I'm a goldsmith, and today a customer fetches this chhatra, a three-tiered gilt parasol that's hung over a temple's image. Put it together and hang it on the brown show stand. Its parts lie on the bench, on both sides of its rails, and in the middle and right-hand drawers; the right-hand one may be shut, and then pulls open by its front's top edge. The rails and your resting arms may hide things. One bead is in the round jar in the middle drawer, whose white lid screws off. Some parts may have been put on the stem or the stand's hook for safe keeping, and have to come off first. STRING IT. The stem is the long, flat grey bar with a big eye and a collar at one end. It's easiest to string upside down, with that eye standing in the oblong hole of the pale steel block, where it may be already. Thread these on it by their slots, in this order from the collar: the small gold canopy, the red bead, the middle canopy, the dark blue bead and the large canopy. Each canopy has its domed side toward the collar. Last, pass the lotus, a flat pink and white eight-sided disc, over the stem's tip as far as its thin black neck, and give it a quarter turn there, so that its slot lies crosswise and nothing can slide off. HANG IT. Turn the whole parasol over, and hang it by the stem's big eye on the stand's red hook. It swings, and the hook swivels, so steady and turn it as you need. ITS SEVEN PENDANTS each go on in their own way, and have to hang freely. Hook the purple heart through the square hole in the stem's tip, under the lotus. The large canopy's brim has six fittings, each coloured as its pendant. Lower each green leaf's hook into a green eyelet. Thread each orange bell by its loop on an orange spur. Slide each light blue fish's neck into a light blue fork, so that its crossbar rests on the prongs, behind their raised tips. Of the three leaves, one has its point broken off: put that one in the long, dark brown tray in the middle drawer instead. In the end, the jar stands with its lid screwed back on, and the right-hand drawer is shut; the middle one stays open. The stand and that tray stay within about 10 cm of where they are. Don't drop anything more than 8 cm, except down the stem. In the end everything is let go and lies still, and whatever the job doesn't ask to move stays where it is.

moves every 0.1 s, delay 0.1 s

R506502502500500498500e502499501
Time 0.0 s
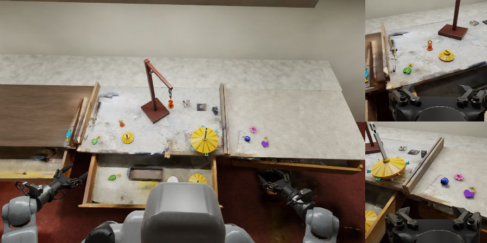C561 R609752323469560574592501538090e604716181 L383751321529559575593500464089e386719182

R522508506500500494500e508495505
R543516512500500487500e517490512
R561525517500499482500e525485518
R572531520499496477500e531482525
R580537520497494474500e535480532
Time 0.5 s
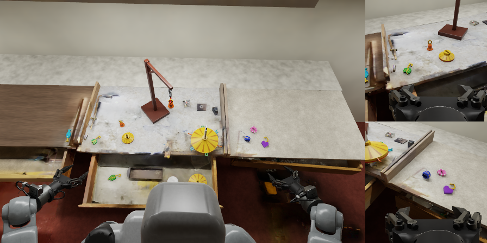C561 R632760330484564575588475540090e612712188 L383751321529559575593500464089e386719182

R580540521495490472500e536479539
R575544520493486471500e536480544
R566546519491482471500e534481548
R556548516490479473500e530484550
R545549511488478476500e526487550
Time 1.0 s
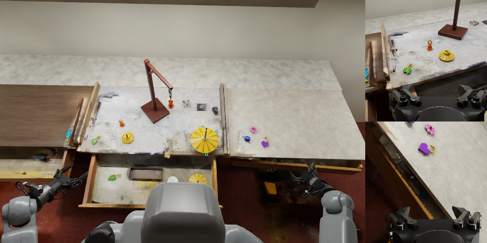C561 R669780340501574567550441564090e627703207 L383751321529559575593500464089e386719182

R535549505487478480500e521490548
R525544502487478484500e517493545
R519538498488482488500e512496539
R513529497490486492500e508498529
R507518497493491495500e505500518
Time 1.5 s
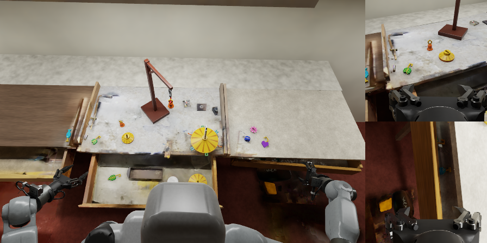C561 R681800340502586552508448585090e634700225 L383751321529559575593500464089e386719182

R503508499497497498500e502500508
R500503500
hold
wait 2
R500505503
R501510506
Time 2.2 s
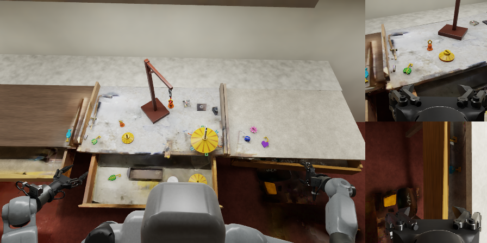C561 R682802340502587550504450587090e636700230 L383751321529559575593500464089e386719182

R500514508
R500514508
R500512506
R501512506
R501513506
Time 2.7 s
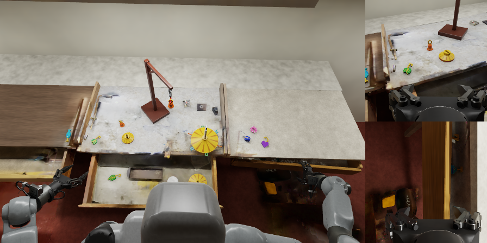C561 R682808344502587550504450586090e636700236 L383751321529559575593500464089e386719182

R500514507
R500514507
R501512506
R501507498
R500502492
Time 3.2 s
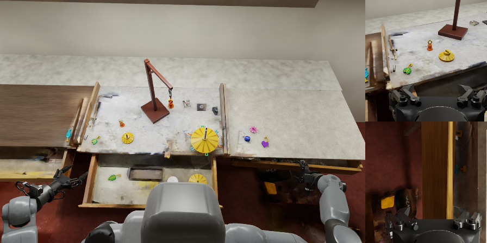C561 R682813346502587550504450587090e637700241 L383751321529559575593500464089e386719182

R500501487
R500500486
R501502481
R501503477
R501503475
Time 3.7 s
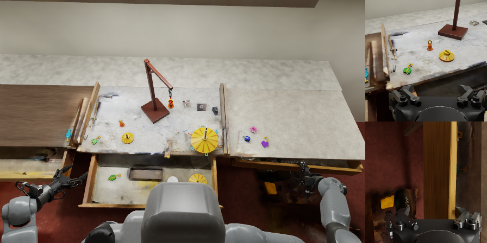C561 R681812343502586552504448585091e637700237 L383751321529559575593500464089e386719182

R502505476
R503506475
R503506474
R503506471
R503506470
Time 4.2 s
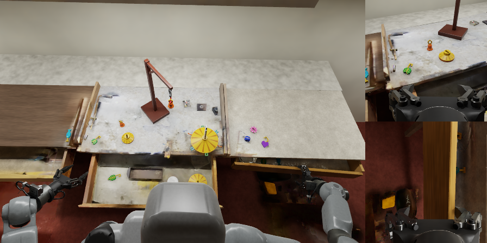C561 R681812338502585552504448585091e636699232 L383751321529559575593500464089e386719182

R503506470
R503506476
R503506475
R503506473
R503506470
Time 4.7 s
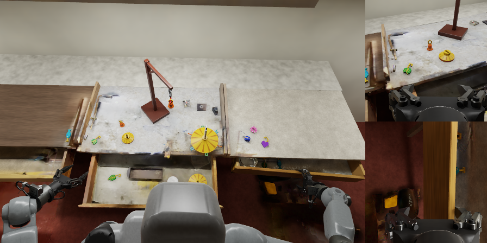C561 R681812332502585552504448585091e635698228 L383751321529559575593500464089e386719182

R503506469
R503506469
R503506473
R503506474
R503506472
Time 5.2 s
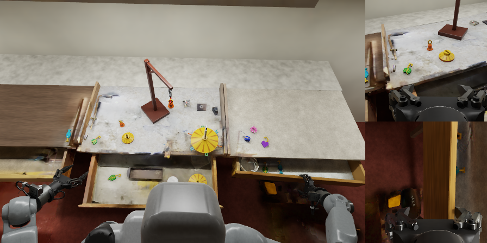C561 R681812325502585552504448585091e634697222 L383751321529559575593500464089e386719182

R503507469
R503507467497501500500
R503507467497501500500
R503507471497501500500
R504507472496501500500
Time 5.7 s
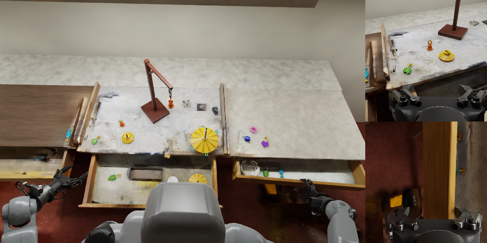C561 R681811319501585553504447585091e632696218 L383751321529559575593500464089e386719182

R504507470496501499500
R504507467496501499500
R503507466497501500500
R503507467497501500500
R504508471496501500500e497492494
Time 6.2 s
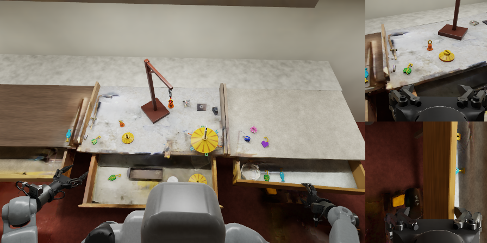C561 R682811312501585553504447585091e631695214 L383751321529559575593500464089e386719182

R504508471496501499500e497491495
R504507469496501499500
R504507466496501499500
R504507465496501500500
R503507465496501500500
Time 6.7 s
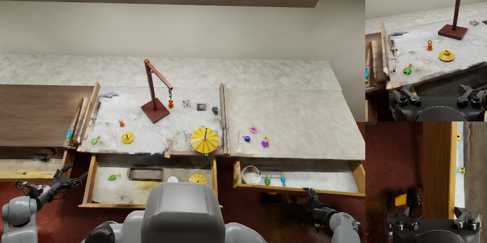C561 R682811306501585553504447585092e629693211 L383751321529559575593500464089e386719182

R504507469496501500500
R504507469496501499500
R504508468496501499500
R503508465496502500500e496490494
R503507465496502500500e496489495
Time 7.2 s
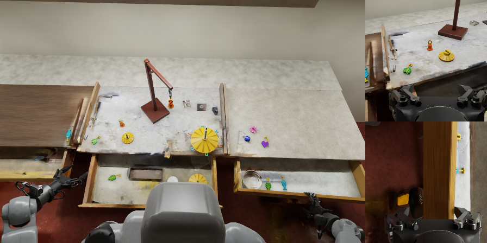C561 R682811300501584554504446584092e628691208 L383751321529559575593500464089e386719182

R504508467495501499500
R504507467496501499500
R504507466496501500500
R503507465496501500500
R504505478496501499500
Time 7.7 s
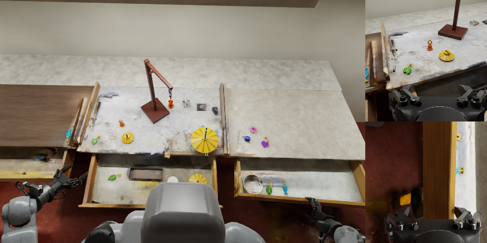C561 R682811293501584554504446584092e627689207 L383751321529559575593500464089e386719182

R504503489495501499500e501491505
R504501496496501499500e503491508
R504499502497501499500
R502496507
R500496507
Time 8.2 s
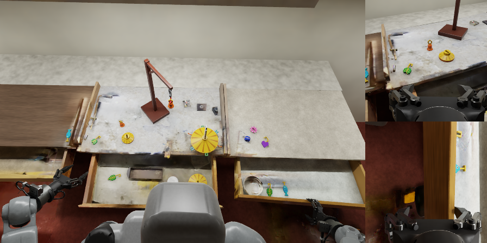C561 R683811293503587550505450587091e626686207 L383751321529559575593500464089e386719182

R498481505
R499466501
R501456499
R502455497
R502472498e493484495
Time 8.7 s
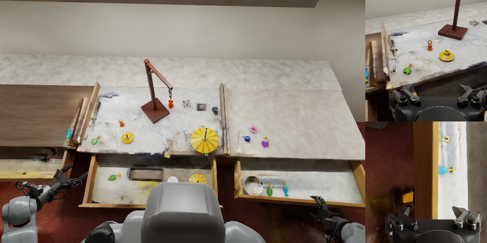C561 R682796294502587550505450587091e624682205 L383751321529559575593500464089e386719182

R502489499e498491500
R499499498
hold
hold
hold
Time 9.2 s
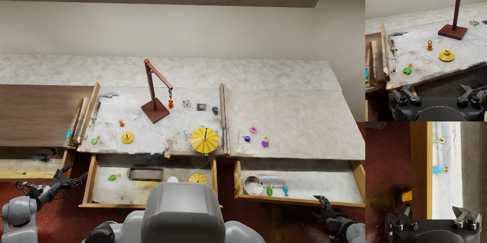C561 R683794293503587550505450586091e623678204 L383751321529559575593500464089e385720184

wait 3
L502501502500501499500e497501503
L508505509500504498500e490503510
L517509519499507496500e481506522
L524514527498510494500e472508534
L531517532496514493500e467507545
L535520534495516494500e463503555
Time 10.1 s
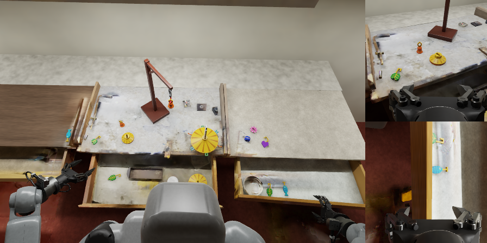C561 R683794293503587550505450586091e622678204 L393756331545558568586491450089e376721197

L535522535493517497500e464496562
L533524533491517500500e466488568
L526523531490517504500e470478572
L516522526489516508500e476468571
L502519523489513511500e483458568
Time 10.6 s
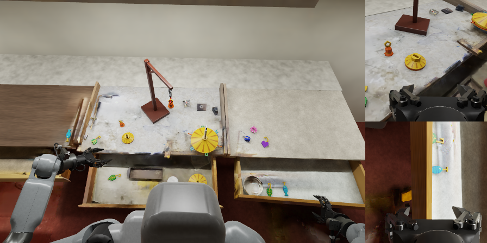C561 R683794293503587550504450586091e622678204 L408767347561568541567483428089e360712228

L487515521489510515500e490450562
L473509518489507517500e498446555
L463502516491505518500e504444546
L449494514492502520500e509440537
L446484514494499519500e512446527
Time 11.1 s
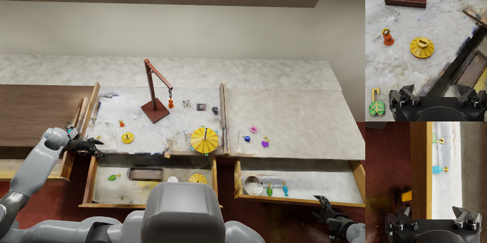C561 R683794293503587550504450586091e622678204 L396770355541589520562488422089e357689254

L454484509496498515500e512458517
L463485506497498512500e510469510
L477490502498498507500e506482505
L490495501500499503500e503492501
L497499500
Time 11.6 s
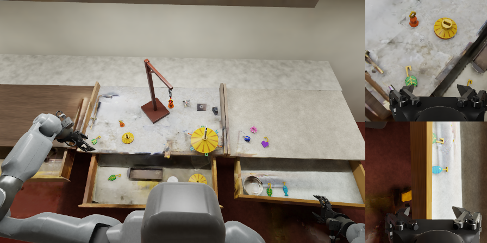C561 R683794293503587550504450586091e622678204 L381764358525595516565496424089e361673261

hold
hold
hold
L499502499498499500500e502496504
L496507498495498501500e508486513
L489513497491495504500e516476526
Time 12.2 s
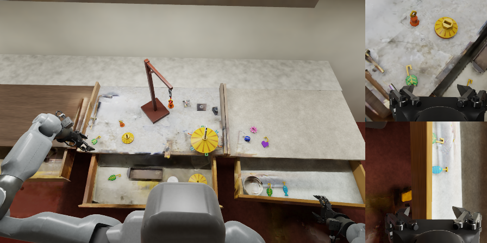C561 R683794293503587550504450586091e622678204 L381765357525596514566493425089e364669265

L484517497488493507500e525469538
L481518500487491509500e535467550
L479517506487491511500e544470558
L479514513489491513500e551477562
L483512521492493514500e555486560
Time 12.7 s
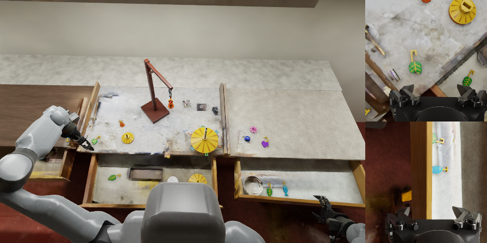C561 R683794293503587550504450586091e622678204 L375772360511599496577489438089e381657287

L489509526495495514500e555494554
L495507528497497512500e551501546
L498505524499499509500e541504534
L498503516500500506500e525504520
L497501506500499503500e509502507
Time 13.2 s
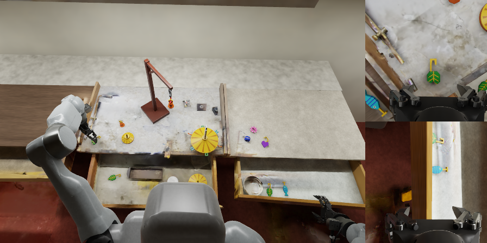C561 R683794293503587550504450586091e622678204 L373776371494599491581500442089e402654308

L498500501
L498501500
hold
hold
L500506499500500500471
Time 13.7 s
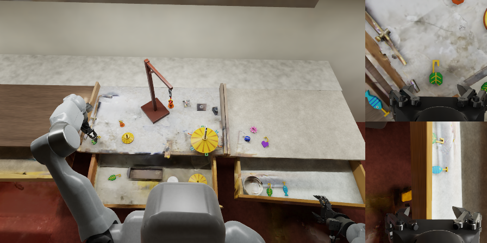C561 R683794293503587550504450586091e622678204 L373776372493599491582500442089e404655310

L500512498500500500471
L502515497500500500479e510504509
L502516496499500500484e514504511
L498515495499501501489
L498516497500500500492
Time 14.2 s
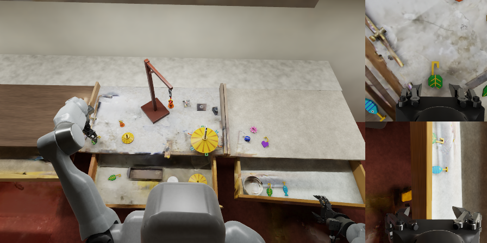C561 R683794293503587550504450586091e622678204 L373782371493599491581501442052e407656312

L500514497e508507508
L501512498e512506510
L498508497
L499504498499501501460
L499503499499501501460
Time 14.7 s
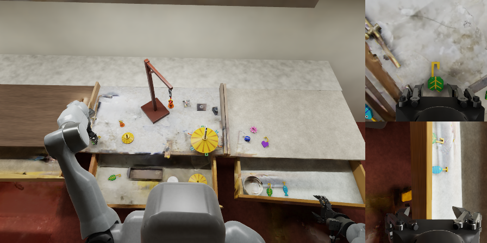C561 R683794293503587550504450586091e622678204 L372786371493599492582501442039e409659315

L501503498499500500461
L501502498499500499469
L501502498499500499469
L501502498500500500469
L501488498501500501490
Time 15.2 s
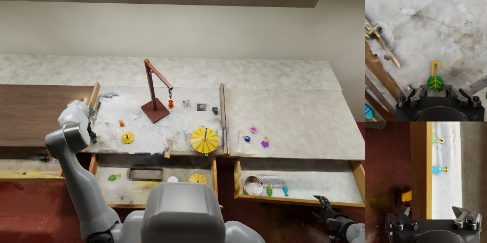C561 R683794293503587550504450586091e622678204 L372786371493599491582501442031e410657314

L501474498503500502490
L500467502508500504490
L500470501512500506490e514462478
L502474497512500506490e516463477
L501474495511500507490
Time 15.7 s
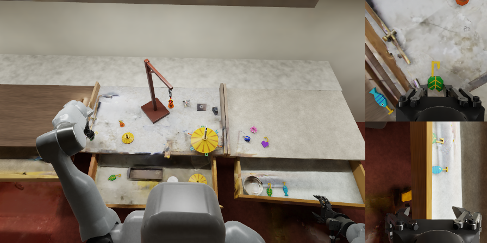C561 R683794293503587550504450586091e622678204 L372773372484598507581517444031e413646307

L502485495506500503490
L504496496
hold
hold
hold
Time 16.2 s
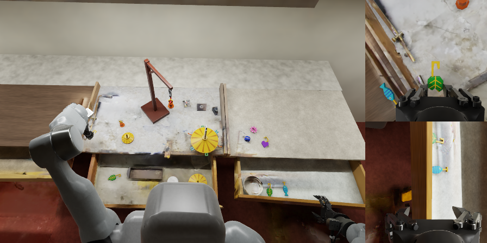C561 R683794293503587550504450586091e622678204 L372769371481597512580522445031e414638301

L507505492499502499490e498498497
L524516473496505497490e492495490
L548527451493510494490e484492482
L569531437491516492490e479490476
L577526434492519491490e479491475
L571516443495518491490e482493477
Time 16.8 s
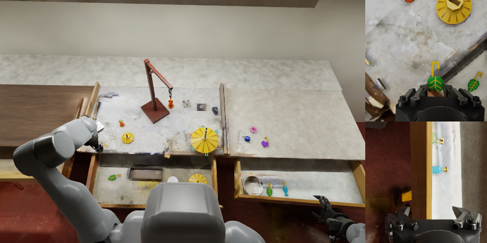C561 R683794293503587550504450586091e622678204 L396781349492600505568509427031e408636295

L549508462498512494490e488495484
L522502484499505497490e495498493
L506500497
L500499502
L500499502
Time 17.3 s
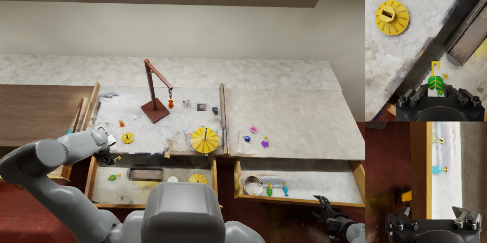C561 R683794293503587550504450586091e622678204 L408783339498600503560504420031e405634290

L500499502
L500499502
L500499502
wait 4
L503509498500505503490e503504508
L514531494499518508490e507516527
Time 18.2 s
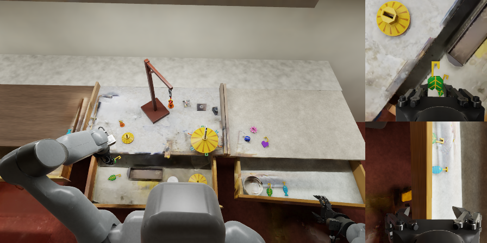C561 R683794293503587550504450586091e622678204 L408783340496600504559506419031e406637293

L536555486498533511490e513532547
L559565480499540508490e516545556
L571558477500538502490e515546549
L557539479500526498490e511534532
L527517486499511498490e505516514
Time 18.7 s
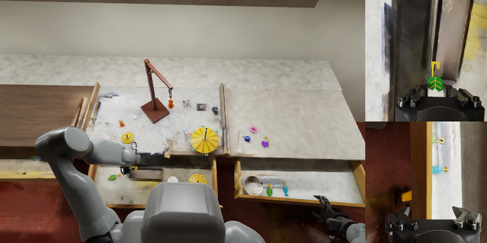C561 R683794293503587550504450586091e622678204 L432808336489599512504513401031e410651310

L506504494
L500501497
L501501497
L500501497
L501501497
L500501498
hold
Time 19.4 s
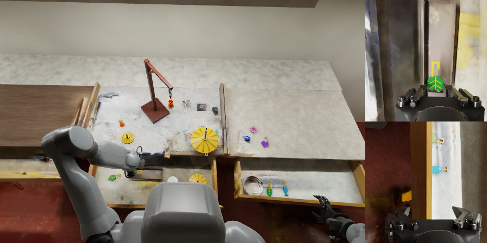C561 R683794293503587550504450586091e622678204 L433809334490599512502512401031e411654313

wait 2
L500506499
L500512500501501500490
L500509501e516503509
L500509502e518502509
L497511504
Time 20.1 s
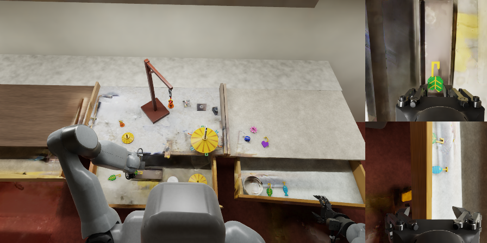C561 R683794293503587550504450586091e622678204 L434813334490599513500513401031e414657316

L497509502
L499510502501500501490
L500512503
L500509502
L500503503501500500514
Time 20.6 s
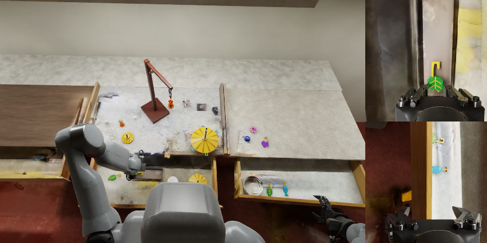C561 R683794293503587550504450586091e622678204 L433819333489599513500513401031e416660319

L500500504501500500509e505499501
L500500502501500500507e505498501
L499499502
hold
hold
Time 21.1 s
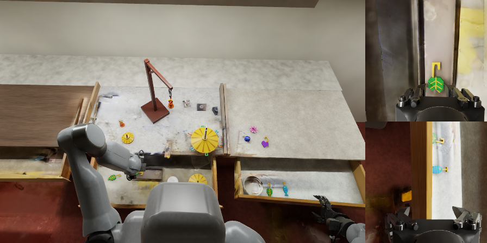C561 R683794293503587550504450586091e622678204 L433819334489598514500514401039e417659318

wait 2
L501486499
L501472498
L502465498
L502465496
L501479498
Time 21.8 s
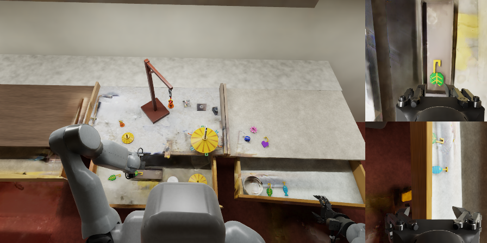C561 R683794293503587550504450586091e622678204 L434806333489598514500514401039e417651314

L500493500
hold
hold
hold
L517484506500500492511
L534468513500500485511
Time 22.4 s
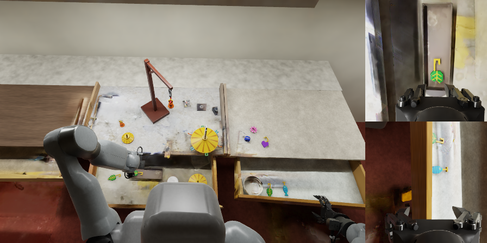C561 R683794293503587550504450586091e622678204 L436803333493599513501513401042e415646308

L542458521501500482508
L542459521501500482500
L541458523502500482500
L541458521502500482500
L541458522502499482500
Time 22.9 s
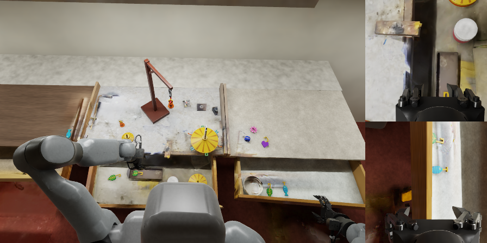C561 R683794293503587550504450586091e622678204 L458782341526596514505513401050e405639296

L541459521501499482500
L524475515501500489500
L507491509502500497500
L501499502
hold
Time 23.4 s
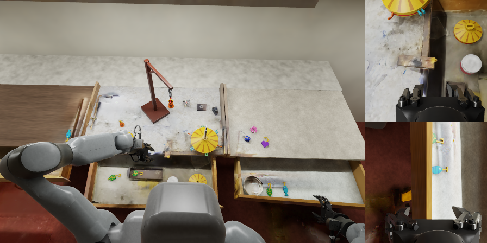C561 R683794293503587550504450586091e622678204 L468772347540590515508513401050e399639292

hold
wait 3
L512499508500500497500e503504507
L546496524499501489500e511515526
L587492542499503478500e520530548
L617484551499503470500e527545559
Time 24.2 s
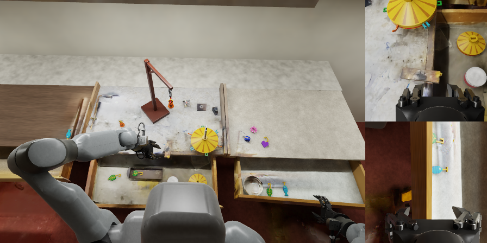C561 R683794293503587550504450586091e622678204 L487770355555582514507511401050e403646300

L623477549497501467500e529554557
L608473541497499469500e526553546
L568480528498498479500e517538528
L527491514499499491500e507517511
L505498506
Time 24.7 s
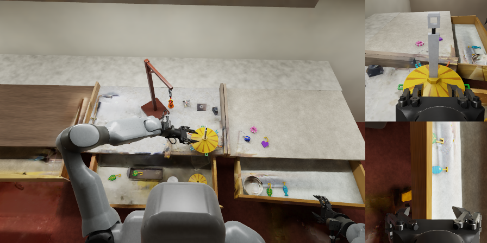C561 R683794293503587550504450586091e622678204 L530760372584553511511504401050e413664319

hold
hold
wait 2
L505503500
L510506500
L513508500
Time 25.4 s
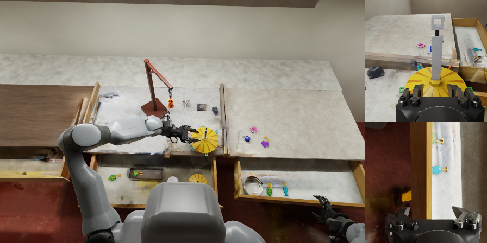C561 R683794293503587550504450586091e622678204 L532761372584553511511504401050e414665321

L513508501
L511506502
L511506502e501514506
L512507503e501516506
L512508502
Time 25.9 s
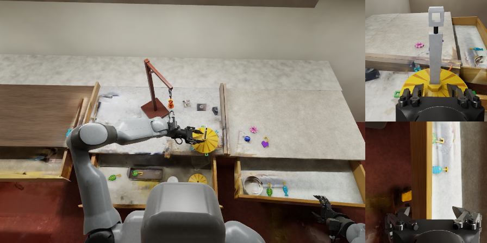C561 R683794293503587550504450586091e622678204 L538765372584553511511504401050e418669324

L507505503
L503502501500500500460
L500500502500500500460
L500500501500500500461
L499501500500500500471
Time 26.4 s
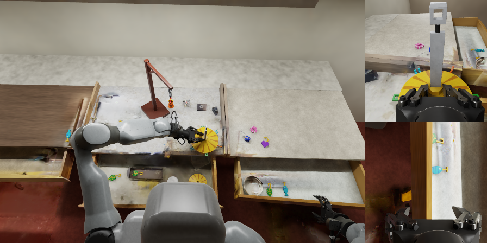C561 R683794293503587550504450586091e622678204 L540766373584552511511504401030e419671325

L499501500500500500471
L499501500500500500471
L499493499
L498484499
L498471499e486491492
L499462499e484488490
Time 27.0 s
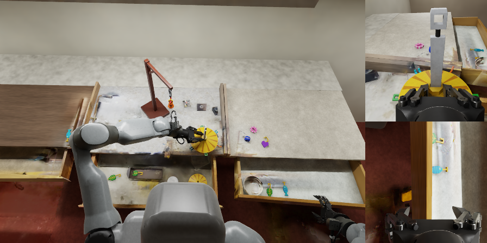C561 R683794293503587550504450586091e622678204 L539762373584553511511503401030e417669323

L500458498
L501457497
L500458498
L499458498
L500473499
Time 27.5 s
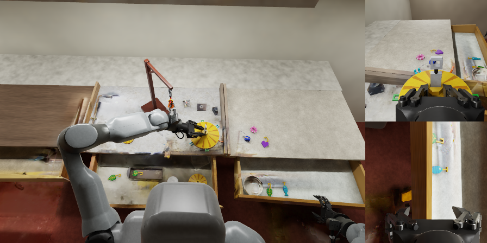C561 R683794293503587550504450586091e622678204 L537743372584553511511503401030e412662319

L501488499
L501498498
L501498499
L500498500
L500498500
L500498500
L501498500
L501498500
hold
L500485499
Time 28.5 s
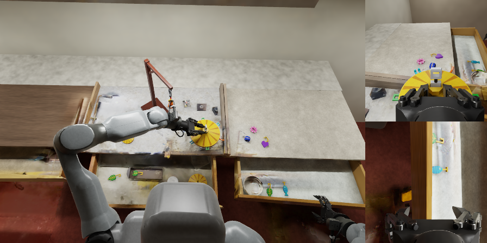C561 R683794293503587550504450586091e622678204 L538740372584552511511504401030e411659316

L499471499
L499462500
L498464500
L498465500
L498464501
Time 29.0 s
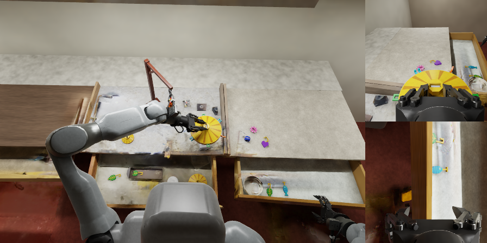C561 R683794293503587550504450586091e622678204 L537725370584553510510503401030e410653312

L498464501
L498464502
L498478502
L499491503
L499501502
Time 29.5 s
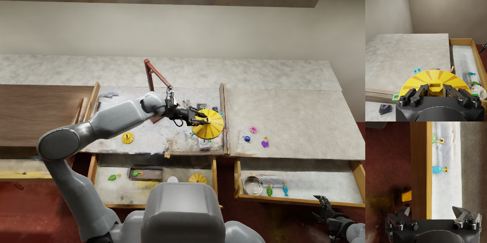C561 R683794293503587550504450586091e622678204 L537712370585552511510504401030e408649308

L499501502
L499501502
L499501502
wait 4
L493501501500499500490e495501498
L476501505498497499490e479507493
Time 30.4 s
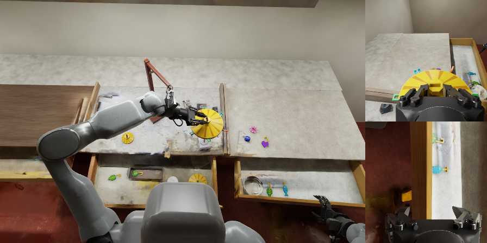C561 R683794293503587550504450586091e622678204 L536712371585552511511504401030e404650306

L453502508496493497490e460515486
L437504507494491495490e446522478
L431509501493491494490e442528471
L434511496493491493490e444532467
L442512491493492494490e452532466
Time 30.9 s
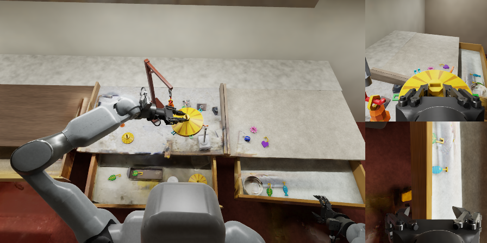C561 R683794293503587550504450586091e622678204 L505714374587546520526493404030e385659296

L456511488495494495490e464527470
L475507490497497496490e478517480
L492503494e492507492
L500500497
L501500498
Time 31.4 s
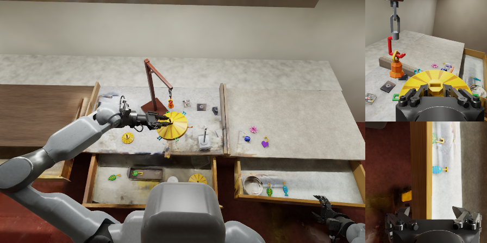C561 R683794293503587550504450586091e622678204 L492717371588542523531486406030e373668287

L501500498
L501499498
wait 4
L501510511500499502490e505500508
L505539536501496506490e519503530
L512576563503494511490e537512554
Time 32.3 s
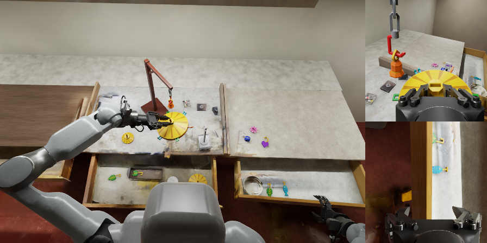C561 R683794293503587550504450586091e622678204 L494723376586545525533489406030e378671294

L520603572503495513490e551526568
L528609564504496512490e557538567
L531596548504497509490e553542553
L524564527502499505490e536532532
L510526513e516515513
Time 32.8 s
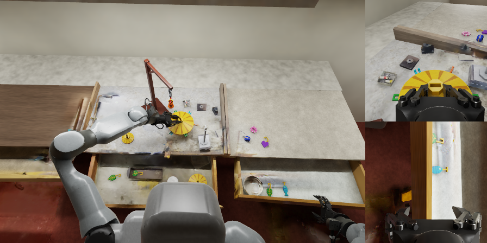C561 R683794293503587550504450586091e622678204 L507769402575558531538501407030e397682318

L500503508
L499498504
L499499502
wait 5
L500506500
L500512500
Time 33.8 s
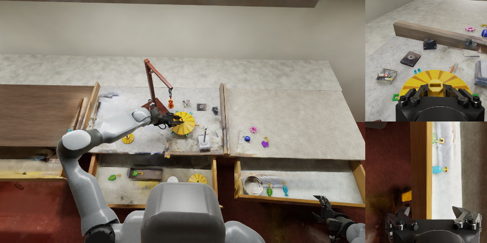C561 R683794293503587550504450586091e622678204 L507770404575557533539502408030e400685320

L500514498
L500515498
L500515499
L500513498
L499508498499500500520
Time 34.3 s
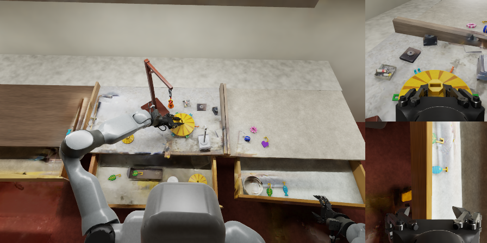C561 R683794293503587550504450586091e622678204 L507776404575558533539502408030e401688321

L500503499500500500520
L500502498500500500518
L500502498499500500505
L495492494
L488481493
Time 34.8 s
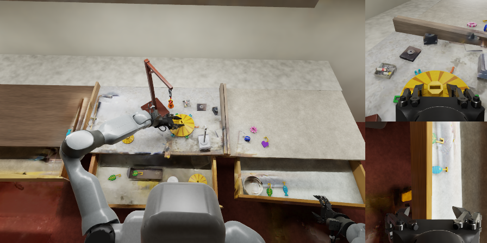C561 R683794293503587550504450586091e622678204 L506776403575558533539501408048e400687320

L485473493
L486474491
L492486492
L498497496
L501503496
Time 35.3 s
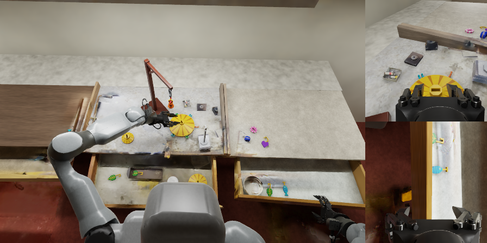C561 R683794293503587550504450586091e622678204 L501765402575557533539502408048e395682316

L500503497
L500503497
L500503497
L501502497
L501502498
hold
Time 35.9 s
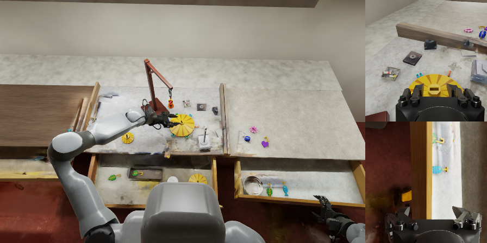C561 R683794293503587550504450586091e622678203 L501766401575558533539501408048e395682316

hold
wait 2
R499499501501501501500e499501498
R495496504503504502500e496503492
R489491506506509505500e490507482
R481487509509514508500e484513473
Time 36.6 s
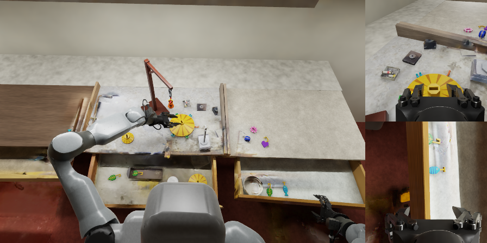C561 R681792295503585553512447584091e620681199 L501766401575558533539501408048e395682316

R472485511511517512500e479519466
R459484514513518517500e474527461
R446482517514519522500e469535459
R432479521515518527500e464543460
R417474526517514532500e460550463
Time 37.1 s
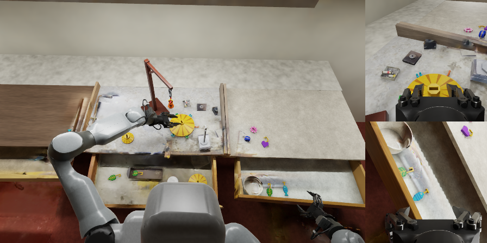C561 R658784302496573569556445562091e608695183 L501766401575558533539501408048e395682316

R404466529518510535500e457557468
R395456531518505537500e455560475
R391444530518499538500e455562483
R393434525518495536500e457560491
R401428518519492532500e458556497
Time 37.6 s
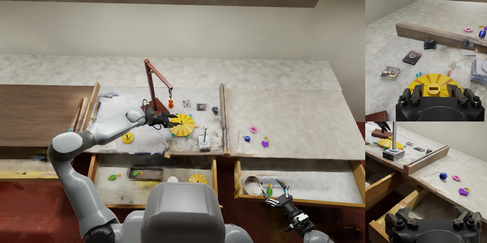C561 R606761315462537585586481547091e589720172 L501766401575558533539501408048e395682316

R412428509518490528500e463549502
R430435501515490523500e469541505
R449449497512491516500e477531506
R471468497508494509500e487519505
R488487499503498504500e495508503
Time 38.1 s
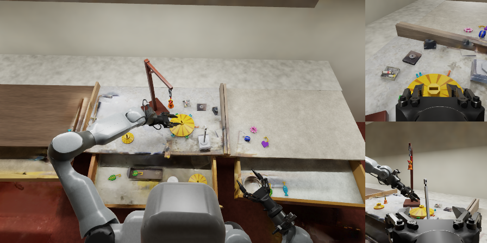C561 R574733315442501581581500558091e575738172 L501766401575558533539501408048e395682316

R497497500
hold
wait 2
L493498501500500497500e494503497
L475494501499500491500e479511488
L446490501499499484500e461521474
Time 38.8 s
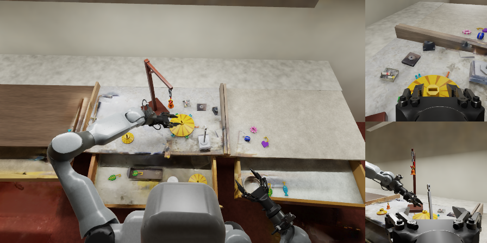C561 R574732315442500581581500558091e574739173 L498765399579553531538498407048e390685312

L419488499501497479500e450527461
L400490490504497479500e447529450
L391496478506497482500e451528443
L396501470508497487500e459523443
L415503469507498492500e471516452
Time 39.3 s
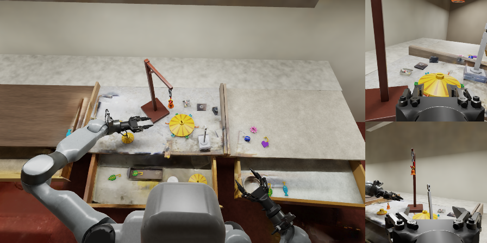C561 R574732315442500581581500558091e574739173 L452760390591521536538494408048e370696292

L447503477505499496500e483509469
L478500492503499499500e493503487
L495498499
L499498501
L499498501
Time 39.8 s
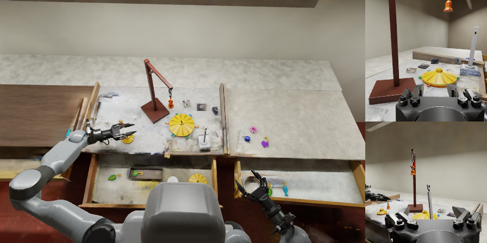C561 R574732315442500581581500558091e574739173 L439761384591516537538497408048e363699281

L499498501
L499498501
L499499500
L499499500
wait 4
L485511498500500502500e499504498
L452535490500502507500e498513495
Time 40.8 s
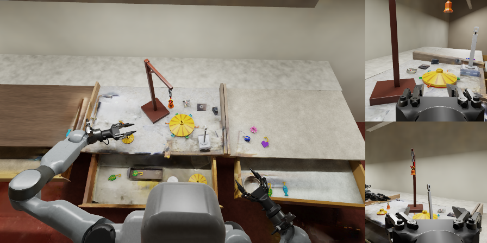C561 R574732315442500581581500558091e574739173 L438761383592517537538498407048e363700280

L422556480498502512500e497519491
L427551481497500512500e497515491
L463524492499499506500e499507496
L492504500
hold
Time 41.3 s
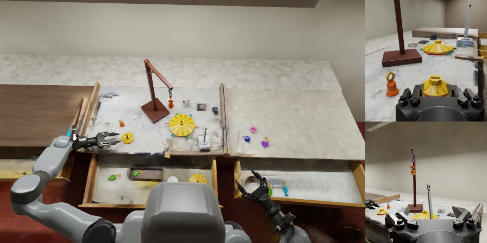C561 R574732315442500581581500558091e574739173 L414778376589530534536500407048e362705278

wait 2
L505502502
L511504503
L515505503
L516506502
L515507502
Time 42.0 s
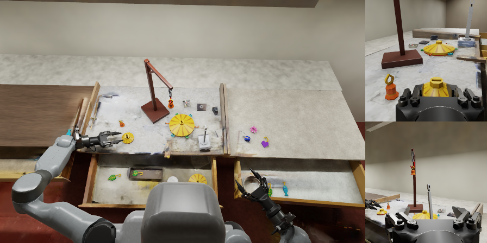C561 R574732315442500581581500558091e574739173 L418779378589529535536501407048e363705280

L515507502
L515506502e505497511
L515506502e505496512
L510504501
L505502500500501500460
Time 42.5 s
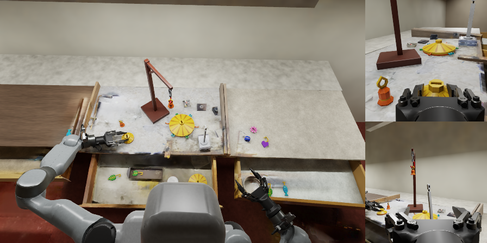C561 R574732315442500581581500558091e574739173 L425782380589530534536500407048e365705283

L501501500500501500460
L501501500500501500462
L499501500500500500470
L500501499500500500470
L500501499500500500470
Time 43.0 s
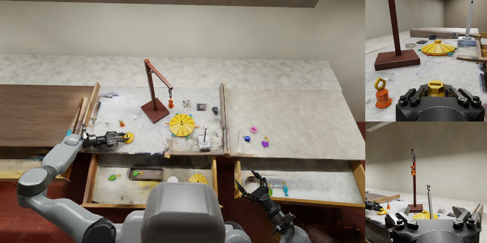C561 R574732315442500581581500558091e574739173 L425782380590529533535501406030e365704283

L500487499
L500474499
L500463502
L502462501
L520459498
L538457496
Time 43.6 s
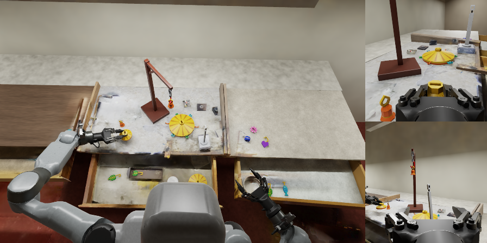C561 R574732315442500581581500558091e574739173 L426768380589531535536500407031e362699278

L550454494
L549454493
L547455493
L547455493
L547455493
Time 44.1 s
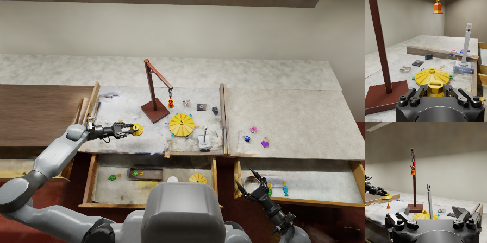C561 R574732315442500581581500558091e574739173 L449747378589530534536500407031e360694273

L547455493
L530472494521508507490
L513488496541515514490
L502497498547516516490
L501497499547516516490
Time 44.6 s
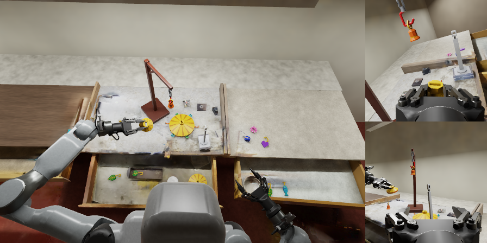C561 R574732315442500581581500558091e574739173 L460737377589530534516549414031e360692272

L502497498547516515490
L502497498546516515490
L502498497546515516490
L502496498547515516490
L502497497549517516490
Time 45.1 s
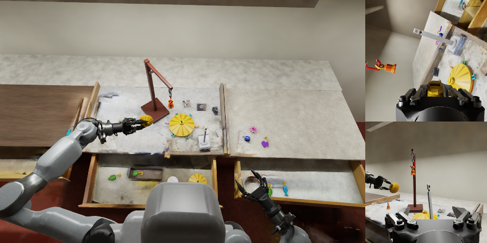C561 R574732315442500581581500558091e574739173 L460737377589530535476595480031e359695270

L502497497551519518490
L502498497535513512490
L501497497518507506490
L500498499503501501490
L500498501
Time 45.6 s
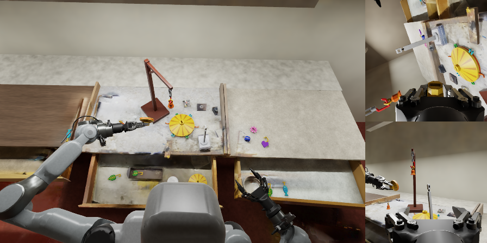C561 R574732315442500581581500558091e574739173 L460736377589530534461588526031e359697269

L500498500
L500498500
L500498500
L500498500
hold
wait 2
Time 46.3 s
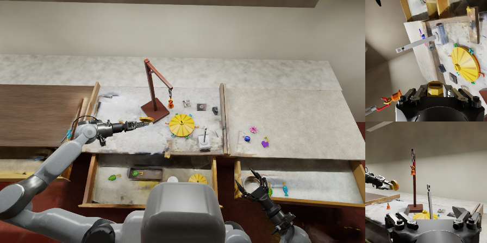C561 R574732315442500581581500558091e574739173 L460736377589530534461588526031e359697268

hold
L498499500501500500490e500500499
L490498501503499501490e498499493
L479497501505498504490e496498486
L469496501508496505490e495497478
L463493499510496506490e494499471
L457494496511495507490e494503466
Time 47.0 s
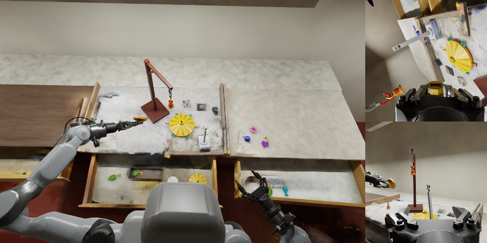C561 R574732315442500581581500558091e574739173 L449734377586532541453581534031e357697260

L455493494512495507490e495508462
L456494491513495506490e496514461
L460495488514496505490e499521461
L466498486514497504490e502528463
L476502485514499503490e505538467
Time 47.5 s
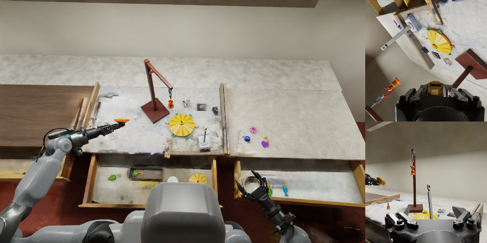C561 R574732315442500581581500558091e574739173 L427731372578530554441565548031e357707242

L488503485515501502490e508549473
L502504486514502501490e512553481
L515503488514505501490e515553491
L527502491515507500490e517553501
L537500494515509499490e520552510
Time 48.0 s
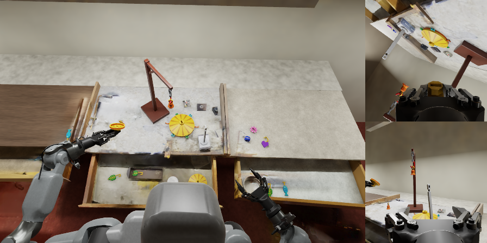C561 R574732315442500581581500558091e574739173 L428734365580519556442547566031e363730234

L546497494514510499490e521549517
L550494496514511500490e522544523
L552491496514511501490e522538527
L550489496513511501490e521532529
L547488495511510501490e519525528
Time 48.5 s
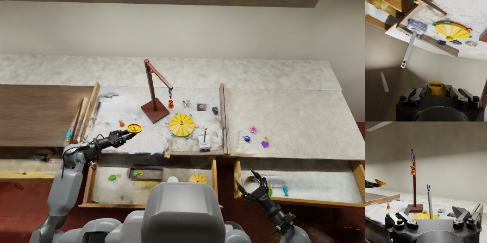C561 R574732315442500581581500558091e574739173 L452732363590508544456528585031e373751243

L539489496509508501490e515518524
L529491495507507501490e511512518
L517495497504504500490e507506511
L507498499e503502504
L502501500
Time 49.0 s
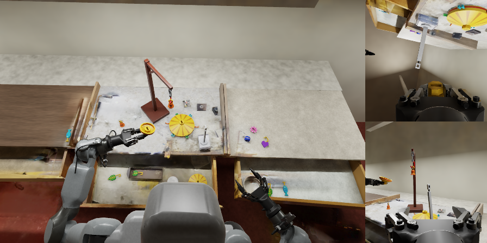C561 R574732315442500581581500558091e574739173 L465728362593505536464518591031e379758252

hold
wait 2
L504501504501500499490e504503504
L515502514503501494490e515514515
L533505526505503488490e531525529
L557507532506506484490e546531543
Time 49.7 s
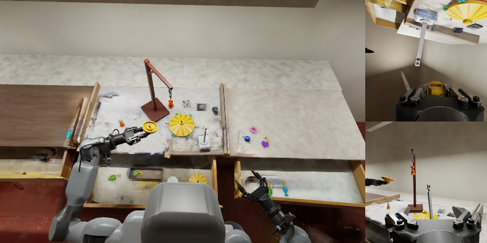C561 R574732315442500581581500558091e574739173 L471728367594495534467516593031e387763259

L582503529508510483490e558528555
L604497518510513485490e566520561
L616492505512515488490e567509562
L613489491512515492490e562499556
L593490484510513496490e550494543
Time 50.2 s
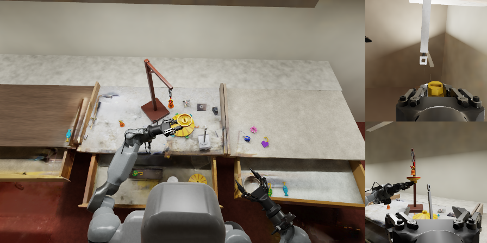C561 R574732315442500581581500558091e574739173 L522724373594467509491501600031e413772283

L558494486506508498490e531494526
L523500495502503500490e511497510
L504504502
L499502502
L499502501
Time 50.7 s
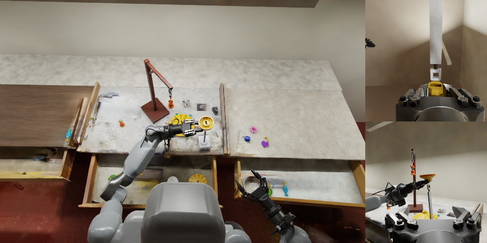C561 R574732315442500581581500558091e574739173 L537722370594466500498495600031e424770293

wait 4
L500503501
L500504500501498501490
L500504500
L500502498e490496502
Le490494504
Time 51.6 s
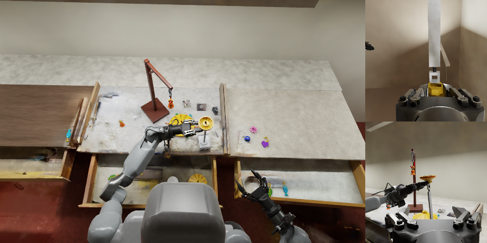C561 R574732315442500581581500558091e574739173 L537724370594466502496495600031e423770293

L501501499
L501500499
L501502500
L501504500
L501503499e493496503
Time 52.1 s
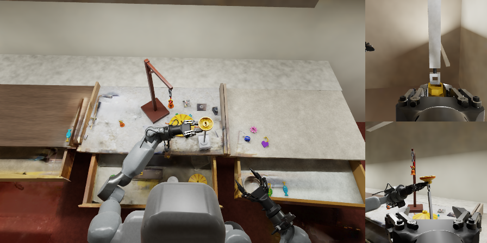C561 R574732315442500581581500558091e574739173 L537725370594467502496494600031e420769294

L501503499e492495504
L501504500
L501503500
L501504501
L501504500
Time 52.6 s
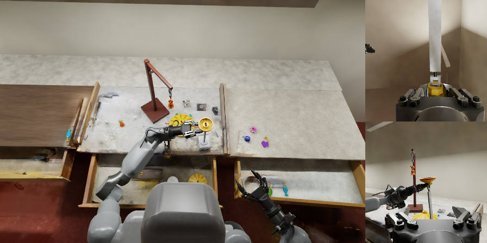C561 R574732315442500581581500558091e574739173 L537726370594467502496494600031e419768294

L501505500
L501504499e495496502
L502504499e495496503
L501505500
L501504501
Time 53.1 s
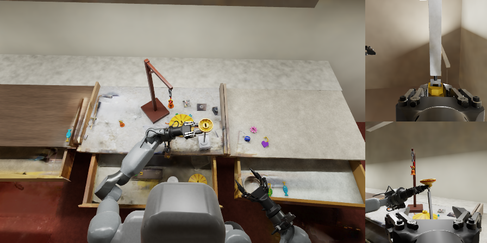C561 R574732315442500581581500558091e574739173 L537728370594467501497494600031e418767295

L500505501
L501505500
L502505499
L502505499
L502505499e496497502
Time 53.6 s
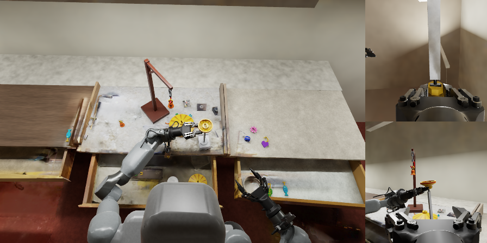C561 R574732315442500581581500558091e574739173 L537730371594467502496494600031e418767295

L502505499e496496503
L501505500
L500504501
L500504501
L501505500
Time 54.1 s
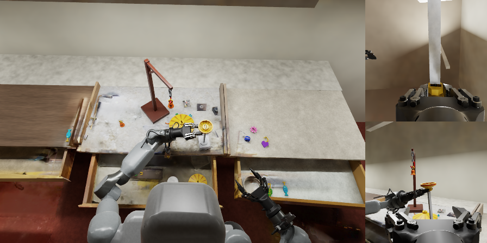C561 R574732315442500581581500558091e574739173 L537733371594467502496494600031e417766295

L501505499
L502505499
L502505499
L502503499500500500540
L502502499499500500540e497497502
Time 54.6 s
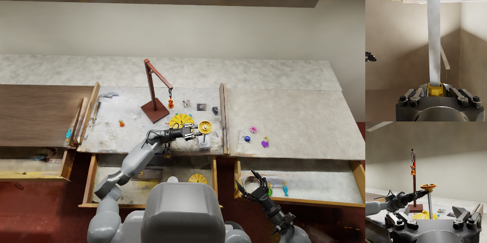C561 R574732315442500581581500558091e574739173 L537735371594467502496494600034e417767295

L501500499500500500540e497497502
L500500499500501500535
L500498499500500500521
L501499501500500500512
hold
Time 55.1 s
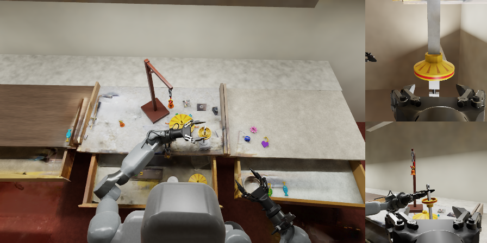C561 R574732315442500581581500558091e574739173 L538735371594467502496495600088e416766295

hold
hold
hold
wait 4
L483506503500500501500e490499496
L441521508500499505500e467496486
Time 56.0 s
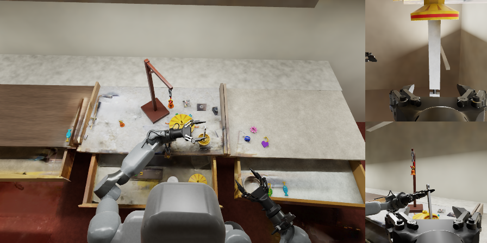C561 R574732315442500581581500558091e574739173 L536735370594467500498495600089e412765293

L392535514500498511500e442489473
L367534508500498513500e431481465
L377520498500498512500e439478466
L418510494500499509500e460483474
L466502496500499504500e484492489
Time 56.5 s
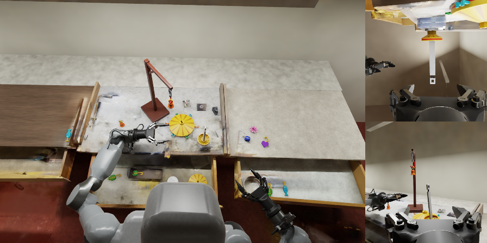C561 R574732315442500581581500558091e574739173 L483748370599486501498494600089e391759282

L494500499
hold
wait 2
R500501501e503500501
R499503503499498498500e509498502
R498506506498497497500e519494503
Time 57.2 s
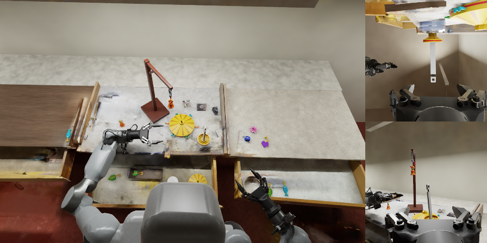C561 R573732315441501581581500559091e576738173 L481748370599486502498494600089e388757280

R498509509498495496500e528490505
R496512511497493494500e536487508
R494516514496492493500e543484512
R491518517495491492500e549480517
R488521518494489491500e554476523
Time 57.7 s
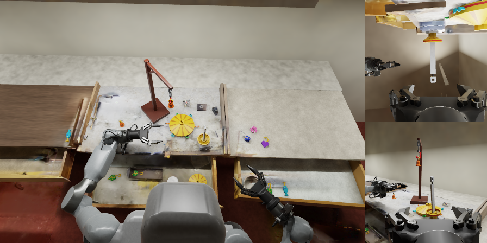C561 R571738321434511574574495567091e593732179 L481748370599486502497494600089e388757280

R485523519495487490500e557474530
R482527520495486490500e558471537
R479530520494485489500e557469544
R475532520494484489500e555468552
R470534519495483489500e551468560
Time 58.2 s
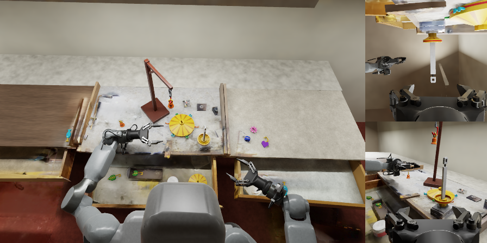C561 R563751331423529556556489582091e617719198 L481748370599486502497494600089e388757280

R466537516495482489500e546469567
R463539514495481489500e539470573
R460540511495481489500e532472579
R456541507496480490500e524475582
R453542502497480491500e515479584
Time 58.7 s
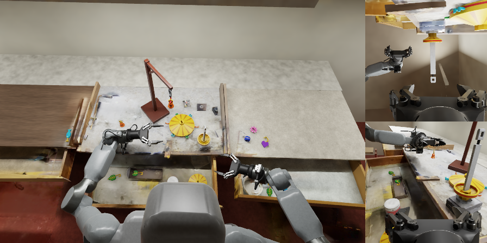C561 R545769338417547529526487596091e634706231 L481748370599486502497494600089e388757280

R453542498497480492500e507483584
R451541494497480493500e499488583
R451540491497481494500e492492580
R453537488498481494500e486494575
R455533486499482495500e481497569
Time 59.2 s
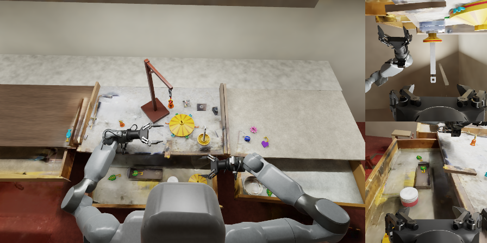C561 R523788335418557501494489599091e634700268 L481748370599486502497494600089e388757280

R457532482499483496500e478500562
R461529480499485497500e477502555
R465525481499487498500e477504547
R470521482499488499500e478504539
R476517485500491499500e481504531
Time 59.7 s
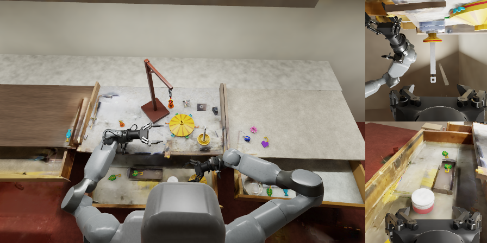C561 R505800327422560482470491595091e624701292 L481748370599486502497494600089e388757280

R483513489500493499500e485503522
R490508492499496499500e491502513
R496505497e495501506
R499502499
hold
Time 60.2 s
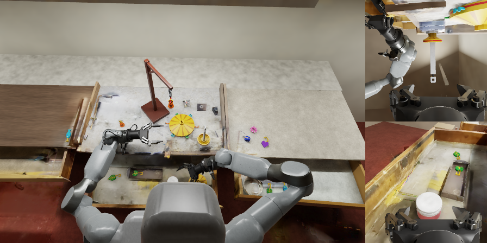C561 R501804323424561477464491593091e619702300 L481748370599486502497494600089e388757280

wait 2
R498507500
R496512499
R494515497
R494515497500499501500
R494515497
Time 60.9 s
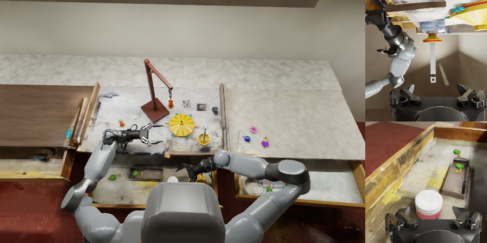C561 R499808323424561477465491593091e618704302 L481748370599486502497494600089e388757280

R497510498
R496509497
R494511498
R493514497
R493514497
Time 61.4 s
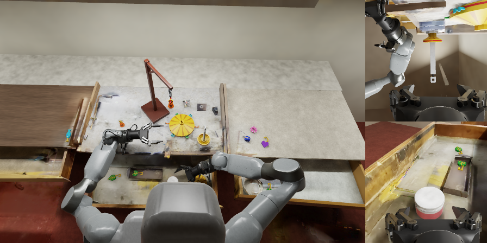C561 R496814323424561477465491593091e615707305 L481748370599486502497494600089e388757280

R495511497
R494509497
R492508497
R491507496
R492507497
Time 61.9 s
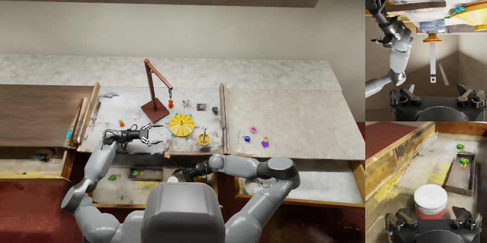C561 R493818321424561477464491593091e612710308 L481748370599486502497494600089e388757280

R495505499
R497502500501500500460
R499500501501500500460
R499499499500500500460
R499499499500500500460
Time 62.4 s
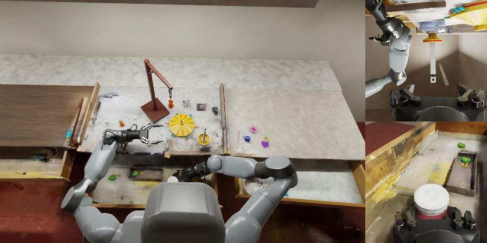C561 R492820321424561477465491593065e611711309 L481748370599486502497494600089e388757280

R499499499500500500460
R500499500500500500460
R500492500500500498490
R500484500500500496490
R499483501499501491490
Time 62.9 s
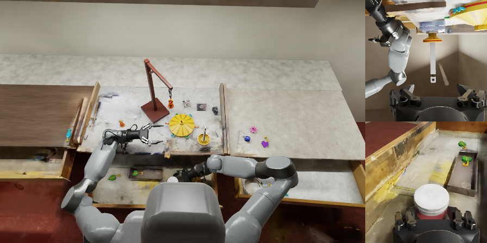C561 R492818320426563477464493593065e610708309 L481748370599486502497494600089e388757280

R499488502498502485490
R497488500498501483490
R495487499499500483490
R496488500499500483490
R495489499498500483490
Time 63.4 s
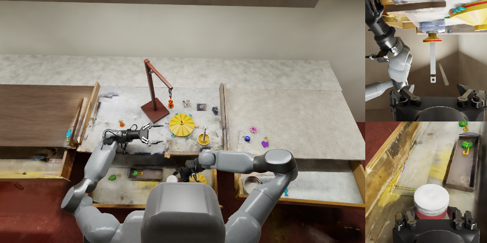C561 R494814321448582477469507595065e606700314 L481748370599486502497494600089e388757280

R495492500499499491490
R494495500
hold
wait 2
L496501500499499500500e498500497
L485504502498495500500e491498487
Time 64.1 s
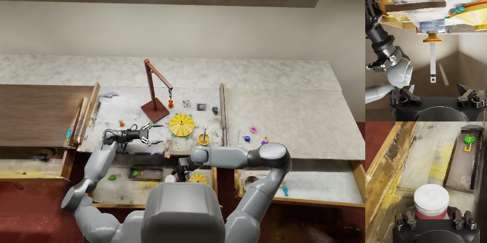C561 R492812321455586476469510595065e601696318 L481748370599487502497495600089e385756277

L470506505496489502500e481495474
L457508505495485504500e472489462
L448507502494482506500e466480454
L445507498493481508500e462470449
L447505494494481511500e461458448
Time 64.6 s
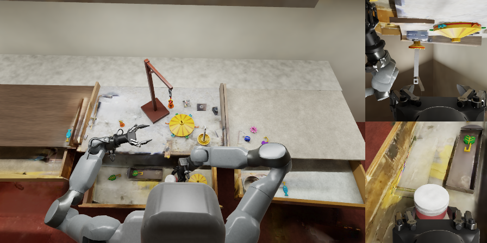C561 R492812321455586476469510595065e601696318 L458752372595496532469503595089e373747261

L454502490494483514500e463446453
L467499486494486516500e467436461
L484499483494489518500e473428473
L503501479494493518500e479423487
L522505475494498518500e487423502
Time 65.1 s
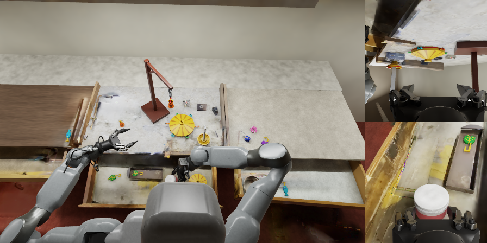C561 R492812321455586476469510595065e601696318 L441753368579527555443500582089e359717245

L537512471494502517500e494428516
L546518466494505516500e501441524
L551519462494507513500e506443534
L550519460494508511500e509453537
L544520461494507508500e510469532
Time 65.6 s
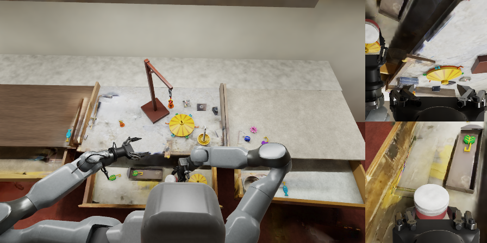C561 R492812321455586476469510595065e601696318 L462761353571553546449494586089e357687254

L534515468496506505500e509479526
L521509479497504503500e506489516
L509503491e502496506
L502500499
hold
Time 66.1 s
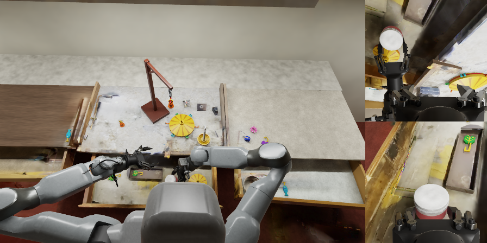C561 R492812321455586476469510595065e601696318 L471765345571559539455495589089e361678265

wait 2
L500508498498501503500e503496507
L503527490494504512500e511487528
L510547477489508521500e523481554
L522556462486513525500e535486573
L533554449486517523500e543499579
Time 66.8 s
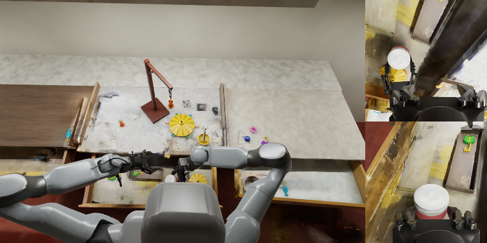C561 R492812321455586476469510595065e601696318 L474783336555580523465498594089e368674279

L537542447489517517500e542511569
L528525461493512510500e529513544
L514509482497506503500e513508518
L504501496
hold
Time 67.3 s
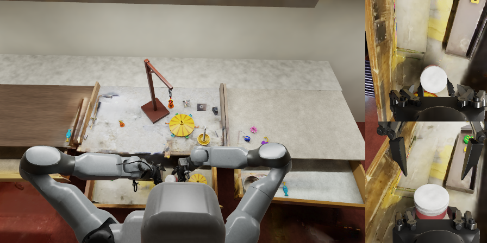C561 R492812321455586476469510595065e601696318 L485794321543590504482504598089e380676302

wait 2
L501504500500500500493
L503508500499500500493
L504510501499500501495
L504509502
L503507501
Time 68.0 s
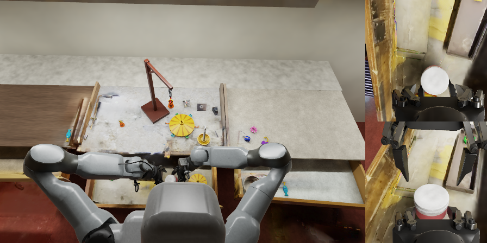C561 R492812321455586476469510595065e601696318 L487797321543590503482505598083e382677304

L503507501e508499507
L503506501e508498507
L501506501
L501506501499500500500
L501504500
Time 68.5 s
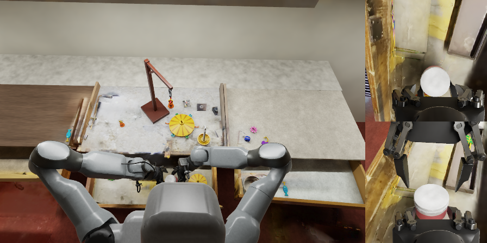C561 R492812321455586476469510595065e601696318 L488800321543590503482505598083e385678307

L500503501
L501504501
L502505501
L502505501
L502504501
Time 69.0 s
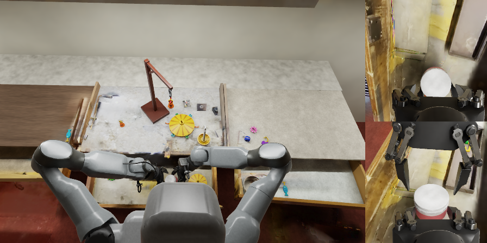C561 R492812321455586476469510595065e601696318 L489802320543590502482506598083e386679309

L502504502
L502504502
L502504502
L502504501
L502504501
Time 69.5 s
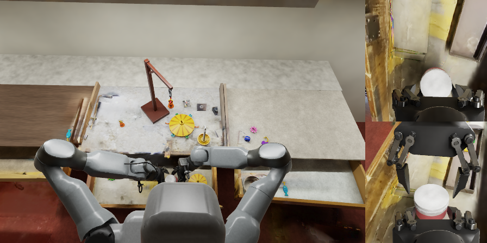C561 R492812321455586476469510595065e601696318 L490804320543590502482506598083e387681310

L501502501500500500460
L501500502500500500460
L501500502500500500460
L501500501500500500460
L501500501500500500460
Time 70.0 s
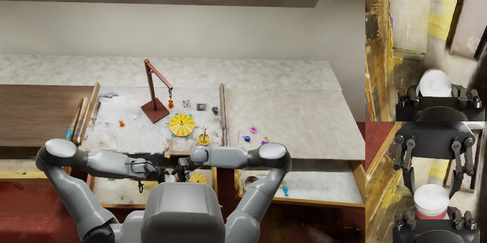C561 R492812321455586476469510595065e601696318 L490805321543590502482506598066e387682310

L500499500500500500460
L500499500496491499490
L500499500492482499490
L501500500488474499490
L501500500485469499490
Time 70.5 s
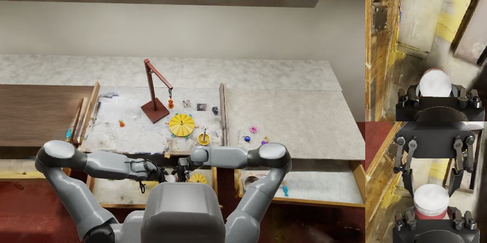C561 R492812321455586476469510595065e601696318 L490805321543590503459517590066e385685309

L501500500481460499490
L500499499478453499490
L500499499477451499490
L501499499477451499490
L501500500477452499490
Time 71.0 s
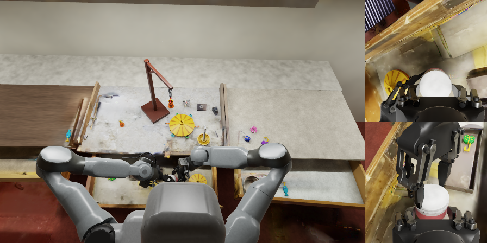C561 R492812321455586476469510595065e601696318 L490805321543590503411542517066e381694307

L501500500477452499490
L500500500477451498490
L500500500477451498490
L500500500487472499490
R498498500 L499502501496493500490
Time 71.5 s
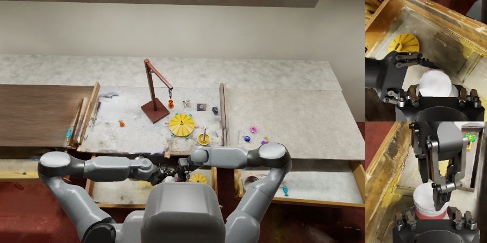C561 R493813321456586476469511595065e601696318 L490804320543590503432535435066e379701304

R498498500
R498498500
R498498500
R498498500
R498498500
R498498500
R498498500 L498500500
R499498500 L497498500
R499499500 L497497500
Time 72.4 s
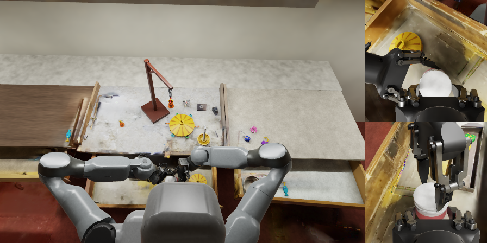C561 R492812321455586476469510595065e601696318 L490804321543590502432534435066e378702304

L497497500
L497497499
R502501499 L497496500
R502502499 L498495500
R503503500 L498495500
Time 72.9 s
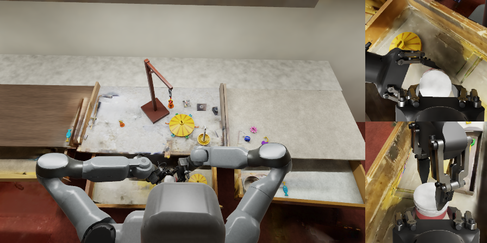C561 R491811321454586476469510594065e601696318 L489802320543590502432534435066e377701303

R503503500 L499496501
R503502500 L499498500
R502502501
hold
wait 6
L488482499
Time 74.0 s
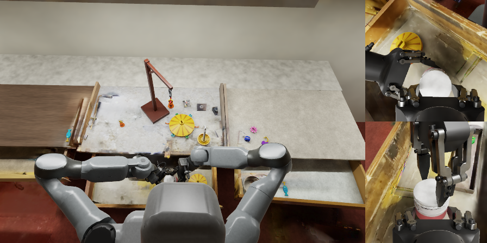C561 R492812321455586476469510595065e601696318 L489801320543590502432534435066e374699299

L476464498
L467458497
L462463494
L460466492
L460466492
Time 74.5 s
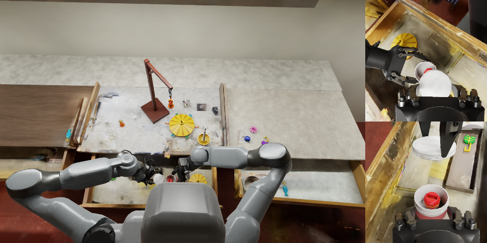C561 R492812321455586476469510595065e601696318 L471784317543590502432534435066e364694281

L477479497
L495492502
hold
hold
R500502500501499507490
R499504500502498514490
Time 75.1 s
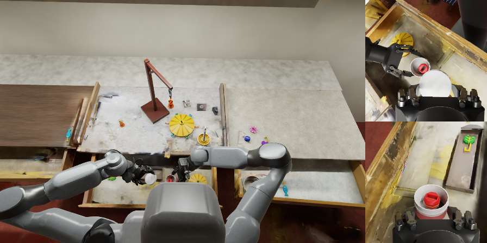C561 R491812321452584476467508594065e602697317 L465779316543590502432534435066e359694269

R503508500502500515490
R503508501502500515490
R503508500501500516490
R503508501501500516490
R504510501501500513490
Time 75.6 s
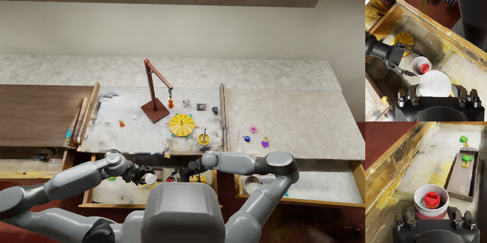C561 R491814321430567476463494593065e610705310 L465779316543590502432534435066e359694269

R503511501501500510490
R502512501500501505490
R501513501
R499507501500500501525
R498502500501500501525
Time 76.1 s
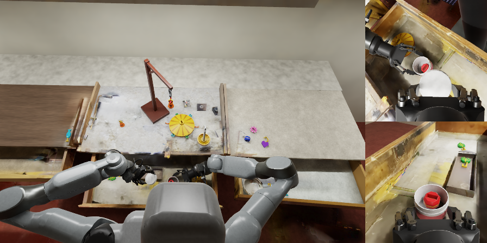C561 R492820321424561477464491593066e611710308 L465779316543590502432534435066e359694269

R499500500501500500522
R499499499500500500507
hold
R499498499
hold
R510484503
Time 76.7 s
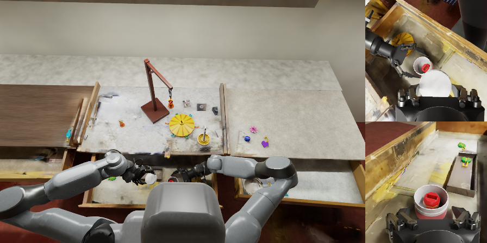C561 R492820321424561477464490593089e613709307 L465779316543590502432534435066e359694269

R521471506
R527463512
R527462512
R516477509
R506492505
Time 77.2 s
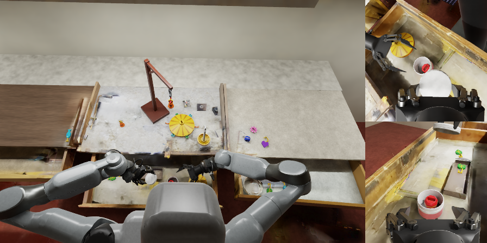C561 R502805324424561477464490593089e619703301 L465779316543590502432534435066e359694269

hold
hold
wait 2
R494497501e498498503
R477488502499502501500e490492513
R455478502498504502500e480483525
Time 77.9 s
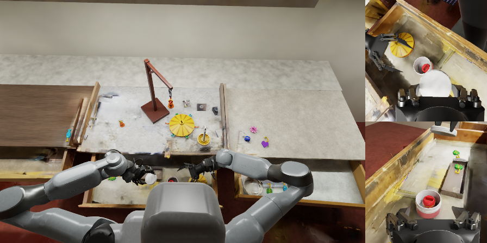C561 R499803325423560479467491594089e617699302 L465779316543590502432534435066e359694269

R443473497498504501500e469473535
R441476490498505497500e459463540
R451485484498505491500e450453539
R469497479499505485500e443445534
R492510481502506479500e438440525
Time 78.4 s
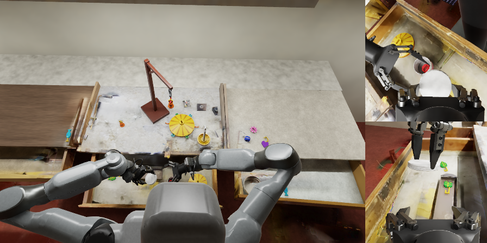C561 R475795323427567488482498598089e599682316 L465779316543590502432534435066e359694269

R516519483505507475500e437439516
R535521489507506474500e440443506
R546519495507505475500e448452499
R544513501507504480500e459463496
R529506501505502487500e473477496
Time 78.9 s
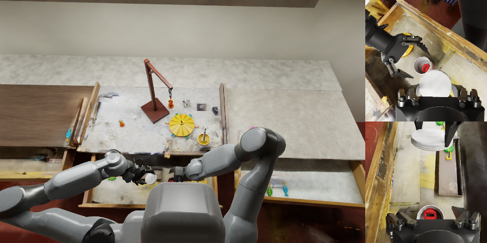C561 R491804320459591504494493600089e575660320 L465779316543590502432534435066e359694269

R513502500502500494500e487490498
R502500500
hold
hold
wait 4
R499503500500500500480
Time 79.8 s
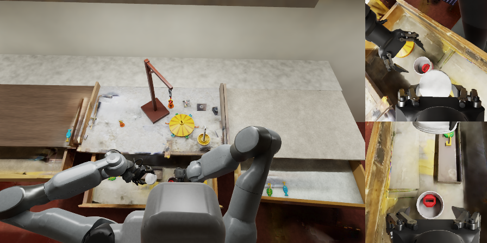C561 R495805320464593506494491599089e570656320 L465779316543590502432534435066e359694269

R498506500500500500480
R497508501501500500464e508515507
R496508501501500500475e511518507
R494510500500501501475
R494512502500500501487
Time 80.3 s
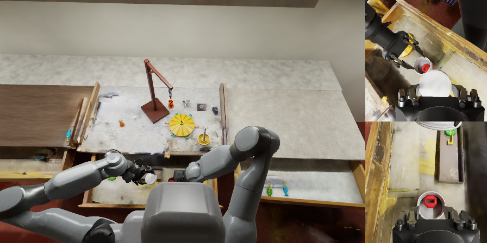C561 R493808320464593507494490599046e571661322 L465779316543590502432534435066e359694269

R495511501500500500492
R495511501e505519507
R494513501e507523508
R493514502
R495512502
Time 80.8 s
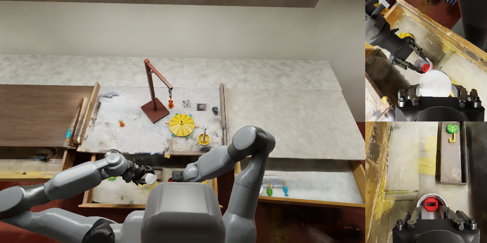C561 R491814320464593507493490599038e572668326 L465779316543590502432534435066e359694269

R497506501500500500462
R498502501500500501462e505507501
R498500501500500501468e506505500
R500500501500501500468
R500500501500500500468
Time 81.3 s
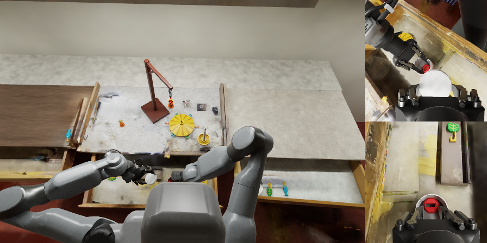C561 R490816320464593506493491599032e573670326 L465779316543590502432534435066e359694269

R499483501
R499465501
R498454502
R499453503
R499471503
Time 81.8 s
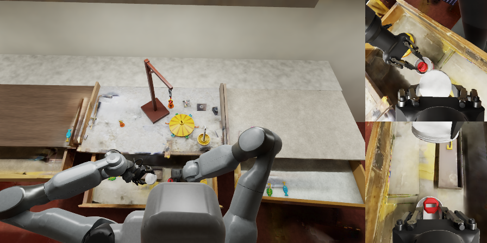C561 R491801320464593505493492599032e576662321 L465779316543590502432534435066e359694269

R499488503
hold
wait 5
R505479505
R510458510
R512445519501500500490
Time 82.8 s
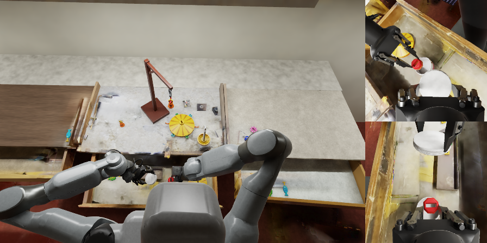C561 R493791321465593505493492599032e581652313 L465779316543590502432534435066e359694269

R512444520e515458454
R512444522e510460453
R515445523503501499490
R516445524
R515445524
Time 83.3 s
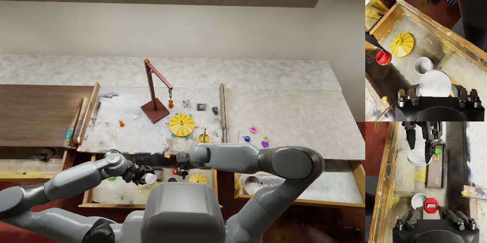C561 R499765327466594503491493599032e588636292 L465779316543590502432534435066e359694269

R517446525502501500490e502478459
R517447525501500499490e496478462
R520448528
R520449528
R522450528502501499490
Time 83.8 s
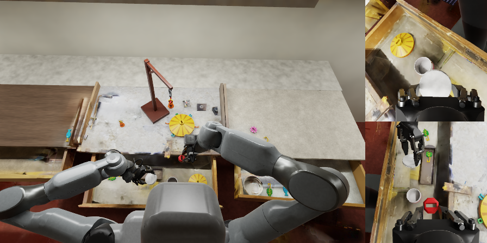C561 R508740337467594502490494599032e591628276 L465779316543590502432534435066e359694269

R523451528e493490482
R525454531501500499490e491491488
R529458533
R522473527
R514486518
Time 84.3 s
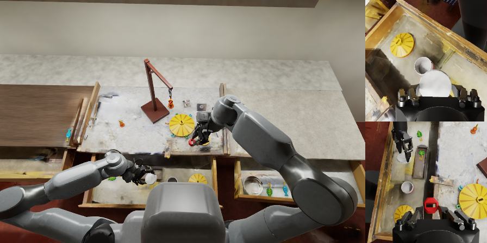C561 R519719349468595503490494599032e590626271 L465779316543590502432534435066e359694269

R511493512
R511493512500500499490
R511493512
R510494512
R511494512
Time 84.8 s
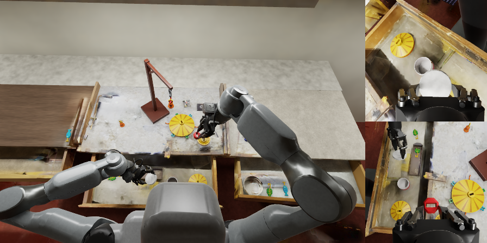C561 R524716354469595503490494599032e589626272 L465779316543590502432534435066e359694269

R509496509
R509499510500500499490e492497505
R510501511e491498506
R512501512499500498490
R513501512
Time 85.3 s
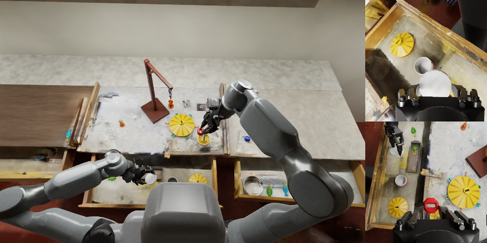C561 R528714358470595502489495599032e588626274 L465779316543590502432534435066e359694269

R513502513
R512502513
R511502512
R510502509
R509504508500500499490e494499505
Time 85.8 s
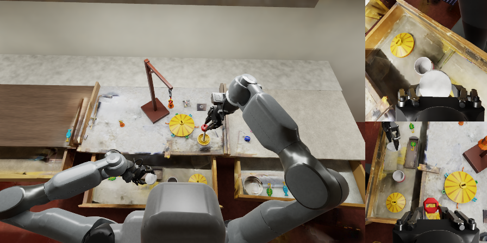C561 R533715363470596502489495599032e587627277 L465779316543590502432534435066e359694269

R508505508e492498505
R508506507
R507505507
R507505507
R506505507
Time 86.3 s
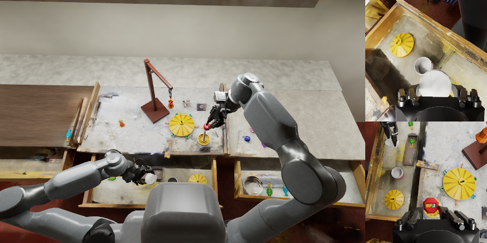C561 R536717366471596501488495599032e586627279 L465779316543590502432534435066e359694269

R506504506
R506504506500500499490e494499505
R505503506e493498505
R505503505
R504503504
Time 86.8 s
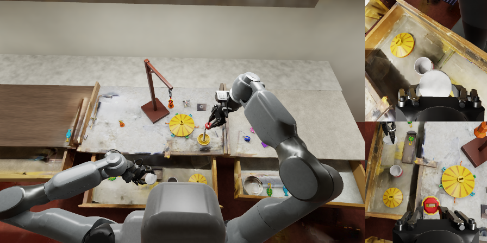C561 R537718368472596501488495599032e585627281 L465779316543590502432534435066e359694269

R504504504
R505504505
R505503505
R505503505e493499504
R505503505e492498504
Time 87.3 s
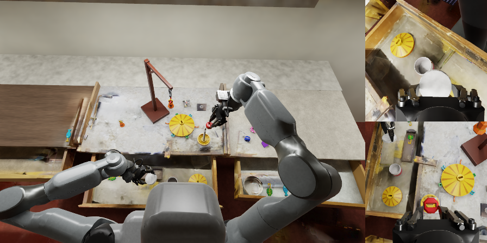C561 R539720369471596501488495599032e584628282 L465779316543590502432534435066e359694269

R505503505
R504503505
R504503504
R503502503
R502501503
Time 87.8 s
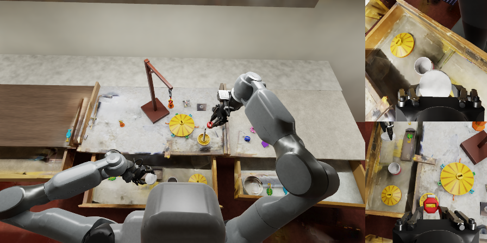C561 R540721370472596501488496599032e583627283 L465779316543590502432534435066e359694269

R502500503
R502500502
hold
hold
hold
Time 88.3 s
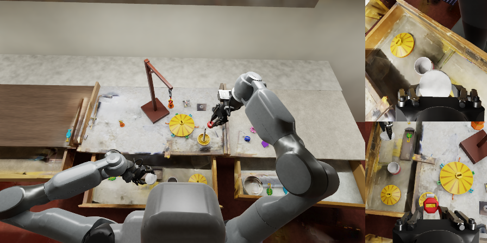C561 R540721371472596501488495599032e583627283 L465779316543590502432534435066e359694269

hold
R493500500499499500490e495500504
R480500499498499501490e489498506
R476500497e487498506
R486500498e493498503
R495500498
R498500498
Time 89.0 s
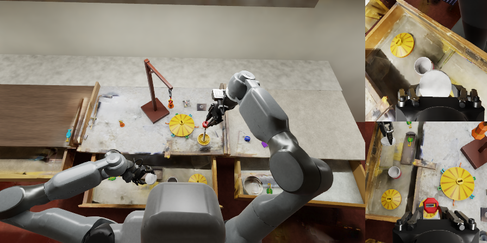C561 R534721370471596500487497599032e580627284 L465779316543590502432534435066e359694269

R498500499
R498500499
R498500499
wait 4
R500502499
R501503499500500499490
R501503500
R501502501
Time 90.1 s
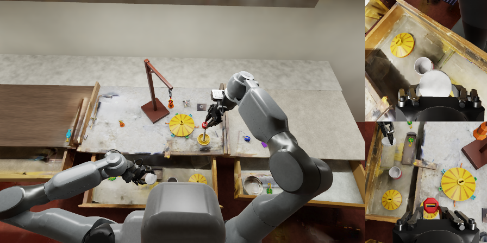C561 R534721370472596499487497599032e579627284 L465779316543590502432534435066e359694269

R501502501
R502502501
R502503501
R502505501
R502506501
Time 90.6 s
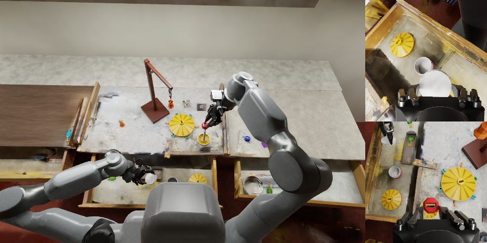C561 R533722370472596499487497599032e579627285 L465779316543590502432534435066e359694269

R502506500
R502504501
R503504501
R503504501
R503505501
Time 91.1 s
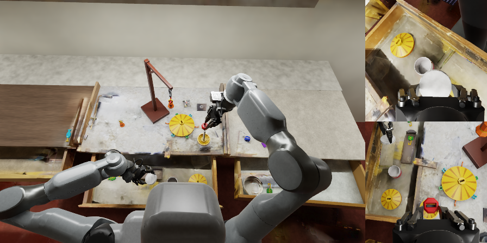C561 R534724370472596499487497599032e579627285 L465779316543590502432534435066e359694269

R502504501
R502504501
R502505501
R503506501
R503506501
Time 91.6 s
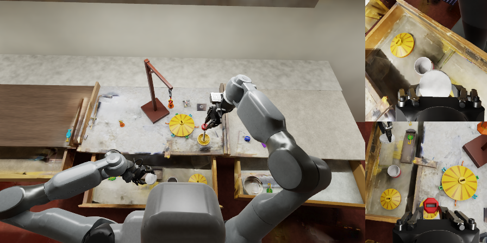C561 R534726370472596499487497599032e580627286 L465779316543590502432534435066e359694269

R502505501
R502505500
R503505500
R503505501
R502505501
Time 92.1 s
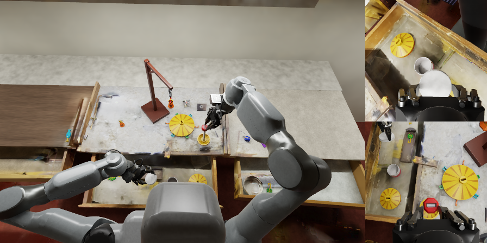C561 R534729370472596499487497599032e580628286 L465779316543590502432534435066e359694269

R502506501
R502506501
R503505501
R503505501
R503505501
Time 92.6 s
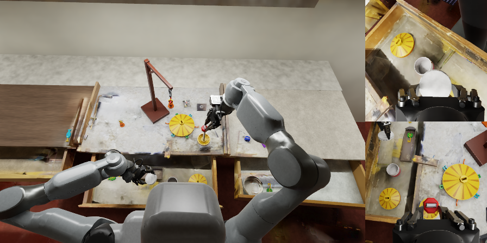C561 R534731370472596499487497599032e580628287 L465779316543590502432534435066e359694269

R502506500
R502505501
R502503501500501500530
R502502501500501500530
R502501501500500500527
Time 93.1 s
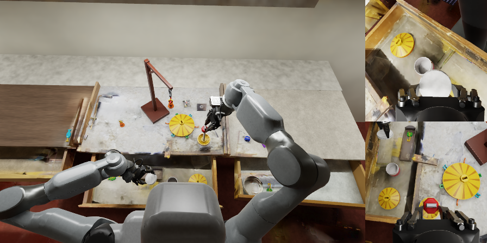C561 R534733370472596499488497599052e580629288 L465779316543590502432534435066e359694269

R502501501500500500510
hold
R502499501
hold
hold
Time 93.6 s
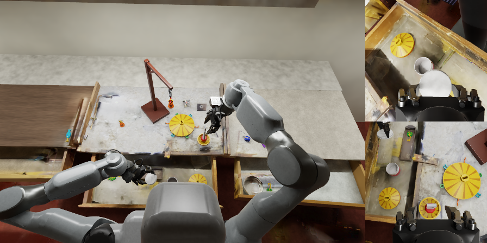C561 R535733370472596499488497599062e580628286 L465779316543590502432534435066e359694269

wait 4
R505484500
R510468500
R496458489
R480458475
R481474479
R492491492
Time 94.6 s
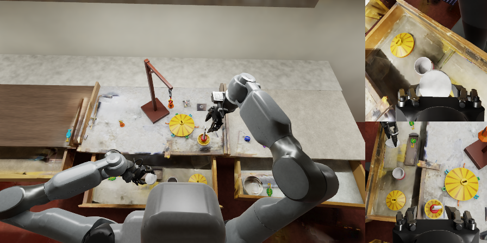C561 R532716364472596500488497599062e580625280 L465779316543590502432534435066e359694269

R498501498
R499501498
R499501499
R499501499
R499501499
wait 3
R492514496499498502500e505504506
R473548486496492508500e516517522
R450583467491486517500e530534540
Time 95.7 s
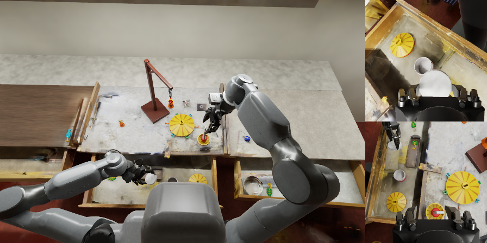C561 R527723362468595498483497598062e583628282 L465779316543590502432534435066e359694269

R432596443487484524500e539550549
R425582428487487528500e540557545
R432555429488491526500e535553533
R456528449491495518500e524538520
R481509477496499508500e512518507
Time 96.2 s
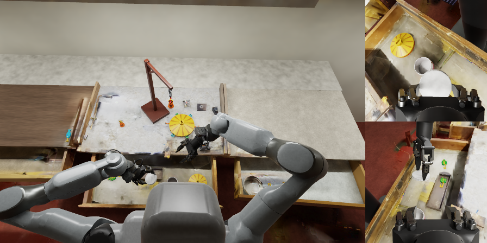C561 R496757333438573472463504593062e596646299 L465779316543590502432534435066e359694269

R496501496
hold
R500499502
R500499502
R500499502
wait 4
R501507502501499501500e502506503
R503526504502499503500e507520511
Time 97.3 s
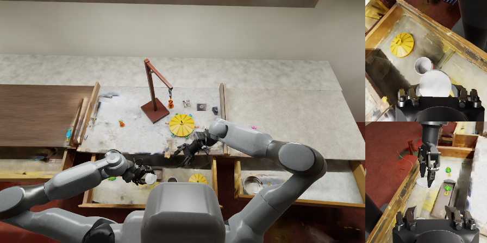C561 R495758333436572473463502593062e599653302 L465779316543590502432534435066e359694269

R505550504502500505500e514538519
R508569498502500506500e519554521
R509578490501501508500e521564519
R510578480500502509500e522566512
R511571472499502508500e520561505
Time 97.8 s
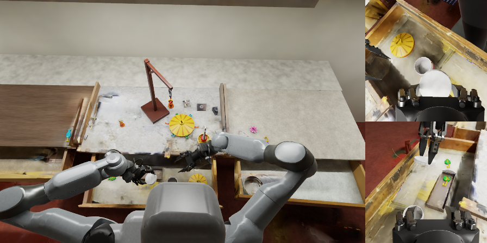C561 R498789332428566477462491592062e606673308 L465779316543590502432534435066e359694269

R509556471498502506500e516550500
R506535479497501504500e510533498
R503515490e504515499
R501504498
hold
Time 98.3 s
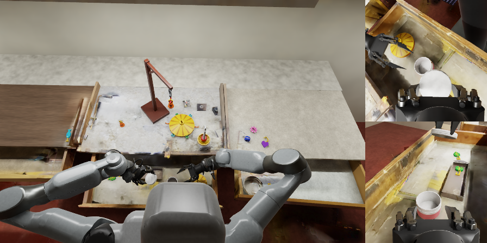C561 R501804324424561477464491593062e611689309 L465779316543590502432534435066e359694269

hold
hold
R497506499500500500515
R495511498501500500515
R493514496500500499511
R492514496
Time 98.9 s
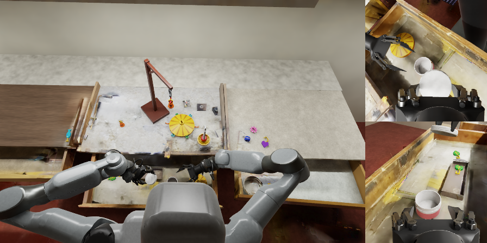C561 R500807323424561478465490593076e610690310 L465779316543590502432534435066e359694269

R492514497
R495510497
R495510497500499500512
R493512497500499500512
R492514496500500500509
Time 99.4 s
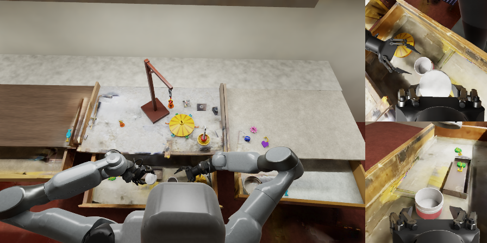C561 R497812323424561478465490593086e607694313 L465779316543590502432534435066e359694269

R491513496
R493511496
R492510496
R492509497
R492509496
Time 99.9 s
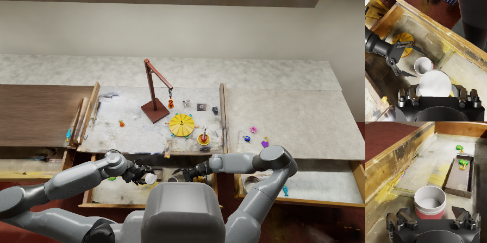C561 R493817321424561478465490593088e604698316 L465779316543590502432534435066e359694269

R492508497
R494506497
R497503498500499499460
R499502500500499499460
R500501500500499500460
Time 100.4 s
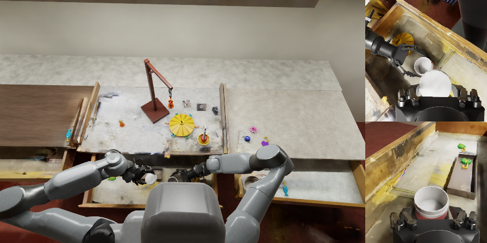C561 R491819320424561478464490593065e602699318 L465779316543590502432534435066e359694269

R500500500500500500460
R500500499500500500460
R500500499500500500460
R500493500500500498490
R500485500499500496490
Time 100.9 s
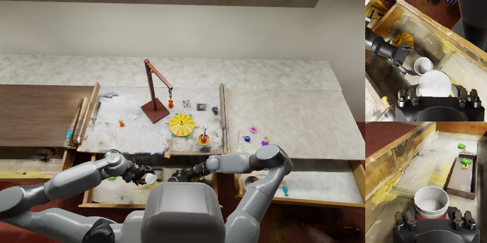C561 R491819320425562478464491593065e601697318 L465779316543590502432534435066e359694269

R499484500498501490490
R500489501498502485490
R497488498498501484490
R496489498498500483490
R495489498498500483490
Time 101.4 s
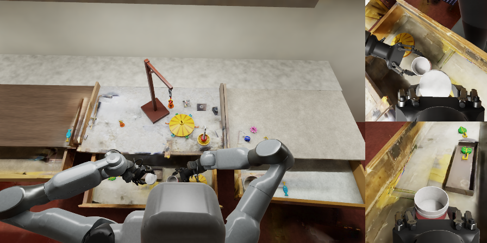C561 R492815321443579477468504595065e596687320 L465779316543590502432534435066e359694269

R495489499498500483490
R495492498499499491490
R495495499
R499499498
hold
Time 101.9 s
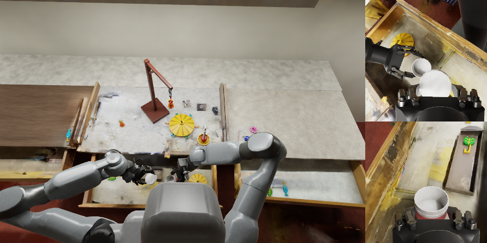C561 R491812321455586476469510595065e588680323 L465779316543590502432534435066e361695273

hold
L504506502e503500508
L517521507e511502531
L533539511e522508555
L546549509500499499490e532517566
L549547504e534524559
L535533498499501499490e526521538
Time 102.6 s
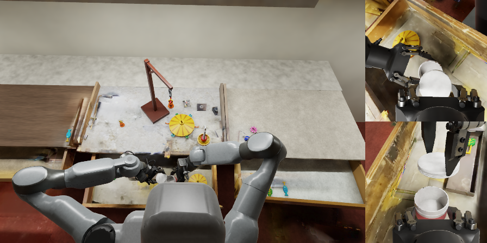C561 R491812320455586476469510595065e587680323 L483796320544590504433536435066e368698290

L515514499e511510514
L502503503
L500500503
L500500502
hold
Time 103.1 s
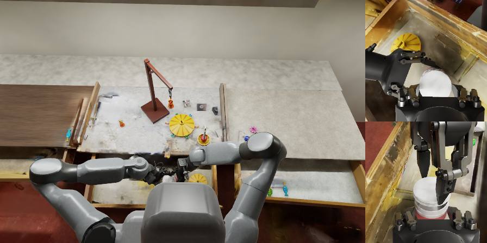C561 R491812320455586476469510595065e587680323 L487800320545589503433536435066e373703298

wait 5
L501502500
L502504501
L502505500
L502505500
L502505499
L501505499e504495505
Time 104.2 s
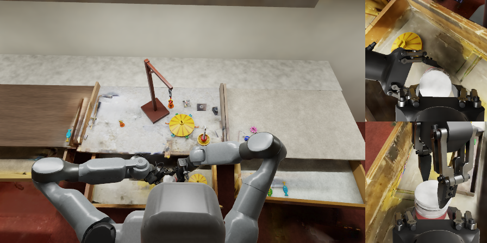C561 R491812320455586476469510595065e587680323 L488801321545589503433536435066e374703299

L501506499e504494505
L500504500
L500504499
L501504500
L501505500
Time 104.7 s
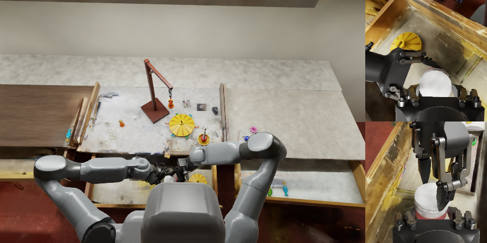C561 R491812320455586476469510595065e587680323 L489803320545589503433536435066e376702301

L501505502
L501505502
L501505501e504495505
R498499500 L500504501e503494504
R497498500 L498503501
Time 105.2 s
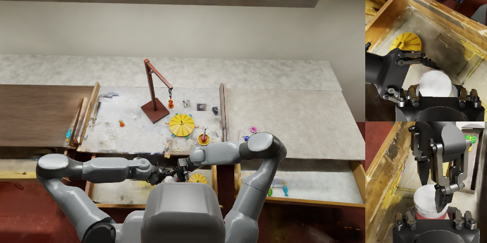C561 R492813321456586476469510595065e587680323 L490805320546589503433536435066e377702303

R496497500 L498502501
R496497500 L498502501
R496498500 L498502501
R497498499 L498502501
R497498499 L498502500
R497498499 L498502500
R497498499 L498502500507513501490
R497498499 L498502500514526501490
R497497498 L498502499516531501490
R498498498 L499501499516531501490
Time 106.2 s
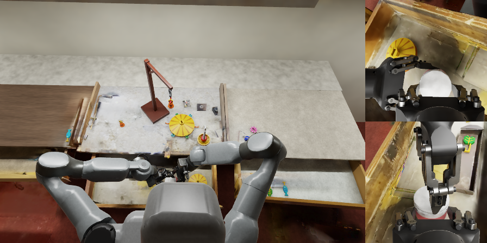C561 R491812321455586477469510595065e587680323 L490805321546589504417544465066e378698304

L499501500519537502490
L499501500522543502490
R499499498 L499501500523545502490
R499499498 L499500500523545502490
R498499498 L499500500523545502490
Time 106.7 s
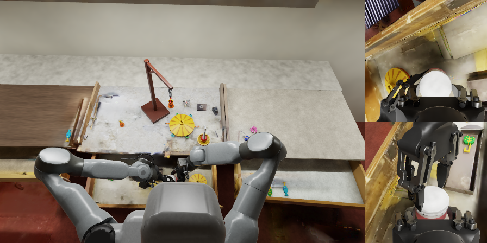C561 R491812321455586476469510595065e587680323 L490805320545589504422538550066e381692306

R498499499 L499500500523545502490
R499499499 L499500500516533501490
L499500501510520501490
L500500501508516501490
L500500501509517500490
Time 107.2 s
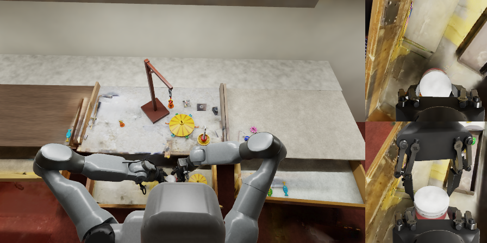C561 R491812321455586476469510595065e587680323 L489805320545589503462516591066e384686308

L500500501509517500490
L500500501508516501490
L500500501508517501490
L500500501509517500490
L500500500500500500490
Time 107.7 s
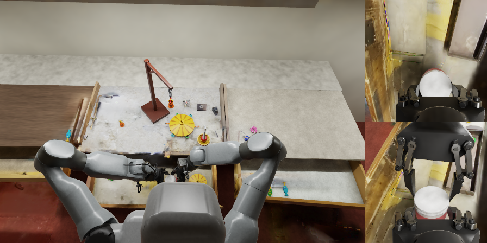C561 R491812321455586476469510595065e587680323 L489806320545589503492501600067e387682310

L500500500500500500490
L500500500502504500490
L499499500
hold
hold
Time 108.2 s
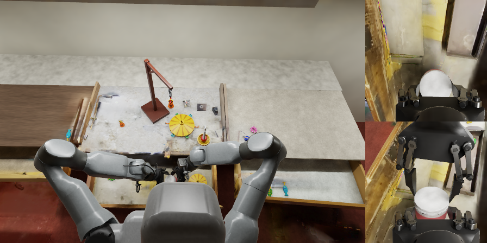C561 R491812320455586476469510595065e587680323 L489805320545589503492501600066e387681310

hold
hold
L500500501501500500514
L500500500501500500514
L500500500500500500513
R504503501
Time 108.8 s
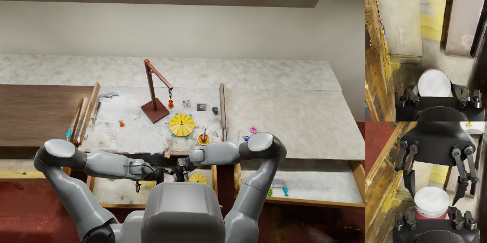C561 R490811320454585476468510594065e587680323 L489805320545589503492500600079e387680310

R504503501
R503502501
R502502501
L491479500500500500505
L482457500500500500505
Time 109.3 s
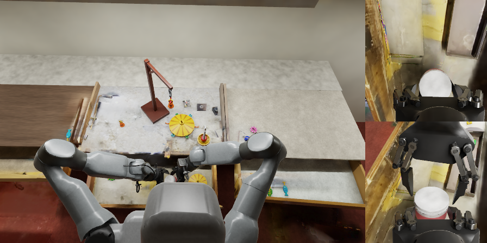C561 R491812320455586476469510595065e587680323 L487803320545590502492501600081e385678306

L479445499501500499508
L479446497501500499505
L488468498
L497490500
L499501497
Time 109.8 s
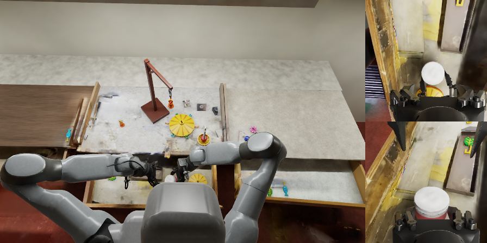C561 R491812320455586476469510595065e588680323 L480784320545589504492500600088e376667291

L499501498
L500500498
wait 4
R500502500501499506490
R500504500502498513490
R503507500502500516490
R504507501501500516490
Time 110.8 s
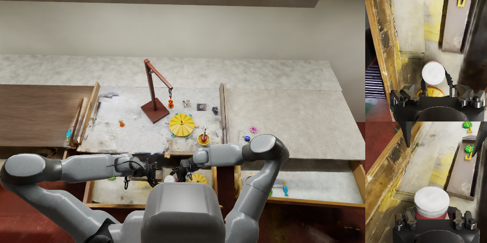C561 R490813320443579477465502594065e593685321 L480784320545589503492500600088e376667291

R504507500501500516490
R504508501502500515490
R503509500501500513490
R503510500501500510490
R502512501500501505490
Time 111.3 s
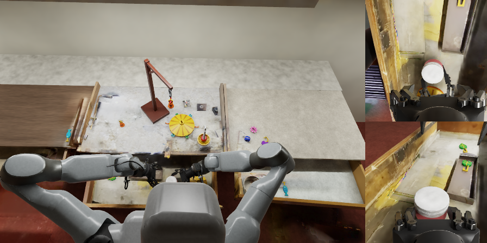C561 R490816320426563477463490592065e601695318 L480784320545589503492500600088e376667291

R501512501
R499506501500501501525
R499502501500500501524
R500501500500500500522
R500499500500500500507
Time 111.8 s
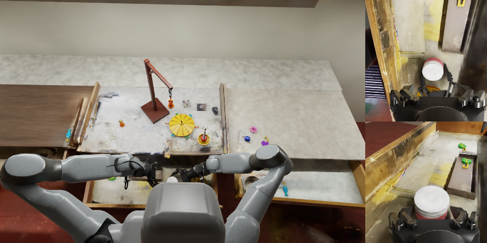C561 R491820320425562477464490593088e602698317 L480784320545589503492500600088e376667291

hold
R499498499
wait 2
R510485503
R521470506
R527463511
R527462512
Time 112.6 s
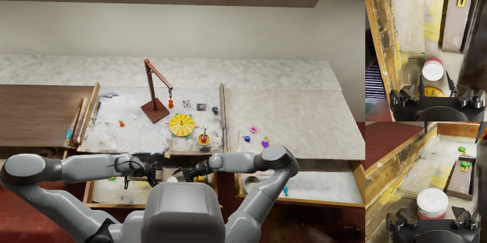C561 R497810321425561476463491593089e606694314 L480784320545589503492500600088e376667291

R517477508
R506492505
hold
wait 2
R500497501499501501500e503502497
R498489503498505505500e511506489
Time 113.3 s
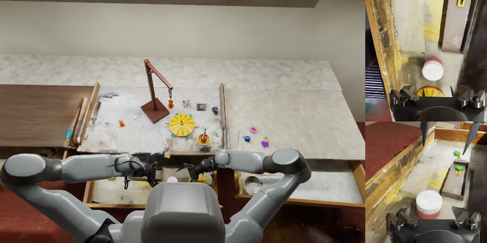C561 R501804323424561477464490593089e613690306 L480784320545589503492500600088e376667291

R497477509496510510500e521511478
R499465514495515515500e530516465
R505455521495520518500e536518453
R516447527494523521500e538519441
R529441533495525522500e536519431
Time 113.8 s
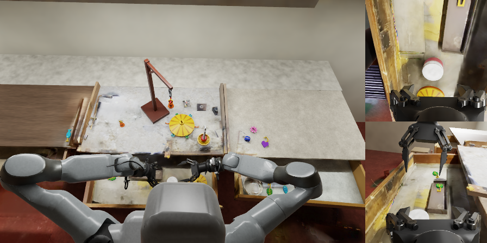C561 R501785331407537495493493600089e625695289 L480784320545589503492500600088e376667291

R544438538498527522500e532517423
R557436537500528522500e525514417
R569439533502528520500e517509415
R577443526503527516500e509504417
R579448518504525513500e502499422
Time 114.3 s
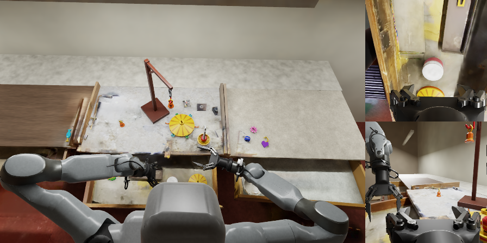C561 R528753349408501539539499592089e636701254 L480784320545589503492500600088e376667291

R575455509505522511500e496497431
R564462504505518508500e493497443
R549471501504513505500e493496457
R531481499503508503500e495496474
R514493499501504501500e497498489
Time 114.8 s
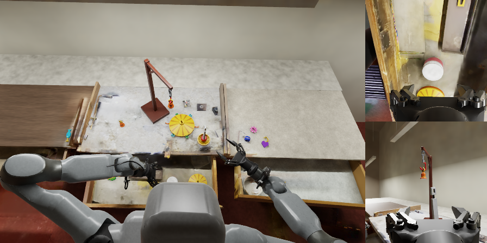C561 R555736352423486562562500578089e635700229 L480784320545589503492500600088e376667291

R503499499
hold
hold
hold
hold
L500500500489480500462
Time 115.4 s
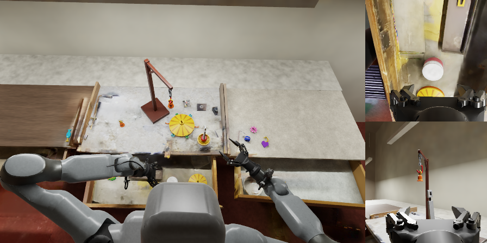C561 R556735352423486563563500577089e635700227 L480784320545589503492500600088e375668290

L500500500479460499462
L500501500477454499472
L500501499477454499490e501501502
L500501499476454499500e505494504
L498502500476453500500
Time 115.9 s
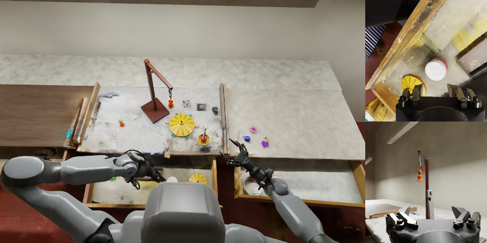C561 R556735352423486563563500577089e635700227 L481783320546589503425537555050e374671290

L498502500476452500500
L499501499477454500500
L499501499477455500500
L500501500477455499500
L500501501487474500500
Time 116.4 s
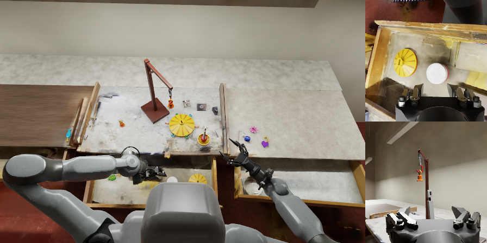C561 R556735352423486563563500577089e635700227 L480783319546589503419543461050e375671292

L499501502497493500500
L499501502
L499501501
L499502501
L499502501
L499501501
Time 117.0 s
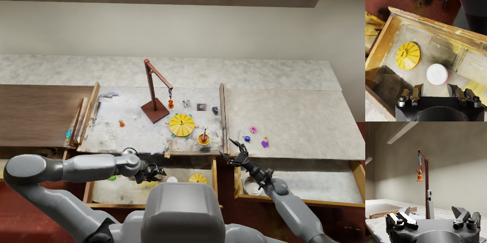C561 R556735352423486563563500577089e635700227 L480784320546589503421542455050e375672293

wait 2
L503502498498500499500e502501503
L515507492493498494500e504507510
L531513484487495488500e507517518
L543517480481492483500e510527525
L551518481477487479500e513535528
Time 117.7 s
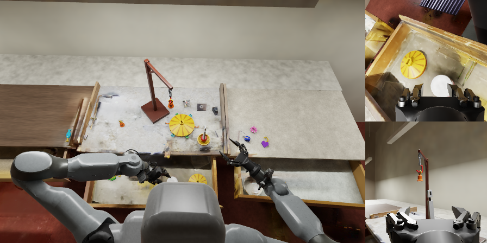C561 R556735352423486563563500577089e635700227 L492787314560580492432546442050e377679298

L554519488475482477500e515543529
L552520494475478478500e517550526
L546524504475475480500e517555522
L538528510476473483500e517556516
L528533516479473487500e516553510
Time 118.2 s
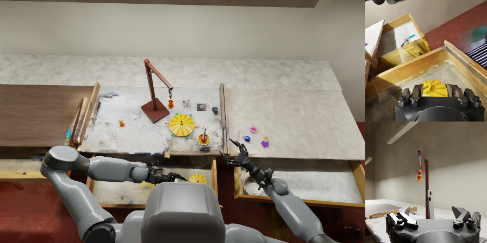C561 R556735352423486563563500577089e635700227 L517797314589546498482530406050e384701310

L518533514483476491500e514547505
L510529511487481494500e511536502
L505519506492488496500e507522500
L502508503497495499500e503509500
L501501501
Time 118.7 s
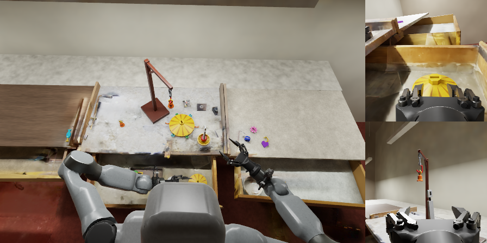C561 R556735352423486563563500577089e635700227 L522809319591538516512511401050e389718312

L502498501
L502497500
L502497500
L502498500
hold
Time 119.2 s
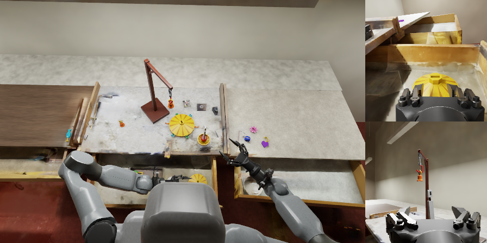C561 R556735352423486563563500577089e635700227 L522809319591538516512511401050e390718312

hold
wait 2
L506501500
L511503501500501499500
L514505501e524497518
L513507502e529493521
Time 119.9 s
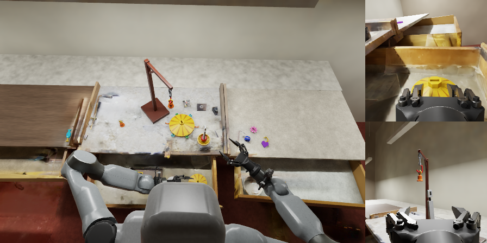C561 R556735352423486563563500577089e635700227 L527809319592536515512511401050e394719315

L510507501
L509508502
L510508503e525497514
L513507503e530494517
L506506502
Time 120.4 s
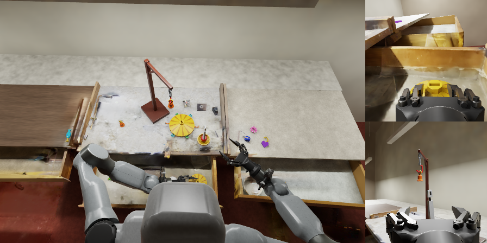C561 R556735352423486563563500577089e635700227 L533811320592536515512511401050e404717322

L500504502500500500460
L498502502500500500460e505497503
L498502501500500500461e505497503
L498503501500500500471
L498503501500499500471
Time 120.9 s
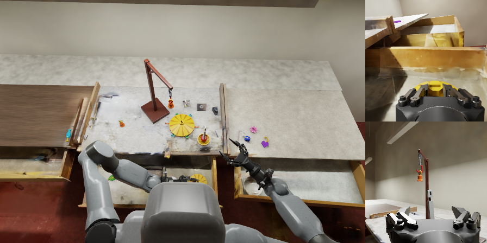C561 R556735352423486563563500577089e635700227 L534812320592536515511511401030e408715324

L498503501500500501471
L498489501
L498475501
L500464499
L502462497e500467503
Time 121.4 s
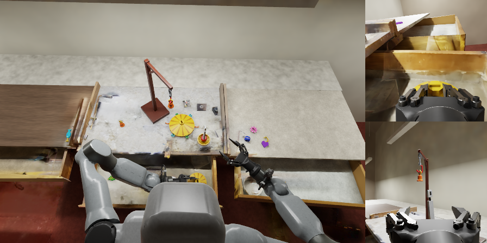C561 R556735352423486563563500577089e635700227 L533805321591537515512511401030e405708323

L486457495e487460496
L471454492
L478472494521508502490
L494489495541517505490
L500499496547519507490
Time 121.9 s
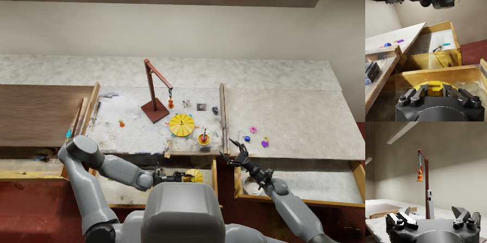C561 R556735352423486563563500577089e635700227 L526790320592536515499541409030e402693322

L500499498548519507490
L500499496547519507490
L500500497547519507490
L500500496526512504490
L499501497505504501490
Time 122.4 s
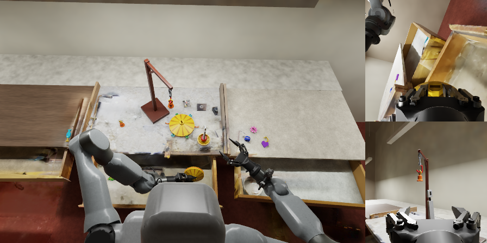C561 R556735352423486563563500577089e635700227 L526789319592536516470590468030e412687326

Le497500499
hold
hold
hold
hold
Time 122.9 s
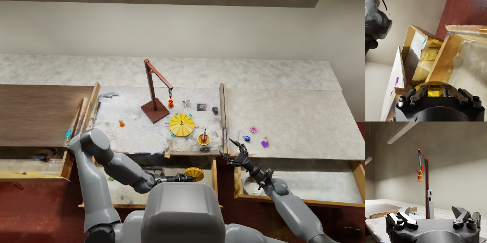C561 R556735352423486563563500577089e635700227 L526790319592536515470590468030e412687326

hold
hold
L496497502501500500490e497497498
L486490509504499500490e486490493
L473480518508498500490e470481484
L461470523512498499490e457474473
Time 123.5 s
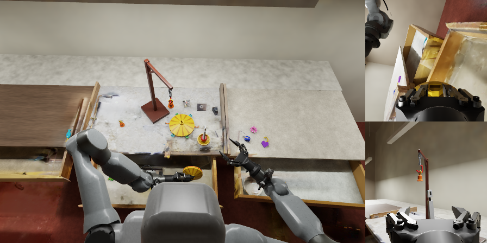C561 R556735352423486563563500577089e635700227 L520786323592535518470592473030e405682321

L454461524514497498490e448471462
L452453520515496497490e442472451
L455445513517497495490e440476440
L460441505518497494490e441485432
L468438497518497492490e445496427
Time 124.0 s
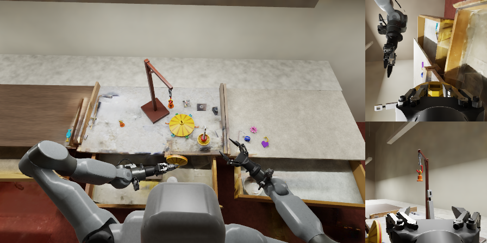C561 R556735352423486563563500577089e635700227 L497761332593522530476597501030e380673297

L478437489518498490490e452508426
L487439484519498489490e460519430
L494442481518499488490e469527438
L500448480516500489490e477530447
L503456481514501490490e484530458
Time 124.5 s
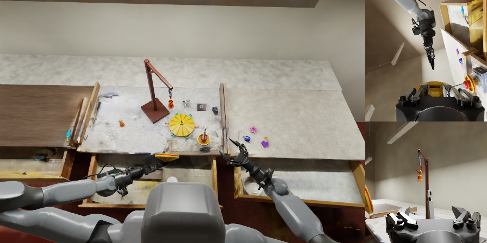C561 R556735352423486563563500577089e635700227 L491732324594494535493594534030e361679265

L504466484511501492490e490525470
L503479490506500495490e495516482
L502490495502500498490e498506492
L501497498
hold
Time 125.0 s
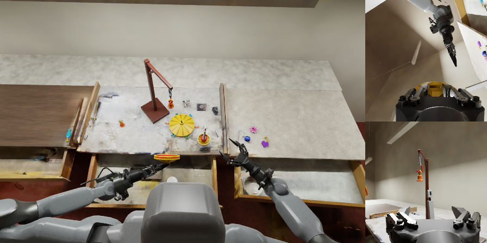C561 R556735352423486563563500577089e635700227 L492723320593485533500590543030e357687255

hold
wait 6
L498499502502499500490e499502498
L492498510505497500490e498508492
L482498521509494500490e497518484
L473498531513491500490e496528478
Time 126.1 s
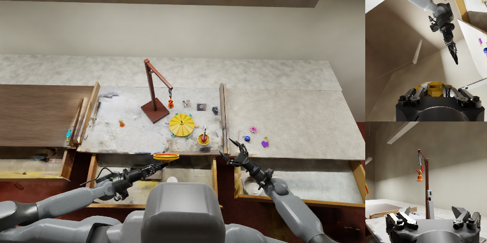C561 R556735352423486563563500577089e635700227 L489722322592482535498587549030e357693251

L467498538517489500490e497539475
L463499542519488500490e500550475
L463502544520487500490e505557480
L465505545520487500490e511565485
L474508544520488499490e518573495
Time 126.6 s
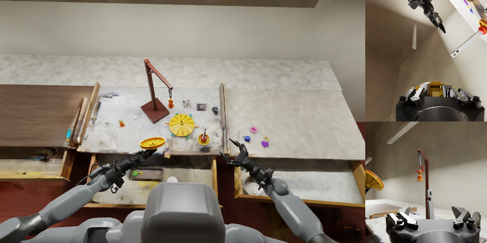C561 R556735352423486563563500577089e635700227 L473722341585469543486566574030e360718242

L486512544519489499490e526576507
L502514544518491500490e534576520
L519513543518494500490e541571533
L536510541517497500490e547563544
L553506537516500502490e552553552
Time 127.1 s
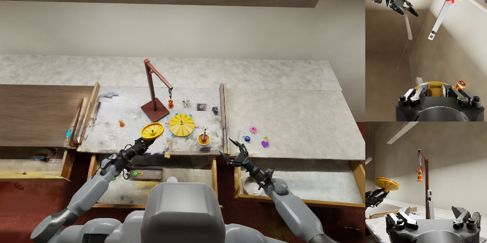C561 R556735352423486563563500577089e635700227 L479728361580455540476537589030e377753253

L566500531516503503490e555541558
L574494525515505503490e556529560
L579491518514506504490e555518558
L577488510514506505490e551508553
L570487504513506505490e545501546
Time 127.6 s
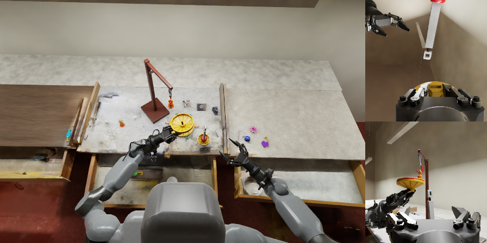C561 R556735352423486563563500577089e635700227 L517725371586453520482510598030e402768279

L558489501511505505490e537497537
L544492500508504504490e527495527
L525495500504502502490e516496516
L509499501e506498506
L501501503
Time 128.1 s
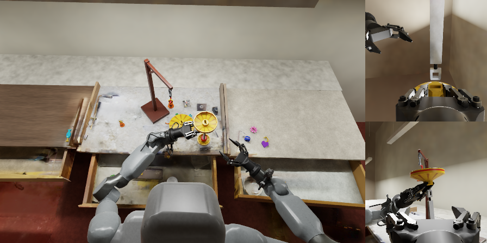C561 R556735352423486563563500577089e635700227 L536721370590457509488497599030e416768292

L499501503
L499500502
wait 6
L500502500
L500504499
L501505498
L501506498
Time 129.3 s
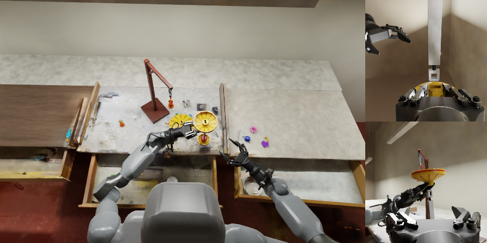C561 R556735352423486563563500577089e635700227 L536722370589456510488497599030e416768292

L501506498
L501506497
L501505497
L501504498e497497503
L501503499e497497503
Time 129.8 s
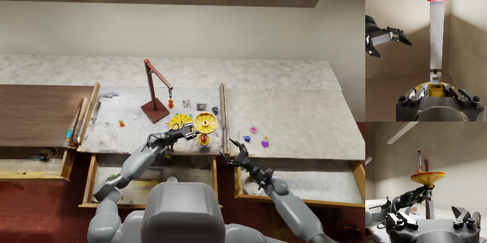C561 R556735352423486563563500577089e635700227 L537724370589456510488497599030e416768292

L501503500
L500504500
L501505500
L501504499
L501504498
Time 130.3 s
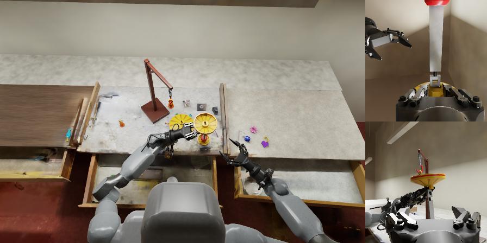C561 R556735352423486563563500577089e635700227 L536725370590457510487497599030e415768292

L501505498
L501505499
L502505499
L502505498
L502506498
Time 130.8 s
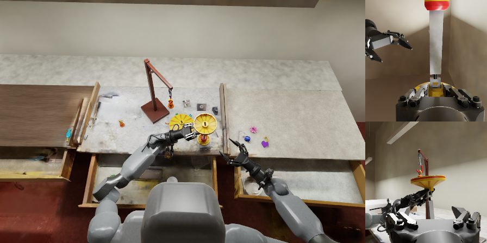C561 R556735352423486563563500577089e635700227 L537727370590457510487497599030e415768292

L501505499e498498503
L501505499e498497503
L501505500
L501506500
L501505499
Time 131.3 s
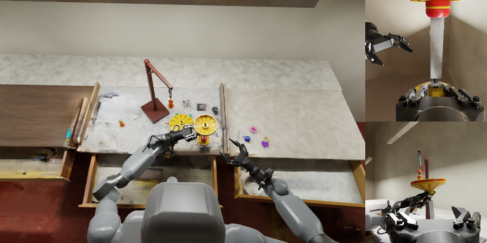C561 R556735352423486563563500577089e635700227 L537729370590457510488497599030e415767293

L501505499
L501506498
L501507499
L502507499
L502504499
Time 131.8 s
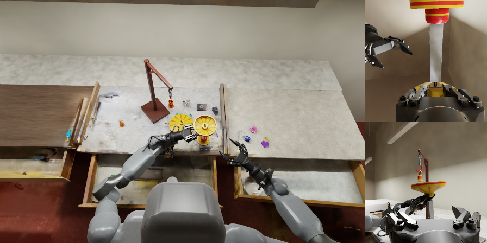C561 R556735352423486563563500577089e635700227 L537731370590457510487497599030e415768292

L502504498
L501505498
L501506498
L502506499
L502504498
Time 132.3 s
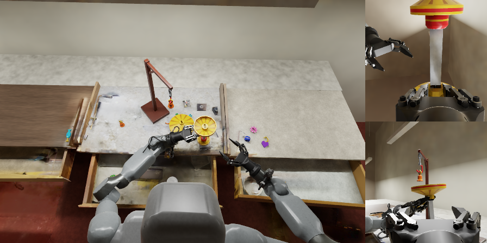C561 R556735352423486563563500577089e635700227 L537733370590457510487497599030e416768292

L502504498
L501505499
L501506499
L501507499
L502504498
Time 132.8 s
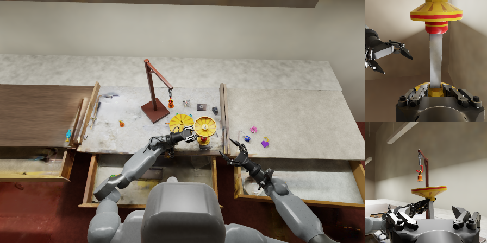C561 R556735352423486563563500577089e635700227 L537734371589457510487497599030e416768292

L502503498501501501540
L501501498501501500540
L501500499500500500540
L501500499500500500536
L501500498500501500522
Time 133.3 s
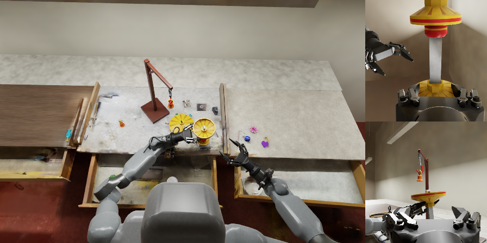C561 R556735352423486563563500577089e635700227 L537735371590457510488496599077e416768292

L501500498500501500512
hold
hold
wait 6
L500506501500500503500
L501513501499499507500
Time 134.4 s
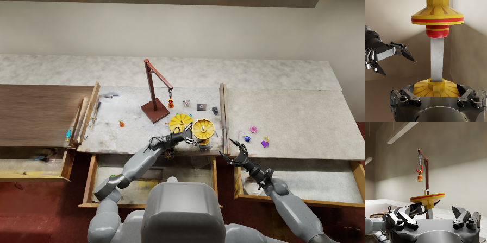C561 R556735352423486563563500577089e635700227 L538736370590458509489496599088e416768292

L500516501499499508500
L500514499500500508500
L500509499500500505500
L500508500500500505500
L501513499500500507500
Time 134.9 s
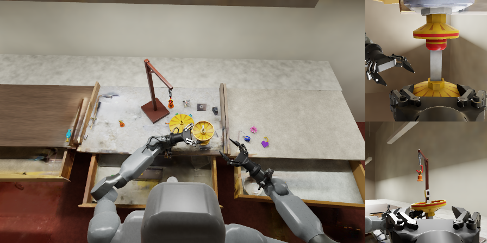C561 R556735352423486563563500577089e635700227 L539743371595469510488497599088e412766293

L500515500500500508500
L500514500500500508500
L500509500500500505500
L500508499500500504500
L500511499500500506500
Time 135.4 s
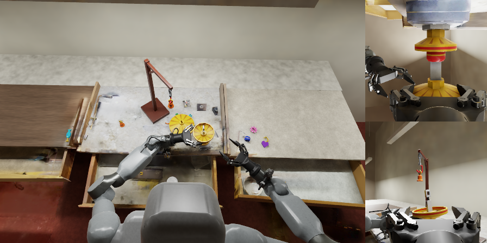C561 R556735352423486563563500577089e635700227 L539749371597480511489497599088e409764293

L500511500500500506500
L500508500500499505500
L500509499500499505500
L499508499500500504500
L499506500500500503500
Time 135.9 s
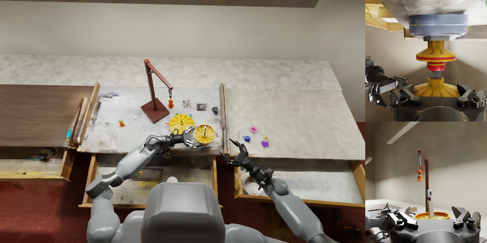C561 R556735352423486563563500577089e635700227 L539753371599489512488497599088e408763294

L499506500500500503500
L499506500500500504500
L500506500500500503500
L500505500500500503500
L500506499
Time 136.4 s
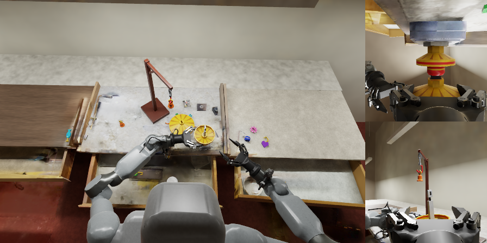C561 R556735352423486563563500577089e635700227 L540756371599494512488497599088e407762294

L499504500500500503500
L499505500
L499504500501500503500
L500506500
L499505500500500503500
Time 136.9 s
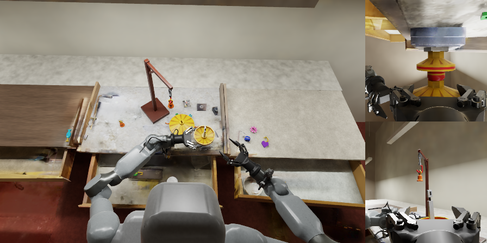C561 R556735352423486563563500577089e635700227 L540758371599498512488496599088e406761295

L499506500500500503500
L499505500500500503500
L500506499
L499504499
L499502500
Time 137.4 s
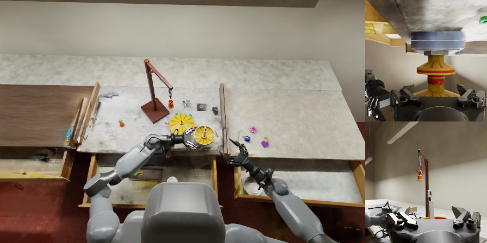C561 R556735352423486563563500577089e635700227 L540760371599501511489497599088e405761294

L499502500
L499502500
L499502500
L499502500
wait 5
L481500499e488500491
L446499496e469498475
L437497496e464497471
L466496498e480498483
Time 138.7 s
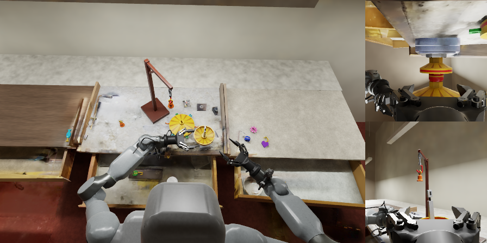C561 R556735352423486563563500577089e635700227 L523762370599503512488497599088e399760290

L495495496
L502496497
L501497499
L501497499
L501498500
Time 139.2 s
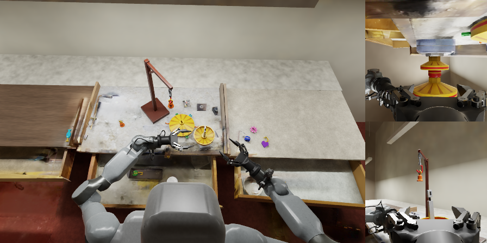C561 R556735352423486563563500577089e635700227 L521761369599502512488496599088e395760287

hold
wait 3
R501499503e500501502
R502498513498503503500e501503506
R504497526496506506500e503506512
R503497536493508508500e504508518
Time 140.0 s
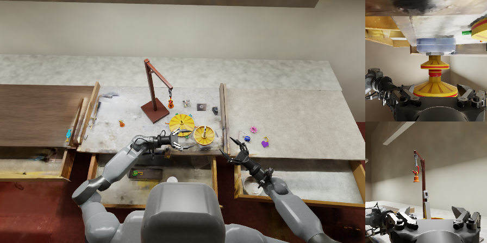C561 R557735357427485567567506574089e635701230 L522760369599502512489496599088e396760287

R503498545490510510500e504509523
R502501550488511510500e504508528
R499507552486511509500e504505533
R498513552483512508500e504501537
R496520548480511505500e502496539
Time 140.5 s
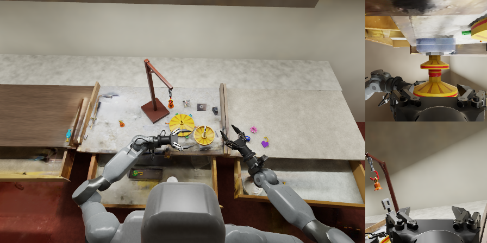C561 R562740383448495585579535551089e637703242 L522760369599502512488496599088e396760287

R496526541479511502500e501490539
R499530533478511498500e499485538
R503537522476510495500e498478536
R512529514478511491500e496469532
R524524507478512487500e494463528
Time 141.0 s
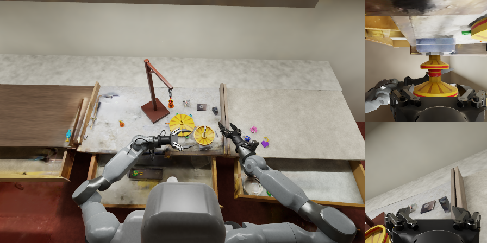C561 R567760397470535589589545513089e636696258 L522760369599502512488496599088e396760287

R529518497480511486500e493462521
R537513489482511485500e492463514
R542508483483511484500e492464509
R544500481485510485500e492466504
R542495480488509486500e492470501
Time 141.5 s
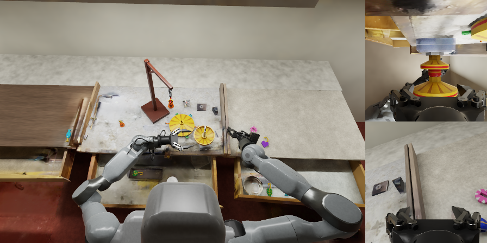C561 R587769390501568573596519481089e633680265 L522760369599502512488496599088e396760287

R538492481491508488500e493475498
R527492485493505492500e494481497
R516493491496503495500e496488498
R508495498499502497500e498494500
R502499500
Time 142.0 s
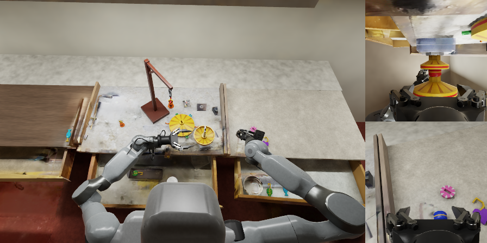C561 R599767383517574565596504471089e631672264 L522760369599502512488496599088e396760287

hold
hold
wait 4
R503509492498499499500e500498499
R509525478493500498500e498493500
R511529474492500497500e497492501
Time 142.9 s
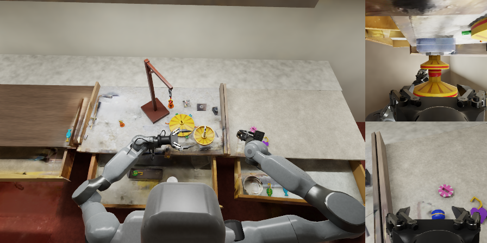C561 R601771380518576562596502471089e630671265 L522760369599502512488496599088e396760287

R506516485495500498500e498494501
R502504496
hold
hold
hold
R502505504500499500468
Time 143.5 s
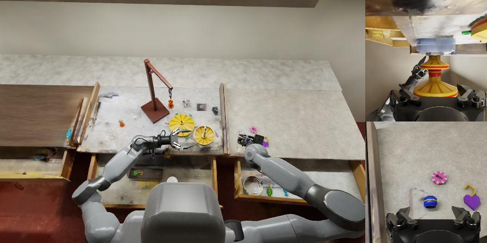C561 R602775376519579559596499471089e629669266 L522760369599502512488496599088e396760287

R503510507500499500468
R503512508500499500476
R503512509500499500493
R503508506e501506505
R503508506e501506506
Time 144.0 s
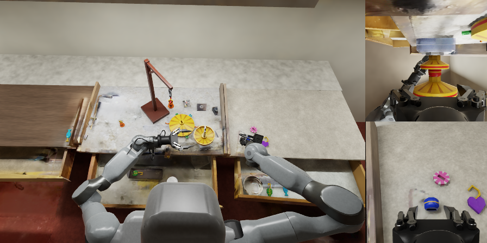C561 R603780380518578559596499473057e629670270 L522760369599502512488496599088e396760287

R502510507
R503513508
R503511508
R503506504500500500460
R502502502500500500460
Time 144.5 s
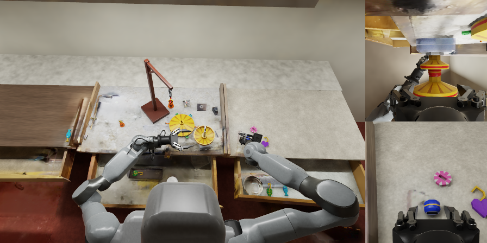C561 R604784383518579559596499472046e628672273 L522760369599502512488496599088e396760287

R501500501500500500460
R501500500500500500468
R500500500500500500468
R500500500500500500468
R500486500
R500473500
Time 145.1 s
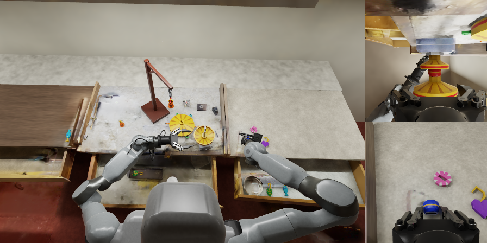C561 R604783382518579558596499472033e628671272 L522760369599502512488496599088e396760287

R499463502
R499463502
R499477502497482487490
R500491501493465474490
R501499498490459468490
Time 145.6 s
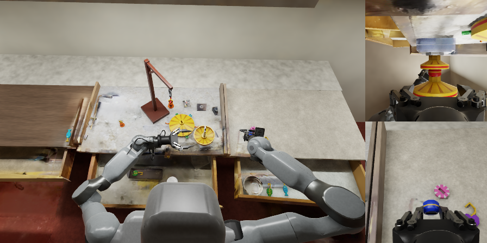C561 R604771383517578560598480498033e626664269 L522760369599502512488496599088e396760287

R501499498490459468490
R501499498490459468490
R502500497489459468490
R503500497489459467490e460460522
R503500498489459467490
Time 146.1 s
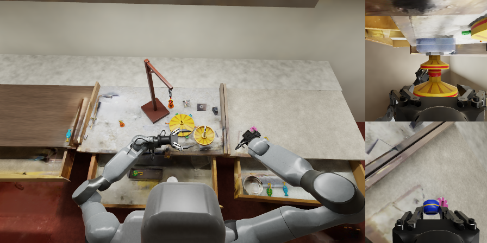C561 R603770384516578560547440565033e613648276 L522760369599502512488496599088e396760287

R503501497489459467490
R504501498489458466490e465478518
R504501497489458466490e469484516
R502501498490459469490
R503501498490460468490
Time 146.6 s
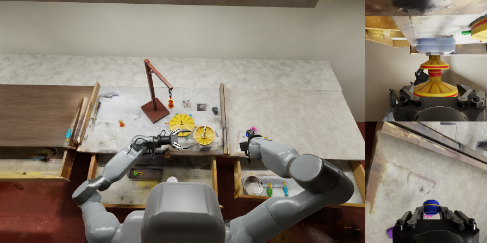C561 R603771383516578560453453575033e597636284 L522760369599502512488496599088e396760287

R504500499490459467490e495498502
R502500499489459468490e506502496
R501499501490460470490
R500499501495477483490
R501500499499494495490e504501498
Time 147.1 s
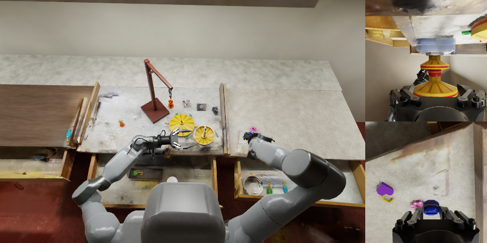C561 R604770383518578559404501528033e592634286 L522760369599502512488496599088e396760287

Re507502496
R498501499
hold
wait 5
R498498503e500500500
R491494512502496501490e500500500
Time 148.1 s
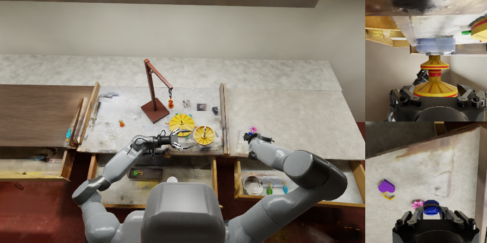C561 R604771383518578559404501527033e593634286 L522760369599502512488496599088e396760287

R482487524505491503490e500501501
R473479534508487503490e500501502
R464472540510484503490e500501502
R454466543512480504490e500502503
R446461542513476504490e500502504
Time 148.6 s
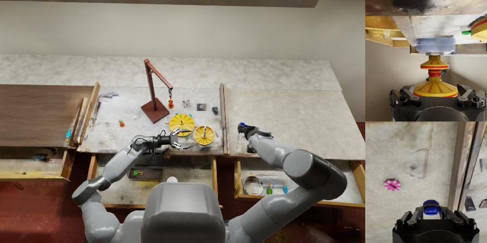C561 R586759399496569572400493501033e593635286 L522760369599502512488496599088e396760287

R440458536512473504490e500502504
R435455528512471503490e499502504
R434453518512470502490e499502504
R433456505510468501490e499502504
R436459494509466500490e499502504
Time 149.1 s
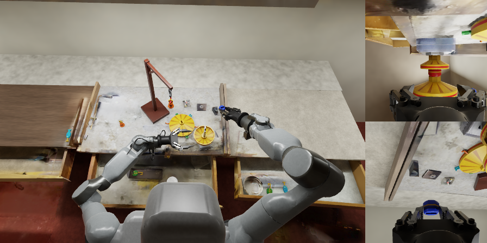C561 R551737408451553570416492447033e593636288 L522760369599502512488496599088e396760287

R443464484508466499490e499503505
R452471474506467497490e499502504
R462477467504468495490e499502504
R473483463503469494490e499502504
R483488462502471493490e499502504
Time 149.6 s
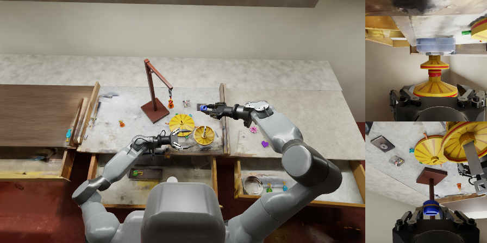C561 R528723392421552533462502407033e593637289 L522760369599502512488496599088e396760287

R493494463501474492490e499502503
R500496465501477491490e499501502
R506498469500480491490e499501502
R509498474499484493490e499501502
R511499481499488494490e499501502
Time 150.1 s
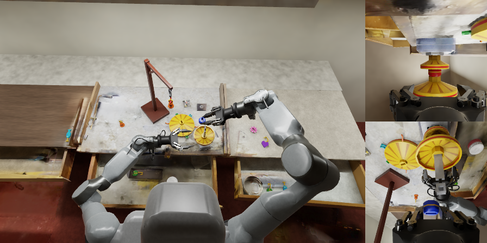C561 R528722373422563501502504400033e593637291 L522760369599502512488496599088e396760287

R510501486499491495490e499501502
R506500493500494497490e499501502
R502500498e499500501
hold
hold
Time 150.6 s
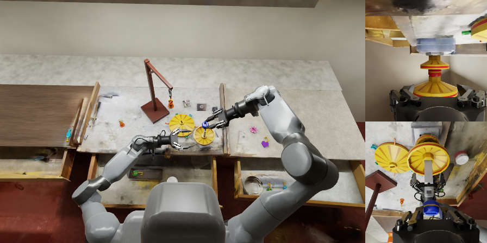C561 R531722369426567494512503401033e593638291 L522760369599502512488496599088e396760287

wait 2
R501502501
R501504501500499500490
R501505501500498500490
R501504502
R501503502e508507502
R500503501e509507500
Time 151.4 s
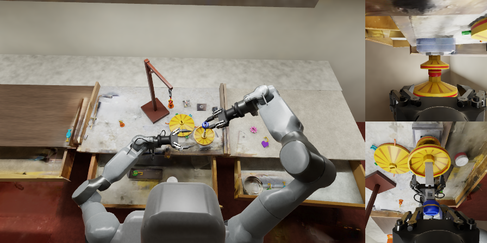C561 R532724369427567492514503401033e593639293 L522760369599502512488496599088e396760287

R500501501
hold
R501503500
R501505500
R500506500
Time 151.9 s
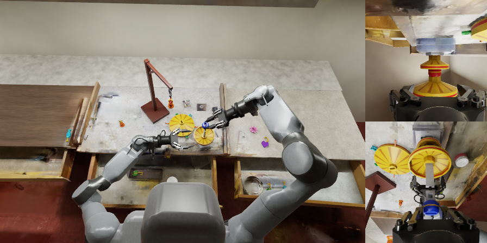C561 R532725370426567492514504401033e595641293 L522760369599502512488496599088e396760287

R500506500
R501505500e507506501
R501505500e508507500
R500504500
R500505500
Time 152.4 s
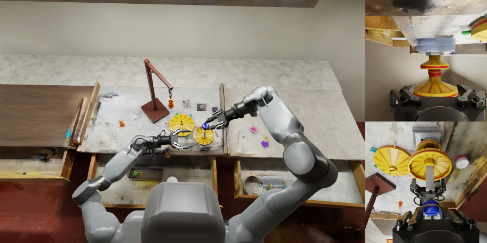C561 R532727370426567492514504401033e596642293 L522760369599502512488496599088e396760287

R500504499
R500504499
R500505500
R501506500
R501506500
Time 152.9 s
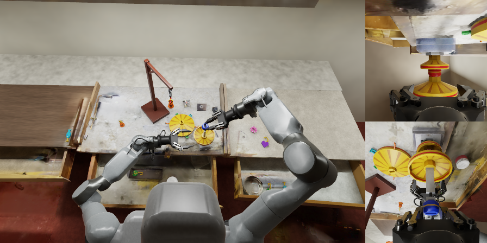C561 R532729370426567492514504401033e597643294 L522760369599502512488496599088e396760287

R501506500
R501506500
R501506500e507506501
R501506500e507507501
R500505500
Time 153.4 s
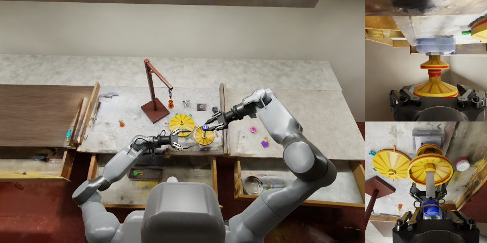C561 R532731370426567492514504401033e598644295 L522760369599502512488496599088e396760287

R500506499
R500506499
R500505500
R501506500
R501506500
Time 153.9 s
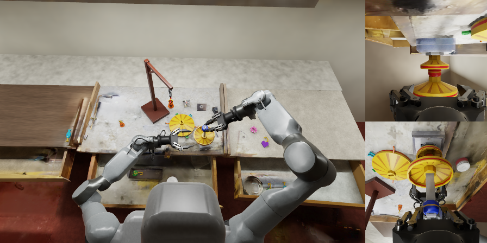C561 R532733370426567492514504401033e599645295 L522760369599502512488496599088e396760287

R501506500
R501506500
R501504500500500500530
R501502499500500500530e505504500
R501501500500500501527e505504499
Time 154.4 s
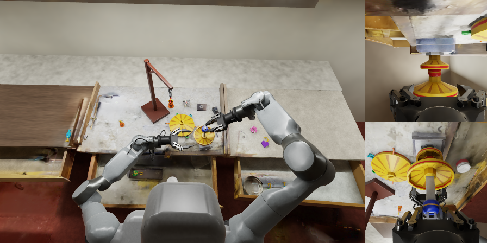C561 R532735370427567492514504401053e599646296 L522760369599502512488496599088e396760287

R500500500500500501509
hold
hold
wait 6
R512489502
R525477503
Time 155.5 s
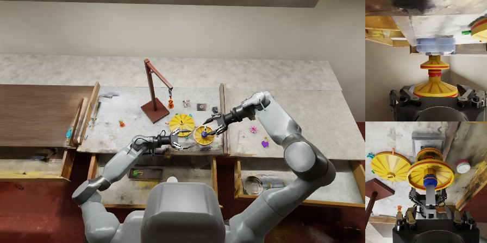C561 R534734369426567491515503401061e600647295 L522760369599502512488496599088e396760287

R532462506
R534454506
R521469506485516499500
R507489505468531497500
R501502499461534496500
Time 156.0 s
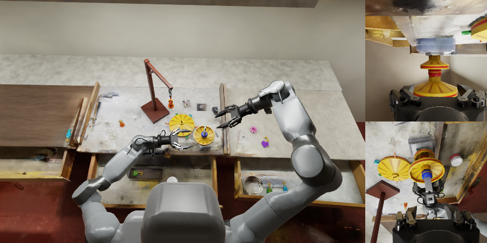C561 R545719372425566492492479402061e601645292 L522760369599502512488496599088e396760287

R500502499461534495500
R500502499461534495500e488492502
R500503499461534495500e488492503
R500502499478519498500
R500503499494504499500
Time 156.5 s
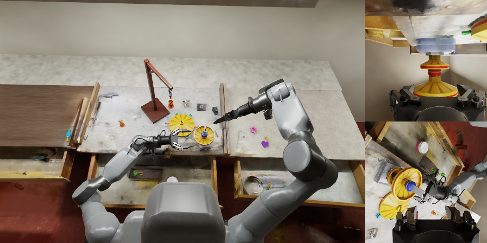C561 R546719372426566492445433450061e595641293 L522760369599502512488496599088e396760287

R499502499
R500502500
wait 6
R499501500e501500499
R496503500500501502500e504502499
R492505501500502506500e510507499
R489508501500503510500e515512499
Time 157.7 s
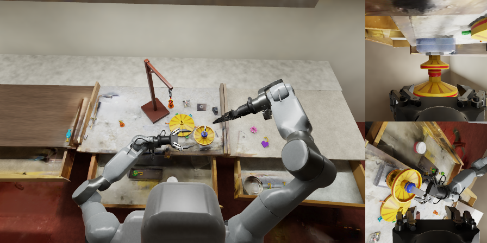C561 R544720372423564493447431452061e596642294 L522760369599502512488496599088e396760287

R486511502500504512500e520517499
R483511502499506515500e524521498
R481510503498508518500e527525497
R483510504497510519500e530529495
R484507506497512520500e532533493
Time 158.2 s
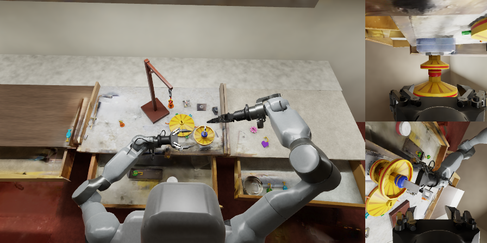C561 R535724375409542503461418459061e607652293 L522760369599502512488496599088e396760287

R486504509496514522500e533536490
R491502510494516523500e533539487
R497503512492518523500e533541482
R503502513490520523500e533543477
R510502512487521523500e531544472
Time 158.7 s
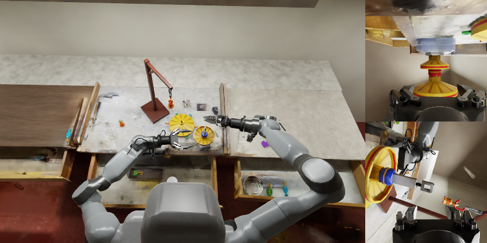C561 R532725383405508530485404478061e621670286 L522760369599502512488496599088e396760287

R517504511485521523500e529545467
R523507509483521523500e526545462
R529511506480521523500e523543458
R532514500479520523500e519541453
R532516494478518522500e515538450
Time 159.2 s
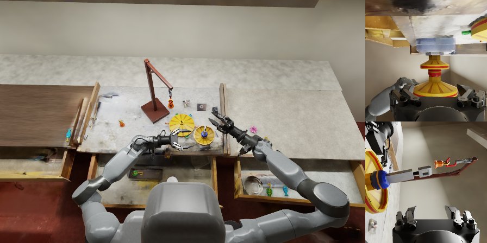C561 R543730389424490564521403510061e633690268 L522760369599502512488496599088e396760287

R531519488477516522500e511535447
R528518482477514523500e506532445
R524518476478511523500e502528443
R520517470478509522500e498523442
R514512468479507521500e494519442
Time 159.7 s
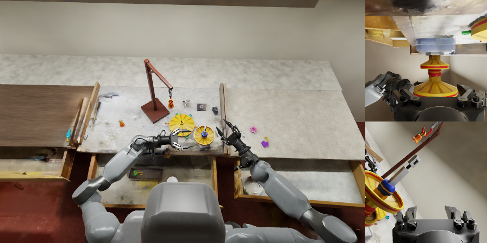C561 R556741381443498582559429539061e636704244 L522760369599502512488496599088e396760287

R508505464482505521500e491514444
R504501463484503521500e488510446
R500497462485501520500e486507449
R497491464487501518500e484504451
R495487465490500516500e483501455
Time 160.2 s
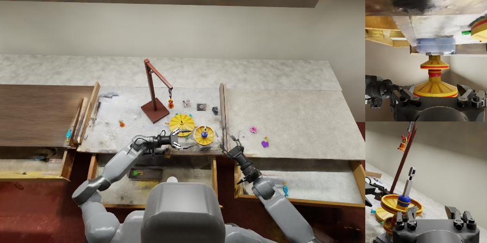C561 R557742363446504584579469553061e632709219 L522760369599502512488496599088e396760287

R492485467492499515500e482499460
R493485471493499514500e483498465
R492484474494498512500e484497470
R493485478496499509500e486497475
R494486483497499507500e488497480
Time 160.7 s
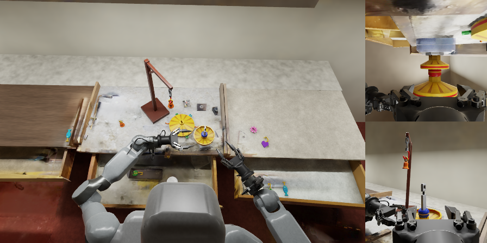C561 R552734349442501582582494558061e625709204 L522760369599502512488496599088e396760287

R495490487498499506500e491498486
R498493492500500503500e494498491
R498496496e497499496
R498498498
R499498499
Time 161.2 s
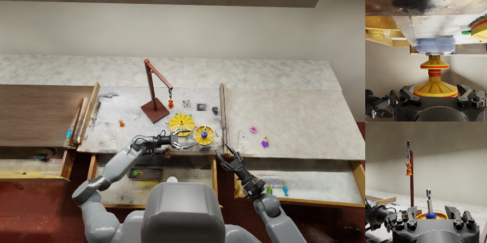C561 R551732346442500581581500558061e622708199 L522760369599502512488496599088e395759286

hold
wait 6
L484482498508499502461
L468464497515499503461
L475469499489498499472
L493488498459499495490
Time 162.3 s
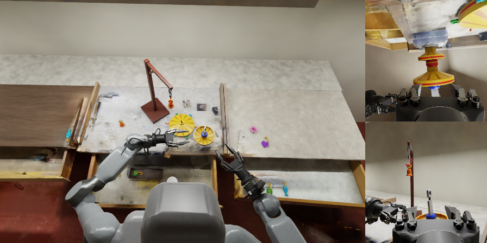C561 R551732346442500581581500558061e622708199 L513751370599503514486497599052e390757284

L502501495449500494500
L500499499449499494500
L501498498449499494500
L501499498449498494500
L501498498449498494500e499499499
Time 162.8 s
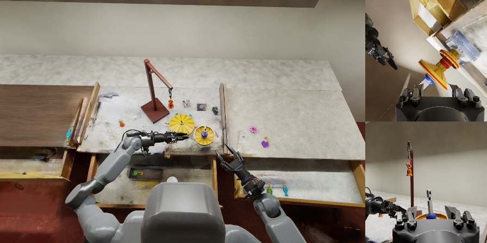C561 R551732346442500581581500558061e622708199 L514752369599503513490582557050e390758283

L500498498450499494500e487484508
L499501498446500495500
L500503496440500494500e480469515
L501503495435500493500e480466517
L500504495430501493500e483468516
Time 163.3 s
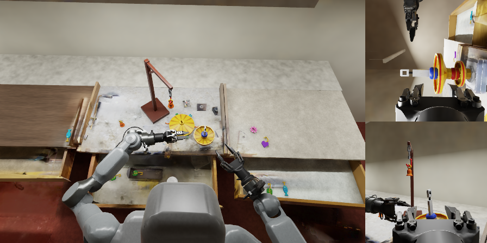C561 R551732346442500581581500558061e622708199 L514750370599501515502599484050e387753285

L500505494448501496500e489478511
L499505494467502498500e493486506
L499504496488502500500
L499503500
L499501500
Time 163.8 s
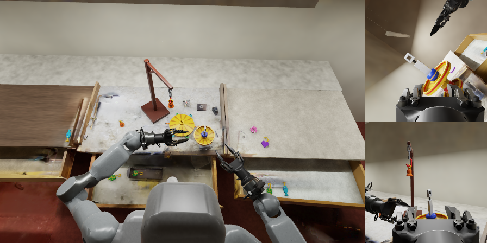C561 R551732346442500581581500558061e622708199 L514751368599502513505581442050e384747288

L499500500
hold
L497503507498498500500e500501499
L492509524491493500500e504504500
L485518545480487500500e509509501
L478526557472483498500e513513502
L473533557466483496500e515514502
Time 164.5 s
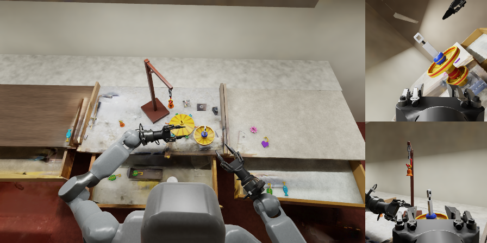C561 R551732346442500581581500558061e622708199 L508757383596506527517564425050e387750289

L472539548461485494500e516515502
L474537537461488492500e517515501
L479532524465491491500e515514500
L485523514473494491500e512511500
L492514507483497494500e507507500
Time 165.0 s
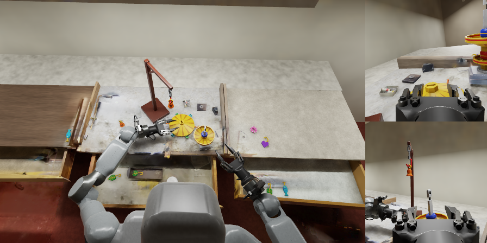C561 R551732346442500581581500558061e622708199 L497773399592514538537504407050e393756290

L496506504493498497500e503503500
L499500502
hold
hold
hold
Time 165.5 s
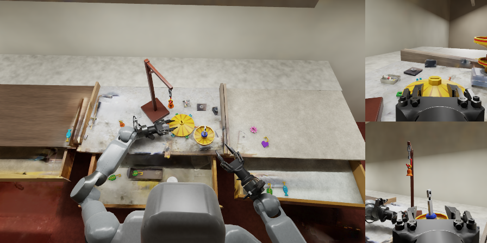C561 R551732346442500581581500558061e622708199 L496775400591514538539498408050e395757290

L506501502
L511501504
L515502505
L514503506
L512503505
L511503505
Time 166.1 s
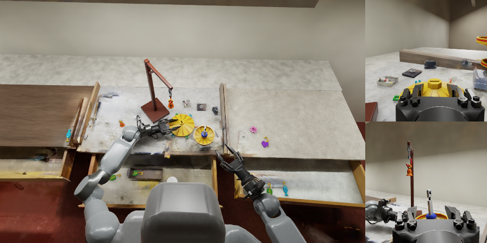C561 R551732346442500581581500558061e622708199 L502776402591514538539498408050e399758293

L512503506
L514504506
L509503504
L503502502500500501460
L499501501501500501460
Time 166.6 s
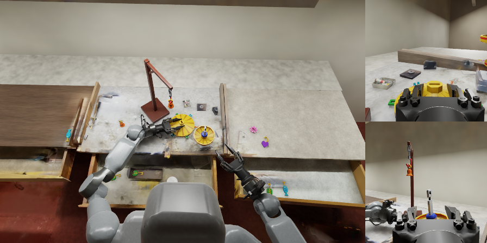C561 R551732346442500581581500558061e622708199 L507777404591514538539498408039e402759295

L500500500501500501461
L500500500500500500471
L500501500500500500471
L500501500500500500471
L500487500
L500473500
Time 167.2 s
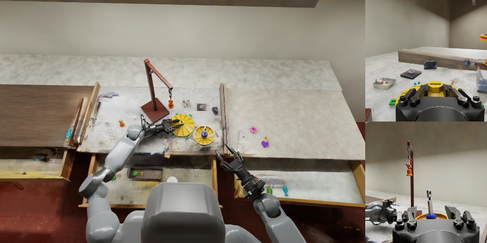C561 R551732346442500581581500558061e622708199 L507776404591515538539497408030e402758295

L500461501
L501457501
L501449500
L501439500
L501455501
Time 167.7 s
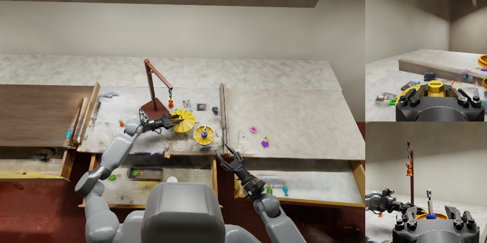C561 R551732346442500581581500558061e622708199 L507756404591516538539497408030e399754297

L501481500
hold
hold
hold
hold
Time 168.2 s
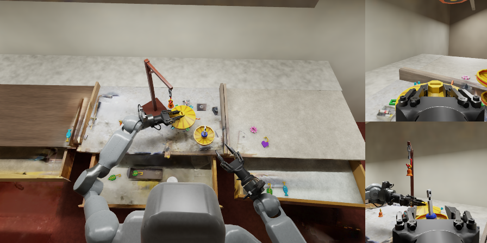C561 R551732346442500581581500558061e622708199 L507751404591514538539498408030e398752298

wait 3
Le500499501
L500502501502500502490e500500501
L501506503505499505490e501500501
L503507504507499507490e502501501
L504509504509499508490e503502501
L505509506511498509490e503503500
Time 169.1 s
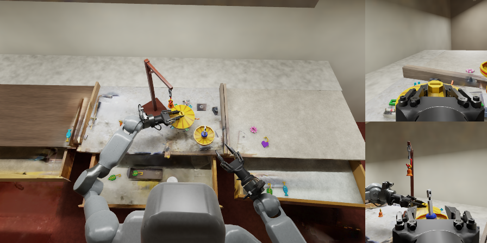C561 R551732346442500581581500558061e622708199 L506755406589519542541511409030e398753298

L504510506513497511490e504503500
L505509506515498512490e504504500
L506506507517499513490e505504500
L506504508518498513490e505504500
L506499508520498513490e505504500
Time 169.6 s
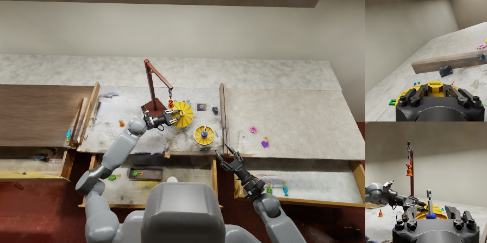C561 R551732346442500581581500558061e622708199 L507759411581526553539545420030e400754298

L507496507522499514490e505504499
L508491506523500514490e505504500
L510487504524500513490e506504500
L511483502524501513490e506505499
L514480498525501513490e506505499
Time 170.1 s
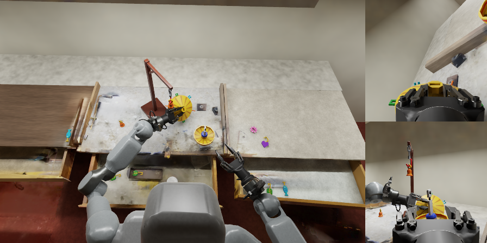C561 R551732346442500581581500558061e622708199 L509755415573522565522582448030e402756298

L515475497526502512490e506505499
L517474492525503512490e506505499
L517473490525503511490e506504499
L520472487525503511490e505504499
L521475484523503511490e506504500
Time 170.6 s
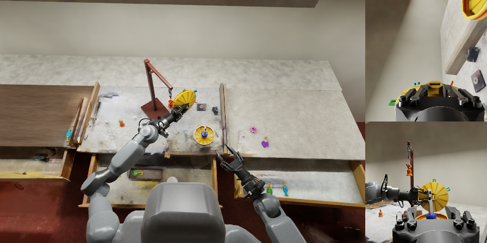C561 R551732346442500581581500558061e622708199 L516742413572507569499600491030e405758297

L522475481522504510490e506504499
L521476480521505509490e505504499
L520478480520504508490e505503499
L518481481518503508490e504503499
L518484480516504507490e504503499
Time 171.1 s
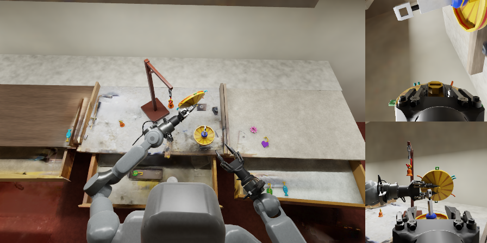C561 R551732346442500581581500558061e622708199 L525730404576495565481594529030e407760297

L515485482514504506490e504503499
L513489484512503505490e503502499
L510491487509502504490e503502500
L508494490506501503490e502501500
L506495494504501501490e502501500
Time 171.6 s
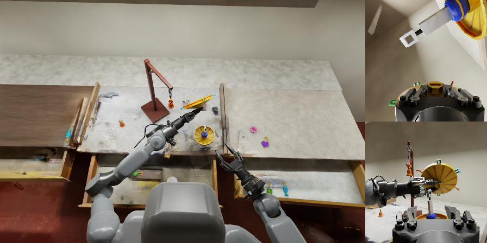C561 R551732346442500581581500558061e622708199 L531725397579491560474584547030e408761296

L504497497e502501500
L502499499
hold
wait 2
L499497501502499500490e500500500
L497491502508499500490e499499500
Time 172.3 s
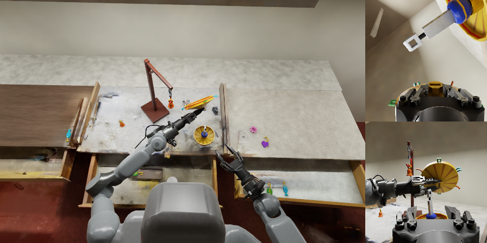C561 R551732346442500581581500558061e622708199 L531724396579489560474583549030e408761296

L496483501515500501490e498498501
L494479499521500502490e496497501
L495476494526501503490e495496501
L499480484529503505490e495496501
L503488476531505507490e495496501
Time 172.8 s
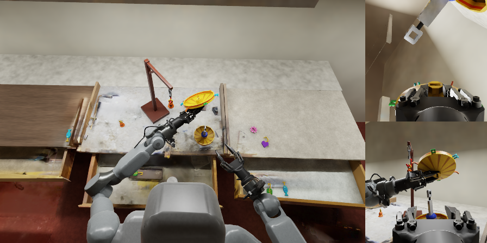C561 R551732346442500581581500558061e622708199 L531712392582470549473554580030e407760297

L507499469531508510490e495496501
L509511466529509512490e495496501
L508520467525509512490e495496501
L507525470520509512490e495497500
L504524478515507510490e497497500
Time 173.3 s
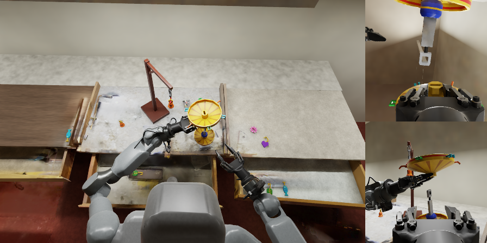C561 R551732346442500581581500558061e622708199 L536718373594471517483504599030e405759297

L501515489509504506490e498498501
L499507497503501503490e498499500
L499502501
hold
hold
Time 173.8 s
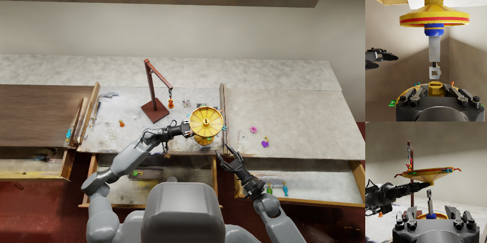C561 R551732346442500581581500558061e622708199 L536722370596476512486495599030e404758297

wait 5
L500501499
L500502499500501500490
L500503498
L500505499
L501506498499501500490
L501506498
L501505500
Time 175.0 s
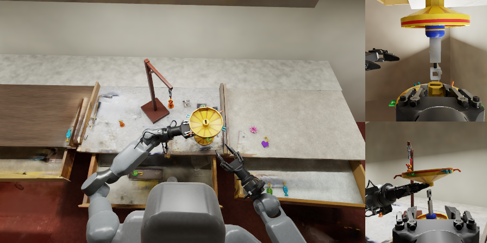C561 R551732346442500581581500558061e622708199 L536723370596476511488496599030e404759297

L501504500
L501505500
L501504499
L501506499
L502507499
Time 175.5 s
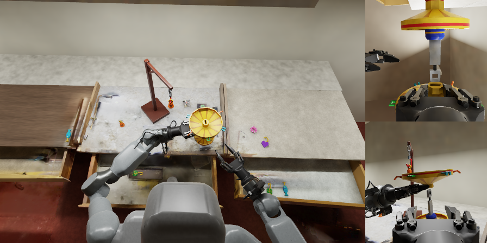C561 R551732346442500581581500558061e622708199 L536723370596475511488496599030e404759296

L502506500
L502505499
L502506499
L502507499
L502507499
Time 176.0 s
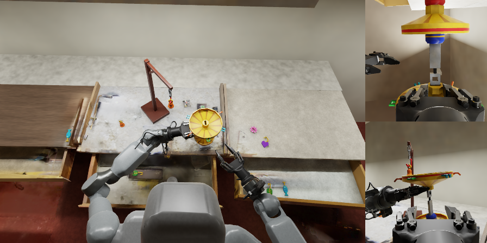C561 R551732346442500581581500558061e622708199 L536726370596476511488496599030e405759296

L502506499
L502507499
L502507500
L502507500
L502507499
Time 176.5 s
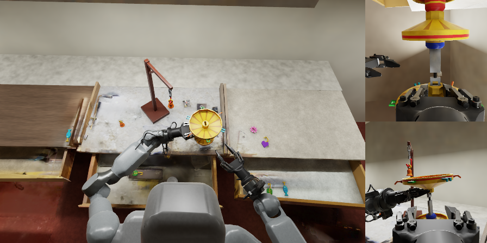C561 R551732346442500581581500558061e622708199 L536727370596475511488496599030e405760296

L502507499
L502507499
L501506500
L501507500
L502507500
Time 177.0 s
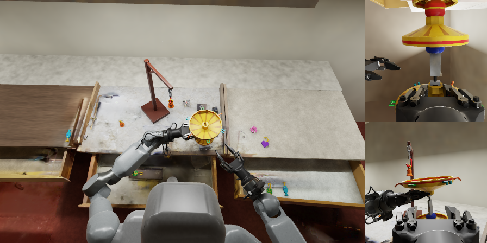C561 R551732346442500581581500558061e622708199 L536729370596475511488496599030e405760295

L502507499
L502507499
L502506499
L502506499
L502506499
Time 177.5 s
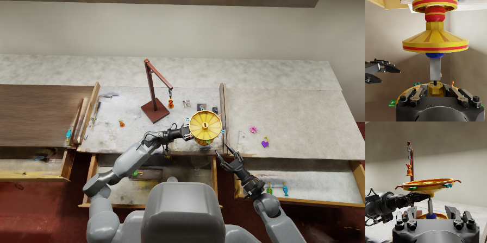C561 R551732346442500581581500558061e622708199 L536731370596475511488496599030e406761295

L502508500
L502508500
L501506499
L502506499
L502507499
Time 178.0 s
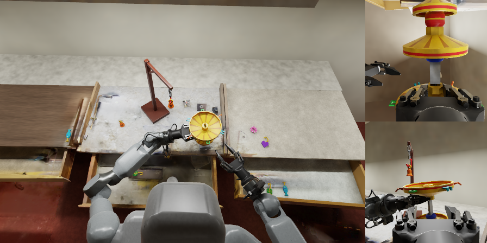C561 R551732346442500581581500558061e622708199 L537733370596475511488496599030e406761295

L502508500
L501507500
L501506499
L502506499
L502507499
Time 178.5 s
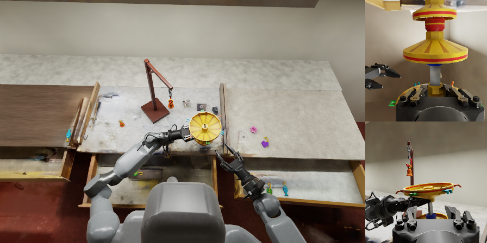C561 R551732346442500581581500558061e622708199 L537735370596475511488496599030e406762295

L502507499
L502508499
L502506499
L502506500
L502506500
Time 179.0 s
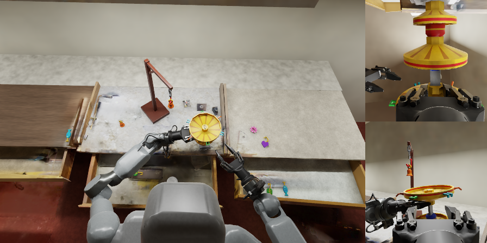C561 R551732346442500581581500558061e622708199 L537737371596475511488496599030e407762294

L502508499
L501508499
L501506499
L502506500
L502506499
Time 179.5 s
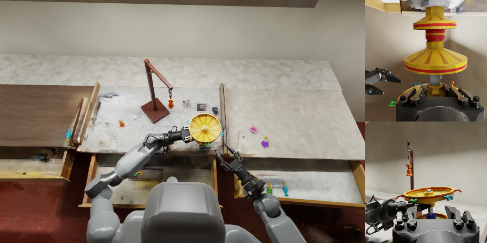C561 R551732346442500581581500558061e622708199 L537739371596475511488496599030e407762294

L502508499
L502508499
L502506499
L502506499
L502506500
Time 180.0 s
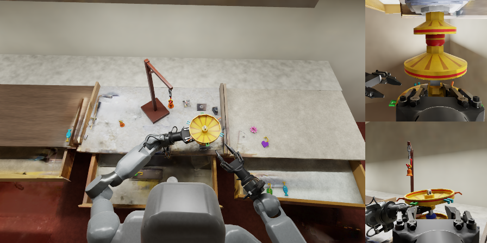C561 R551732346442500581581500558061e622708199 L537741371596475511488496599030e408763294

L502508500
L501508499
L501507499
L502504499499501500540
L502503499500501500540
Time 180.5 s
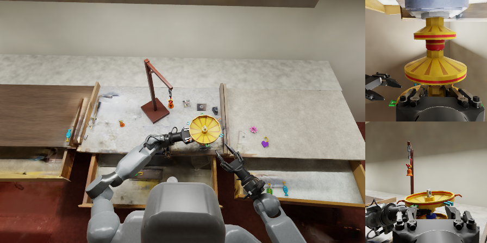C561 R551732346442500581581500558061e622708199 L537743371596476511488496599033e408763294

L501502499500500500540
L501501500500500500536
L501501499499500500522
L501502499499500500512
L501501499
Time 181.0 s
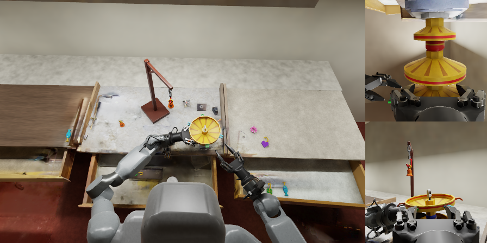C561 R551732346442500581581500558061e622708199 L537743371596475511488496599088e407763293

hold
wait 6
L478504499e488499492
L437511496e465497474
L424513497e459495468
L457506499e477497482
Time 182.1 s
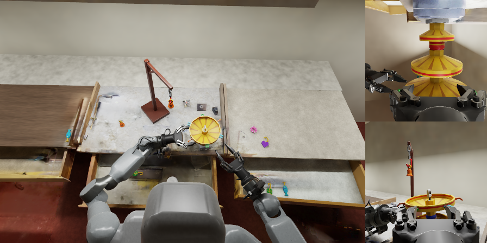C561 R551732346442500581581500558061e622708199 L518747369596476511488497599088e401763288

L491498497
L500497498
hold
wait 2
R515484510502500493507
R530468520505499486507
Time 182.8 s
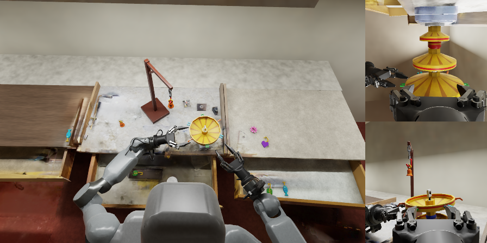C561 R552731347441502581581498559063e622708199 L517747368596475511488497599088e397762284

R526472517519500471505
R511488508529499459500
R500498501530498457500
R500499501530498458500
R500499501530499458500
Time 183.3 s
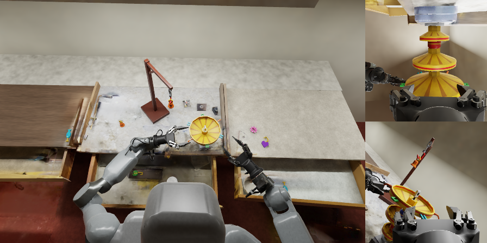C561 R558724351441504581551424541068e622711199 L516747368596475511488497599088e397762284

R502499501530499458500
R502498500530498458500
R503498501530499458500
R503498501517500477500
R502497501505500495500
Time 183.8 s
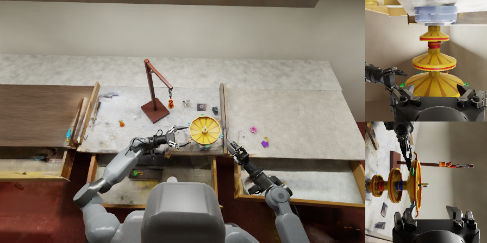C561 R558724351441504581487401495068e621717199 L516747368596475511488497599088e397762284

hold
hold
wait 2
R502502502e501500502
R506507508501501497500e505500507
R512513515502501494500e510500514
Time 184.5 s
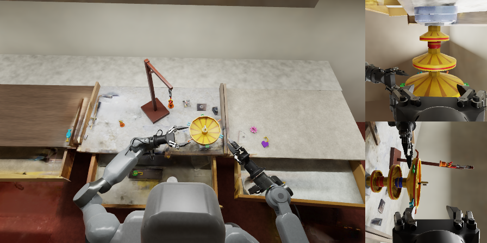C561 R559725352442504581485401494068e622718201 L516747368596475511488497599088e397762284

R517520522502500491500e514499522
R522527529503500488500e518498529
R525532534504500485500e520496536
R526537537505498482500e521494541
R526541538505496478500e521491546
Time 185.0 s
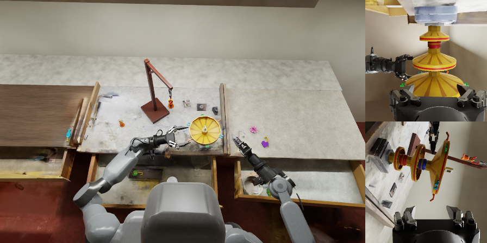C561 R570739366443511582463408487068e629716214 L516747368596475511488497599088e397762284

R528544539505495475500e520487549
R528545537505493473500e517484551
R530546535504492471500e515480552
R533543532503490469500e511477552
R536540528502488468500e508474551
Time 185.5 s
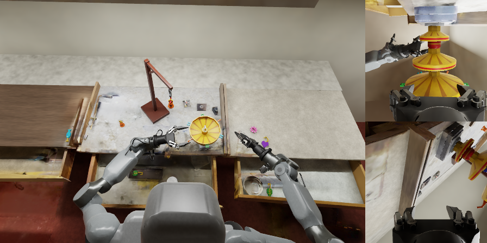C561 R585762382443532576427438472068e636709237 L516747368596475511488497599088e397762284

R542535525502488469500e504473549
R546530521500488469500e501472545
R547526516498488470500e499473541
R547516513498489473500e497472536
R547505513499491476500e495474530
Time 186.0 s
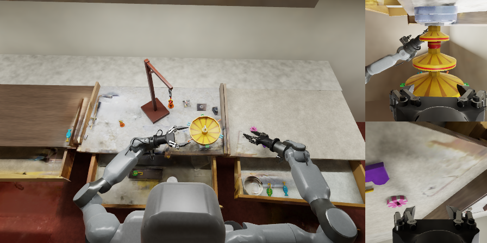C561 R608779390453560564413482453068e636698257 L516747368596475511488497599088e397762284

R541499511499492480500e495479524
R531499506498494485500e496484517
R519498504499497491500e497490510
R507498503500499497500e499495504
hold
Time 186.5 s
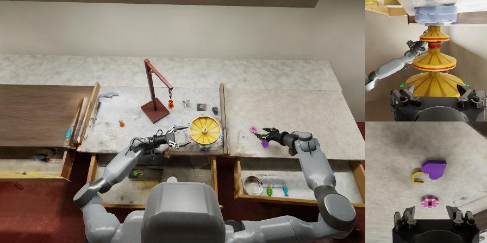C561 R621778393462571560416500446068e635690266 L516747368596475511488497599088e397762284

hold
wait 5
R498504504
R495508507
R495512508500499499500
R495512508
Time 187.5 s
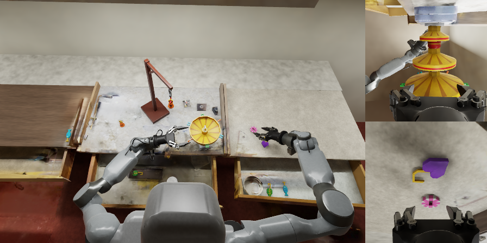C561 R620780396461570560416500446068e634689269 L516747368596475511488497599088e397762284

R496512508
R495512509
R495512509
R496510506
R497508504
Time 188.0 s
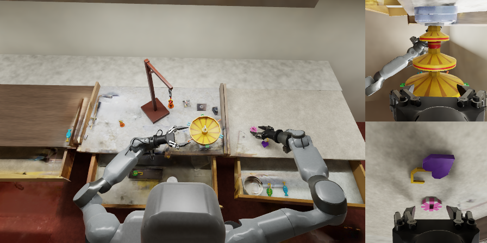C561 R617785400461570560416500445068e632688276 L516747368596475511488497599088e397762284

R499504502500500499460
R500502501500500499460
R500500500500500500460
R500500500499500500460
R500500500499500500460
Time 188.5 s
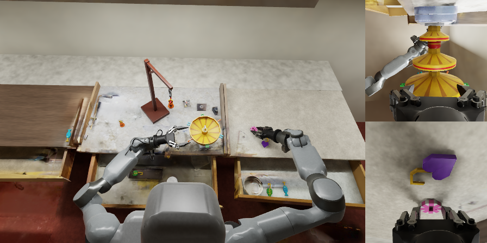C561 R617786400461571559416500445044e631688277 L516747368596475511488497599088e397762284

R500500500500500500460
R500487499
R500473499
R500463501
R500462502
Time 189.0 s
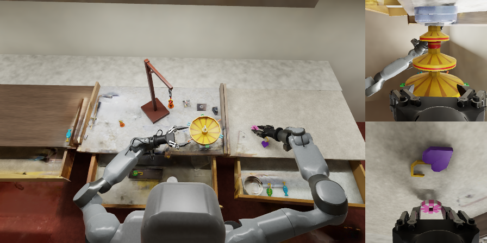C561 R617778400462571559416500445044e633688272 L516747368596475511488497599088e397762284

R483461496502507499490
R467459489503515498490
R449452486505515501490
R448449487506515501490
R449450488506516500490
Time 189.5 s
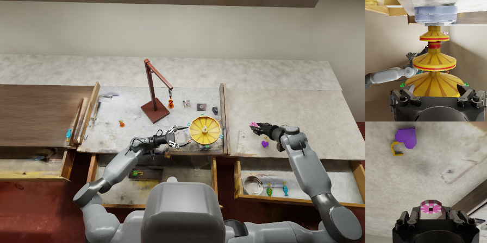C561 R605760395481571568405505468044e637695256 L516747368596475511488497599088e397762284

R448453486506515499490
R466472490503507499490
R483489495
hold
hold
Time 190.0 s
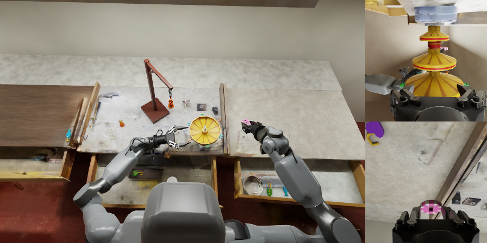C561 R593749392491568573402507481044e637699253 L516747368596475511488497599088e397762284

hold
R496495501e500498501
R486485504503499501490e500491505
R472473507505498501490e499482509
R458460508506497501490e498473514
R446451508507496501490e495464519
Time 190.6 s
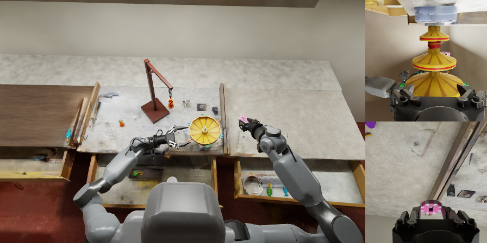C561 R583738394489563576402506481044e636693256 L516747368596475511488497599088e397762284

R437454502506496501490e492458521
R433458494504497501490e489454521
R431463487503497501490e485451521
R434473480501498499490e481450520
R441486473498499498490e478451519
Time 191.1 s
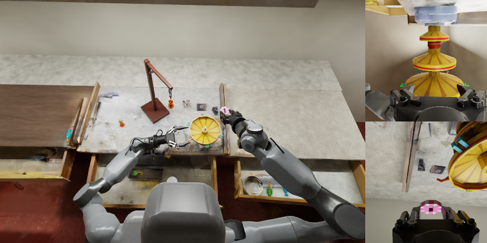C561 R552719390484558580402502479044e630673265 L516747368596475511488497599088e397762284

R449496469496500497490e476453517
R460504467496502496490e475457514
R470509467495502495490e476463512
R479512470495502494490e478470509
R488509478497502495490e482477507
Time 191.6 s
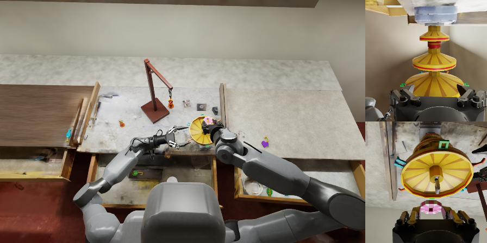C561 R535722374491566575401505484044e621655271 L516747368596475511488497599088e397762284

R493507485498501497490e489486504
R497502494e495494502
hold
hold
hold
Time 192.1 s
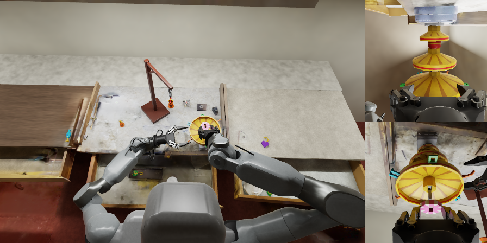C561 R533723370493567574402507484044e617650272 L516747368596475511488497599088e397762284

hold
R500502501
R501503502
R501503502
R501504502
R501505503
R501504502
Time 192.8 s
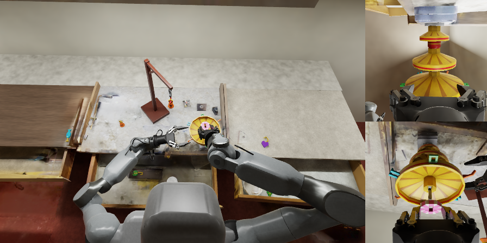C561 R533724371493567574402507484044e617650273 L516747368596475511488497599088e397762284

R501503501
R501503501
R501504501
R500504501
R500505500
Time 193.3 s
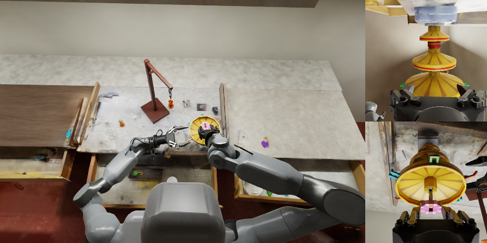C561 R533725371493567574401507485044e617650273 L516747368596475511488497599088e397762284

R500506500
R500505499
R500505499
R500506500
R500506500
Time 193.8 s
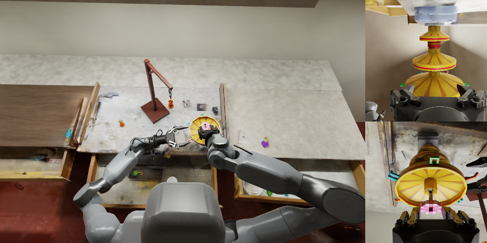C561 R533727372493567574401507485044e617650274 L516747368596475511488497599088e397762284

R500506499
R500507499
R500508499
R501507499
R501506499
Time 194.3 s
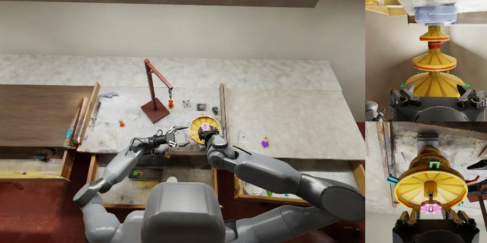C561 R533729372494567574401508485044e617651275 L516747368596475511488497599088e397762284

R500506500
R500507500
R500507499
R500505499
R500505499
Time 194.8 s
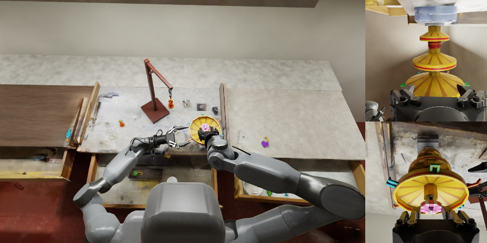C561 R533731372494567574401507485044e617651276 L516747368596475511488497599088e397762284

R500506500
R501507500
R501507499
R500505499
R500506499
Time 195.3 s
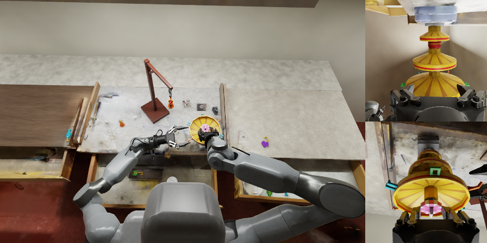C561 R534733372494567574401508485044e617652276 L516747368596475511488497599088e397762284

R500506500
R500507499
R500506499
R500506499
R500505499
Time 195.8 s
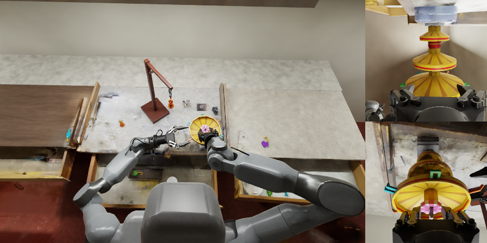C561 R534734372494567574401507485044e617652277 L516747368596475511488497599088e397762284

R500504499
R500503499
R500502499
R500502499
R500502499
hold
hold
hold
R500500500
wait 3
R500500500499492500490
R499500500499484499490
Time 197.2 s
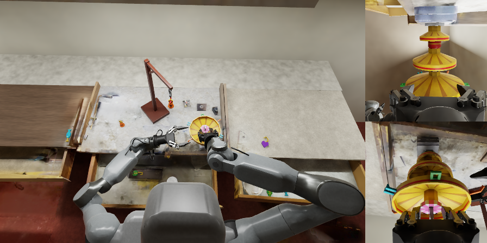C561 R532735372490567573403508478044e619655275 L516747368596475511488497599088e397762284

R504500500499483500490
R504500500498483500490
R505500501498483501490
R504500501498482501490
R504500502498483501490e508513486
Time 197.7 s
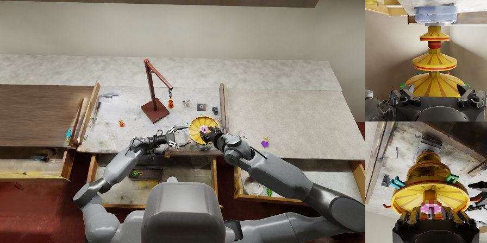C561 R532735371466569564417509445044e628667267 L516747368596475511488497599088e397762284

R505500502498483500490e502500490
R507500502498483498490
R506500502498483498490
R505500503499482499490
R504500503499482499490e487474508
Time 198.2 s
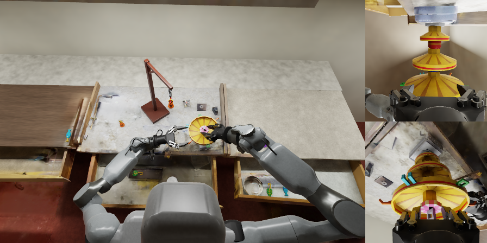C561 R532735370447571546441508420044e629668265 L516747368596475511488497599088e397762284

R504500503499482498490e483467513
R506501503499482496490
R504501504499482498490
R504501504499482498490
R504501504499482497490
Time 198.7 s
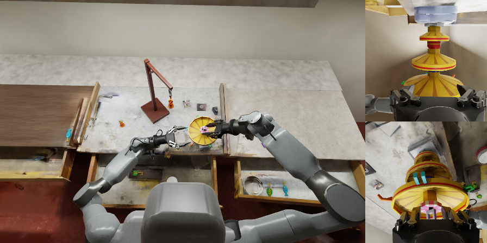C561 R532735369435572524472506404044e622659273 L516747368596475511488497599088e397762284

R503501505499482497490
R502501505499481498490
R501501505499481498490
R501501505499482498490
R500500505500482498490
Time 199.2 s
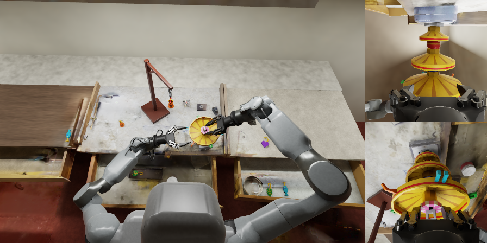C561 R533735369433574499506504400044e614656286 L516747368596475511488497599088e397762284

R500500505500489498490
R499500506500497499490
R499500503
hold
hold
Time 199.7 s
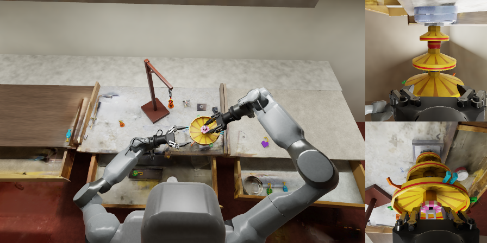C561 R533735370434574492516504401044e610656293 L516747368596475511488497599088e397762284

hold
R500500501501500499519
R500500501501500499519
R500499500500500500517
R500498501500500500506
R500498501
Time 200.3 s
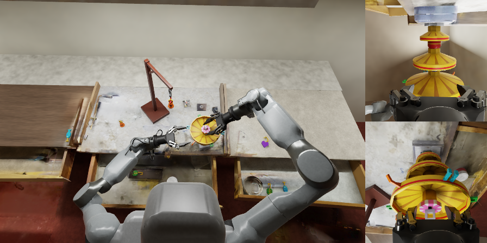C561 R533735370434575492516504401061e610656293 L516747368596475511488497599088e397762284

hold
hold
R515482502
R530466503
R523473507
R509490505
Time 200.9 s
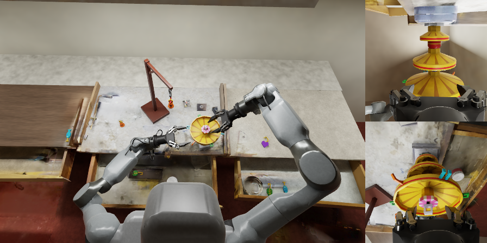C561 R540726371435575492516504401062e610655292 L516747368596475511488497599088e397762284

hold
hold
R497496501496507501483
R494492503493514502483
R492491502492517503488
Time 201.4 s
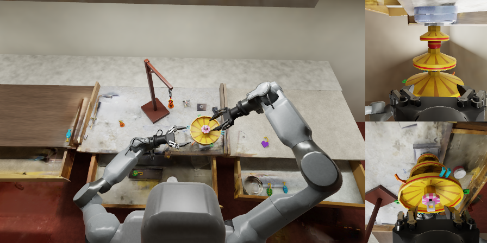C561 R539725372433574495506499400048e611654290 L516747368596475511488497599088e397762284

R492491501491517503500
R492491501490516503500
R492491501491515503500
R492492501491516503500
R492492501490516504500e501493490
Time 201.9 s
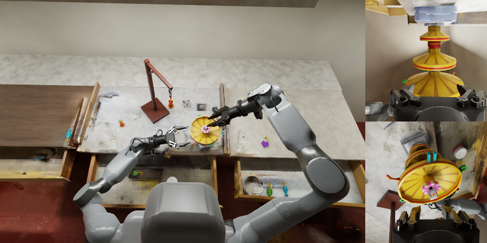C561 R535720373429570504476481405046e613652285 L516747368596475511488497599088e397762284

R492492501490515504500e499493491
R492495502490515503500
R490494501490515504500
R491494500490515505500
R492494500490515505500e492484490
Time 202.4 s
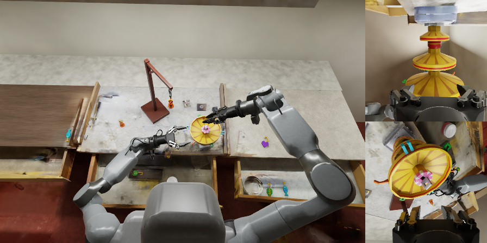C561 R530716375426566512452461421046e613650281 L516747368596475511488497599088e397762284

R492494501490514505500e486478491
R494496501490514504500
R493496501489514505500
R492496500489514506500e484479493
R492497500489514506500e477473493
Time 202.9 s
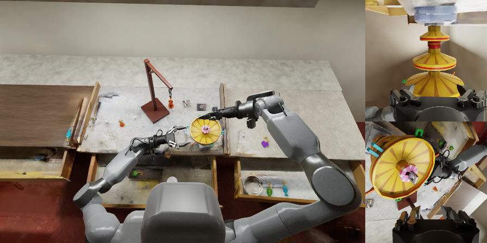C561 R526712376422559521441441445046e609643277 L516747368596475511488497599088e397762284

R493500500489514504500
R493499500489513505500
R492498499489513506500e476478496
R492499500489513507500e473477497
R493501500488512506500
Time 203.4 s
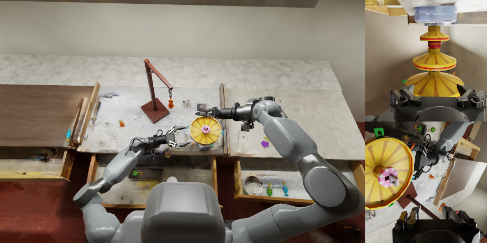C561 R522710378421554529439425474046e600634274 L516747368596475511488497599088e397762284

R493501500488512506500
R492501500488512507500
R491501500488512507500e493494496
R492502500488512508500e500498495
R489498498489511510500
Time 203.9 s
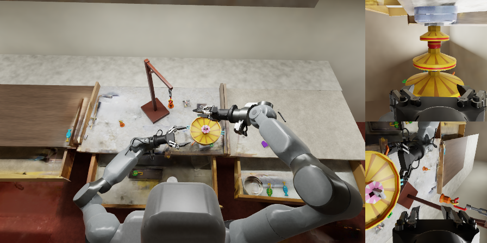C561 R518709380421549537449414505046e593628272 L516747368596475511488497599088e397762284

R490499499489511510500
R492501500489511509500e504501496
R492502500488511509500e512506495
R489498499489510512500
R489499499489510511500
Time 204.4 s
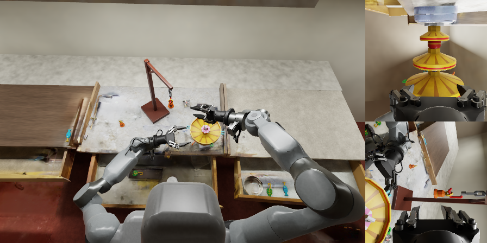C561 R514707381421542544470410532046e595629271 L516747368596475511488497599088e397762284

R490502499488510510500e513508497
R491503499488510510500e522514497
R488497499489509514500
R488499499489508513500
R489502499489509512500e520516502
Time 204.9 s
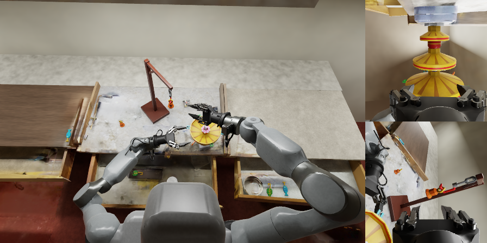C561 R510706383422536551497416554046e600632270 L516747368596475511488497599088e397762284

R489503499489509513500e524520502
R487499498489508515500
R489502499489507514500
R489503499489507514500e510512507
R490504500488508514500e511513507
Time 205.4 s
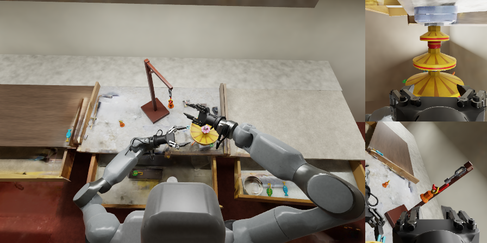C561 R506707384424528558525430567046e606638273 L516747368596475511488497599088e397762284

R489503499489507514500
R489503499490507514500
R489505500489507514500
R492504498493503509500
R493503498494502508500
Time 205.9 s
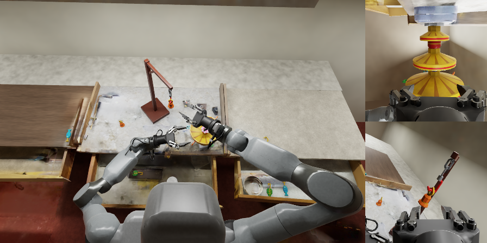C561 R502708385425522563547451573046e609643276 L516747368596475511488497599088e397762284

R493502500493504511500
R492503499494504510500
R492504498494503509500
R492503498494503509500
R493503499494503508500
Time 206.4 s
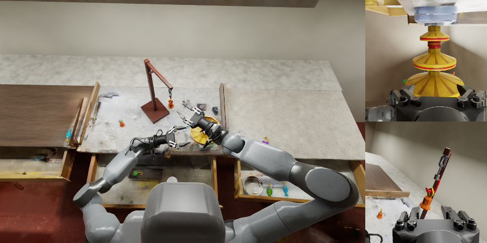C561 R500709386427517567560468573046e610646280 L516747368596475511488497599088e397762284

R494503498495502507500
R494502499496501507500
R494502499495502508500
R495502500495502508500
R494502499495502508500
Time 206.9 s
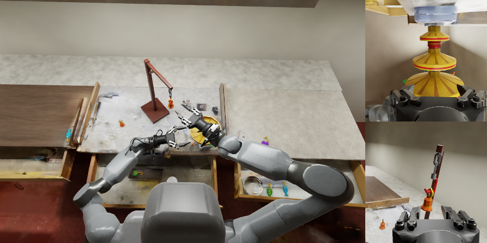C561 R498709386428513568566482573046e611649283 L516747368596475511488497599088e397762284

R495503499496502505500
R494503498497501505500e506512505
R494502499496501507500e507514507
R495503499495502508500
R495502499495502508500
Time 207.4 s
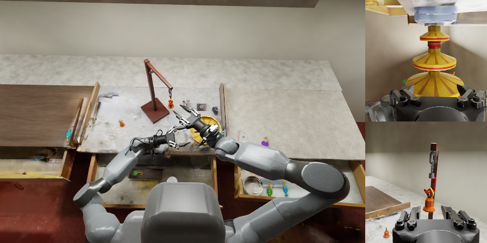C561 R497710387430510571570495571046e613654286 L516747368596475511488497599088e397762284

R495503498497501506500
R497502498
R498501498e504506500
R498499498e504505499
hold
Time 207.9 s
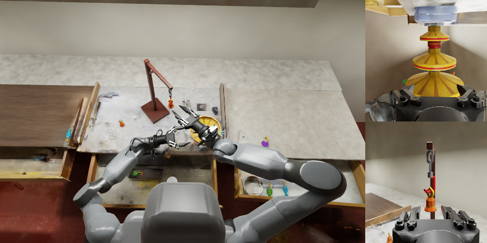C561 R496711387430509571571501570046e613656289 L516747368596475511488497599088e397762284

hold
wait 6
R496501505
R492502509
R490502513
R490502513
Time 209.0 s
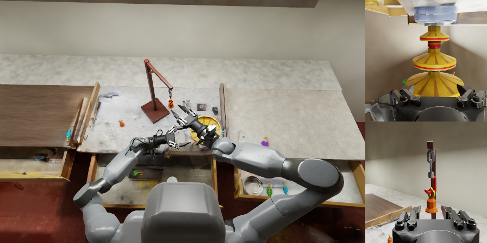C561 R493711389430509571571501570046e612657291 L516747368596475511488497599088e397762284

R492501510e496507512
R491501510501501500500e497508512
R491501512
R489502512
R492501508
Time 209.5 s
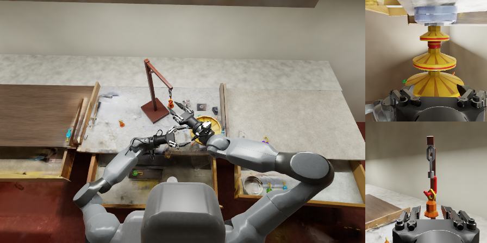C561 R488712394431508572572501570046e609659297 L516747368596475511488497599088e397762284

R496500504500500499460
R499499502500500500460e502504501
R500498502501500500466e503505500
R502499502500500500480
R502500502500500500480
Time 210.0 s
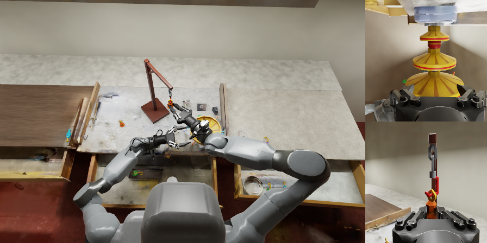C561 R487712395430509571571501570021e608659298 L516747368596475511488497599088e397762284

R501499501500500500480
R501499500498500500490
R500499498496500500490
R500496497496500500490
R499496496495500501490
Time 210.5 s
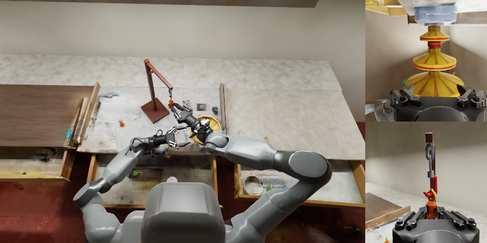C561 R488712395431512571572503569021e609659297 L516747368596475511488497599088e397762284

R498496494492500501490
R497497492490499500490
R497495491489499501490
R498495491489500501490
R499494492489500501490
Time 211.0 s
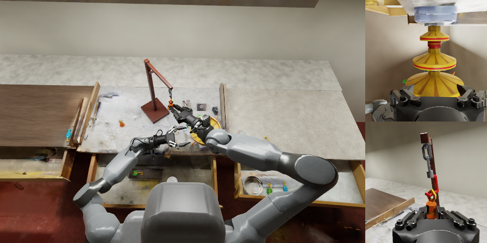C561 R488712392431525568572516567021e610657293 L516747368596475511488497599088e397762284

R498493492489499501490
R499492494490499501490
R499491495490500501490
R499491495492500501490
R498489495495499501490
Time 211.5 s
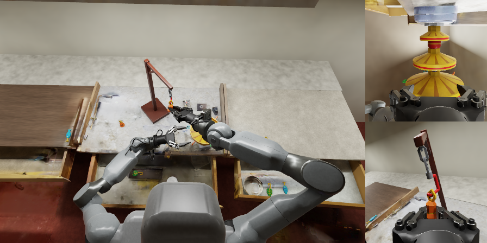C561 R488711389431536562572529563021e612655289 L516747368596475511488497599088e397762284

R498490493497499501490
R499489492498500500490
R499490490
R497489488
R498494491
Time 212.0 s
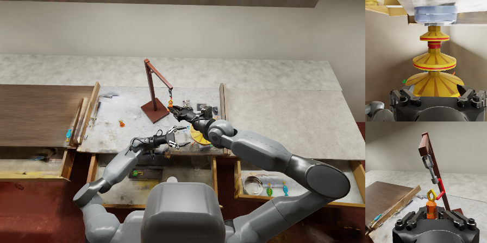C561 R488706385431539561572531562021e612653287 L516747368596475511488497599088e397762284

R498497494
R499500497
R498501497
R498501497
R498501497
R499500498
hold
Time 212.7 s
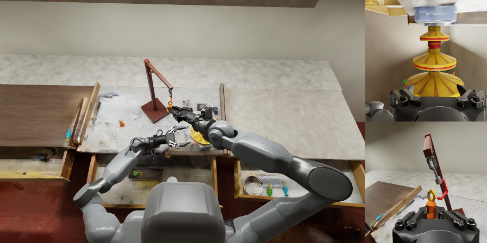C561 R488706384431539561572531562021e613653286 L516747368596475511488497599088e397762284

hold
hold
R499499499500499502490e503504500
R499498498501498505490e509513501
R500497497501497509490e516526501
R503495495501496514490e524539499
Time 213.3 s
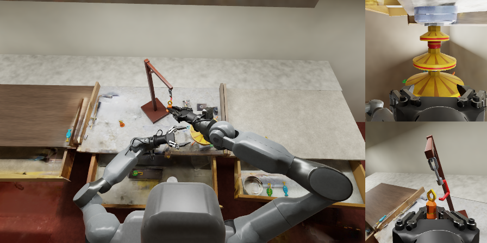C561 R487704383427533559568534565021e617660285 L516747368596475511488497599088e397762284

R510492495503496518490e529550493
R521491495504498520490e532559485
R535492494505500521490e533564473
R550493493507502520490e531565460
R564498491509505517490e527561446
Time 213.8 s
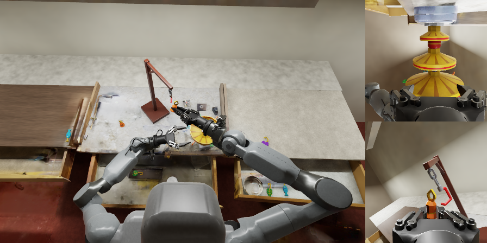C561 R497698379418501557551546573021e629683275 L516747368596475511488497599088e397762284

R574503486511507514490e521553433
R579510479512509509490e514541423
R581518472512510503490e506526415
R575524463511510496490e498510412
R566527457510509491490e490494414
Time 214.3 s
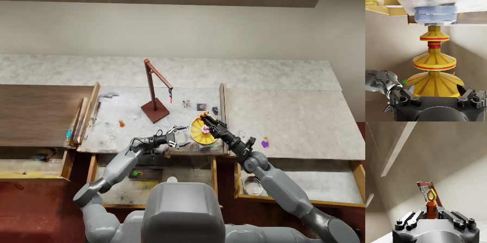C561 R532700367425478562554533577021e636700242 L516747368596475511488497599088e397762284

R554528451508507487490e484480420
R543532451505505483490e479470430
R532531452503503482490e476465441
R524529457502501483490e476463454
R516526463500500484490e478466466
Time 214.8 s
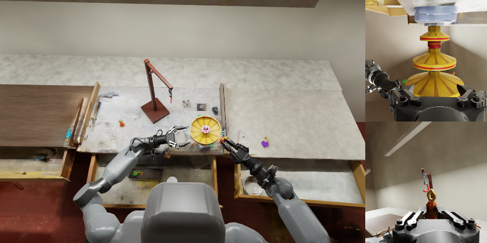C561 R551713343424490564563507577021e629691211 L516747368596475511488497599088e397762284

R511521472499499487490e482472476
R506512482499499493490e488482487
R503505493e495492495
R500502497
hold
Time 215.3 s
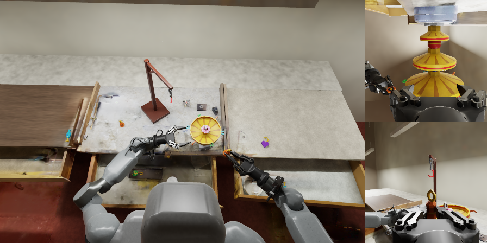C561 R554719336423499563563501577021e623682203 L516747368596475511488497599088e395761284

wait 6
L499499500500499503500e493495499
L497498499498495511500e478486495
L495498495498492517500e467478491
L496495490500494513500e472480491
L500495490501498506500e487490496
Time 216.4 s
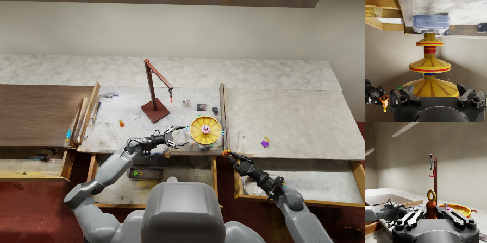C561 R553719335422500563563500578021e623682203 L514747368598493521479497598088e388757282

L502499495
hold
hold
hold
L506500501500500500487
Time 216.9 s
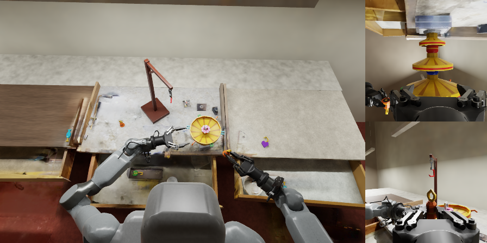C561 R553719335422500563563500578021e623682203 L514747367598495521479496598088e386755281

L512499502500500500487
L516499502500500499490
L515500502
L515500502
L515499503
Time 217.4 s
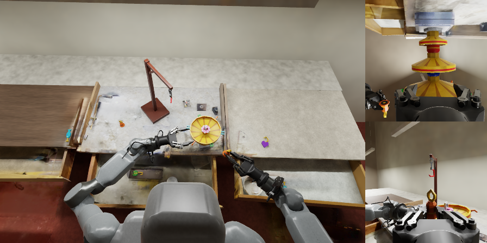C561 R553719335422500563563501578021e623682203 L521746368598494521479496598076e390757284

L510500502
L510500502499500500486
L512500503499500501486
L515499503500501500490
L515500503
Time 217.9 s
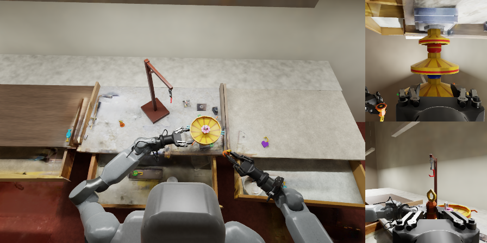C561 R553719335422500563563501578021e623682203 L527746369598494521479496598062e394758287

L515501503
L514500503
L514499503
L515500503
L515500503
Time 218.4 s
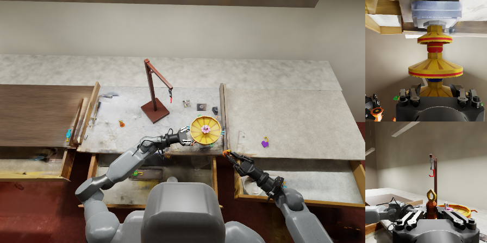C561 R553719335422500563563501578021e623682203 L535745370598494520479496598062e399760290

L514500504
L508500503500500500460
L503501501500500500460
L500501501500499501460
L500500500500500500468
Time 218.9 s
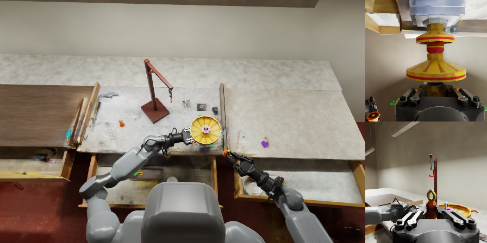C561 R553719335422500563563501578021e623682203 L538746371598495521479496598031e402760292

L500500499500500500470
L500500500500500500470
L500500500499500500470
L499484499
L498469498
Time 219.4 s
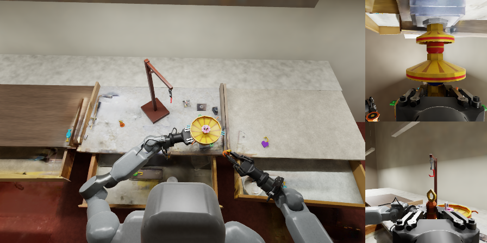C561 R553719335422500563563501578021e623682203 L538745371598496521479498598031e401759293

L497455498
L497451498
L481453502
L465452508
L473469509488500496490
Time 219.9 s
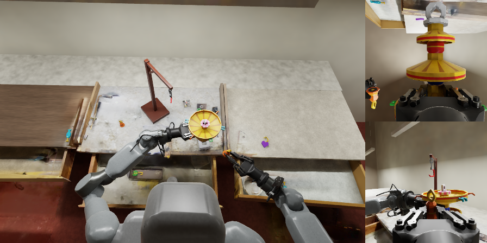C561 R553719335422500563563501578021e623682203 L530726372598496521479499598031e398756295

L492485502473501493490
L502497496466502493490
L501494497467502492490
L500492499467502492490
L501495499467502492490
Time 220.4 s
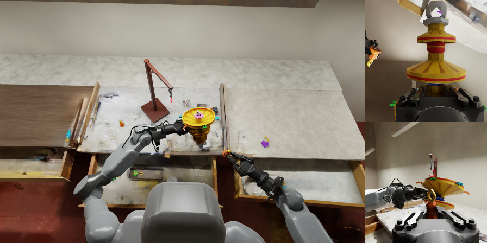C561 R553719335422500563563501578021e623682203 L528724373598496521485555582031e398757293

L500493499467502492490e500499501
L500493498467502492490e493492504
L500496499468502493490
L501497497467502493490
L501495498481502495490e495493504
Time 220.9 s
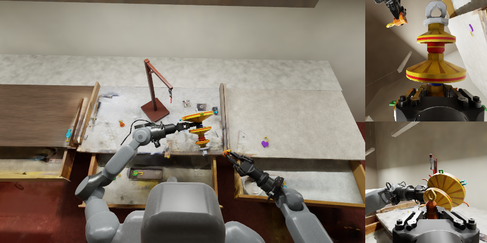C561 R553719335422500563563501578021e623682203 L528724373598496521497595532031e399758293

L500493499496501498490e493491505
L499496500
L500497500
L500496500
L500496500
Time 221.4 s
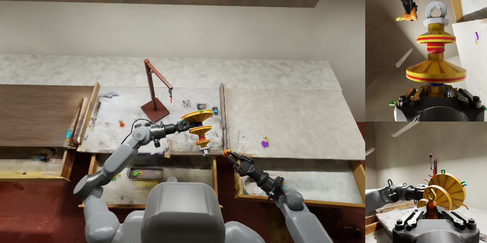C561 R553719335422500563563501578021e623682203 L528723372598495521498596529031e398756294

L500496500
L500497500
L500498500
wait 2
L502496496499501497490e500502498
L507488486494503490490e500504495
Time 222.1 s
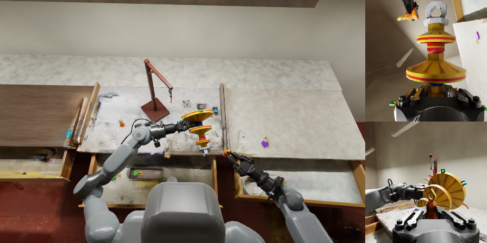C561 R553719335422500563563501578021e623682203 L528721372598493520501596529031e398757293

L511480474487505480490e500508491
L510474467481506472490e500511486
L503474472476505468490e501513483
L493479483471503465490e501514481
L484491496467499465490e501515479
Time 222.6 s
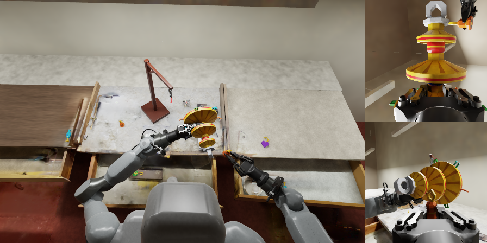C561 R553719335422500563563501578021e623682203 L529706362583451525552585494031e398761287

L479510506465496469490e501514478
L477528512465493474490e500513478
L478541512467492479490e500511480
L483546508471492485490e501509483
L489542503477494490490e501507487
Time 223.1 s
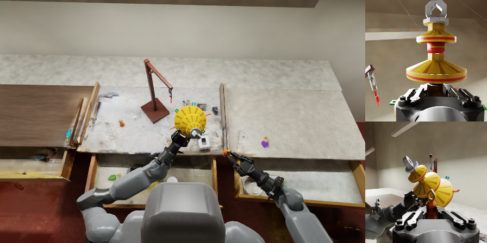C561 R553719335422500563563501578021e623682203 L515720371549447569587538468031e398767278

L496526497487497495490e500504491
L501510495496500498490e500502496
L502501496
L502500497
L502501497
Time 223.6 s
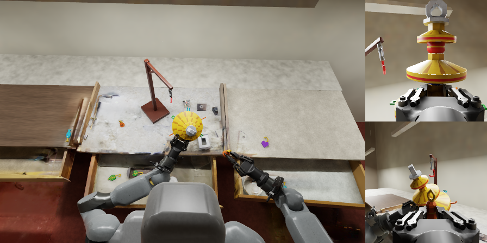C561 R553719335422500563563501578021e623682203 L513726371544453576589530466031e399768276

L502501497
L502500498
L502500499
hold
hold
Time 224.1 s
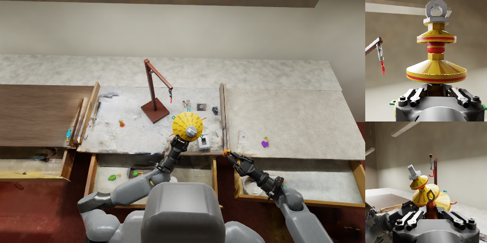C561 R553719335422500563563501578021e623682203 L514727370545453576589530466031e399768276

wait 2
L496499504498498499490e501500501
L485497514493493494490e504501504
L472496524487487489490e509502508
L466499527482484487490e514503511
L464507524479483488490e516503513
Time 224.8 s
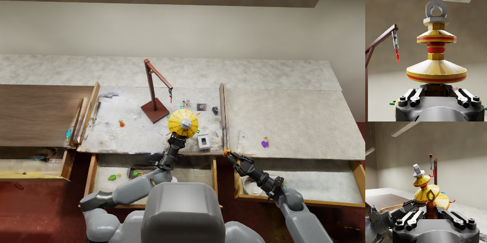C561 R553719335422500563563501578021e623682203 L504729379525465590597513478031e402769278

L467512517478483490490e517502514
L474516507479485493490e518502515
L482514499482489496490e516501513
L489511496486493499490e513501510
L494504496492496500490e508500506
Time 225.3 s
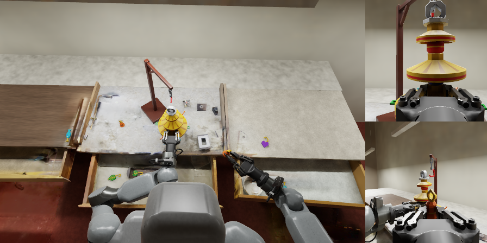C561 R553719335422500563563501578021e623682203 L491739383499499600600498501031e409770284

L498498498e504500503
L499496499
L499497500
L499498500
L499498500
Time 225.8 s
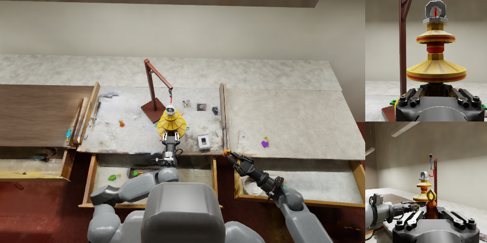C561 R553719335422500563563501578021e623682203 L490739382498501600600498502031e411770285

L499498500
L499498500
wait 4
L499501506501497501490
L499502512501495502490
L502504514500496502490
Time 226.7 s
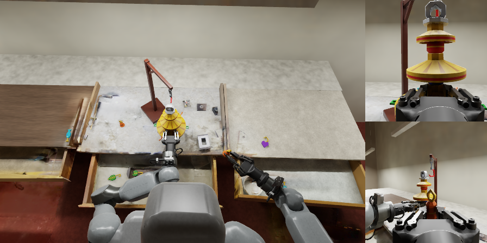C561 R553719335422500563563501578021e623682203 L490738384494500600600499506031e413771285

L502504513500497501490e516508497
L500503508e513509493
L500506508
L501504509
L501502509
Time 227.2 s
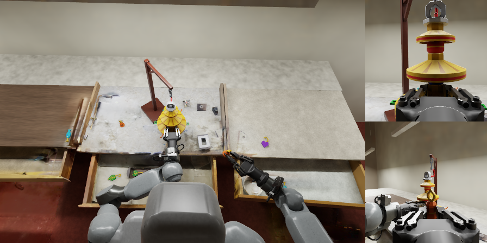C561 R553719335422500563563501578021e623682203 L490739389492500600600500508031e418773286

L501502508
L501502508e505502499
L501502508e506503499
L500503507
L501503505
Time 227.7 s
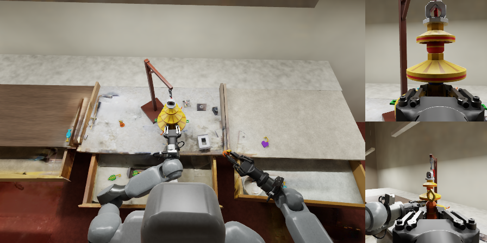C561 R553719335422500563563501578021e623682203 L490740393492500600600500508031e419773286

L501502504
L501502505
L501502505
L501502505
L501502505
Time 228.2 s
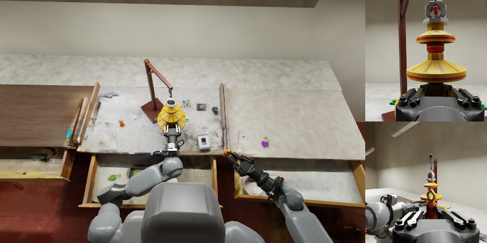C561 R553719335422500563563501578021e623682203 L490740395492500600600500508031e419772287

L501502504
L501504503
L502505502
L501506501
L502507500
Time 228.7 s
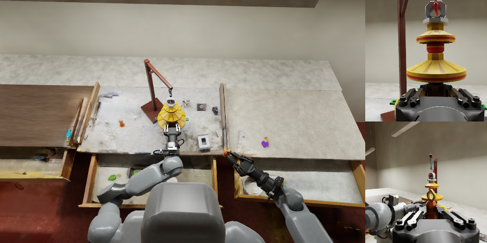C561 R553719335422500563563501578021e623682203 L490741396492500600600500508031e419772287

L502508500
L501508500
L500506500
L501505500
L501504500
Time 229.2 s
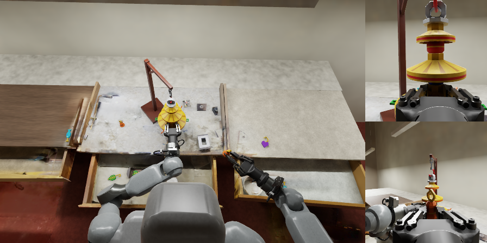C561 R553719335422500563563501578021e623682203 L490743396492500600600499508031e419772287

L501504500
L501504500
L501504500
L501503500
L501503500
L501503500
L501503500
L501503500
L500503500
L500502500
L500502500
L500502500
L500502500
L500502500
L500502500499500500532
L500502500499500500532
L500501500500500500528
L499497500501500500510
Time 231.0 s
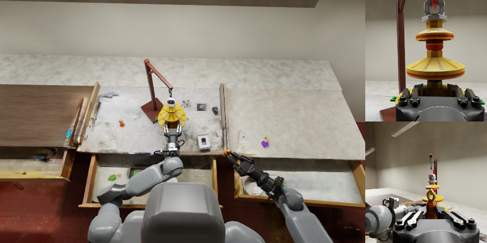C561 R553719335422500563563501578021e623682203 L490744396492501600600500508060e419773286

L499496500
L500496500
L500496500
L500497500
L500498500
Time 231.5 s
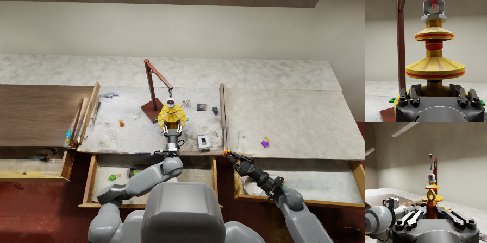C561 R553719335422500563563501578021e623682203 L490744396492500600600500508061e419773286

hold
hold
hold
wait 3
L500500494
L501500488
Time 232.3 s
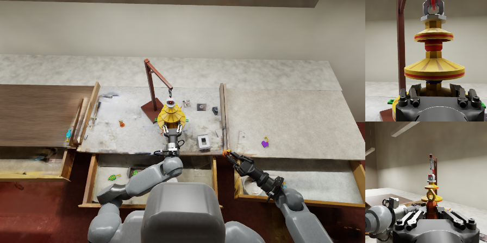C561 R553719335422500563563501578021e623682203 L490743396492499600600500508061e418773286

L501502484
L502503484
L501502484
L501503485
L501503485e504508487
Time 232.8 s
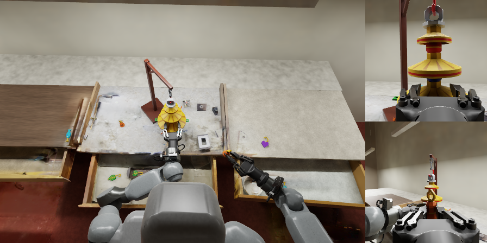C561 R553719335422500563563501578021e623682203 L491743388492499600600500508061e418774283

L502503484e505509485
L503503484
L501501485
L502502486
L502502488
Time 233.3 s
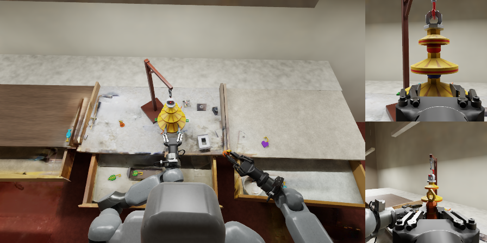C561 R553719335422500563563501578021e623682203 L491743381492499600600500508061e419777278

L501503490e505506488
L501503490e506507486
L501503490
L501501492
L501501492
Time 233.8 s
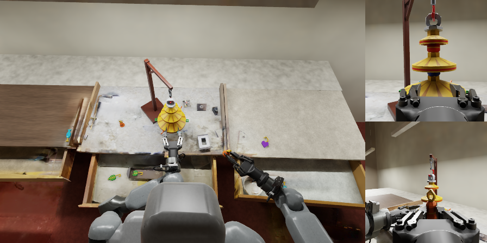C561 R553719335422500563563501578021e623682203 L491743377492499600600500508061e420779273

L502502492
L502502493e505505490
L502502494e506505489
L501503495
L500502495
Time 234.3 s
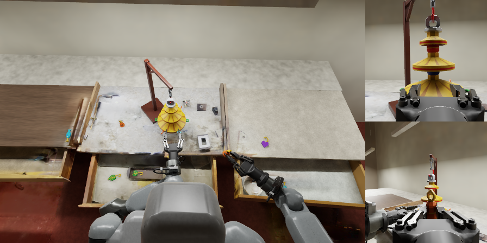C561 R553719335422500563563501578021e623682203 L492743374492499600600500508061e421780270

L500502495
L501502494
L501502494e504504491
L501502494e505504490
L501503495
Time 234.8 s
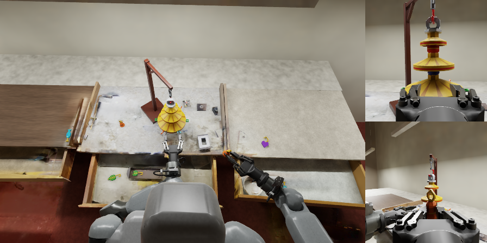C561 R553719335422500563563501578021e623682203 L492743372492499600600500508061e422781268

L501502495
L501501495
L501502495
L501501497
L501502499
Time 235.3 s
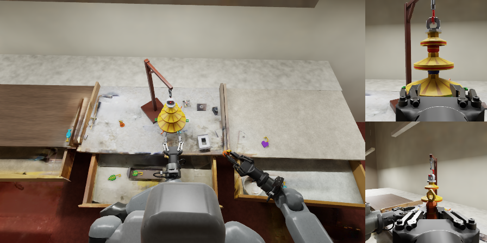C561 R553719335422500563563501578021e623682203 L492743370492499600600500508061e422782266

hold
hold
L501502499
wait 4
L483484493500500500488
L467468486500500500488
L473471489501499499492
L491487496
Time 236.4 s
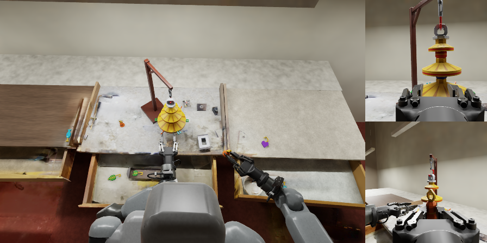C561 R553719335422500563563501578021e623682203 L484736366492500600600500508050e419781265

hold
hold
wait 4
L498503500e495499498
L492512501498502503500e483496494
L484527501495503506500e467491488
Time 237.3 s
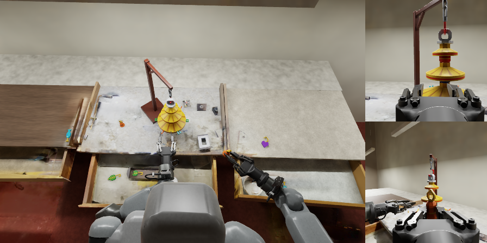C561 R553719335422500563563501578021e623682203 L484738367493501600600502507050e413779263

L474537500493503509500e455485482
L468544498492505511500e445477478
L462546495490506512500e438468474
L458547490489507513500e436458474
L456543486489508513500e437449474
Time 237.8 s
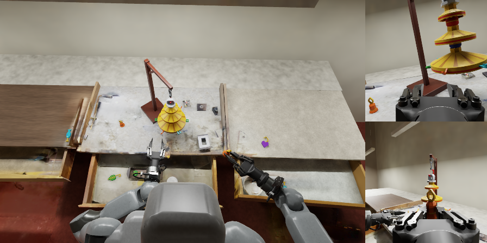C561 R553719335422500563563501578021e623682203 L467760365501517599598520495050e389765253

L456541482488508514500e441441477
L459534479487508513500e449436482
L464529477488509512500e457433486
L469522477489509511500e465434491
L474519478489508510500e474440495
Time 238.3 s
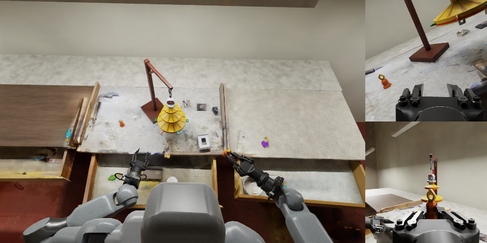C561 R553719335422500563563501578021e623682203 L448778354510540591589537474050e365736244

L480512481491506509500e482449499
L486508485494505506500e489461501
L494505490496504503500e494476500
L497503496e498491501
hold
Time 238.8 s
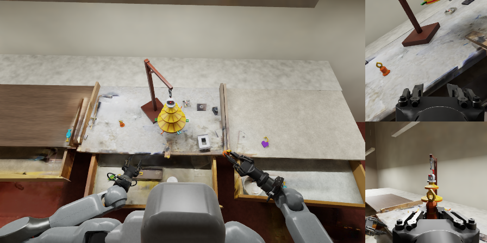C561 R553719335422500563563501578021e623682203 L442782348513550585583542463050e358718243

hold
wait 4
L496504498499500502500e500498500
L486516495495502505500e497486500
L471530490490504509500e495468502
L454540486485505513500e494451507
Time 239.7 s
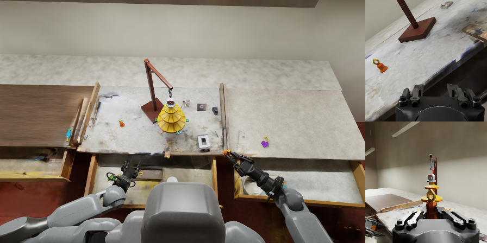C561 R553719335422500563563501578021e623682203 L437788345513558581579543457050e357709244

L444544481481507515500e497440514
L435541479479508517500e502433521
L434535478477510517500e509430534
L439525480476511516500e518432544
L447515485477511515500e525439552
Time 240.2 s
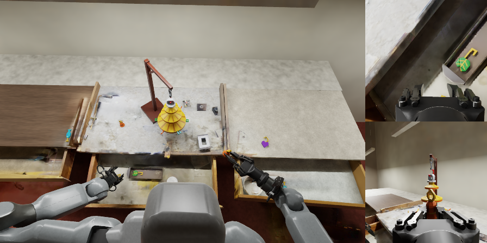C561 R553719335422500563563501578021e623682203 L409808331505587549558537427050e361679257

L461508490478512513500e532449557
L476504493479511511500e536461558
L489502497481510509500e537472555
L498501499484510507500e534482547
L502501500488508505500e527490535
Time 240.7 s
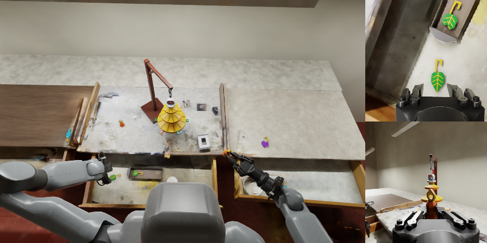C561 R553719335422500563563501578021e623682203 L399810326496599513536514408050e375659282

L502501501493504503500e517495521
Le507498508
L498500502
L498499501
hold
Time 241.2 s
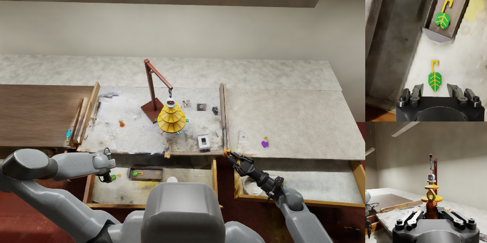C561 R553719335422500563563501578021e623682203 L400810326494600507533509406050e381658290

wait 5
L500506500
L500512500500499499500
L501516499
L501515500e510505517
L502515500e513504520
L498515500
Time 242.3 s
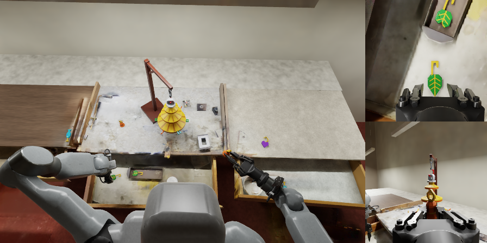C561 R553719335422500563563501578021e623682203 L400816326494600507534509406050e382661294

L499515500
L501511502
L501508501e507503510
L501504501501499500460e507500507
L501503500501500500460
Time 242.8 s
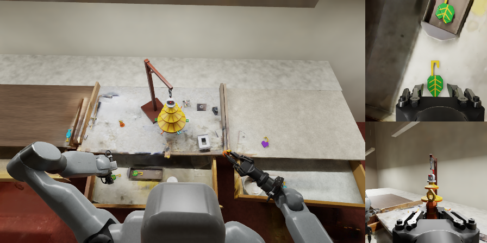C561 R553719335422500563563501578021e623682203 L399820327493599508534510407040e384663299

L503503496499500499461
L504504493498500499469
L504504493498500499469
L504504493499500499469
L503489493500500500490
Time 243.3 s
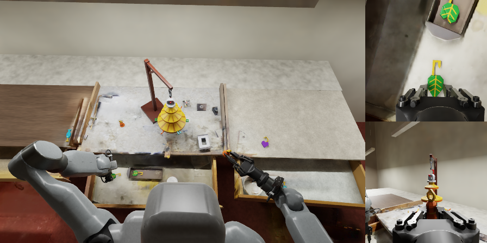C561 R553719335422500563563501578021e623682203 L399820328493599509534511407031e385661298

L503475493502500500490
L503469498508500503490
L503473499511500505490e505477486
L506476494511500505490e510479491
L503475496512501506490
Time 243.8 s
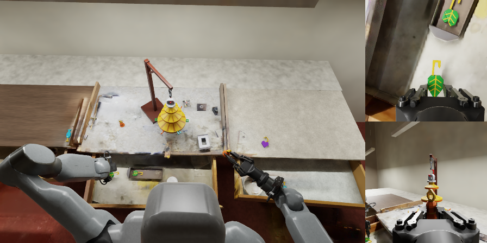C561 R553719335422500563563501578021e623682203 L399807328485596523533527410031e386652291

L516469507507502496490
L530464520502504485490e507469470
L530458535503505483490e506471468
L526458536503504484490
L527458536503504484490
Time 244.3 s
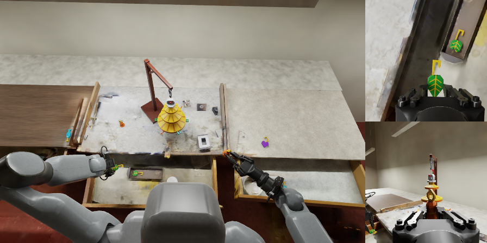C561 R553719335422500563563501578021e623682203 L411790337507595529533525409031e388641280

L528458537504504483490
L529458538504503482490
L529459537503503483490
L516474525502502490490
L504490511502501497490
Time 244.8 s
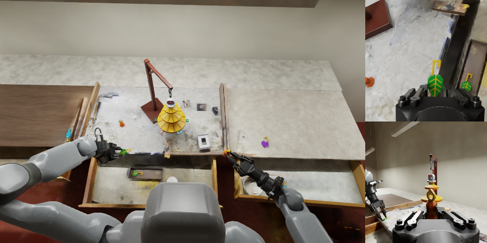C561 R553719335422500563563501578021e623682203 L424771353534588532534520408031e384640271

hold
hold
hold
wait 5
L502501502499500499490e500501503
L509501508497500495490e501504512
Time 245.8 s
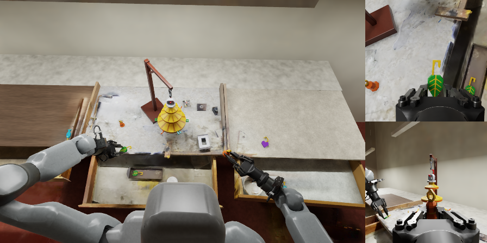C561 R553719335422500563563501578021e623682203 L425771353535588532534520408031e384641273

L519501517496501490490e502510523
L527500527495502486490e503516534
L536498534494503482490e505523542
L542494541494504479490e506530547
L546490545496505476490e506538548
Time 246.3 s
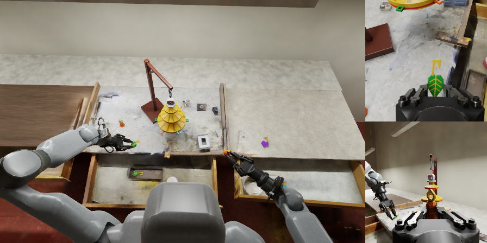C561 R553719335422500563563501578021e623682203 L442770365561576521532500405031e385651288

L547487548499506473490e506546547
L542485546501506472490e506552544
L534485544503505473490e507556539
L524487541505504474490e507557532
L514491535507503477490e506556526
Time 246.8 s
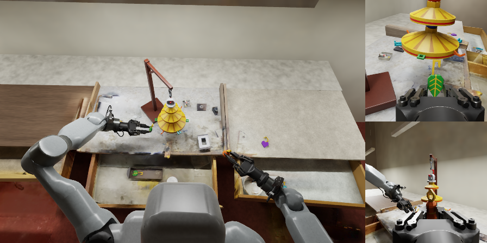C561 R553719335422500563563501578021e623682203 L463761386593535513518489402031e387674307

L503496528508501481490e505551518
L498498522508500485490e504543512
L496501515506500490490e504533508
L497501510504500494490e503521504
L499500505502500497490e502509502
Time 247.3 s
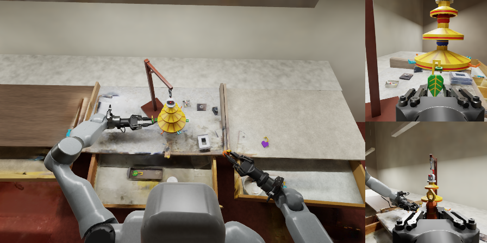C561 R553719335422500563563501578021e623682203 L463760395598511515515497401031e389693314

L500500502
hold
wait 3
L503500500
L505500499499500498490
L506500499498501497490
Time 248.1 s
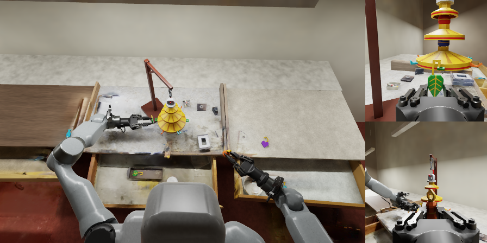C561 R553719335422500563563501578021e623682203 L463760395598509515515497401031e389696314

L505501498498501498490e495512497
L504500500e493510495
L503497502
L505499499
L505500499
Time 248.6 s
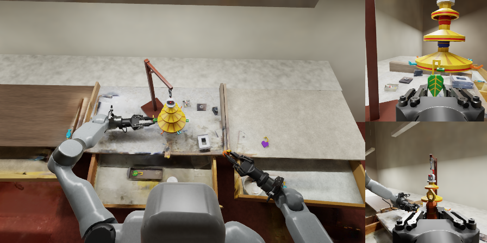C561 R553719335422500563563501578021e623682203 L465760395599507514515495401031e388699313

L506500499e496508497
L506500499e495509496
L504498500
L504499499
L505500499
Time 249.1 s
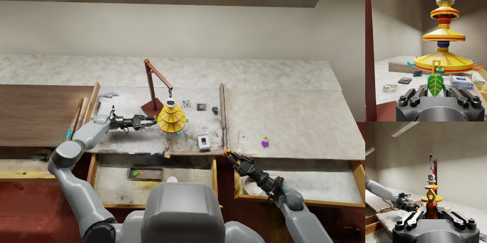C561 R553719335422500563563501578021e623682203 L467760395599507514514495401031e387701312

L505499499
L504499500e498505498
L502499500e498505498
hold
hold
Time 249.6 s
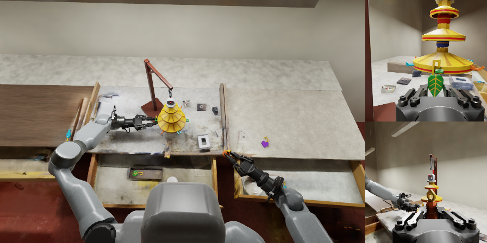C561 R553719335422500563563501578021e623682203 L469760395599507514514495401031e387701312

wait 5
L501502500
L501504500499500501490
L501505500
L501505500
L501505500
L501505500e499508498
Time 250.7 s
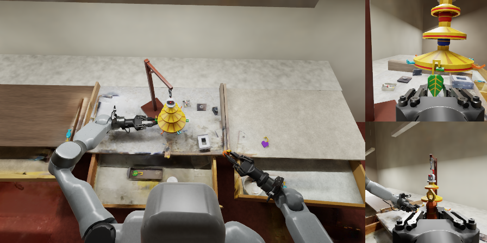C561 R553719335422500563563501578021e623682203 L469762395599508514515494401031e387702312

L501505500e498509498
L499504501
L499505501
L499504501
L500502500
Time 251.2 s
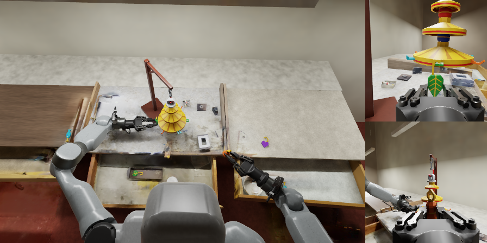C561 R553719335422500563563501578021e623682203 L469764395599509514515494401031e386705312

hold
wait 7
L501500500500500500520
L500500500500500500520
L500500500500500500518
L500500500500500500506
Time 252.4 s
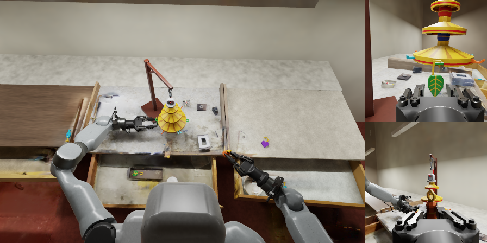C561 R553719335422500563563501578021e623682203 L469764395599508514514494401050e387705312

hold
hold
hold
hold
hold
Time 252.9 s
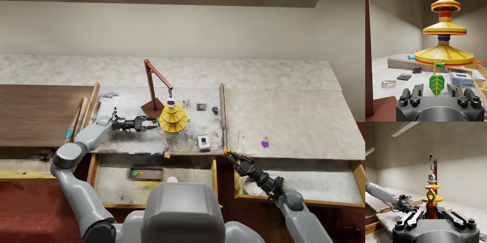C561 R553719335422500563563501578021e623682203 L469764395599508514514494401051e387705312

hold
L496500500
L492500499
L488500500
L488500500
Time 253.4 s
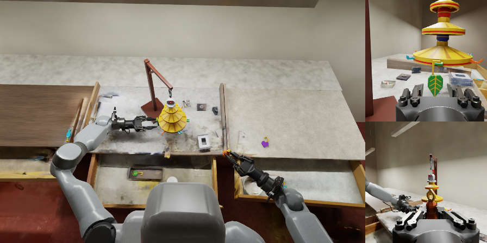C561 R553719335422500563563501578021e623682203 L467764394599508513514494401051e386705311

L490499501
L491499500
L491500500
L491500500
L492500501
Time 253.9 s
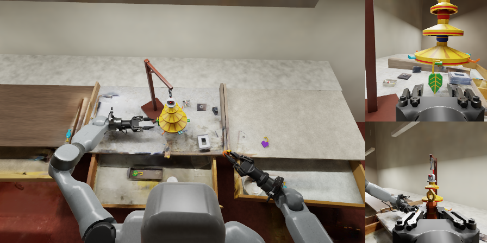C561 R553719335422500563563501578021e623682203 L464764393599508513514494401051e385705310

L493500501
L493500501
L493500500
L493500500e495505495
L493500500e496505495
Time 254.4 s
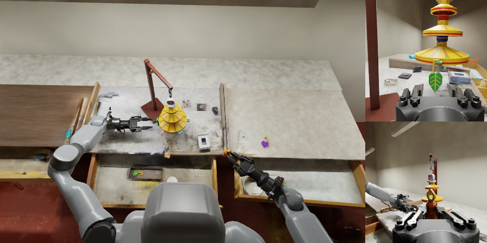C561 R553719335422500563563501578021e623682203 L461764393599509513514494401051e384706310

L493499501
L493500501
L493500501
L493500500
L494500500
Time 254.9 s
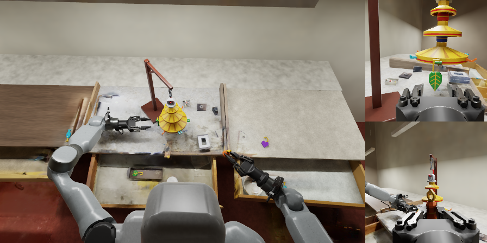C561 R553719335422500563563501578021e623682203 L459763393599508513514494401051e383707309

L496500500
L497500501
L497500501
L498500501
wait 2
R499502502e501500502
R494509506498500498490e506501509
R487519511495498497490e512502519
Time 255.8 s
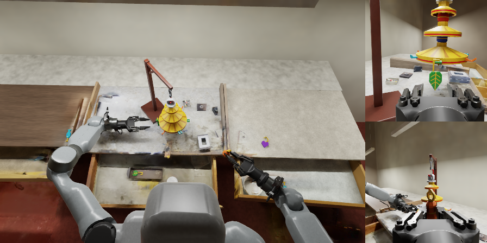C561 R553720336423501564564500577021e625683206 L458763393599508514514494401051e383707308

R477527515494497497490e517504531
R471536520493496495490e521507542
R463543520491495494490e523511550
R457547521492495494490e522517557
R450550520493495493490e520524563
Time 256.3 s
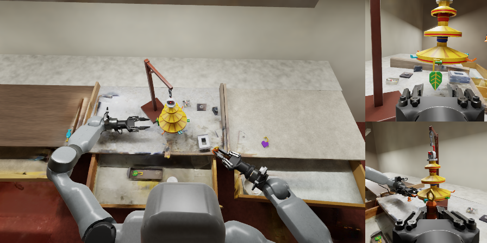C561 R540739346421518559561504579021e632688225 L458763393599508514514494401051e383707308

R444551518494495493490e516532568
R439548516496496494490e511540569
R435544514498497495490e504548569
R431537513500498496490e496555567
R430529511502499497490e488562561
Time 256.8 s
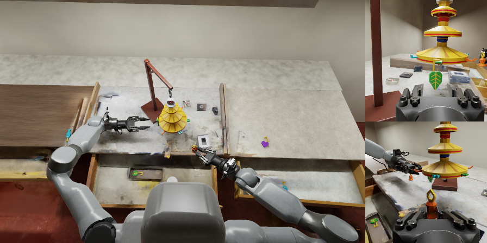C561 R514763356424532557560499580021e635706255 L458763393599508514514494401051e383707308

R430519509504501500490e480567553
R434510508504503502490e473569545
R439500508505506503490e467569536
R446491510506508505490e462567528
R453485507505508506490e459563519
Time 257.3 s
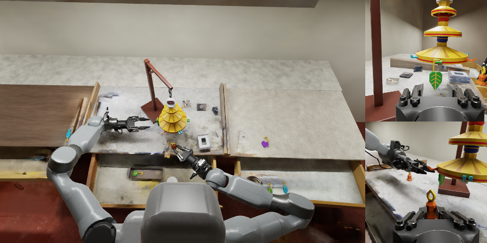C561 R486767363431526567568490573021e623736275 L458763393599508514514494401051e383707308

R464483508504510506490e459557512
R473481508503511506490e460549506
R480483506502509506490e463541502
R487484505502508505490e469532499
R493489505501507504490e476524498
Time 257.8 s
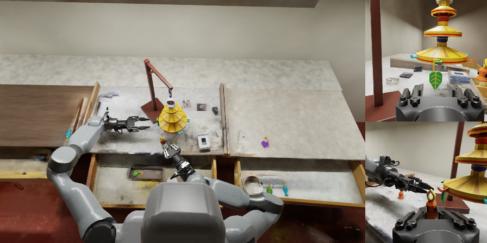C561 R476759367443517580580491559021e607758279 L458763393599508514514494401051e383707308

R494493502500504503490e484515499
R497498501e493507499
hold
hold
hold
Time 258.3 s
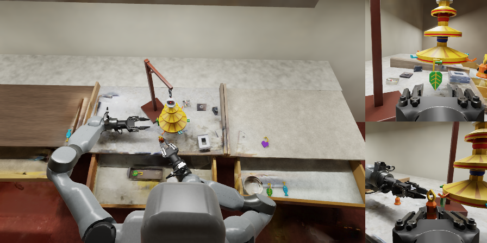C561 R475757368445515582582494556021e602763278 L458763393599508514514494401051e383707308

hold
R501500504
R502500507499500501490
R502499506
R503498506500500502490
R503499506
R504501507
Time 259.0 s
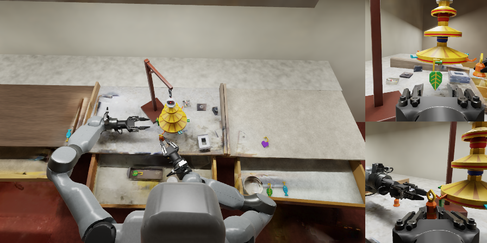C561 R476757370445515582582496556021e602762279 L458763393599508514514494401051e383707308

R503501506499500500490
R503501506
R503500505
R503501505
R503501504
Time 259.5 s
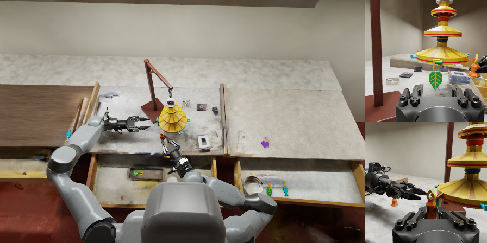C561 R476758372445516582582497556021e603762279 L458763393599508514514494401051e383707308

R503501504
R503501504
R504501505
R503501504
R503502503
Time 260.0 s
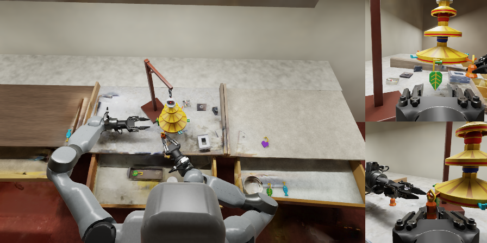C561 R478759374445516582583497556021e603761279 L458763393599508514514494401051e383707308

R502503502
R502504502
R501505501
R501504500
R500503499
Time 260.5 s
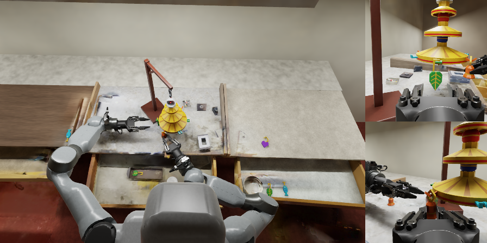C561 R478760375445515582583497556021e604761279 L458763393599508514514494401051e383707308

hold
hold
R500501499500499501520
R500501499500499501520
R501502500500500500518
R500501500500500500506
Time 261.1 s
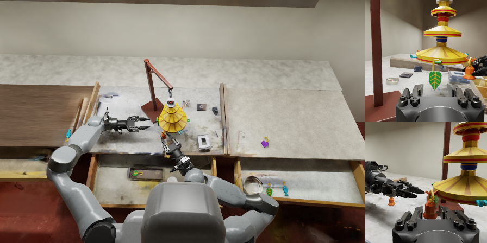C561 R478760375444515582582497557039e604761279 L458763393599508514514494401051e383707308

hold
hold
hold
hold
hold
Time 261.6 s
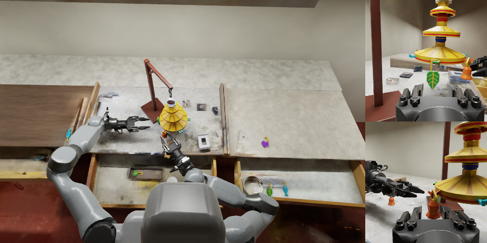C561 R478760375444515582582497557040e604761278 L458763393599508514514494401051e383707308

hold
R502499496
R505498493
R506497491
R506497492
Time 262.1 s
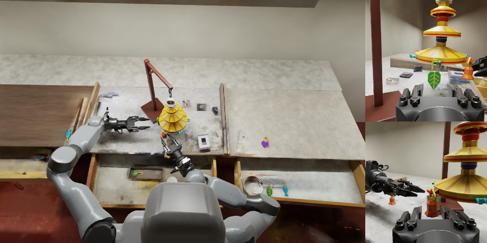C561 R479760373444515581582497557040e606760277 L458763393599508514514494401051e383707308

R505497493
R505497494
R505497495
R504497495
R504497496
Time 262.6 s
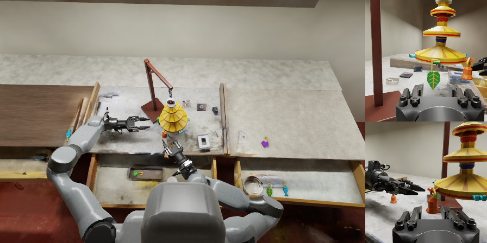C561 R481760370444515581582497557040e608759275 L458763393599508514514494401051e383707308

R504497496
R504497496
R503496496
R503496496
R504497496
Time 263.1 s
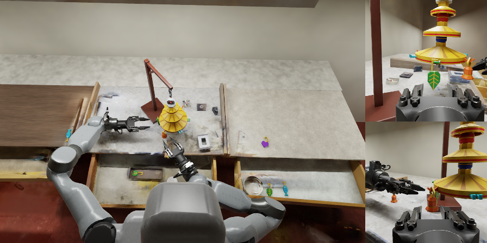C561 R482760368444515581582497557040e610758274 L458763393599508514514494401051e383707308

R504497497
R504497497
R503496497
R504496496
R503496497
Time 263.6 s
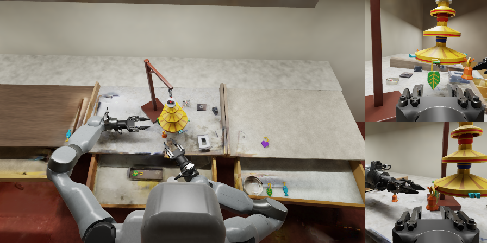C561 R484759366444515581582497557040e611757272 L458763393599508514514494401051e383707308

R502497499
R501497500
R501497500
R501498500
hold
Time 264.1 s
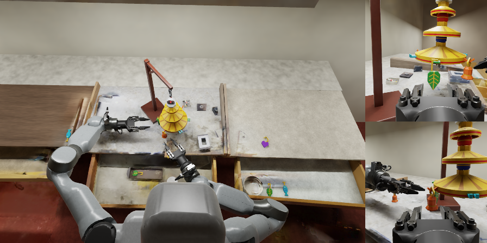C561 R484759366444515582582497557040e612755273 L458763393599508514514494401051e383707308

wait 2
R499503501499499499500e501497503
R497511505499495496500e507488510
R497521512498490492500e514474518
R508529522497489489500e520461523
R524528531496490488500e524450522
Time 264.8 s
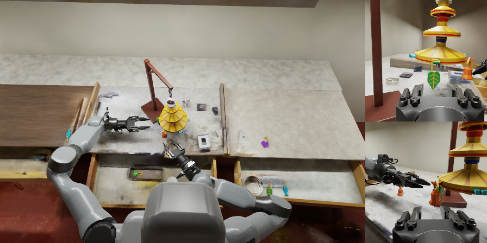C561 R482766368436523573574494567040e616747277 L458763393599508514514494401051e383707308

R542524540495492488500e526443517
R559512547495495490500e526440508
R572498550495498493500e524442499
R576485548496501496500e521448491
R572476542498504498500e516457487
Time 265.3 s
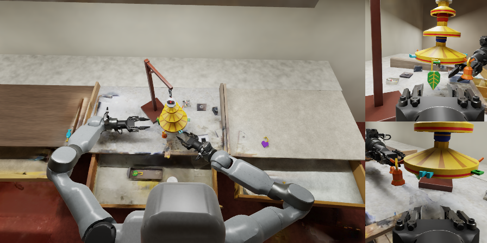C561 R507771387432539562565493576040e627723281 L458763393599508514514494401051e383707308

R559475531499504500500e512469487
R538482519e507481490
R519492510e503492495
R505498503
hold
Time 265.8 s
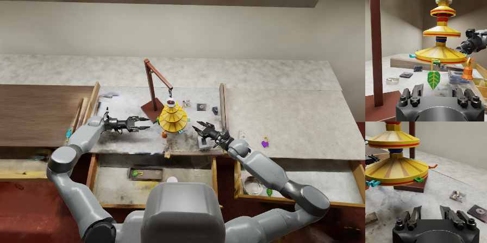C561 R522764395434539564567494574040e631712278 L458763393599508514514494401051e383707308

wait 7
R499492503500498501500e500498502
R498472509498493503500e498494508
R498452514497489504500e497490512
R499449516500492504500e497490512
R500469511502497502500e498494506
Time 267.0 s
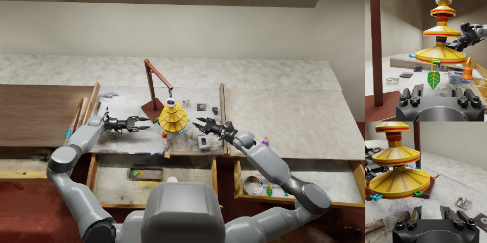C561 R522751398425538554558500581040e630710280 L458763393599508514514494401051e383707308

R499491503
hold
hold
R498501500
hold
hold
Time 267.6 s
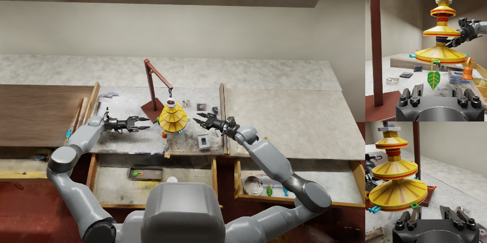C561 R522749399424538554558500582040e629709282 L458763393599508514514494401051e383707308

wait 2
R495502503
R491505506
R489506507
R489506507
R489506507
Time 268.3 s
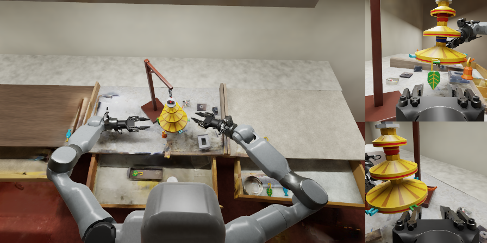C561 R518750402424538554558500582040e628710284 L458763393599508514514494401051e383707308

R489506506
R495504498500502501500
R500501490500505501500
R501501488500504500500
R501500487500504500500
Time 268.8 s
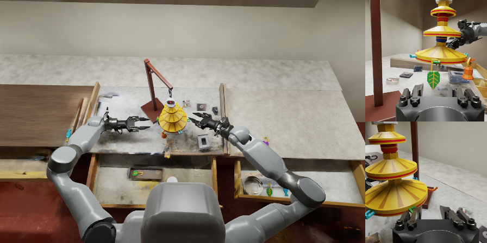C561 R516752401427537557561500579040e628711285 L458763393599508514514494401051e383707308

R503500486500505500500
R501500488499503500500
R501500488499504500500
R501498487500506500500
R499499487500504500500
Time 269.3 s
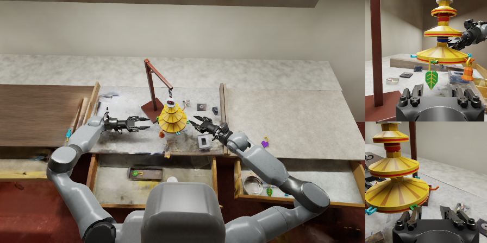C561 R517752396432537563568500573040e630710280 L458763393599508514514494401051e383707308

R499499487500504500500
R499500487500506501500
R497499488500503501500
R497500487500503500500
R499500487500506500500
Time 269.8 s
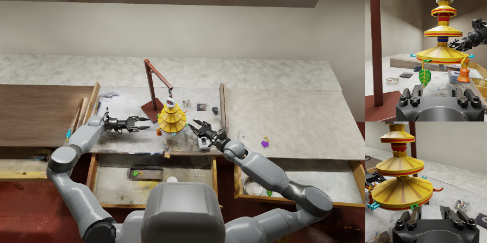C561 R517752391438537569574499567040e631710277 L458763393599508514514494401051e383707308

R496500487499504500500
R495501487499503500500
R496500487500505500500
R494500488500504501500
R493501487499504501500
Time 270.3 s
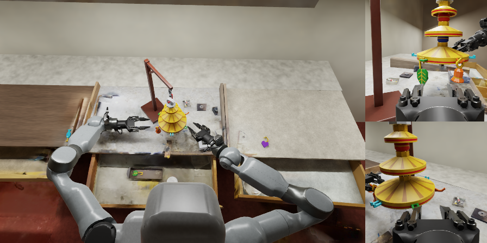C561 R515752386444537574579500561040e631711276 L458763393599508514514494401051e383707308

R493501487500505500500
R491500488
R491500489499501501500
R494500491500504500500
R491499490500503500500
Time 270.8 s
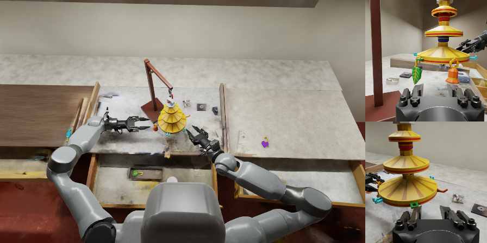C561 R514752382450537578584499554040e631712278 L458763393599508514514494401051e383707308

R489500489499502501500
R491500491500503501500
R491500491500503500500
R496494486
R502486481
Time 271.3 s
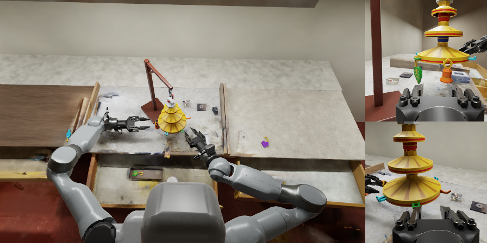C561 R511752377454538580587500550040e630713280 L458763393599508514514494401051e383707308

R510480481
R513479483
R508486490
R504493497
R501498499
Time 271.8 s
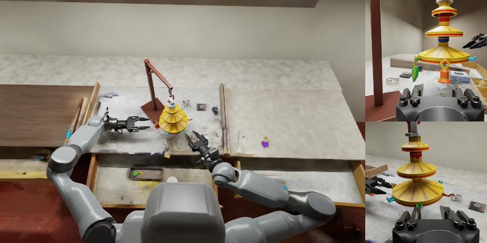C561 R514745371454537580587500550040e632710274 L458763393599508514514494401051e383707308

hold
hold
hold
hold
hold
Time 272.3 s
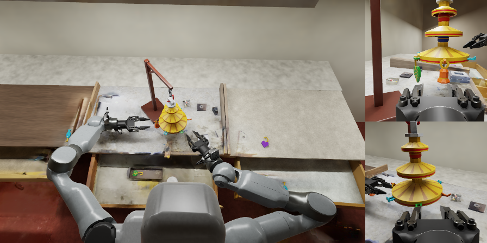C561 R514745371454537580587500550040e633710273 L458763393599508514514494401051e383707308

hold
hold
hold
hold
hold
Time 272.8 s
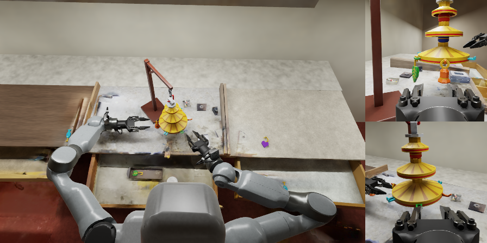C561 R514745371454537580587500550040e633710273 L458763393599508514514494401051e383707308

hold
hold
hold
hold
hold
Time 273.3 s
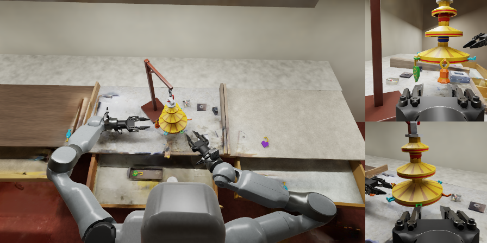C561 R514745371454537580587500550040e633710273 L458763393599508514514494401051e383707308

hold
hold
hold
hold
hold
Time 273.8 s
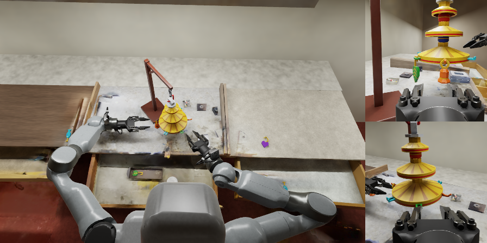C561 R514745371454537580587500550040e633710273 L458763393599508514514494401051e382707307

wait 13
L500502499e498500498
L501506497500497500500e493501494
L502511493500494500500e487501487
L506513486499493499500e482501481
L510512482500492499500e480501477
L512508479501492498500e478501474
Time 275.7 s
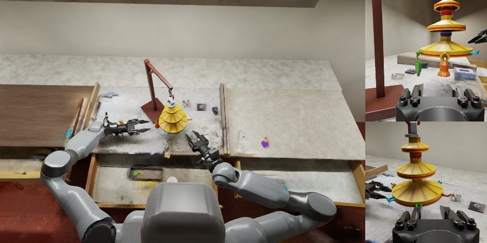C561 R514745371454537580587500550040e633710273 L458769391596509526526495404051e376707301

L513500476502492497500e478501471
L514494476503491496500e479500471
L514487476504492495500e482499472
L515485477504494496500e485499476
L512485482503495496500e489499481
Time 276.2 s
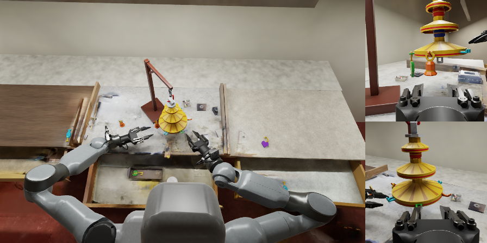C561 R514745371454537580587500550040e633710273 L462767381591503542542500409051e367707288

L508488488502498497500e494500488
L505495493e498500495
L502498499
L502499499
hold
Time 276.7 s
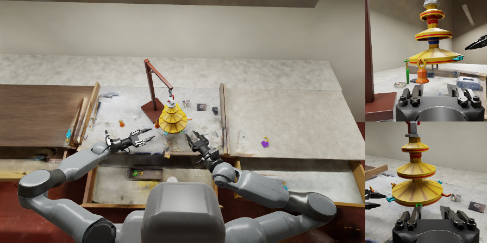C561 R514745371454537580587500550040e633709271 L465764378590500543543501410051e365707284

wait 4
R516508508498503499500e502498495
R559527526492512495500e505492484
R619547543484525491500e508486471
R670555542479534490500e509483459
R618530524488523494500e506489471
R630525507487526497500e505489467
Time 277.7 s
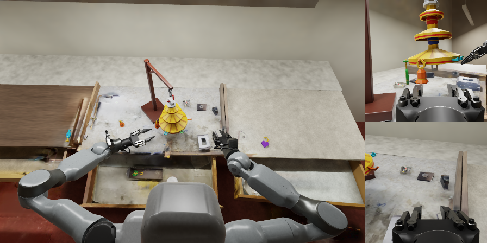C561 R564763386488560579598497517040e636704261 L465764378590500543543501410051e365707284

R659534485481532500500e504488459
R625519490488525499500e502491468
R606512476490523502500e501494470
R597514465489522506500e499495470
R590508470493520503500e499496472
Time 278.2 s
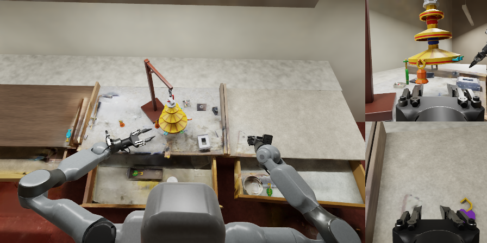C561 R622775376515579560597500476040e637701248 L465764378590500543543501410051e365707284

R539502486498509501500e499498487
R509501496
hold
hold
hold
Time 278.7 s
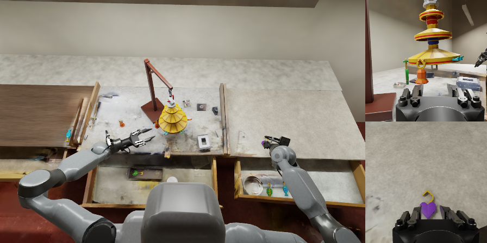C561 R632776373519580557595500468040e637700242 L465764378590500543543501410051e365707284

hold
R499506502500500501516
R498511503500500501516
R497516503499499500512
R496517503
R498517505
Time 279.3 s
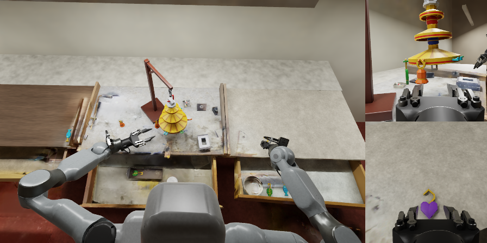C561 R631780374518580557595500469056e637700244 L465764378590500543543501410051e365707284

R500516506
R500515507
R500512506
R500509505
R500506503500500500460
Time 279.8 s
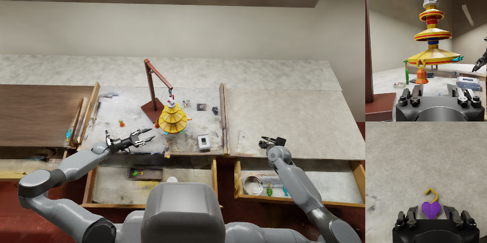C561 R631785377518580557595500469056e637700247 L465764378590500543543501410051e365707284

R499503501500500500460
R499502500500500500460
R499502500500500500462
R499502499500500500462
R499502499499499500462
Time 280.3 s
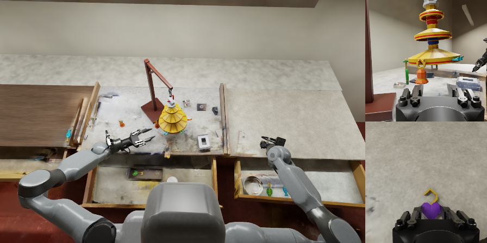C561 R632785377519580558595501468039e637701247 L465764378590500543543501410051e365707284

R499485497
R499468495
R501455494
R502453491
R484454493509499502490
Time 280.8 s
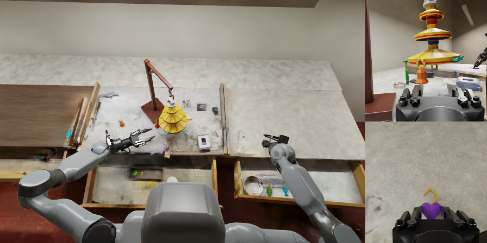C561 R631773373518581556595500470039e637700242 L465764378590500543543501410051e365707284

R467453498516497505490
R457456496517494507490
R460455496517495506490
R460456496517496506490e492491468
R457456496516495506490e492490471
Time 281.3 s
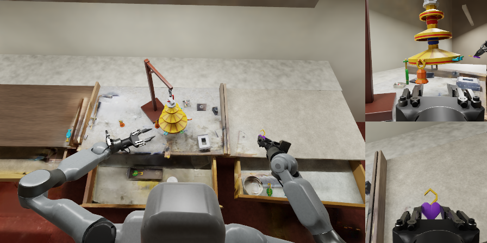C561 R610751373504562578596519480039e635699227 L465764378590500543543501410051e365707284

R458460494515495506490
R458459495516495506490
R476475496510497503490
R493492497503499501490
R502498499
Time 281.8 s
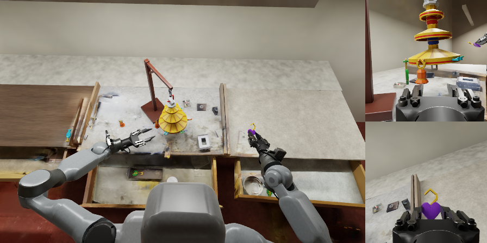C561 R595737371494547588595530491039e632697219 L465764378590500543543501410051e365707284

R501498500
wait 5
R499502502500500499490e501499503
R496507507500499496490e504498511
R490516514500498492490e508497524
R482523520500497490490e511498538
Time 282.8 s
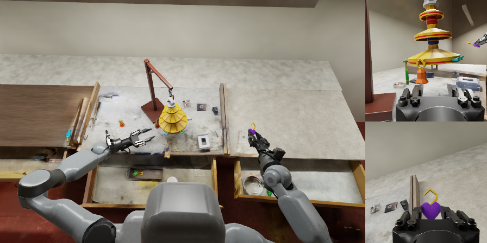C561 R595738374497546589597524492039e634697224 L465764378590500543543501410051e365707284

R471531523501496489490e512501549
R458535525503494489490e511506558
R442539523504491491490e508514565
R428541518505490494490e503523568
R417540511507490498490e497533570
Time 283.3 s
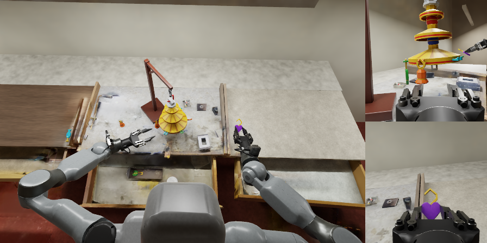C561 R576751385497537593600506501039e636702248 L465764378590500543543501410051e365707284

R406537502508489502490e490542567
R401535490508489507490e484552560
R400529480507490512490e478557551
R405523471506492515490e472560542
R413517465505494518490e469560532
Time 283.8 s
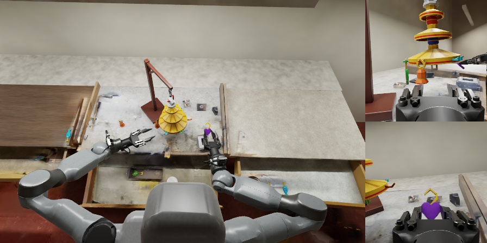C561 R533761381480518596597516517039e629723274 L465764378590500543543501410051e365707284

R424512462503495519490e468557521
R437508464501496518490e470551512
R451504468500497516490e473542506
R465502475500498513490e478532503
R479502484499499508490e486520501
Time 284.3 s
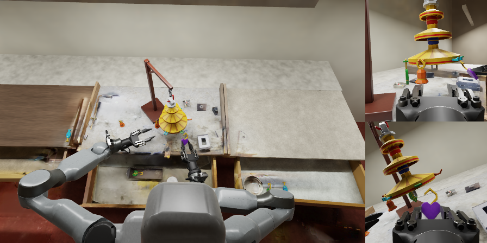C561 R506763365472506596588542523039e617744281 L465764378590500543543501410051e365707284

R490503493499500503490e492510501
R496501498
hold
hold
hold
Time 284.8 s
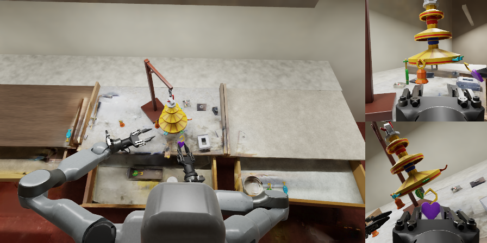C561 R504763363472506596587544523039e612749283 L465764378590500543543501410051e365707284

R495502515e494505504
R485504550501500499490e481514514
R479501580e470520522
R485495573e472517521
R494493537e485508511
R498496510
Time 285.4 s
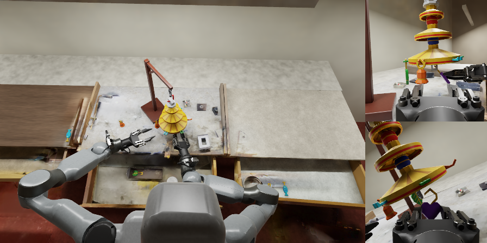C561 R497765388472506596587543523039e605754288 L465764378590500543543501410051e365707284

R498498501
R499498501
R499498501
hold
hold
hold
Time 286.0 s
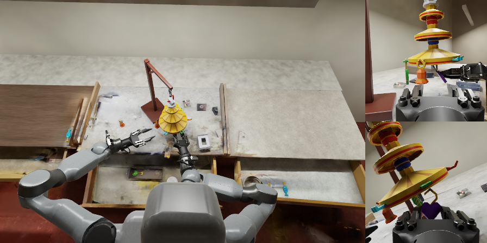C561 R496765389472505596587543523039e604755289 L465764378590500543543501410051e365707284

hold
R498500499
R497500497
R496501496
R495502495499500501490
R496502496
R496502496
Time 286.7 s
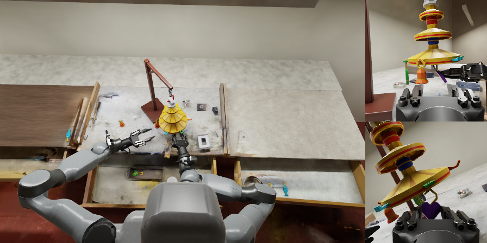C561 R495764388472505596587544523039e603755289 L465764378590500543543501410051e365707284

R496502496
R496502495
R496502495
R495502495
R494502495
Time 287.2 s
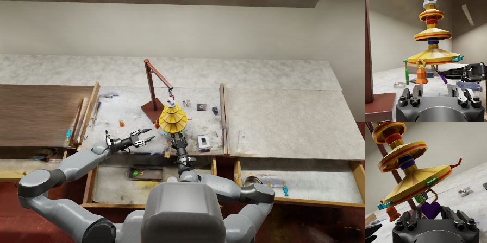C561 R494765387472505596587544523039e602756289 L465764378590500543543501410051e365707284

R496502495
R497502495
R496502495
R495502494
R495502494
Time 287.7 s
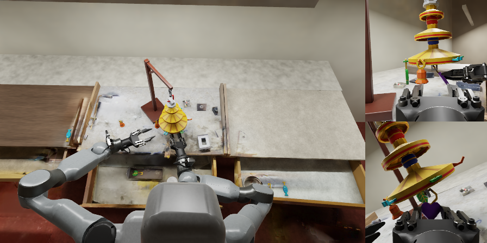C561 R492765386472505596587544523039e601757289 L465764378590500543543501410051e365707284

R497502496
R498501497
R499501498
R499501498
R499501498
R499501498
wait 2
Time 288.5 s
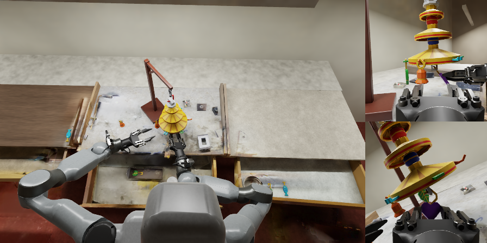C561 R491765385472506596587544523039e601757289 L465764378590500543543501410051e365707284

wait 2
R501501500503495494490
R503501500505491489490
R508501502504495492490
R509500503504495493490
R505501502506492491490
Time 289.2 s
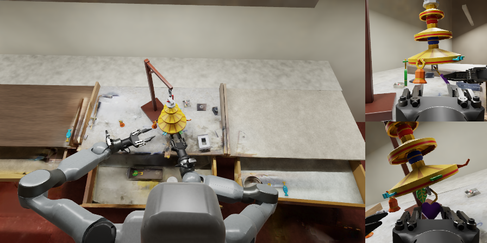C561 R490765384462504592588533535039e606752288 L465764378590500543543501410051e365707284

R510502504505495491490
R510502505505496492490
R507501504506494493490
R509502505506494492490
R509502505503497494490
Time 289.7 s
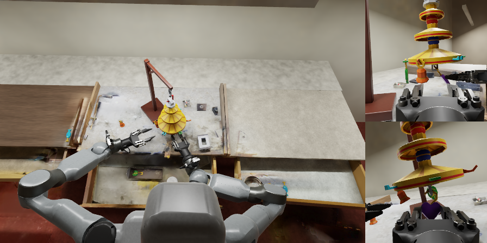C561 R492766384451500587586518548039e612746287 L465764378590500543543501410051e365707284

R508501505504497495516
R506501504505495494516
R509503505506495493514
R508502505504497495505
R507502505502499497500
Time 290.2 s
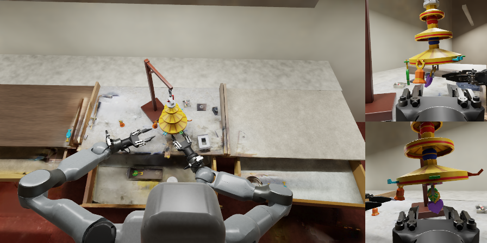C561 R494767385445498583583506555054e616742286 L465764378590500543543501410051e365707284

R504500503
R504500502
R503500502
R502500502
R502500501
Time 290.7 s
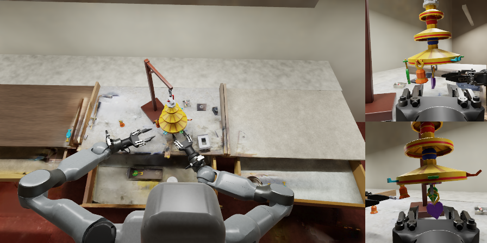C561 R495766386444498583583505556054e616741286 L465764378590500543543501410051e365707284

hold
hold
hold
hold
hold
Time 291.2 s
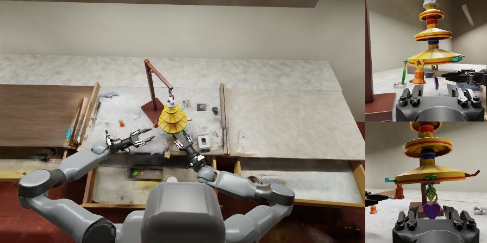C561 R495766386445498583583505555054e617740285 L465764378590500543543501410051e365707284

hold
R508501486e508492494
R528503455501500499500e526471478
R545502429500500499500e538454463
R542503438497501500500e532457465
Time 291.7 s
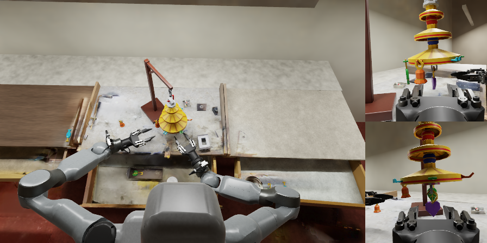C561 R504766371444497583583504556054e622735281 L465764378590500543543501410051e365707284

R523502470e516477481
R507500493
hold
hold
hold
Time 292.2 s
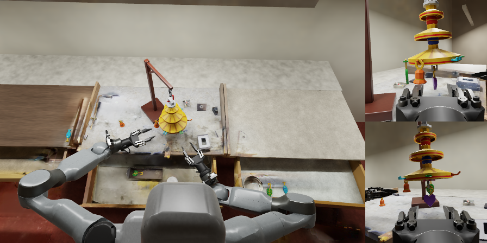C561 R510767363445499584583505555054e629726274 L465764378590500543543501410051e365707284

hold
hold
hold
hold
hold
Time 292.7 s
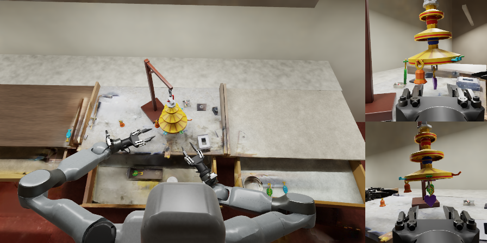C561 R510767363445499584583505555054e629726274 L465764378590500543543501410051e365707284

hold
hold
hold
hold
hold
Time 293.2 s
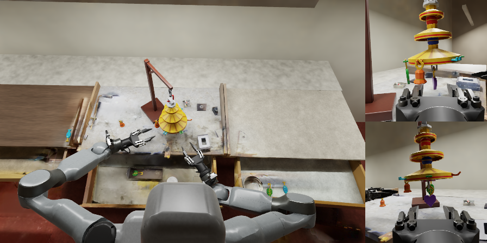C561 R510767363445499584583505555054e629726274 L465764378590500543543501410051e365707284

hold
hold
hold
hold
hold
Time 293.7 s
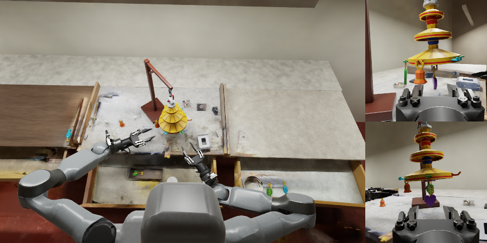C561 R510767363445499584583505555054e629726274 L465764378590500543543501410051e365707284

hold
hold
hold
hold
hold
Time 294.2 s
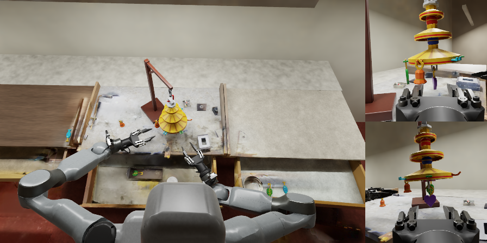C561 R510767363445499584583505555054e629726274 L465764378590500543543501410051e365707284

hold
hold
hold
hold
hold
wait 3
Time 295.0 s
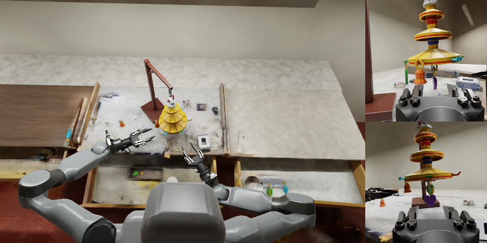C561 R510767363445499584583505555054e630724272 L465764378590500543543501410051e365707284

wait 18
R516484493500500500496
R532468486
R544459484
R546459485
R547459485
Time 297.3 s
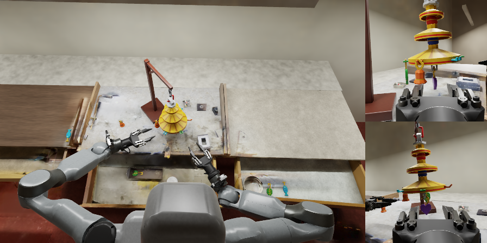C561 R523753357444499583583507556051e635708258 L465764378590500543543501410051e365707284

R547458485
R547458485
R547458485
R531475492501501498500
R514491498501501497500
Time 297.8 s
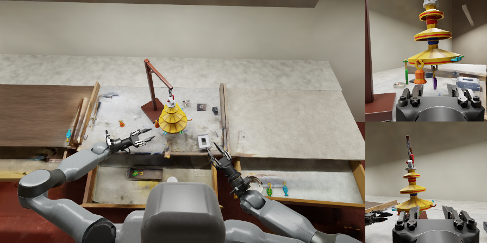C561 R542734350445498583583506555051e635685233 L465764378590500543543501410051e365707284

R502500500
hold
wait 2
R506507502498502499500e500499500
R525525508492507496500e498494498
R552550513483514492500e496486495
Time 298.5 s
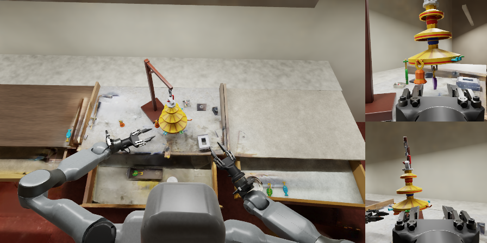C561 R546738352448504585585506552051e633680229 L465764378590500543543501410051e365707284

R578570510476520488500e493479494
R598580498471524486500e491473494
R613583479468526484500e488469495
R619576460466526483500e486466497
R617563442465525484500e485464499
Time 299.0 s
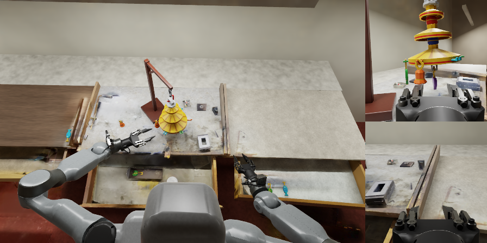C561 R595778347492558581599499510051e629669227 L465764378590500543543501410051e365707284

R606545432467523485500e484465502
R592528430471520486500e485468505
R572514436476516489500e487473507
R552505449482512492500e489479506
R531500469489507495500e493487505
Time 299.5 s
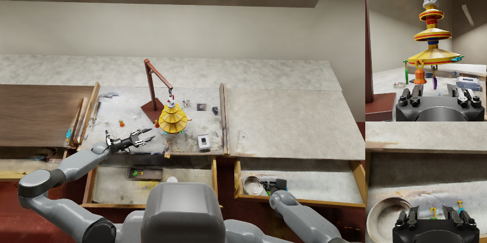C561 R636793315528587541596477484051e623656228 L465764378590500543543501410051e365707284

R513499487495503497500e497495503
R505500497
hold
hold
hold
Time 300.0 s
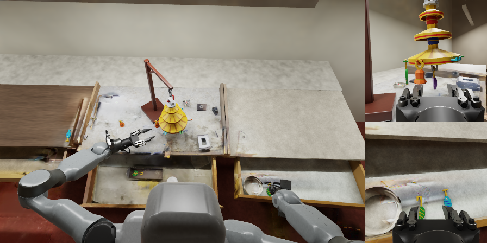C561 R639793312531588537595473482051e622654229 L465764378590500543543501410051e365707284

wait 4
R500506500498500503500
R499512499496500506500
R500514501496500507500
R500514501496500507500
R500514501496500506500
R499515501496500506500
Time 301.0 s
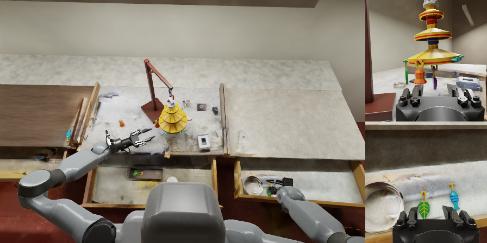C561 R639799312521593529597483484051e624657232 L465764378590500543543501410051e365707284

R498516501496500507500
R499515501496500507500
R500510501497500504500
R500510501498500503500e503503513
R498513500497500505500e504503516
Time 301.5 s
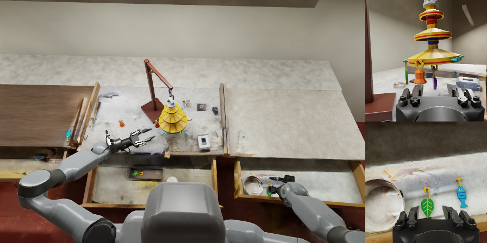C561 R638805312512596524598491485051e627661236 L465764378590500543543501410051e365707284

R500516498496500505500
R500516498496500505500
R499515499496500506500
R500515501498500504500
R501515503e504507515
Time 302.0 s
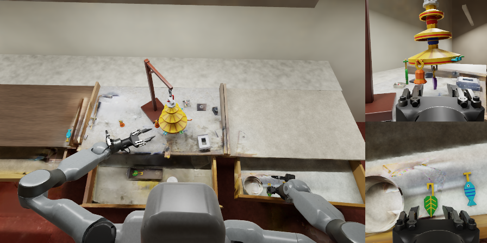C561 R638813311504598517599498485051e630665242 L465764378590500543543501410051e365707284

R498516502499500502500e503506516
R499515499
R499512499
R499509501
R500504501500500500460
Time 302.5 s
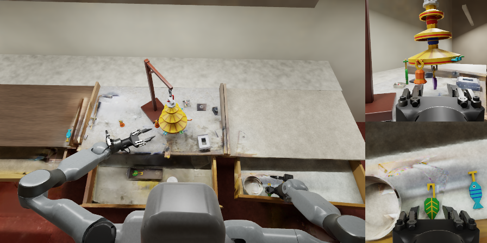C561 R638819312503599516599500485051e631669246 L465764378590500543543501410051e365707284

R500501501500500500460e499498505
R500500500500500500460e499497505
R501500500500500500469
R501500499500500500469
R501500499500500500469
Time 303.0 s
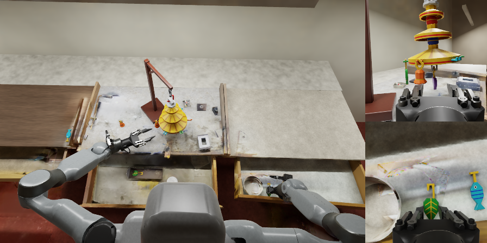C561 R638819312502599516599500485031e630666246 L465764378590500543543501410051e365707284

R501482500502500498490
R501465500503500495490
R502456500506499490490
R502458501509499487490
R499463498509500486490
R498466498509500486490
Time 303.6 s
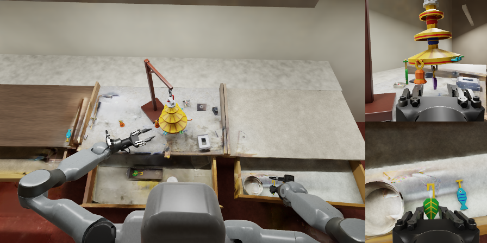C561 R639802313520594528597484484031e624654241 L465764378590500543543501410051e365707284

R497469498510499487490
R498470498510500487490
R498471497509500487490
R496471498509500487490e489487496
R496483497505500493490
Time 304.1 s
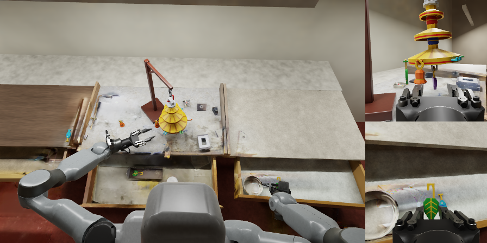C561 R640786314542579545591464479031e618646237 L465764378590500543543501410051e365707284

R495496496
hold
hold
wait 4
R494498516505498500490e506508498
R477490556516492501490e520527494
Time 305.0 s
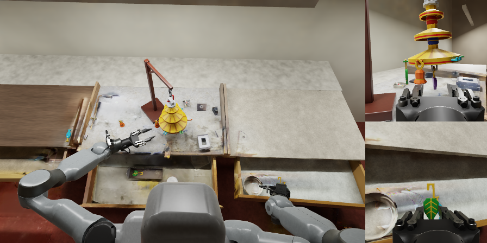C561 R639784315542577547591463479031e619649236 L465764378590500543543501410051e365707284

R452474600530486504490e534552492
R430449626542482507490e540570495
R418427623545482509490e537576504
R423423595539485510490e528569512
R446441559527491508490e517547512
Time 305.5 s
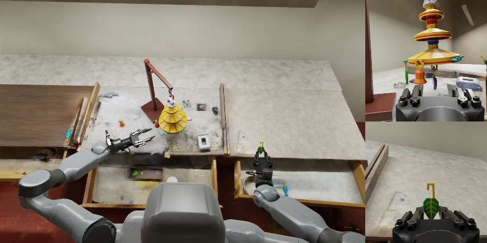C561 R607757366516533593598484489031e631670235 L465764378590500543543501410051e365707284

R477473525512497504490e507523507
R494494507503499501490
R501499502
hold
hold
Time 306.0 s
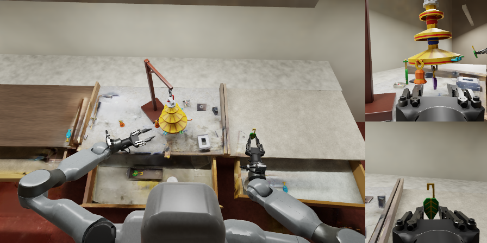C561 R601750372512524596599488490031e634680238 L465764378590500543543501410051e365707284

hold
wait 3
R494502502500498501490e501504503
R475507508502494501490e504515510
R451513514504488502490e508532521
R425521517505483505490e509547530
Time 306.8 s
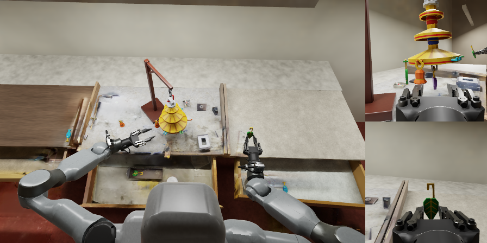C561 R591752375503520598599489499031e635687243 L465764378590500543543501410051e365707284

R406523515506479506490e506559537
R390521509508477508490e501567540
R382513502509476509490e493571542
R381509492509476509490e486571538
R390503485510479508490e481566534
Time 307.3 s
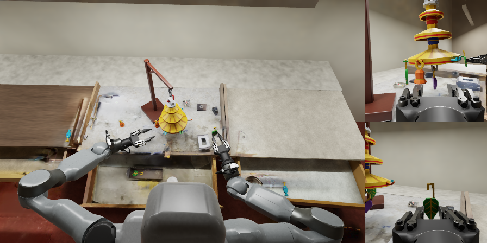C561 R539758377463503593593496537031e634714259 L465764378590500543543501410051e365707284

R405498481509483508490e478558529
R426496481506486507490e480544521
R454497486504491505490e487527512
R482499494501497502490e494512505
R496502499
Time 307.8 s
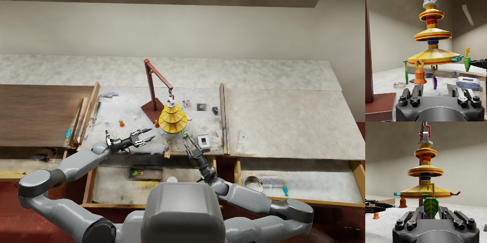C561 R508756370445490583584498555031e628734268 L465764378590500543543501410051e365707284

hold
hold
hold
R498500501499500500490
R497501503498500499490
R496499504498500499490
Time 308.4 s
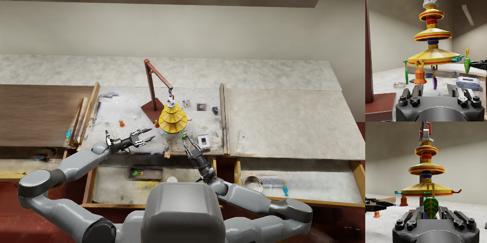C561 R508758370446492584584499554031e627735269 L465764378590500543543501410051e365707284

R497497503
R497497503499500500490
R497498503
R496497504
R496498504
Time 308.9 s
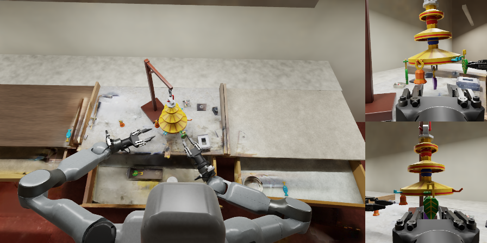C561 R506757372446494584584499554031e626735270 L465764378590500543543501410051e365707284

R498499504
R498500504
R498500505
R498500505
R498499505
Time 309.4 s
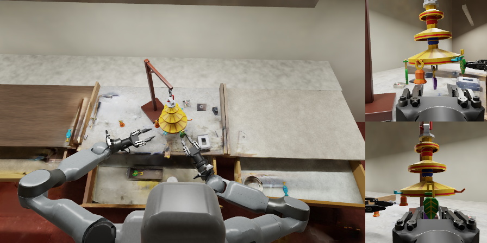C561 R505757373446494584584499554031e625736271 L465764378590500543543501410051e365707284

R498500505
R499499504
R500499502
hold
hold
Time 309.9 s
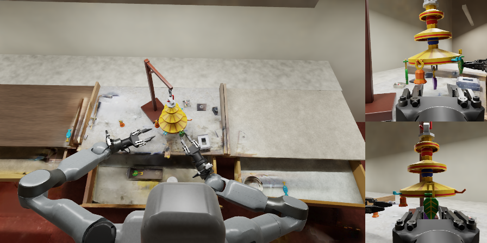C561 R504757375446494584584499554031e625737272 L465764378590500543543501410051e365707284

hold
R501502501499501498490
R501503501498501497490
R500502500
R501502500
R502504500
R502505500
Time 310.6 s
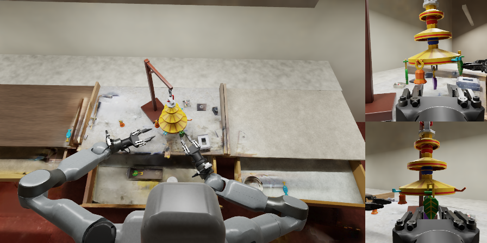C561 R505758375446497584584498554031e625737272 L465764378590500543543501410051e365707284

R501506499
R500507498
R499507498
R500507499
R500505499
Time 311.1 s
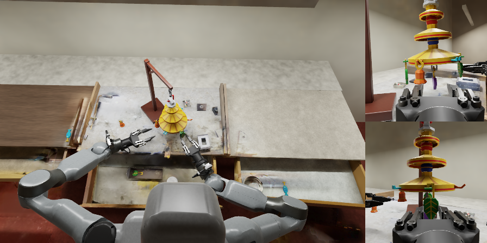C561 R505760375446497584584498554031e625738272 L465764378590500543543501410051e365707284

R500504499
R499502499
hold
hold
hold
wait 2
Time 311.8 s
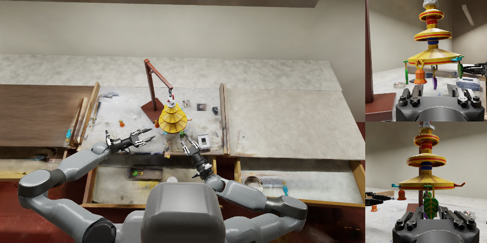C561 R505761375446497584584498554031e624738272 L465764378590500543543501410051e365707284

hold
R500500500499500500520
R500500500499501500520
R500499500500500500518
R500498500500500500506
R501500500
hold
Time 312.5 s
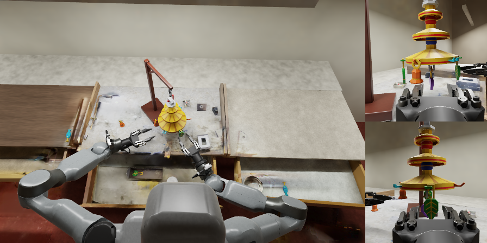C561 R505762375446498584584499553050e624738272 L465764378590500543543501410051e365707284

hold
hold
hold
R503500496
R504500493
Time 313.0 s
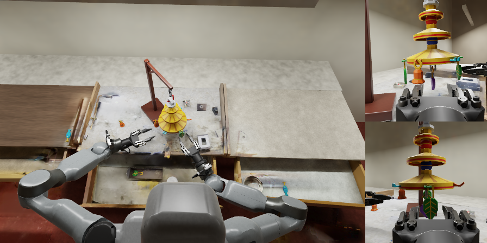C561 R505761374447498585585498553050e625737272 L465764378590500543543501410051e365707284

R505501491
R505502491
R504502492
R504502492
R503502493
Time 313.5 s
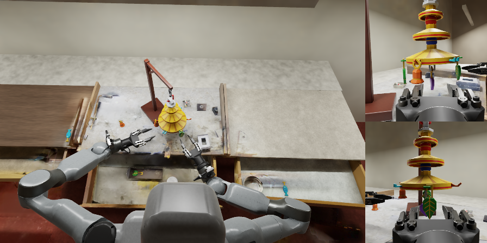C561 R508761371447497585585498553050e627735269 L465764378590500543543501410051e365707284

R503502494
R502502494
R502502494
R502502494
R503501495
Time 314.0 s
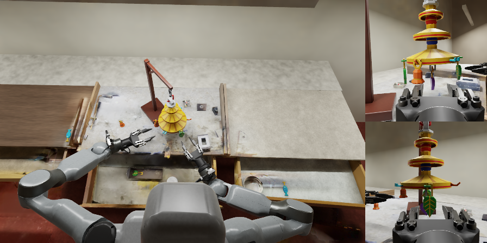C561 R509761369447498585585498553050e628734268 L465764378590500543543501410051e365707284

R503501495
R502502495
R502502494
R502502494
R502502495
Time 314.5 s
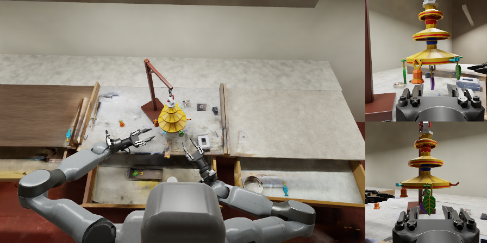C561 R510761367447497585585498553050e629732267 L465764378590500543543501410051e365707284

R502502495
R502501495
R501501497
R500501498
hold
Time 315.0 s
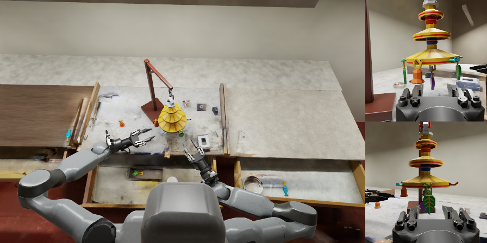C561 R511762365447498585585498553050e629731266 L465764378590500543543501410051e365706284

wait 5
L498501500500500501500e500498500
L494504501502501505500e499493500
L486508503506502512500e499487499
L476510507509502517500e498480498
L464511510511502521500e497475496
L452513512512502525500e497471493
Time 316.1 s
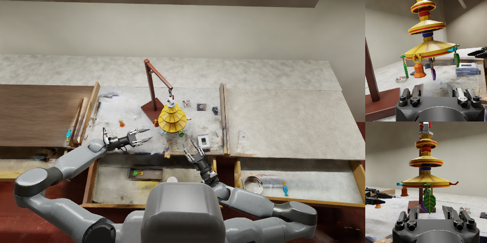C561 R511762365447498585585498553050e629731266 L457768379590516540536520409051e365699283

L440511515513501528500e497468490
L429508517514500530500e497467487
L418503518514500531500e497467483
L409498517514499531500e497469481
L404492515513498530500e497472478
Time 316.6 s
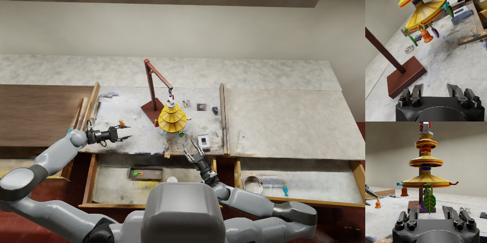C561 R511762365447498585585498553050e629731266 L421773386572552546512555418051e363684277

L403489510511498529500e497476476
L406484507510497527500e497479476
L412482503509497524500e498483476
L423482499507497520500e498487478
L436485497505497516500e498491482
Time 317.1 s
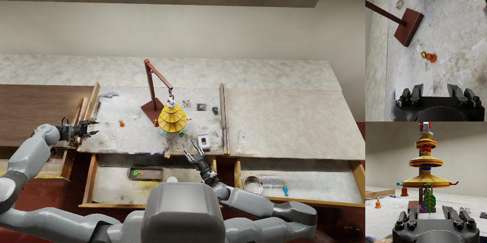C561 R511762365447498585585498553050e629731266 L376766387541571557485567427051e362673266

L452488497504498511500e499494486
L471492497503498506500e499497491
L488497498e499499495
L498500499
hold
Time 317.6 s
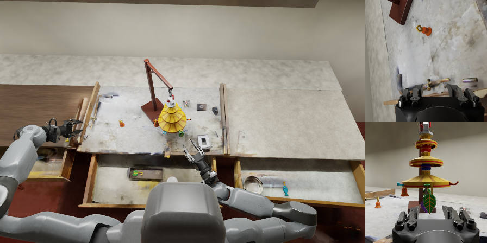C561 R511762365447498585585498553050e629731266 L363763386532573560479568429051e362671262

hold
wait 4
L497501500500501502500e501498503
L488505501500501505500e503495506
L476509502500502510500e506491512
L465513501500503515500e509488517
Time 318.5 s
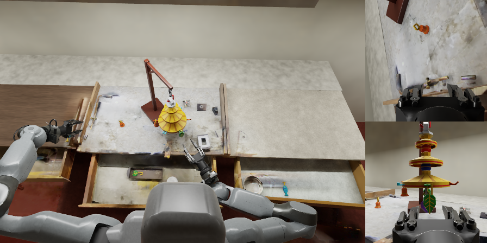C561 R511762365447498585585498553050e629731266 L359765386528575560473566430051e364669264

L459513501500506518500e512485522
L455513500499509521500e515485527
L455511499498512523500e518485531
L460509499497516523500e521487534
L466507498495519523500e523489537
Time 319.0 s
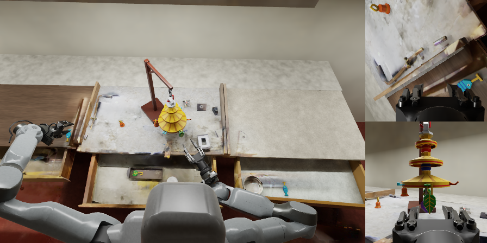C561 R511762365447498585585498553050e629731266 L340770386511582556438549439051e371663277

L472506497492521521500e525492538
L480505496490523519500e527496538
L486505494488523517500e527498537
L491504492487522515500e527501534
L495503491487520513500e526503531
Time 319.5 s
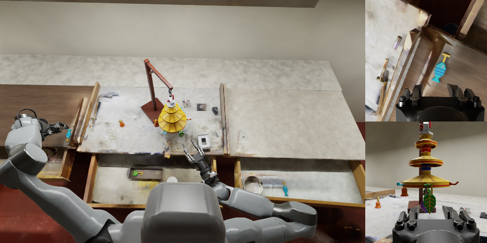C561 R511762365447498585585498553050e629731266 L332773383503593537407516467051e383660295

L497503491487517510500e523505527
L499502491488514508500e519506522
L498501494491510506500e515505516
L499500498495506503500e509504510
L499500500498503502500e504502505
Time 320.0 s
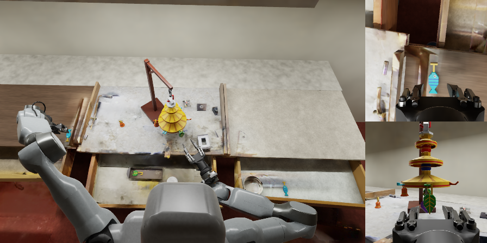C561 R511762365447498585585498553050e629731266 L332775378498598519401501487051e391662305

hold
hold
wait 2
L501505502500500500491
L501511503499500500491
L502515505499500500493
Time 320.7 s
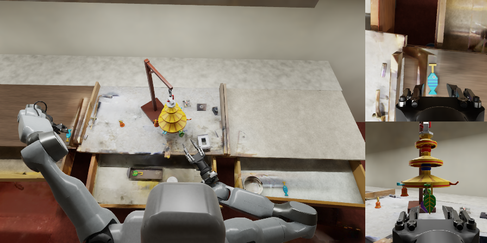C561 R511762365447498585585498553050e629731266 L332777379497598518401500488044e392663307

L502514505
L501513504e506511511
L501514504e507512511
L499514502
L499511502
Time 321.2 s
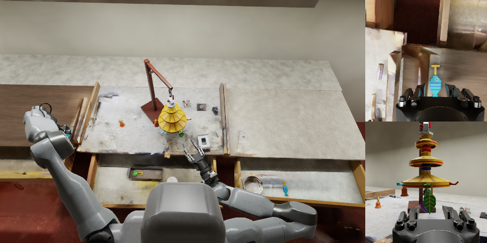C561 R511762365447498585585498553050e629731266 L333784380497598517401500488042e394668311

L499507504
L499503503501501500460
L500501501501501500460
L500501500500500500470e503502503
L500501499500499499478e503502503
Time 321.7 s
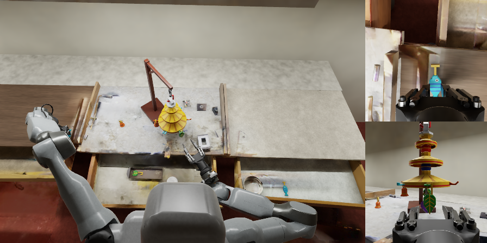C561 R511762365447498585585498553050e629731266 L332785381497598518401499489023e394670311

L500501500500500500478
L500501500500500500478
L500486500501500501490
L501472500503500502490
L500466502507500506490
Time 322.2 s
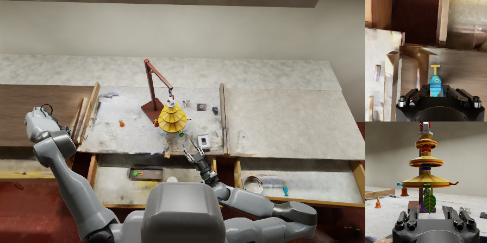C561 R511762365447498585585498553050e629731266 L332780381496598520401498489023e396666310

L500471501510500508490
L503476497511499507490
L502476496511499507490
L520470494509494499490
L538464492508488491490
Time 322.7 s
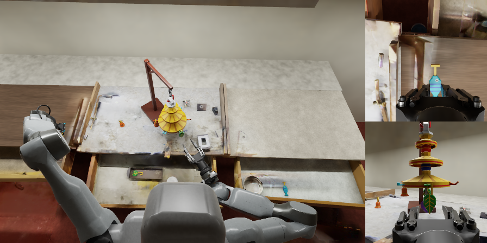C561 R511762365447498585585498553050e629731266 L334766382484591537402489485023e401647301

L544459494508486489490
L545461492507486489490
L545461492507487488490
L545460493508487488490
L526476496505492494490
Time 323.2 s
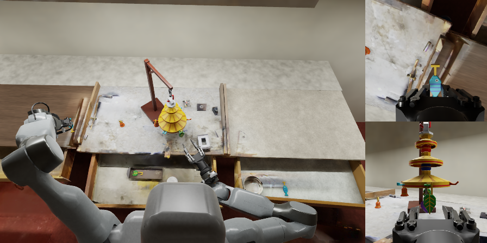C561 R511762365447498585585498553050e629731266 L356745380491588547409512460023e409631288

L510494497
L500502498
hold
L498499500
L498499500
L498499500
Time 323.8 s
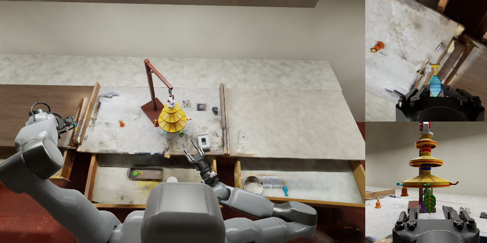C561 R511762365447498585585498553050e629731266 L359744379492587548410514459023e411628284

hold
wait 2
L515513498500500493490e494503501
L556545490499499477490e479512504
L609576476497496458490e461524506
L651578464495493443490e449535506
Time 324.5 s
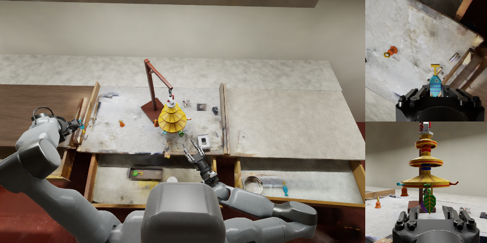C561 R511762365447498585585498553050e629731266 L380758377517585549420541457023e404633285

L601543474496496463490e467524503
L601520474497493461490e466528500
L624497478498486447490e456538496
L627488465494485443490e452546494
L589472477495486456490e464537491
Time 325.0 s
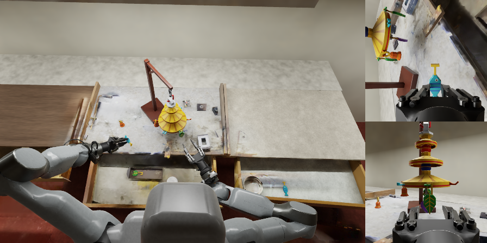C561 R511762365447498585585498553050e629731266 L440767366568546557489583445023e385648285

L551476486496491473490e478524493
L521489493498497488490e491511497
L506496498500500497490
L502499500
L502499500
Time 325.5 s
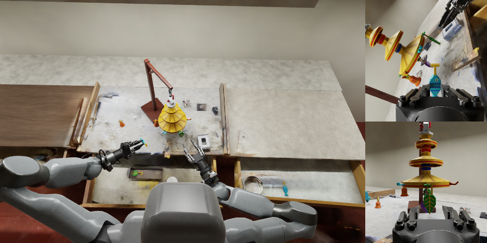C561 R511762365447498585585498553050e629731266 L452762362572532562513581443023e377656283

L502499500
L502499500
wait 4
L503499500500499498490e499502501
L511496502498497494490e499506504
L521492505496495488490e498511508
L530488506494493483490e498516512
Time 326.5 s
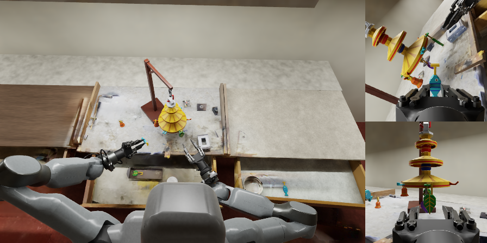C561 R511762365447498585585498553050e629731266 L457759364572526564523578442023e377659285

L534488507491490479490e498520515
L535488507489488476490e498524517
L533490506487486475490e497528517
L528494504485485475490e497529515
L524497501483485475490e497530513
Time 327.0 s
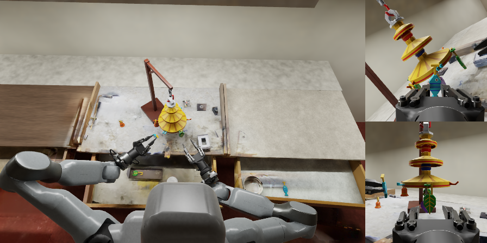C561 R511762365447498585585498553050e629731266 L471754369562512577565548441023e376670293

L519502499482485477490e497530511
L515506497483486479490e497529509
L511509495484488482490e498526507
L507510494486490486490e498521504
L505507494489492490490e498516502
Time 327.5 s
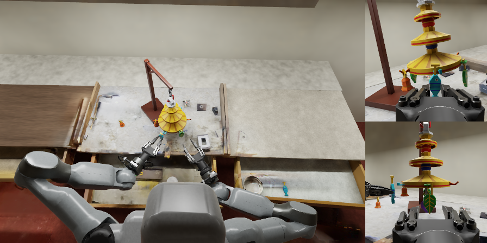C561 R511762365447498585585498553050e629731266 L477758369547517587588505452023e375683297

L503505496493495494490e498510501
L502501498497499498490e499504500
hold
hold
hold
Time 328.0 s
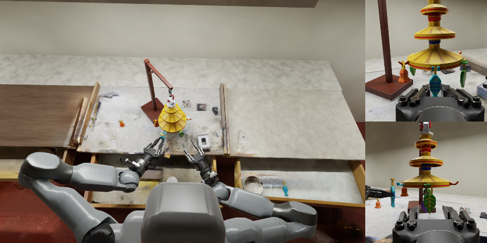C561 R511762365447498585585498553050e629731266 L478759368544520587589498455023e374686298

hold
L501501501
L502502503500499499490
L504502504e498511500
L504501505e496512497
L501500504499500500490
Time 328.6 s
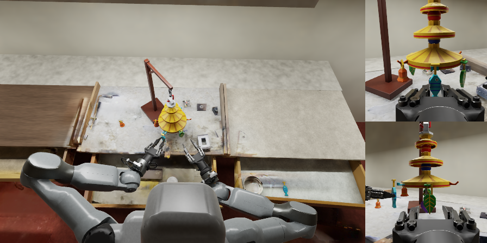C561 R511762365447498585585498553050e629731266 L480759369544520588590497456023e374688298

L501500504
L501499505
L502499504e498507499
L502500504e497509498
L501500505
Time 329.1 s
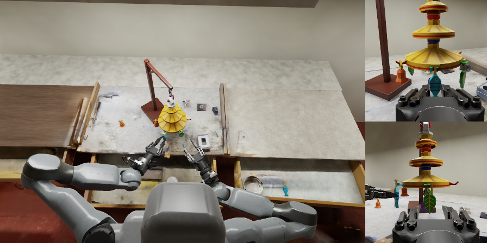C561 R511762365447498585585498553050e629731266 L481760370544521587590496456023e374690298

L501500506
L501500506
L502500505
L502500505
L502500505e499507500
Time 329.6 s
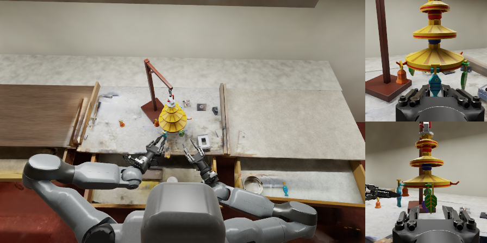C561 R511762365447498585585498553050e629731266 L481759372544521587590496456023e374692298

L502501505e499508500
L501500505
L500500503
hold
hold
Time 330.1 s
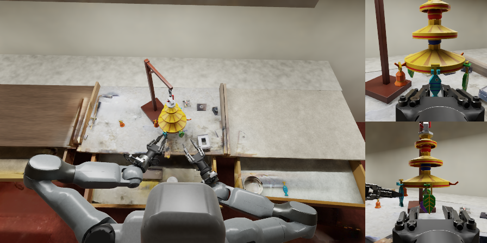C561 R511762365447498585585498553050e629731266 L482759373544521587590496456023e374693298

hold
hold
hold
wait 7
L501504500500499500520
L501508500500497500520
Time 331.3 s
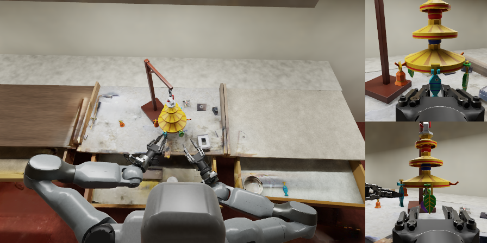C561 R511762365447498585585498553050e629731266 L482760373544521588590497456024e374693299

L500507500500498500517
L500503499500499500505
L497499496
L496498492
L495499490
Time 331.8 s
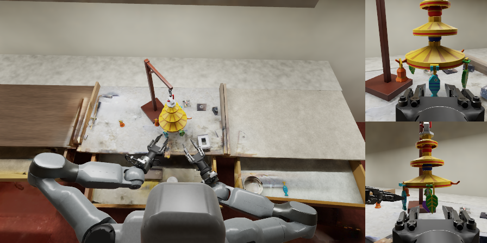C561 R511762365447498585585498553050e629731266 L482761372542520589591497458042e375695300

L495499491e491504489
L496499492e491504489
L497498492
L497498493
L496499494
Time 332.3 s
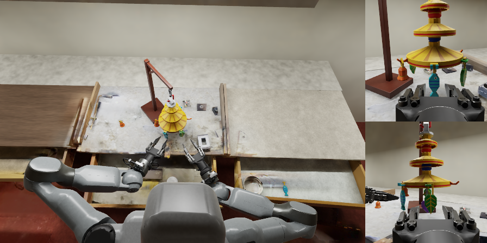C561 R511762365447498585585498553050e629731266 L480760369542520589591497458042e372696296

L496499494
L497499494
L497499495
L497499495
L497499495
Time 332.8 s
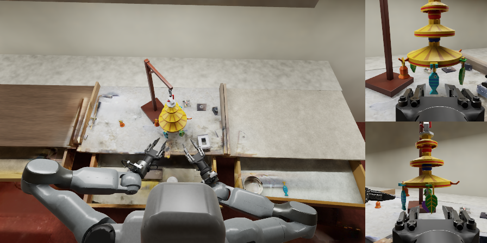C561 R511762365447498585585498553050e629731266 L479760366542520589591497458042e371696294

L497499495
L497499495
L497499495
L497499495
L496499495
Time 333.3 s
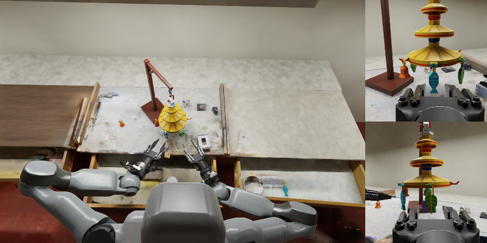C561 R511762365447498585585498553050e629731266 L478760364542520589591497458042e370696292

L497499496
L498500497
L499499498
hold
hold
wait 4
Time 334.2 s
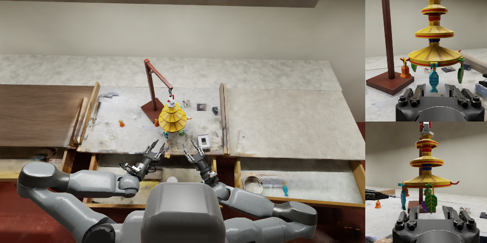C561 R511762365447498585585498553050e629731266 L477759363542520589591497458042e367695288

L491501502e495496491
L471501505501500502500e484487471
L450500507501500503500e475482448
L443500504e474487435
L452500499500498499500e480497440
L472500497499499497500e488503460
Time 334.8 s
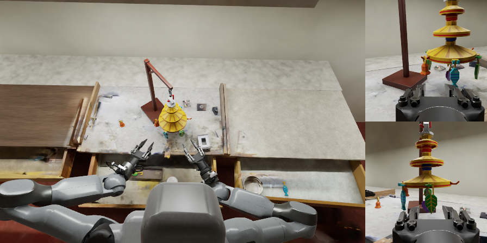C561 R511762365447498585585498553050e629731266 L458759363542521588591498458042e360691271

L489500500e496502483
L496500502
hold
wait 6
R505485517497494497500
R511469533494488494500
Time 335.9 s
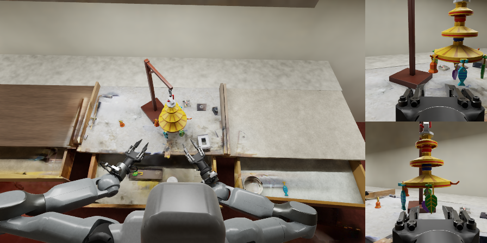C561 R510763366443503582582500557050e630728266 L455759363542521588591496458042e358691262

R521449546496487492500
R523449548496488491500
R523448549497488491500
R522448549496487492500
R516463534499494496500
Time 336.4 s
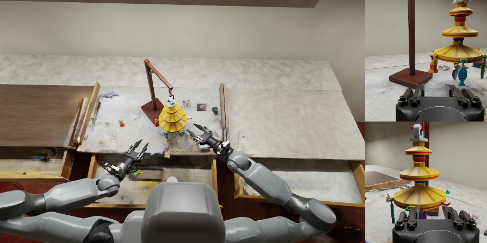C561 R517744385425523562563498577050e634716267 L455759363542521588591496458042e358691262

R507478518
R498498501
hold
hold
R499501503500499500500e499502504
R499504509500496498500e496506510
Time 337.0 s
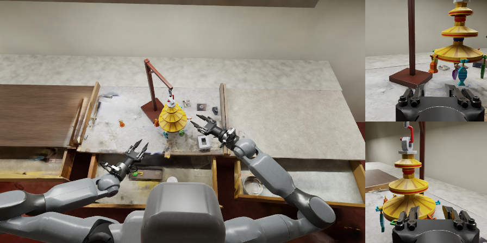C561 R519738390425522562563496578051e632716271 L455759363542521588591496458042e358691262

R502509516499492495500e493511518
R505511523498491494500e489515525
R507512526497491495500e486517528
R507514523495491496500e484516530
R508514520493492497500e484514528
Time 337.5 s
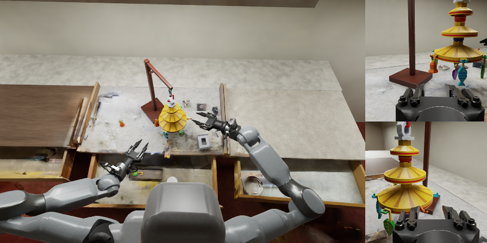C561 R521746398418533547548495587051e628721280 L455759363542521588591496458042e358691262

R507510516494494498500e486511523
R504505511496497499500e490507515
R501501505e495503507
R500498502
hold
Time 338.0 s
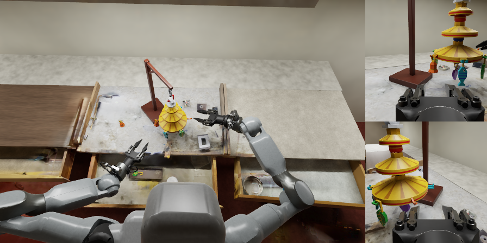C561 R523750402416538540543500590051e623725287 L455759363542521588591496458042e358691262

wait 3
R495501503
R489504505500499501500
R486505506
R486506505
R486505505
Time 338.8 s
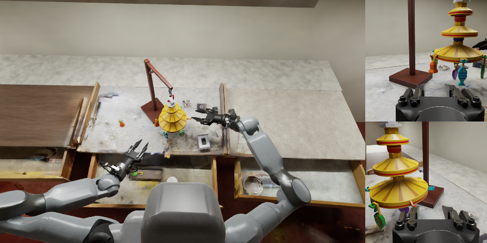C561 R519751404416537539543500591051e622727289 L455759363542521588591496458042e358691262

R487506505
R493504498500502500500
R499502490500505500500
R502502487500504500500
R503503486500504500500
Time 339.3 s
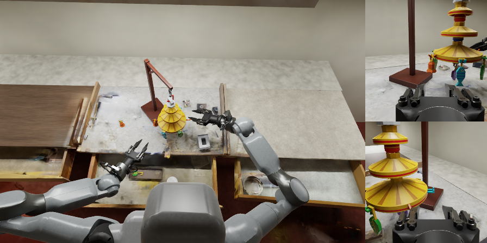C561 R515752403418536543547500589051e622728288 L455759363542521588591496458042e358691262

R504502486500505500500
R502502487500504500500
R502502487500504499500
R501502485499505499500
R501501486499504500500
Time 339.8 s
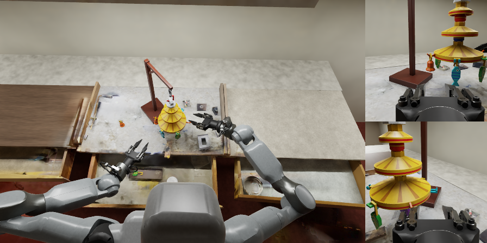C561 R516752397422536551554500584051e626727281 L455759363542521588591496458042e358691262

R500501486500504500500
R500501486500506500500
R498501486500504500500
R498502486500504500500
R498501486500505500500
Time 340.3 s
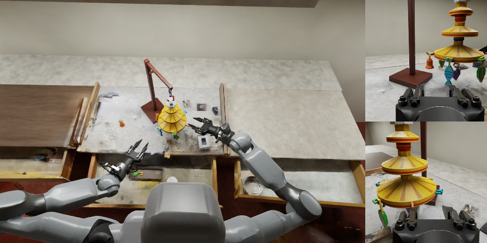C561 R516752392427536557562500579051e629725276 L455759363542521588591496458042e358691262

R497501486499503500500e505491492
R496501487500504500500e505491493
R497501487500506499500
R494502486499503500500
R494503486499503500500
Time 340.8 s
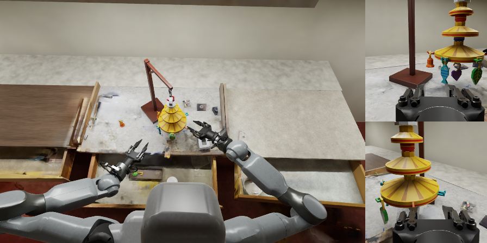C561 R514752386431536563567500574051e630722272 L455759363542521588591496458042e358691262

R495502487500506500500
R493501486500504500500
R492502486499503500500
R493503487499505500500
R492503488499504500500
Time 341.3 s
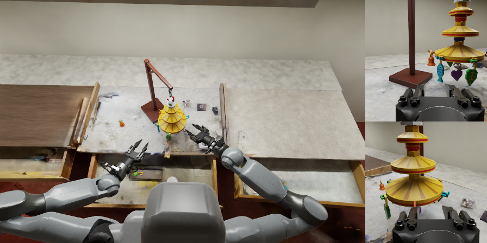C561 R513752382438536570575500567051e631723271 L455759363542521588591496458042e358691262

R489503487499504500500
R488502487500505500500
R487502487
R487502488499503501500
R489501490499506501500
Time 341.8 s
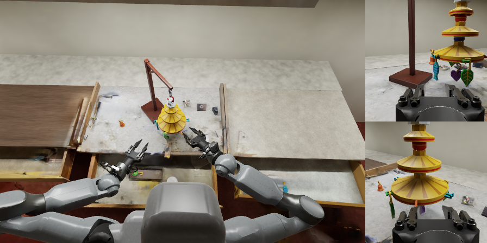C561 R510752379445536575580499560051e629726273 L455759363542521588591496458042e358691262

R485501487499503501500
R485502489499503501500
R486502490499505500500
R485502489e491509514
R483501490500503501500e489510515
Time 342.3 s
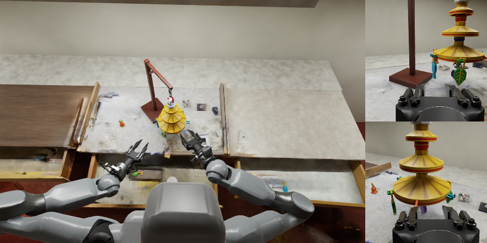C561 R504752374450537579585500553051e624733278 L455759363542521588591496458042e358691262

R486500493500506500500
R483499491
R482498492500502502500
R485500494500505501500
R484501492499503501500
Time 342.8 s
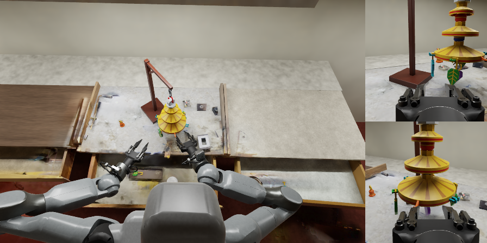C561 R500752373459536584590499544051e617739285 L455759363542521588591496458042e358691262

R484501493499502501500e484508518
R487501495500504500500e483506520
R486499496500503500500
R486499497500502501500
R488500498500503501500
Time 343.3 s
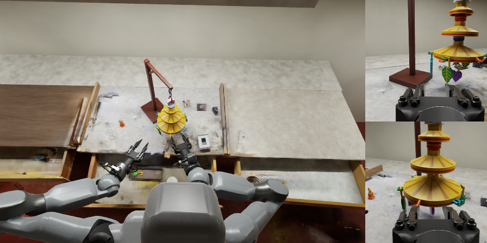C561 R495752371464536586592500538051e609745293 L455759363542521588591496458042e358691262

R489502498499504500500
R494495490
R499488482e500494505
R504481479e507489503
R507481480
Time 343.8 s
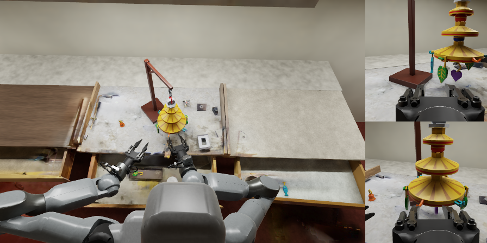C561 R494748366468537587594501535051e603747298 L455759363542521588591496458042e358691262

R504488488
R502494496
hold
hold
hold
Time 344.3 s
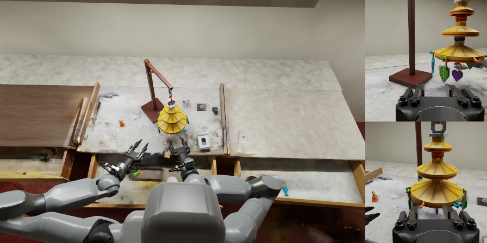C561 R495745363467537587594500535051e604745298 L455759363542521588591496458042e358691262

hold
hold
hold
hold
hold
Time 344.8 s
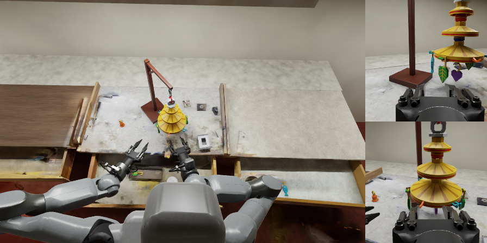C561 R495745363467537587594500535051e604745298 L455759363542521588591496458042e358691262

hold
hold
hold
hold
hold
hold
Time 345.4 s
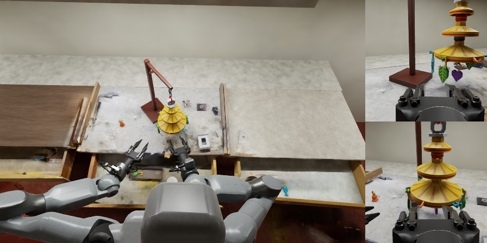C561 R495745363467537587594500535051e605745298 L455759363542521588591496458042e358691262

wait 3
R501502500e504498497
R505507501499499499500e511494492
R511514502498497498500e521489484
R520520503496497497500e531482476
R529526503495498496500e536475470
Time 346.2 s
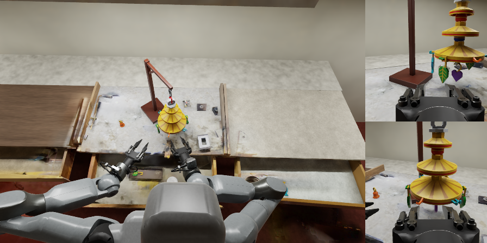C561 R498749363464540584592500539051e612740292 L455759363542521588591496458042e358691262

R536529502495497495500e539469463
R543532499493497495500e541462455
R550532497492498495500e539456450
R554530494492498495500e535450447
R558528489491499495500e529446444
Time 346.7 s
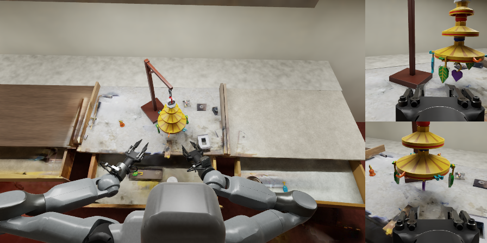C561 R514763361460552575588499548051e629722272 L455759363542521588591496458042e358691262

R560524485491499495500e522443442
R558518482491499496500e514442443
R556514479491500496500e507443445
R552507479493501497500e500446448
R546504478493500497500e495449454
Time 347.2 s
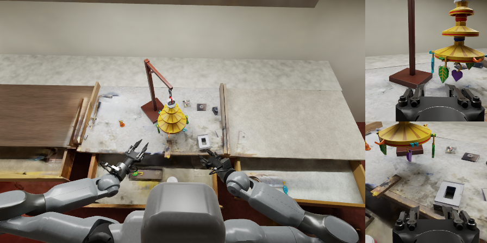C561 R538771351459564565586503552051e637697247 L455759363542521588591496458042e358691262

R540504478493500497500e491455461
R533501482495501498500e490464468
R525500486496501499500e491473476
R516500491e494483486
R509501497e497493494
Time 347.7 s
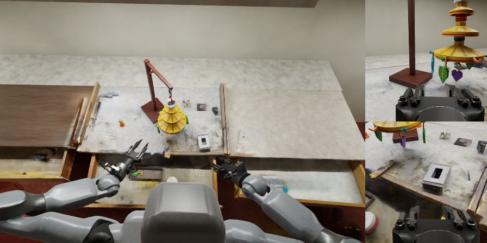C561 R550771342460570559585506552051e634681233 L455759363542521588591496458042e358691262

R503501500
hold
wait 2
R509505501498502500500e500499500
R532518502495505498500e498494500
R565534501490509495500e496487499
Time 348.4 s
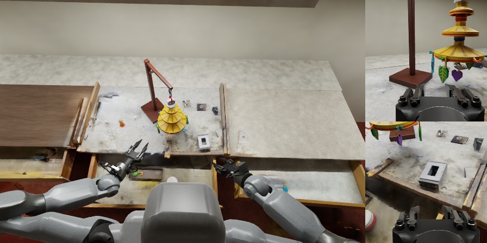C561 R555773343462572558587507549051e633678232 L455759363542521588591496458042e358691262

R599546496485514492500e494481500
R624548487482518490500e493476501
R639543475481520489500e491472503
R646533463482520489500e490470506
R645519455483520488500e489470508
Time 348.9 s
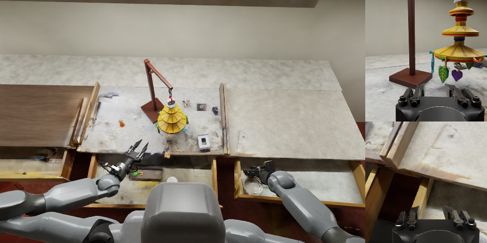C561 R613794335488590541598503522051e630668233 L455759363542521588591496458042e358691262

R634505450484519488500e490473510
R612494454488516490500e491477510
R586488464492513492500e492482509
R553490475494508495500e495489507
R522496488497503498500e498495504
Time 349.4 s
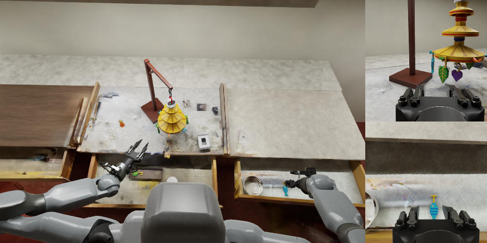C561 R662793317510597523599490497051e626658236 L455759363542521588591496458042e358691262

R506499497
hold
hold
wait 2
R500506500499500501493
R500512500499500502493
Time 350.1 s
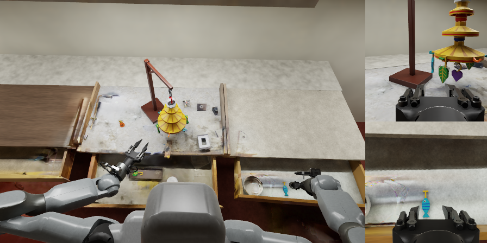C561 R664793316510597522599490497049e626658238 L455759363542521588591496458042e358691262

R498516500499500502494e503502518
R497517500498499503500e502500521
R498518497497499503500
R500518499
R497512500
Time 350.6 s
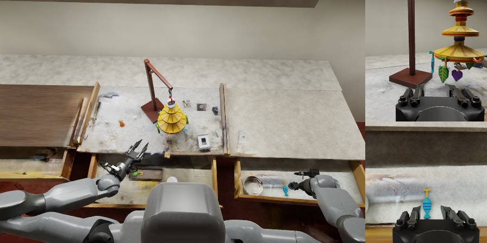C561 R664800316507598520600494498044e627659244 L455759363542521588591496458042e358691262

R498512499499500502500e501501515
R499514498498500502500e502502518
R500517496497500502500
R498518498498500503500
R498518498499500503500
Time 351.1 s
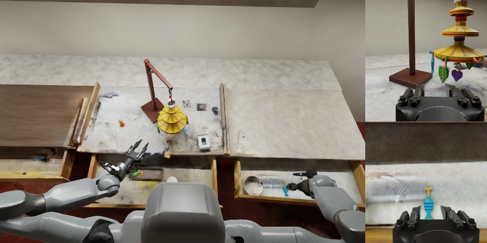C561 R663806316504598518600497498044e629662249 L455759363542521588591496458042e358691262

R497517499499500502500e504509512
R497511499e501503512
R498512499
R499514500499500501500
R498517501
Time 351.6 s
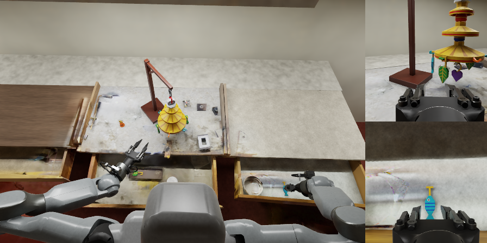C561 R663812316502599517600498498044e630666253 L455759363542521588591496458042e358691262

R498518500
R498516500499500502500e503511508
R498512501e502507509
R499509501
R498506500500500500460
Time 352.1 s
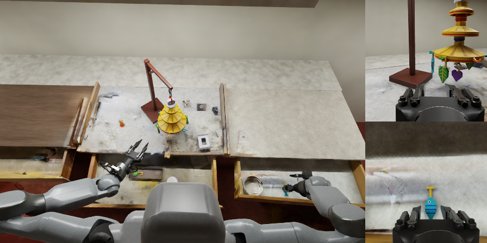C561 R663818316500599516600500498044e632670255 L455759363542521588591496458042e358691262

R499503500500500500460
R498502500500500500468
R498502499500500500477
R498502500500500501477
R497502500500500501477
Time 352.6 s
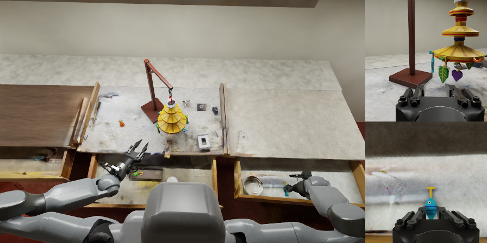C561 R663818316501599516600500498023e631669255 L455759363542521588591496458042e358691262

R498485500500500500490
R498468500501500499490
R502455501502500496490
R504453501503500494490
R503454500504500493490e476456496
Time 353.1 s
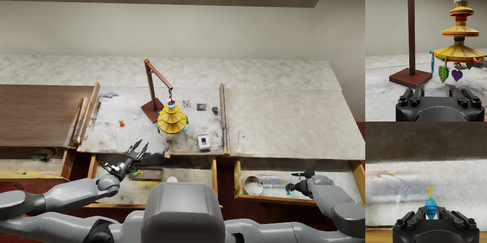C561 R662805316504598519600497498023e626659253 L455759363542521588591496458042e358691262

R503454500504500492490e474458494
R503454498503500491490
R502454500504500492490
R501471500503500495490
R502487499
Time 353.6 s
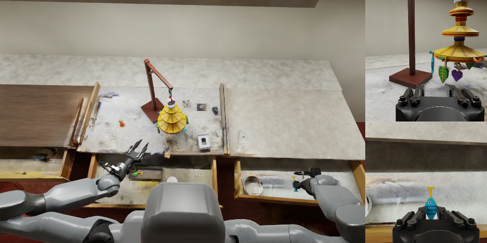C561 R663785316515596525599485498023e617644250 L455759363542521588591496458042e358691262

R500498499
hold
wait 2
R488502508502497502490e502502496
R452508528509489507490e507509488
R400510554518479515490e515519478
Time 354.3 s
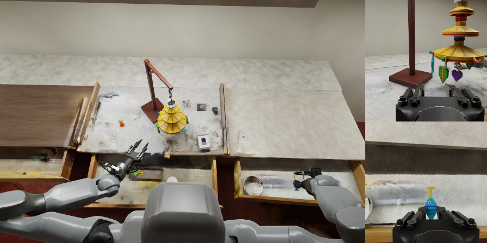C561 R657786321511594531599487503023e617644247 L455759363542521588591496458042e358691262

R352499569525471521490e520529472
R398494545516481514490e514521482
R384475542519478515490e514524483
R348448546529469518490e517532480
R382460528520477515490e513525487
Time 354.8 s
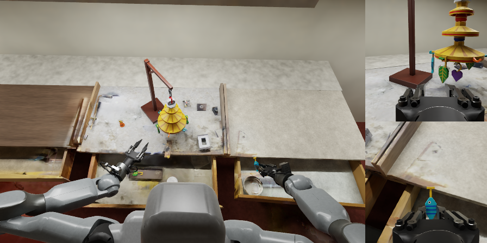C561 R592776346464572560588505547024e623654238 L455759363542521588591496458042e358691262

R397452513519480513490e511523490
R395440507522478513490e511524491
R408449498517481512490e509521493
R462476498507492505490e505510497
R491494499502498501490
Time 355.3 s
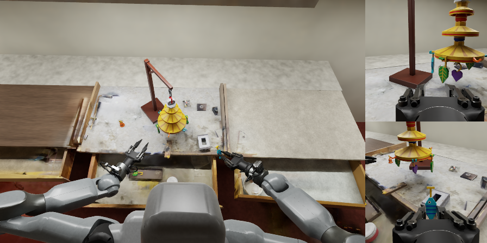C561 R553756348436547561570504571024e628663233 L455759363542521588591496458042e358691262

hold
hold
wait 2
R498501503501499501490e503505503
R493501511503498503490e509517509
R487503520506497506490e516534517
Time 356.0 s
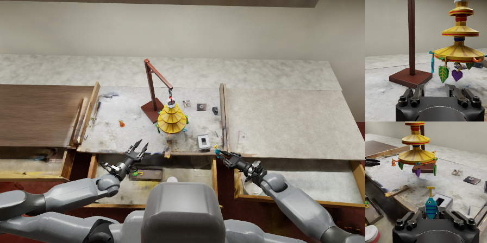C561 R551755350434544561569503572024e630669236 L455759363542521588591496458042e358691262

R478503529510497509490e520550525
R470505534512497512490e520564532
R462507534512496515490e516575537
R456508533512496516490e508583540
R451508531512497516490e499585540
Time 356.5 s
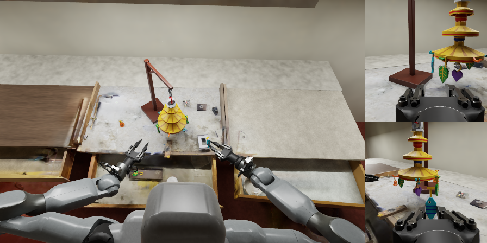C561 R537757365425517564565500576024e636696249 L455759363542521588591496458042e358691262

R447504527511497516490e490582538
R450504520509497516490e484575533
R455504515507498514490e480564528
R463503510505499511490e481549521
R476502505503499507490e487530513
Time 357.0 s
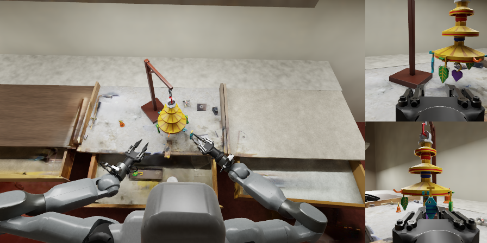C561 R514757374422488561561502579023e631727263 L455759363542521588591496458042e358691262

R490503502501500503490e494513506
R498502502
hold
hold
hold
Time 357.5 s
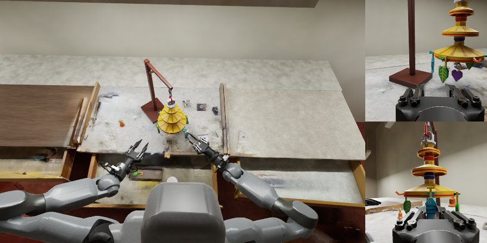C561 R512758375422486561561503579023e629733265 L455759363542521588591496458042e358691262

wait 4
R498501501498500499490
R496500502497500498490
R497497500
R498497501499499499490
R497499502498500498490
R498497501
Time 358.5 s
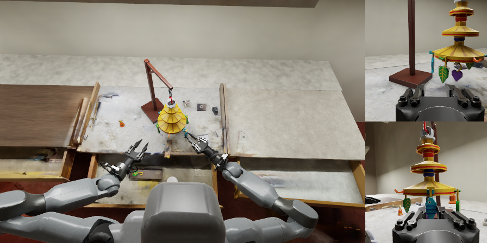C561 R510759376422491561561505579023e629732266 L455759363542521588591496458042e358691262

R497496500
R498498502
R496498502
R496498503
R497499503
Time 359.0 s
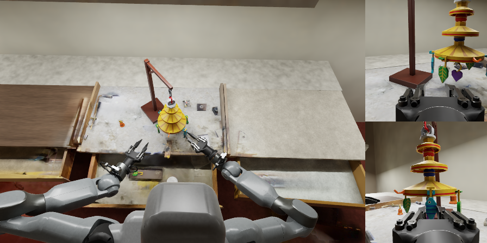C561 R509758376421491561561504579023e628733267 L455759363542521588591496458042e358691262

R497499503
R497499504
R496499504
R497499503
R498499501
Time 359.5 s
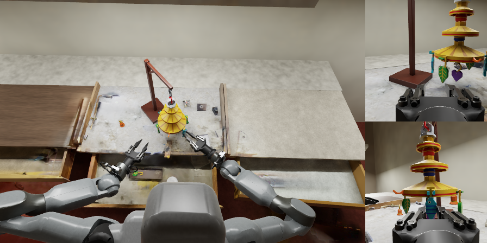C561 R507758378421491561561504579023e627734268 L455759363542521588591496458042e358691262

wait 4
R500502501
R500504501
R500506500500500500520
R499507499500500500520
R499506498499500500518
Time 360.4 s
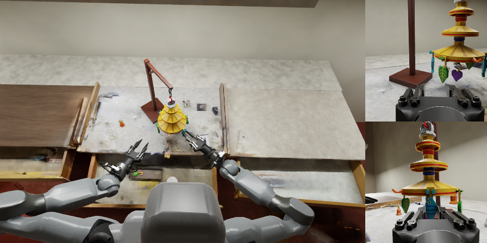C561 R507760378422491561561504579037e627735268 L455759363542521588591496458042e358691262

R500503499499500500506
R503502496
R506502493
R508502492
R508502492
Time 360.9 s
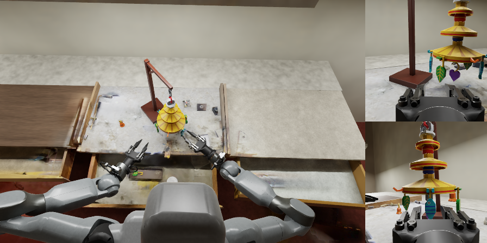C561 R509760377422491562562504579043e628734267 L455759363542521588591496458042e358691262

R507502493
R506502493
R505502493
R504502494
R504502494
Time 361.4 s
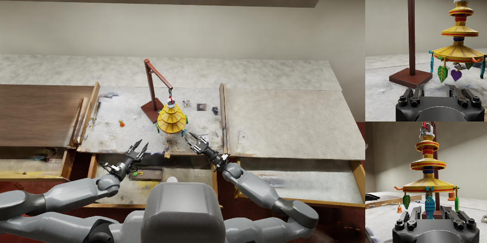C561 R512761375422491562562504579043e629732265 L455759363542521588591496458042e358691262

R504501494
R504501495e501500492
R504501495e501501492
R504501495
R503501495
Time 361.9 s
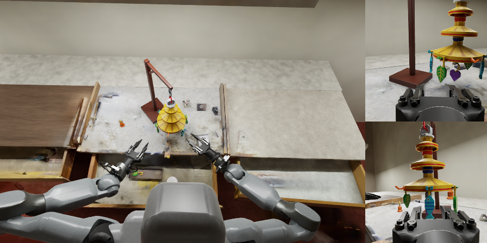C561 R513761373422492562562504579043e630731263 L455759363542521588591496458042e358691262

R503500495
R504500495
R504500495
R504500496
R503500496
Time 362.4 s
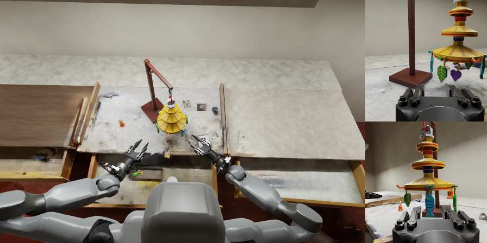C561 R515761372422492562562504579043e631730262 L455759363542521588591496458042e358691262

R501500497
R500500498
R500499498
hold
Re500503496
Re499503497
hold
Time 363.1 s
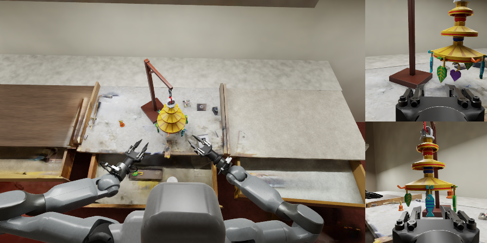C561 R516761371422492562562504579043e631730261 L455759363542521588591496458042e358691262

hold
hold
hold
L491508507499499502500e501499502
L466526526496495505500e502497507
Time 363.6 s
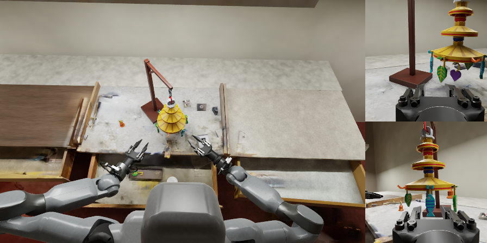C561 R516761371422492562561504579043e631730261 L454760364542521588591496458042e358691264

L434544549492491508500e504494513
L409547564492488509500e505493517
L400536567494487508500e506493518
L410522557495488506500e505494515
L439508538498492503500e504496510
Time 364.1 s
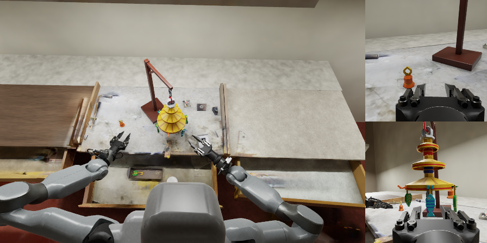C561 R516761371422492562561504579043e631730261 L414779390522537590597501476042e360689269

L473501518500496501500e502499505
L494501504
hold
hold
hold
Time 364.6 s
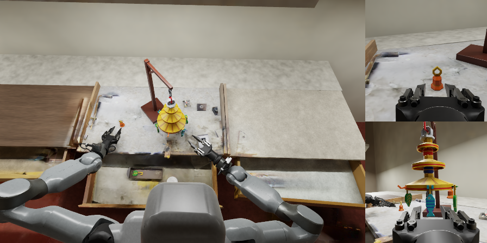C561 R516761371422492562561504579043e631730261 L407780394518538591598502479042e361688272

L503502505
L506505510
L505506514
L504506513
L503505511
L502505512
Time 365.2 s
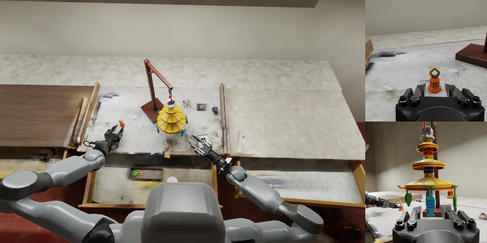C561 R516761371422492562561504579043e631730261 L410782399519538591598502479042e364688279

L501505513
L502505514
L501503509
L500501504500501500460
L500500501500501500460
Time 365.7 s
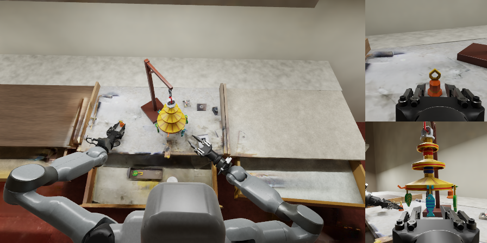C561 R516761371422492562561504579043e631730261 L411784404519538591598502479030e366688285

L499500501500500500470
L499500501500500500480
L499500501500500500480
L500500500500500500480
L501486500
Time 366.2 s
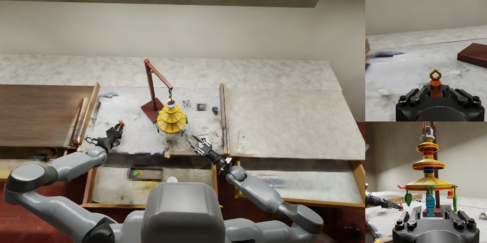C561 R516761371422492562561504579043e631730261 L410784404519538591598502479021e365687283

L501472500
L501463501
L501464499
L517462490
L533459482
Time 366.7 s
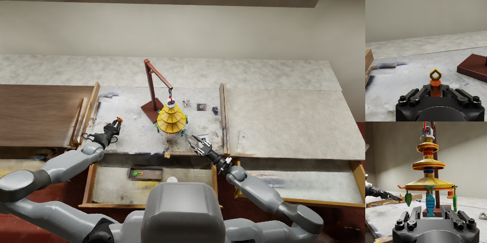C561 R516761371422492562561504579043e631730261 L411769403517538591598503480021e363684276

L545459476
L544459476
L543459476
L543457477
L543457476
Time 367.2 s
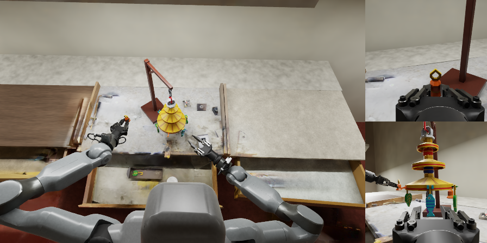C561 R516761371422492562561504579043e631730261 L431749393518538591598502480021e361679268

L544457476
L529473485
L513490494
hold
hold
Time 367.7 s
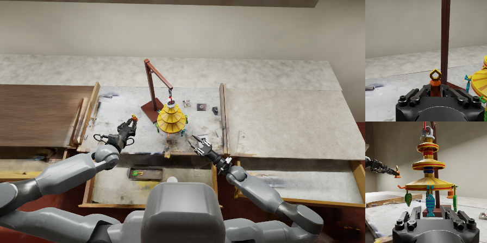C561 R516761371422492562561504579043e631730261 L442738387519538591598502479021e364675272

L513505495500502501490e504495509
L544518484500507503490e515487532
L581534464498514504490e530483557
L602546443495519501490e541488571
L598544434494519498490e543499567
L566531447495513498490e532505546
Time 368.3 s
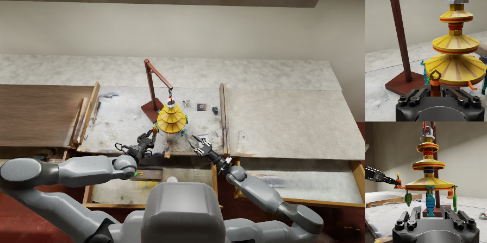C561 R516761371422492562561504579043e631730261 L478753369537541583591503458021e374670290

L529514474497506498490e514504519
L507503494
hold
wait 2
L501500504
L502501507501501499490
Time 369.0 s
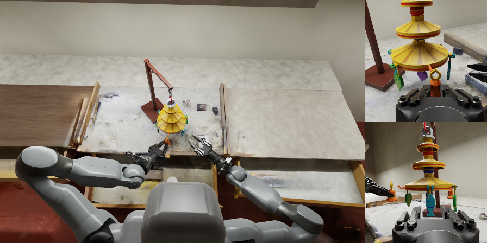C561 R516761371422492562561504579043e631730261 L486757363542543580588500453021e381672300

L502500506
L500501505
L501501506
L502500507501501499490
L502500506
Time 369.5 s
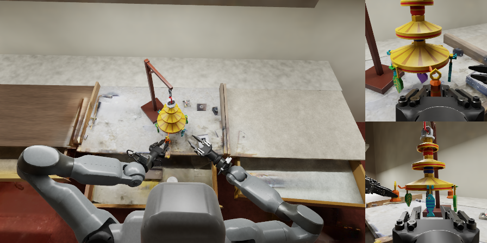C561 R516761371422492562561504579043e631730261 L487757366544541580588500452021e381672301

L500502506
L500502505
L501501505
L501501505
L501501505
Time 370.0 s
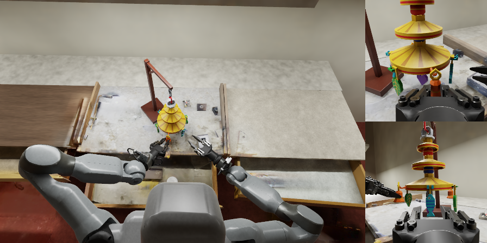C561 R516761371422492562561504579043e631730261 L487758368544541580588500452021e382673302

L501501504
L501501505
L500501504
L500502503
L501503502
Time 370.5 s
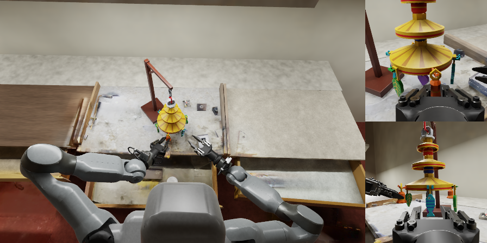C561 R516761371422492562561504579043e631730261 L487759370544541580588500452021e382673303

L501504502
L500503502
hold
hold
hold
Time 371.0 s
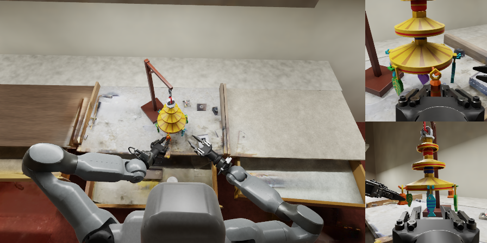C561 R516761371422492562561504579043e631730261 L487760370544540580588500452021e383674303

hold
L500500500500500500520
L500500500500500500520
L500500500500500500517
L500500500500500500505
L498498496
L496496493
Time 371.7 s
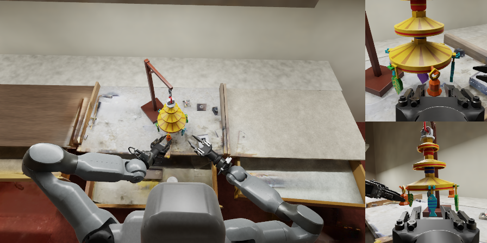C561 R516761371422492562561504579043e631730261 L487760370544540580588500452039e382674303

L495495492
L496495492
L496496493
L497496493
L497496494
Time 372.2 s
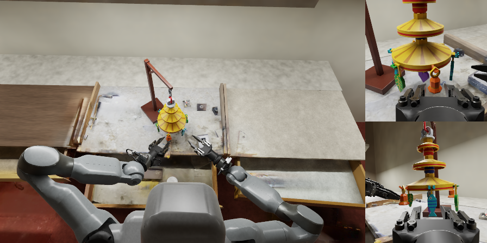C561 R516761371422492562561504579043e631730261 L485759367544540580588500452039e380673300

L498496494
L498497495
L498497495
L497497496
L498496496
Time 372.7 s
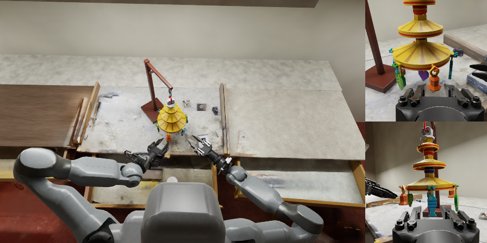C561 R516761371422492562561504579043e631730261 L484758365544540580588500452039e378673298

L498497495
L498497495
L498497495
L498496496
L498497496
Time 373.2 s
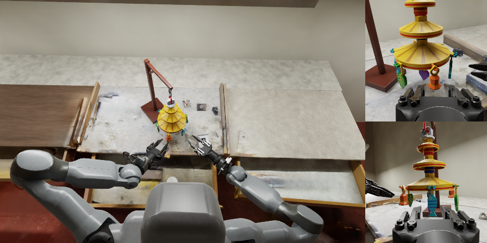C561 R516761371422492562561504579043e631730261 L483757363544540580588500452039e377672296

L498497495
L499497495
L500498497
hold
hold
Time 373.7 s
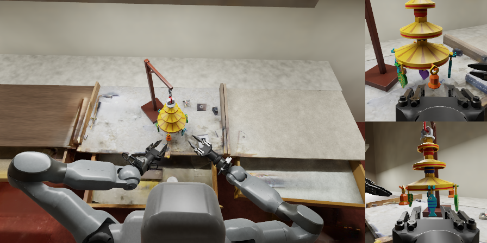C561 R516761371422492562561504579043e631729261 L482756361544540580588500452039e376672294

hold
R500500500501500499500e501498500
R502499498503498495500e503492501
R507498497506496490500e506483500
R514499496509494484500e509473499
R523501496510493478500e510464496
R535503497511494473500e511457491
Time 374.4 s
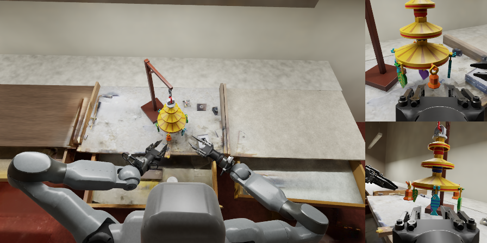C561 R518762368415502553552484584043e633720259 L482756361544540580588500452039e376672294

R549504499513495470500e510451485
R563506498512495467500e508449477
R582506499511498464500e506449466
R602503500511502462500e502452454
R618501496509506462500e497458444
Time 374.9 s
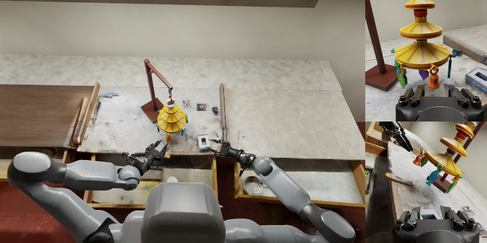C561 R550766365423540550522443579043e636700246 L482756361544540580588500452039e376672294

R632497488506510463500e491467436
R643493478504514465500e485478428
R648490465502518468500e479491424
R645492450500521472500e473505422
R636496436499523476500e467519424
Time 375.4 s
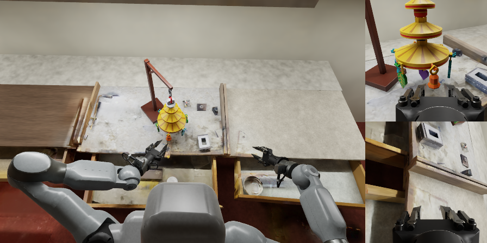C561 R617767352471572563499434575043e629692216 L482756361544540580588500452039e376672294

R622505424498525481500e462532429
R603515416497526487500e458543436
R581527413496525492500e456550446
R560537416496523496500e455555457
R540546423496521500500e455557467
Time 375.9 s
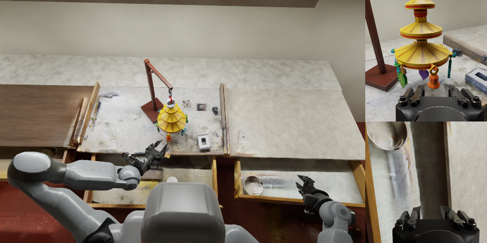C561 R665778313515579559514439578043e612709188 L482756361544540580588500452039e376672294

R523551433497519502500e456555477
R509552445497516504500e459551485
R498549457498513505500e464545492
R493541470499510505500e470537496
R491533479499507504500e478527499
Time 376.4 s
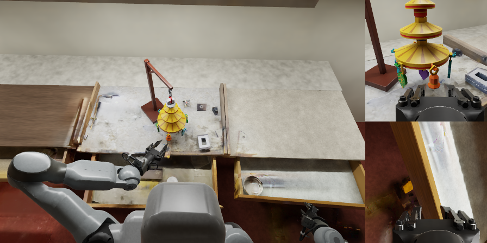C561 R670801287525584548535446576043e595730179 L482756361544540580588500452039e376672294

R494520488499505503500e487517500
R497510495500503502500e494508500
R500503499
R500502498
R500502498
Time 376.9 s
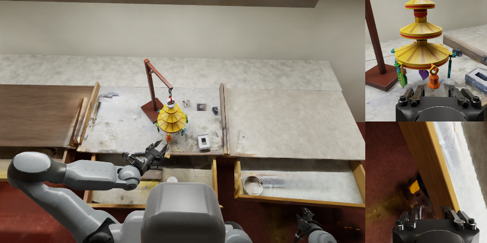C561 R669806285525585547540447575043e591736179 L482756361544540580588500452039e376672294

R501502498
R501501499
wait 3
R500505503
R500510507
R499512511
R500507509
R500502510
R501501511
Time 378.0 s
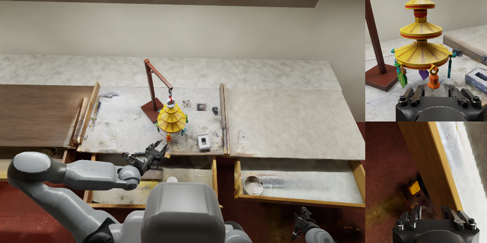C561 R669810288525585547541447574043e592738181 L482756361544540580588500452039e376672294

R500500515
R500500516
R500499517
R499497520
R498495526
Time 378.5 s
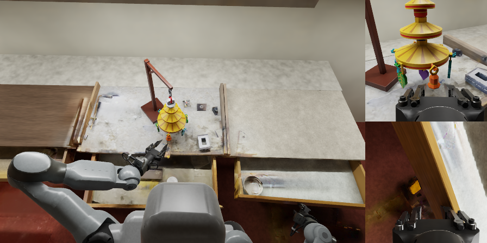C561 R670812291525586545542449575042e595739184 L482756361544540580588500452039e376672294

R497494527502497499500
R497494527502497499500
R497494527
R497494528
R497494527
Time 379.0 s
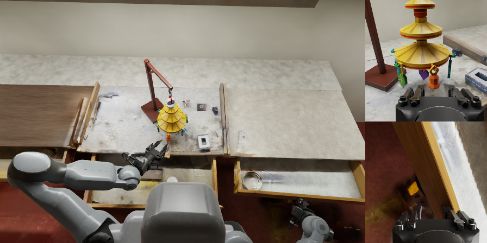C561 R670812299525586545541448575042e599741188 L482756361544540580588500452039e376672294

R497494527
R497494525
R497494524
R497494525
R497494526
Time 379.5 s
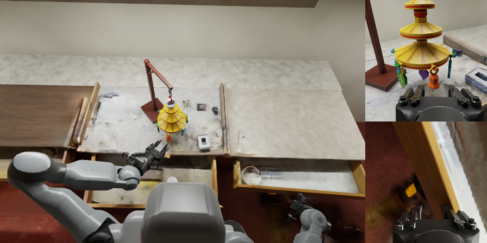C561 R669812306525586545541448575042e603742192 L482756361544540580588500452039e376672294

R497494527
R497494526
R497494524
R497494524
R497494525
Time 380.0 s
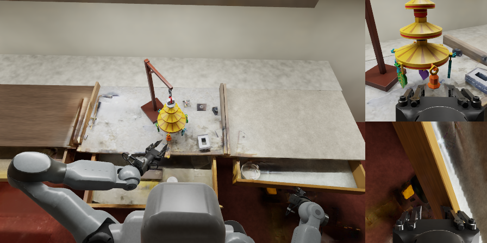C561 R669812313525586545541448575042e607743197 L482756361544540580588500452039e376672294

R497494526
R497494525
R497494525
R497494523
R497494523
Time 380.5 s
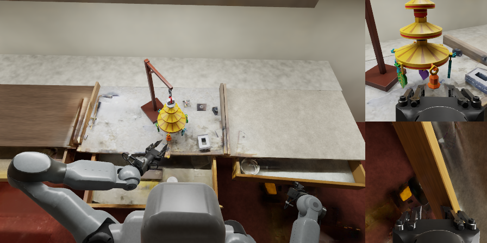C561 R669812321525585545541448575042e611743203 L482756361544540580588500452039e376672294

R497494524
R497494525
R497494525
R497493525
R497493523
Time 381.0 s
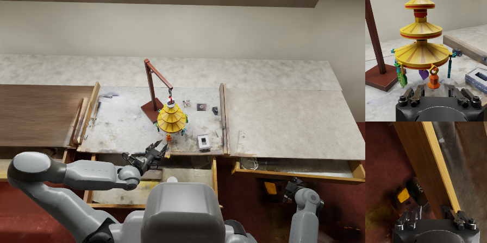C561 R669812328525586545541448575042e615743208 L482756361544540580588500452039e376672294

R497493523
R497493524
R497493525
R497493525
R497493525
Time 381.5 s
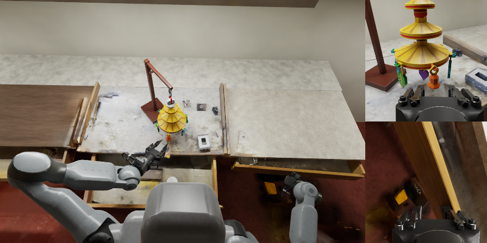C561 R669812335525586545541448575042e618743214 L482756361544540580588500452039e376672294

R497493520
R497493520
R497493522
R497493523
R497492521
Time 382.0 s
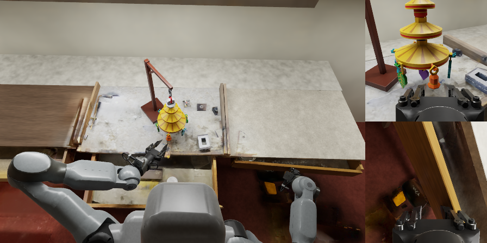C561 R669812341525586545541449575042e621742219 L482756361544540580588500452039e376672294

R497492520
R497492519
R497491520502498499500
R497488512503498499500e502498502
R500500500500500500500
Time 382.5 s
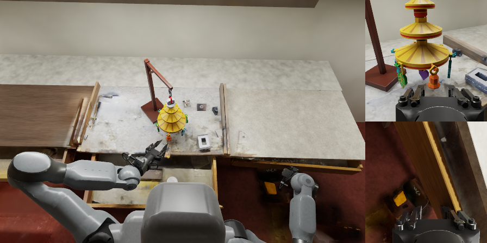C561 R669813343525586544542449575042e622742222 L482756361544540580588500452039e376672294

R500500500500500500500
R500498501
R500497501
R499498501
R499498501
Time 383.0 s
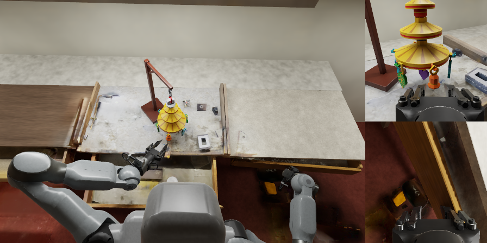C561 R669813343525586544542449575042e622741220 L482756361544540580588500452039e376672294

R500498501
hold
R499476495501499500500
R498453489502498500500
R499442486502498499500
R499444483502499499500
R500467490
R501490496
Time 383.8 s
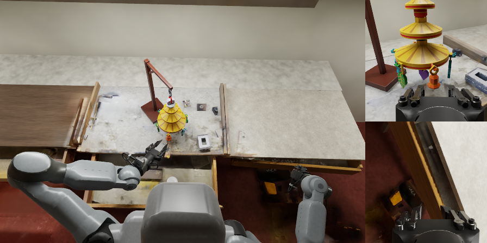C561 R668789338525584548539446575043e621739215 L482756361544540580588500452039e376672294

R500503497
R499502498
R499502498
hold
hold
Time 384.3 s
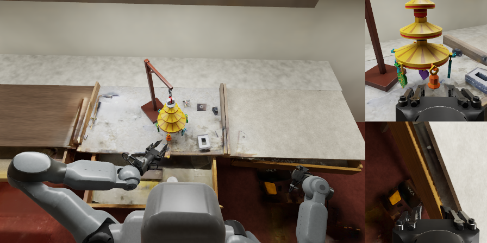C561 R668789337524584548539447575043e621739215 L482756361544540580588500452039e376672294

hold
hold
hold
hold
hold
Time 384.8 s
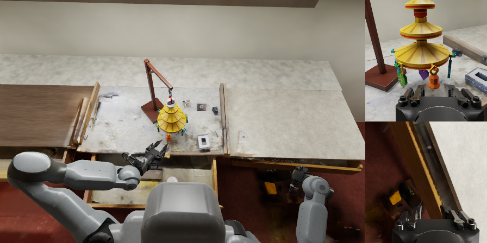C561 R668789337524585547539447575043e621739214 L482756361544540580588500452039e376672294

hold
hold
hold
hold
hold
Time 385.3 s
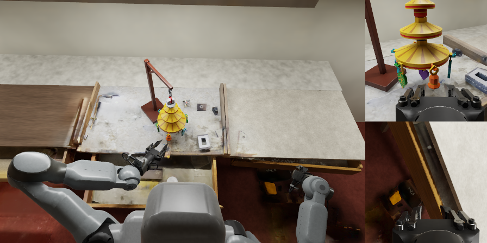C561 R668789337524585547539447575043e621739214 L482756361544540580588500452039e376672294

done
